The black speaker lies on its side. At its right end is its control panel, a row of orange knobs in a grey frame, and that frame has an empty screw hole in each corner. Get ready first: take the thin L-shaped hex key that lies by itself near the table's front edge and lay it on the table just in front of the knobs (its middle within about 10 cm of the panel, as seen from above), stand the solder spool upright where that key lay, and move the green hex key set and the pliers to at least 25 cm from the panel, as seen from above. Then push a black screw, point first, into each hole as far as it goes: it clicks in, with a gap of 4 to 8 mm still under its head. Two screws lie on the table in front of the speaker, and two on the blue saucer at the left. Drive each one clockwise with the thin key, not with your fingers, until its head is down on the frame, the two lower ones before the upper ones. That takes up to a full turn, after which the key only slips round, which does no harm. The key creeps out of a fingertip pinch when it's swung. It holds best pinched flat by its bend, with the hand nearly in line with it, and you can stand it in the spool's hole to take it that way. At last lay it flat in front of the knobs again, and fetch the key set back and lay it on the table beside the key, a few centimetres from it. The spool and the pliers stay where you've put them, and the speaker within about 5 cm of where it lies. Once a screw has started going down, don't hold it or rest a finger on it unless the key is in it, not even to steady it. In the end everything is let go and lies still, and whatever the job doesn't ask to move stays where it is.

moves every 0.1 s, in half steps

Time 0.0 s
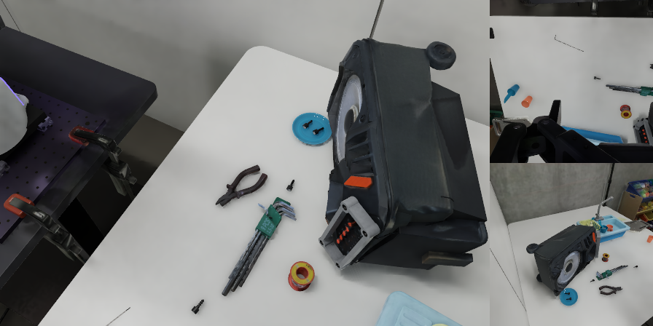C557 R433569328506597478549516586087e329518407

R528538516502488502484
R555578529504476504484
R582612543505466506487
R595632552507460507500
R601638553509458507500
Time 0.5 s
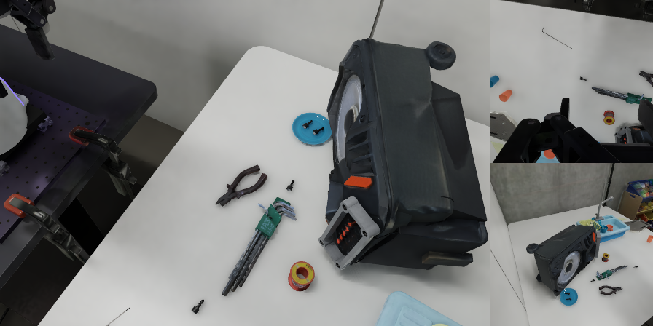C557 R443584334507598480535516592071e332513401

R601636553511456507500
R601636553511456507500
R603636553511456509500
R603636553511456509500
R605638553511456509500
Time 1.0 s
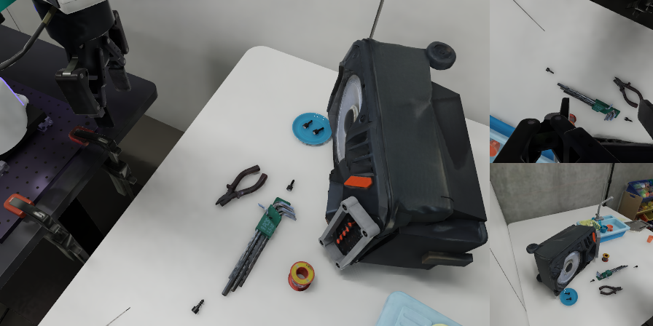C557 R460608343508599486508514599071e350501388

R607638552511456509500
R609638552509458509500
R613638550509458509500
R617640550509456509500
R619642547509456509500
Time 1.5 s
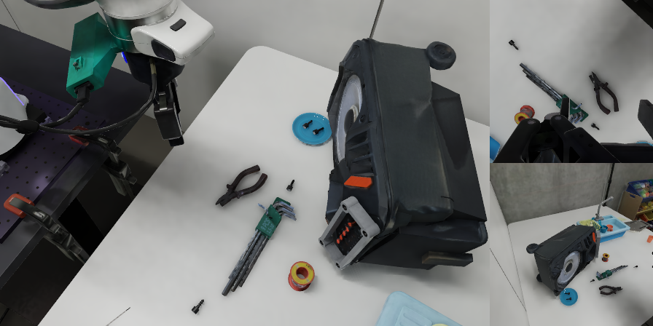C557 R476633354506599492481509598071e382496376

R619644545509456509500
R618646543507456509500
R618648541507454507500
R618648541505454508500
R616648542507456505500
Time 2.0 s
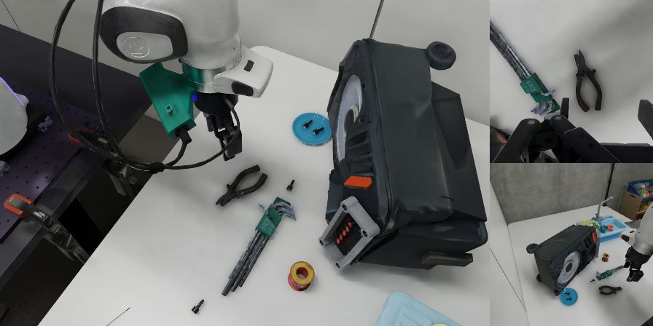C557 R493657363502600497456503590071e415506369

R604630535505462506500
R593614530504466504500
R574590519502472502500
R559574513502478500500
R543556506502484498500
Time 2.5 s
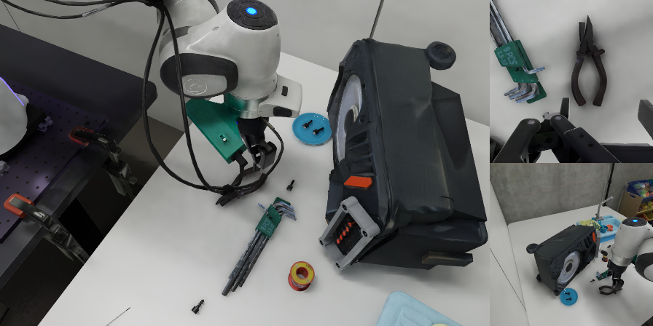C557 R504676368499600500442499581071e434520365

R532544501500490498500
R524526498500492496500
R522514496500494496500
R520504494500494496500
R518500494
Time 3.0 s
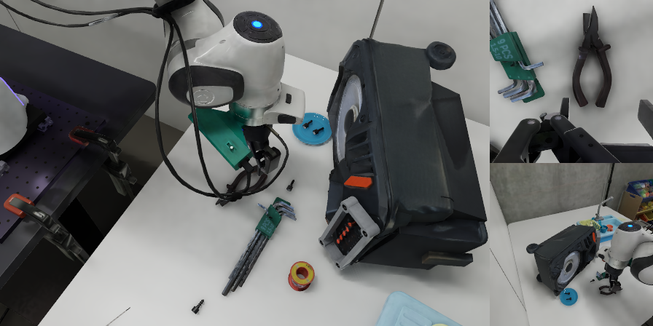C557 R506680369499600501440499580071e437524365

R516500495
R514500495
R512502495
R508502495
R504504496
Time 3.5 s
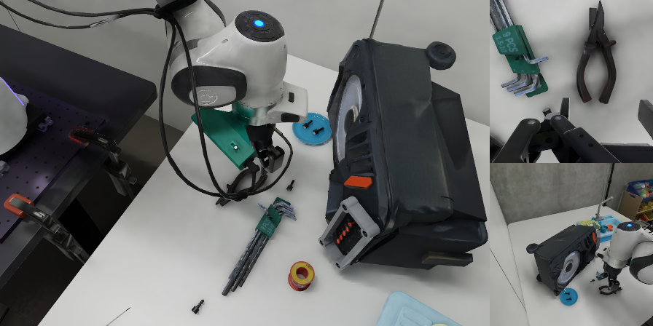C557 R507680369500600500438500579071e438524364

R502502496
R500502496
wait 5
R492516497
R483534493
R479550492
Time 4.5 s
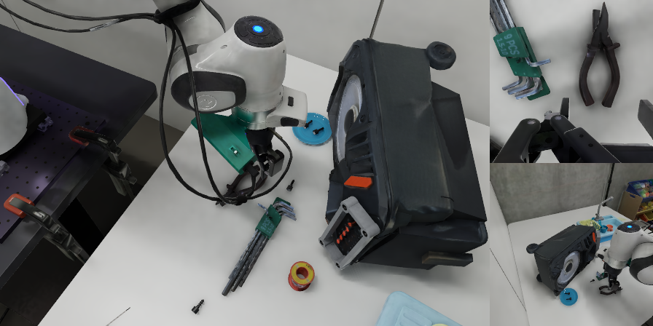C557 R507682367500600500438500578071e439526364

R475560492
R480562496
R486558497
R494552501
R502550502
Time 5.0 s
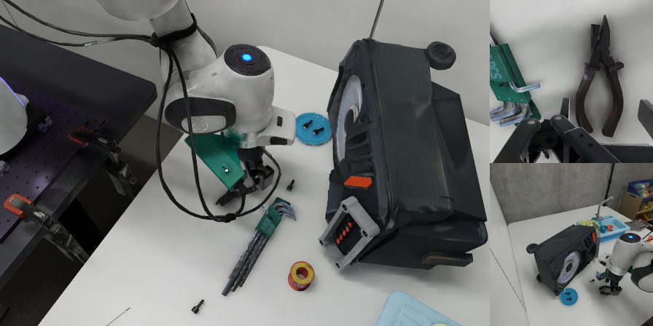C557 R503693366500600501438499578071e443532362

R506540501
R508534503
R508522503
R506512503
R506504501
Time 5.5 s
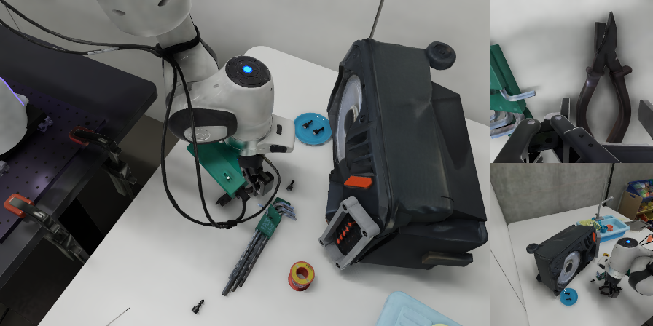C557 R503698366500600502438499578071e446537362

R504502502
hold
hold
hold
hold
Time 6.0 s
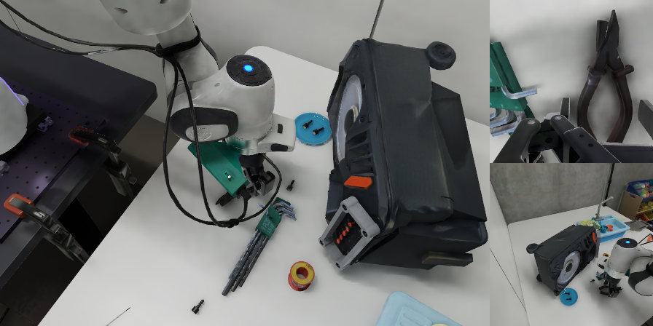C557 R504698366500600501437500578071e446537363

hold
hold
hold
hold
hold
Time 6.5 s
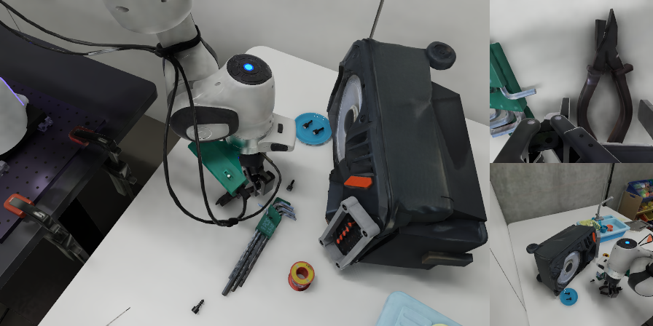C557 R504698366500600500438500579071e446537364

hold
hold
R500500500500500500460
R500500500500500500460
R500500500500500500460
R500500500500500500460
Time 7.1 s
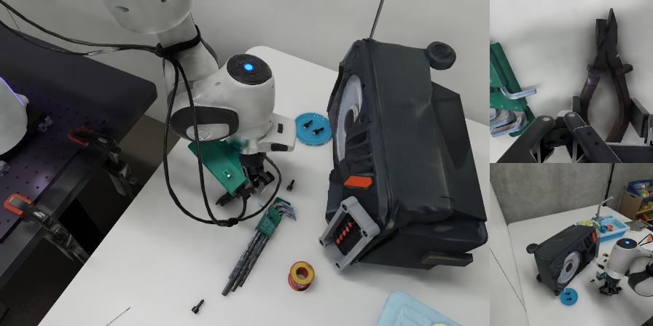C557 R504698366500600500438500579052e446537364

R500500500500500500460
R498500500500500500460
R500500500500500500460
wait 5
R498500500
R500498500
hold
R500470500
R500440502500502500490
R502418542500512500490
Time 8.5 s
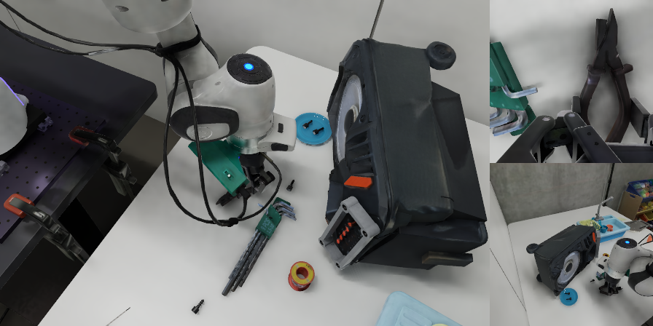C557 R505697367501600500439500579052e446536365

R502398584500520502490
R496406629500524504490
R490420658500526504490
R487442670500530504490
R485460668500532504490
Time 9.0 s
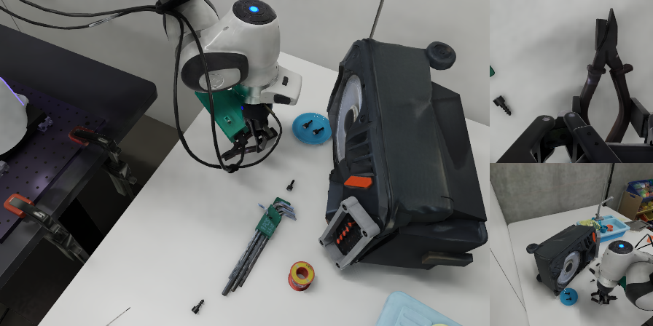C557 R508688391502600500451501587052e443530377

R488476658501532506490
R495488647498532504490
R504510614498528504490
R510534585498526504490
R508550545498518504490
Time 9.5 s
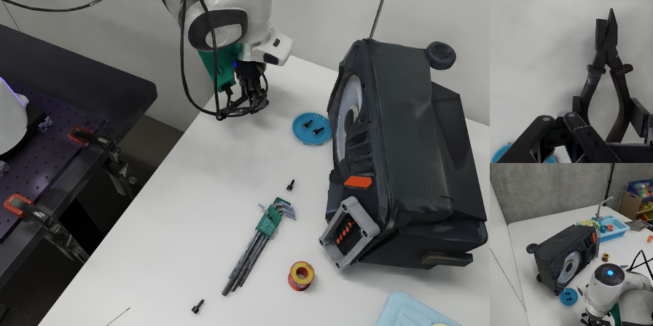C557 R506690417501600500465500594052e443533392

R509556515498512504490
R510546499500508504490
R514532497
R514514501
R512500505
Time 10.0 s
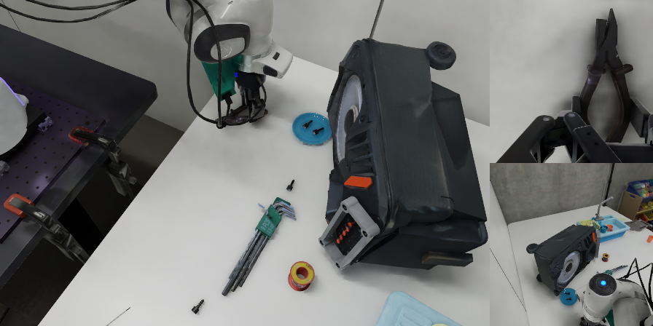C557 R506698417500600499468501595052e447539395

R500500500500500500490
hold
hold
hold
R500500500500500500516
R500500500500500500516
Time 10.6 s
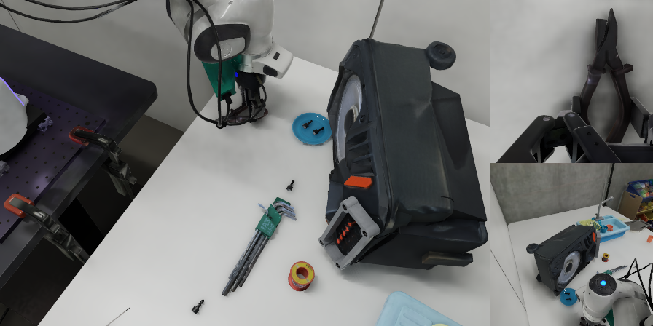C557 R506698417500600499468501595054e447539395

R500490500500500500516
R500480500500500500511
R498460500
R498440500
R498416476500494502500
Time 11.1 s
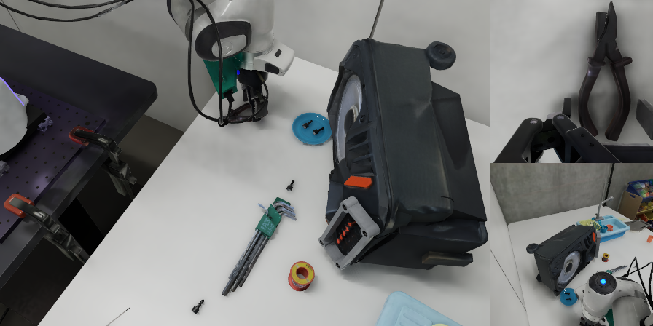C557 R508696418501600499468501595068e446538394

R492400453500488504500
R489406403500476504500
R488418365501464506500
R485434341501458506500
R485446333503454508500
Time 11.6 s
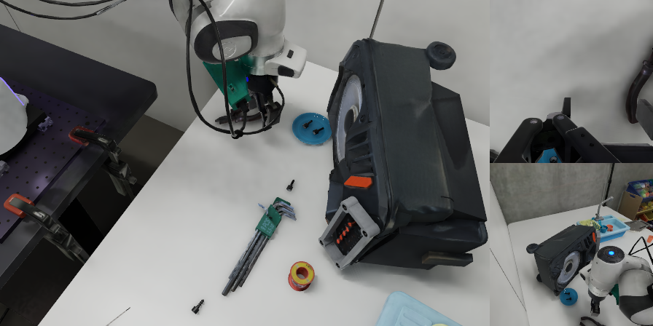C557 R512684398502600498455503589068e442529382

R485454339503452508500
R488458344503450506500
R490460350503450506500
R490460352503450506500
R493464354503450506500
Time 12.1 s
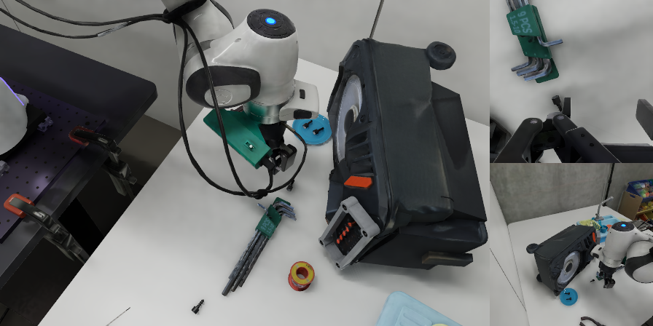C557 R513680366502600498432502573068e439527363

R501466355502450504500
R504472373504456504500
R506478391504460504500
R505492425504468504500
R506508451504474504500
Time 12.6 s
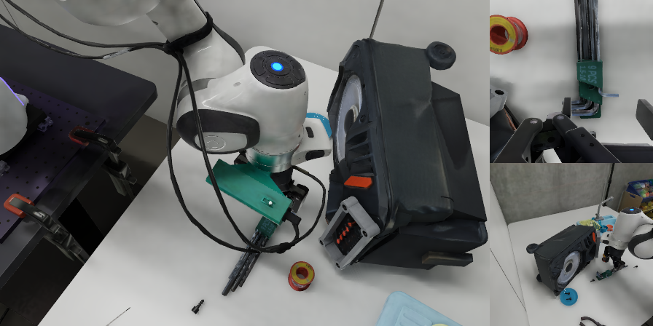C557 R514677341502600498418502557068e435527350

R504522482504480504500
R504528498504486504500
R503522506504490504500
R505512506504492504500
R506502503502494502500
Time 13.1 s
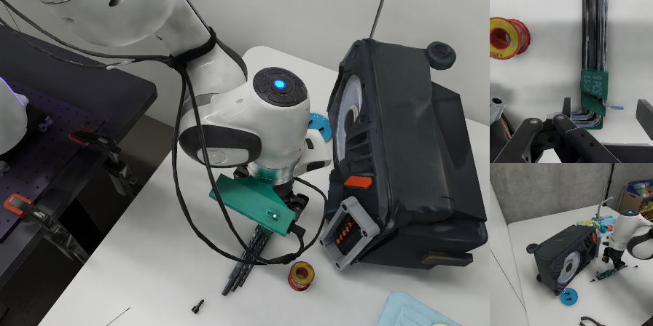C557 R513681340501600499415501553068e437530348

R506496503502494502500
R504496504502494502500
R502496504502494502500
R500496504502494502500
hold
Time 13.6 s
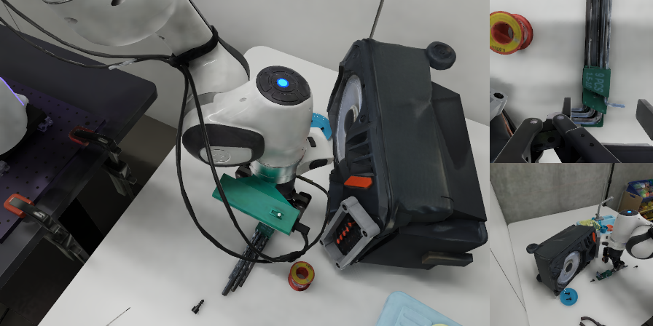C557 R514680340500600499414501551068e437530348

hold
hold
hold
hold
hold
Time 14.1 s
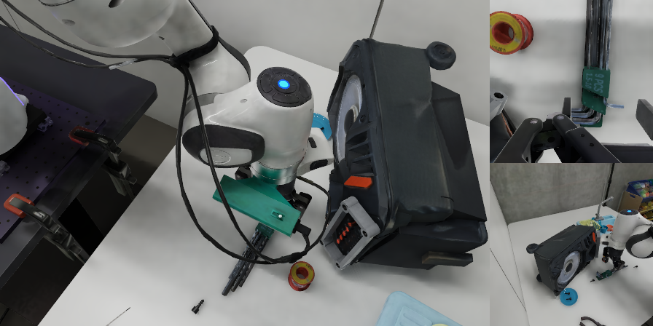C557 R514680340500600500414500550068e437530347

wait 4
R496520496502500500491
R495538490502498500491
R495554486502496500494
R499562484
R505564486
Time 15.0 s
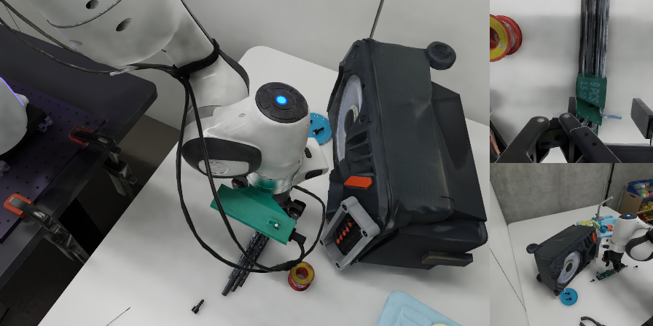C557 R512687340498600502413497550059e438534345

R509562487
R511558487498496496500
R513554489496496496500
R515544489493496495500
R515536489493496495500
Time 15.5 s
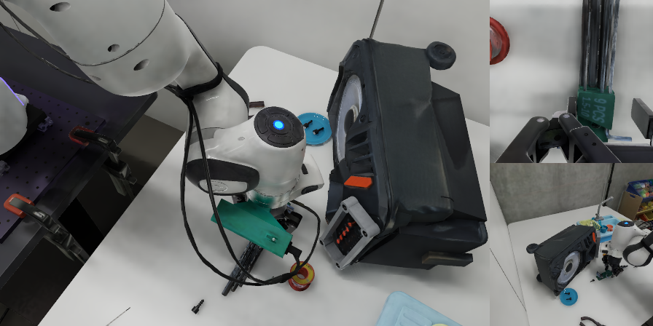C557 R511696339498600504413496550059e442541343

R513524489493496495500
R513512489494498497500
R511506489494498497500
R511502489494496497500
R507502491494496497500
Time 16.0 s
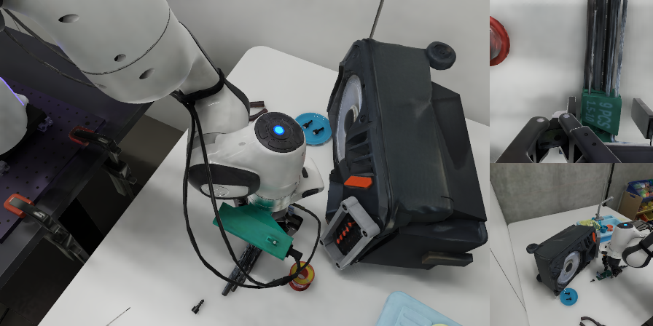C557 R512698339498600503413497549059e443543343

R507504491494496497500
R505504493494498497500
R504502496
hold
hold
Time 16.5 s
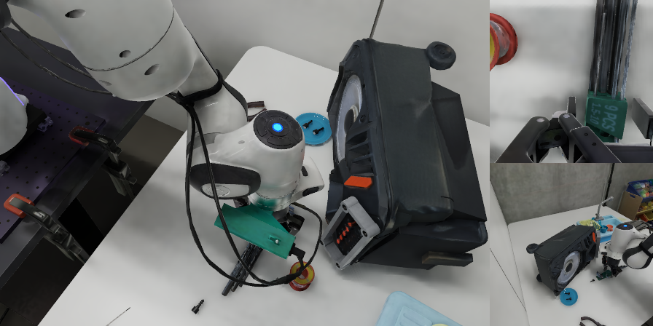C557 R513698338500600501412500547059e443543344

hold
hold
hold
hold
hold
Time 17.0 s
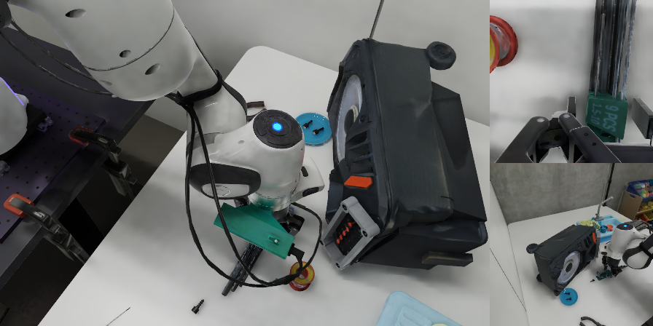C557 R513698338500600500413500548059e443543344

R500500502500500500460
R500500502500500500460
R500500502500500500460
R500500502500500500460
R500500502500500500462
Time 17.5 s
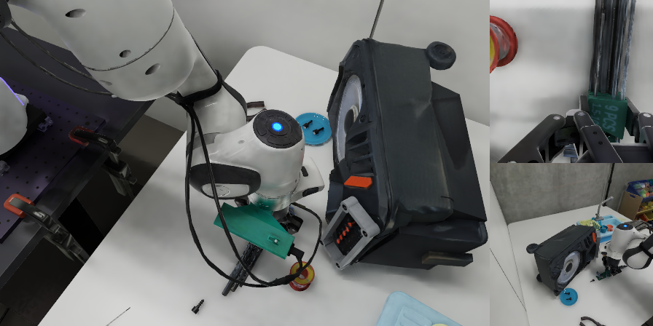C557 R513698338500600500413500549037e443543344

R500500502500500500462
R500500502500500500462
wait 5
R500500502
R500500502
R500500502
R498468502
R498438502
R471418535
R442398566
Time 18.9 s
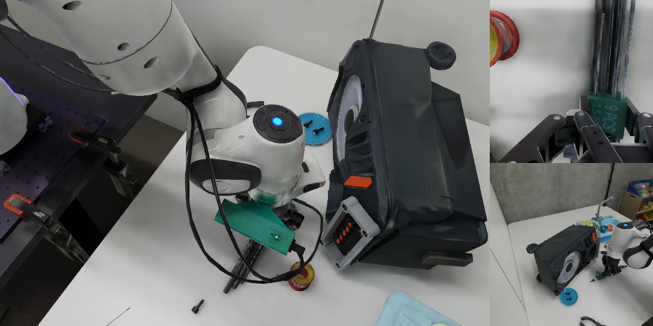C557 R513696340501600501413500549037e443541346

R409406599
R386418617
R373438624
R368452621
R377468606
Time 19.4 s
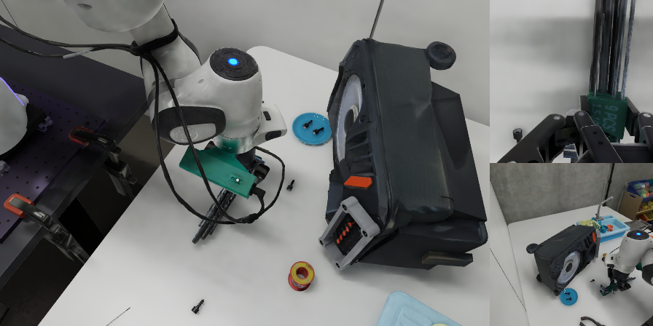C557 R496690364500600502412499548037e439529357

R388478595
R417496564
R441510540
R471516511
R489522495
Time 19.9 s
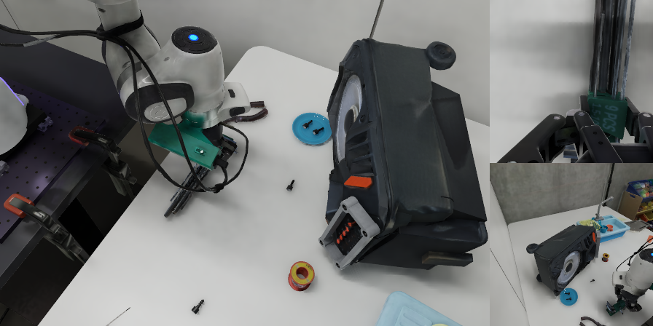C557 R482694378499600501412499548037e441528369

R501522486
R505520486
R511514487
R513510489
R515502491
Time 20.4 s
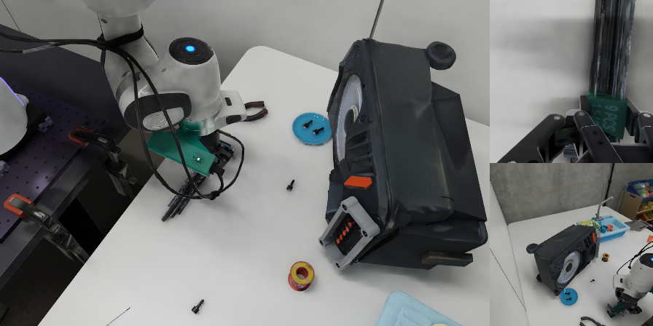C557 R480698377499600501413499549037e444532371

R513498491
R513494491
R513494491
R513494491
R513494491
R513494491
R509496493
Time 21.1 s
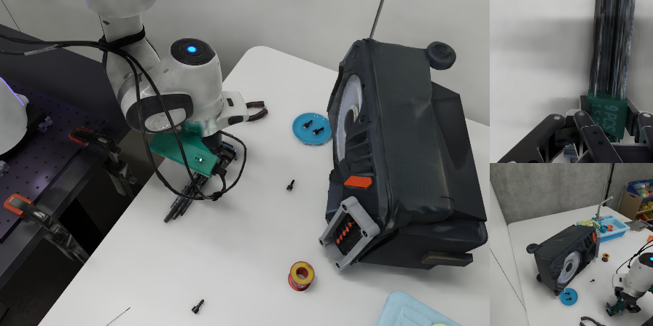C557 R482698376500600500413500549037e444532371

R504496498
hold
R496498500
R496498500
R496498500
R496498500
R496498500
R496498500
R496498500
R496498500
R496498500502500502516
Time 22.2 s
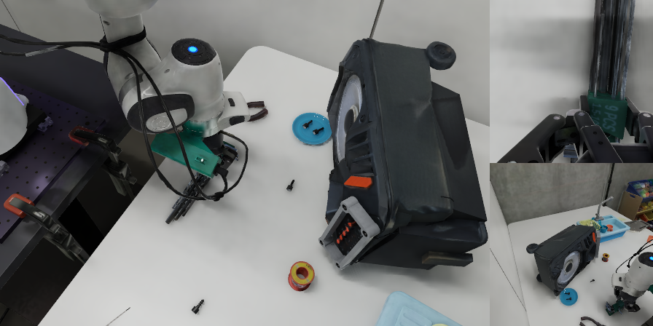C557 R482698376500600500413500549037e444532370

R496498500502500502516
R496498500502500502516
R496498500500498502510
R494500501
R494502501
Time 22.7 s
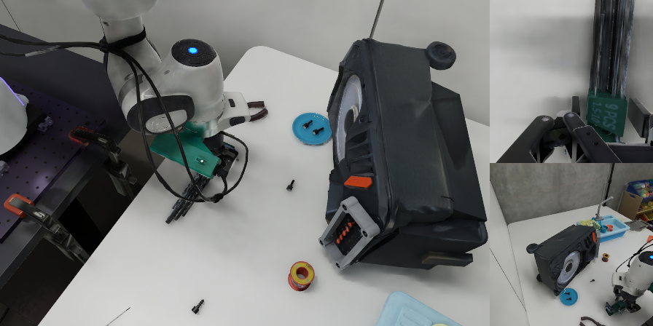C557 R483698376500600501413500549053e444532369

R494502501
hold
hold
hold
hold
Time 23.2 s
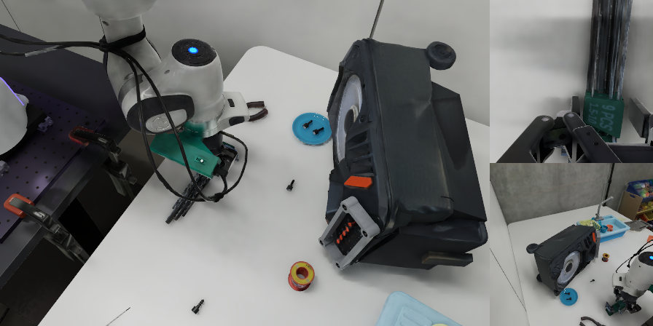C557 R482698376500600501412499548053e444531369

hold
R500490500
R500480500
R500460500
R500442500
R488428477500504500500
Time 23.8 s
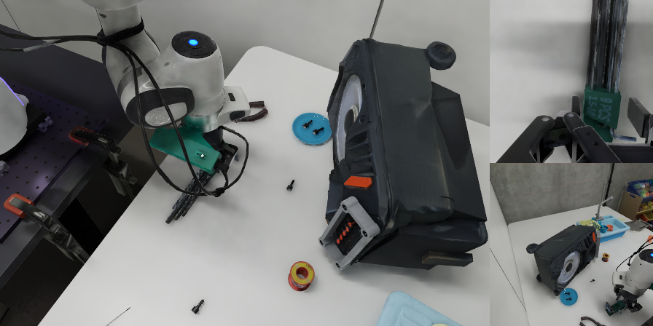C557 R482693376499600500412499548053e441528368

R474420454500506500500
R448434412502512500500
R429450382502514498500
R417466365502516498500
R415478359502516498500
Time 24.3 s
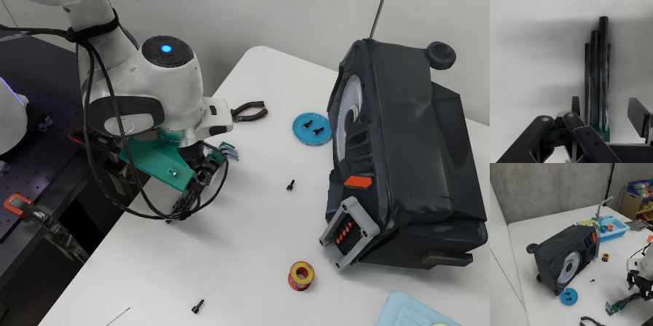C557 R472684358498600500416498554053e430518358

R419484361502518496500
R423488362501518494500
R425490362501516494500
R427490362501516494500
R429492360501516494500
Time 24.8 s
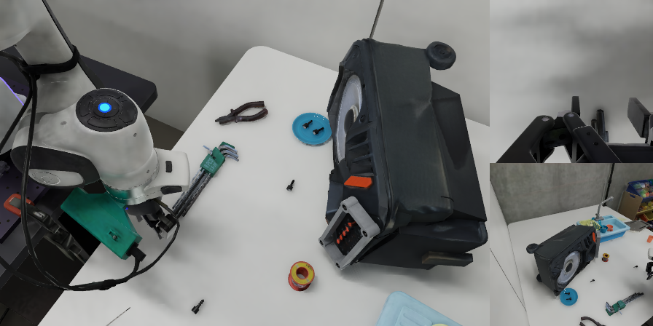C557 R455682331497600500422498563053e419516344

R429492358501516494500
R431496360501516494500
R433498360499516494500
R437500357500516496500
R441504357500516498500
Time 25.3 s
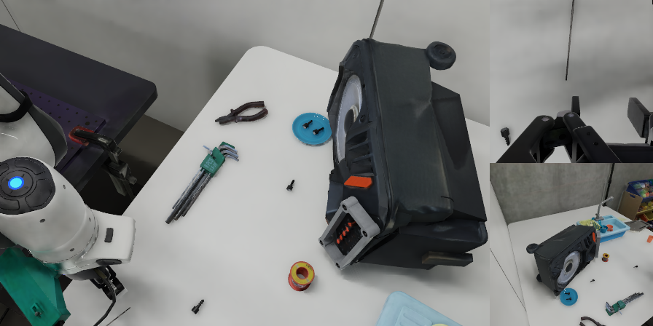C557 R439681304499600501430499571053e405516330

R452510374500514498500
R462516387500512498500
R478528418502510496500
R493540440502508496500
R507548465504506496500
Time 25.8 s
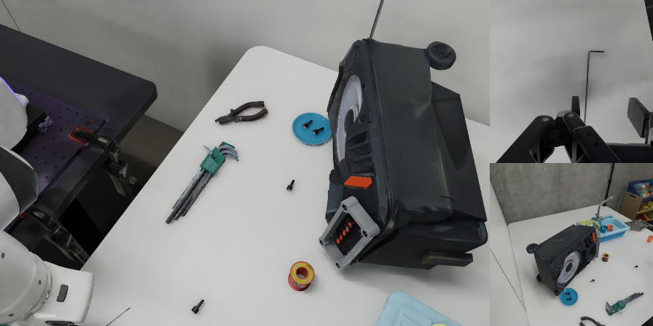C557 R429681287499600500434499575053e396517324

R514552481
R519544486
R519536486
R517526484
R517522484
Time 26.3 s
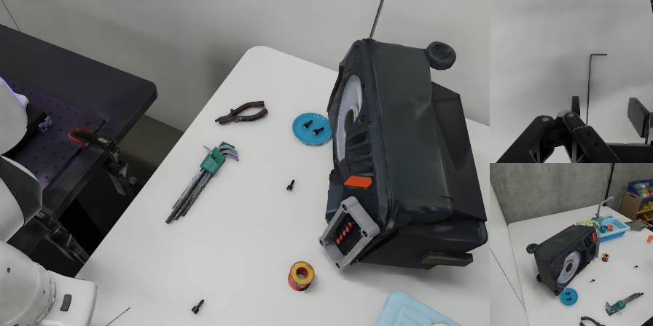C557 R429685287498600501435498576053e396520321

R517520486
R517520486
R515518489
R511514493
R508510497
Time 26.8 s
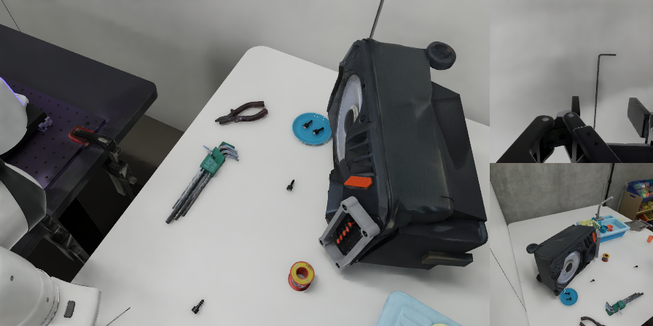C557 R431687285500600501435499576053e397523319

R504504500
hold
R500494500
R498494500
R498494500
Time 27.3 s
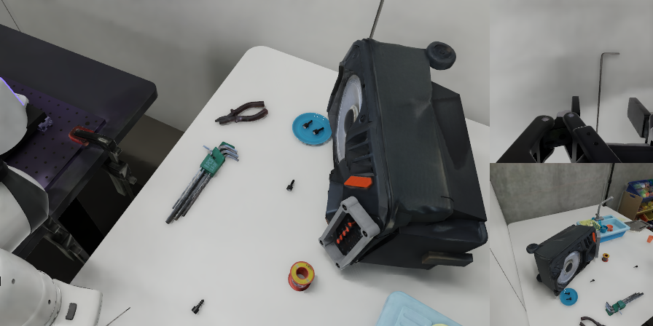C557 R432688285501600501436499576053e397524318

R498494500
R498494500
R496494500
R496494500
R496494500
R494512503498500502465
R492530505498500502465
R493544507498500500468
R497554510500502500478
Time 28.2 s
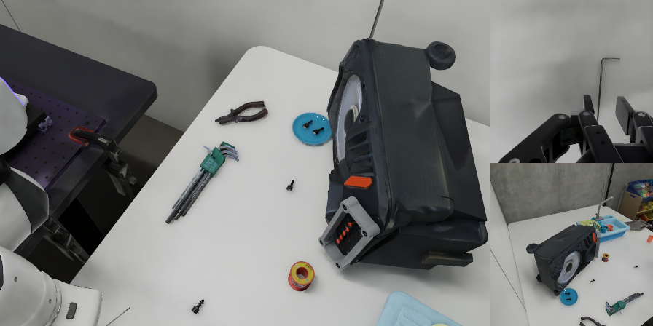C557 R430689285499600500435500576025e400524318

R499558510502502500488
R503556506
R506548499
R508540497
R508534497
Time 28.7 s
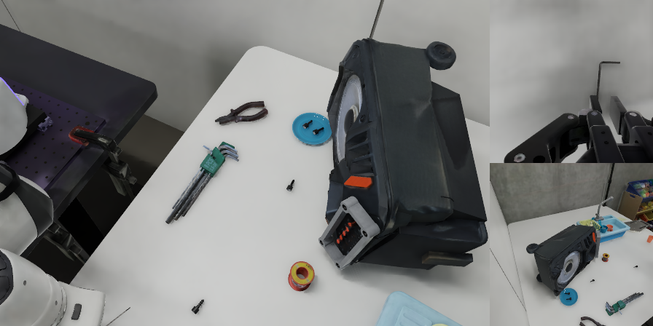C557 R430695286499600500434499575017e403529316

R506530499
R506530501
R506528501
R506528501
R506528501
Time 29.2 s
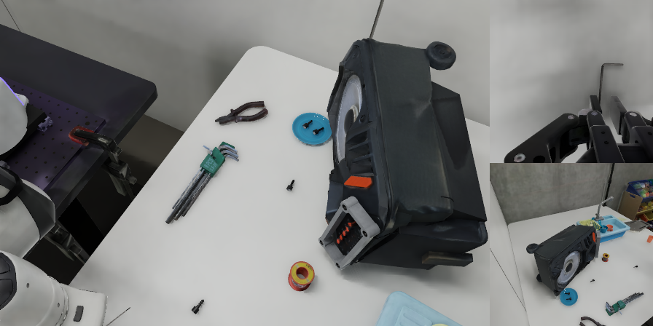C557 R430697285499600500434499575017e404530315

R506526501500506498500
R506524501500506498500
R506522503
R506520503
R506520503
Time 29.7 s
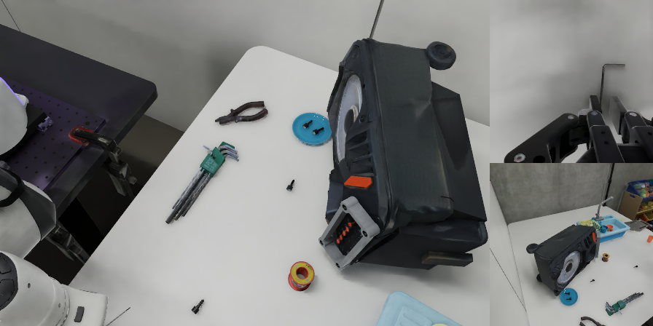C557 R430698285500600500435500576017e405532315

R504518502
R502514502
R502508500
R500508502
R500508502
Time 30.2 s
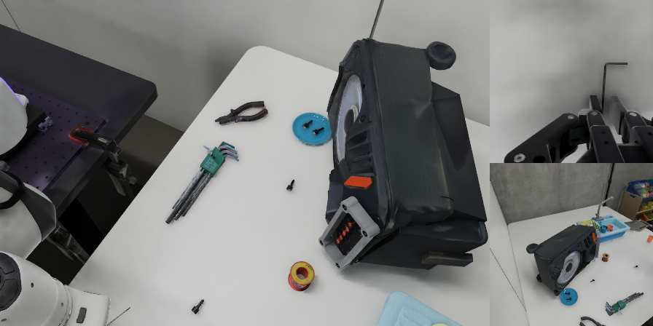C557 R430699285500600500436500577017e405533314

R500508502
R500508502
R500508502
R500508502
R500508502
R500508502
R500508502
R500502502502500500482
R500498502502500500482
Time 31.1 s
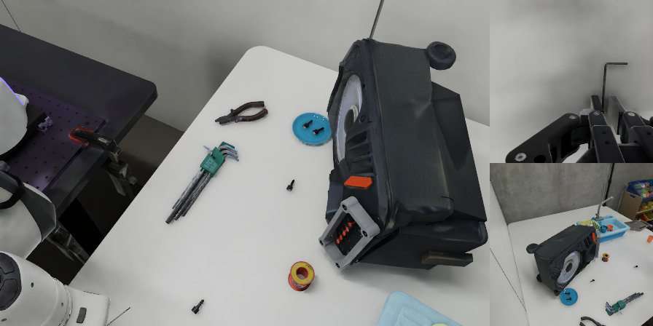C557 R430699285500600500436500577009e405533314

R500498502502500500485
R496492504502498500495
R496492504
R496492504
R496492504
R496492504
R496492504
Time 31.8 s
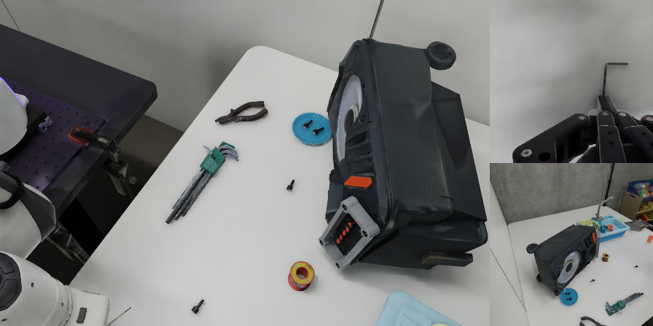C557 R431699285500600500436500577001e405533314

R496492504
R496492504
R496492504
R496492504
R498492502
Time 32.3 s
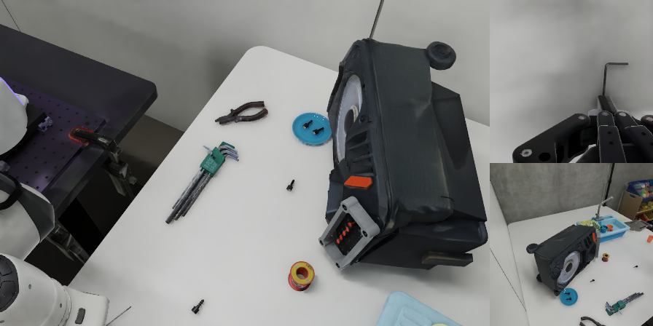C557 R430699286500600501436500577001e404533313

R498492502
R498492500
R498494500
R498496500
hold
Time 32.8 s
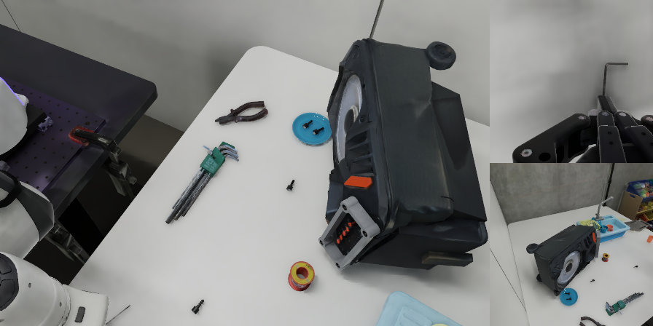C557 R430698286500600501435500576001e404532314

hold
hold
hold
R500468500
R500436500
R530410523502504502499
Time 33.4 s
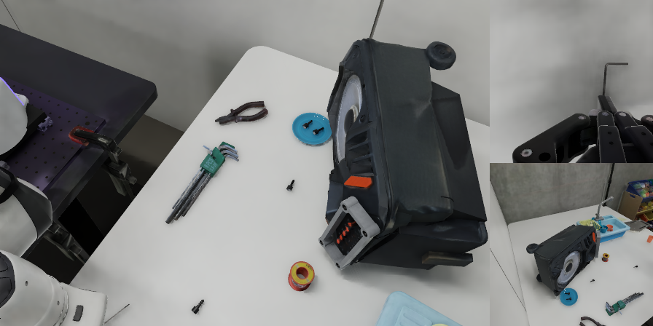C557 R431694286500600501435499576001e402529316

R559394549502506504499
R593410578504508504499
R616432600504510504499
R635458596502512504498
R647476587500514504499
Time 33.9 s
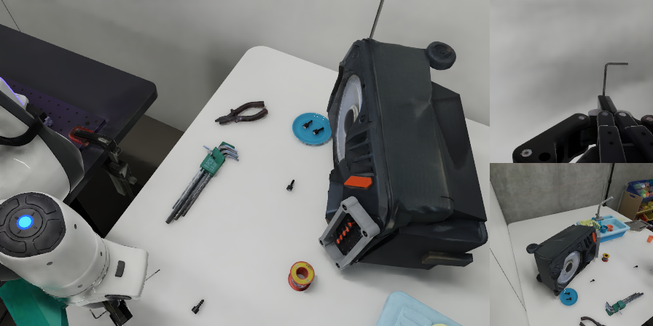C557 R449680299499600503435497576001e403518326

R660486560500516502499
R670490535500516502499
R677494508500516502499
R684502493502516502499
R689514485506516501499
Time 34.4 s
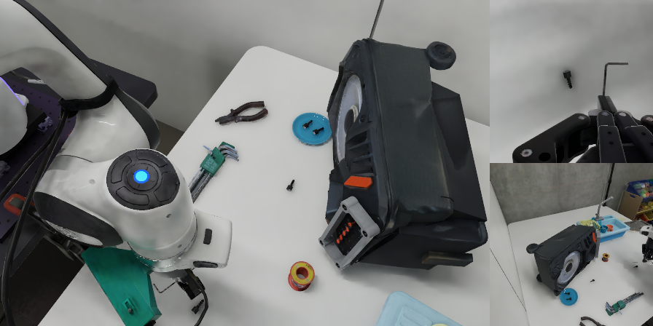C557 R477674306498600502438497579001e413519332

R693522480508518503499
R695530476511518505499
R696534474515518507499
R699544476517516508499
R701552478521516510499
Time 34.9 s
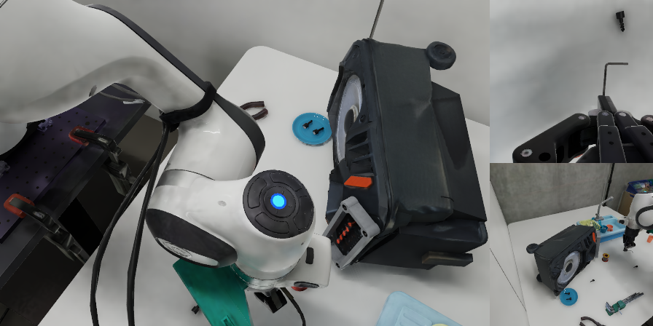C557 R507672301493599508443490582001e425533329

R687574483521516512499
R672592488523514512499
R632588490517512507499
R609590484512510501499
R583586484508508499499
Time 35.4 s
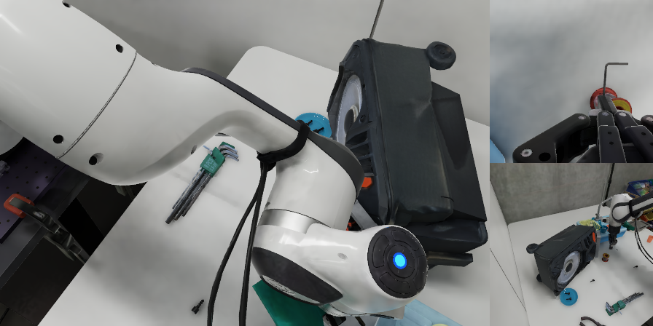C557 R527681300487597518448477583001e439558327

R556584497508506499499
R543584508506504499499
R535574513
R531562513
R527552514
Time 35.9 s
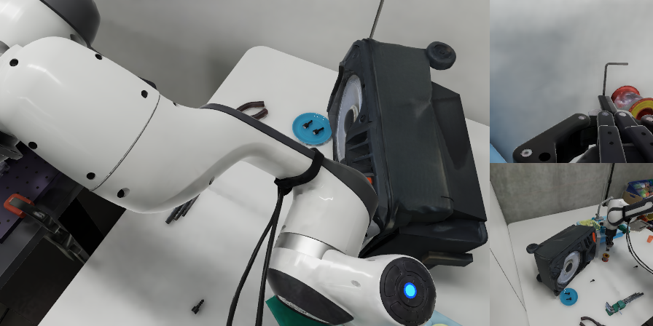C557 R531689298487597521450475583001e442571328

R523544514
R521538514
R517534514
R515530515
R515530515
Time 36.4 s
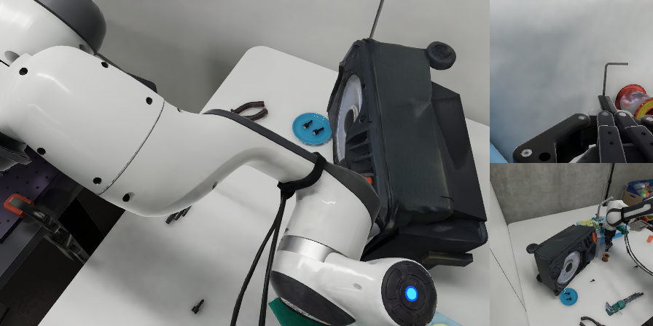C557 R532691298487597521450475583001e443574329

R513530515
R514530517
R513526511
R512518501
R509504493
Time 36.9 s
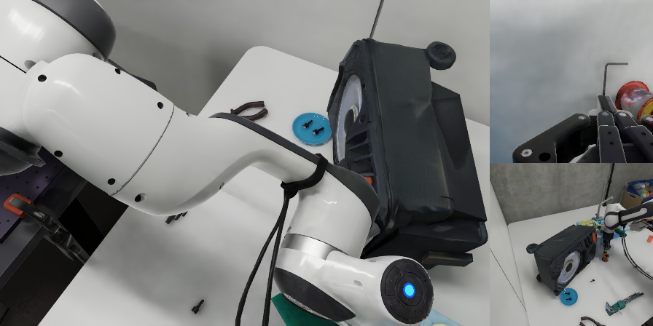C557 R534695301487597522450474583001e444578330

R507496489
R501492490
R497494494
R496496500
R496500502
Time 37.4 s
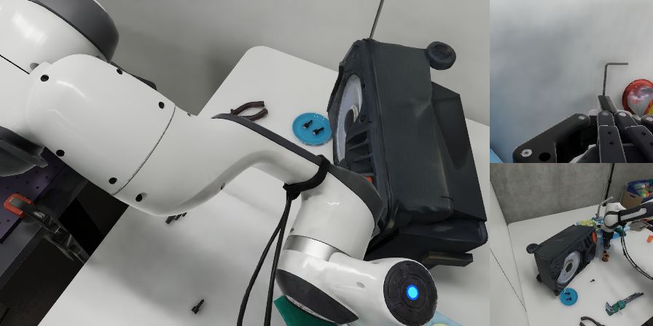C557 R535695300487597521450475583001e444579331

R496500504
R496500504
R496500502
R496500502
R496500502
R496500502
R496498502
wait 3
R500496500
R500496500
R500496500500500498515
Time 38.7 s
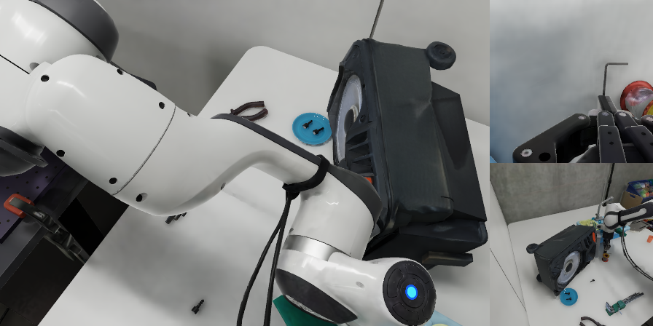C557 R534695300487597522450475583002e444579331

R500496500500500498515
R502498500500502498512
hold
hold
hold
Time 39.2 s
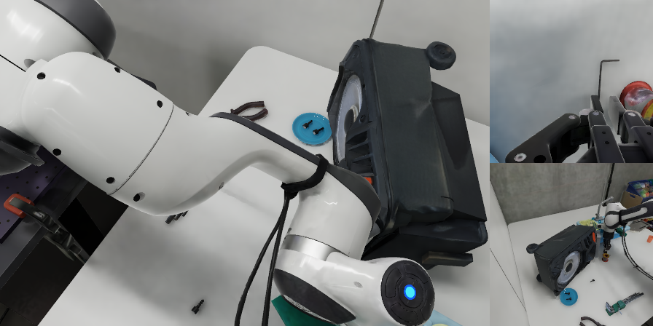C557 R534694300487597522450475583015e444577330

hold
hold
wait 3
R498474496
R493448495
R486422501488516497500
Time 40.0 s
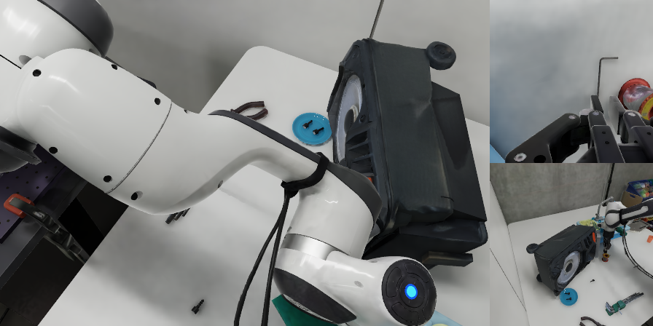C557 R535692299489597521451476584015e443574330

R481404512477532494500
R470420541471542493500
R454442564469544495500
R442472570472538501500
R441490562474532502500
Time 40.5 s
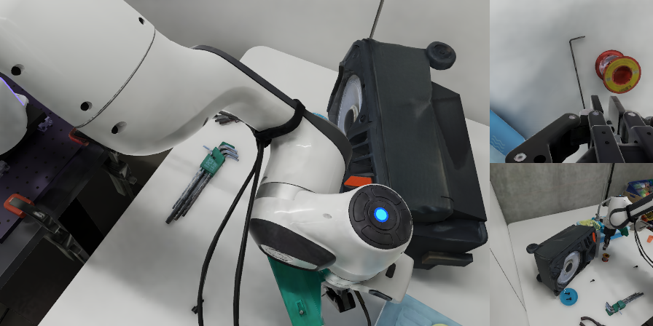C557 R535681308500599510472490595015e440552332

R455496540476524502500
R468494523478518502500
R478492506484510501500
R488490495486504501500
R493492489488500501500
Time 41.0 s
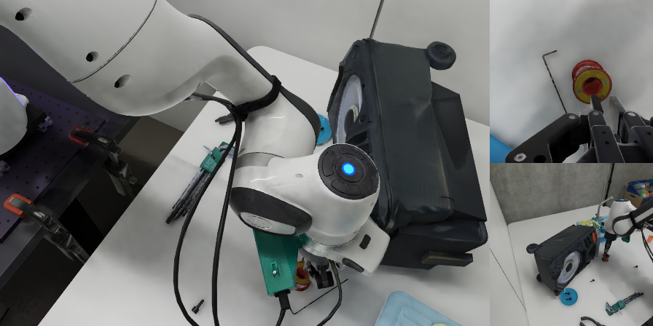C557 R530681314501600505482496598015e440544337

R497494486490498503500
R499496490490498503500
R501496490490498503500
R503496494492498503500
R504498496
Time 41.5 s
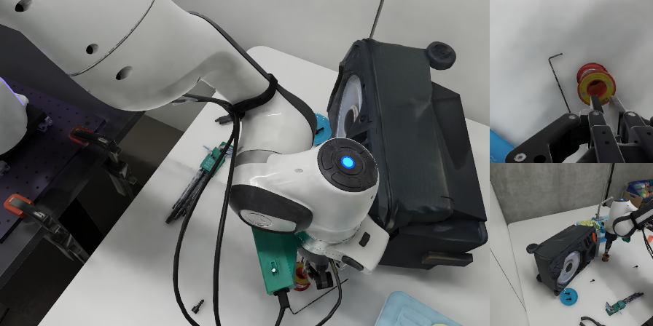C557 R530680312500600501481499598015e440543338

hold
hold
hold
hold
hold
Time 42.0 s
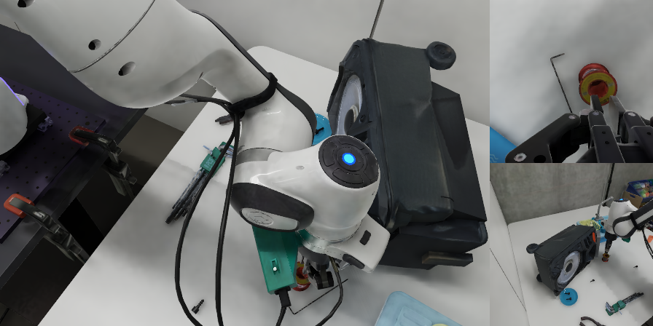C557 R530680312500600500481500598015e440543339

hold
hold
R500506500500500500540
R498512500500500500540
R494518499502500500540
R492524499502500500532
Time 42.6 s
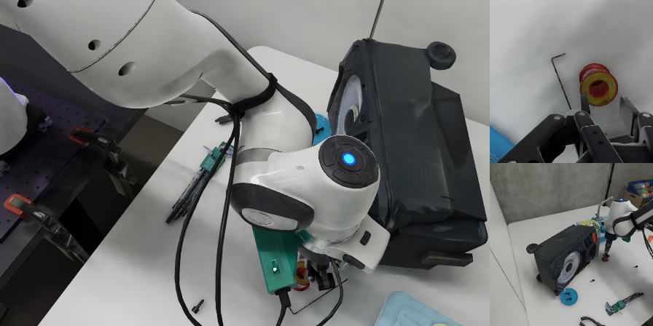C557 R530680312500600500481500598041e440543339

R492532499502500500523
R492536499502500500513
R494540501
R498542500
R502546500
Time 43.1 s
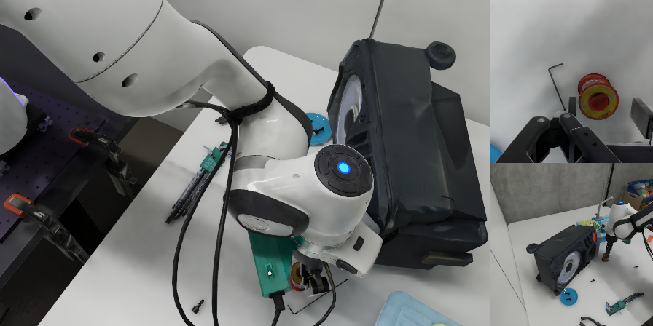C557 R527684312498600500481499598059e441545338

R506548497
R510550497
R512552497
R514542497
R516532497
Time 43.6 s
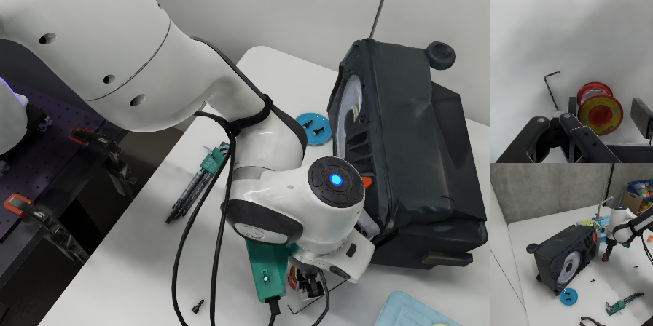C557 R526690312498600501481499598059e442548337

R516522497
R516516497
R514514497
R512514497
R510514499
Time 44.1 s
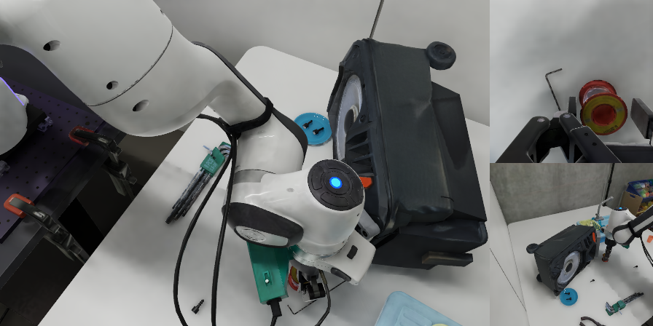C557 R527691312499600501482499598059e443550337

R508512499
R504506500
hold
hold
hold
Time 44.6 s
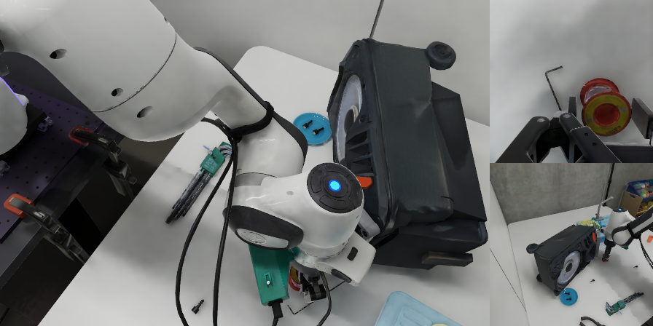C557 R528693312500600500481500598059e443551337

hold
hold
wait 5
R498498500500500500460
R498498500500500500460
R498498500500500500460
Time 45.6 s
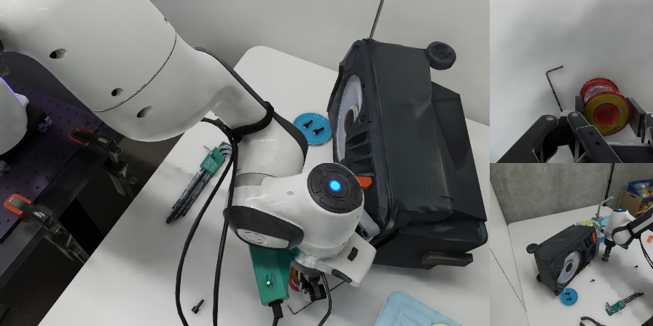C557 R528693311500600500482500598047e443551337

R498498500500500500460
R498498502500500500460
R498498502500500500460
hold
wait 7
R496470498500506500490
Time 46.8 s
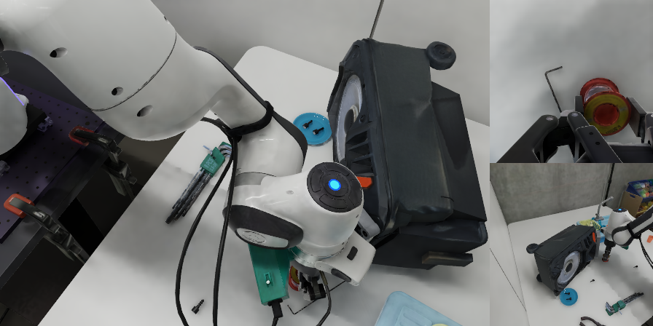C557 R528693312500600500481500598047e443550337

R494442499500512500490
R465436493500534500490
R435440492500556500490
R407458490502570502490
R395470492504578500490
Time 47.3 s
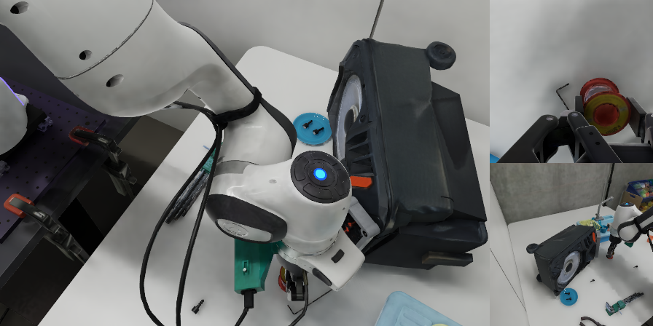C557 R521684308500600499505501600047e439541339

R391480494504580500490
R391482496504580500490
R393484496504580500490
R397484497502580498490
R399486497502582498490
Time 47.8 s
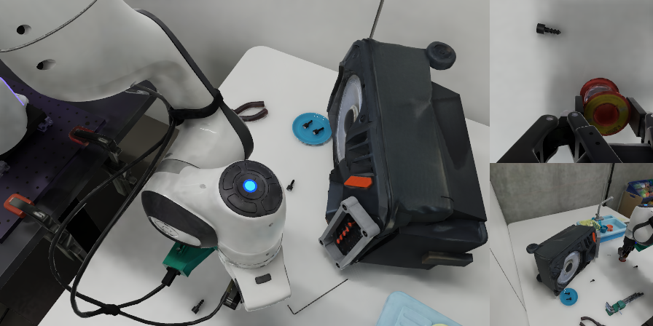C557 R500683304500600499551501586047e433531340

R401486497502582498490
R401488497502580498490
R403488497502580498490
R405490495502580500490
R407492494502580500490
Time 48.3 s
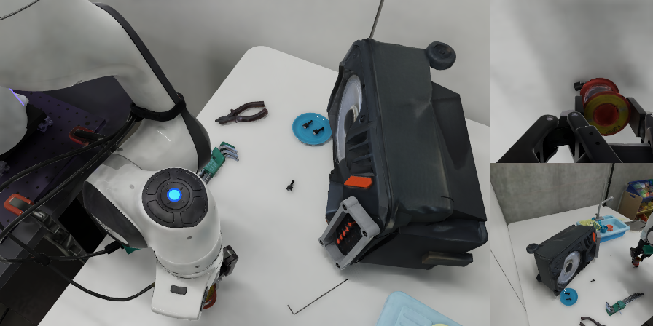C557 R481682301499600499586501551047e429524342

R409492494502580498490
R409492494502580498490
R409494494502580498490
R409494492502580498490
R411496490502580498490
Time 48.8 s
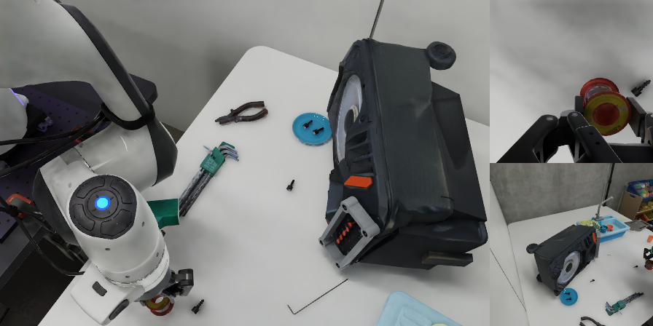C557 R462682299499600499600501505047e425520342

R411496488502580498490
R410498486502580496490
R410500484502580496490
R412504484502580496490
R414506486504580496490
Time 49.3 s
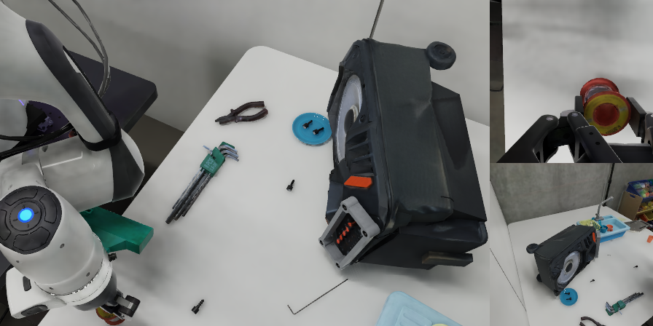C557 R442682295498600498590501457047e420518339

R425514489504576496490
R435520490504572496490
R461530494501556494490
R486542497502542496490
R506548501502526496490
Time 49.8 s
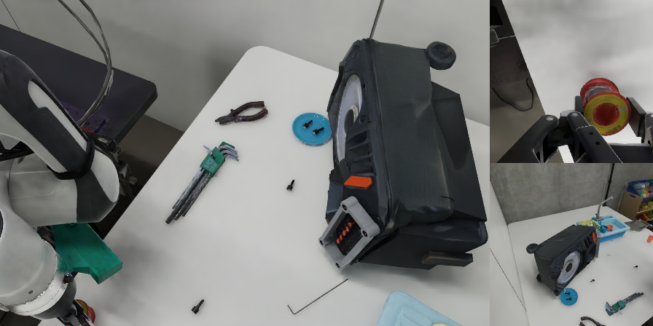C557 R428685294498600499570500428047e415519334

R516552503504516496490
R522548500504510496490
R524544494504508496490
R523536490502508496490
R525530490502508496490
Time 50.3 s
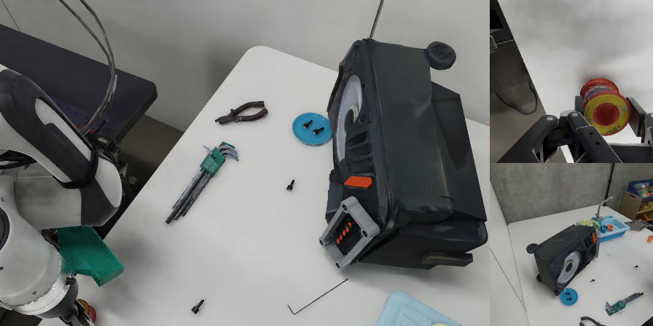C557 R428689295498600499568500426047e416522330

R525524492502508496490
R526522494504506496490
R524522494504506496490
R524522494504506496490
R520520494504506496490
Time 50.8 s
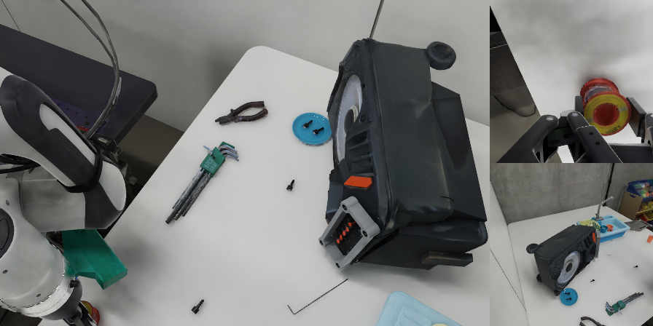C557 R430690294499600499566500425047e416524329

R514516495
R506510497
hold
hold
R500494504
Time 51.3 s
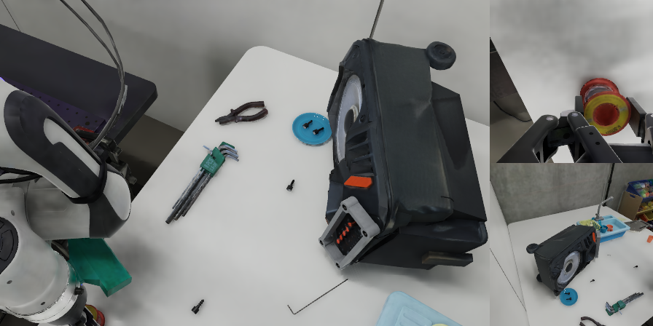C557 R431693293500600500565500424047e417526326

R500494504
R498494502
R498494502
R498494502
R498494502
R498494502
R498494502
R498494502500498500514
R498494500500498500513
R496494502500498500513
R496496502500500502507
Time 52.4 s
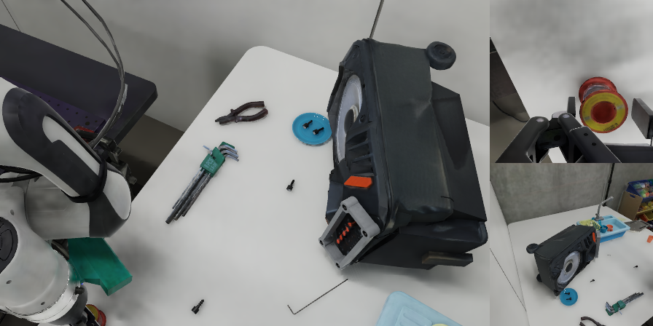C557 R431692293500600500565500424060e416526327

R494498503
R496500502
hold
hold
hold
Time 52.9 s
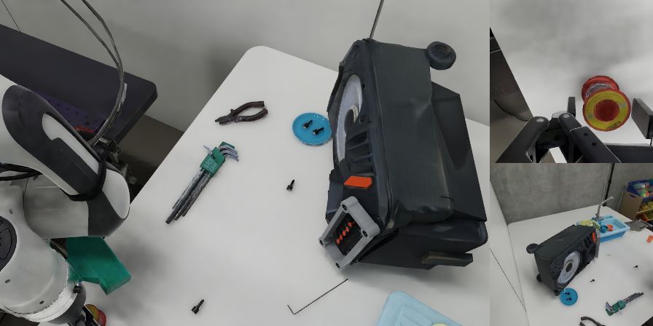C557 R431692294500600500566500425060e417525328

hold
hold
R500476498
R500448498
R500416500
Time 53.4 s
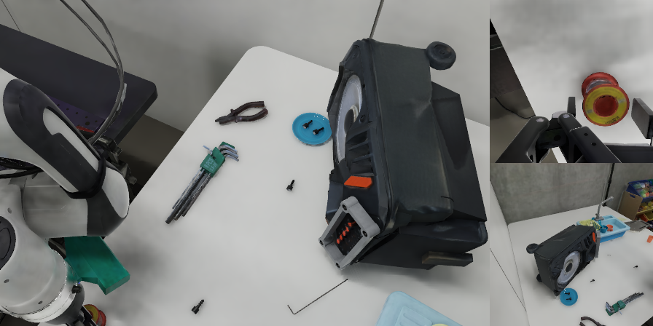C557 R430689293499600500566501425060e417523331

R504394504
R505370508
R503358512
R501392512
R497432516
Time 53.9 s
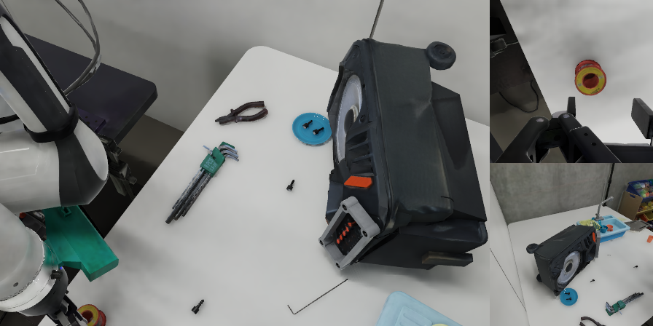C557 R432669292500600500565500424060e411509347

R493470513
R488494505
R490502497
R493502495
R497502492
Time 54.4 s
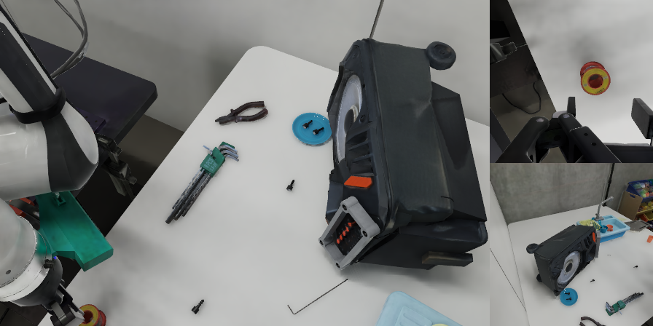C557 R431666294500600501565501424060e408506350

R499502492
R499502494
R499502494
R499502494
R499502494
R499502494
R499502494
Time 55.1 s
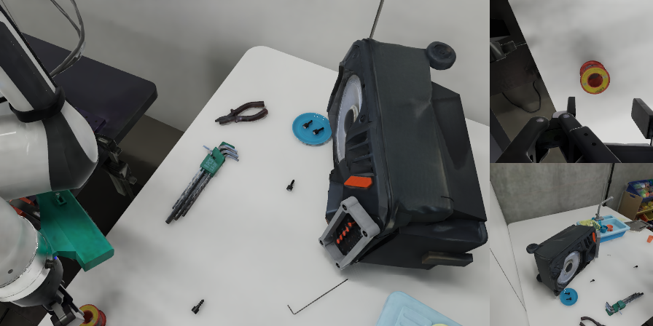C557 R431666294499600500565501424060e408506350

R499502494
R500502496
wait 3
R504506498502498500500e505506493
R509520491508496499500e516516480
R523538484520494498500e532534459
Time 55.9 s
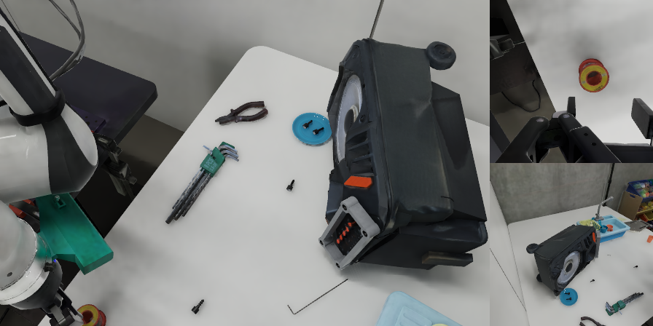C557 R431667293499600501565501424060e409508348

R541562482534490495500e548556433
R565586482545488488500e560582406
R593604487556486477500e562608384
R622616497563484462500e556630368
R647616505564486448500e542648362
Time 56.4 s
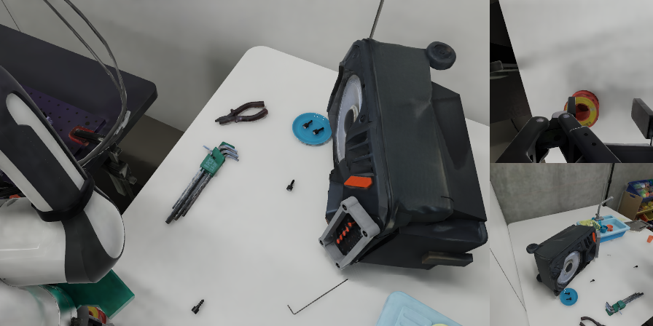C557 R441680292507595530571517431060e415520333

R667604507562488434500e524658363
R675580504555490425500e507656375
R670554494545494422500e492646392
R651528486534498429500e486622417
R617510483523502444500e487590443
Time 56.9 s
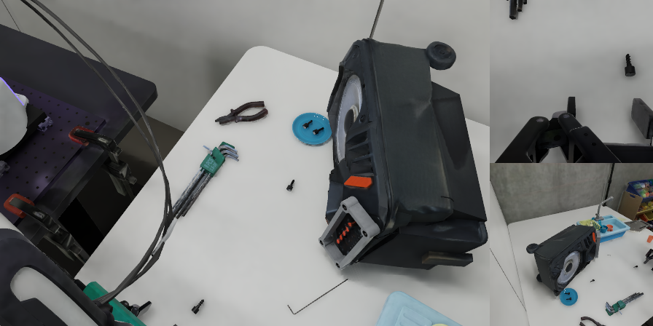C557 R465693294537573558579508439060e416543314

R581500487512502461500e493556468
R556492493506500475500
R542488498502500482500
R538484501503500486500
R532484503503502488500
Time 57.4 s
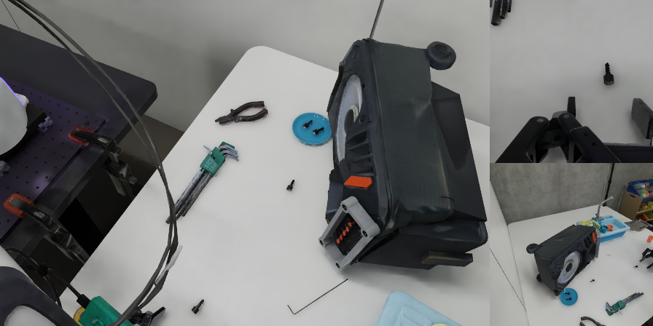C557 R471694292544567560579503439060e415549310

R530486503503502488500
R522492502501500492500
R514496503
R506500501
hold
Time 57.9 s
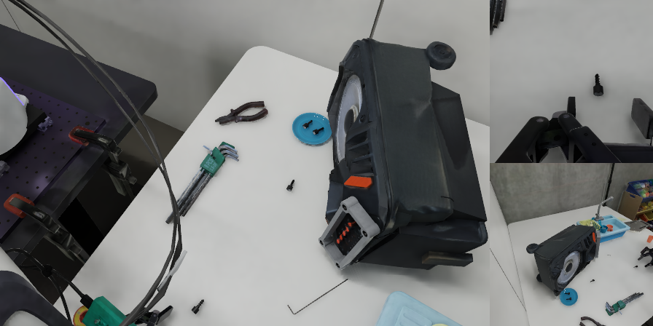C557 R474693292547564561579500439060e415549310

hold
hold
hold
hold
hold
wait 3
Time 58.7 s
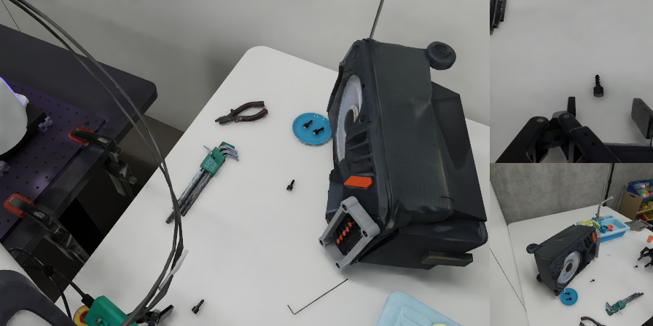C557 R474693293547564561579500439060e416549310

hold
hold
hold
hold
R509500511500500500461
R518502522500498500461
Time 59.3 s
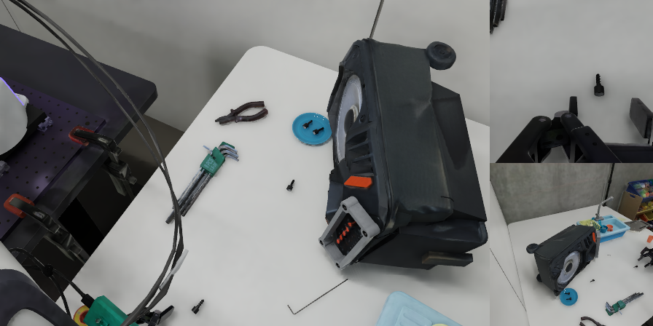C557 R474693293546564561579500439052e416549310

R523508528500498500464
R525512532500500500475
R521518528500500500485
R514522523500502500494
R507520515
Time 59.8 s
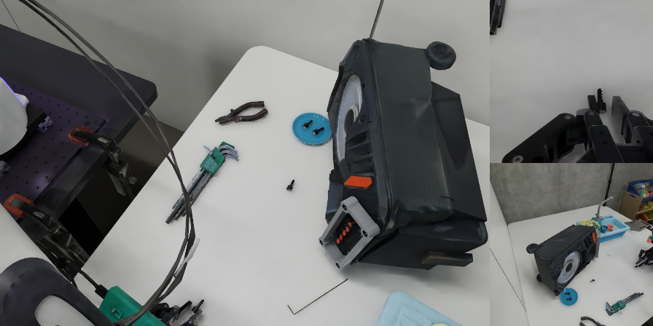C557 R478695298545564562580501441021e419550312

R505520508
R504516504
R504514500
R506514499
R508514497
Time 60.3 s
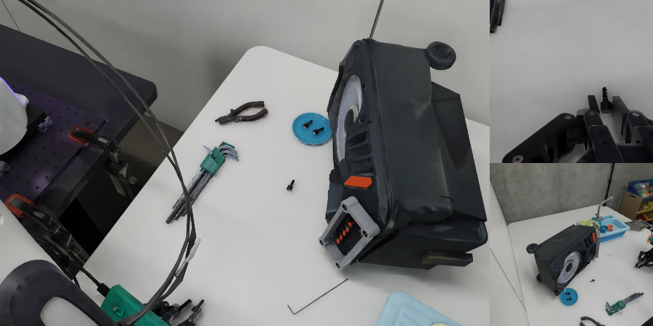C557 R477697299545564562580502440021e419551311

R508512497
R508510497
R508508497
R508506497
R506506499
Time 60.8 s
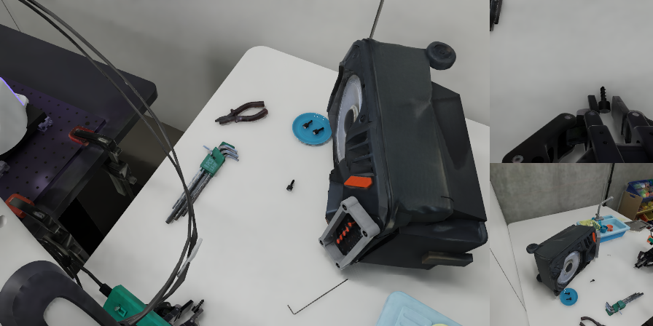C557 R478697298545564562580501440021e419552311

R502506500
R498506498
R496506498
R496506498
R496506498
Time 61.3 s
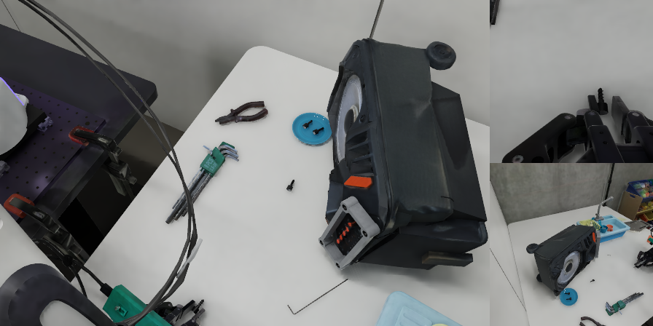C557 R479697298547564561580500440021e418552311

R496506498
R496506498
R496506498
R496506498
R496502498498500502478
R496500498498500502478
R496500500498500502481
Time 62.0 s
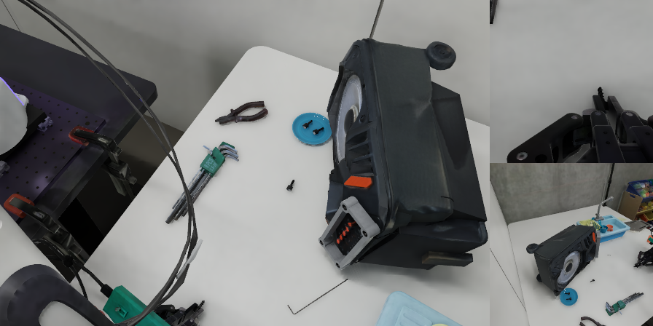C557 R479697298547564561579499439011e418552311

R494500505500498502488
R494500505500498502488
R494500505500498502488
R494500505
R494500505
R494500505
R494500505
R494500505
R494500505
R494500505
R494500505
R494500505
R494500505
R494500505
R494466501500504502490
R494434499500508504490
R538416519501530508490
R586398542505552510490
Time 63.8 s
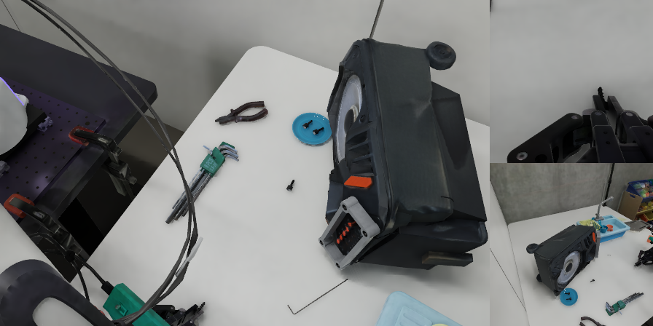C557 R481695297551565556575500433011e419549312

R631406568507568511490
R649422591509572515490
R652442601511574515490
R650454599515574513490
R636460586515570509490
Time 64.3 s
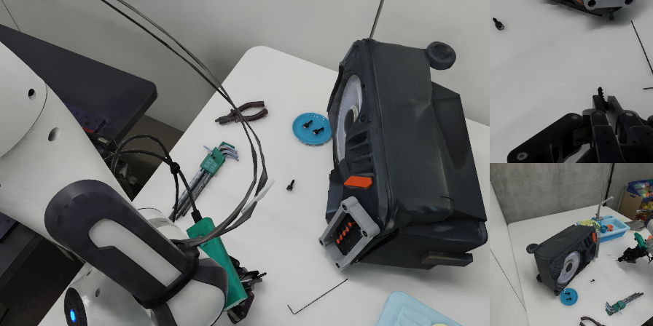C557 R509688312566568531536507407011e426541322

R625464569514564505490
R605468545508546501490
R591472526504530498490
R573478509501518494490
R560484502499510494490
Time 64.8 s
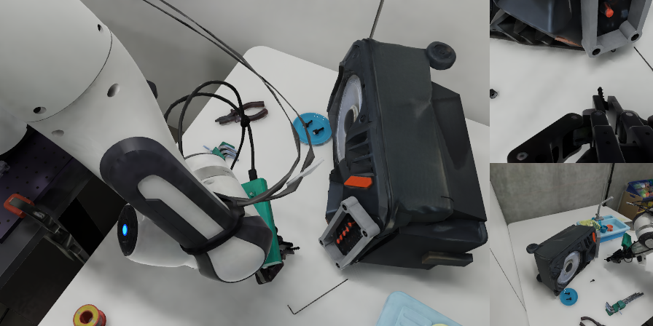C557 R524686323569570518513513402011e433541329

R546486496499506492490
R537484493499504492490
R532482493499504492490
R530478493497502492490
R530478493497502494490
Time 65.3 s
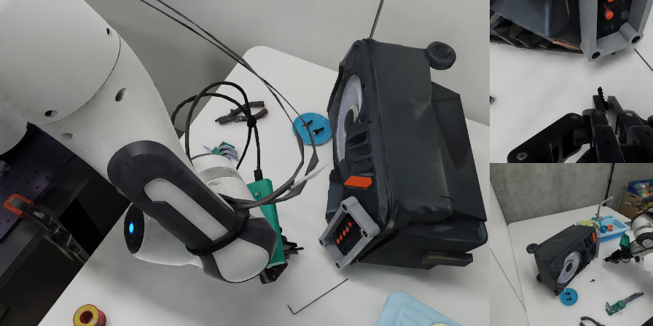C557 R525687323570570517511513402011e434543329

R530476493497502494490
R526478496499502494490
R516486499
R506492499
R500496500
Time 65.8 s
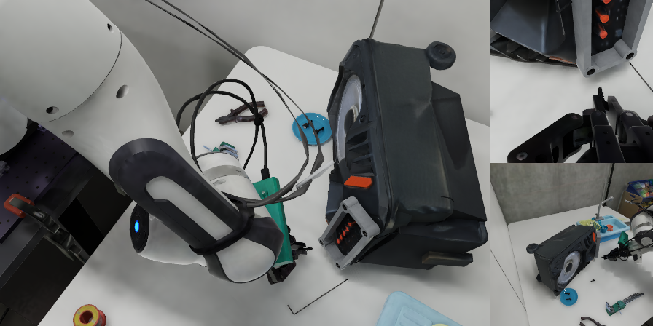C557 R529685322572568516510512401011e434543329

R498496502
R498496502
R498496502
R498496502
R498496500
R498496500
R498496500
R498496500
R498496500
R502496500506486501490
R506496499514474505490
R510498497523466508490
R514500495527464510490
R515504493529466511490
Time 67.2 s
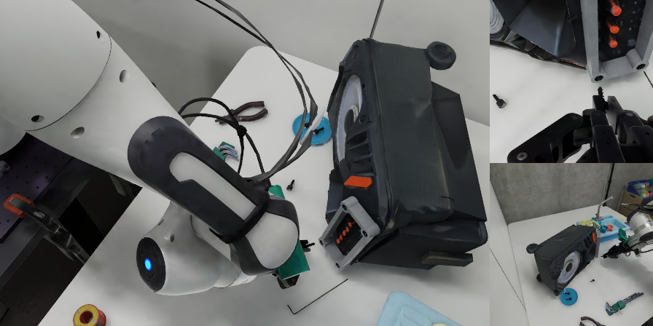C557 R530682323565567535529520407011e433543328

R515512491527464514490
R515520493523472512490
R518528494517480512490
R520532500511488509490
R518532504507494509490
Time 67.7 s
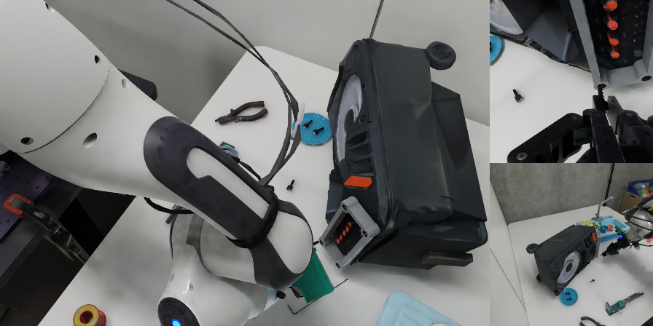C557 R532680322557564552542531415011e433546326

R514530503503496508490
R510526499503498508490
R506524495503498506490
R503524492503498506490
R503524492503498506490
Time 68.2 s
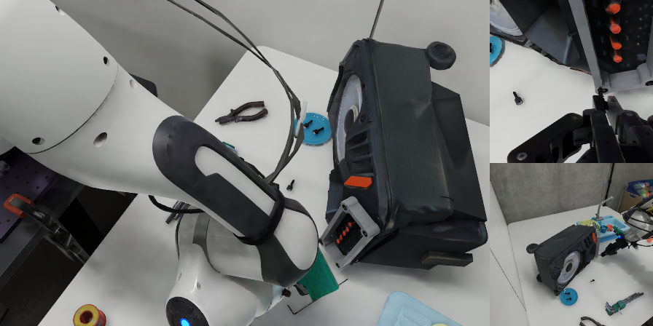C557 R533681323556564552543532415011e434548327

R501524494503498506490
R504520496503500506490
R504514498
R504508500
hold
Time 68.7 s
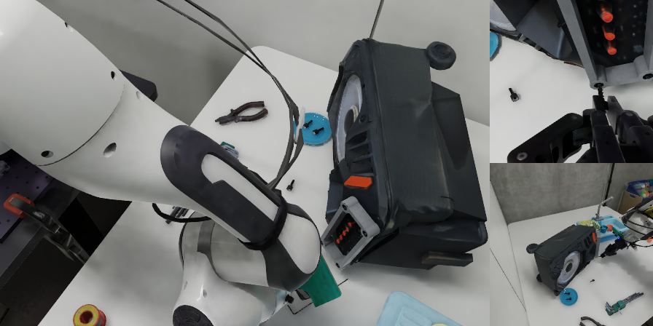C557 R534684322554565553542534416011e435551326

hold
R498496500
R498496500
R496496500
R496496500
R496496500
R496496500
R498496500
R498496500
R496496502
R496494504
R496494504
R496494504
R496496504
R496496504
R496496504
R496496504
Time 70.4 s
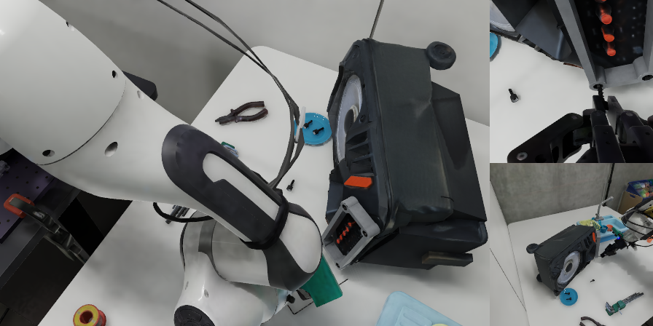C557 R534684322554565553542534416011e435551326

R496498504
R498498502
hold
hold
hold
hold
hold
R504502498
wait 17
R502506500
R502508502
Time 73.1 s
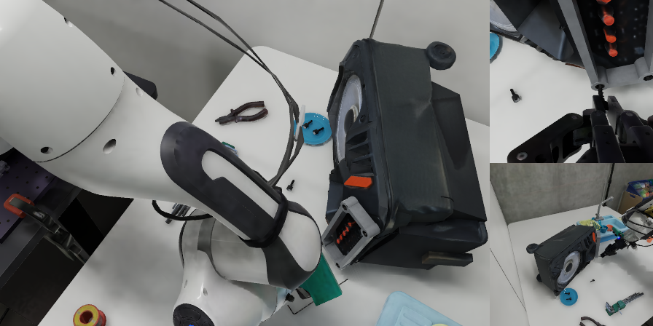C557 R534684322554565553542534416011e435550327

R504508502
R506506503
R508504503
R509502505
R513502507
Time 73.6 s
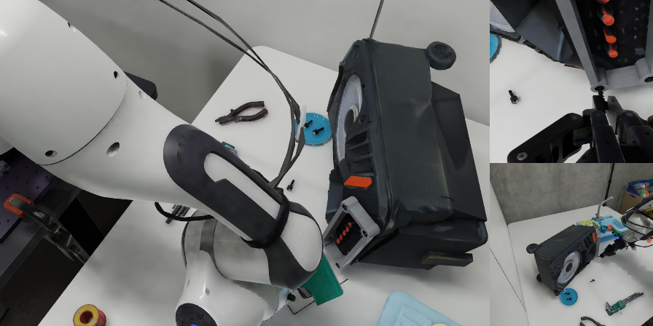C557 R535684323554565553542534416011e436551327

R515502509
R519502510
R521500514
R524500516
R523500514
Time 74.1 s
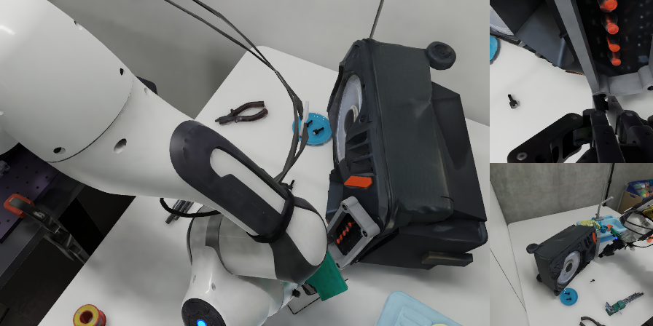C557 R537684324554565553542533416011e436552327

R517500510
R513500507
R504500502
R498498498
R498498498
hold
R498498498
hold
hold
hold
R498498498
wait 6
R498498498500500502514
R498498498500500502512
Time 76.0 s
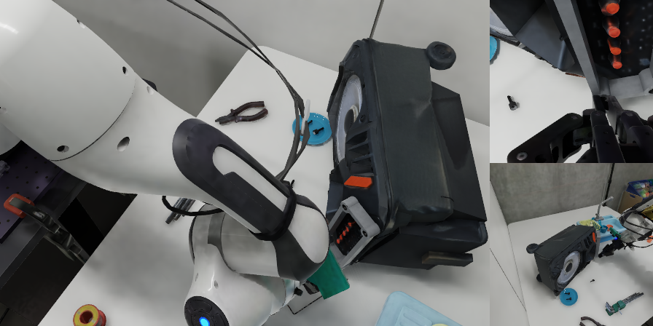C557 R537684325554565553543533416015e437552327

R487496493500500502512
R479494488
R462488477
R445482473
R422474487500492498500
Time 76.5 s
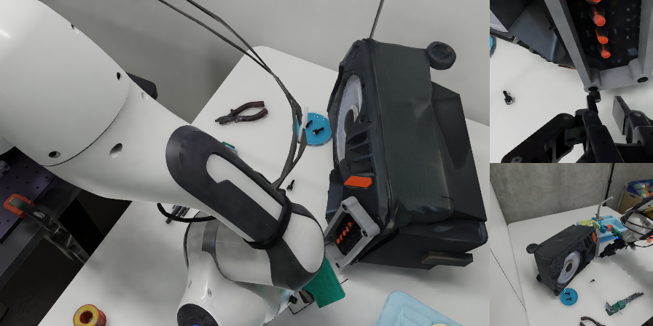C557 R535685321555566552541533415023e436551327

R404468503495482494500
R413478558489462485500
R430488609482446478500
R451502647478436474500
R465510666477430470500
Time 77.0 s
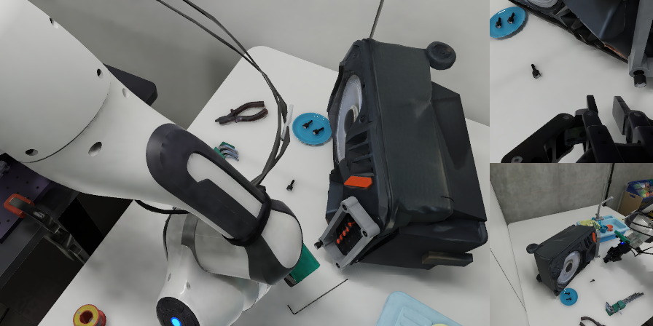C557 R526685332550563559561522424023e434548326

R470518655475432472500
R472524637475436472500
R477530603480448478500
R481534576484458481500
R486536547489470487500
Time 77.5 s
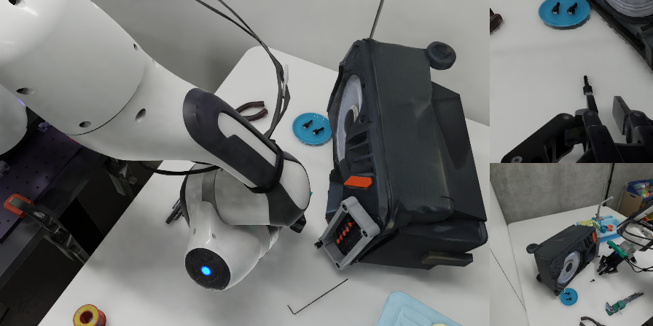C557 R524689354540563566583504445023e438549330

R491534529491480491500
R493526513493486495500
R497518506494490497500
R496510504496492496500
R496506504496492496500
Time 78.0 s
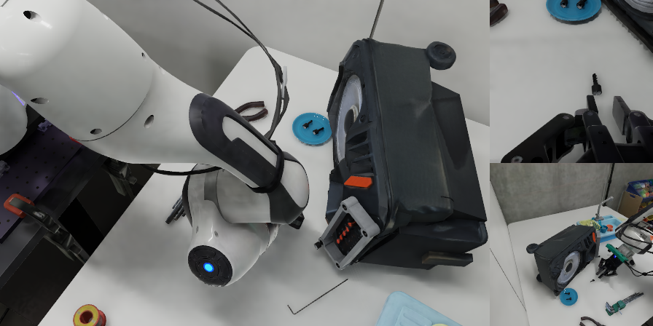C557 R524692356539564566585502448023e439551330

R496506504496492496500
R496506504496492496500
R496506504496492498500
R498504502
R498502500
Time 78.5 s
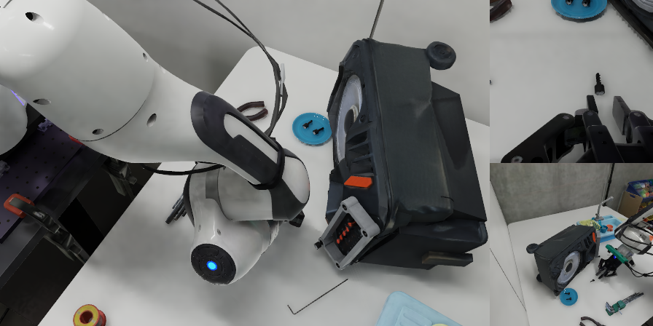C557 R523693357537565567587500451023e439552331

hold
hold
hold
R509502513502496500500
R518504524502494500500
R521508532502494500500
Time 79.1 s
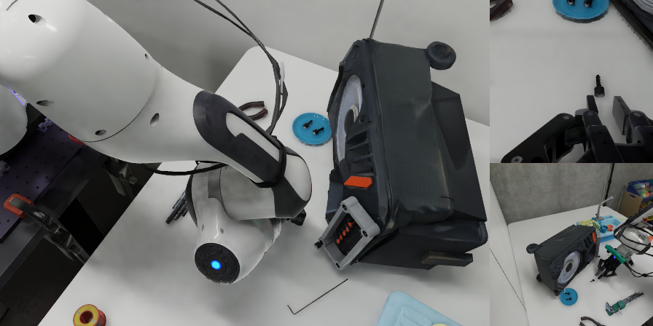C557 R524693358537564567588499453023e439552331

R521512536
R519516532
R516518527
R511518515
R507516507
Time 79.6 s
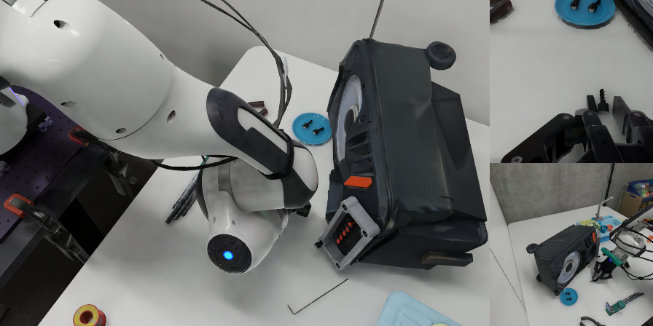C557 R527696363535564568589499455023e442556332

R506514501
R504510500
R504510500
R504508502
R502506502
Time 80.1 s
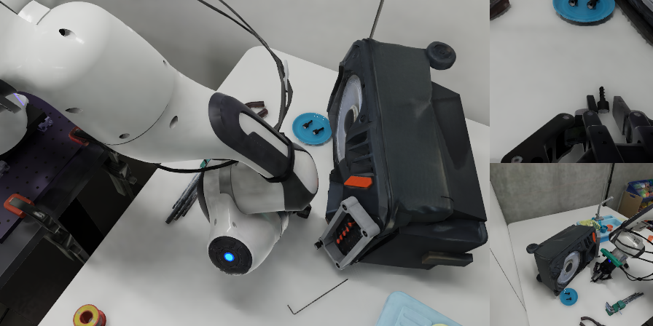C557 R527697363536564568589499455023e442557332

R502506502
R500506502
R500506502
R500506502
R500506502
R500506502
R500506502
R500506500
R498506500
R498506500
R498506498
R496506498
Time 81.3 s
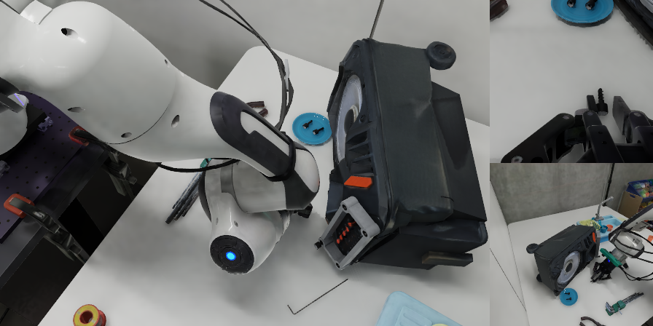C557 R528697364536564568589499454023e442557333

R496504498498498502476
R496500498498498502476
R496500498498498502479
R494500499500498502488
R492500499500500502488
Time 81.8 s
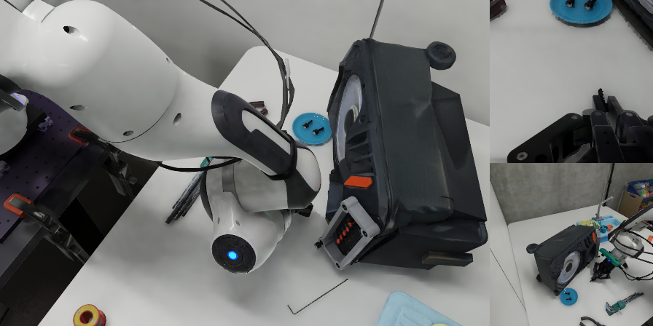C557 R528697364535564568589500454011e442557333

R492500499500498502488
R492500499
R492500499
R492500499
R492500499
R492500499
R492500499
R492500499
R492500499
R492500499
R492500499
R492500499
R489468493498502502490
R489434487498508504490
R487402451493528511490
R486370417491548515490
R483360381492564517490
R475364362493572515490
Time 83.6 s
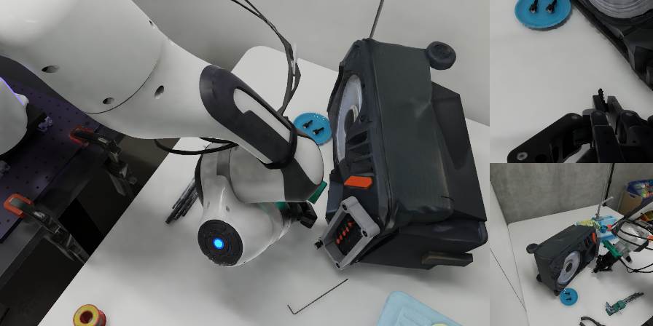C557 R531687351545570555575503434011e439547334

R468396348497576512490
R464426345501576508490
R466468346506576503490
R472498350508576497490
R494518368509570491490
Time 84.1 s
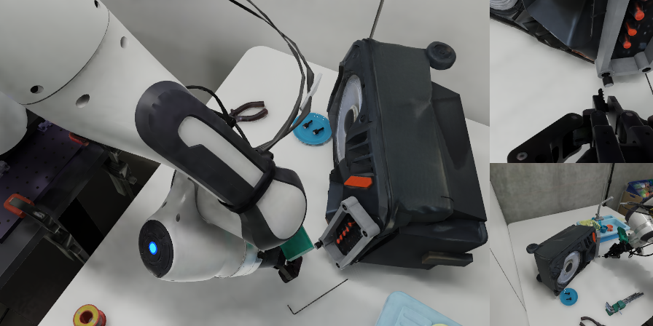C557 R527681321562573528533507406011e432540330

R521532380509564487490
R546526430507546487490
R562516472503530488490
R560502500499516492490
R555490509497508494490
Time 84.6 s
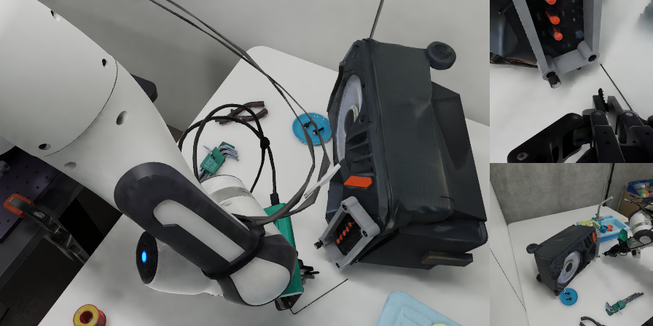C557 R533687312571569515509512401011e434548326

R539484504496504496490
R526480498494502497490
R513480491496502496490
R509480489496502496490
R507480489496502496490
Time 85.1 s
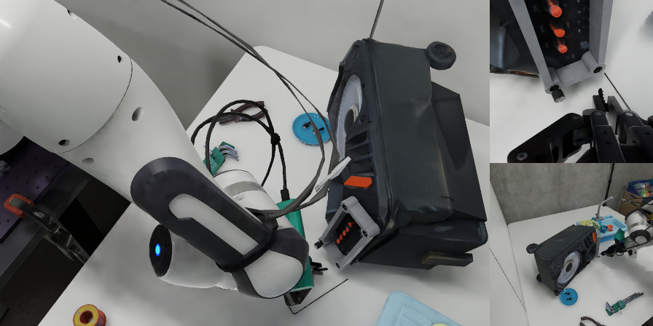C557 R536687313571569514509511401011e435550327

R505480489
R505480493
R502484496
R498486496
R496490496
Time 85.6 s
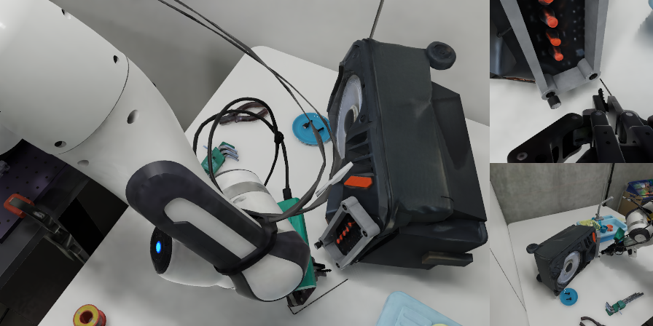C557 R537686312572568512508509401011e435550326

R496492500
R496494502
R497496506
R497496506
R495498507
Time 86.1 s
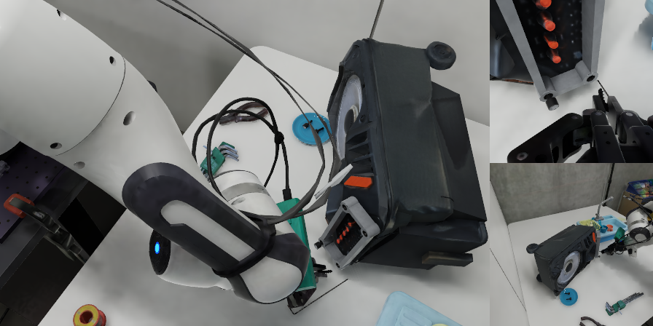C557 R537685311573568512508509401011e434550326

R494498505
R494500505
hold
hold
hold
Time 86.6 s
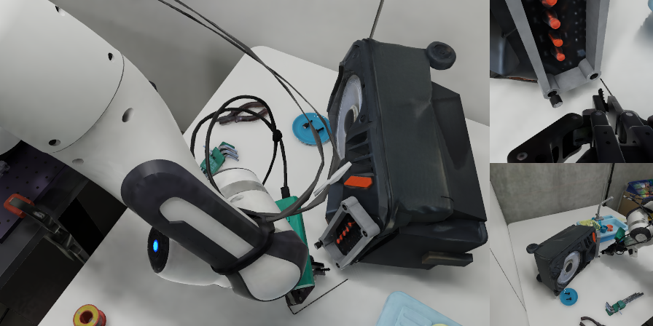C557 R536685312572568513508509401011e434549326

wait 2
R506502495508488503490
R508502495514474505490
R512502495523464508490
R514504497529460507490
R512510497531458509490
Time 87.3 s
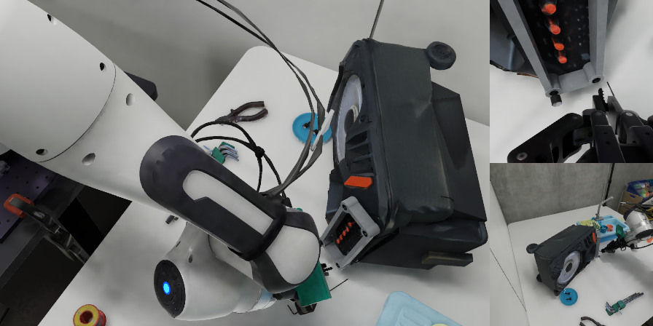C557 R537683311567568531526517405011e433550325

R514514495531458511490
R518522498525464512490
R522528502521472512490
R525534508513482511490
R523536510509488509490
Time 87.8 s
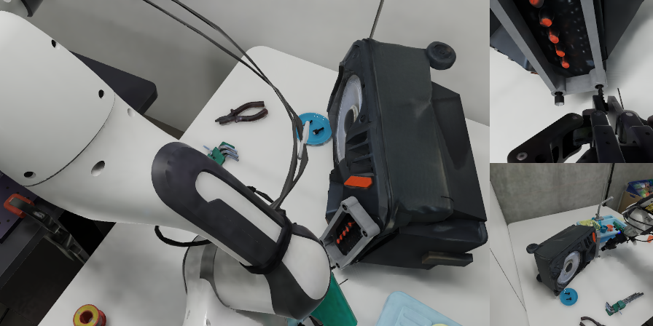C557 R539681310557565550542530414011e434554324

R517534508505492508490
R511532507505494508490
R506528503503496506490
R502526500503496506490
R502524500503496506490
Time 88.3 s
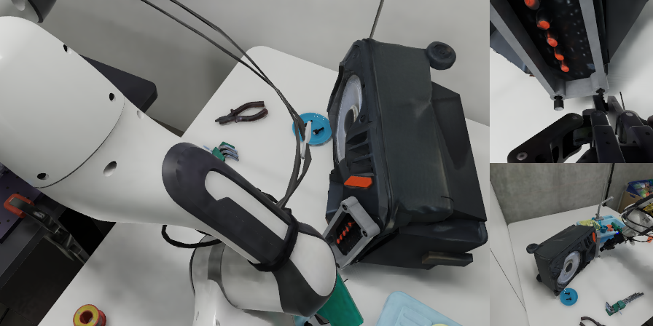C557 R540682311556565551543530415011e436556324

R502524500503496506490
R504522500503496506490
R506516499
R506508497
R504500498
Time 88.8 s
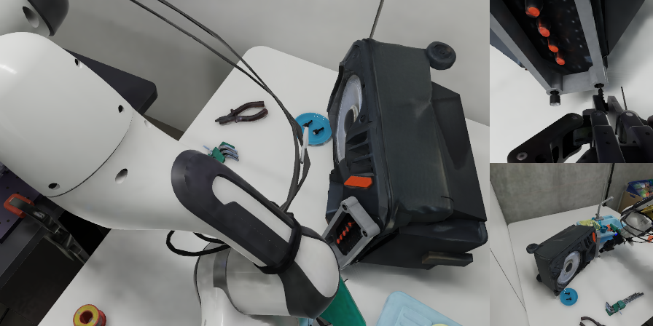C557 R541686311553566553544533416011e437559324

R502496498
R500494498
R498496500
R496498502
R496498502
R496498502
R496498502
R496498502
R496498502
R496498504
R495496507
R495496507
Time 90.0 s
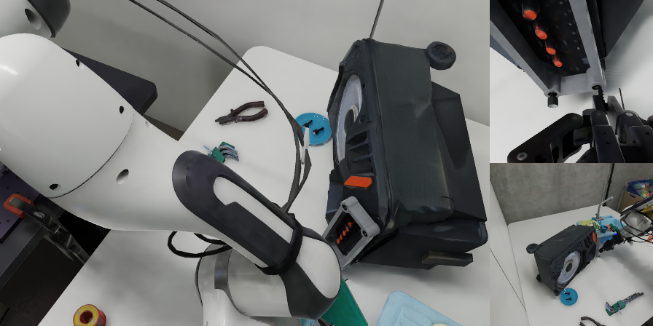C557 R541686311553566553544533416011e437560324

R497496506
R496494504
R498494504
R498494504
R498494502
R498494502
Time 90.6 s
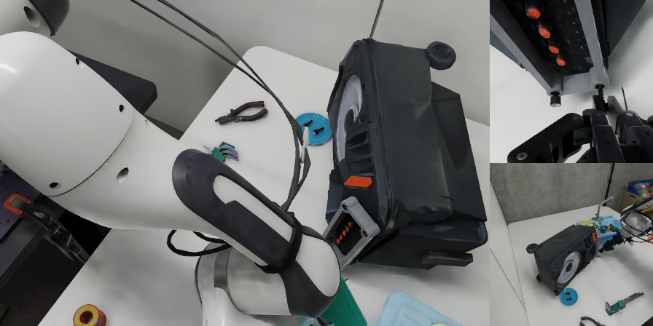C557 R541685312553566554544533416011e437559324

R500496500
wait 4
R504502498
R506504497
R508504499
R510504499
R512504501
R514504503
R518504504
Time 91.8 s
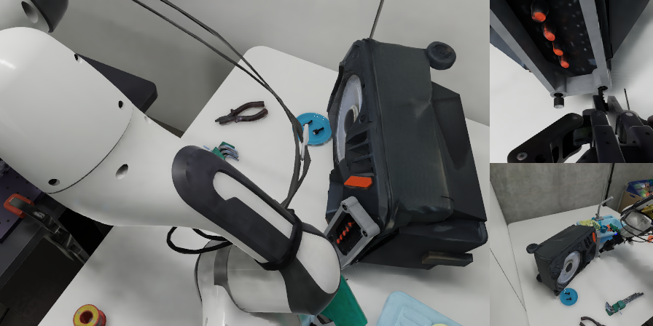C557 R541685313553566554544533417011e437559324

R525504508
R529504509
R533504513
R534504515
R536504515
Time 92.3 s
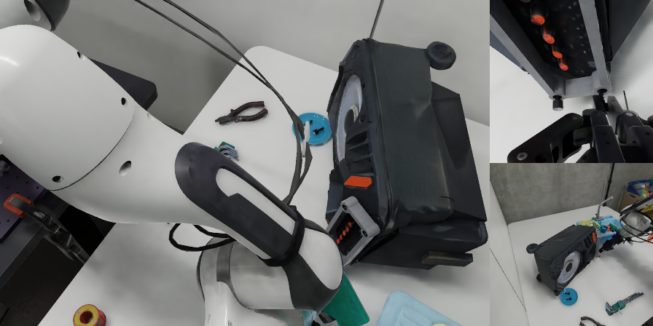C557 R542685313553566553544532416011e437559325

R534504517
R532504517
R523504512
R515502507
R513502507
R513502507
R513502507
R513502507
R513502507
R513502507
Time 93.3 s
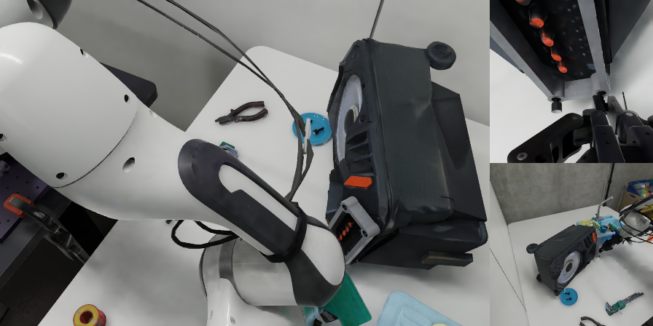C557 R542685313553567552544531416011e437559325

R513502507
R513502507
R511502505
R509502505
R504502502
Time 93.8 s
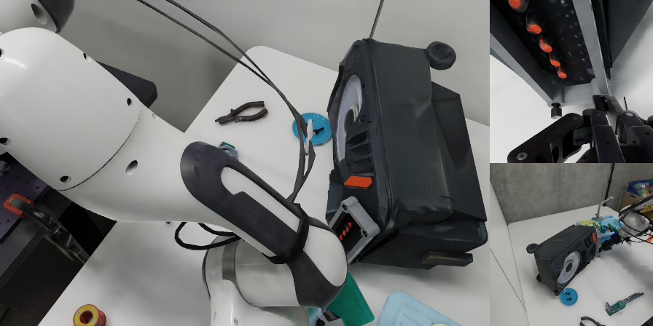C557 R544685313553566553544533416011e438560325

hold
hold
hold
R506502503
R513502507
R515502509
R519502510
R519502510
R519502510
R519502510
R517502510
R509502505
R502502500
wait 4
R502500500500502500514
R502500500500502500512
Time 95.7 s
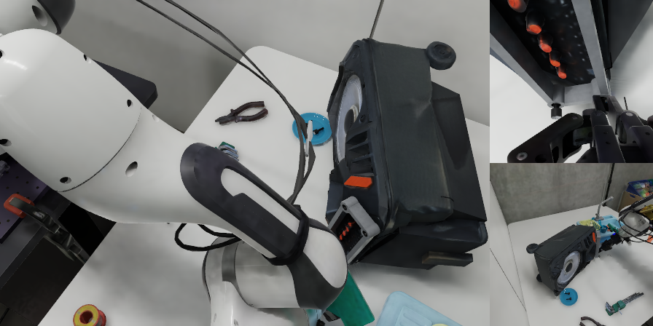C557 R544685314553565554544533416015e438560325

R502500500500502500512
R498502496
R485500485498512500500
R474498478498522500500
R461496473496532502500
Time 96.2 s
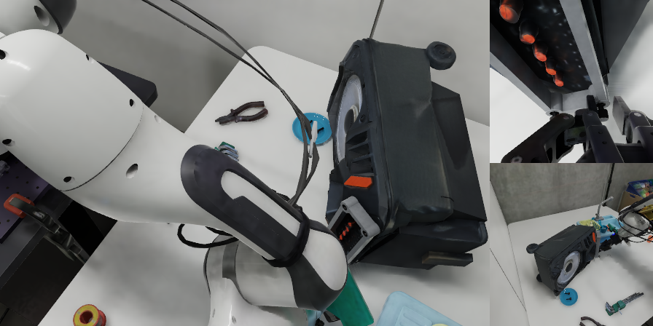C557 R545685314557564552538535414024e438560325

R447490473494534503500
R431484470490536503500
R415478470490536503500
R399470475488534503500
R389462490490530503500
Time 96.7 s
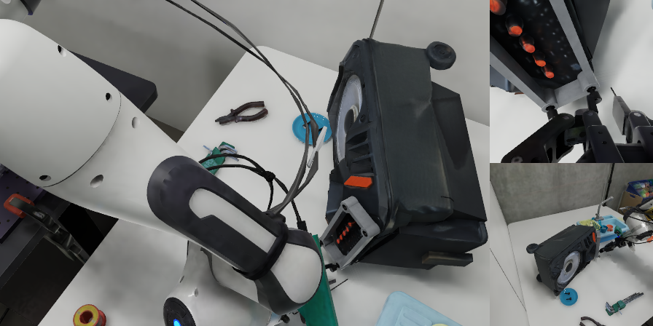C557 R540685310569563536515536408023e434554323

R392458522490514503500
R394456550488498505500
R416466596482482506500
R438476630476472504500
R456488655474464502500
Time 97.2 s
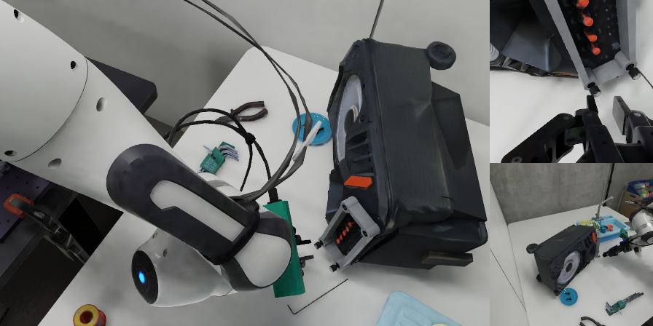C557 R531681324569563535517533407023e430545323

R465498664472460503500
R471504661470460501500
R476506655470460501500
R479506648470460499500
R481510644470460497500
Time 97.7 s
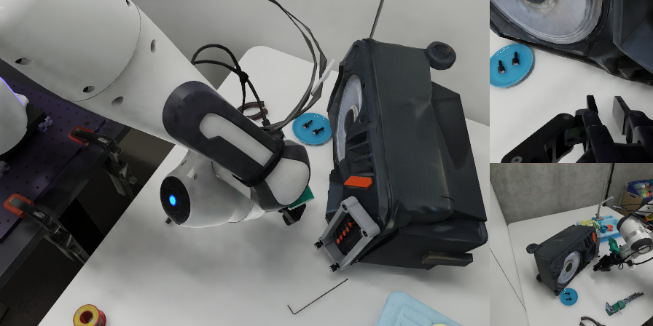C557 R533682357562566542538522410023e437544333

R485514642471462495500
R487520642471462495500
R491524639473462492500
R496528635473462490500
R500530612475466492500
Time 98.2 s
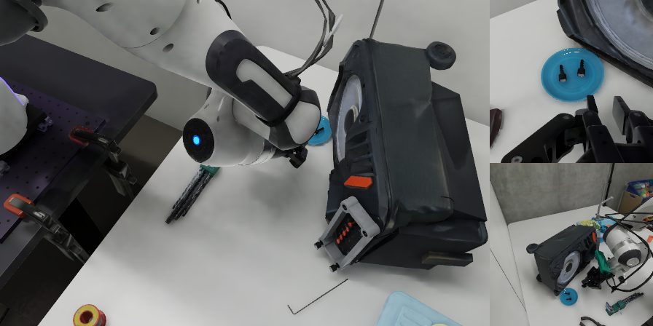C557 R534684389556567549558510419023e445545345

R502532590477470492500
R503534556479478494500
R503536532481482494500
R503540506484488497500
R501540490486492499500
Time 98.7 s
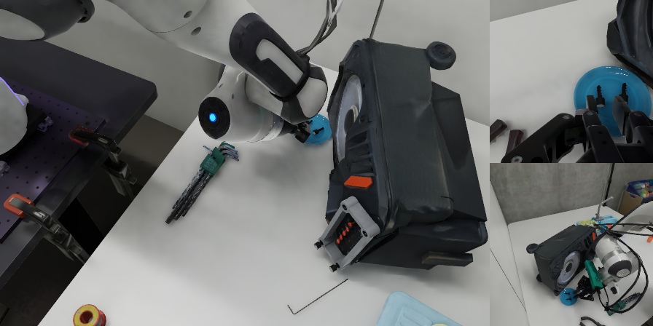C557 R536688403553567552567504426023e450550353

R496532480486496499500
R492524479486496499500
R490516477488496501500
R488510479488494501500
R488508479488494501500
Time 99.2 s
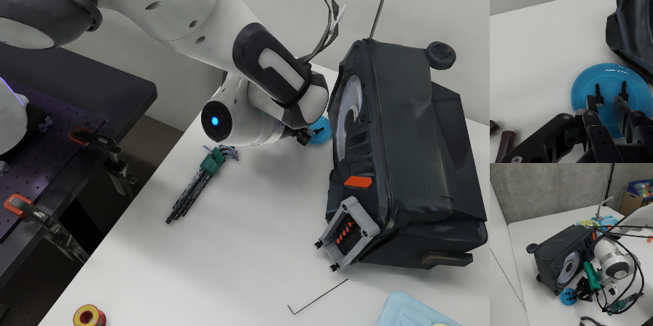C557 R537691403554567551567503426023e451553353

R486508479488494501500
R488506483490494501500
R491504489492496501500
R493500495
R496498498
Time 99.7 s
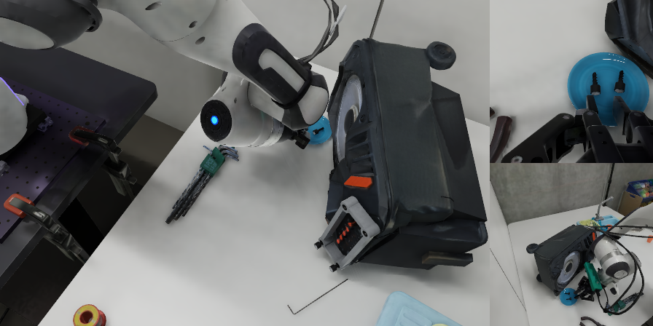C557 R536692401553570549568500427023e451553353

R498496500
R498496500
R498496500
R500496500
R500494500
R500496500
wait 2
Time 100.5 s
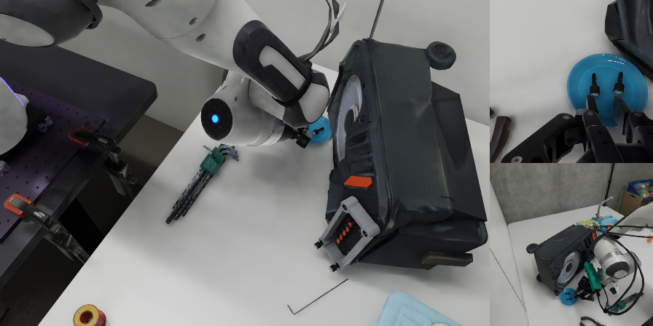C557 R536692401553570549569499427023e451552354

R496500500
R496500500
R503502514
R512506525
R519510530
R527516530
R530522521
R530530515
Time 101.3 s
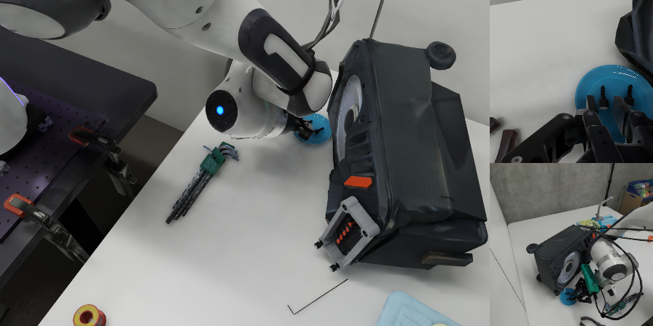C557 R538691406552570549570498429023e452553357

R523536508
R518538502
R516534499
R514530499
R514528501
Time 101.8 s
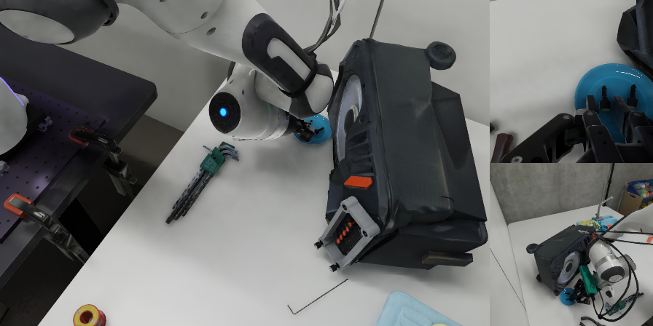C557 R539694406552570549570499428023e453555358

R514526501
R514524501
R514522501
R512520501
R512518503
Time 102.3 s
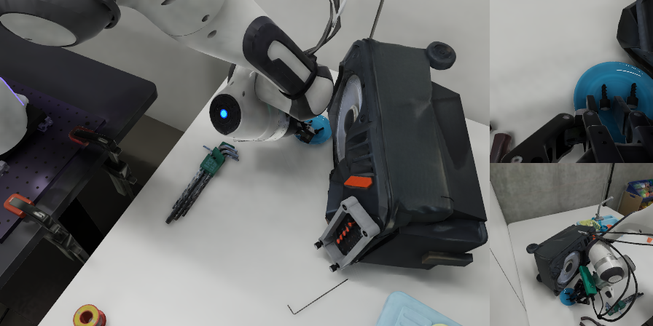C557 R539695406552570549570499428023e453556358

R512518503
R510516503
R508514501
R504508502
R498506502
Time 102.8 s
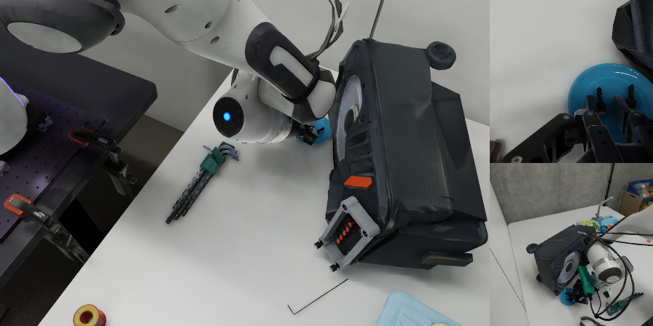C557 R541696406553569549569499427023e454559358

R494506503
R494506503
R494506501
R494506503
R494506501
R494506501
R494506501
R494506501
R494502501500498502476
R494500501500498502476
R492500501500498502479
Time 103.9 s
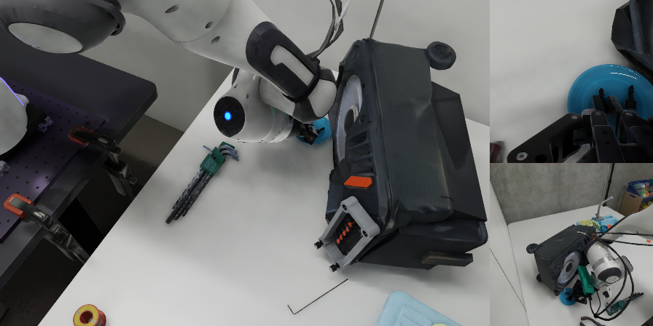C557 R541696406553570549568500427011e454559358

R492500501500498500488
R492500501500498500488
R492500501500498500488
R492500501
R492500501
R492500501
R492500501
R492500501
R492500501
R492500501
R492500501
R494500499
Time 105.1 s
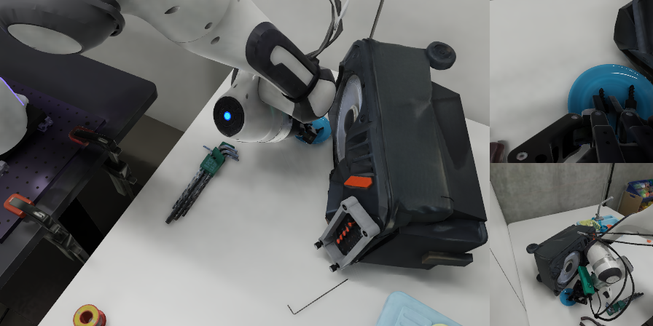C557 R541696407552570549569500427011e454559358

R496500498
R498500498
hold
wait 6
R496494496500498500514
R496490496500496500510
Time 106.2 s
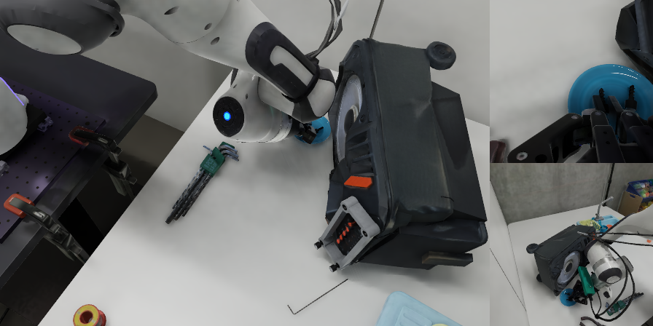C557 R540696407552569550570500428015e454559357

R496494496500496500510
R499496494
R503500494
R504502496
R504504496
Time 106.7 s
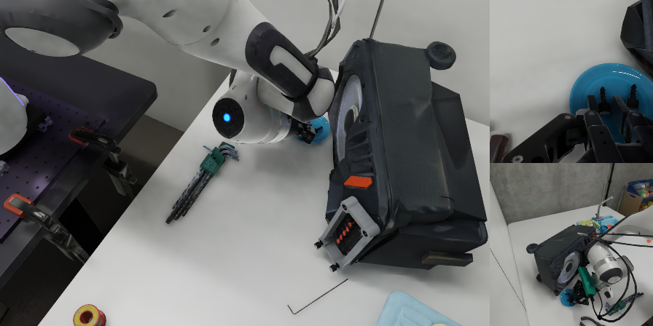C557 R539696407551570551571499430021e453559357

R504506496
R504506496
R504506496
R504506496
R504506496
R504506496
R504506496
R504506496
R504506496
R504506496
R504506496
R504506496
R504506496
R504506496
R504502496502504502478
R504500496502504502478
R504500496502504502481
R504500496502502502488
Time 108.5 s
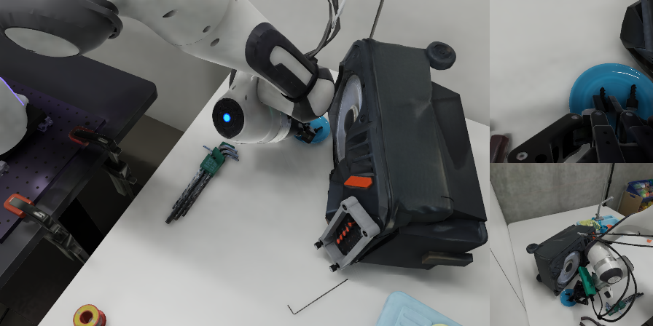C557 R540696407551569551571499430011e453559357

R504500496502502502488
R504500496502502502488
R504500496
R504500496
R504500496
R504500496
R504500496
R504500496
R504500496
R504500496
R504500496
R504500496
R504500496
R499468492498504504490
R497438486495506509490
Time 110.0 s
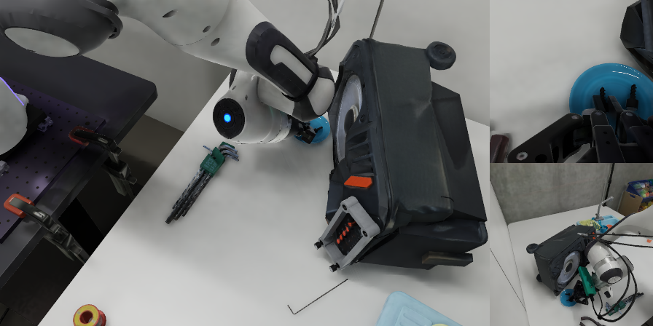C557 R539696407550570550571500430011e453558357

R486424475487510515490
R483408465484512520490
R485400463480514522490
R482396461480514524490
R480408462482514522490
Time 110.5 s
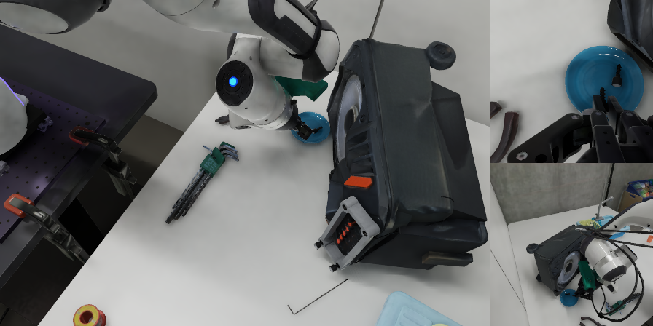C557 R535688400542583538567500426011e451550358

R481422470487512515490
R468426463486514519490
R461424451482516522490
R457416448480518526490
R443392429479524530490
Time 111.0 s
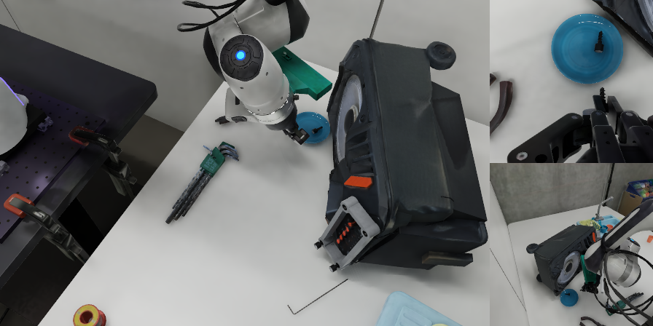C557 R529684389531592525562500421011e447537369

R429374410479530534490
R427366386484534528490
R430366374492538523490
R446376366503538508490
R461384361510536497490
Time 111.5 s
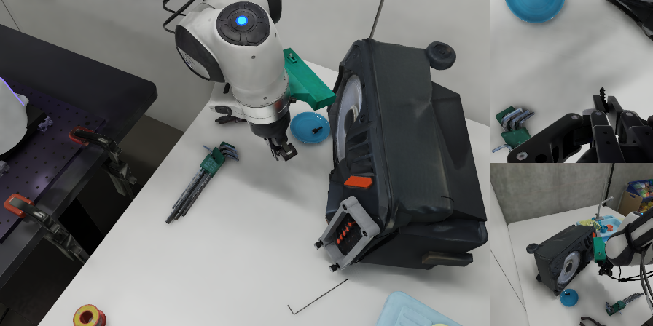C557 R518668363521598508546497411011e435521381

R483388363518534480490
R500392365523534470490
R520390368528530451490
R534388368529528439490
R554392383526524431490
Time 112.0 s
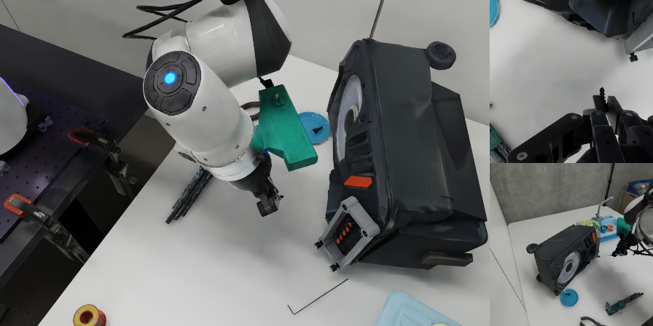C557 R515657334540591511525501403011e428514366

R575392393521522428490
R593408441515514440490
R603426485508508455490
R598442521505504469490
R590456536502500480490
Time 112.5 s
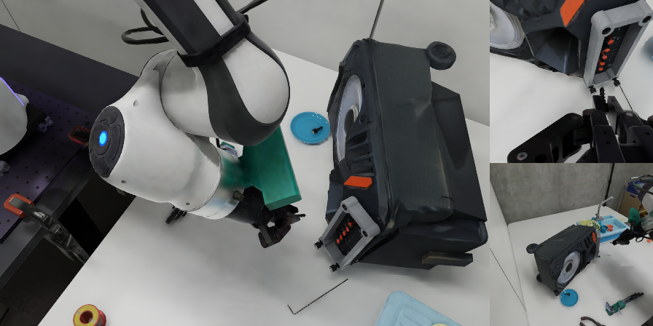C557 R522649324562577513517503402011e424513357

R571464526503500486490
R555468511501502488490
R546468502501504488490
R542466500501504488490
R542464500499504488490
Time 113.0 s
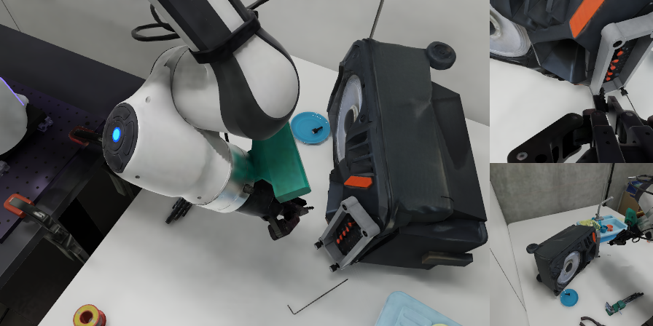C557 R525649326563576514517504402011e425514357

R542464500499502488490
R536468501499502490490
R522478504499500494490
R510488503
R500496502
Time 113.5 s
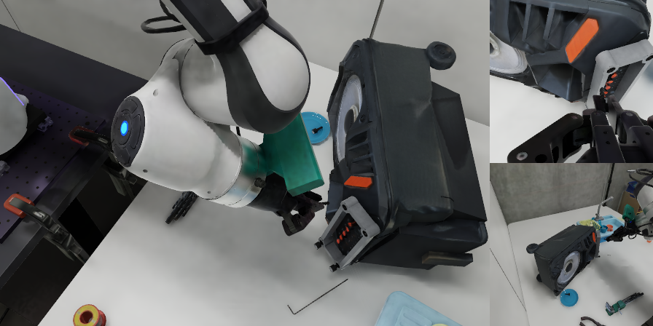C557 R531645326567573513517503401011e425514358

hold
R496500500
R496500500
R496500500
R496500500
R496500500
R496500500
R496500500
R496500500
R501500494500486500490
R507500489500472500490
R512500481500460500490
R518502472502458502490
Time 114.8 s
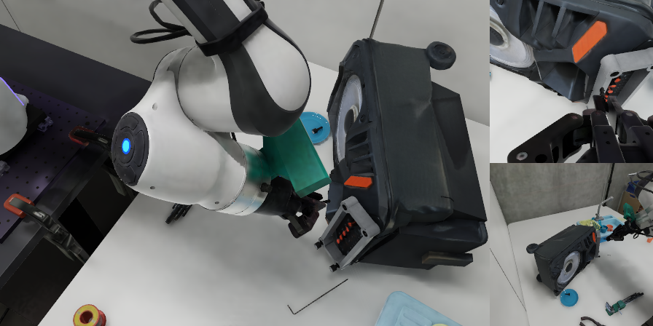C557 R531644326565573522531500405011e425515356

R523506470502456502490
R527510469502456504490
R528516477502464504490
R529518483503474506490
R527518491503484506490
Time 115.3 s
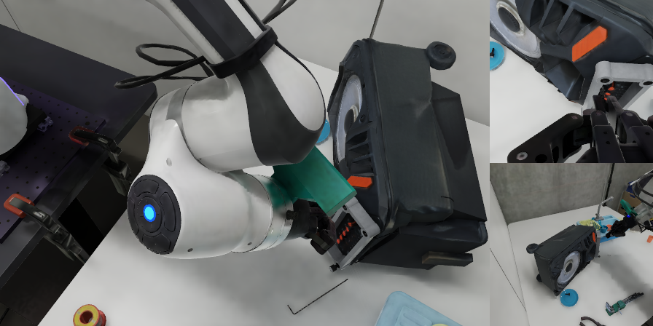C557 R534643322559572536553499415011e427517351

R524518498503492506490
R518514498503496506490
R514514497503498506490
R510512499503500506490
R510510499503500506490
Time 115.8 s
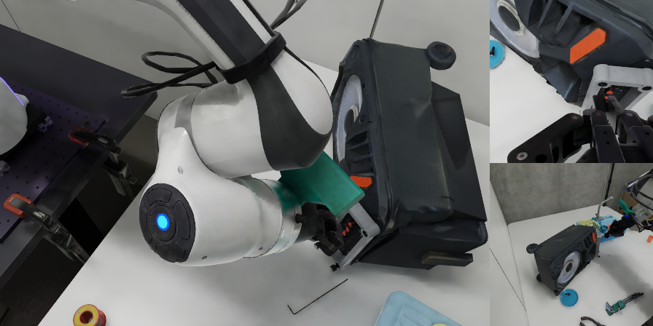C557 R535643322559572537555499416011e428519350

R508510499503500506490
R508510499503500506490
R508510499503500506490
R506508499
R506506499
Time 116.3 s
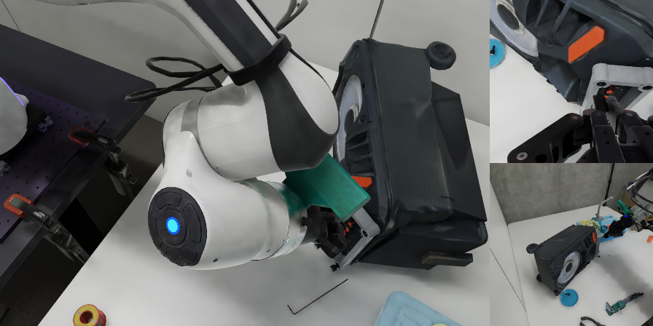C557 R536645321557573538555501416011e429520350

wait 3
R498496502
R498496502
R498496500
R496496500
R496496500
R496498500
R496498500
R498496502
R498496504
R498496504
R498496504
R498496504
R498496502
R498496502
R496496502
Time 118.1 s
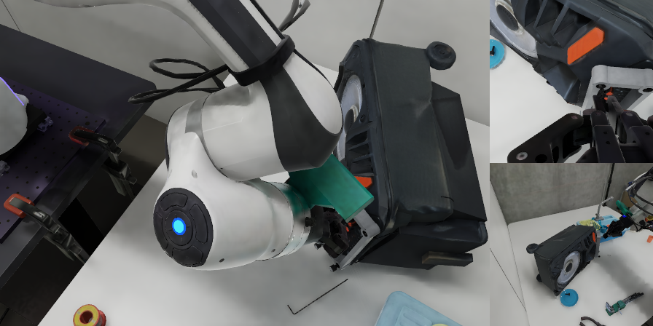C557 R537645322557573538555501416011e430521350

R496498502
R496498502
R496500502
R496500502
R496500502
hold
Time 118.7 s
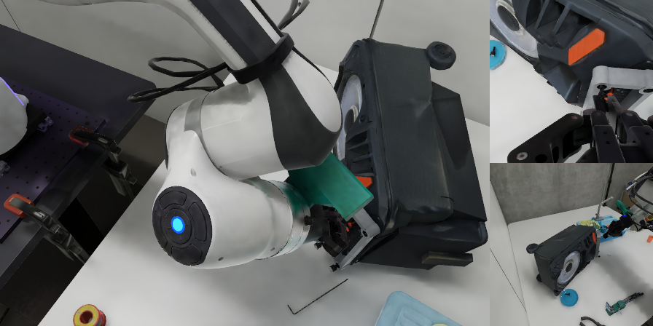C557 R537645322557573538555501416011e429520350

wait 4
R502504498
R504504498
R506506499
R508506501
R510506501
R512506501
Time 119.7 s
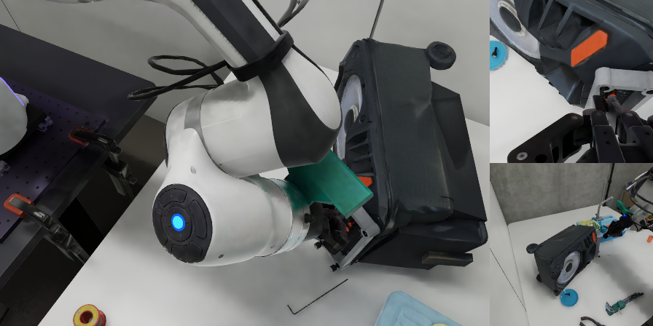C557 R537644323556573539555501417011e429520350

R516506503
R523506506
R527506508
R531504511
R529504511
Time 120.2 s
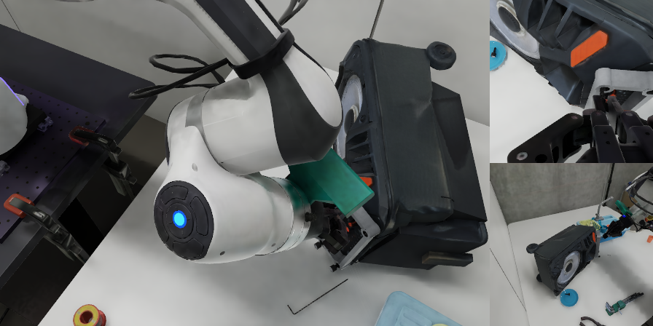C557 R537644323556573538554501416011e429520351

R529504511
R525504510
R521504508
R521504508
R521504508
R521504508
R521504508
R521504508
R519504508
R519504508
R519504508
R519504508
R519504508
R519504508
R519504508
R519504508
R510502503
R502500500
R498500496
R493500493
R493500493
R493500493
R493500493
R493500493
R495500492
R495498492
R495498492
R495498494
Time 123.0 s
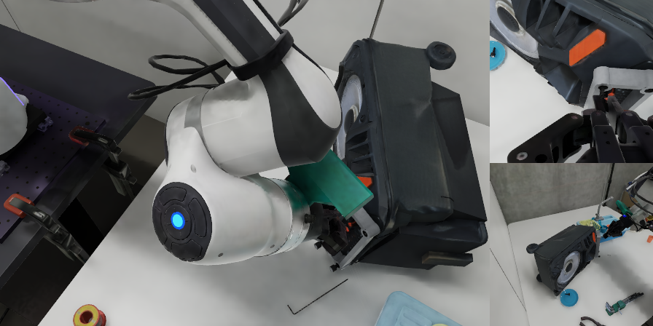C557 R537644322557573538554502416011e429520350

R498500496
hold
hold
hold
hold
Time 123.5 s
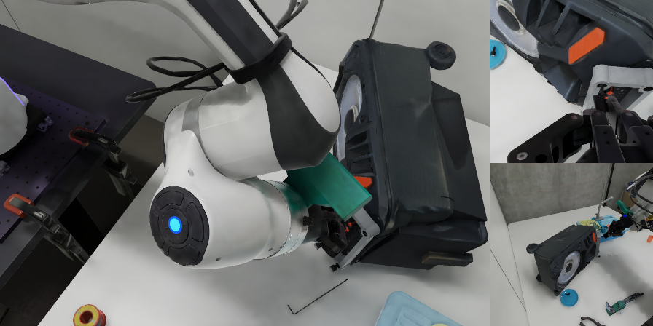C557 R536644322557573538555501416011e429520350

R502502502
R504502502
R506502503
R509502505
R511504507
R513504507
R519504508
R523504510
R525504510
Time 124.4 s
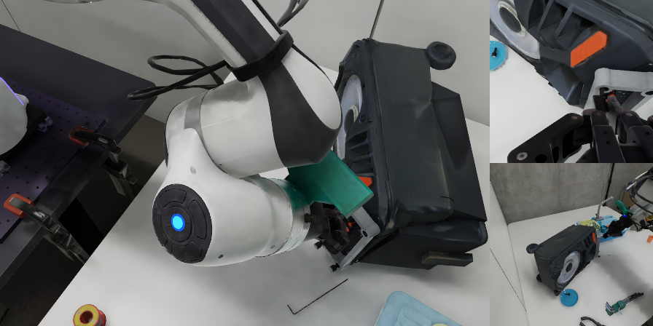C557 R537644323557573539555501417011e429520350

R529504513
R529504513
R529504513
R525504510
R521504508
R519504508
R519504508
R519504508
R519504508
R519504508
R519504508
R519504508
R517504508
R517504508
R517504508
R517504508
R517504508
R517504508
R509502505
R502500502
R498498498
R491496495
R491496495
R491496495
R491496495
R491496495
R491496495
R491496495
R491496495
R493496495
R494496497
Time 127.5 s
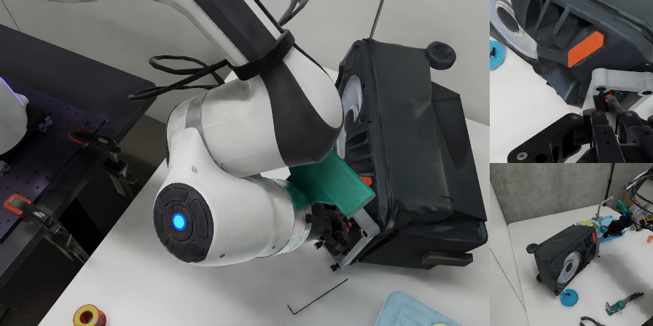C557 R537644322557573538555501416011e429520350

R494498499
R494498499
R494500501
R494500501
R494502503
R494502503
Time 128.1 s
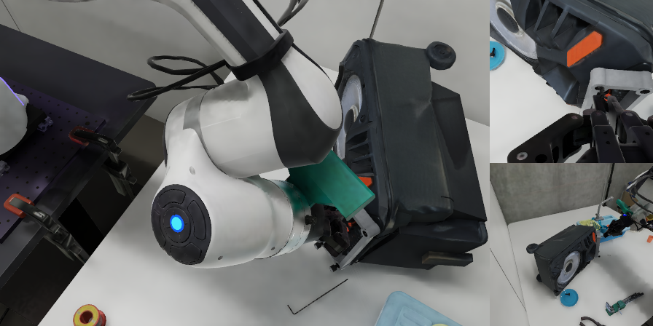C557 R537644322557573538555501416011e429520350

R494502503
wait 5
R502502500
R502504500
R504504502
R508504503
R510504503
R512506505
R519504508
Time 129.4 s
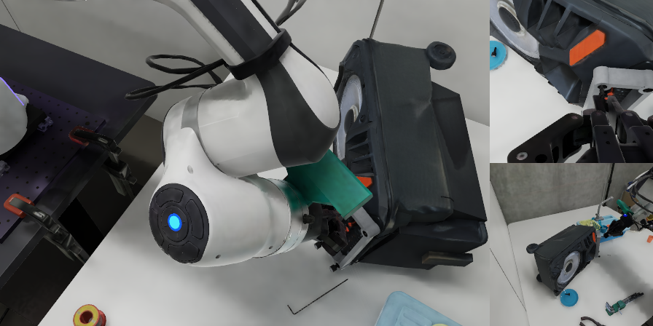C557 R536644322557573538555501416011e429520350

R523504512
R527504514
R529504511
R529504511
R531504511
R525504510
R521504506
R521504506
R521504506
R521504506
R521504506
R521504506
R521504506
R521504506
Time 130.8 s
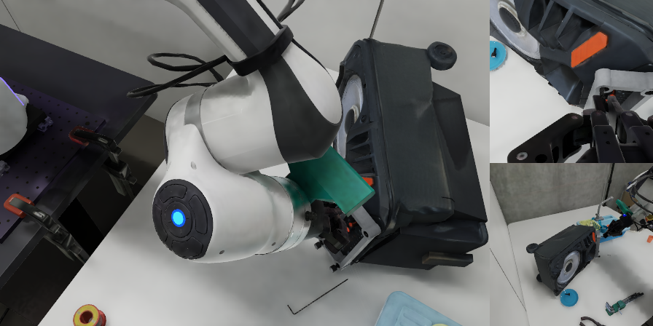C557 R537643323556573538555501416011e429520351

R519504508
R519504508
R519504508
R519504508
R519504508
R519504508
R512504505
R504502502
R500500498
R493500495
R493502495
R493506493
R493506493
R493506493
R493506493
R493506493
R493506493
R493506493
R493504493
R495502494
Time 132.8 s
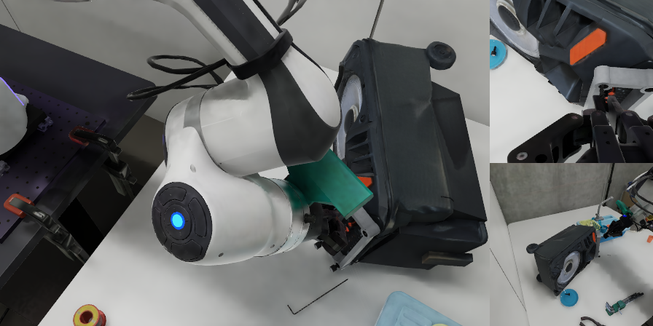C557 R536644322556574538554502416011e429520350

R498498496
hold
hold
hold
hold
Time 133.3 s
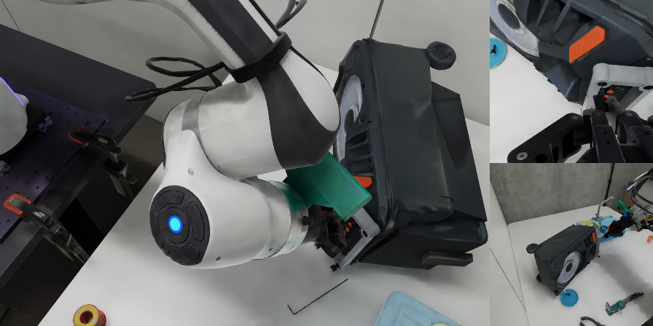C557 R536644322556573538555501416011e429520350

hold
R502498502
R504498502
R506498503
R508498503
R511498505
R513500507
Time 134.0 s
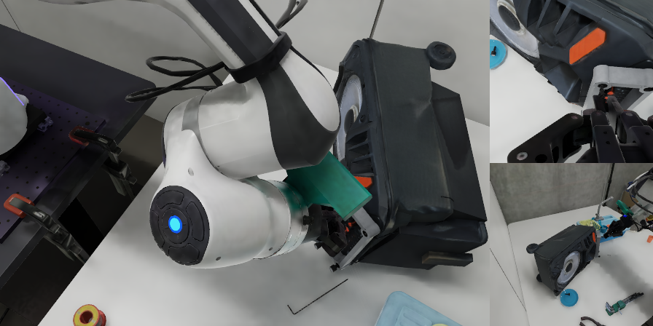C557 R536644322557573538555501417011e429520350

R517500508
R521500510
R525502512
R529502513
R529502513
R529502513
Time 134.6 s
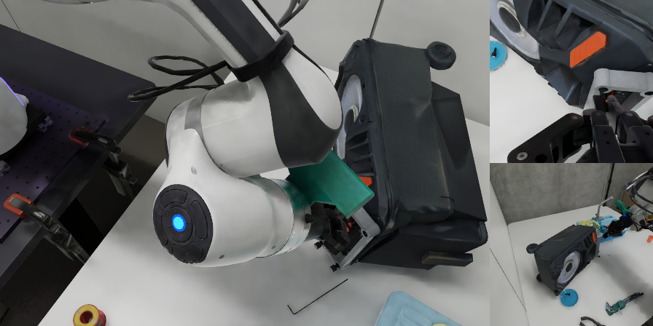C557 R537644323557573539555501417011e429520350

R523500512
R519500508
R519500508
R519500508
R519500508
R519500508
R519500508
R517500508
R515502509
R515502511
R515502511
R515502509
R515502509
R515502511
R515502511
R509500505
R504500502
R502500500
hold
R504502500
R504502500
R506502499
R506502497
R506504497
R508504497
R508504497
R508504497
R508504497
R508504497
R508504497
R508504497
R508504497
R508504497
R508504497
R508504497
R508504497
R508504497
R508504497
R508504497
R508504497
R506504495
R506504495
R503504494
R501504494
R499502492
R497502492
R495502490
R493502491
R493502491
R493502491
R493502491
R493502491
R493502491
R493502491
R493500493
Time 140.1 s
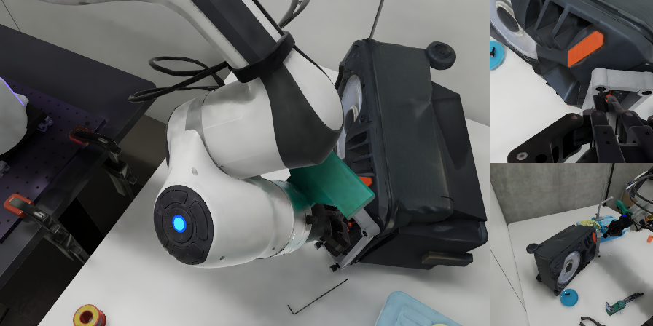C557 R537644322557573538555501417011e429520350

R493500495
R492502497
R494502499
R494502501
R494502503
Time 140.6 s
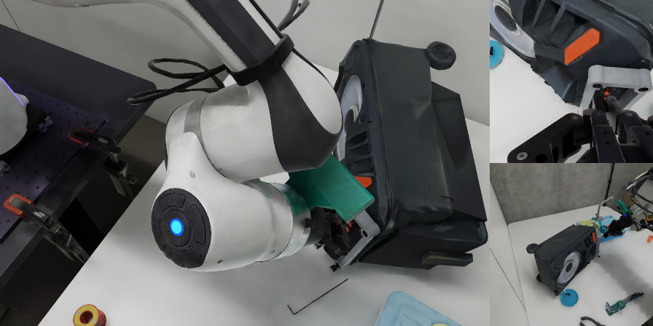C557 R537644321557573538555501416011e429520350

R494500505
R496500504
R496500504
R496500502
R496500502
R496500502
R496500502
R496500502
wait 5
R500498502
R502500502
R502500504
R504500504
R507500505
R509500505
R511500507
R511500507
R513500507
R513500507
R515500507
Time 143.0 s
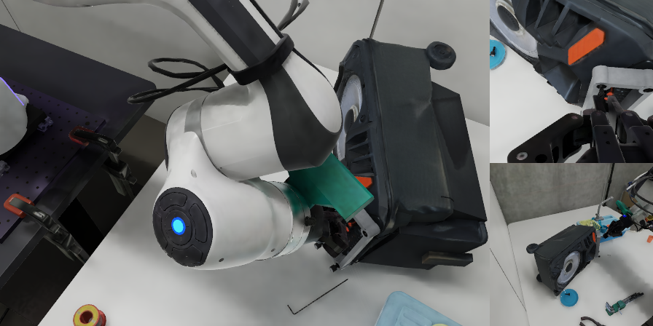C557 R537645322557573538555501417011e429521350

R514500505
R514500503
R512500501
R512500501
R512500501
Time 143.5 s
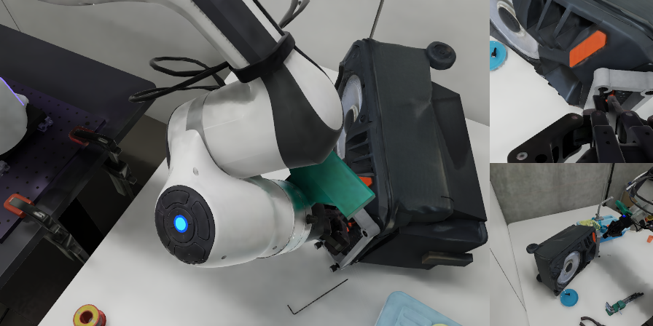C557 R537645323556573539555502417011e429521350

R512502499
R510502499
R510502499
R510502499
R510502499
R508500499
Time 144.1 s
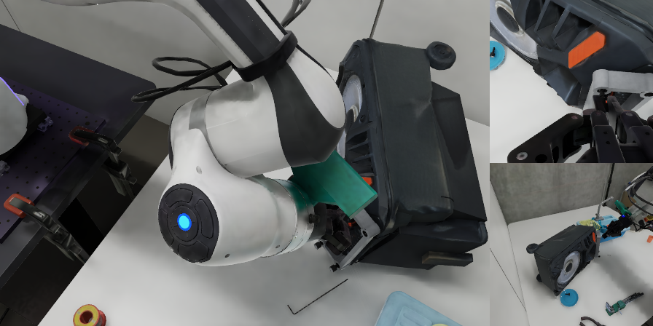C557 R538645323556573538555501417011e430521350

R506500499
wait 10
R504500500
R510500503
R515500507
R519500510
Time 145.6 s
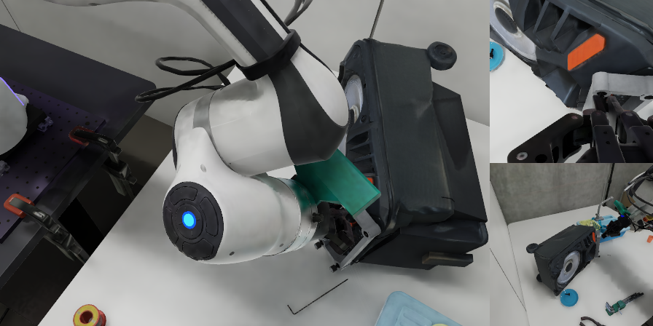C557 R539645323556573538555501416011e430521350

R517500512
R517500510
R513500509
R511500507
R504498502
R496498498
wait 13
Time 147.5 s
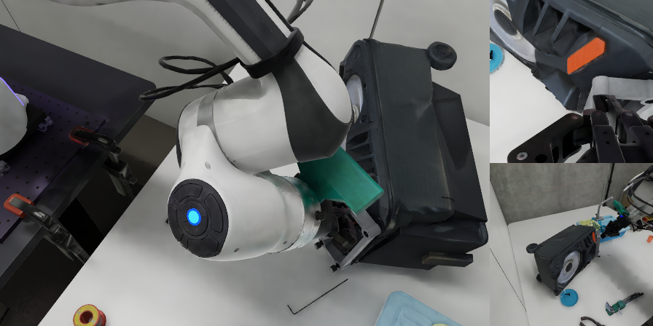C557 R540645324557573538555501416011e431522350

R498498498502498500514
R498498498502498500512
R498498498500500500512
R498500504
R497502512
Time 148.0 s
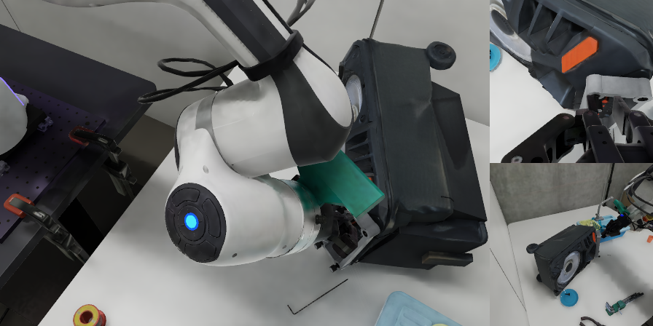C557 R540644322557573538554501416023e430522350

R497502512
R497502512
R497502510
R497502508
R497504506
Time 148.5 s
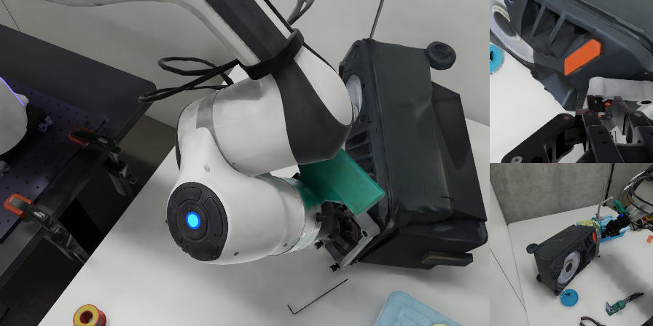C557 R540644323557573538555501416023e431522350

R496502504
R496502502
hold
R489498493
R481494488
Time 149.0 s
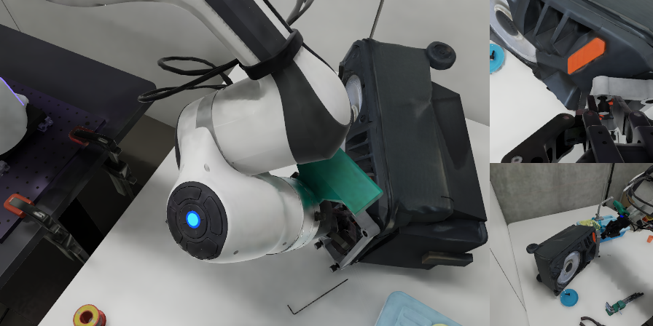C557 R540645324556573539555502416023e430521350

R464488475
R449482465
R434488478
R424496499500496498500
R443524555502496496500
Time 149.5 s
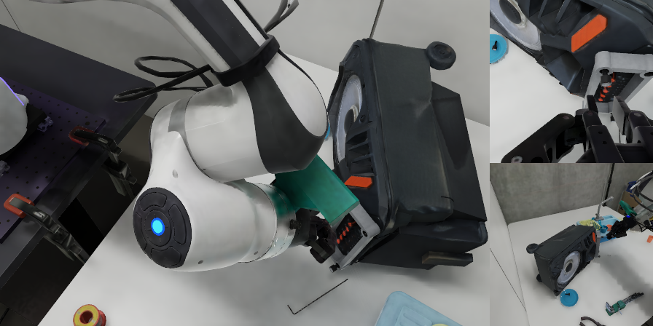C557 R531645321556574537554502416023e427519350

R467548601503496494500
R490566635503496492500
R503580644499498494500
R511588642497498494500
R516594635497498494500
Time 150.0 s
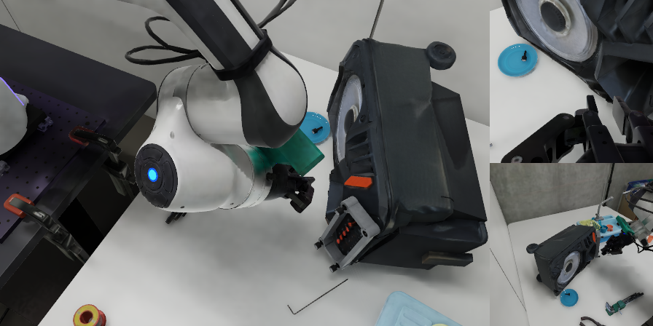C557 R529656348559569541555503417023e430519354

R520598631497498494500
R524602626497498494500
R527604624497500494500
R535604623497500494500
R541606623497500494500
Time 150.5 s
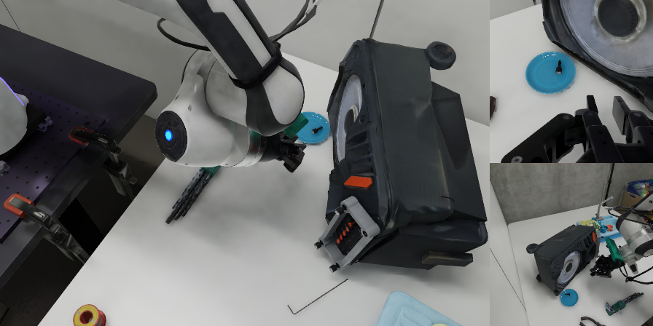C557 R530671376561566543556503417023e439528359

R545606620497500494500
R546600604495500494500
R544594588495500494500
R544582560
R546572540
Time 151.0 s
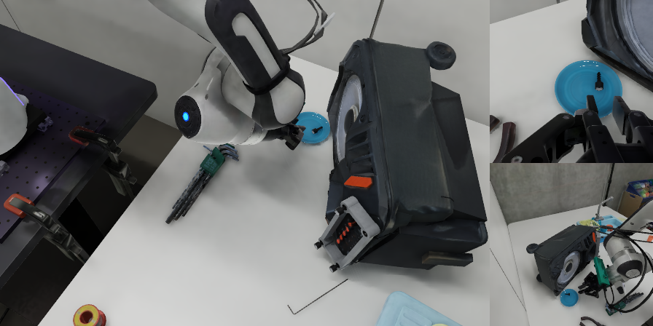C557 R534684397562564545557502418023e448539366

R546560516
R544552502
R535540493
R527532491
R519526490
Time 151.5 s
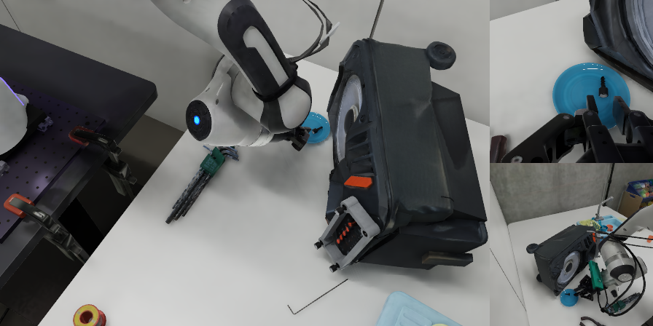C557 R538689399563564545557502418023e451545367

R515522493
R513520493
R513520493
R512518495
R510514497
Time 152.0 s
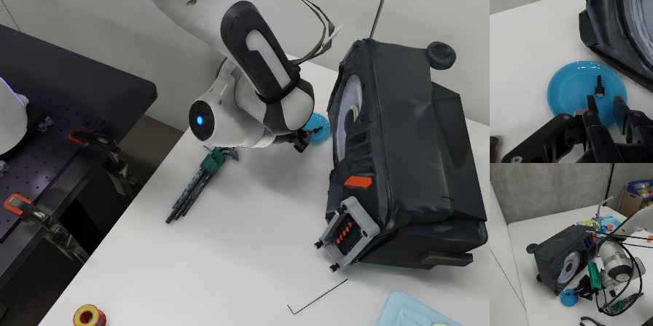C557 R539691398563564543556500417023e452547367

R506510497
R502504498
hold
R500496498
R500494498
R498496498
R498496500
R498496500
R498496500
R498496500
R498496500
R509498507502504500500
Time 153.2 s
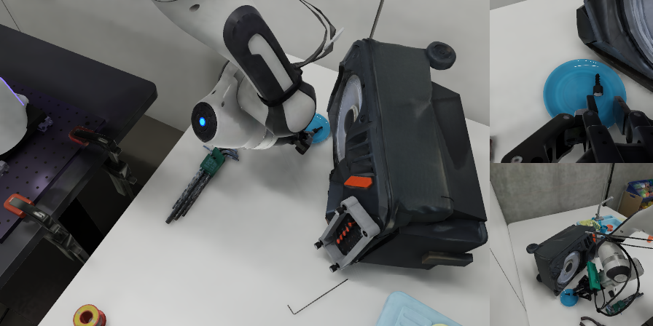C557 R540692398563565543556500417023e452549368

R520500516502506500500
R528504522
R532512523
R528520520
R525530514
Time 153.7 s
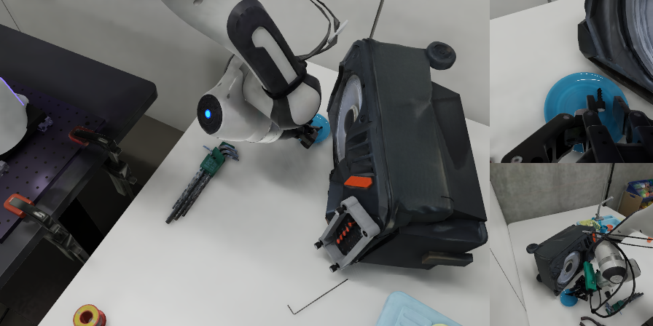C557 R544691401564564542555499416023e453550370

R517532508
R512532503
R510528501
R510524499
R508522499
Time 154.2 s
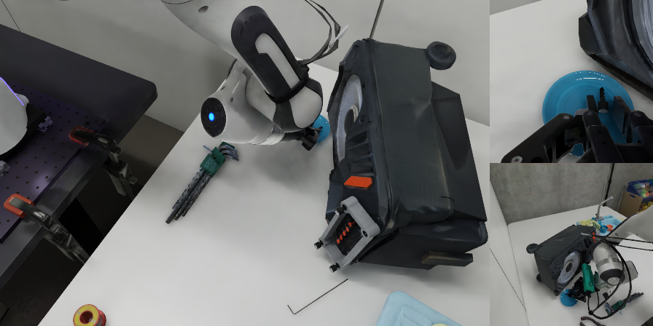C557 R545694402564564542555500416023e454553370

R508520499
R506518499
R506516499
R506514499
R506512499
R506512499
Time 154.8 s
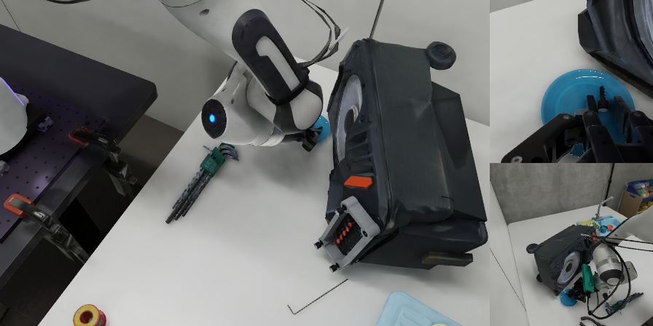C557 R545696402564564542555500416023e454554370

R506512499
R504510502
R502506502
R500506500
R498506498
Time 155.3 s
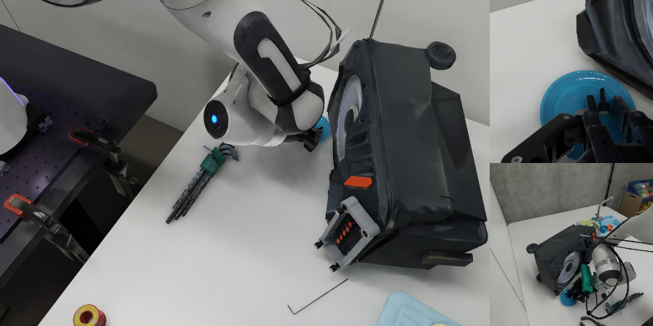C557 R546696402565564542554500416023e455555370

R496506498
R496506498
R496506498
R496506498
R496506498
R496506498
R496506498
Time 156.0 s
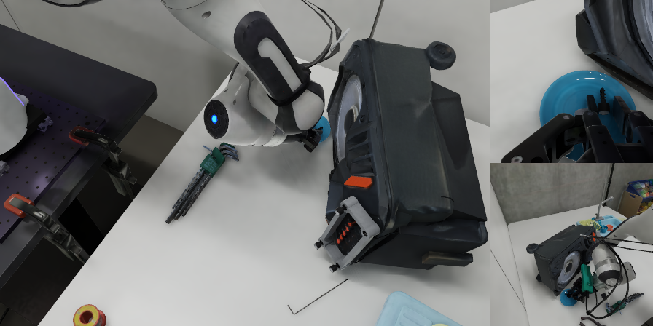C557 R546696402565564542554500416023e455555370

R496502498498500500476
R496498498498500500476
R496498498498500502479
R494498501500500502488
R494498501500500502488
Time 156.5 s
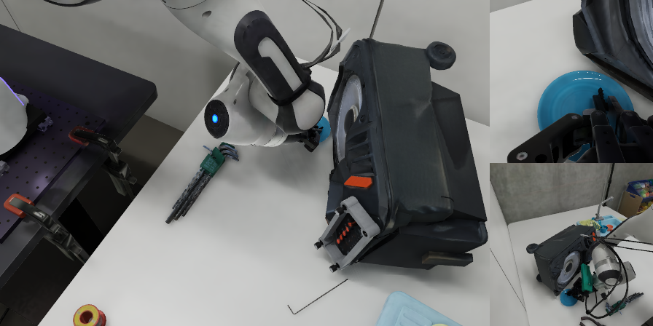C557 R546696402565564541553500415011e455555371

R494498501500500500488
R494498501
R494498501
R494498501
R494498501
R494498501
R494498501
R494498501
R494498501
R494498501
R492498501
R492498501
R492488501
R490476501
R476458502
R462440501
R448414477500500500490
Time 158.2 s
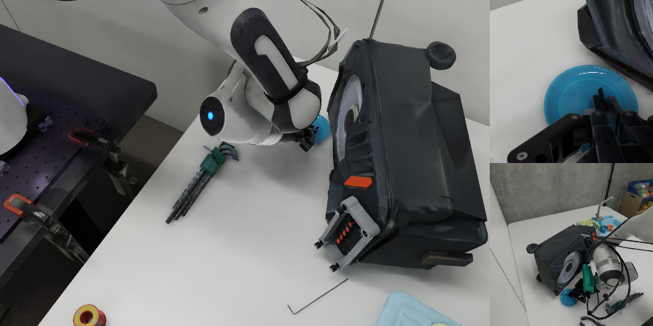C557 R543696402564566540553502415011e454552370

R441388449500504498490
R447372402502512496490
R452366370504518496490
R460368349506520495490
R464372345508522497490
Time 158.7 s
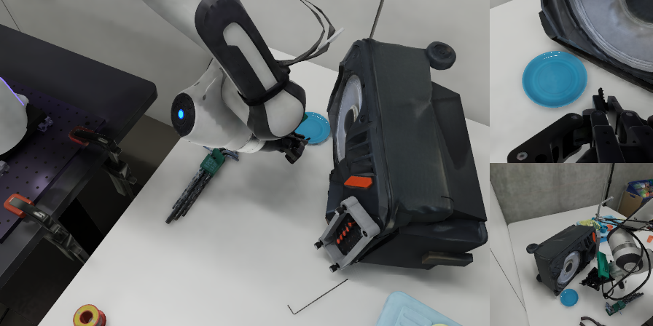C557 R534681381566568533544501410011e446537362

R468378350510520497490
R471384356510518499490
R473388358510518499490
R475390358510518499490
R477392358508518499490
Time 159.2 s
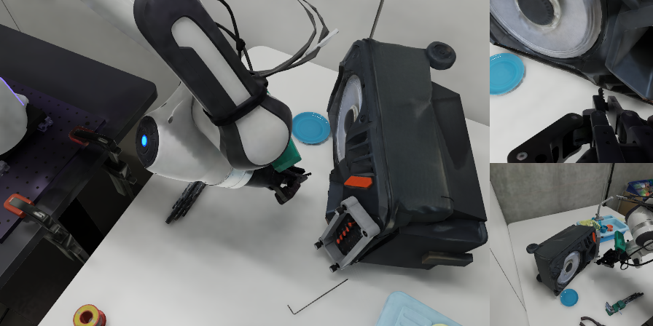C557 R529667350569568524529505404011e434525352

R477394356508520499490
R481394357508520499490
R483396357508518499490
R493396358508518499490
R501396357508518499490
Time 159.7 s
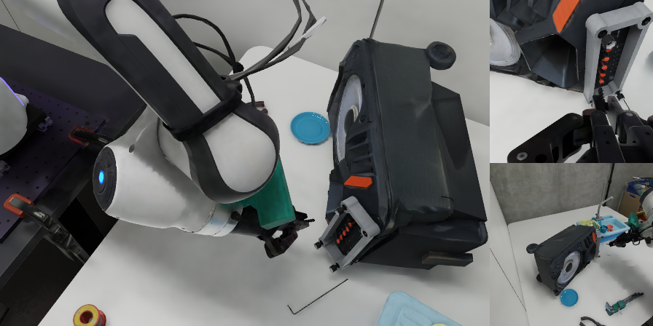C557 R525653320571569516514508401011e425518347

R533410399508516499490
R563426438506514499490
R575452487504506500490
R576470519
R565486528
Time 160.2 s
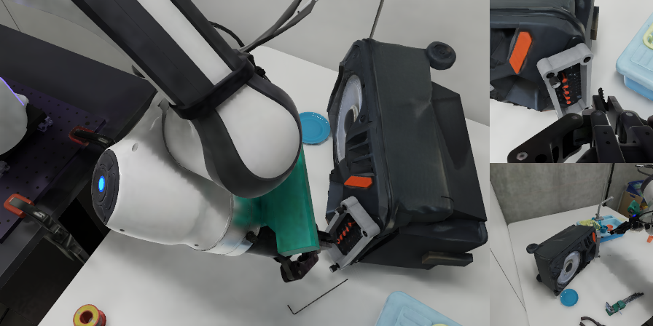C557 R532643310572568511506510401011e424517347

R555494525
R541494512
R532492503
R526488500
R522486500
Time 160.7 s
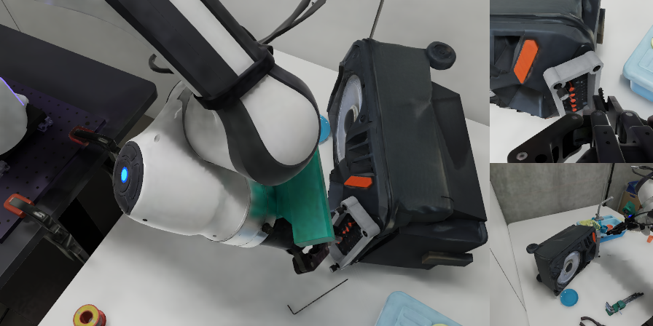C557 R536644312572569511505510401011e426519348

R522486502
R520486502
R518488502
R512492501
R506496499
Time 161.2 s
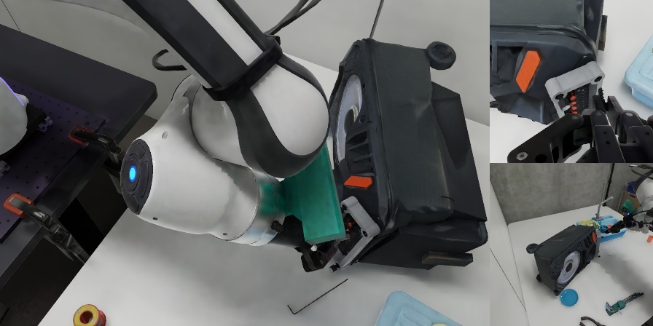C557 R538642313572569512507510401011e426519348

hold
hold
hold
hold
hold
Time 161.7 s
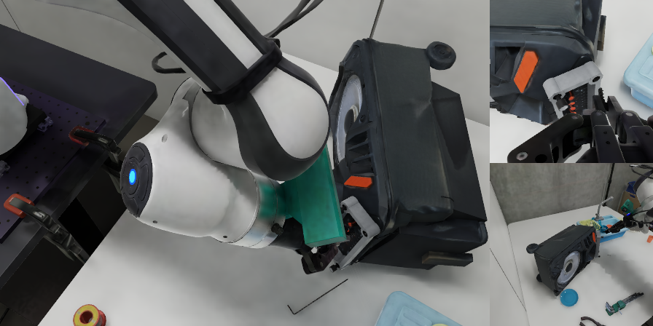C557 R538642312572568512507511401011e426519347

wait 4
R504502498500486498490
R508506495500470498490
R509512489500460498490
R510516481502456500490
R512518479502456500490
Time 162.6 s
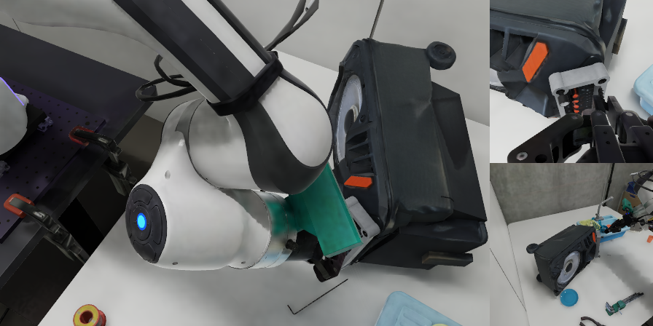C557 R539643312568568527528510405011e426521343

R516520480502454500490
R519518486500464500490
R521514492500472500490
R522510498500484500490
R522506504502492500490
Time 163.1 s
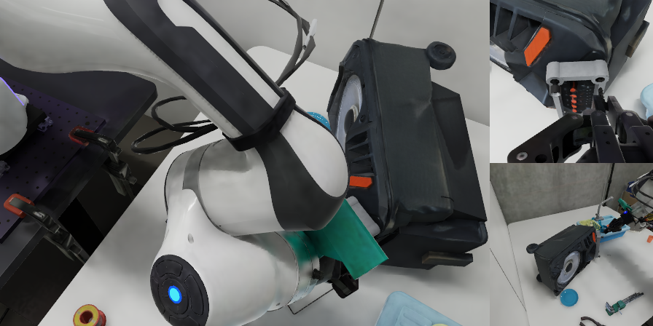C557 R541645310562568540547509412011e429527339

R516502503
R510502503
R508500503
R506500503
R506500503
R506500503
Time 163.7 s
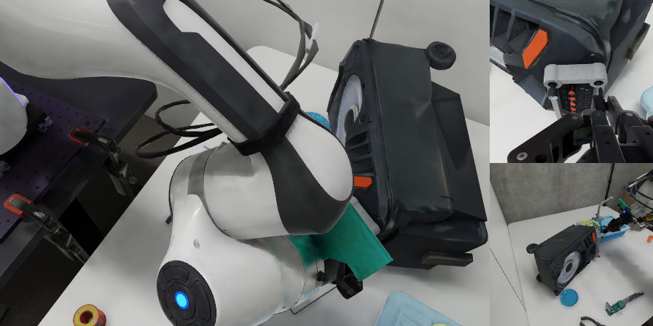C557 R542645310562567541548510413011e429528338

R504500502
hold
hold
hold
hold
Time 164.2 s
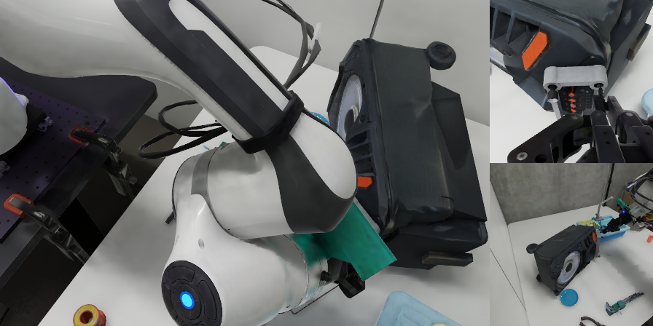C557 R543646310561568541548510413011e430528339

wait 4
R502500502
R504500504
R504500504
R507500505
R506500503
R508502503
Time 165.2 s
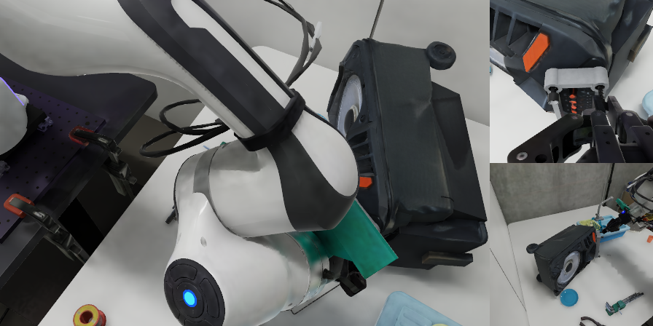C557 R543645311561568541548510413011e430528339

R508502503
R508502503
R508502503
R510502503
R514502505
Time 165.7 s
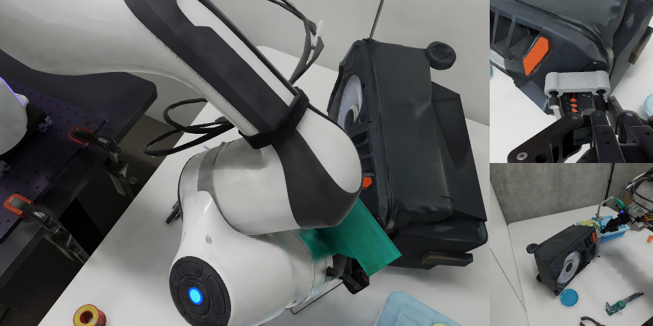C557 R545646312561568542548510413011e431529339

R519502508
R521502510
R521502510
R517502508
R512500505
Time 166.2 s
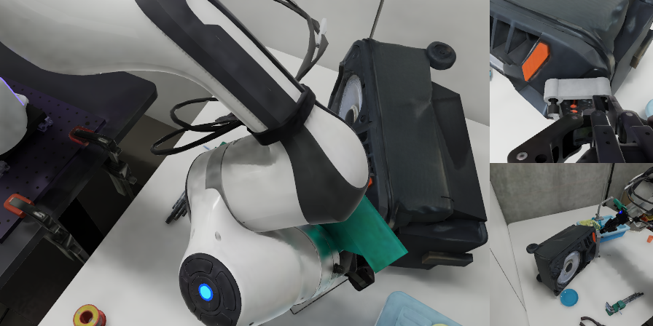C557 R546646313561567542548511413011e432529339

R504500502
R500500498
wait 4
R500500498498502500514
R500500498498502500512
R500500498498502500512
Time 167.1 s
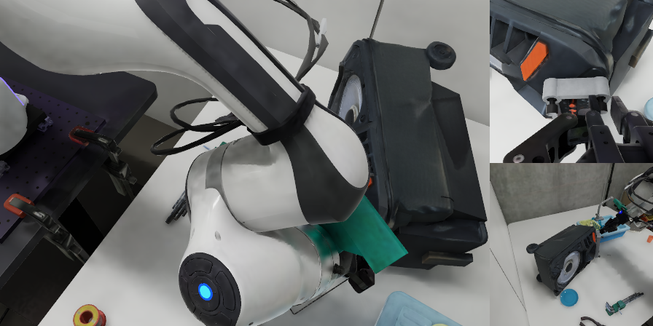C557 R546646312561568542548510413021e432529339

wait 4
R496500500
R496500500
R496500500
R496500500
hold
hold
R489494495
R481492490
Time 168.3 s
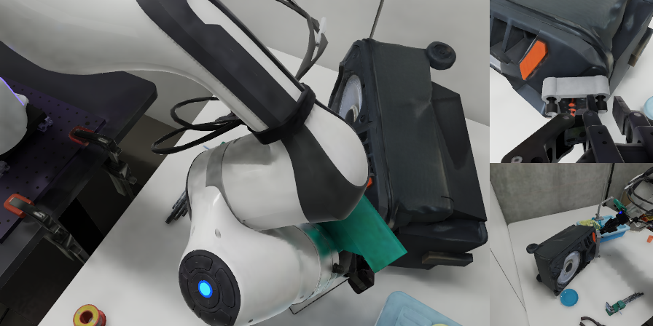C557 R546646312561568541547510413023e431529339

R462486479
R447478473
R428494464498496500500
R416510461494494501500
R430566476488490505500
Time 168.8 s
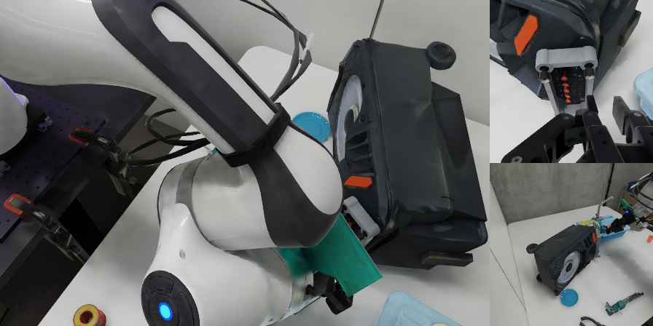C557 R537648305561569538545510411023e429528337

R451614492485486507500
R476652504481486510500
R499678506477486512500
R514674503477488512500
R528660495477488508500
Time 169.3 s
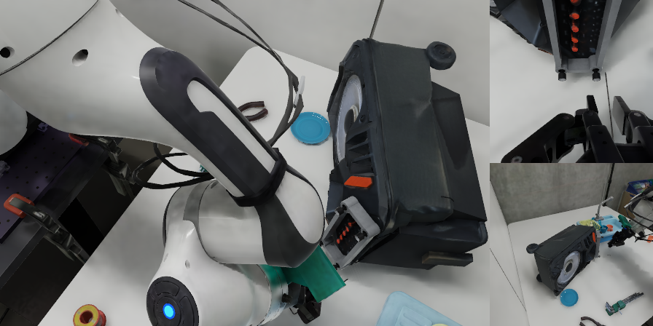C557 R530673307553578534548506412023e434537335

R537626483480488504500
R538598474484490501500
R535570469490492499500
R531552469492492499500
R526536474492494499500
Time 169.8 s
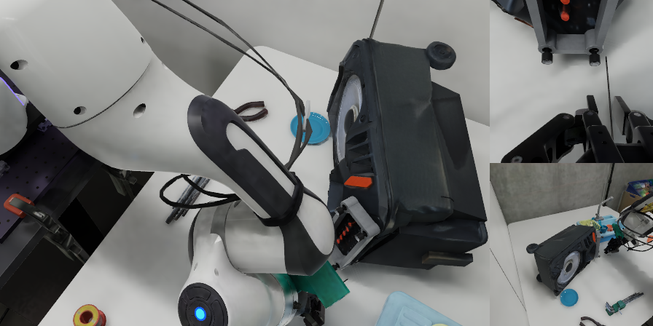C557 R534688305550580531549503413023e440549334

R520524480494494499500
R517518486494494499500
R513514489494494499500
R511512489494494499500
R509512491494494501500
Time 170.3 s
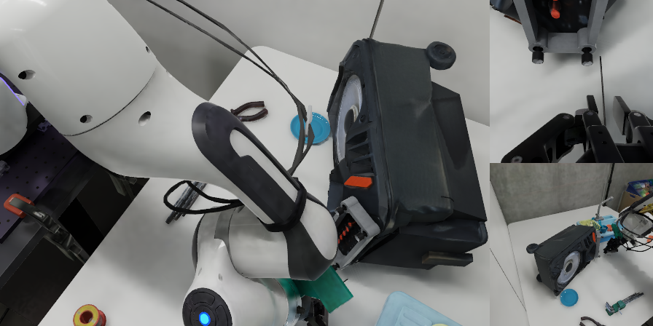C557 R535689304551580531550502413023e441552333

R507512491496494500500
R506510495496494500500
R504506500
hold
hold
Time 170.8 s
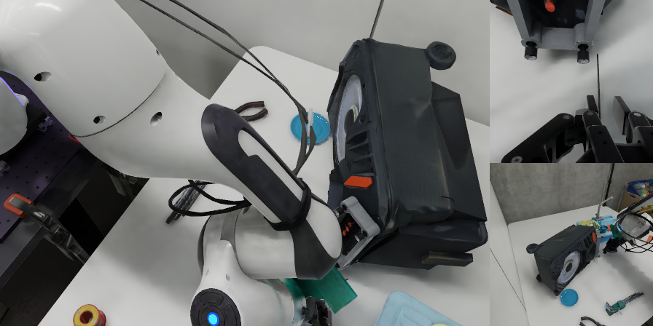C557 R536691303550582530552500414023e442554334

R498496500
R496496500
R496496502
R498496502
R498496502
R498496502
R498496502
R498496500
R500508500502500500494
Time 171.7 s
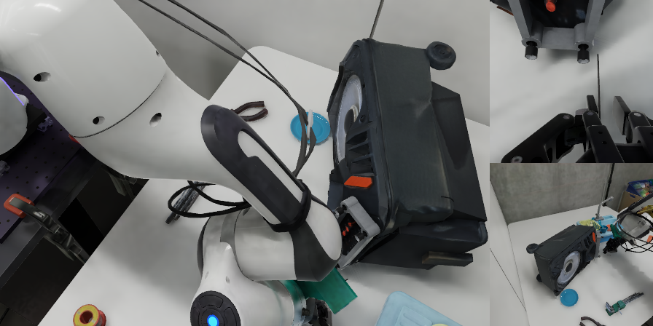C557 R536691303550581530552500415023e442554334

R502522498502500500494
R508528499
R514534501
R516534503
R518532502
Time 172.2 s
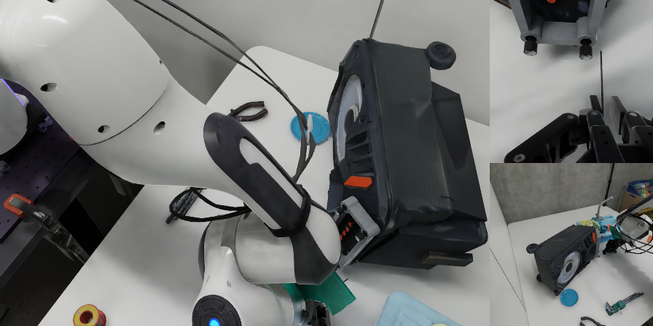C557 R536694303549581531552501415017e443557334

R518528502
R516524501
R514520501
R512518501
R512518501
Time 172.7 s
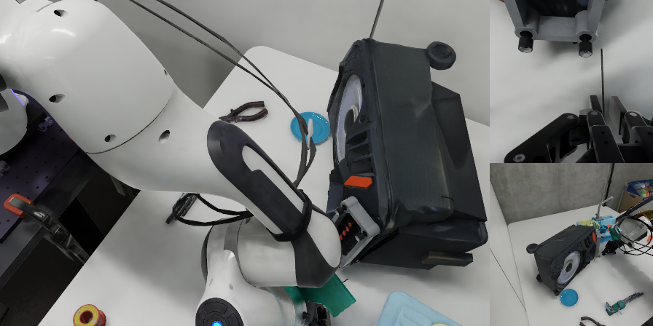C557 R537696303549581531552501415017e444559334

R512518501
R510516501
R510514501
R510512501
R510510501
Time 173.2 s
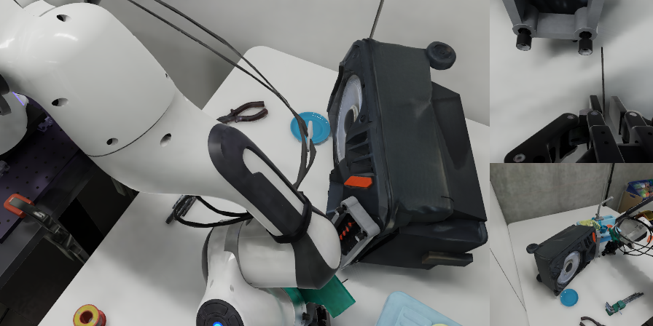C557 R537697303549581532552501415017e444560333

R510508501
R508508501
R506508499
R502508500
R500508498
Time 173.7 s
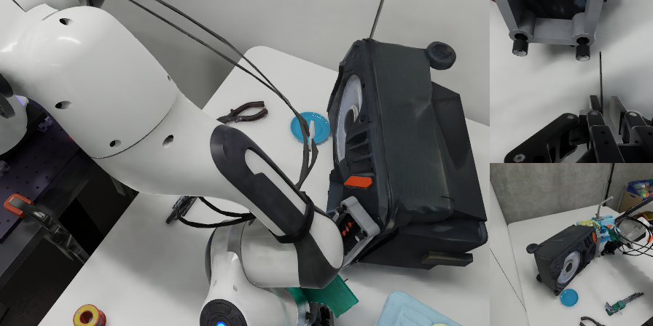C557 R539697304550581532553501415017e444561333

R498508498
R496508498
R496508500
R496508500
R496508500
R496508500
R494506501
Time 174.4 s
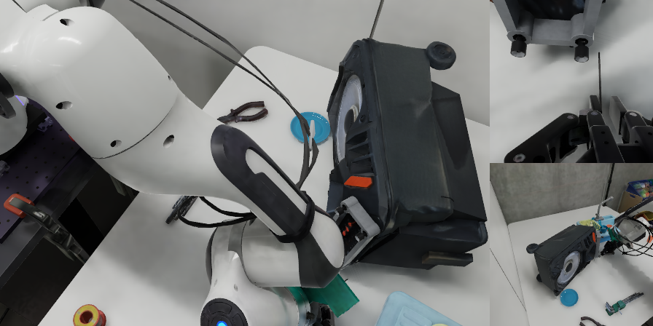C557 R539697304550581531552500415017e444561333

R494502501500502500482
R494498501500502500482
R494498501500502500485
R494498505500500502495
R494498505
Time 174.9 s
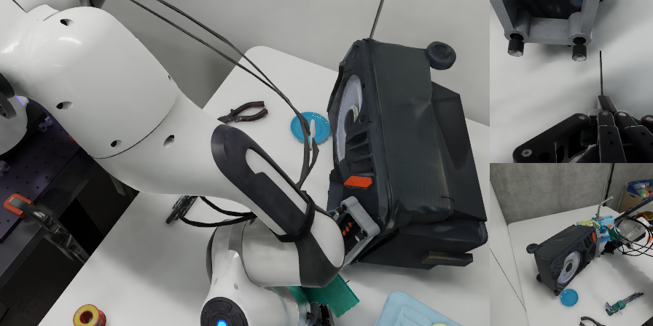C557 R539697303550581530552500415001e444561333

R494498505
R494498505
R494498505
R494498505
R494498505
R494498505
R494498505
R494498505
R494498505
R494498505
R494498505
R494498505
R494498503
R492498503
R492498501
R488486499
R486476495502502500499
R469468489502518500499
R454462480500534498499
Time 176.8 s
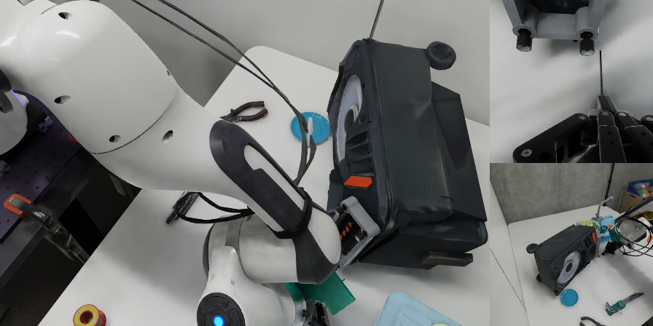C557 R536697303549582528549501413001e443559334

R438456478502550496499
R428450480501556494499
R413442488501552492499
R403436493501548492499
R403426497498530498499
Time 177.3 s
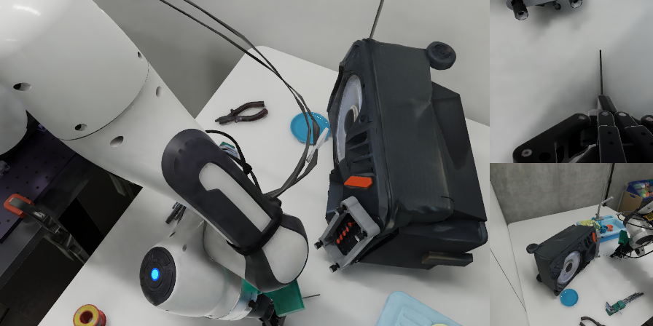C557 R519695301554583511517501402001e439548332

R409420496496514504499
R397412493492498523499
R389410494489492537499
R413422498491492533499
R401422499490492539499
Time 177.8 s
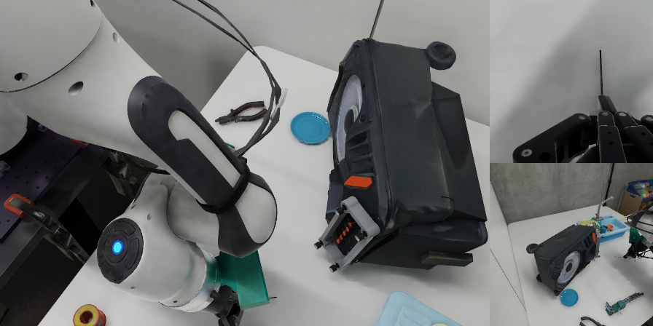C557 R499687299537593506519499402001e433534336

R383422497486490547499
R361420495485490558499
R354418501485490560499
R350416504484490562499
R350422504481490560499
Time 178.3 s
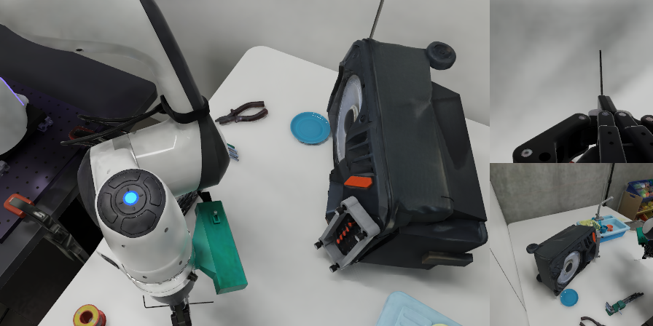C557 R472676296498600495529496404001e434522358

R349428500479490560499
R351434498479488560499
R353438493477488560499
R354444487475486560499
R372458482475488555499
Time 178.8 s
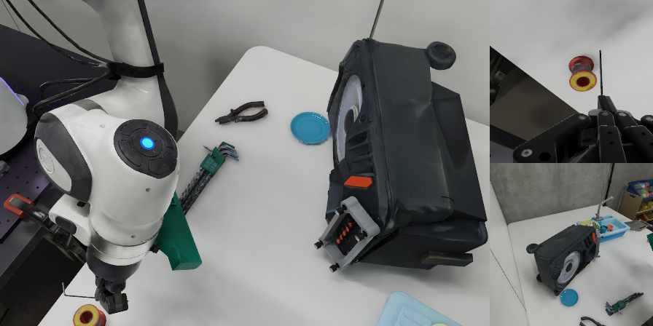C557 R441664296461590479538495407001e434520380

R388470478474488549499
R426496477479490538499
R454516478484492528499
R484526477492494517499
R502530480495496511499
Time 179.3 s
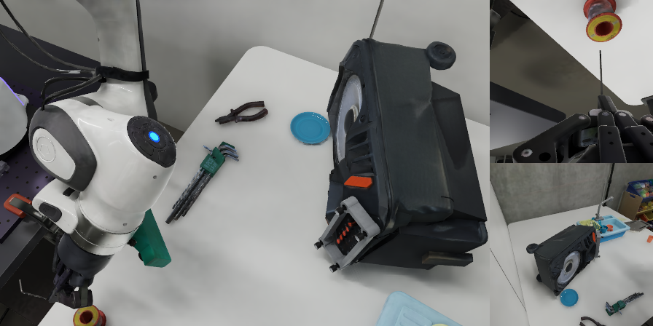C557 R426664295445577468543494410001e439527391

R517524484
R525520486
R529516487
R529514487
R529514489
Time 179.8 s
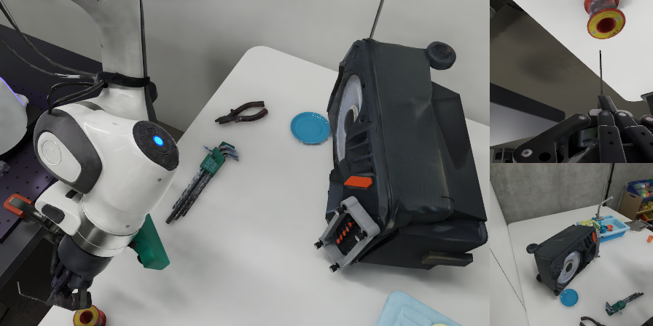C557 R425665294443575466544493410001e442530392

R529514489
R523512490
R515510493
R506506495
hold
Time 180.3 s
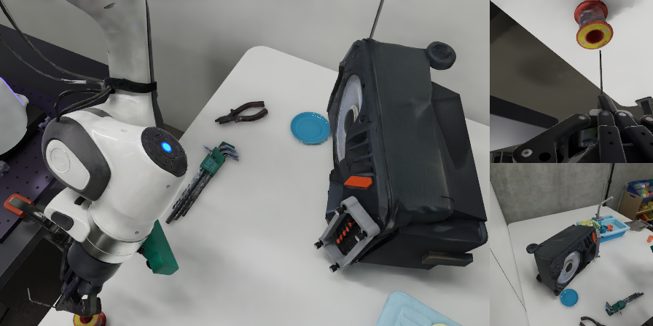C557 R429667292444576467544493410001e443531390

R498500504
R499500506
R498498504
R498498504
R498496504
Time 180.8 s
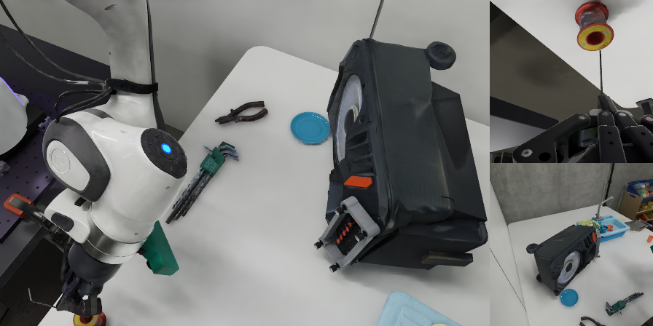C557 R429667293444576467544493410001e443531390

R498496502
R498496502
R498496502
R498496502
R498496502
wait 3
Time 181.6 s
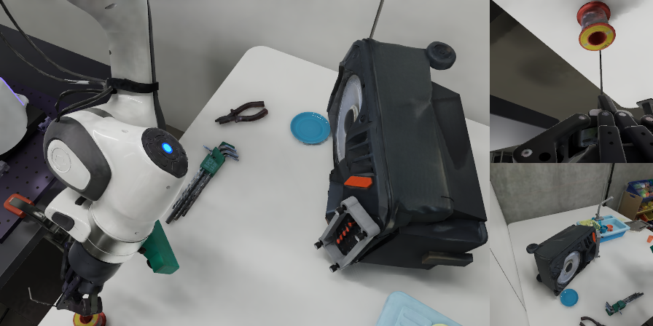C557 R429667293444576467544494410001e443531390

hold
hold
hold
hold
hold
hold
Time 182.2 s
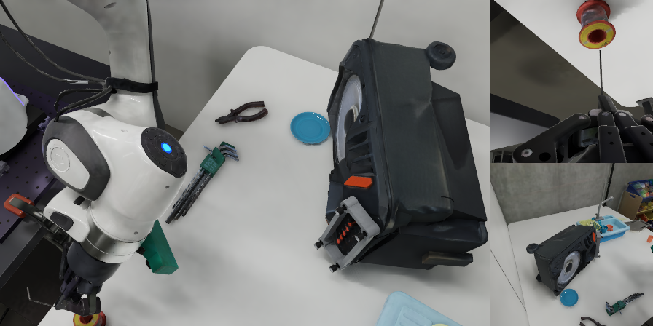C557 R428667293444576467544494410001e443531391

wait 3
R502508500
R502516502
R500524502
R500532502
R502540500
R502544496
R505550489
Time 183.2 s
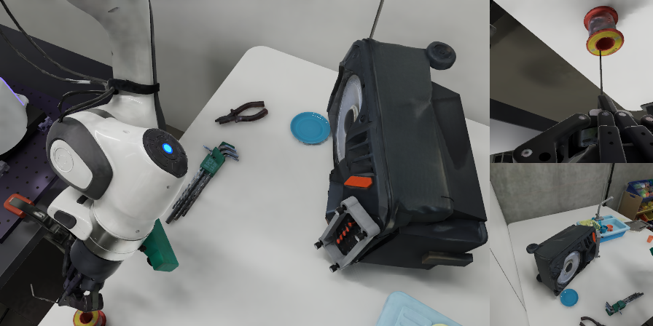C557 R428670295444576468544495410001e444533391

R507554487
R511556485
R513558485
R517562488
R519572492
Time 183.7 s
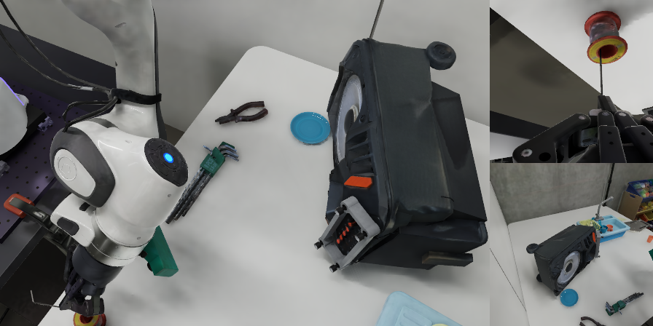C557 R427675295443576468544495410001e446537389

R520566494
R513548491
R511532489
R511524491
R507518491
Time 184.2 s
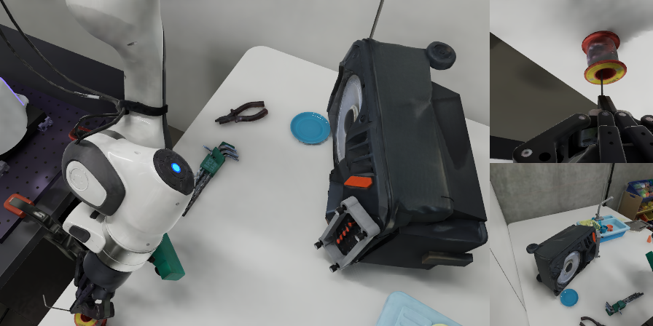C557 R429681294444576467545495411001e449542388

R503512494
R502506496
hold
hold
hold
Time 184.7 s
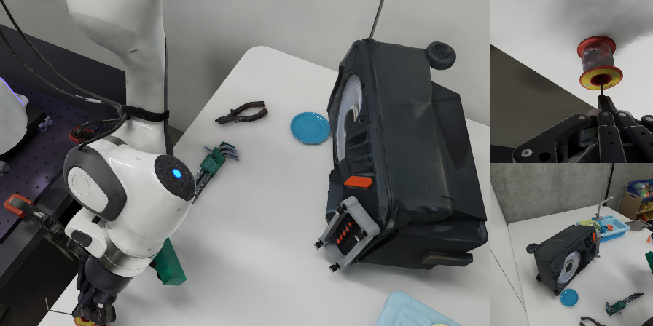C557 R430682293444576468544494410001e450543386

hold
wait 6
R500498502500498500535
R500498502500498500535
R500498502500498500532
R498498502500500500523
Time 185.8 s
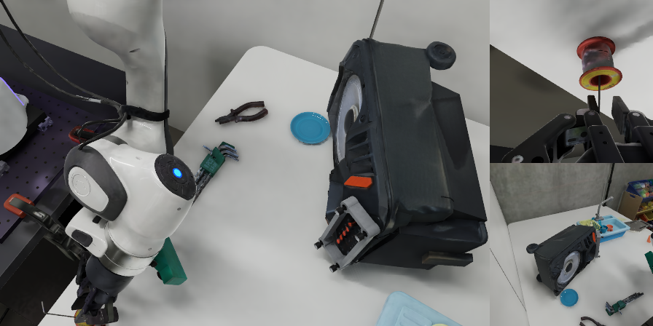C557 R430682293444576467544494410026e450543387

R503490506500500500514
R509482509
R519466514
R528452520
R520444522499512488500
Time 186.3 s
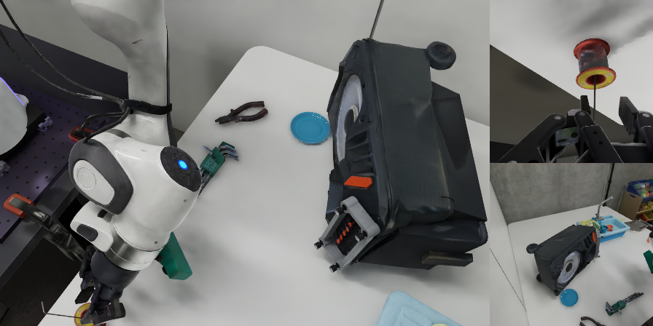C557 R433680294445576465545492411036e449541389

R512442523496522476500
R494448519496536460500
R483458514495544450500
R477464510497550442500
R475470510499552440500
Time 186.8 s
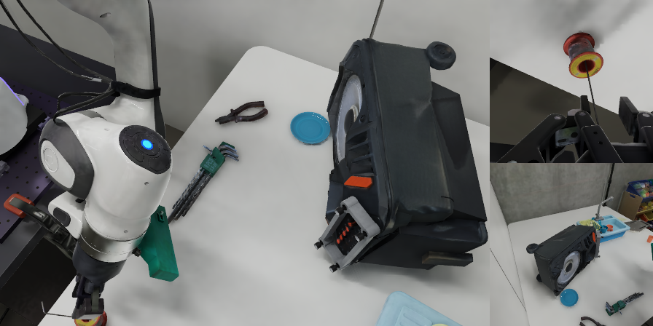C557 R432672294457585469524477406036e442530387

R477474510500554440500
R481474510504556439500
R485476511506558439500
R489476511508558439500
R491474507510558439500
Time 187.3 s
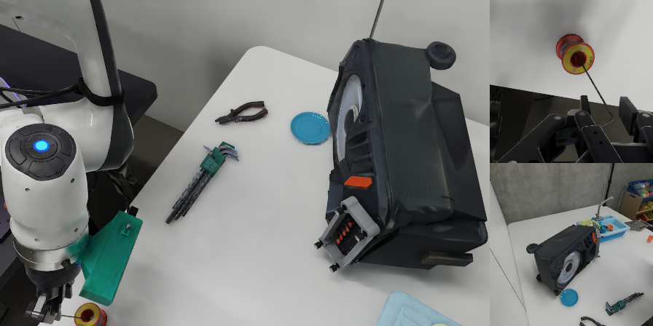C557 R426670294478595478482474405036e430517369

R490470503512556439500
R490464497513554441500
R489458491513554443500
R485456487515554444500e347450428
R481456486517556446500e367460456
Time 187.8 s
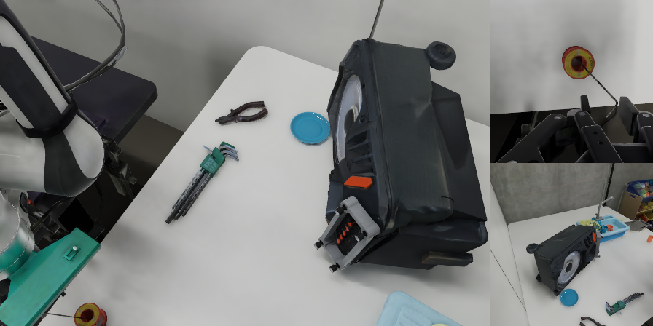C557 R422668294502599490444493417036e409507349

R480458484519556446500
R488462483523554448500
R496466482524552450500
R501468484526550451500
R501472486524544456500
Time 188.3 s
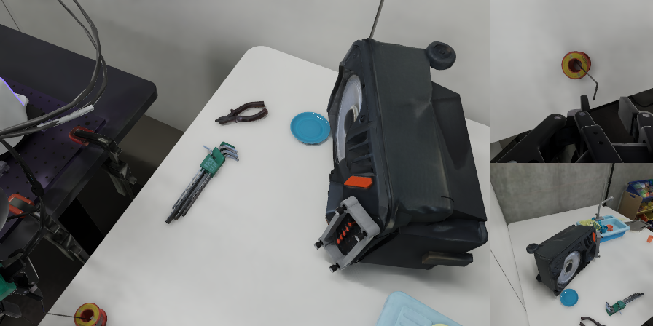C557 R416663293527596500421522442036e393503346

R499474484525542462500
R505478486516530472500
R511482487508518481500
R517486490505510488500
R519488492503508490500
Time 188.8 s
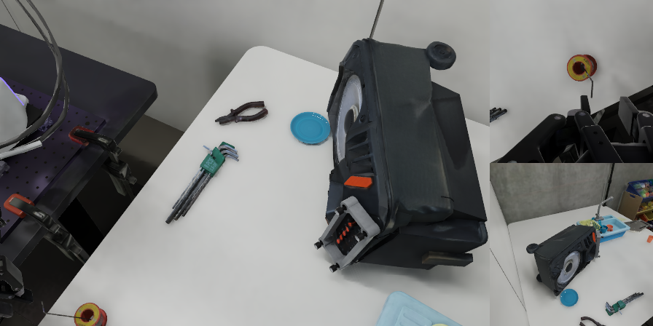C557 R415662293538593503418535455036e389502345

R517488490501506492500
R515488489501506492500
R511490489501504492500
R505494491499504494500
R500496496
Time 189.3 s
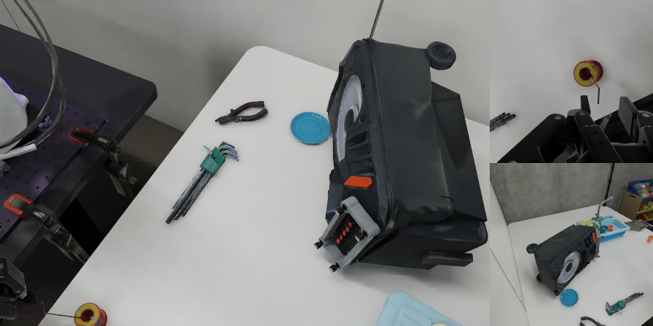C557 R417660291541591502418538458036e389502346

R498500498
hold
hold
hold
R502510502502500500500
R504518502504502500500
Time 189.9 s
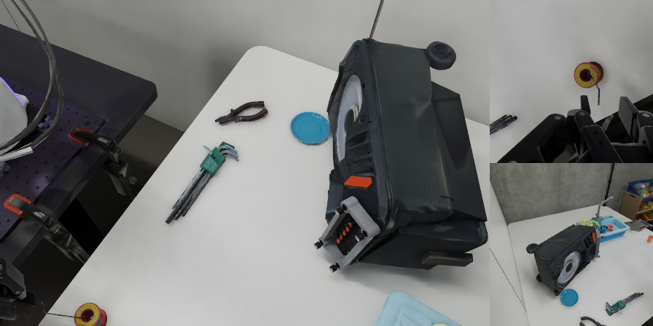C557 R417660291542591502418539459036e389502346

R508528501508504501500
R508536499510506501500
R510544499510508503500
R512548497512510503500
R514554499510508503500
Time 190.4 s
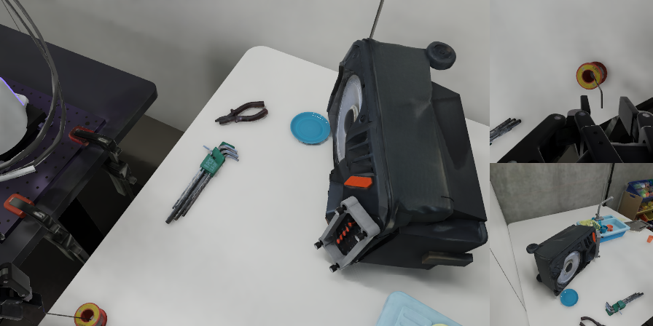C557 R418663291543590504417542463036e390504342

R518556500508506503500
R520558502506504503500
R520560504504500504500
R518562504505498506500
R518564504503496506500
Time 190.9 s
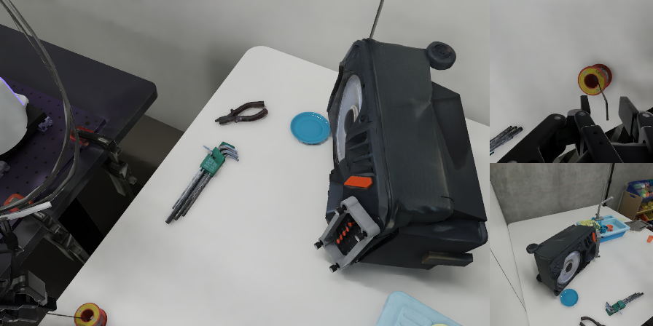C557 R422670292544589505416543467036e394508336

R512552503503496506500
R506540503501498506500
R502530502501498506500
R500522502501498506500
R500520502501498506500
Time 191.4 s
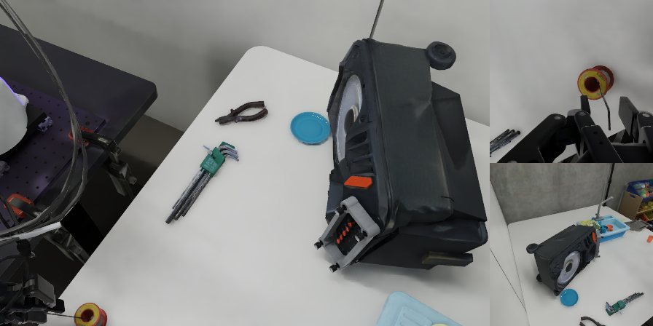C557 R423673292544589505416544467036e396511333

R500518502501498506500
R498518502501498506500
R498516502
R498510500
R498504500
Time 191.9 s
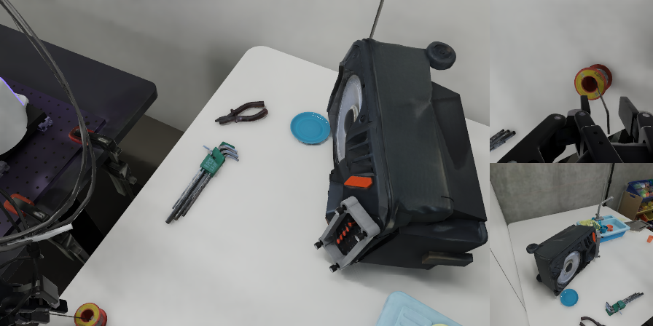C557 R423676292542590506416542466036e398512331

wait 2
R500496500
R500496500
R500496500
R500496500
R500496500
R500496500
R500496500
R500496500500500500464
R500496500500500500464
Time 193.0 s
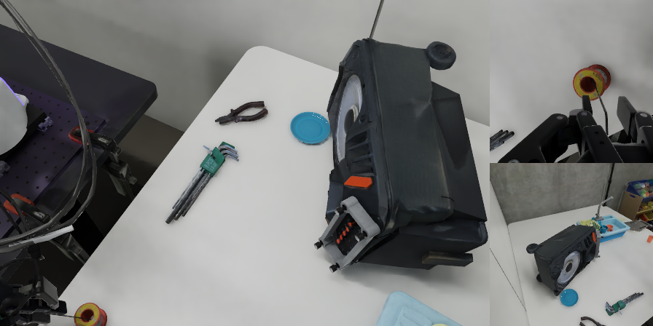C557 R423676292542591506415541466028e398512331

R500496500500500500467
R500496500500500500477
R500496500500500500487
hold
hold
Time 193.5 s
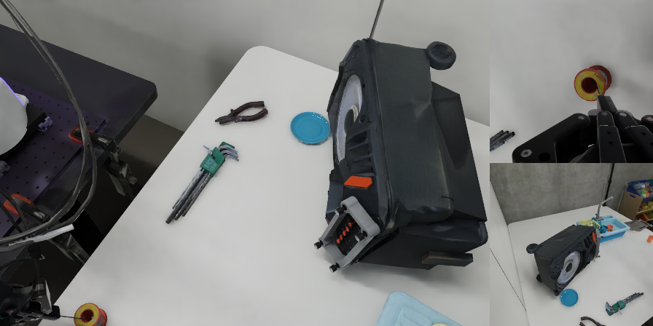C557 R423676292542591506415541466002e398512331

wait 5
R498500504
R498500504
R498500504
R498500504
hold
hold
hold
R500488500
R498478500
R496468498
R494460499
R492448499
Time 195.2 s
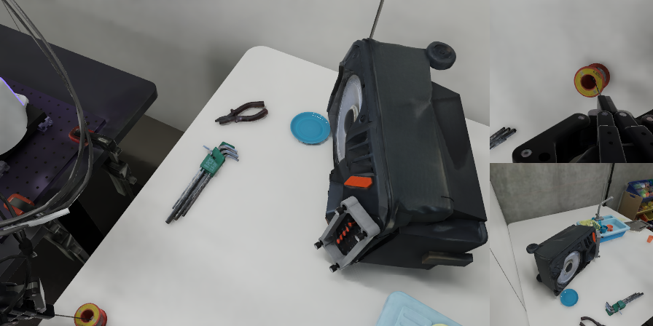C557 R422672292541591506415541466001e396509335

R490438499
R492426499
R494420501
R511418507
R529418511
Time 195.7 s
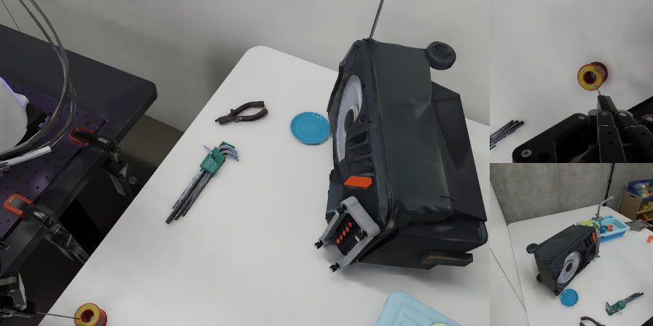C557 R420660290541591505415540466001e390503344

R556436519
R575452525
R587468528
R591480528
R592486522
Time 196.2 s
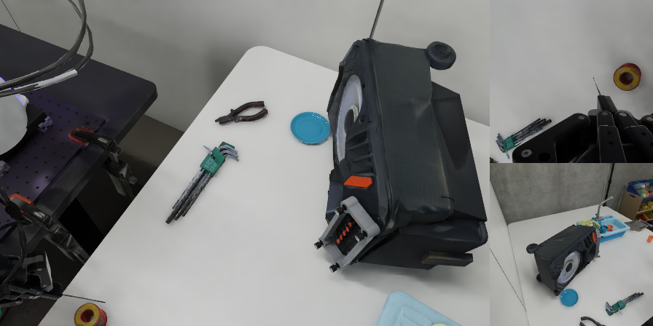C557 R434652295542590507416542466001e389499353

R592488516
R567492504
R544494494
R523496488
R515498485498506498498
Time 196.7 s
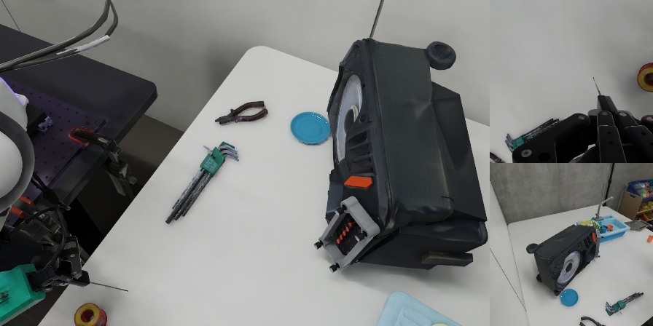C557 R442651299541591508416541465001e391499355

R515498485
R515498485
R513500487
R509502491
R503504494
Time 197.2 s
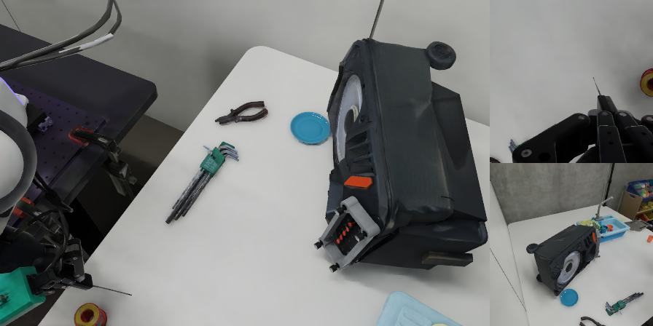C557 R444650297542591506415541466001e391499355

R500506496
R498508496
R496508498
R498506498
R500504498
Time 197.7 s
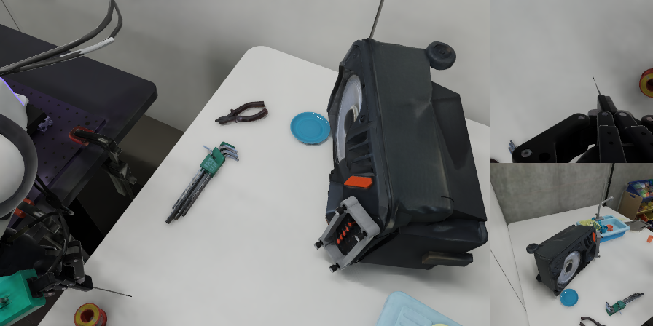C557 R443651297542591506415541467001e392500354

R500502500
hold
hold
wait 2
R500498500e498500500
R502500500500496498498e500500498
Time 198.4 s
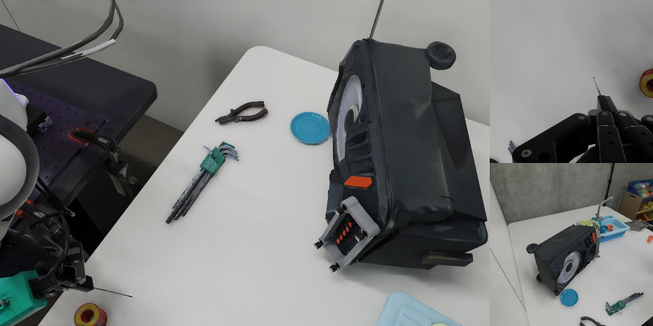C557 R444651297542591506415541467001e392500354

R506500499498492496498e504502496
R512502497498486496498e505504491
R518506498497480494498e511506487
R526508498497476492498e514510481
R532512499497472490498e518512476
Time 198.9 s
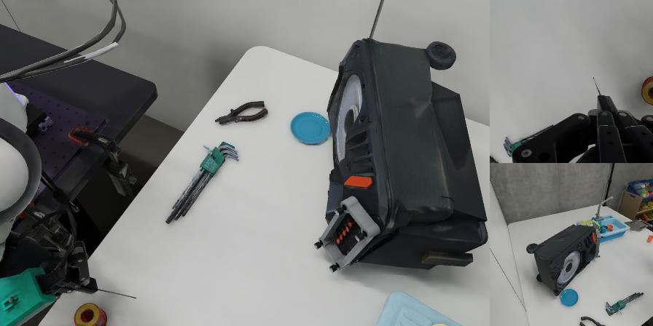C557 R446651296543590507419542459002e393500353

R538514499495468488498e522514472
R542516498493464487498e523516470
R546518498493460487498e527520465
R552518497493458485498e529522463
R556520495490454483498e531524461
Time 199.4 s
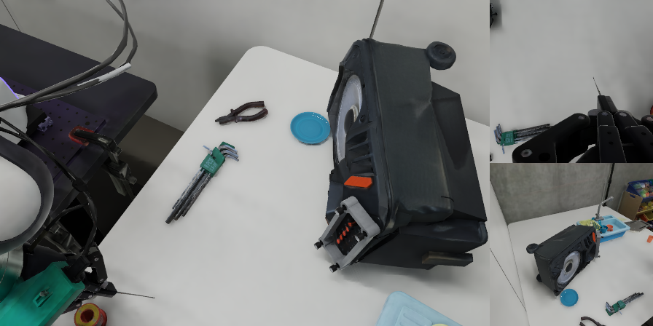C557 R452654295547588512434544440002e397503348

R560522495488452481498e534528459
R562524494486450477498e536530457
R564526496486448475498e536534455
R566528496484446475498e538536454
R568528496482444474498e540540454
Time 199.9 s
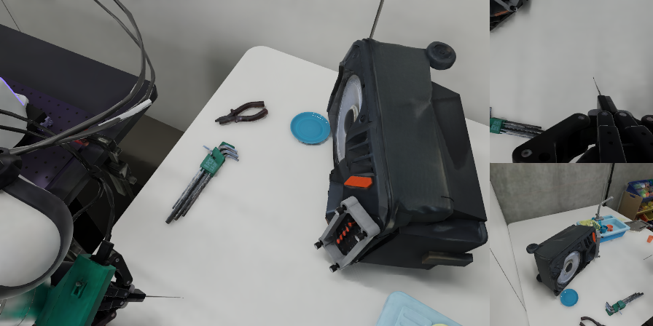C557 R463657294553582519462544418002e402508341

R572528495479442472498e540542454
R574530495479442468498e542546454
R574530497477442466498e542548454
R574532497475442464498e542552454
R572534497473442464498e542554454
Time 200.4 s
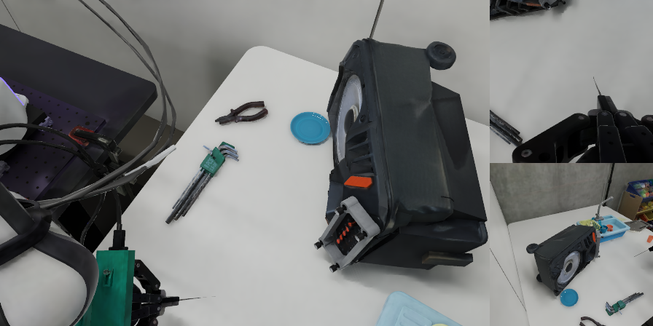C557 R475661293561575527502533406002e407515333

R572534497470442463498e542556456
R574534499468442461498e542560458
R574534499468444459498e543562460
R572534501466444457498e541564460
R571534504466446455498e541566462
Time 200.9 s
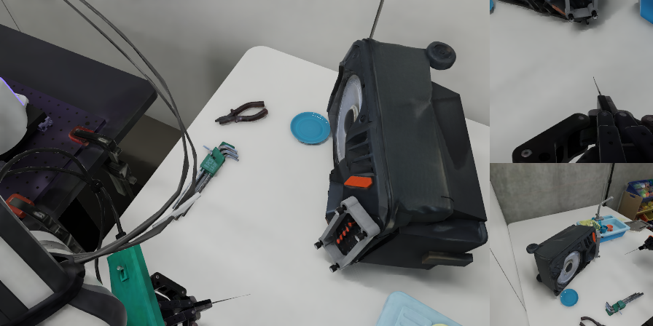C557 R488666292568565535540508409002e413524326

R569534504464448453498e539568464
R567534504464450453498e539570468
R563534504462452453498e537570470
R561534506462454453498e538570472
R559534507460456453498e536570477
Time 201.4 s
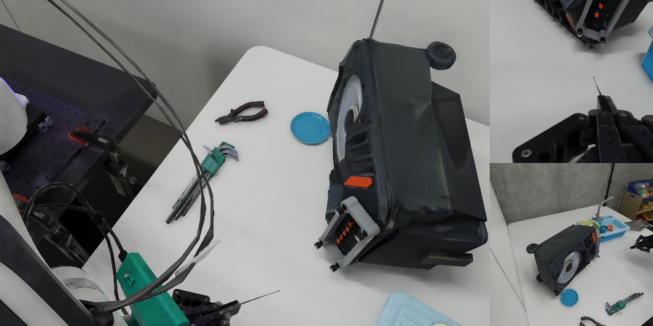C557 R499670292574552542561471427002e418535320

R555534509460458453498e534572479
R553532509460460453498e532572481
R549530512462462453498e531570483
R545530512462464453498e529570485
R543530512462468453498e527570487
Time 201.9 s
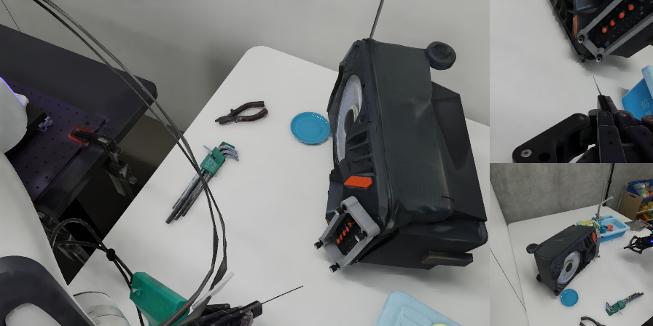C557 R508674293579540546560436453002e422546316

R539530512462470455498e527568489
R536528515464472457498e525566492
R534526515464474459498e524562494
R530524517466476461498e522560496
R528522518466478463498e522556498
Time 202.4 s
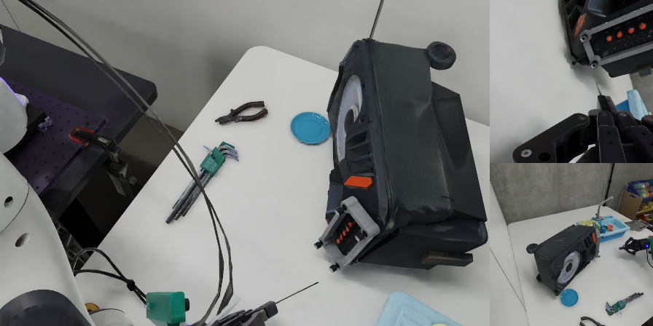C557 R514678294582529549544413478002e424556313

R524522518469478465498e520554500
R522520518471480469498e518550502
R520520518473482472498e518546502
R518518516478484474498e516542505
R514516519480486478498e516538505
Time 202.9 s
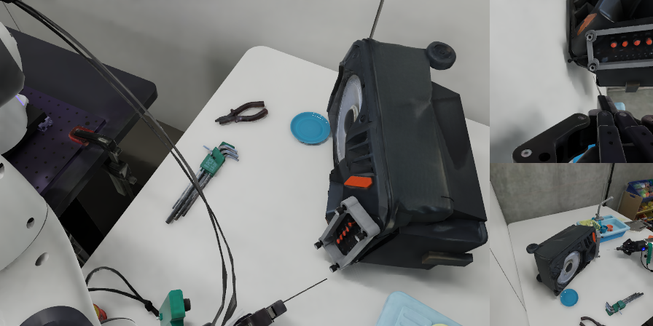C557 R518680295583522551527404497002e425563312

R512514517482488480498e515534507
R508514517485488485498e515528507
R506512518489490489498e515524507
R504510518493490493498e513518509
R503508516496492496498e513512509
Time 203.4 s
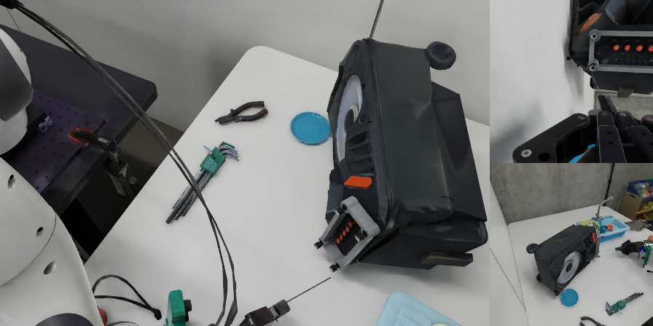C557 R519681295584518551518402505002e425567312

R501508516498492498498
R499506516498492500498
R499506516498492500498
R497506514498492502498
R497506510498494502498
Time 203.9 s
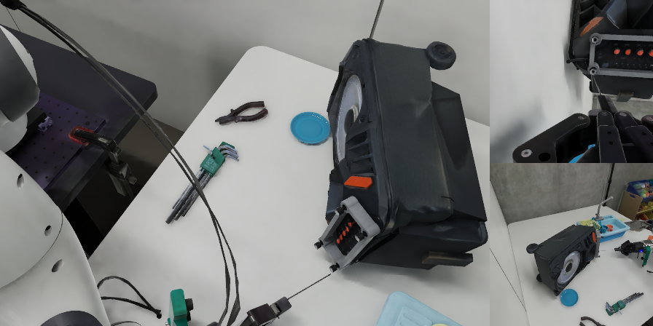C557 R520682297583518553517402506002e426568312

R497504506
R496502502
R496500498
R496500498
hold
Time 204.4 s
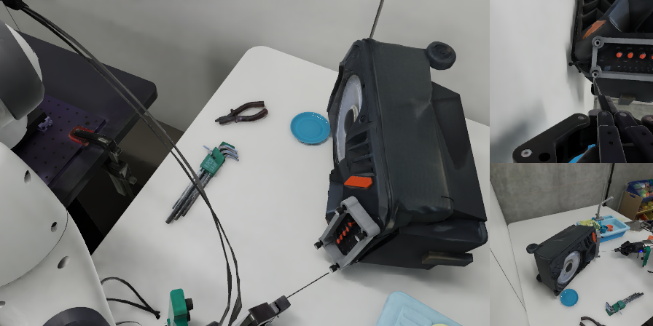C557 R519682297582518554517402507002e427568313

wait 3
R500498502
R502498502
R504498504
R505496506
R507496505
R507496507
R509496507
R509496507
R511498507
R511498507
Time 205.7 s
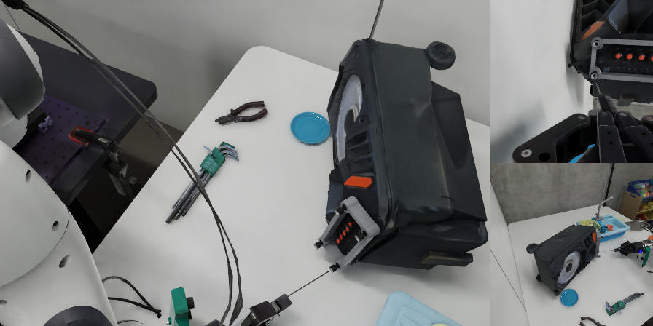C557 R520682298582518554517402507002e427568313

R511498505
R511498505
R511500505
R512500503
R512500503
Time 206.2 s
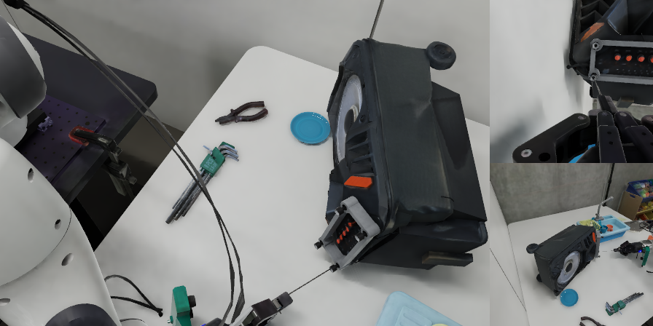C557 R520682299582518555517402507002e428568313

R512500503
R514500505507504505498
R517500507511504507498
R519502508515506511498
R521502510519506512498
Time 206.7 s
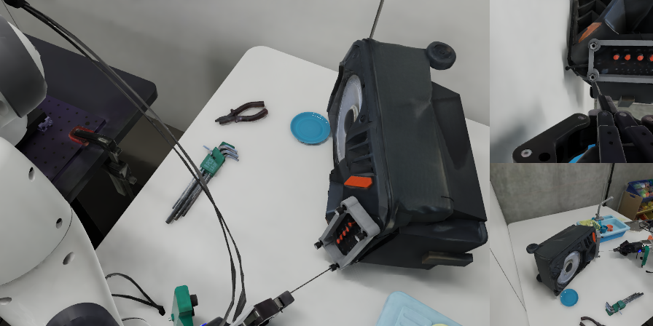C557 R521681299582517555519402503002e428568314

R521502510515506511498
R521502510511504507498
R519502510506504503498
R519502510504502504498
R519502510
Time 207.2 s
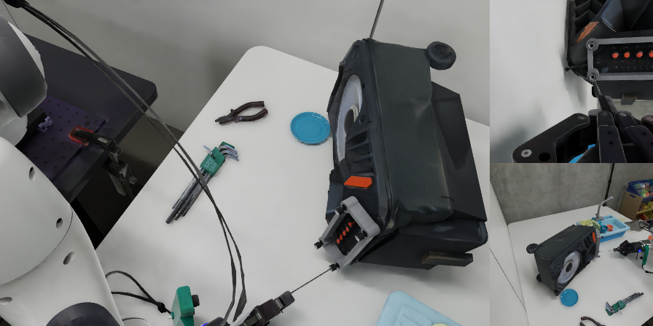C557 R521681299582518555522402499002e428568314

R519502510
R517502510
R511502507
R506502503
R506502503
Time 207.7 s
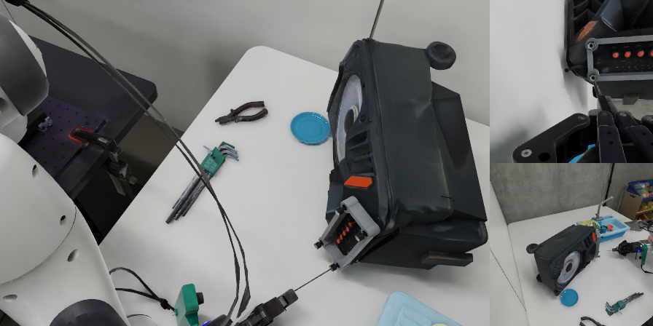C557 R523681300582518555523403497002e428568314

R506502503
R506502503
R506502503
R506502503
R506502503
R506502503
R506502503
R506502503
R504502502517504508498
R504502500534508519498
R502504502566516540498
R500502502591520556498
R500502502611524566498
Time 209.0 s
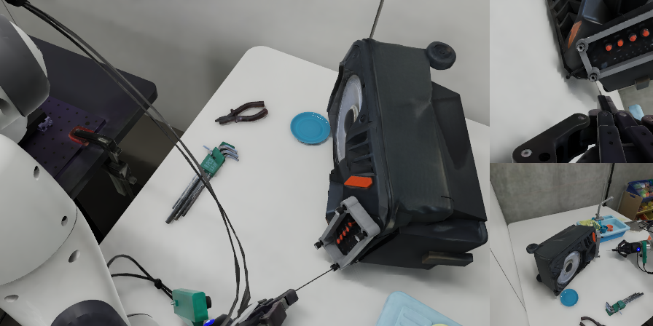C557 R523682300582517554541417463002e428569314

R500502504619526571498
R500502504623528571498
R499504506625530571498
R499504506627530571498
R499502508627528571498
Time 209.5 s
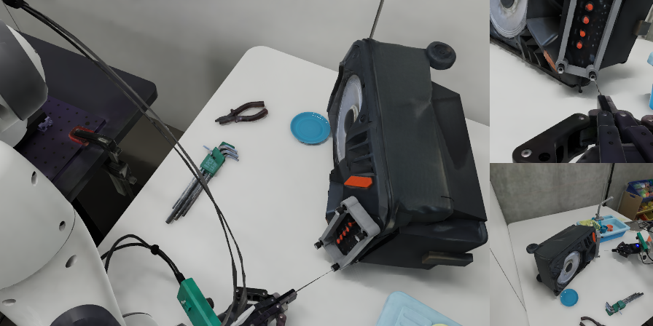C557 R523682301584515552554492416002e428570313

R499500508627528573498
R499500508627528573498
R499498508627528575498
R499496508627528575498
R501494506626526577498
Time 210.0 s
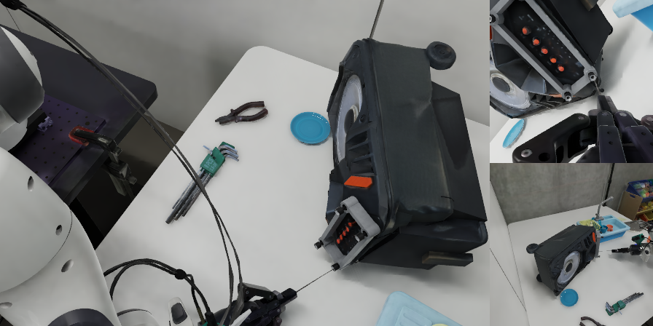C557 R523683301585513550524576440002e427570313

R501492506624526579498
R503488506622526581498
R503484506620526583498
R504482504618528586498
R504482504618528586498
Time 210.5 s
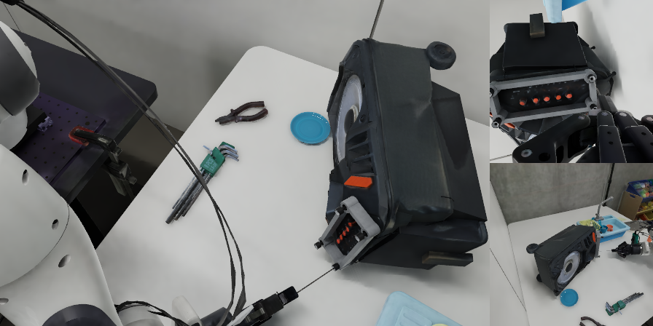C557 R524682301586516549473595515002e427567313

R503484506591522570498
R501486508565516550498
R497486508539508533498
R495486509524504520498
R488486505515502515498
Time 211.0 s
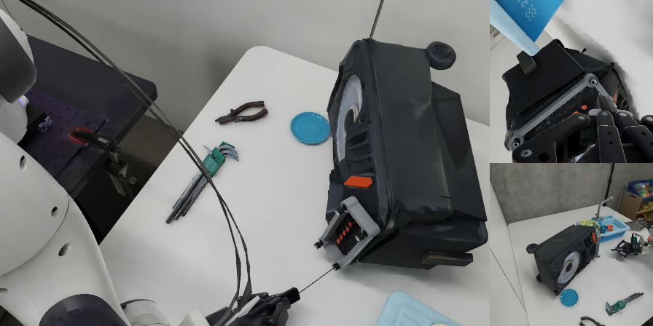C557 R524681301585521548454573551002e427564314

R484486501513502513498
R478488498509500509498
R471488495505500506498
R465488491
R459486488
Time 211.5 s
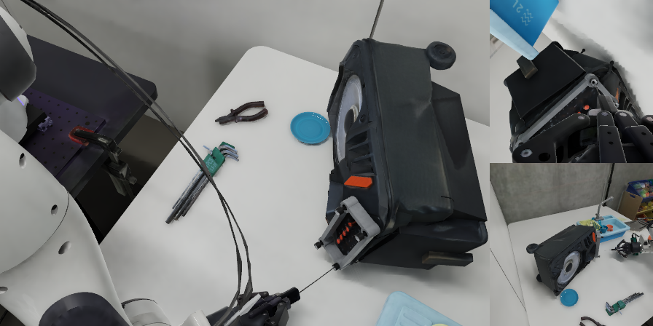C557 R524681301585521548452569554002e427564314

R459486490
R459488490
R461488490
R461488490
R461488490
R461488490
R463486489
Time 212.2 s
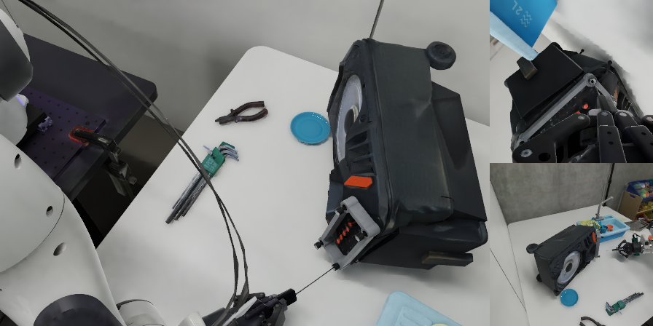C557 R522681300585522548451568555002e426563313

R471486493
R486486499
R498490504
R505496508
R507502507
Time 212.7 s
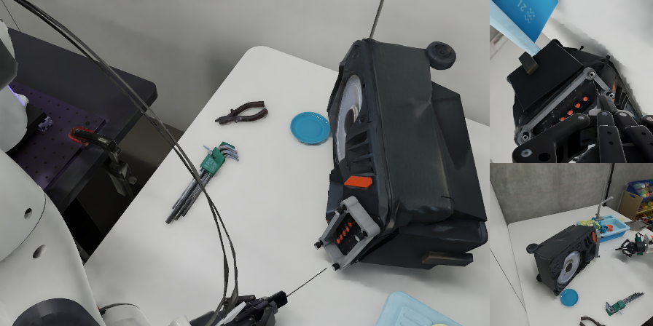C557 R519679298585522548451568555002e425560313

R507504505
R506506503
R504506502
R504506498
R502506496
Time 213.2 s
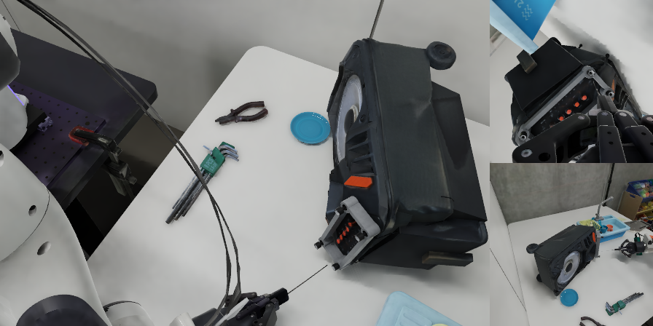C557 R519679300584522549451568554002e425560313

R502506496
R502506496
R502506496
R502506496
R502506496
R502506496
R502506496
R502504496
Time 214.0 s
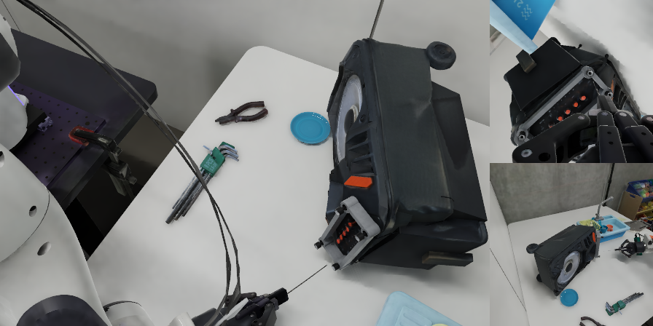C557 R519679300584522549451568554002e425560313

R504502496
R504502496
R504500496
R504500498
hold
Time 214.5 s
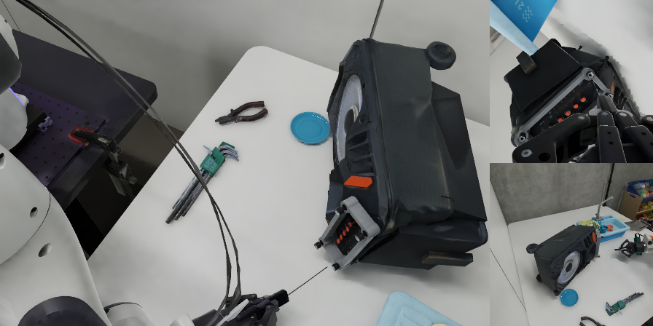C557 R519680299584522549451568554002e425561313

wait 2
R502496498464490479498
R504494496426480457498
R506492495398472439498
R506492497383466430498
R504490500379464427498
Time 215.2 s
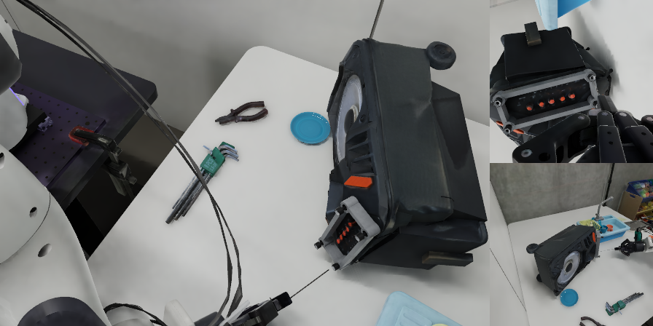C557 R520679298585522548472596504002e425561313

R504490502377462425498
R501492506377460425498
R499492508378458423498
R497494510378456423498
R493496511378454421498
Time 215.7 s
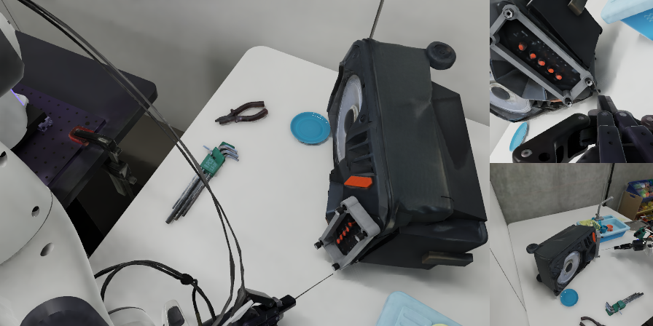C557 R522678297584522549523569431001e426562313

R491500513378454421498
R491502513380456419498
R491504513382456418498
R489506513382456418498
R489506513382458416498
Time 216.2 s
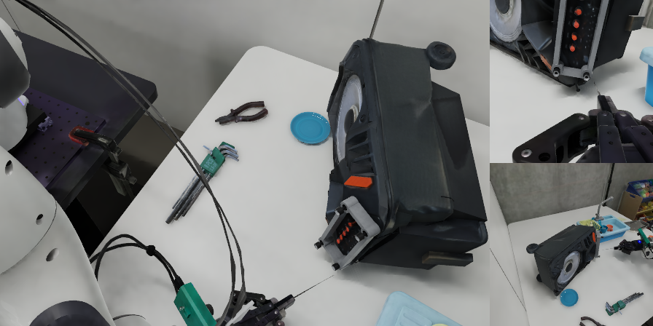C557 R521679297582520553556481419001e426564313

R489508511382458416498
R489508511382458414498
R489508509384460414498
R489508509384460414498
R487510507384462414498
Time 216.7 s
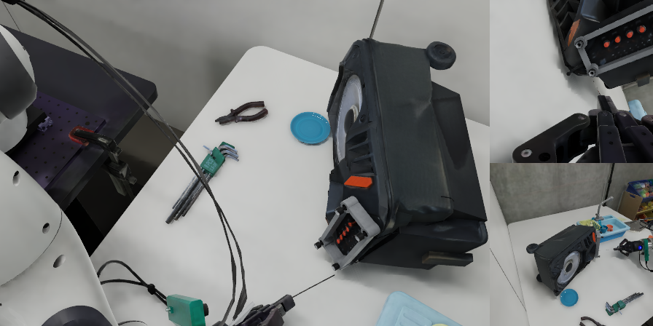C557 R521681298581520555537410477001e426568312

R491506509418472439498
R495502511455480464498
R497496512480488482498
R499494514493490491498
R499494514497492494498
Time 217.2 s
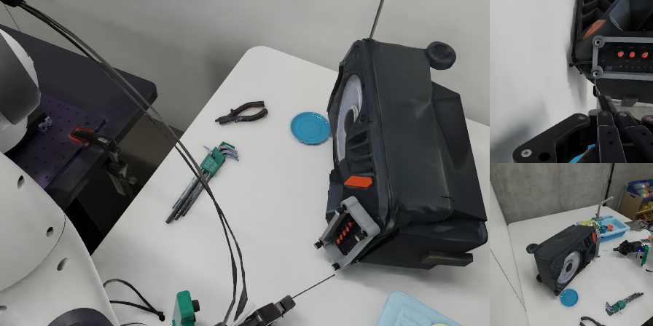C557 R522682298581519556519402506001e426569312

R499494514500492496498
R497494512502492498498
R495494512502494498498
R495494512502494498498
R495494512502494498498
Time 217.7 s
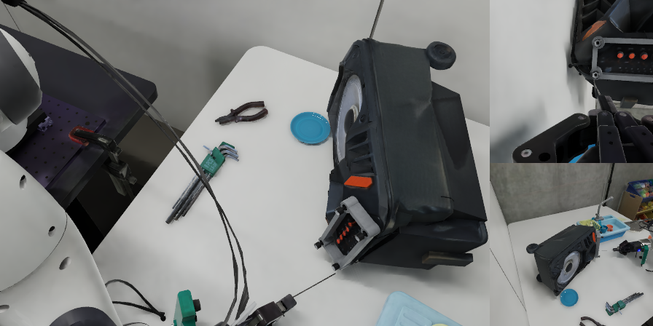C557 R522682298580519557518402507001e426570312

R495496511502494500498
R497496506
R498498502
hold
hold
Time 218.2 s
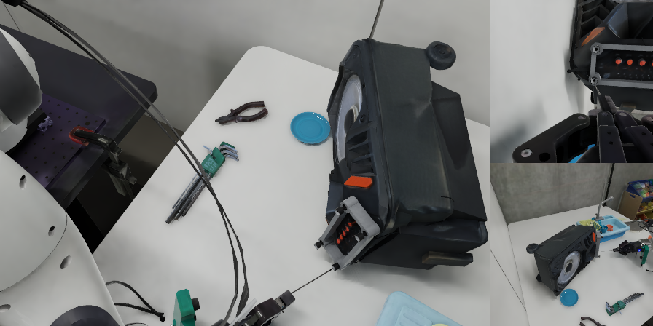C557 R522682300579519559518402508001e426570312

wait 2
R502498500
R504498500
R504498502
R506500501
R506500501
R506500501
R506502501
R506502501
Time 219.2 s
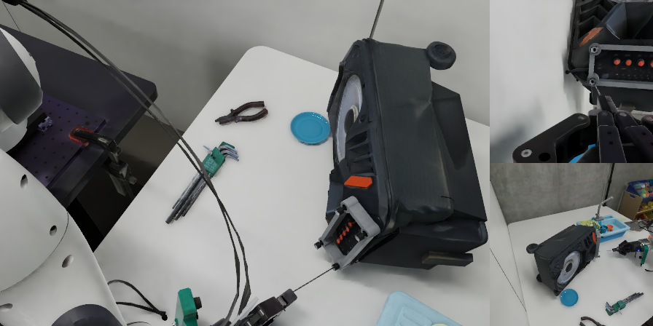C557 R522681300579518559517402507001e426570312

R506502499
R506502501504502504498
R508502503509502507498
R511502505515504509498
R513502509517504510498
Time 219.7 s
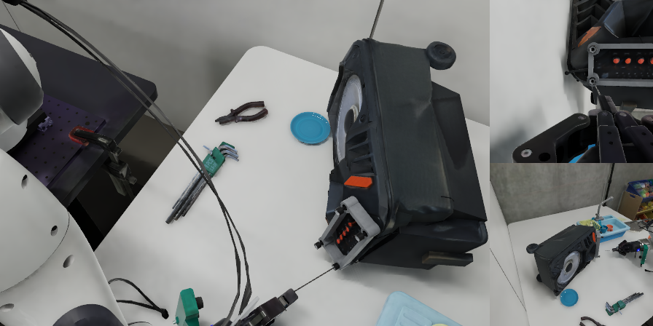C557 R523681300579518559520402502001e427570312

R513502509513504509498
R513502509509502505498
R513502509
R513502509
R513502509
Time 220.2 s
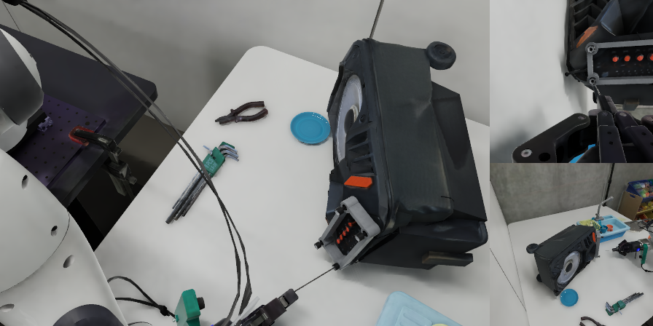C557 R523681300579518559523403498001e427570312

R513502509
R511502509
R511502509
R511502509
R511502509
R511502509
R511502509
R511502509
R511502509517504510498
R511502509534508521498
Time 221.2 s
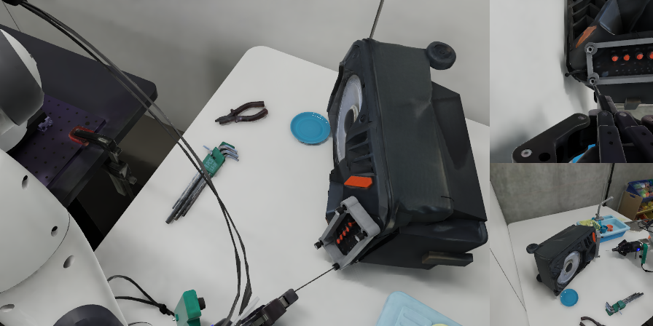C557 R523681300579517559526404494001e427570312

R511500509564516540498
R511500509590522558498
R511500509607528569498
R509500509615532572498
R503502506619534573498
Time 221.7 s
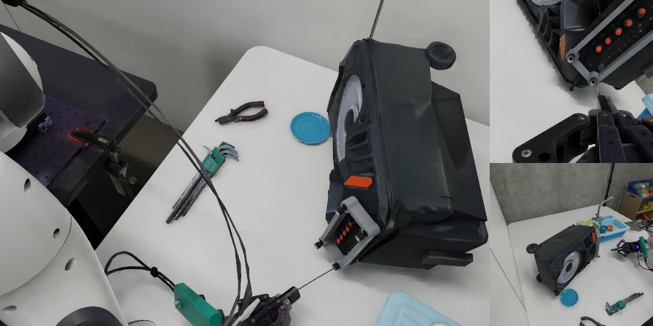C557 R524681301580514558553440441002e426571312

R501500506621534573498
R499502506625534573498
R499504508625534571498
R497506508627534571498
R497506508627532571498
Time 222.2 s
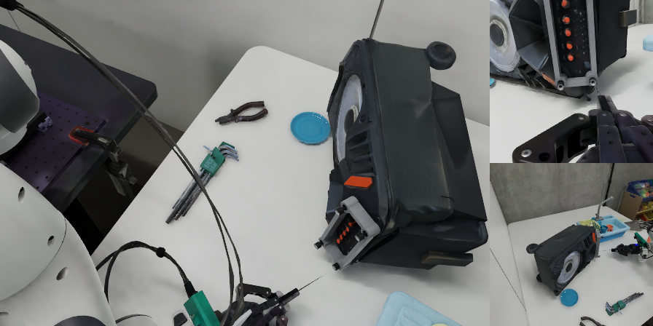C557 R524682301585509552548526416002e425572311

R499504508627532573498
R499502508625530575498
R499500508626530577498
R499496508624528579498
R499492508620528583498
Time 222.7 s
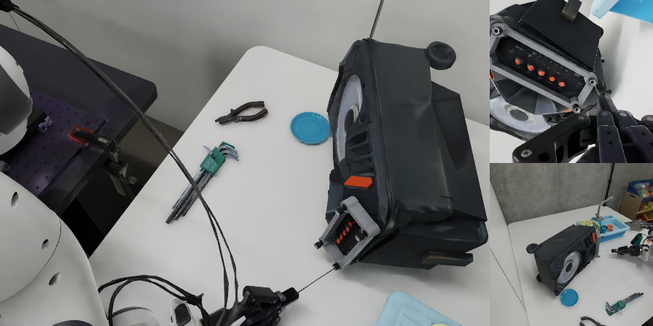C557 R524683301588509547509593465002e424571310

R501490508618526586498
R501490508593522570498
R501490508565518552498
R499490506539514537498
R497490506522510526498
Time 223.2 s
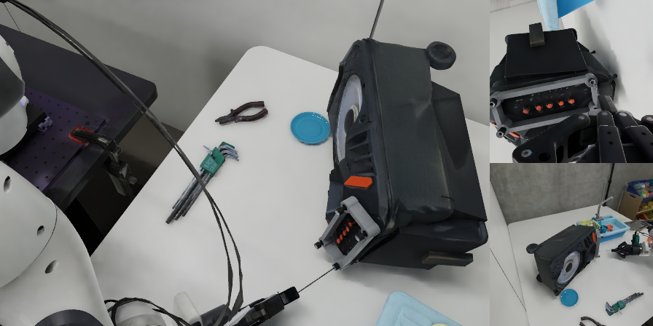C557 R524682301588516545475595516002e424567311

R492490503514508519498
R486490499510506517498
R482490496505506514498
R475490492501504510498
R469490489499504508498
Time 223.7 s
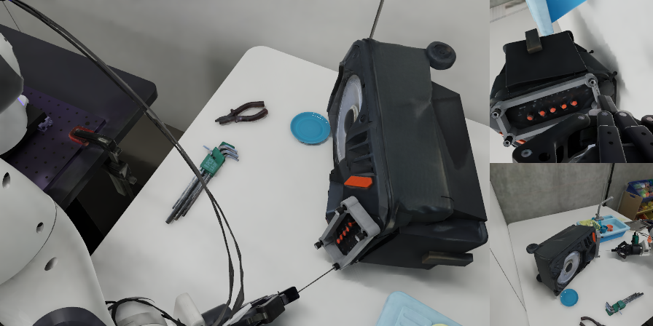C557 R524682301588517545470593523002e424566311

R463490485497504508498
R463490485497504508498
R464490485497504506498
R467490487497504506498
R469490489497504506498
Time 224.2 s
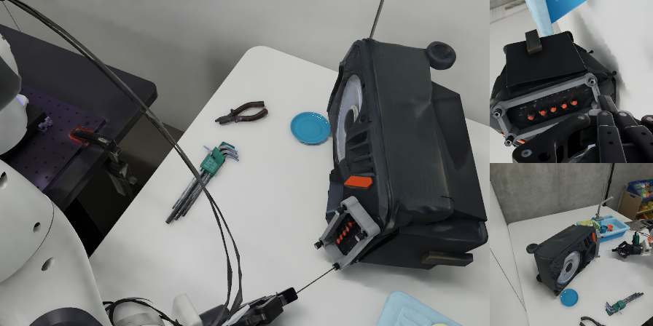C557 R523682301588517545470592524002e424565311

R469492489497502506498
R469492489497502506498
R473492490497502506498
R482492498
R491496509
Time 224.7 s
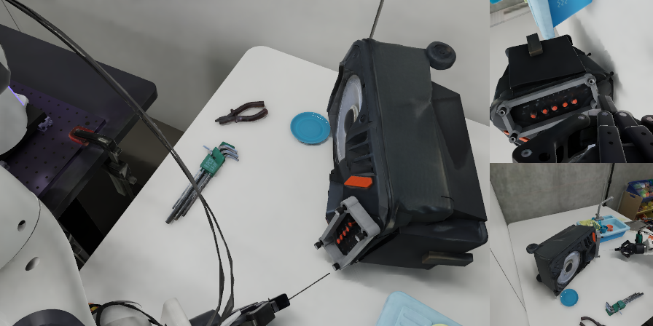C557 R519680298588520544468592523002e423562311

R499502512
R503504512
R507506507
R508506503
R508504501
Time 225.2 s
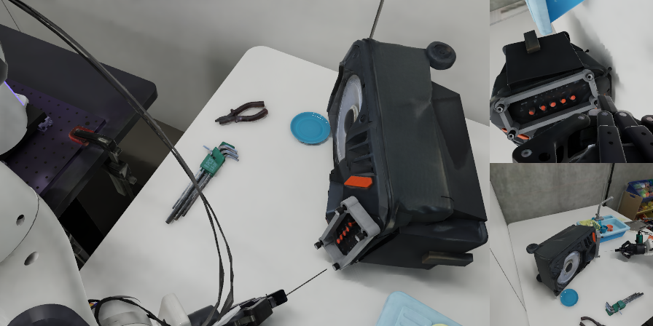C557 R519680300587521544467591523002e423561311

R508502499
R506502495
R505502493
R503502494
R503502494
R504502496
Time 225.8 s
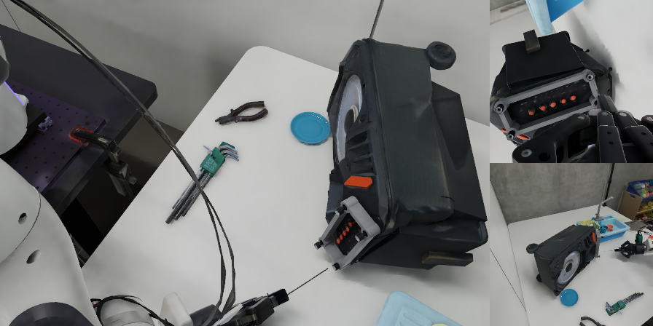C557 R519680300587521544467592523002e423561311

R502504496
R502504498
R502504498
R502504498
R502504498
R500504500
hold
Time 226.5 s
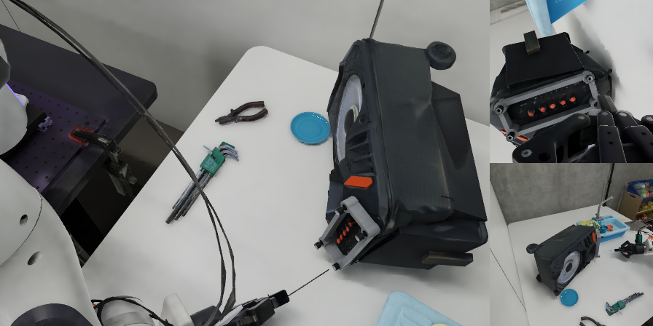C557 R519681299587521544467592522002e423561311

hold
hold
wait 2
R498494500460490480498
R498492500422480459498
R494488503392472444498
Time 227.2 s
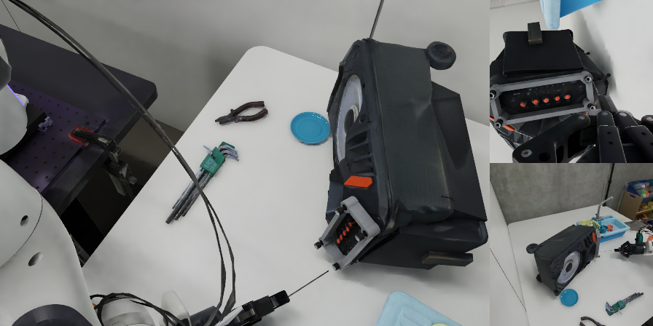C557 R519681299588521544478597499001e423561311

R491486507380468437498
R485484513375464433498
R482482518373460433498
R474482522373458431498
R471484529373456431498
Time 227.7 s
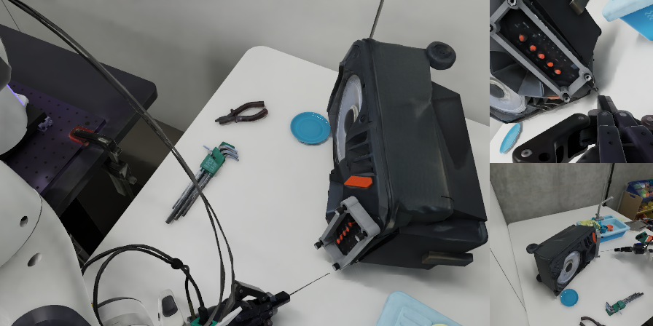C557 R519680299588519544523564427001e423561311

R465486537373454431498
R464488541373452431498
R464490543375452429498
R464490543375452427498
R464492541377454425498
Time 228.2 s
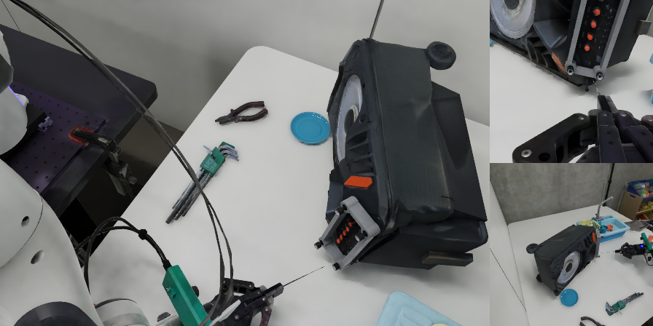C557 R517680303585518550553474419001e423561311

R464494541377454425498
R465496539378454423498
R469498537378456423498
R473500531378458421498
R474504528380458421498
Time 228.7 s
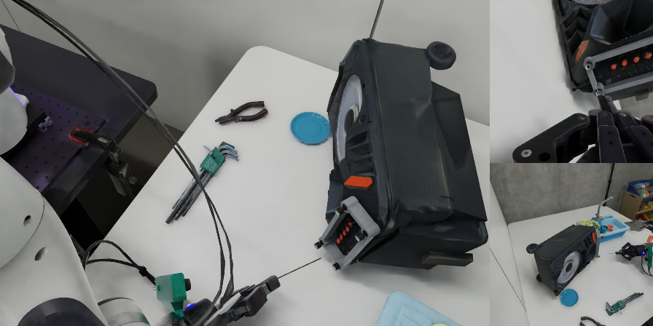C557 R515680306582518554532407482001e424562312

R480504526416468443498
R484504526451478468498
R488502523479484488498
R492500523492488497498
R492498519496490500498
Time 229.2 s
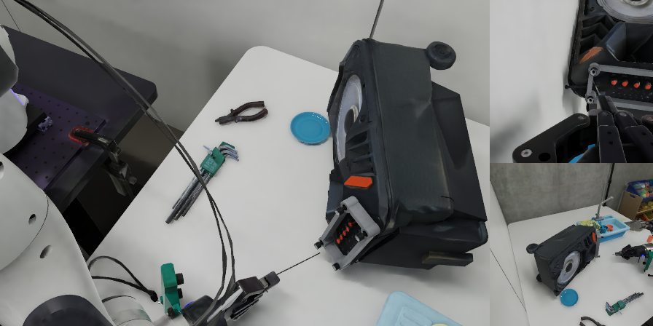C557 R515681308582518555514402512001e424562312

R490498517498490502498
R487500513500492502498
R487500511500492502498
R487498509500492502498
R487500509500492502498
R487498509500492502498
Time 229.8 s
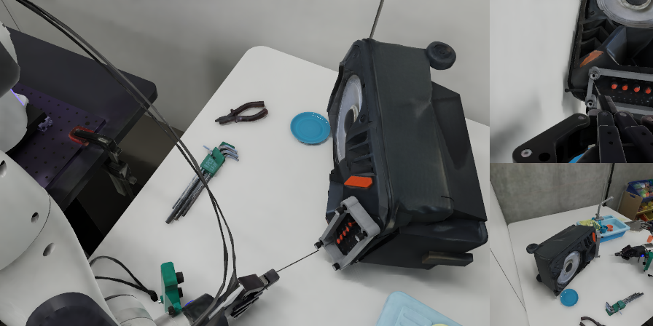C557 R515681309580519556514402512001e425562312

R491498507
R494498505
R498496502
hold
R500496500
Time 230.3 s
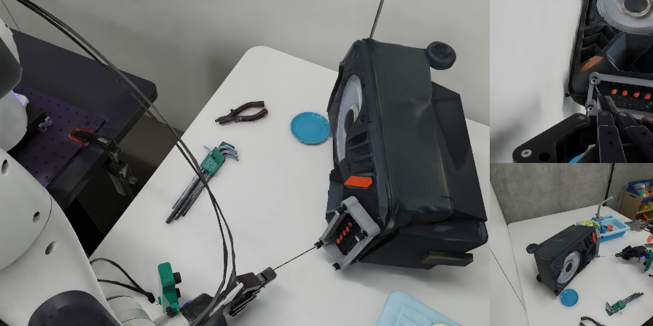C557 R514681310579519558514402513001e425562312

hold
hold
hold
hold
hold
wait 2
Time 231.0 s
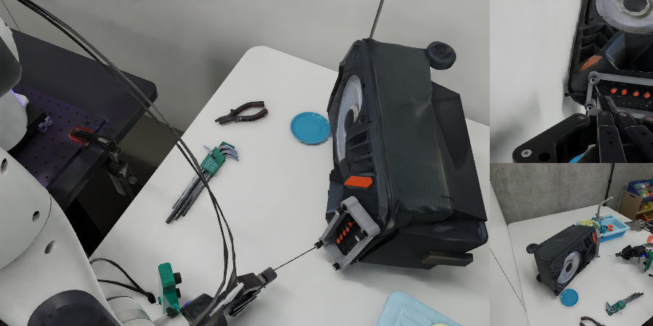C557 R514681310579519558514402513001e425562313

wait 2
R500500502
R502502502
R504502502
R504502504
R506502503
R506502503
R508502503
R508502503
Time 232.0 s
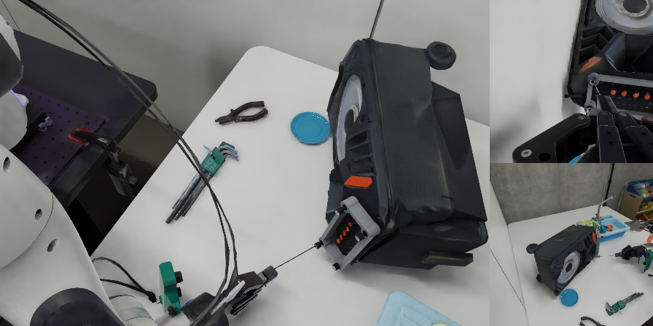C557 R514681311579519559514402513001e425562313

R508502501
R508502501
R510502501502504502498
R512502503507504505498
R516502505513506507498
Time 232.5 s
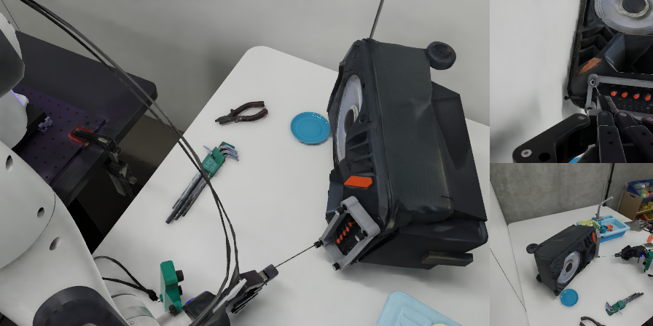C557 R515681311578519559516402511001e426562313

R519500506517508510498
R519502506513506507498
R519502506508506503498
R517502507504504502498
R517502507
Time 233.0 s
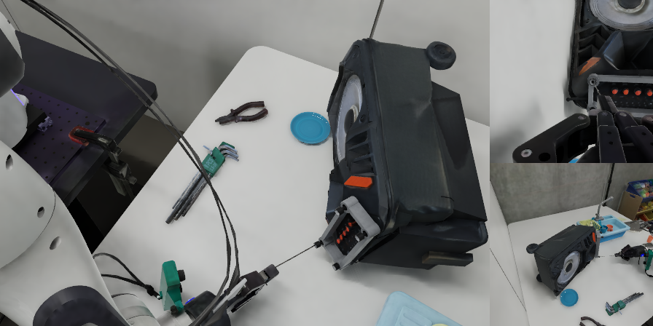C557 R515680311578519559520402505001e426561313

R517502507
R517502507
R517502507
R517502507
R512504505
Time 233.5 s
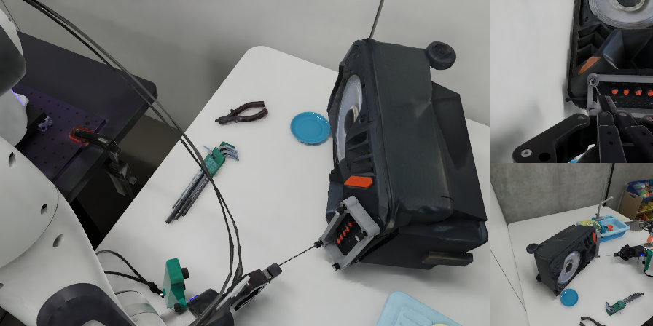C557 R516680312579519559520402504002e426561313

R506504501
R504502500
R504502500
R504502500
R504502500
R504502500
R504502500
R504502500
R504502500
R504502500
R504502500
R504502500517506508498
R504502500534510519498
R502502502566516538498
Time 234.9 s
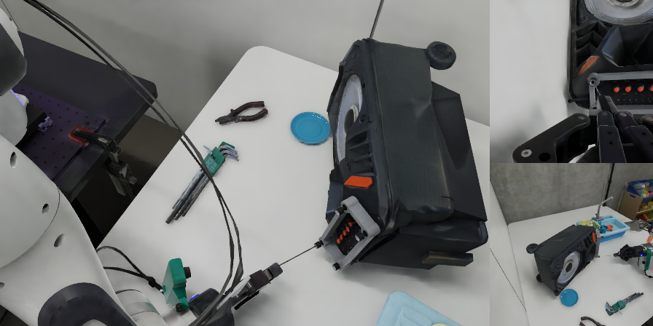C557 R517680312579519558527404494001e426562313

R504502502589522552498
R504502502606526563498
R504502502613528568498
R504502502617530570498
R504502502619530569498
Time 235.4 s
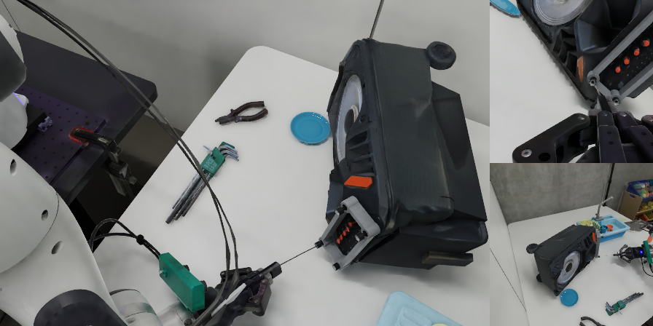C557 R517680312582514556554447434001e425563313

R502504502621530569498
R502506502623530567498
R502508502624528565498
R502508502624528565498
R502508502624528565498
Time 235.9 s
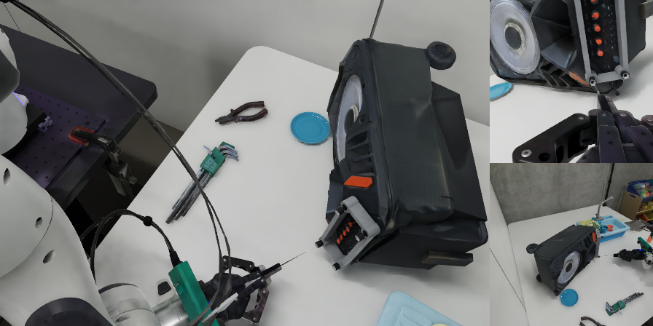C557 R517681312586511550544533417001e424563311

R502506504625526567498
R504504504623524569498
R504500504621524571498
R504498504619522573498
R504496504617522576498
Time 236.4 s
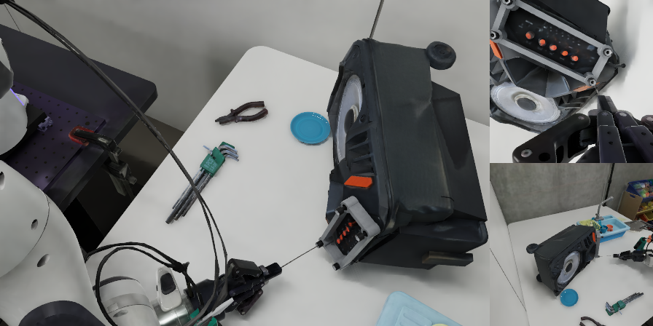C557 R517682312589511545504594467001e423563311

R504494504618522578498
R504492504616522578498
R504492504616522578498
R504492504614522578498
R504492502588518562498
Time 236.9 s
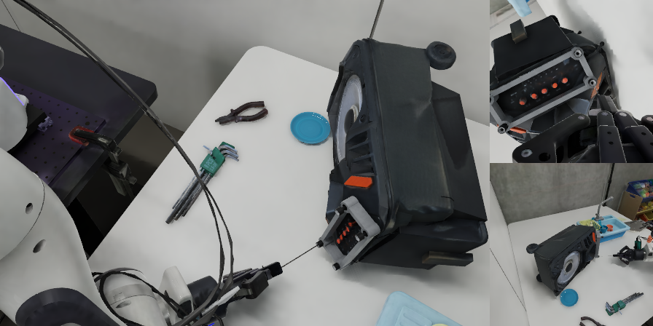C557 R517681312588519544461581543001e423559312

R504492502563510546498
R502492502537504529498
R500492500524502520498
R494494499515500513498
R489494495513500511498
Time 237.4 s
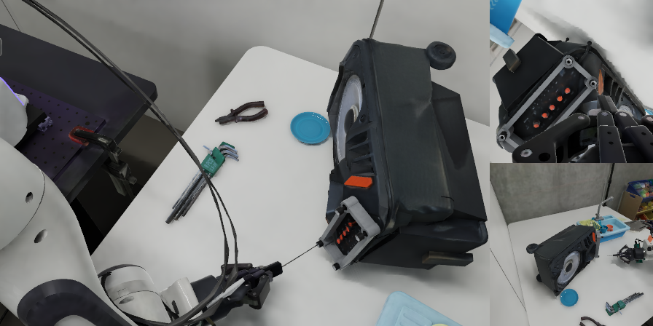C557 R518681312586522545452561563002e423557313

R483492492507498507498
R477492488503498506498
R470492483
R466492479
R466492479
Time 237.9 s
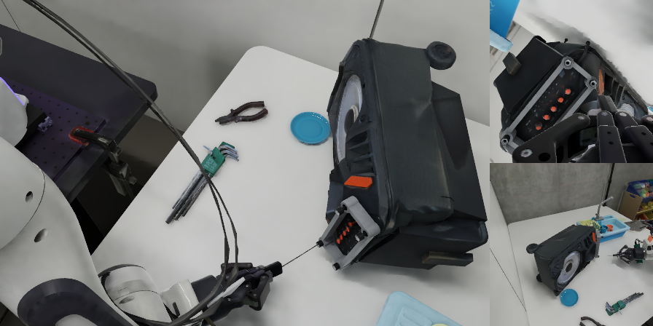C557 R518681312586523545451558565002e423557313

R466492479
R466492481
R466492481
R468492481
R472494484
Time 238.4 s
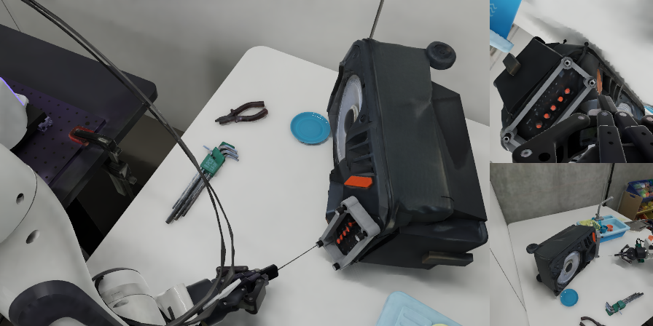C557 R515681310586524546449558564002e422556312

R481494492
R497494506
R509496513
R513498515
R513500511
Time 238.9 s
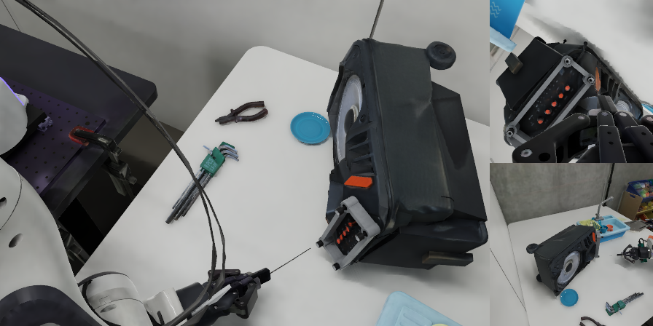C557 R512680309586524546449558564002e421554312

R511502507
R506502501
R504502496
R503502494
R501502492
R503502492
R505500491464490479498
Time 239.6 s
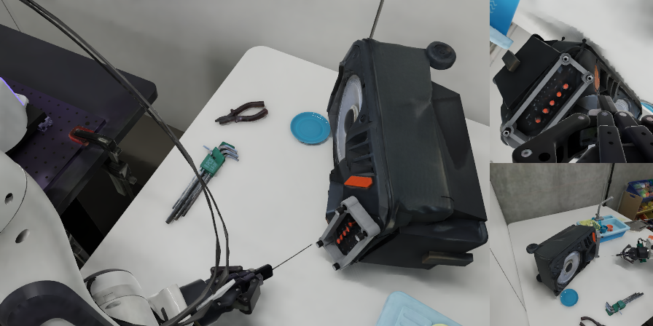C557 R513680310585524547449559563002e421554312

R505498489428480458498
R505496491398470443498
R505494493386466436498
R504494498381462433498
R502492500379460431498
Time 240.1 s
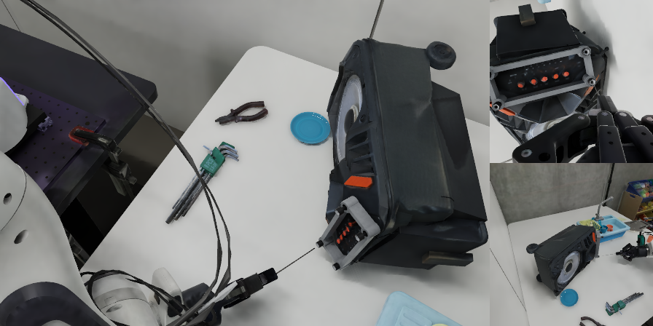C557 R515678308585523546472596504002e421554312

R500492502379458429498
R498494504377458429498
R499496506379458427498
R497498508379458427498
R497500508381458427498
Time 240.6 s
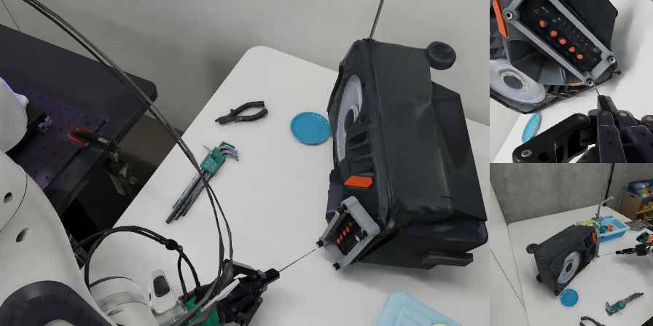C557 R515676309584522549521571432002e422554312

R495502509381458425498
R493506509383458424498
R493510509382458422498
R493514509384460422498
R493518511384460420498
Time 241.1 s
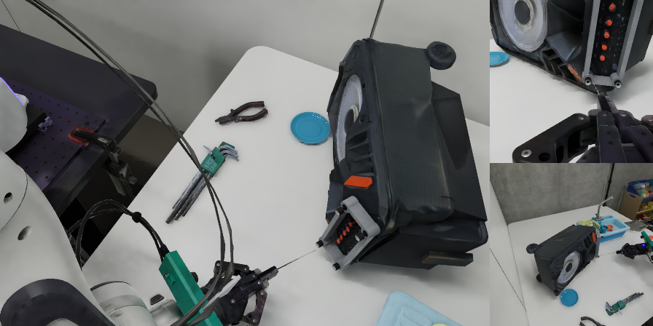C557 R515675309582521553556488418002e422554313

R493522511386460418498
R493526509386462418498
R493530507386462418498
R495530507386464416498
R494530505386464416498
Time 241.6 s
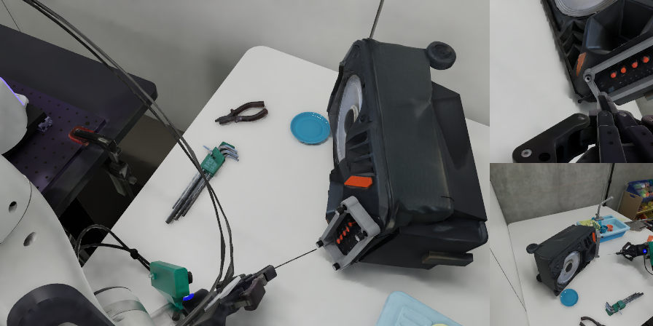C557 R514677310580520556543415470002e422557312

R496530504386466416498
R498526504420474441498
R503522506455484464498
R505518508480490482498
R507516509491494491498
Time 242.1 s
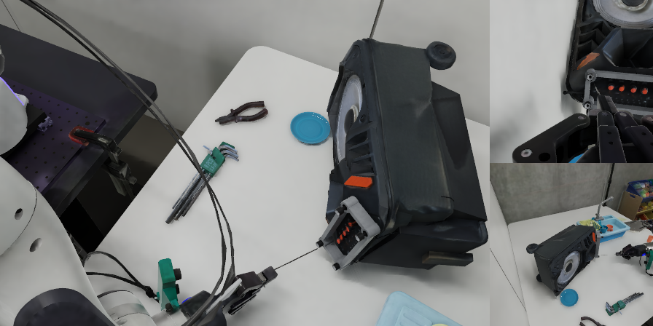C557 R514679310580520556517402511002e423559312

R505516510495494494498
R505516510498496496498
R503516508
R501516506
R501516506
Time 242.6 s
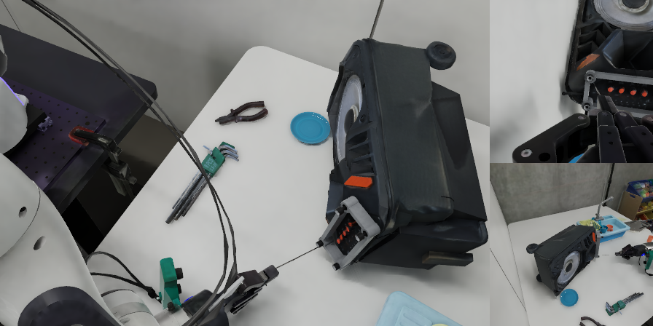C557 R515679310580520557516402512002e423559312

R501516506
R501514506
R500510504
R500504502
hold
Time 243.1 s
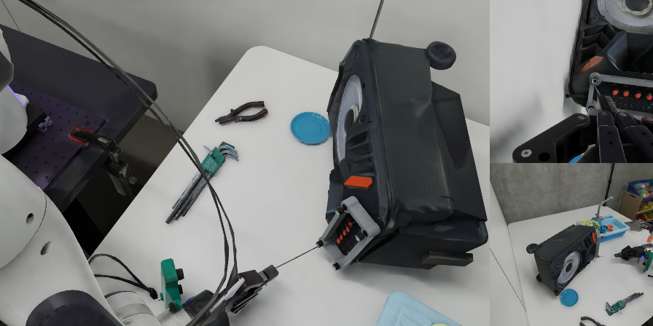C557 R515681311580519557515402513002e424562312

hold
R500496498
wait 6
R498498502
R500498504
R500498504
R503498506
R505498506
R507498507
R507498505
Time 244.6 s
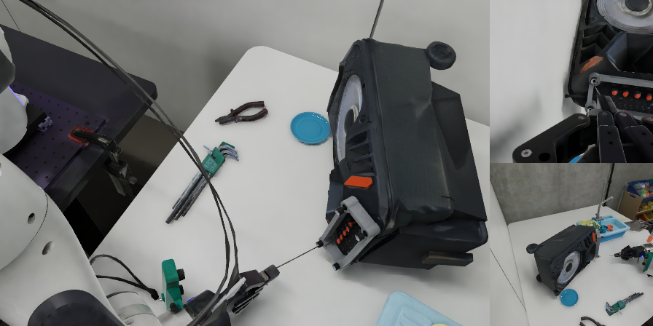C557 R515681311579519558514402513002e424562312

R507498505
R509498505504502504498
R511498507509502505498
R513496511515504509498
R517496512519504512498
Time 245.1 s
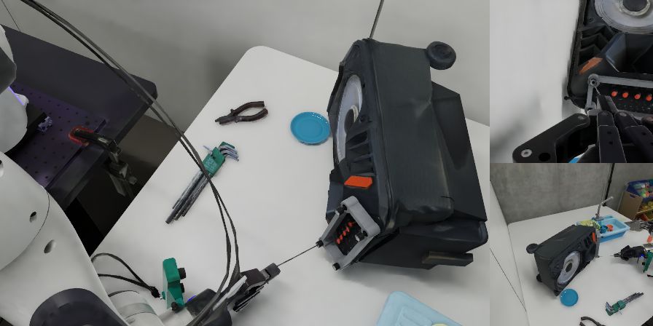C557 R516681312579519558516402510002e424562312

R515498511517504510498
R515500509513504507498
R515500509509504505498
R515500509506502503498
R515500509504502504498
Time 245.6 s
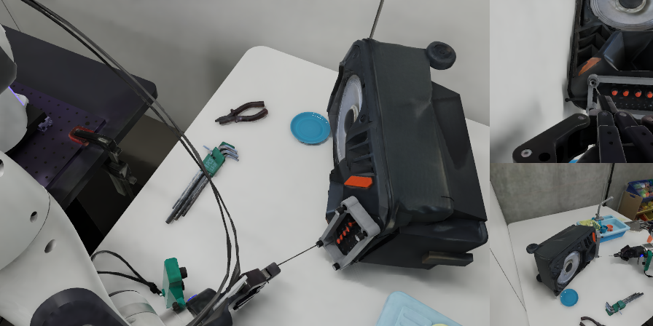C557 R516681312579518558519402506002e424562312

R515500509
R513500507
R513500507
R513502507
R513502507
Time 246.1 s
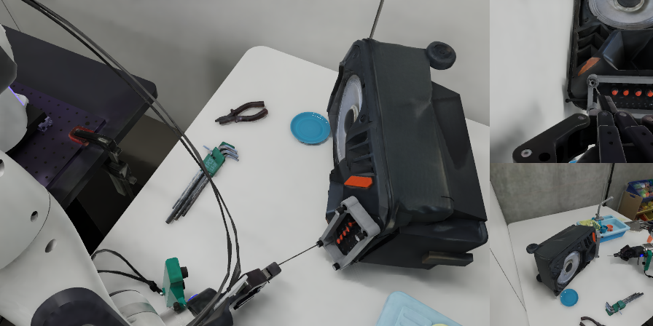C557 R516680312579518558520402504002e424562312

R513502507
R513502507
R513502507
R513502507
R513502507
R513502507
R511502507517506510498
R511502507534510519498
R511500507564516538498
R511500507585522550498
R511500507600526561498
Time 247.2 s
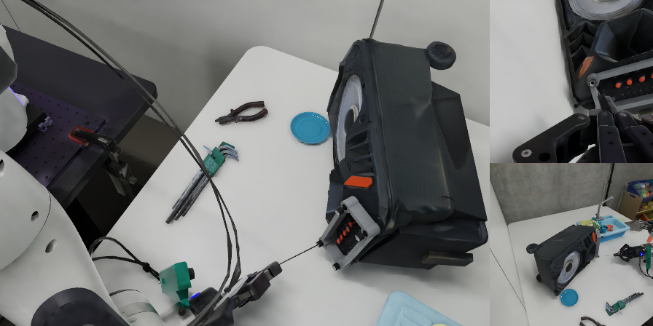C557 R517680312580517558539412472002e424562312

R509500505608528564498
R504500504611528566498
R502500502612530566498
R500502502614530566498
R498504502616532564498
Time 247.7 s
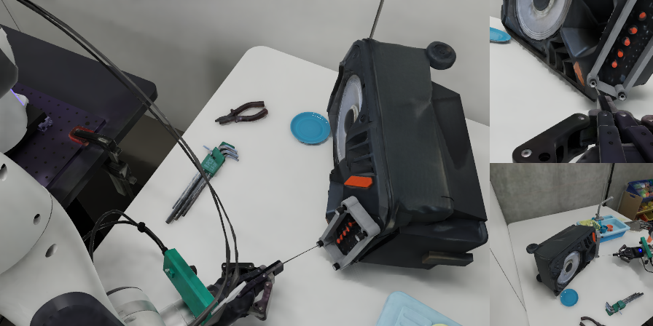C557 R518680313582513555556474422002e424563312

R498506502618530563498
R498508502618530561498
R498508502618530563498
R498508502618528563498
R498506504618528565498
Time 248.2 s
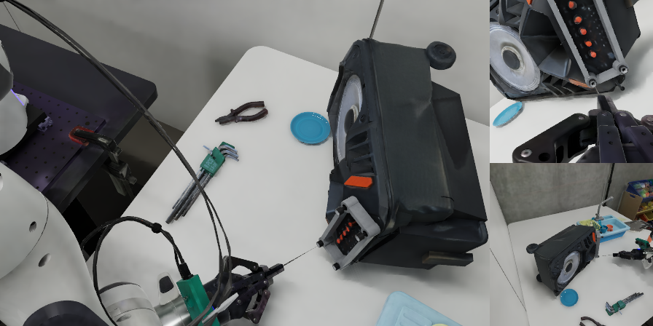C557 R518680312587510549536556425002e423564310

R498504504617526568498
R498502504615526570498
R498500504613524570498
R498498504588520558498
R499498506564516544498
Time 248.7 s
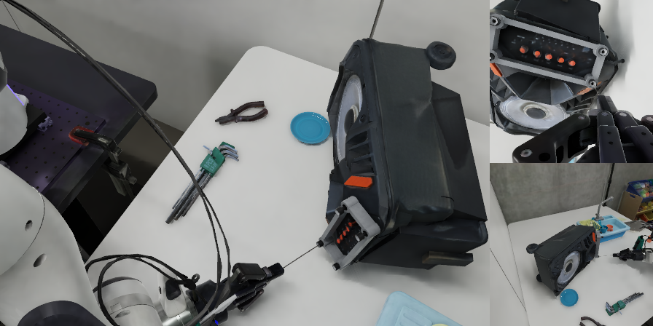C557 R518681312588513546497598479002e422563310

R496496504541512530498
R494496505526510520498
R490496501517508514498
R486496497513506513498
R479494494507504509498
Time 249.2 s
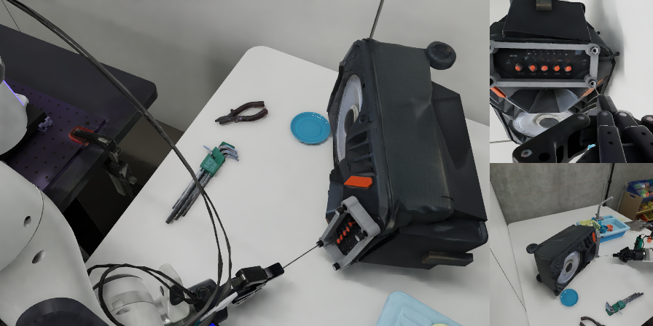C557 R518681312588514545486599496002e422562310

R473494490503504508498
R467492487501504506498
R462492483
R462492483
R462492483
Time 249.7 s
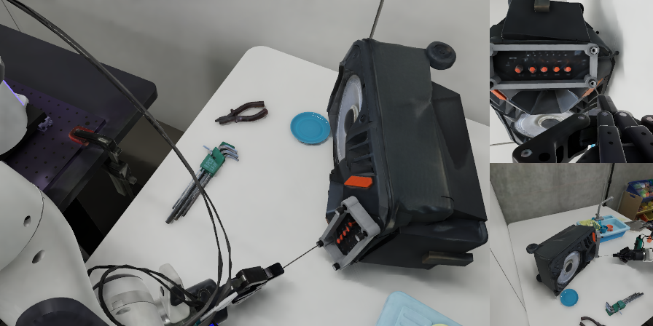C557 R518681312588514545485599498002e422561310

R462492483
R462492483
R464494485
R471496487
R486496495
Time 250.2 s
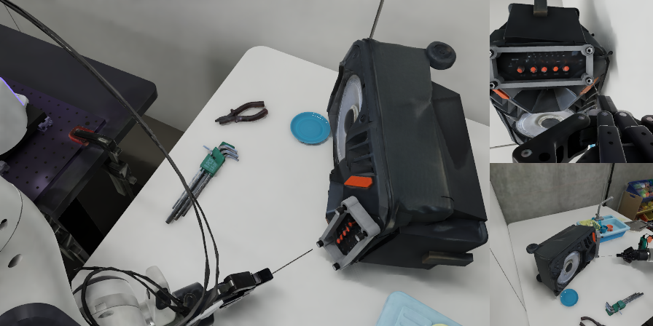C557 R512681309589517543482598499002e419559309

R503498506
R513500513496496496498
R517502512496496496498
R515504509
R510506503
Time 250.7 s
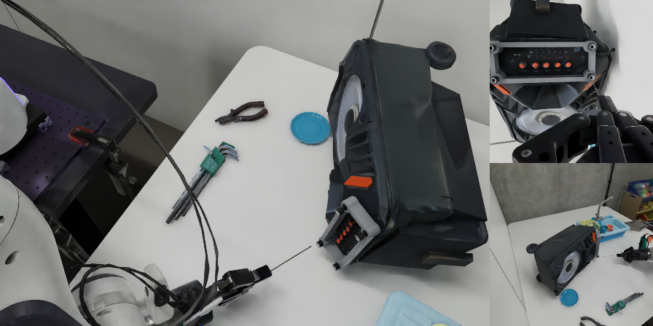C557 R512680311588517544483598497002e419558310

R508506497
R505506491
R503506492
R503506492
R502508496
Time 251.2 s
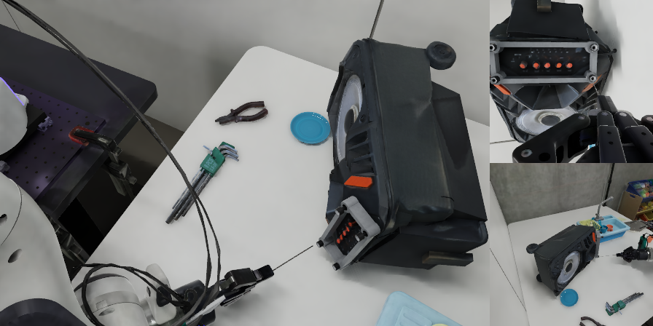C557 R513679310588516544483599496002e420558310

R500508496
R500508498
R500504498
hold
hold
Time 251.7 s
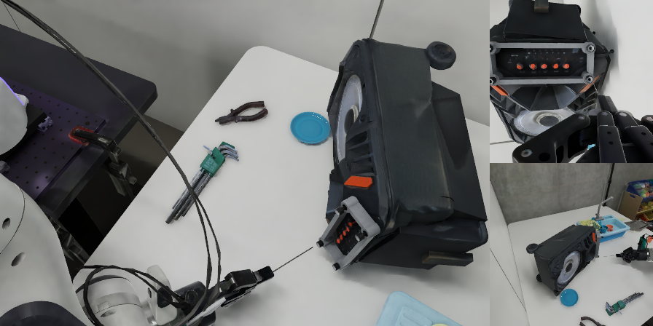C557 R513681310588516544483599497002e420559310

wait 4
R498490500462494481498
R498484500424486461498
R496474500393480446498
R494462503380478439498
R492448505374476435498
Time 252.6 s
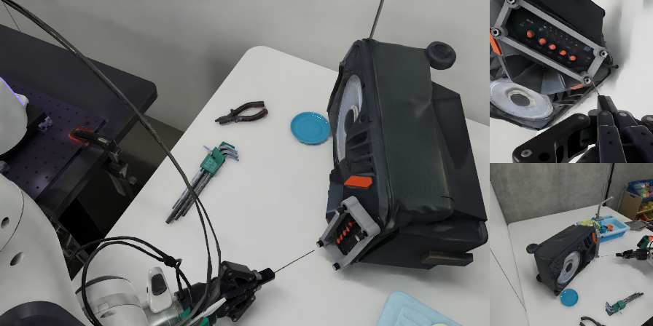C557 R514680309588516544511584447002e420558310

R489438509371476433498
R485430515369476432498
R484428520369476432498
R482426520371478431498
R482424522371478431498
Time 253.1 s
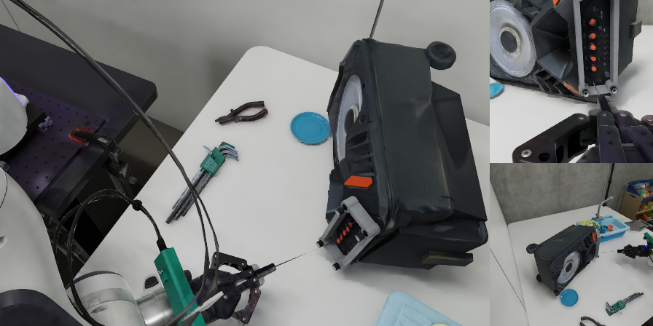C557 R513671309588514544544505410002e419552311

R484424520371478431498
R484424520371480431498
R486426519371480431498
R488428519371482431498
R490432519369482430498
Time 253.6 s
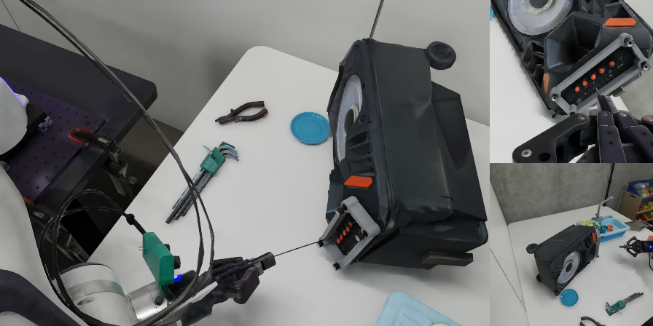C557 R513661310588511545536422449002e417544313

R492434519369484430498
R493438515371484429498
R495440512371486429498
R497444510371486429498
R499448508369488430498
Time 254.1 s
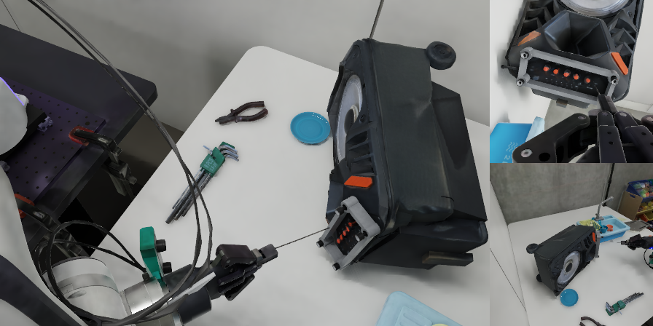C557 R513653310588509547494405530002e416539316

R501454506369488428498
R503458506369488428498
R504466504369490428498
R506472501369490428498
R507476505407494448498
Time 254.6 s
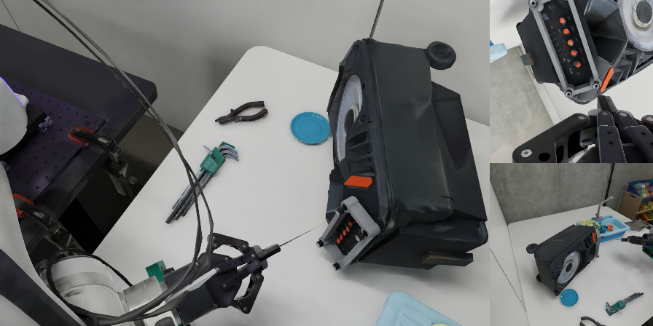C557 R514649309588508547458467584002e417537317

R509480509447498471498
R511482509475500486498
R511484511487500493498
R509484509491502495498
R507484505494502497498
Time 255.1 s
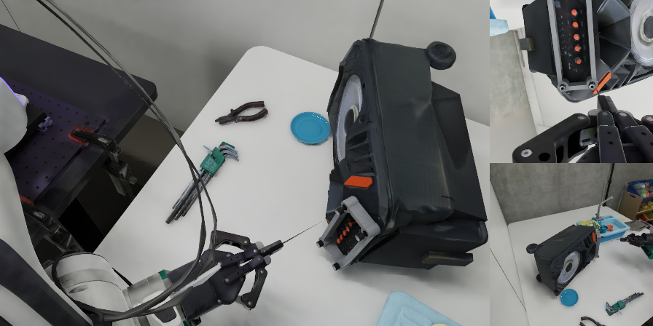C557 R515648310587508548454484587002e417537318

R506484503496502496498
R504486502
R504486502
R504486502
R502486504
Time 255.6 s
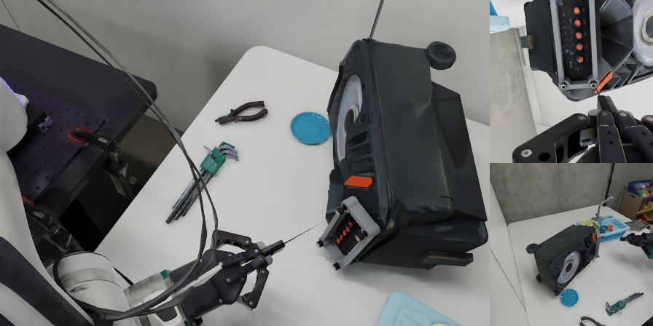C557 R516647310588508547454485588002e418536319

R500488504
R497492506
R497494506
R497498506
R496502502
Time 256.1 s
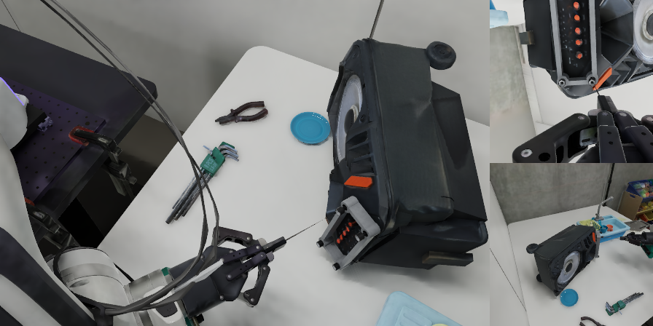C557 R516646311588507547454486588002e418535320

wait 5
R502500498
R504498496
R504498498
R506498497
R508498497
R508498499
R508498499
R508500501
R510500503504500504498
R514498505509500505498
R517498508515500509498
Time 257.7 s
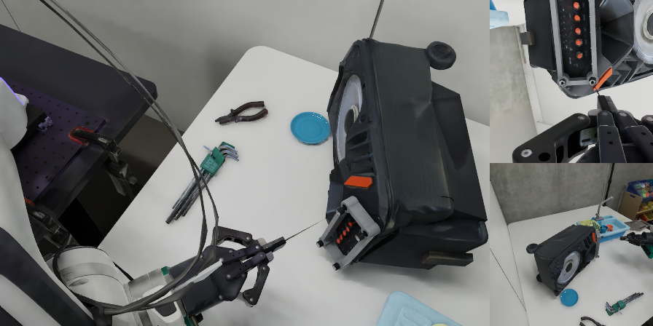C557 R516646311588507547455485588002e418535320

R519498510521500512498
R517500508519500510498
R512500505513500509498
R512500503509500505498e509500507
R512500503507500505498
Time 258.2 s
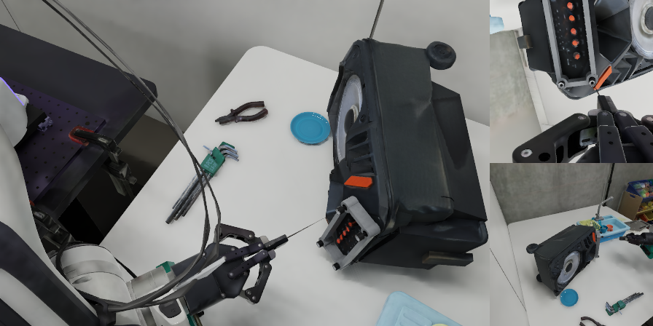C557 R517646311588507547456479587002e419535320

R512500503507500505498
R512500503507500505498
R510500503
R510500503
R508500503
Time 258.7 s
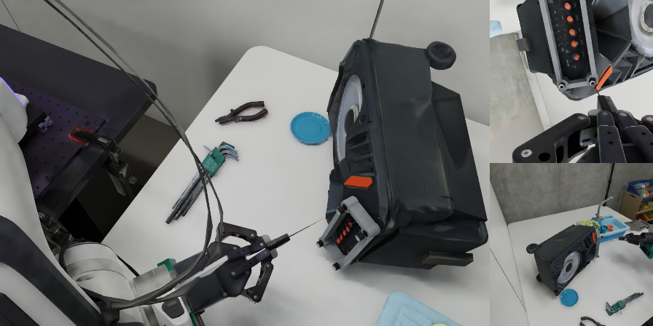C557 R518646312588507547456475586002e419535321

R506500501
hold
hold
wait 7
R500502500517500508498
R502502500536500517498
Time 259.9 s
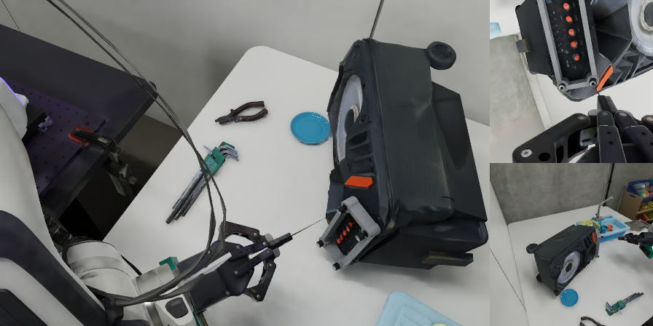C557 R518646312588508547457471586002e420535321

R502502502570500536498
R502502502599500549498
R502502502618498559498
R502504504628500563498
R500504504632500562498
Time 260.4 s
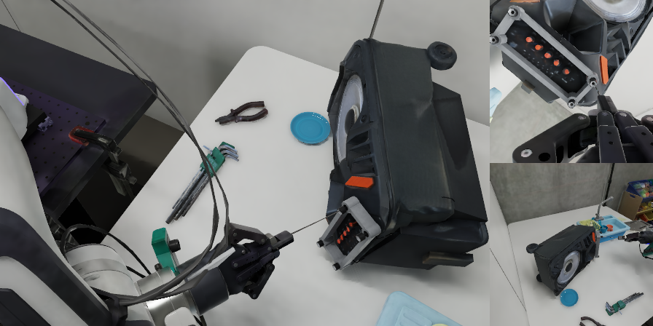C557 R518645312586508550480415549002e420535321

R502506504636502562498
R502506502638502562498
R502506502638502562498
R502506502638502562498
R504504502638502562498
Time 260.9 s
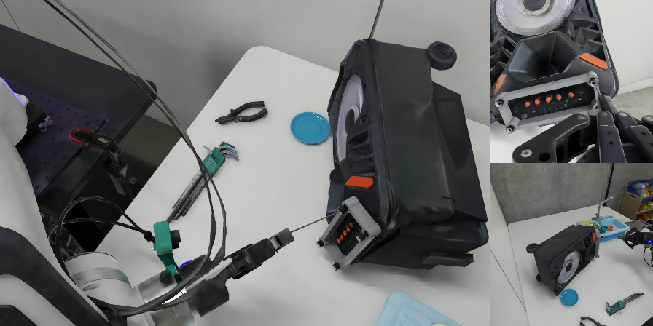C557 R518645313586502551521408467002e419538319

R504504500638502562498
R504506500638504562498
R504506500638504562498
R504506502640506561498
R504506502640508563498
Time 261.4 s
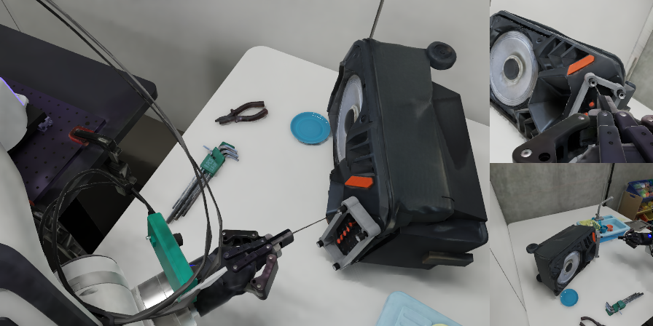C557 R519644312587498549547477415002e418539317

R504508504640508563498
R502508504641508565498
R502508504639508566498
R502506504639508568498
R500506504639508568498
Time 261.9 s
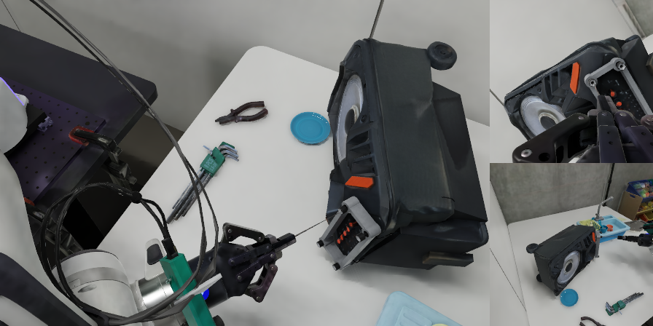C557 R519645312590497544534567434002e416540316

R501504506637508570498
R501502506637508570498
R501502506635506572498
R499502506635506572498
R499502506635508572498
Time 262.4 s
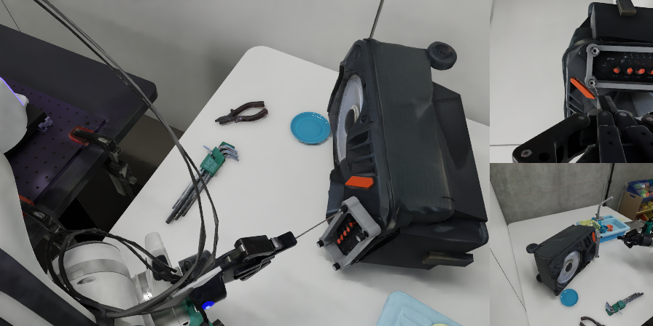C557 R520645312591502542493599511002e415538316

R499502506635508572498
R499500506608506556498
R497500506580504541498
R495498507551504525498
R492498505532502515498
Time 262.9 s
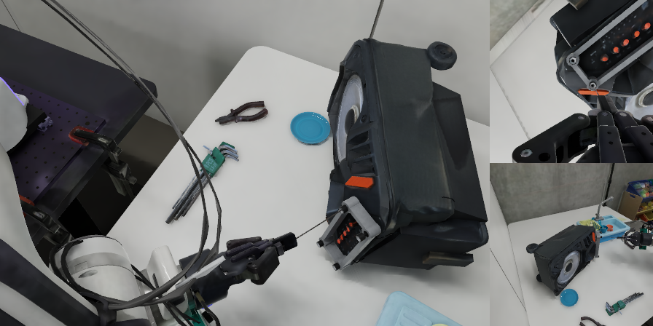C557 R520646311591506542467572561002e414536317

R488496501523502510498
R482496498517500508498
R475496494512500505498
R471494491508500503498
R467494487
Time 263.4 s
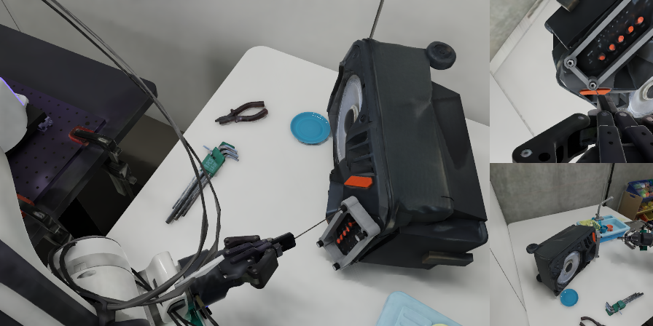C557 R519646311590507542464565567002e414536317

R463494485
R465494487
R469494489
R471494493
R476494502
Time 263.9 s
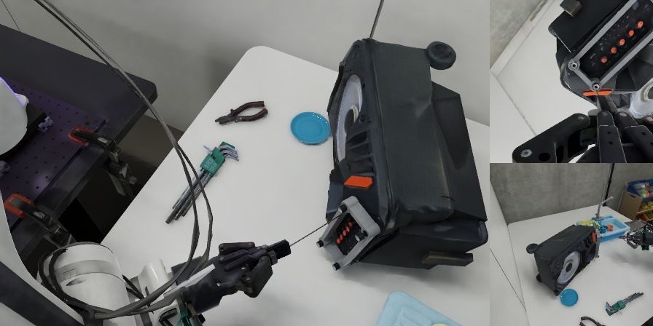C557 R518646308591507541465565568002e412535316

R479494508
R481494512
R481494512
R485494507
R490492505
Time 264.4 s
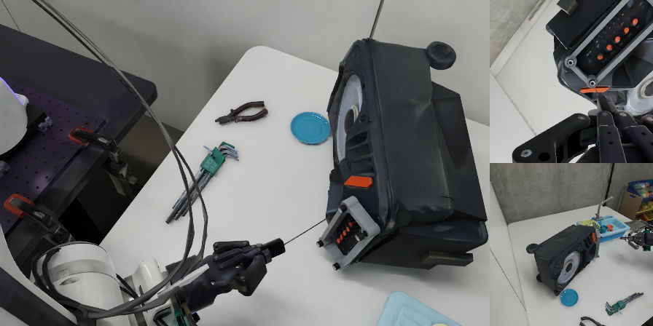C557 R515646309591507542464564568002e412535316

R496494502
R500496502
R502498502
hold
hold
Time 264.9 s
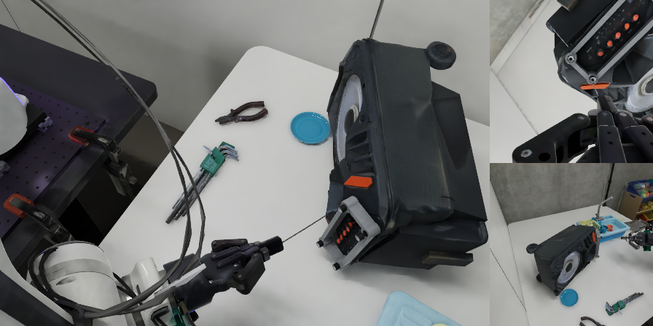C557 R515645310591506542464564568002e411534316

hold
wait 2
R502500496458498480498
R504496496418494461498
R505494493386492444498
R505494493372490437498
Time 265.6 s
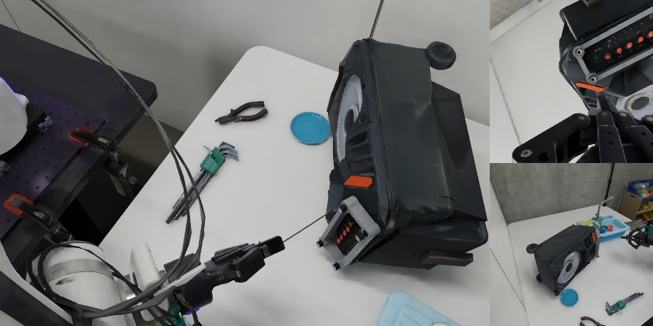C557 R515644310591505542477589538002e411534316

R505494491367488434498
R503496492365488432498
R503498490363488430498
R503502492363488428498
R505506493365488426498
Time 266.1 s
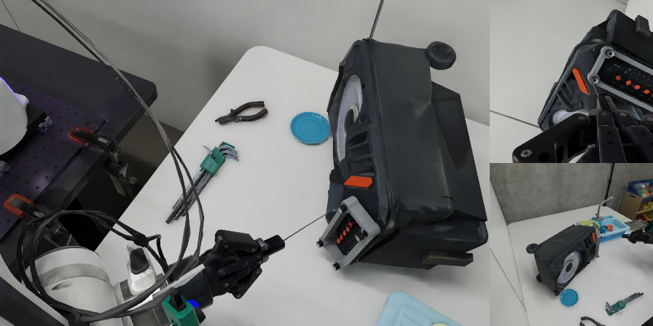C557 R515641309589503545519588457002e411534316

R506510497365490426498
R506516499366490424498
R506520501366490424498
R508526501368492422498
R508530501368494422498
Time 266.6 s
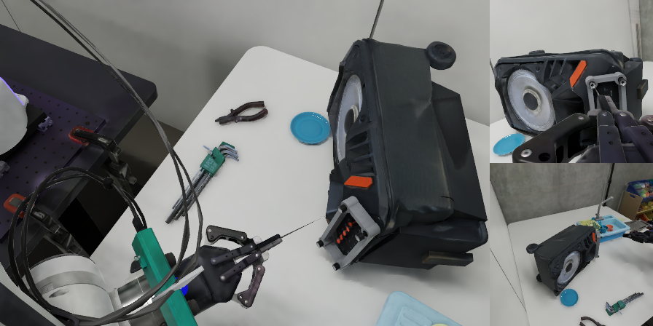C557 R514640310588500548548510413002e411535315

R508532501370494422498
R508534503368496420498
R508534503368498420498
R508534503368498420498
R512532503407498444498
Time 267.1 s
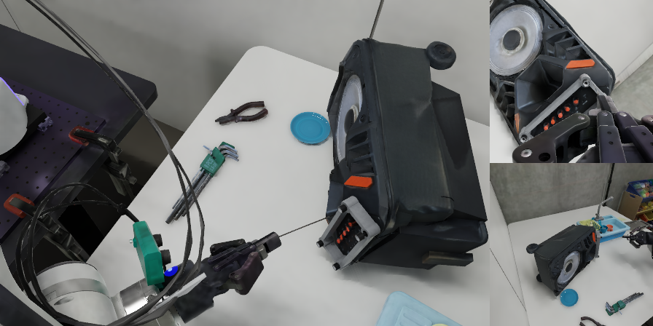C557 R513642311587497550532426441002e412538314

R516528503443498467498
R518524502472498482498
R520522504485498491498
R516524503491498495498
R514524501494500497498
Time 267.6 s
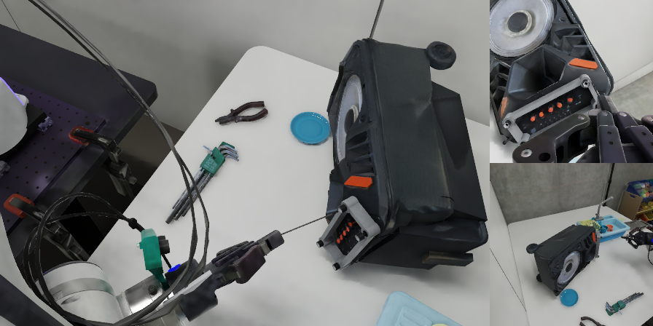C557 R514643312586497551524415454002e413539314

R512524497
R512524497
R512524495
R512524495
R512522495
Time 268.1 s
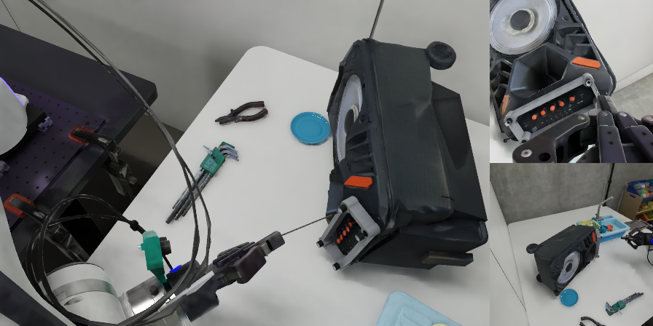C557 R515644312586498551524414456002e414540314

R510514497
R508506495
R506498495
R503496494
R500494496
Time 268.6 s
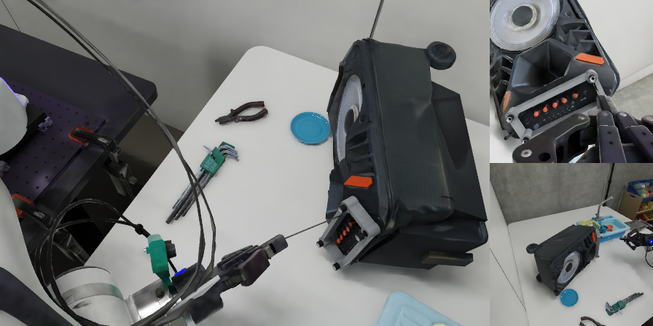C557 R516646311586497551523413456002e415542314

R500496498
hold
R498496502
R498498502
R498498502
R498498502
R498498502
R498498502
R498498502
R498498502
R499496506
R499496508
R501494512
R501492514
R501492512
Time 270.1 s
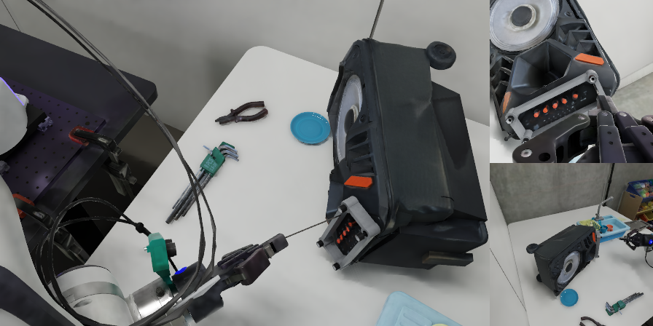C557 R516646312586497551523414455002e416542314

R501492510
R501492506
R500492504
R500494504
R500496502
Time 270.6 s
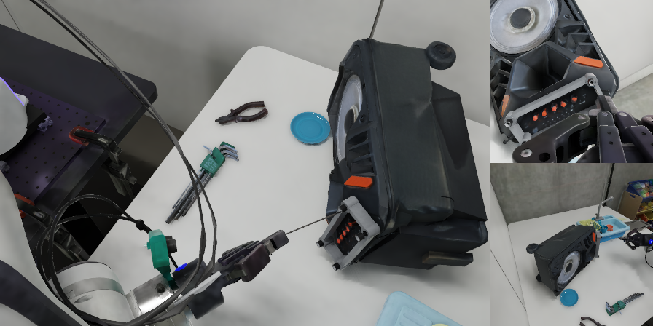C557 R516645313586497551523414456002e416541314

hold
hold
R500504498
R500504498
R500504498
R500504498
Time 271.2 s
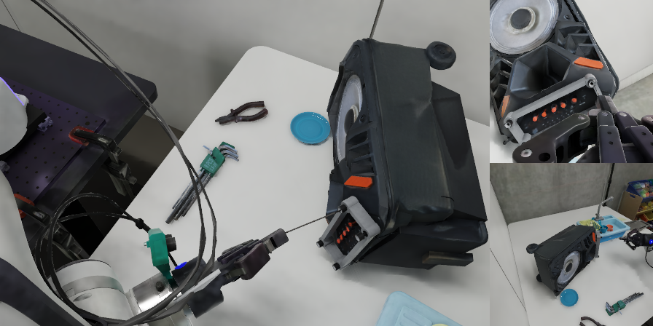C557 R516645313586497551523413456002e415541314

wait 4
R502500498
R502500500
R504500500
R504500502
R506502501
R506502501
R506502501
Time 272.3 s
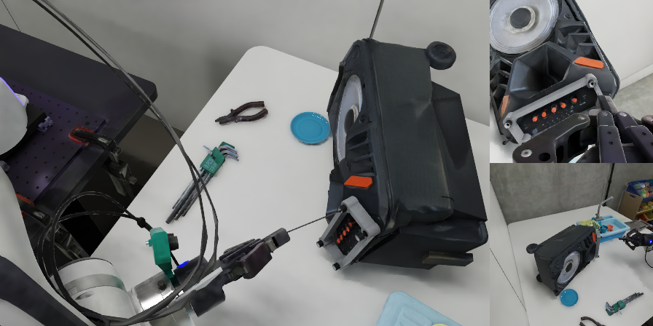C557 R517645313586497551523413456002e416541315

R506502501
R504502502
R504504502
R508502503504498502498
R511502505511498505498
R513502507515498509498
R517500510521500510498
R517500510519498508498
R515502509515498507498
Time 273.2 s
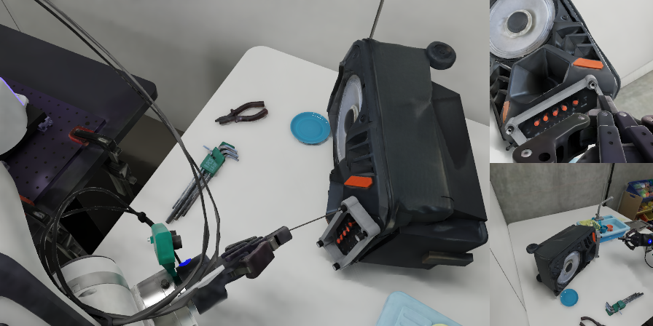C557 R518645314586497550526417451002e416541315

R511502507511498505498
R508502503508498503498
R506502503506498503498
R506502503506498503498
R506502503506498503498
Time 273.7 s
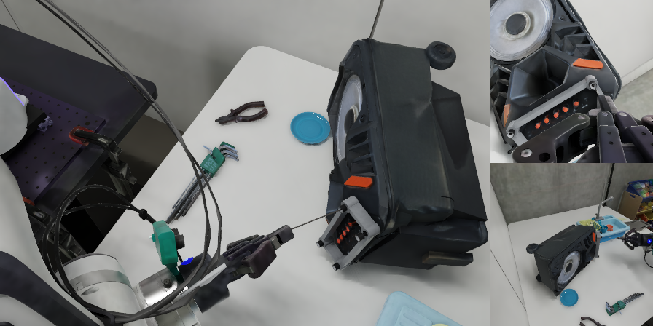C557 R519645314586497550527418449002e416541315

R506502503
R506502503
R506502503
R506502503
R504502504
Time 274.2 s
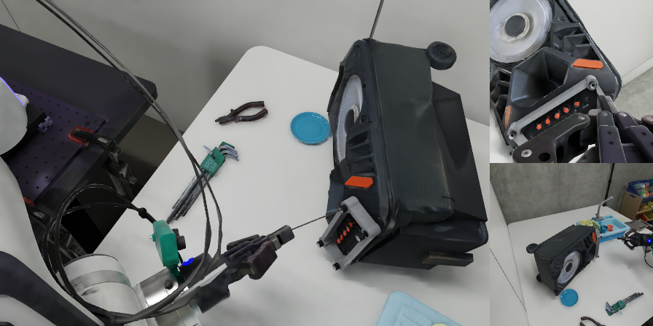C557 R519645314586497550528420447002e416541315

R504502504
R502502504
R502502504
R502502504517498508498
R502500502534498517498
R502500502567500534498
R502498502595500548498
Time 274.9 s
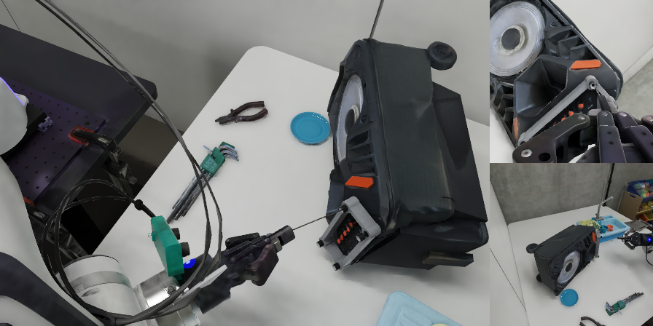C557 R519644314587496550536436432002e416541315

R504500500612502556498
R504500500620502561498
R504500500624502563498
R502502502626504565498
R502502502626504565498
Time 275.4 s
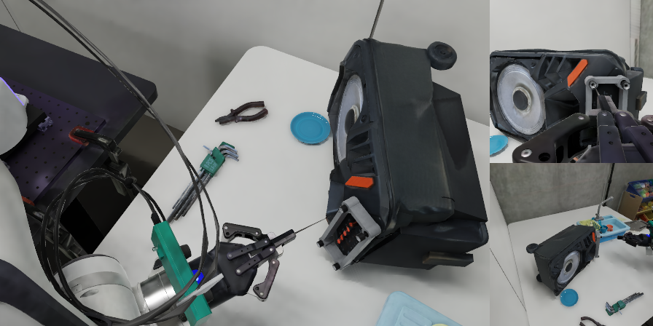C557 R520644313589494546546517413002e416542314

R502502502626504565498
R502502502625504567498
R502502504625504567498
R500502504625504569498
R501500506625504569498
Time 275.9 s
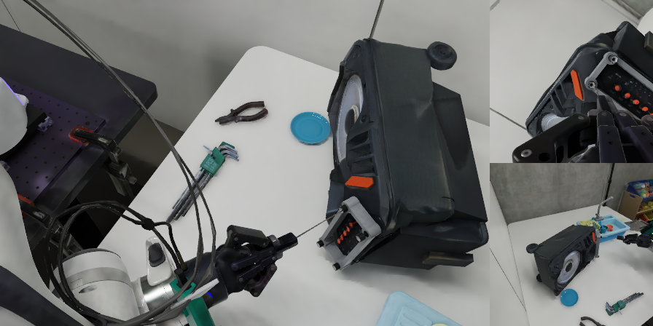C557 R520645312591495541523589460002e414541313

R501498506595502556498
R501496506568502542498
R499494506541502528498
R496494504526502520498
R490492503515504515498
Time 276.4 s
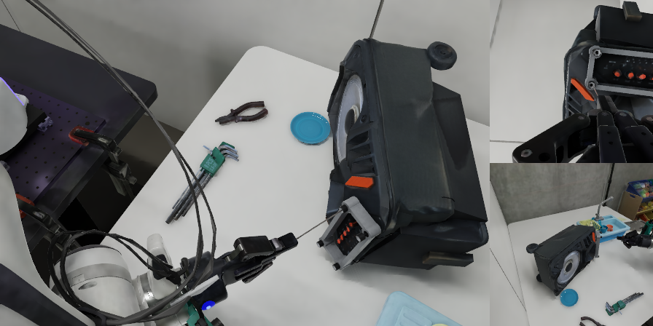C557 R520646312591498541503600499002e414540314

R486492499511504513498
R480490496507504511498
R473490492503502508498
R469490489499502506498
R463490485496502504498
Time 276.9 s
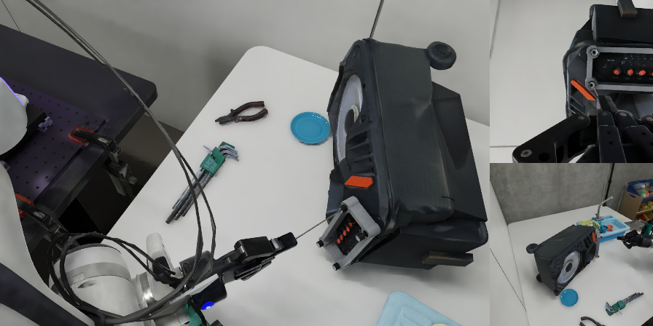C557 R520646312591498541500600504002e413540314

R464488483496502504498
R464488483496502504498
R464488483496502504498
R464488483496502504498
R464488483496502504498
R464488483496502504498
R466490485496502504498
R471492487
R482494496
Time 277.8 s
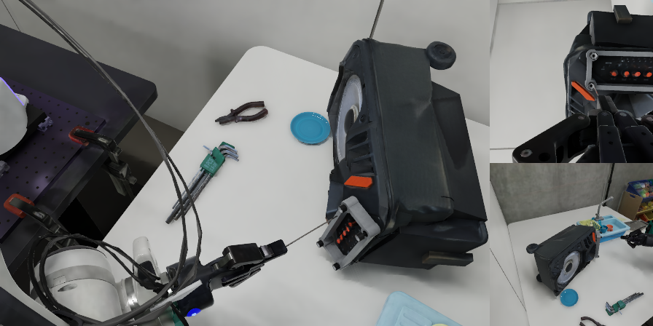C557 R515645308592501538498600503002e411537314

R497496510
R510500521
R516502521
R513504513
R509506505
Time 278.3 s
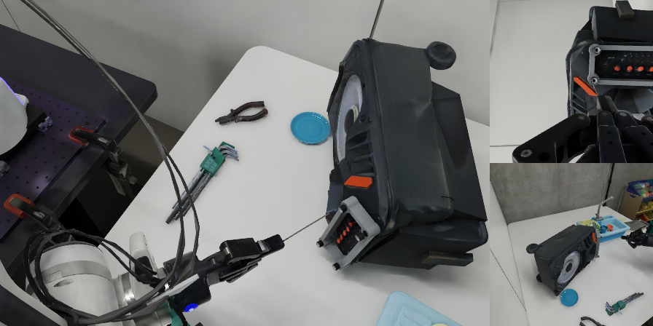C557 R515644310592501540497600503002e410536314

R506506497
R503506494
R503506492
R503504492
R501504492
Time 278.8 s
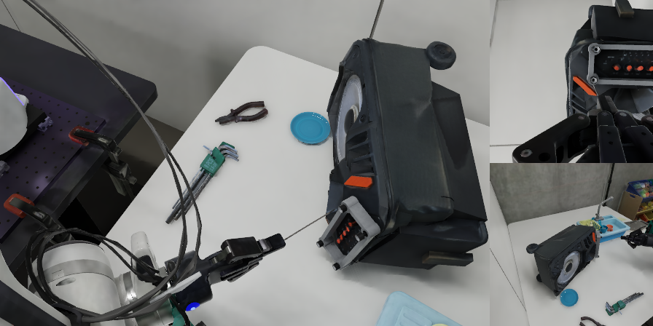C557 R515644310592501540497600503002e410536314

R501506494
R502506498
R502504500
R502504502
R502502500
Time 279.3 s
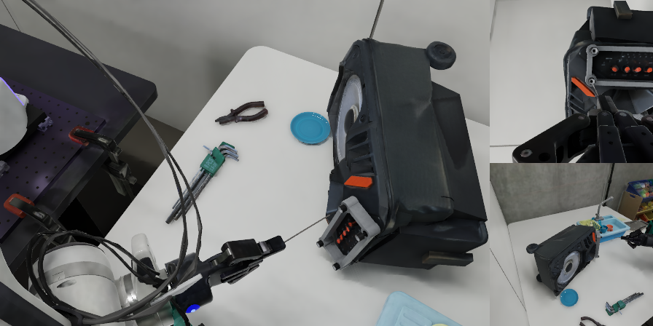C557 R515645310592502540497600503002e410536314

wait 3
R500496500
R500496500
R500496500
R500496500
R498492498460500482498
R498486496420500465498
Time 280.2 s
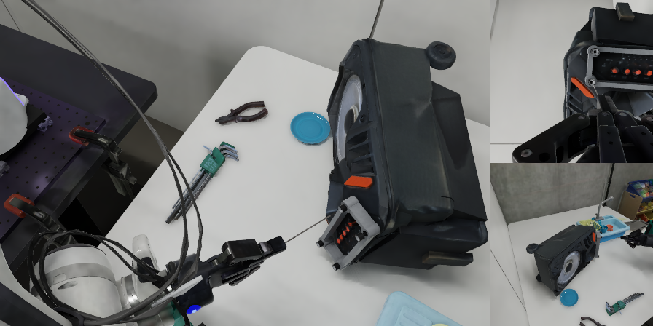C557 R516645309592501540502600494002e411537314

R497484494389498452498
R495482494374496445498
R497480494366494444498
R497480494364494444498
R497480494362492442498
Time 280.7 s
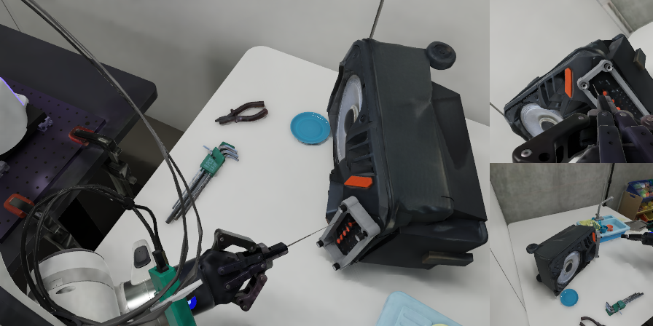C557 R516643307592500540532561427002e411537314

R495482494362490442498
R495488494362488442498
R495492492364488442498
R495496492364486440498
R497500492366486438498
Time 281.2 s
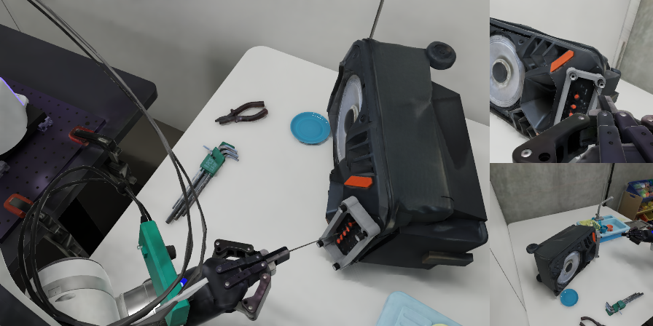C557 R517642305590502543542471414002e413536315

R499506492366486438498
R501512490368486436498
R503518490367484434498
R505522488369484434498
R507526487369486432498
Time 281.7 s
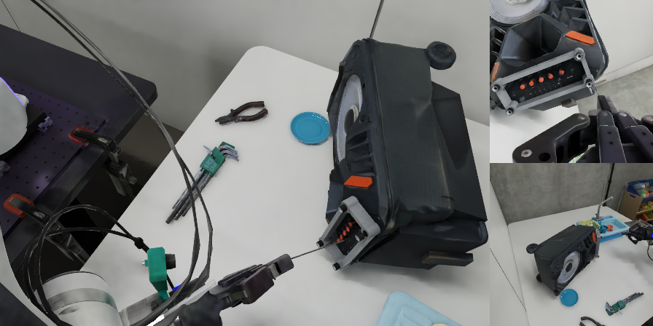C557 R517643302588504547519406473002e414538315

R509526487369486430498
R507526491369486430498
R507526491371486427498
R508520497409490448498
R508514501445492469498
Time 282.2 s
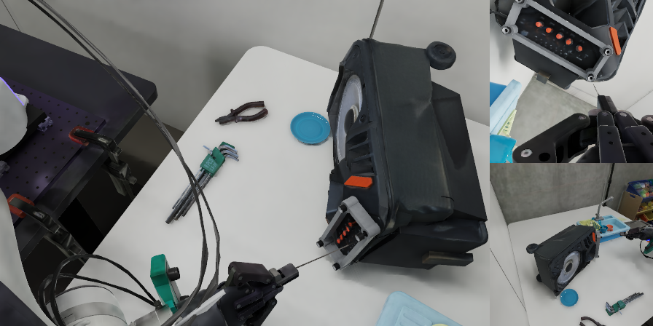C557 R520646300587504548481412543002e416542314

R509510505472494484498
R507506507485496493498
R505504506492496497498
R500506504494498497498
R500506502494498499498
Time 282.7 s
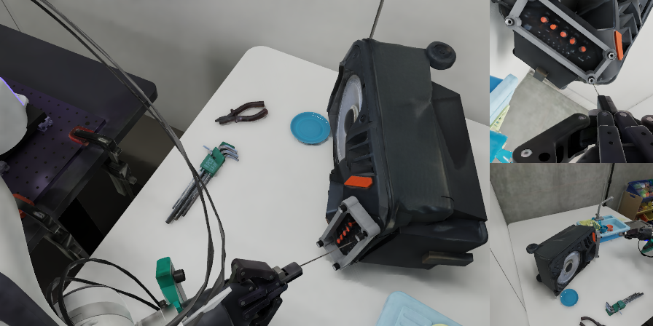C557 R521647300587504549477416548002e417543314

R498506500494498499498
R498506500494498499498
R498506500
R498506500
R498504500
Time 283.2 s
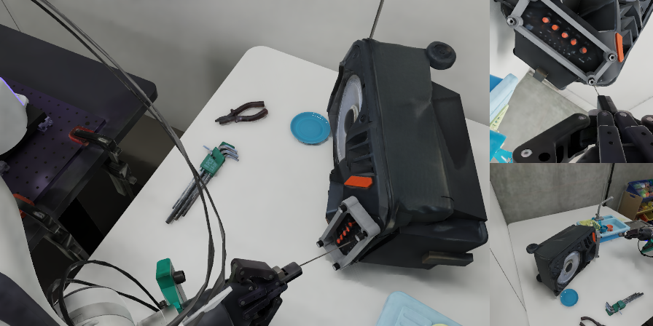C557 R521647301587505550476417550002e417543314

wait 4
R502500500
hold
R504500502
R506500503
R506500503
R509500505
R511500505
R511500507
R513500507
R513500507
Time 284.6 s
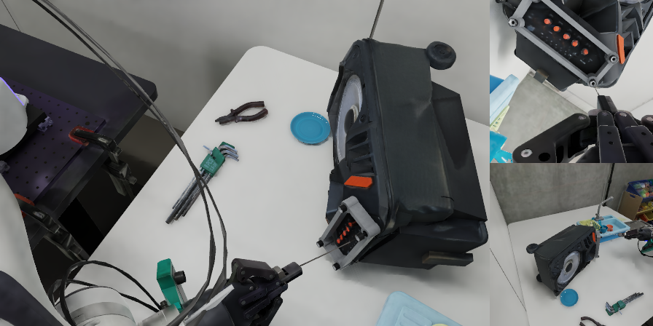C557 R521647301586505550476417551002e417544314

R513500507504500502498
R515500509510502503498
R517500510517502507498
R519498510523502510498
R519496506521502508498
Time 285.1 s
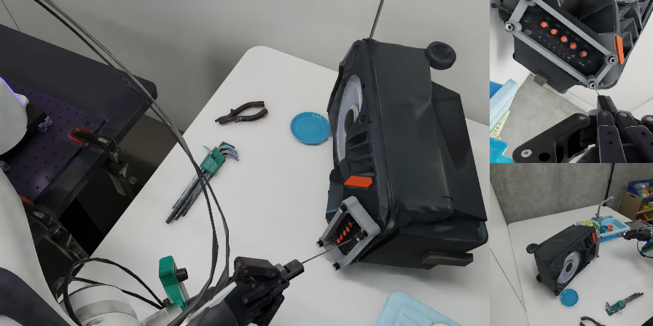C557 R522648302586505551477415547002e418544314

R517498507514502505498
R515498507510502503498
R513500507510502503498
R513500507510502503498
R513500507508502503498
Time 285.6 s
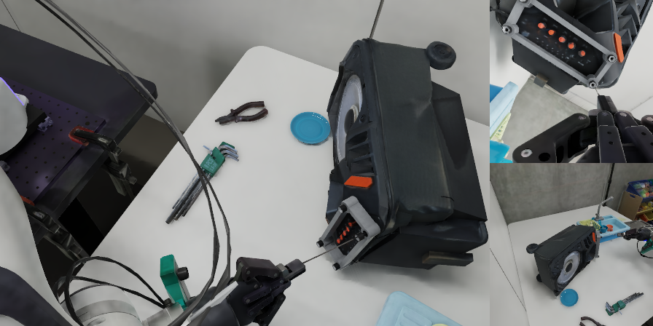C557 R522647302586505551479413544002e418544314

R513500507506502501498
R511500507
R511500507
R509500505
R504500502
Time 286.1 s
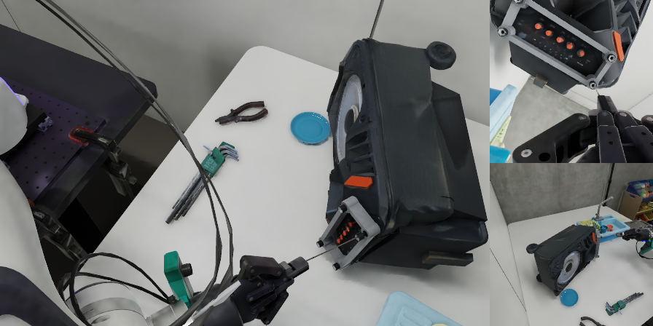C557 R524647303587503550479412542002e418545314

hold
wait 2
R502500500517498508498
R502500500536498517498
R502500502571496532498
R502502502600496543498
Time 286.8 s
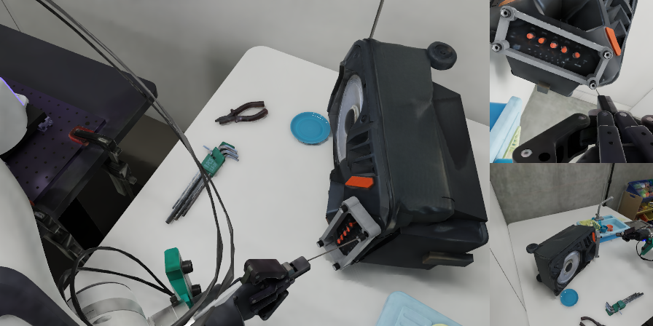C557 R524647303587502550490403522002e418545314

R500504504621494549498
R500504504629494550498
R500506504633494552498
R501506506635494554498
R501506506637496554498
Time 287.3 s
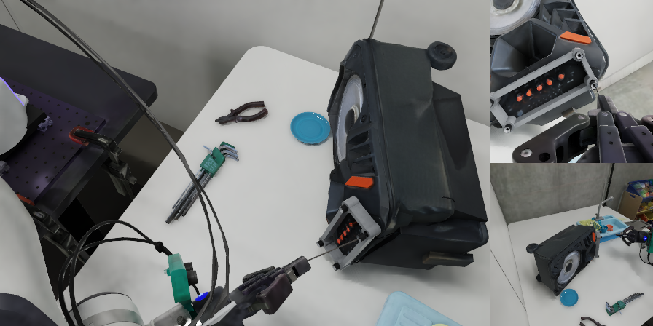C557 R524647303587491549523420445002e418551311

R501504506638496556498
R501504506638496556498
R499502508638498556498
R497500510638498558498
R497498510638498558498
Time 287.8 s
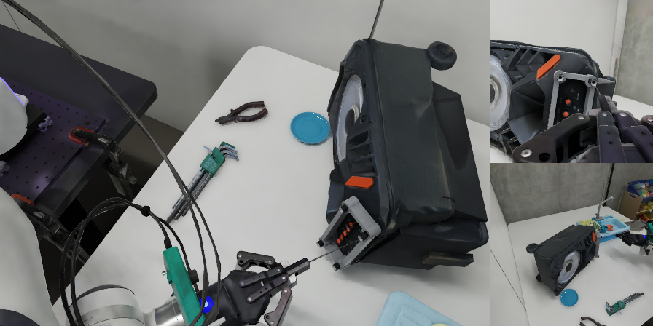C557 R525648303590484540541501409002e416553309

R497496510636498560498
R497494510636498560498
R497490508634498562498
R499488508634496562498
R499486506634496564498
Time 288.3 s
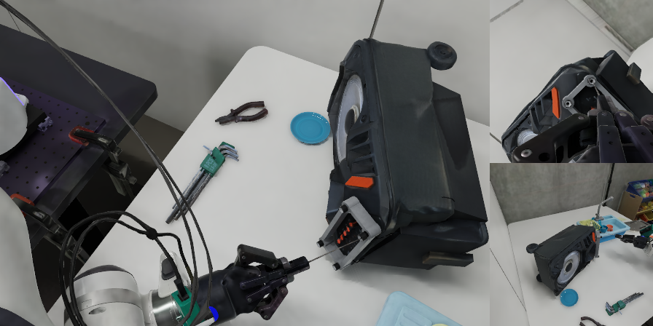C557 R525649304594487531528581449002e413550309

R501486506632498564498
R501488506605500553498
R500488504576502541498
R500490502547502528498
R498492500530502519498
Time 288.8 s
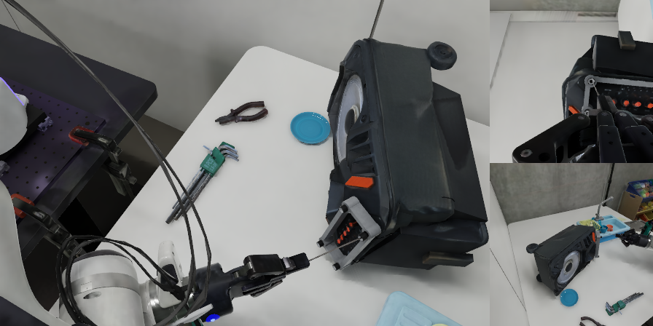C557 R524648304596496529504600502002e412545310

R494492497521502514498
R487494493517504510498
R483494490511504509498
R477492486505504508498
R470492483503504506498
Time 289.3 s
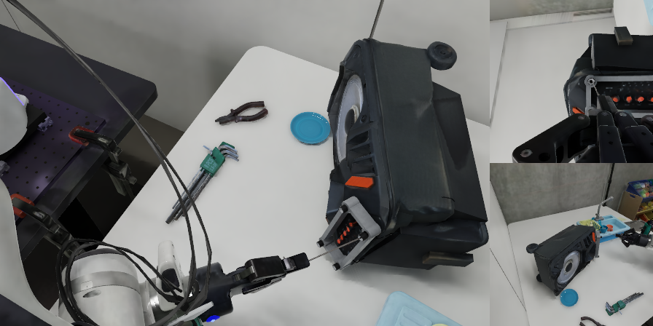C557 R524648304596497529500599511002e412544310

R464492479501504506498
R466492479500504504498
R466492479
R468492479
R468492479
R468492479
R468492479
R468492479
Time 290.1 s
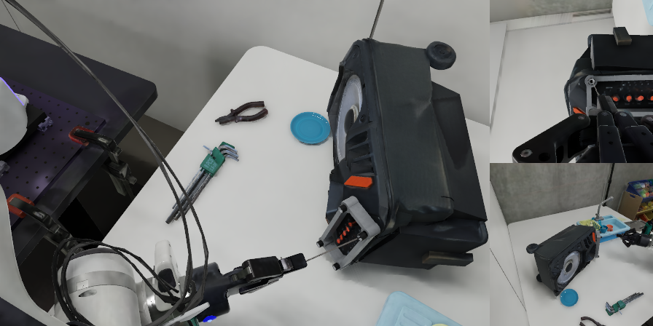C557 R523647303596497529499599511002e411543310

R474494482
R483492492
R499492512
R510494525500494498498
R514494525500494498498
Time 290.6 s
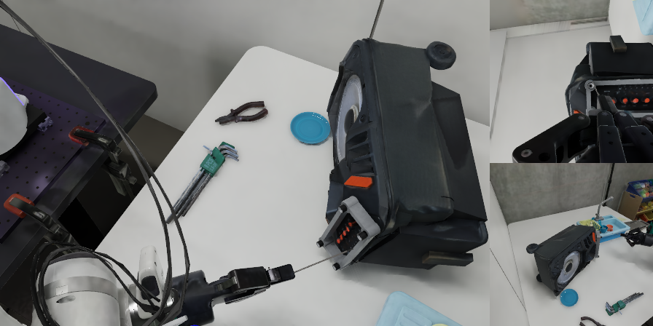C557 R519647300597499526498599511002e407541310

R512498517
R507500507
hold
R499500494
R499500492
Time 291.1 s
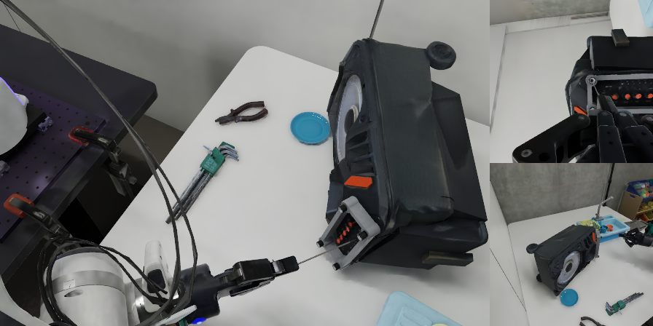C557 R520646302596499528498599511002e408541310

R499500492
R499500494
R500500496
hold
hold
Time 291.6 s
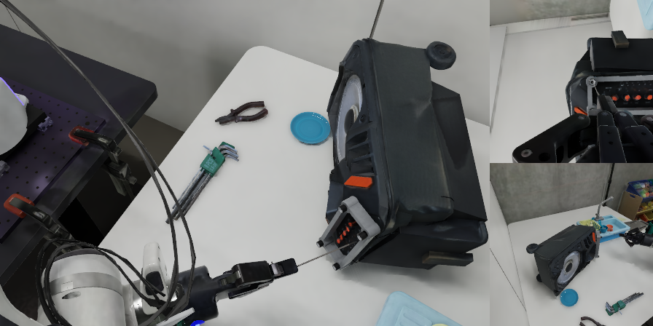C557 R520646301596499527498599511002e408541310

hold
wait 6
R502498498461500490498
R502496500422500477498
R500492500389498468498
R498490504374498463498
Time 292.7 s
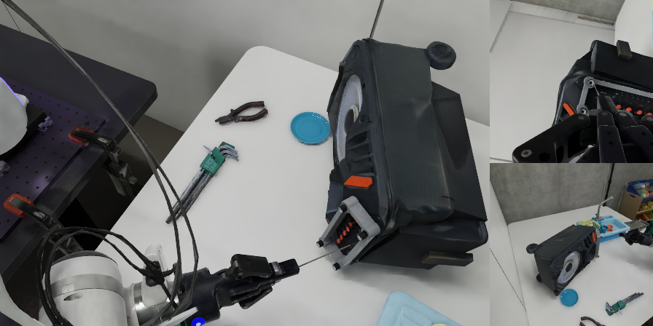C557 R520646301596498529509597476002e409541311

R498488504368496462498
R498486504366496460498
R496486504364494458498
R496488504363492456498
R494492505365492456498
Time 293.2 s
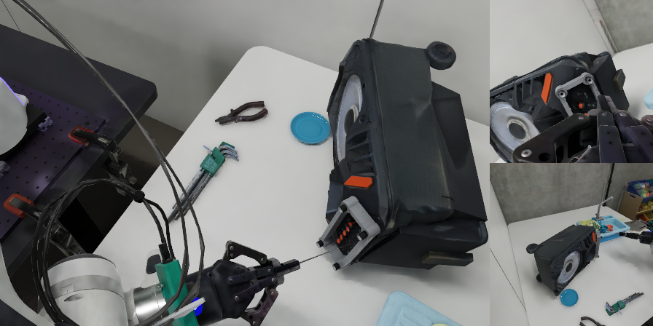C557 R520644302594500534531542414001e412539313

R496494504365492454498
R496496504367490452498
R496498504367490450498
R496500502369488448498
R496502500369488446498
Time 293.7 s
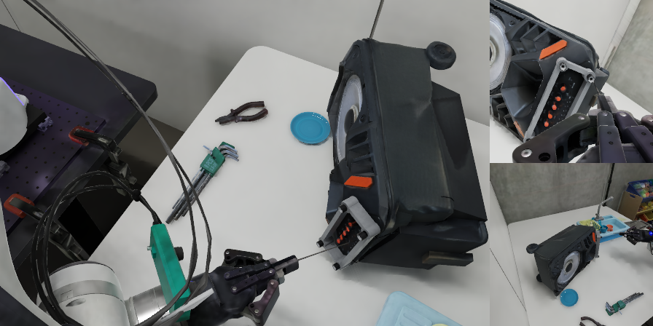C557 R520644302592502540536456418001e414539314

R498506500370488444498
R498508498370490444498
R500512498372490441498
R500514498372490439498
R502516496374490437498
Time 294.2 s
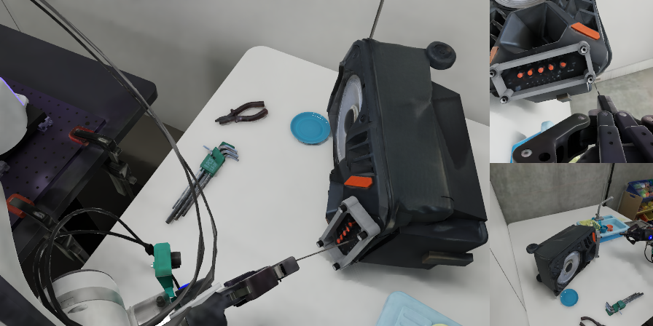C557 R519644302589504545514403482001e415539315

R501518494374490435498
R503522494375490433498
R503524492375492431498
R508522495411494450498
R510518499447498469498
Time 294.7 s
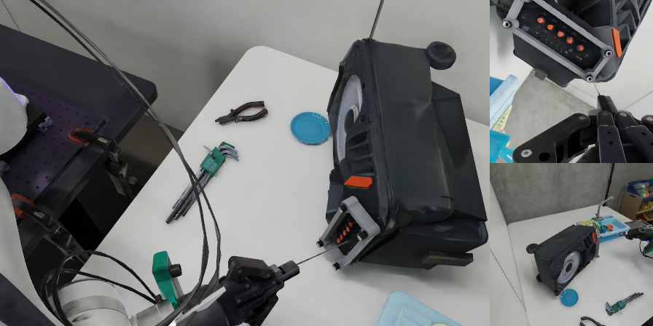C557 R520646301588504547479415548001e417541315

R512514503474498484498
R512512505485500489498
R508510501489500493498
R506512499491502495498
R504512498493502495498
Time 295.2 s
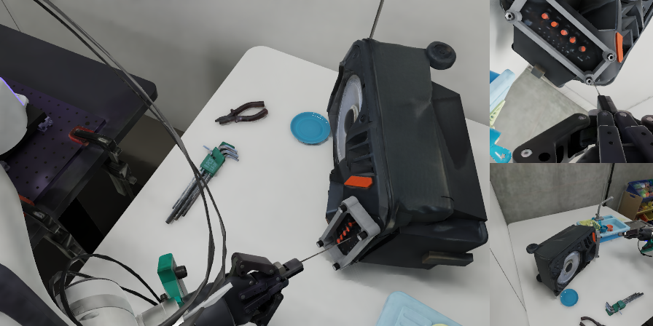C557 R521646302588504548475419553001e417542315

R502512496493502495498
R502512496495502494498
R502512496496502496498
R502508496
R502502496
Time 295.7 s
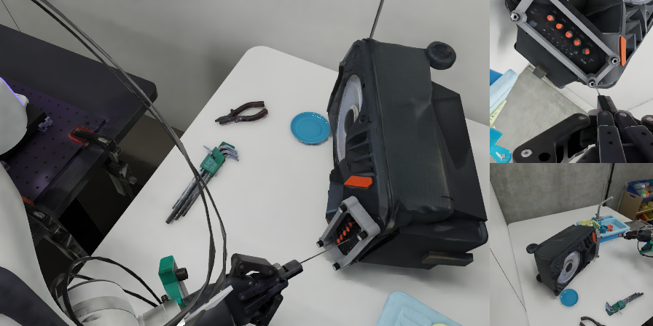C557 R521648302588504548474421556001e418543315

R502498496
R502496496
R502496496
R502496498
R500496498
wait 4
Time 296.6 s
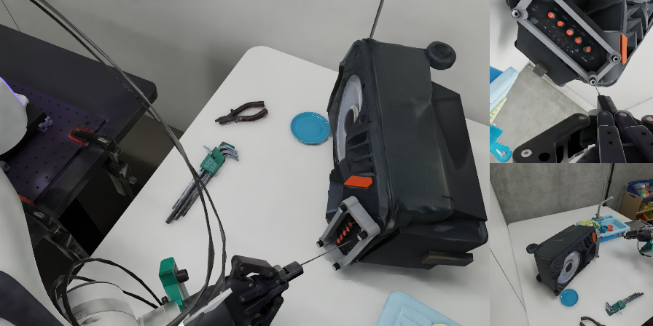C557 R521648301588504547473422556001e418543314

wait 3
R500500500
R502500500
hold
R504500500
R504500502
R506500501
R506500503
R506502503
R506502501
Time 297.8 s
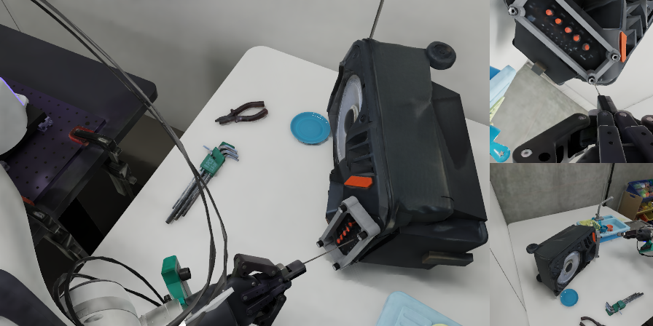C557 R522647301588503547473421556001e418543314

R506504501
R508504503504500504498
R509504505509500505498
R511504507515500509498
R513504509521500512498
R513504507517500510498
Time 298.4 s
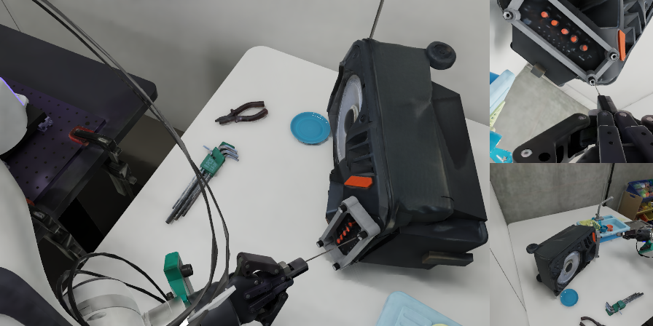C557 R523647302588502547475418551001e418544314

R511502505511498507498
R511502505507498505498
R511502505504498504498
R511502505
R511502505
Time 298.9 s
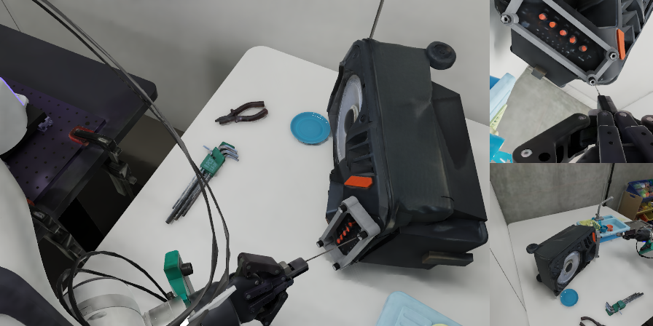C557 R523647302588502547476416549001e418544314

R511502505
R511502505
R511502505
R509502505
R509502505
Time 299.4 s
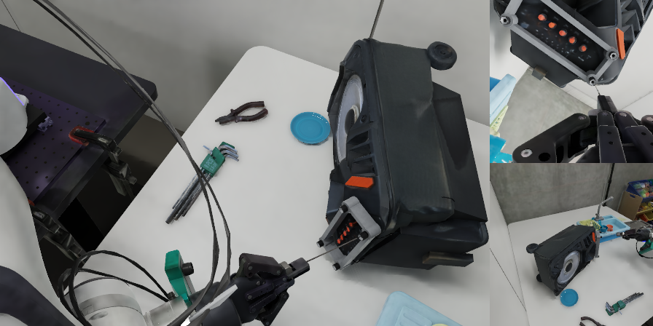C557 R524647302588502547477415548001e418544314

R507502505
R505502506
hold
hold
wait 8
R498502502519500508498
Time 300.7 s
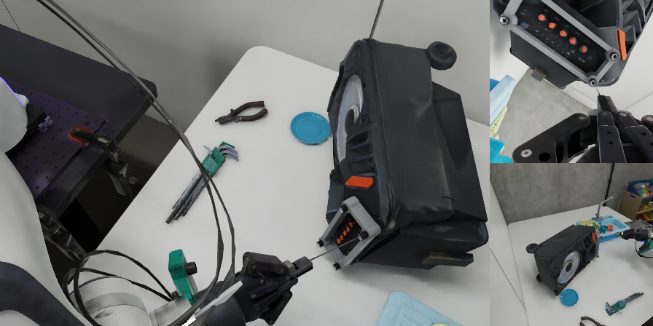C557 R525647303588503547477415547001e419544315

R500502504538500517498
R502504504573498531498
R502504504600496543498
R502506504619496549498
R502506504627494553498
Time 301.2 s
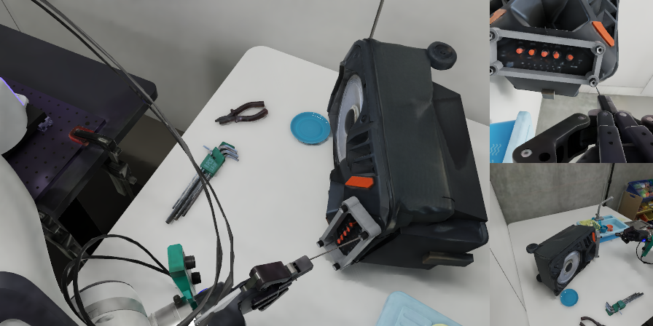C557 R525647303588498548500400497002e419547313

R502506504631494554498
R503506506634494556498
R503506506634494556498
R501504506636496558498
R501504508636496558498
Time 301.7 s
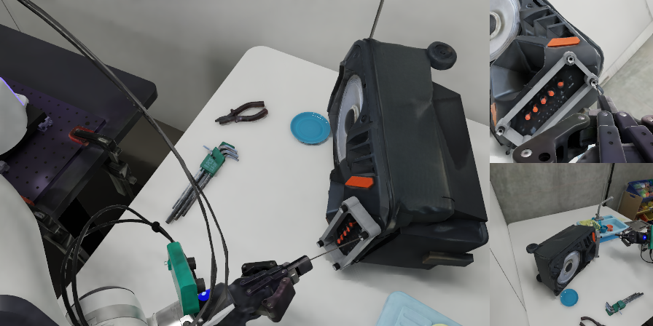C557 R525647303588490546532442425002e418551311

R501504508636498558498
R501504510636498560498
R499502510636498560498
R499500510636498562498
R499500510634498562498
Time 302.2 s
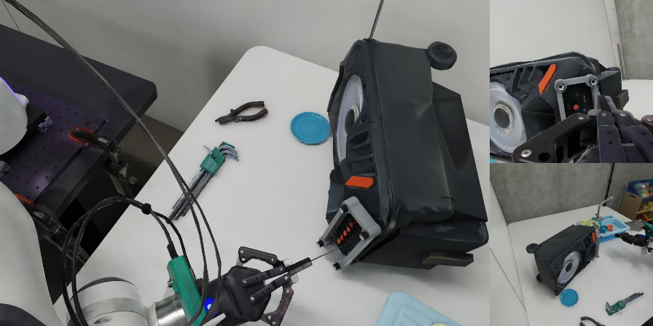C557 R525648303591486538541531414002e416552309

R497498510634498564498
R497494510634498564498
R497490508633496566498
R499488506633496566498
R498488504603498555498
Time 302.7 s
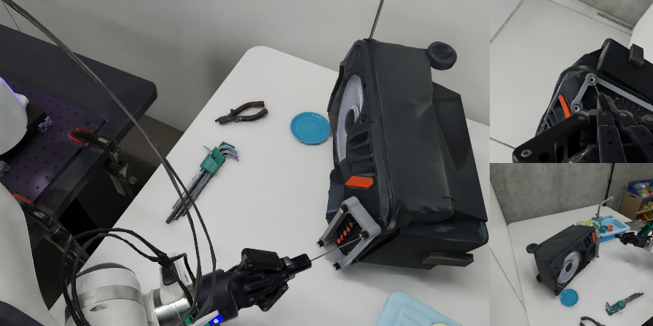C557 R525648304594490533519594473002e413549309

R498488504574500543498
R498490502545502530498
R496492502530504521498
R492492499520504516498
R486492495515504515498
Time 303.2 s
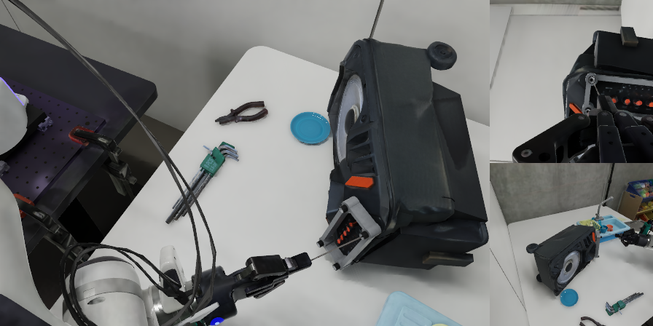C557 R525648304594494533506600501002e413546310

R479492492509504511498
R475492488505504510498
R468492485503504508498
R464492481501504508498
R464492479501504506498
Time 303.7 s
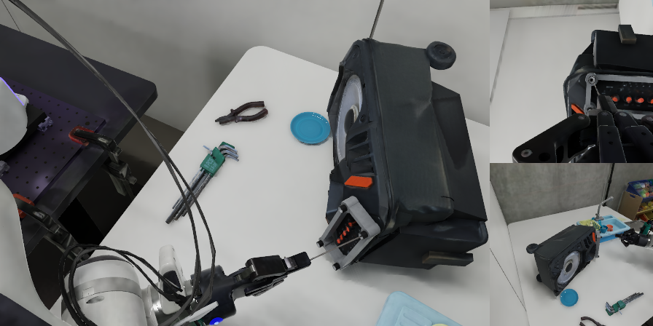C557 R525648304594495533504600505002e412545310

R464492479499504506498
R464492479499504506498
R464492479499504506498
R464492479499504506498
R464492479499504506498
R466492481499504506498
R472494482498504504498
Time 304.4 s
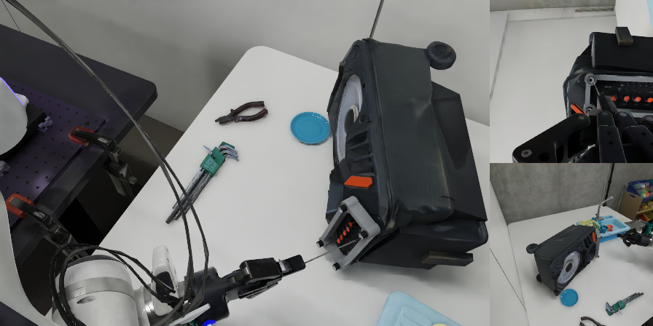C557 R522647302595497531502600505001e411544310

R483494490
R499494508
R512496519
R516498521
R515500515
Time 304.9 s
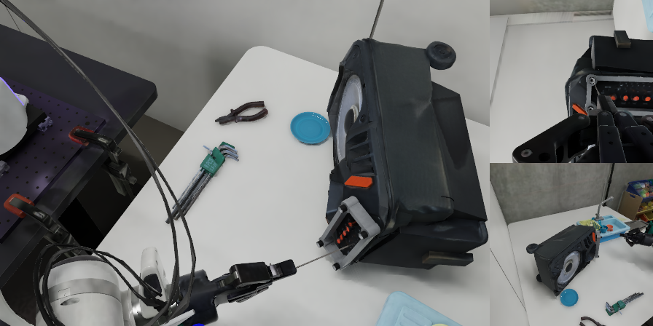C557 R519646301595498530501600505001e409542310

R511502507
R506502499
R503502494
R501502490
R501502490
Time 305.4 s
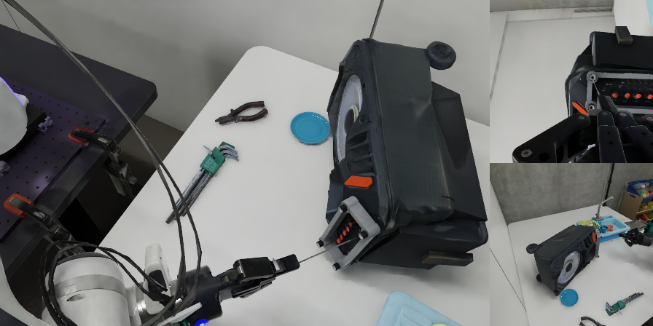C557 R520646303595498531501600505001e409542310

R501504492
R499504494
R500504498
hold
hold
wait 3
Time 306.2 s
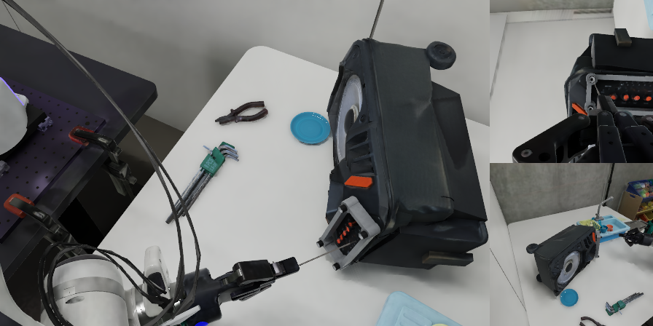C557 R520646302595498531501600504001e409542310

hold
hold
hold
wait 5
R490506499482500496498
R480512500465500491498
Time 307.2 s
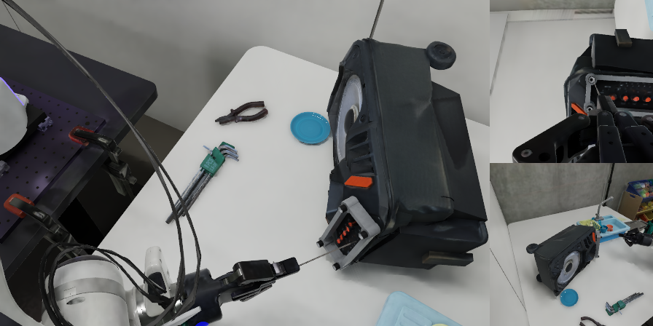C557 R520647302595497531502600500001e410543310

R470530501451498488498
R464544505443494489498
R465562511439490492498
R469574513437488492498
R477586512437486492498
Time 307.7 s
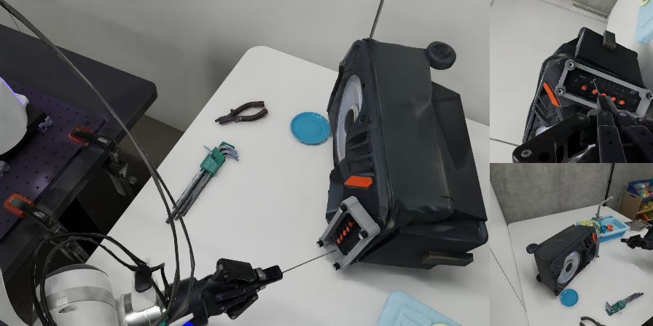C557 R514656302594503534509593466001e411545309

R485598511435484494498
R493606511435484494498
R499610510435482496498
R507608509435482494498
R513604509435480494498
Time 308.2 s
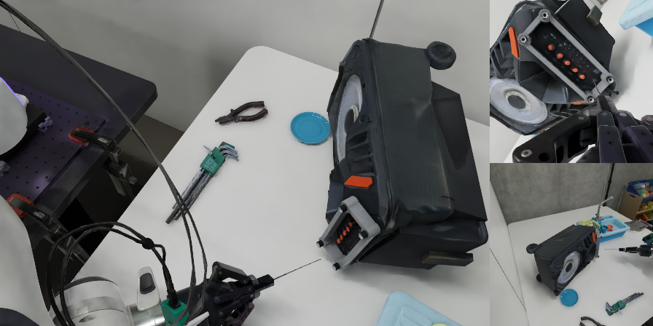C557 R513673304591513539518572433001e416554309

R519594506437480492498
R523584506439480490498
R526566504440482485498
R528552501440482483498
R528540503459488488498
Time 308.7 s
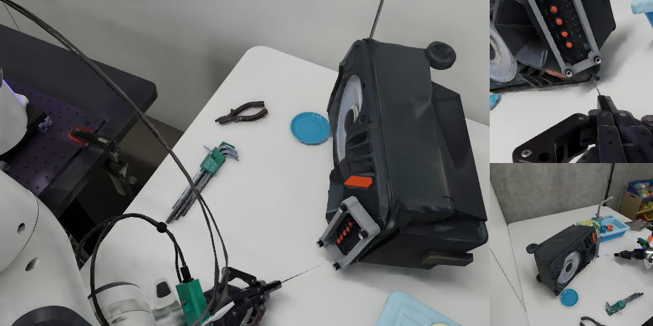C557 R517685306589519542532541415001e422563310

R526534504475492494498
R527530506488496499498
R527530508492498503498
R523528506
R520526502
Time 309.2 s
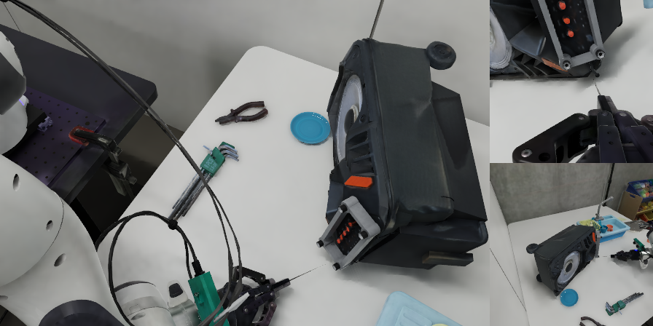C557 R521689308587521544536534413001e425567311

R514522499
R510520495
R505516493
R505512493
R505508493
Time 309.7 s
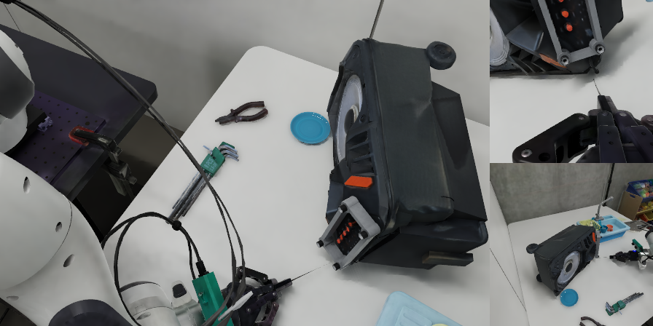C557 R522691309587521544536534413001e425569312

R505506493
R503504494
R504502496
hold
hold
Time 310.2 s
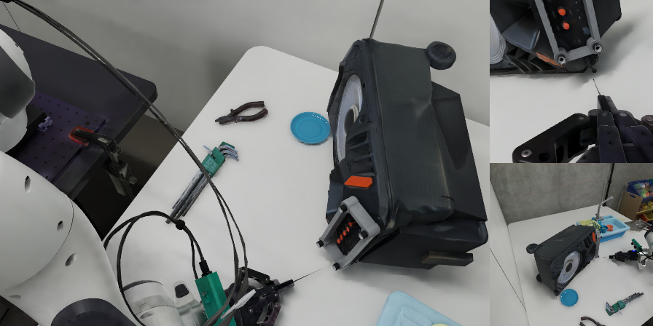C557 R523692308587522544535533413001e426569312

R498500496
R498500496
R498500498
hold
hold
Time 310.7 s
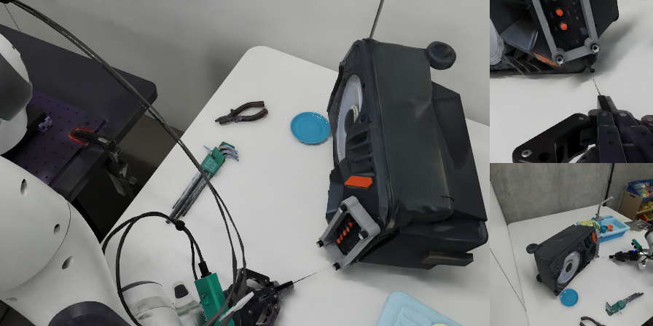C557 R523692308588522543534534412001e425570311

hold
hold
R498500502500500500540
R498500502500500500540
R498500502500500498540
R500498500500500498540
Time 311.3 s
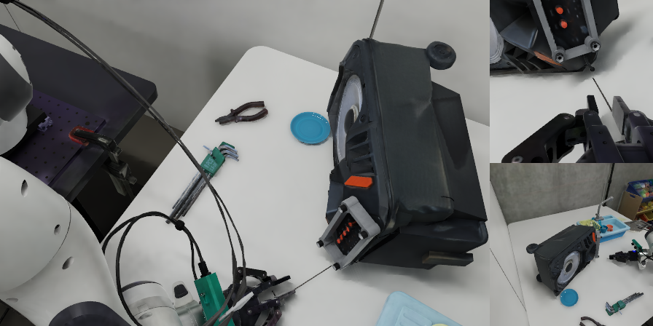C557 R523693308587522543534534412027e425570311

R500496500500500498537
R502494500500500498527
R502494500502500500518
R502494500502500500509
R500494500
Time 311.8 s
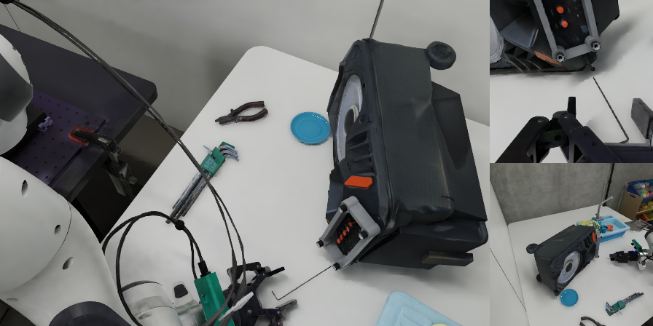C557 R523693308588522543535533412059e425570311

R500494500
R500494500
R500494500
R500496500
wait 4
R496466496
R491434495
R472412519483490516500
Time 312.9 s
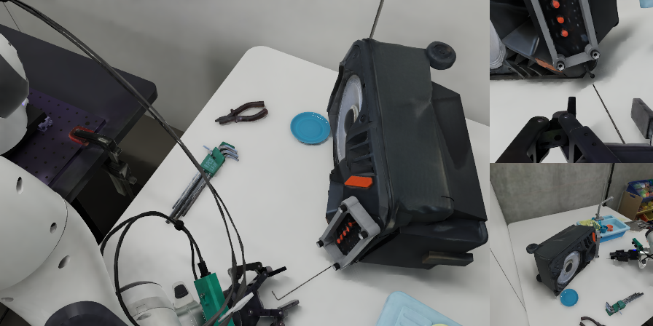C557 R523689307588521543535533412059e425566312

R452402547469482531500
R429418585456472544500
R414436616446464551500
R402458636443458553500
R394472638440456552500
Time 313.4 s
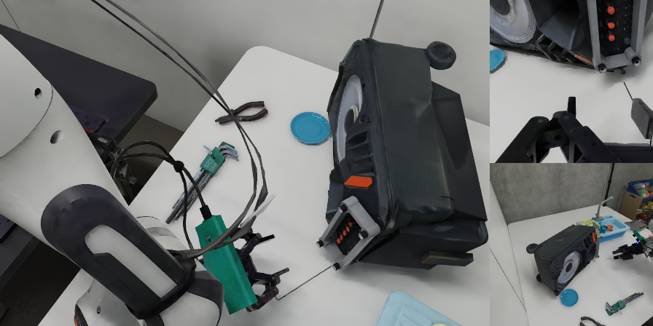C557 R516677320573551545540522411059e427539325

R392482632440454548500
R393486622440452546500
R394488614440450542500
R400488610442450542500
R405488607443452539500
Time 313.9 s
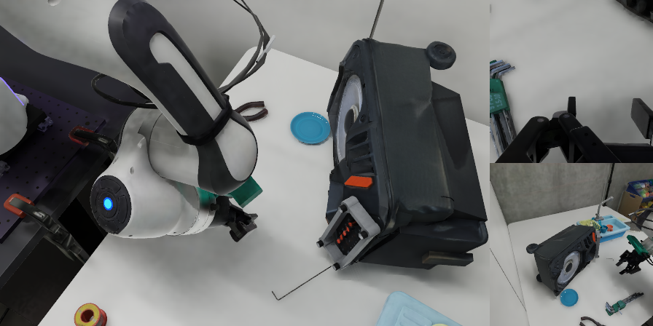C557 R500676344542582538560506420059e429522347

R411486607445454539500
R417486604445454537500
R421488602445452537500
R426490595447454533500
R432492587451458531500
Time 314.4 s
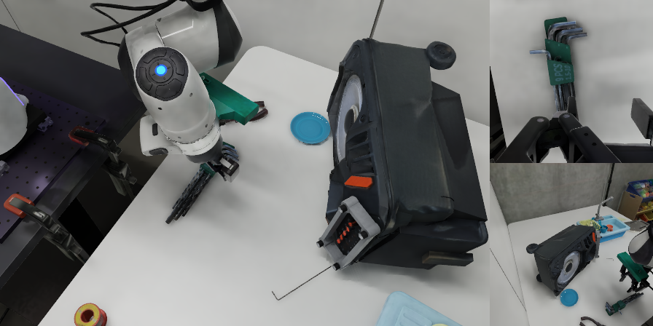C557 R486677365511598517579502439059e430516371

R446498565458464524500
R460506546465470517500
R480512518477480508500
R494520499486488503500
R503518484492492501500
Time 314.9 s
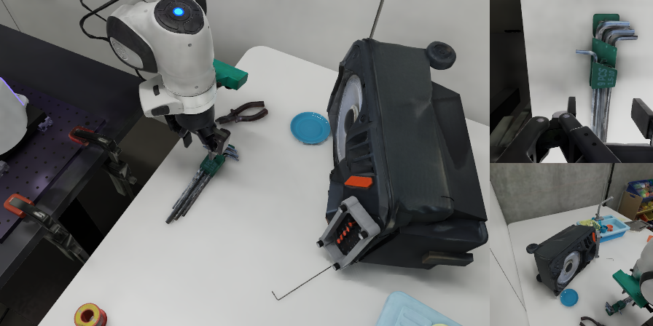C557 R478678375499600503586502449059e429515389

R508516479494494501500
R512510483494494499500
R515506489496492498500
R517506492496492498500
R517506492496492498500
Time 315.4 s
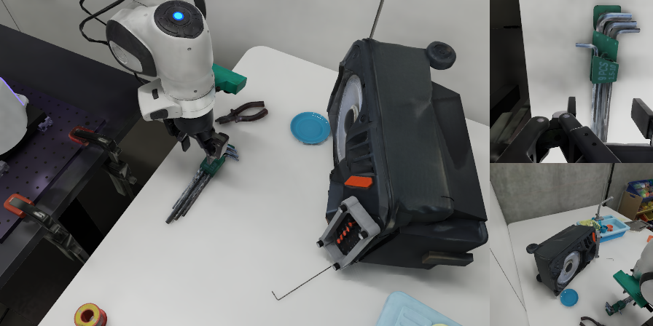C557 R478679373499600502586502450059e430516389

R515506493496494498500
R512506495
R506504497
R504502500
hold
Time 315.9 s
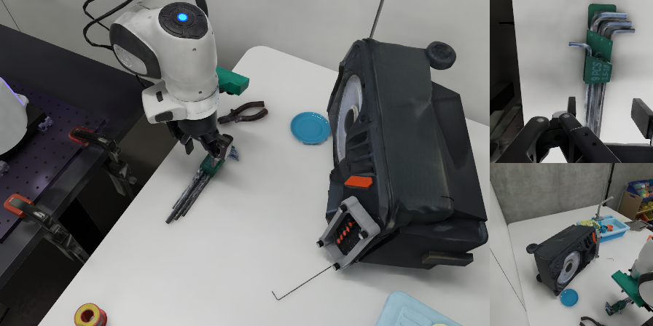C557 R480680372499600500588501452059e431517389

hold
hold
R498498502
R498498502
R496498502
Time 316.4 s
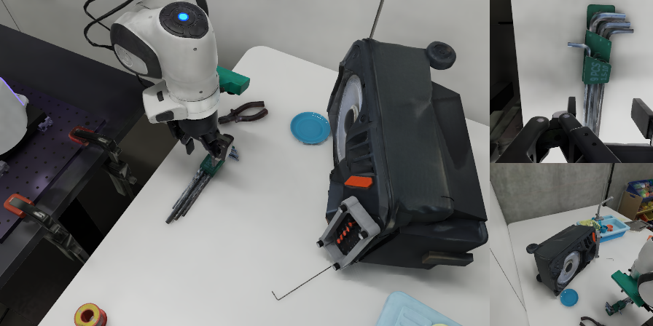C557 R480680372499600500588500452059e431518390

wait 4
R503516510
R508534519500502500500
R510552525
R516564527500506498500
R518570520502506498500
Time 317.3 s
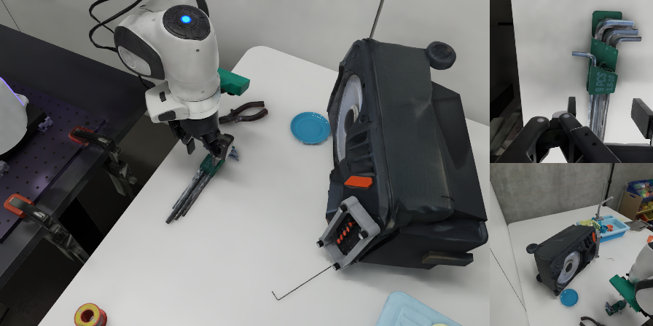C557 R480685375499600499587500452059e434521391

R517572512502506498500
R515568507
R514564501
R514554501
R514544501
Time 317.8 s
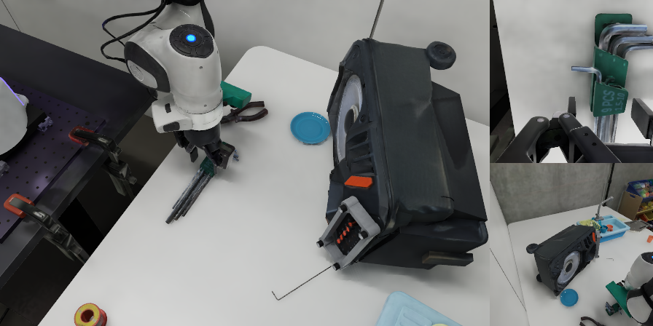C557 R480695376499600498586500449059e441529391

R512530503
R512520503
R511512505
R511508505
R509506505
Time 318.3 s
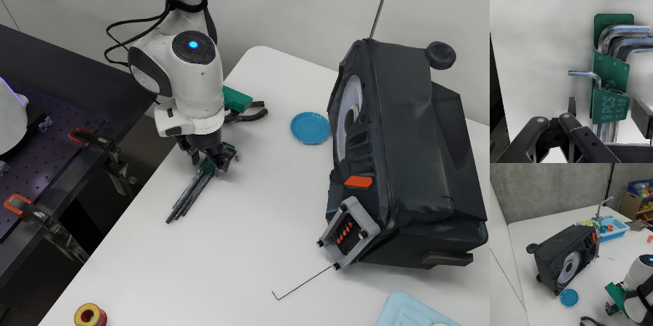C557 R481697376499600498586500449059e443532390

R508506503
R506506501
R506504499
R502504500
hold
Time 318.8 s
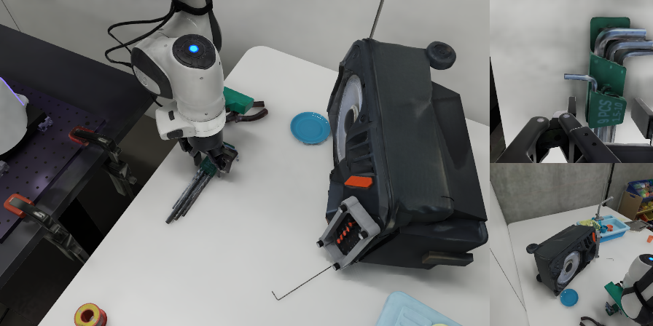C557 R482698376500600500586500449059e444533388

hold
hold
hold
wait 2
R500498500500500500460
R500498500500500500460
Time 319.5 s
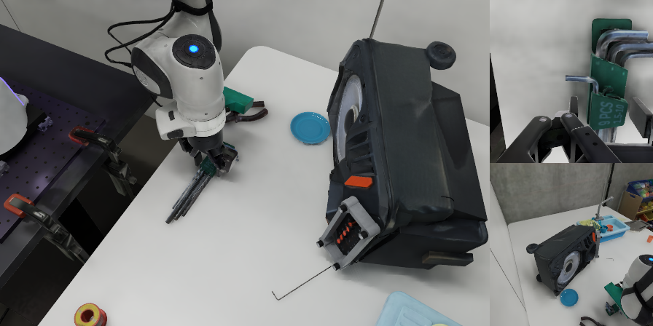C557 R482698377500600500586500450051e444533388

R500498500500500500460
R500498500500500500460
R498498500500500502462
R498498500500500502463
R498498500500500502463
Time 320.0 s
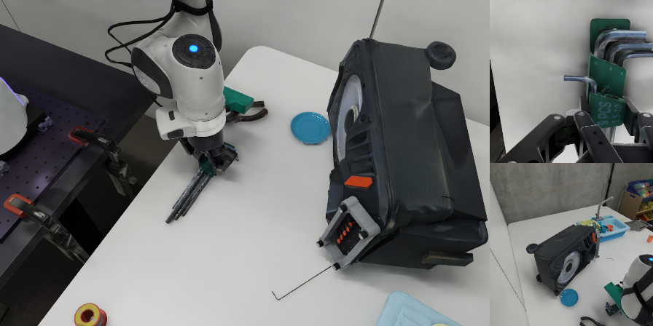C557 R482698376500600500586500450037e444533388

hold
hold
hold
hold
hold
hold
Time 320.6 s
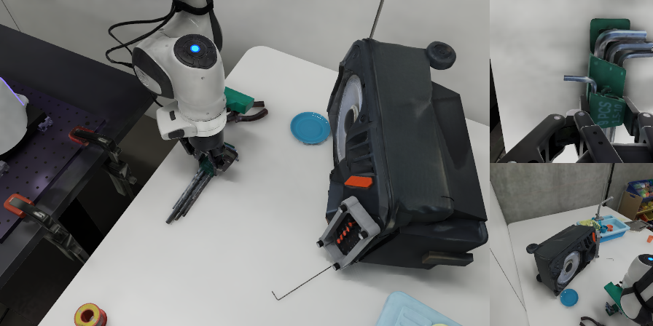C557 R482698376500600500587500450037e444532389

hold
hold
R498464500
R498432500500504500490
R490410457500514498490
R484396417500524496490
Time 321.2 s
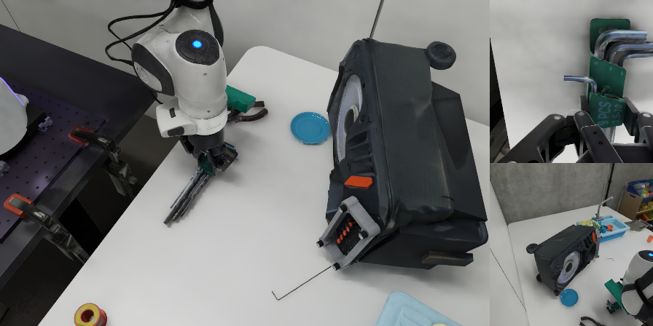C557 R482694373498600499585501448037e441530391

R486414373502532496490
R490436342504536496490
R521460337504536496490
R552476341504534496490
R591484351504532496490
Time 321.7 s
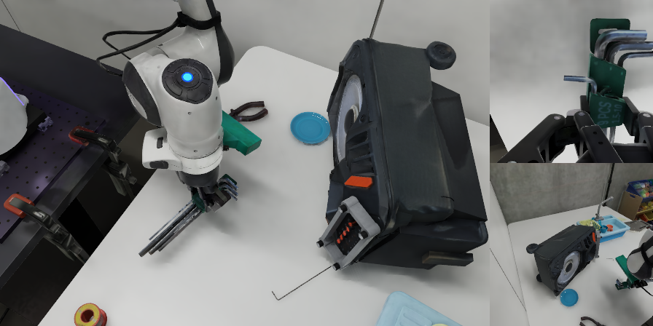C557 R482685345498600500571502429037e439525382

R620492360502530496490
R632510365498530496490
R634526367496530498490
R610550389494526501490
R588570408494522503490
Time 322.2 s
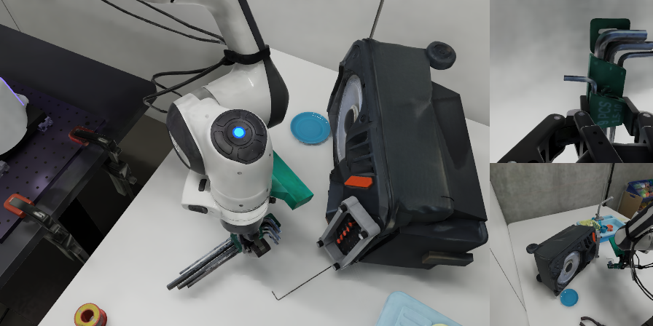C557 R501684325500600502556502417037e445534378

R557576439496514502490e549590463
R537576461496508502490e537576466
R526562476
R523548484
R523532486
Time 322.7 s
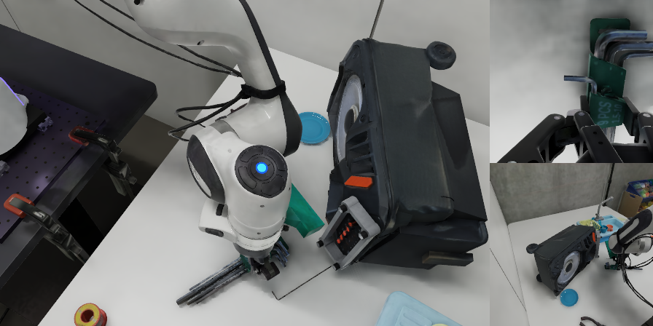C557 R504696320497600501552503415037e452545375

R523522484
R523512484497502494490
R521508484497502494490
R519504484497502494490
R519504484497502494490
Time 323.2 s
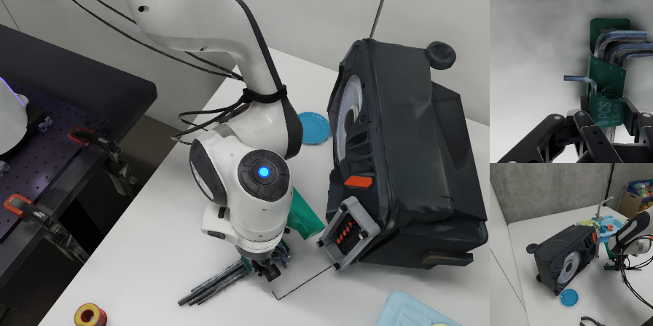C557 R505698320497600501552503415037e452547374

R519504484497502494490
R515504487
R509504489
R503502494
hold
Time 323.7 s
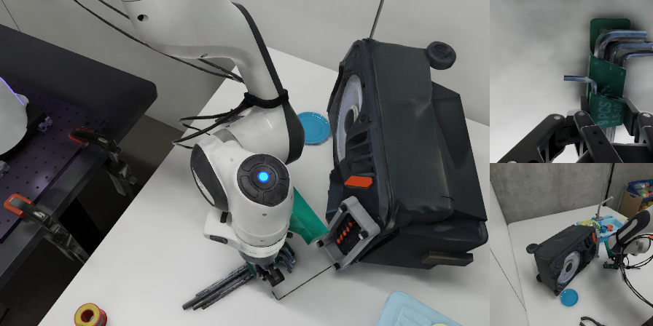C557 R507698318500600501552501414037e452547372

hold
R498502504
hold
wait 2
R498500502500500500516
R498500502500500500516
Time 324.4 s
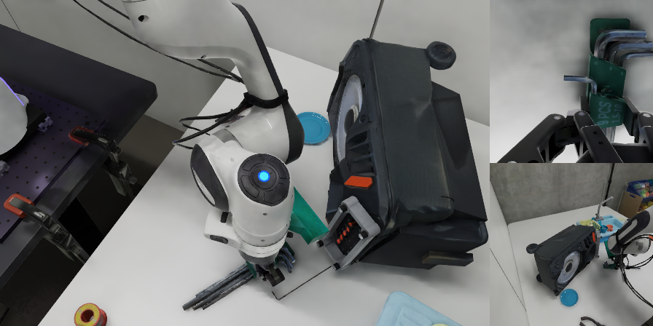C557 R507698318500600500552500414037e452547372

R498500502500500500516
R498500502500500500516
R498500502500500502508
R496500502
R494500503
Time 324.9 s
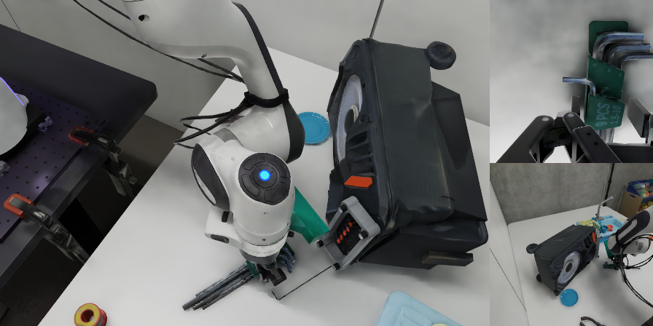C557 R508698318500600500552500414053e452547372

R494500501
R494500501
R494500499
R494500499
R494502501
R494492501
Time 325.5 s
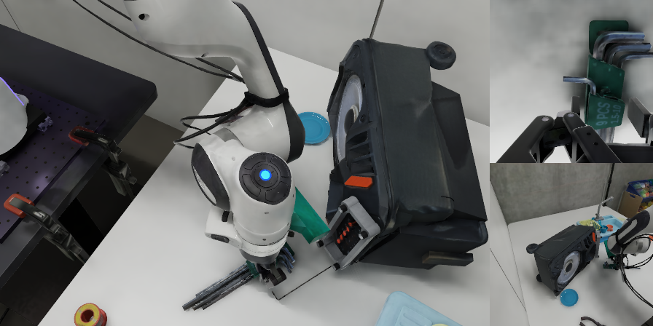C557 R508698318500600500552500414053e452547372

R496480500
R496458500
R496438504
R482402504
R464372505
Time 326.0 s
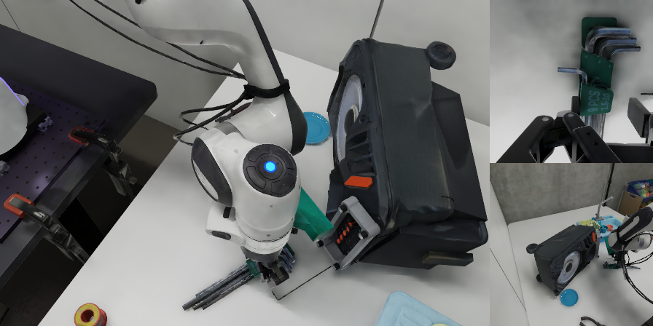C557 R508691316498600498552499415053e450543374

R432354500
R404346501506502497500
R396362506506502497500
R399382511508500497500
R419410517508498497500
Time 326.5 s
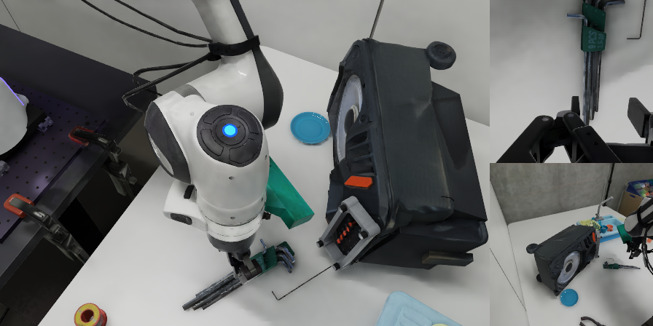C557 R494668312498600497550499413053e439524376

R438432520508496497500
R458452520506496495500
R469464517504496496500e460462506
R481474514504496496500e472474505
R489482511504494496500
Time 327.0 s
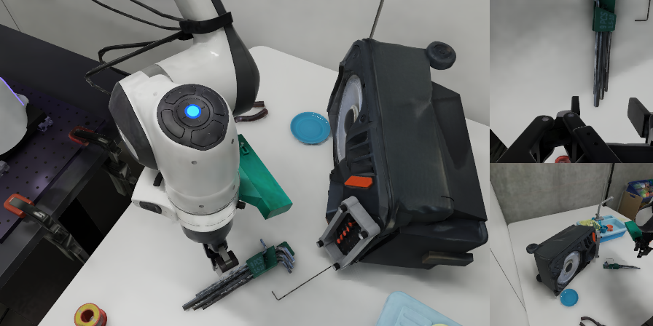C557 R487661312498600499549500413053e432517377

R497486512504494496500
R499488510504494496500
R501488508504494496500
R501488508504494496500
R501490508504496496500
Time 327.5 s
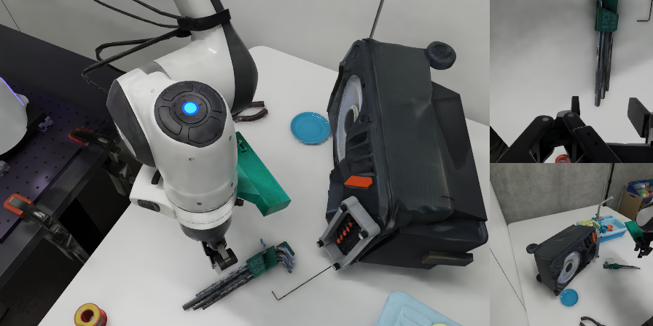C557 R487660313498600499551500414053e431516377

R501492506
R501494506
hold
hold
R502504500
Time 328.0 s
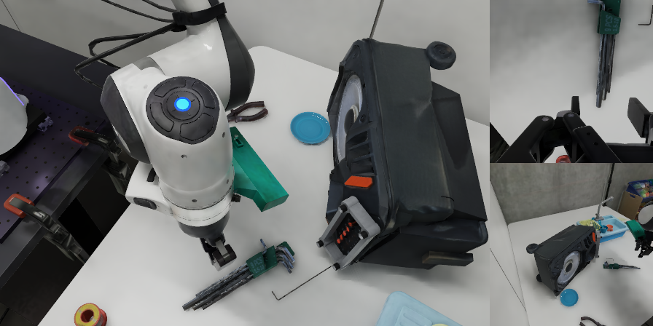C557 R487659314500600500552500414053e429515377

R502504498
R502504498
R502504498
R502504498
R502504498
R502504498
R502504498
R502504498
R502504498
R502504498
R502504498
R502504498
R504502498
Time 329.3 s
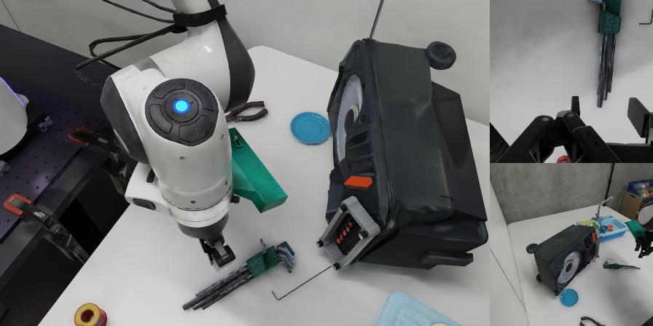C557 R486660314499600500551501414053e429515377

R504500498
R506500497
R506500497
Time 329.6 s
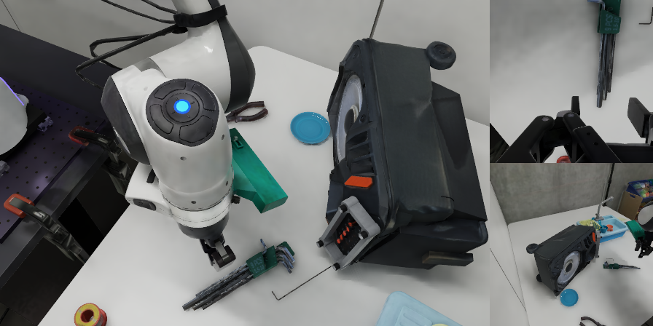C557 R486660314499600500551501414053e430515377

done
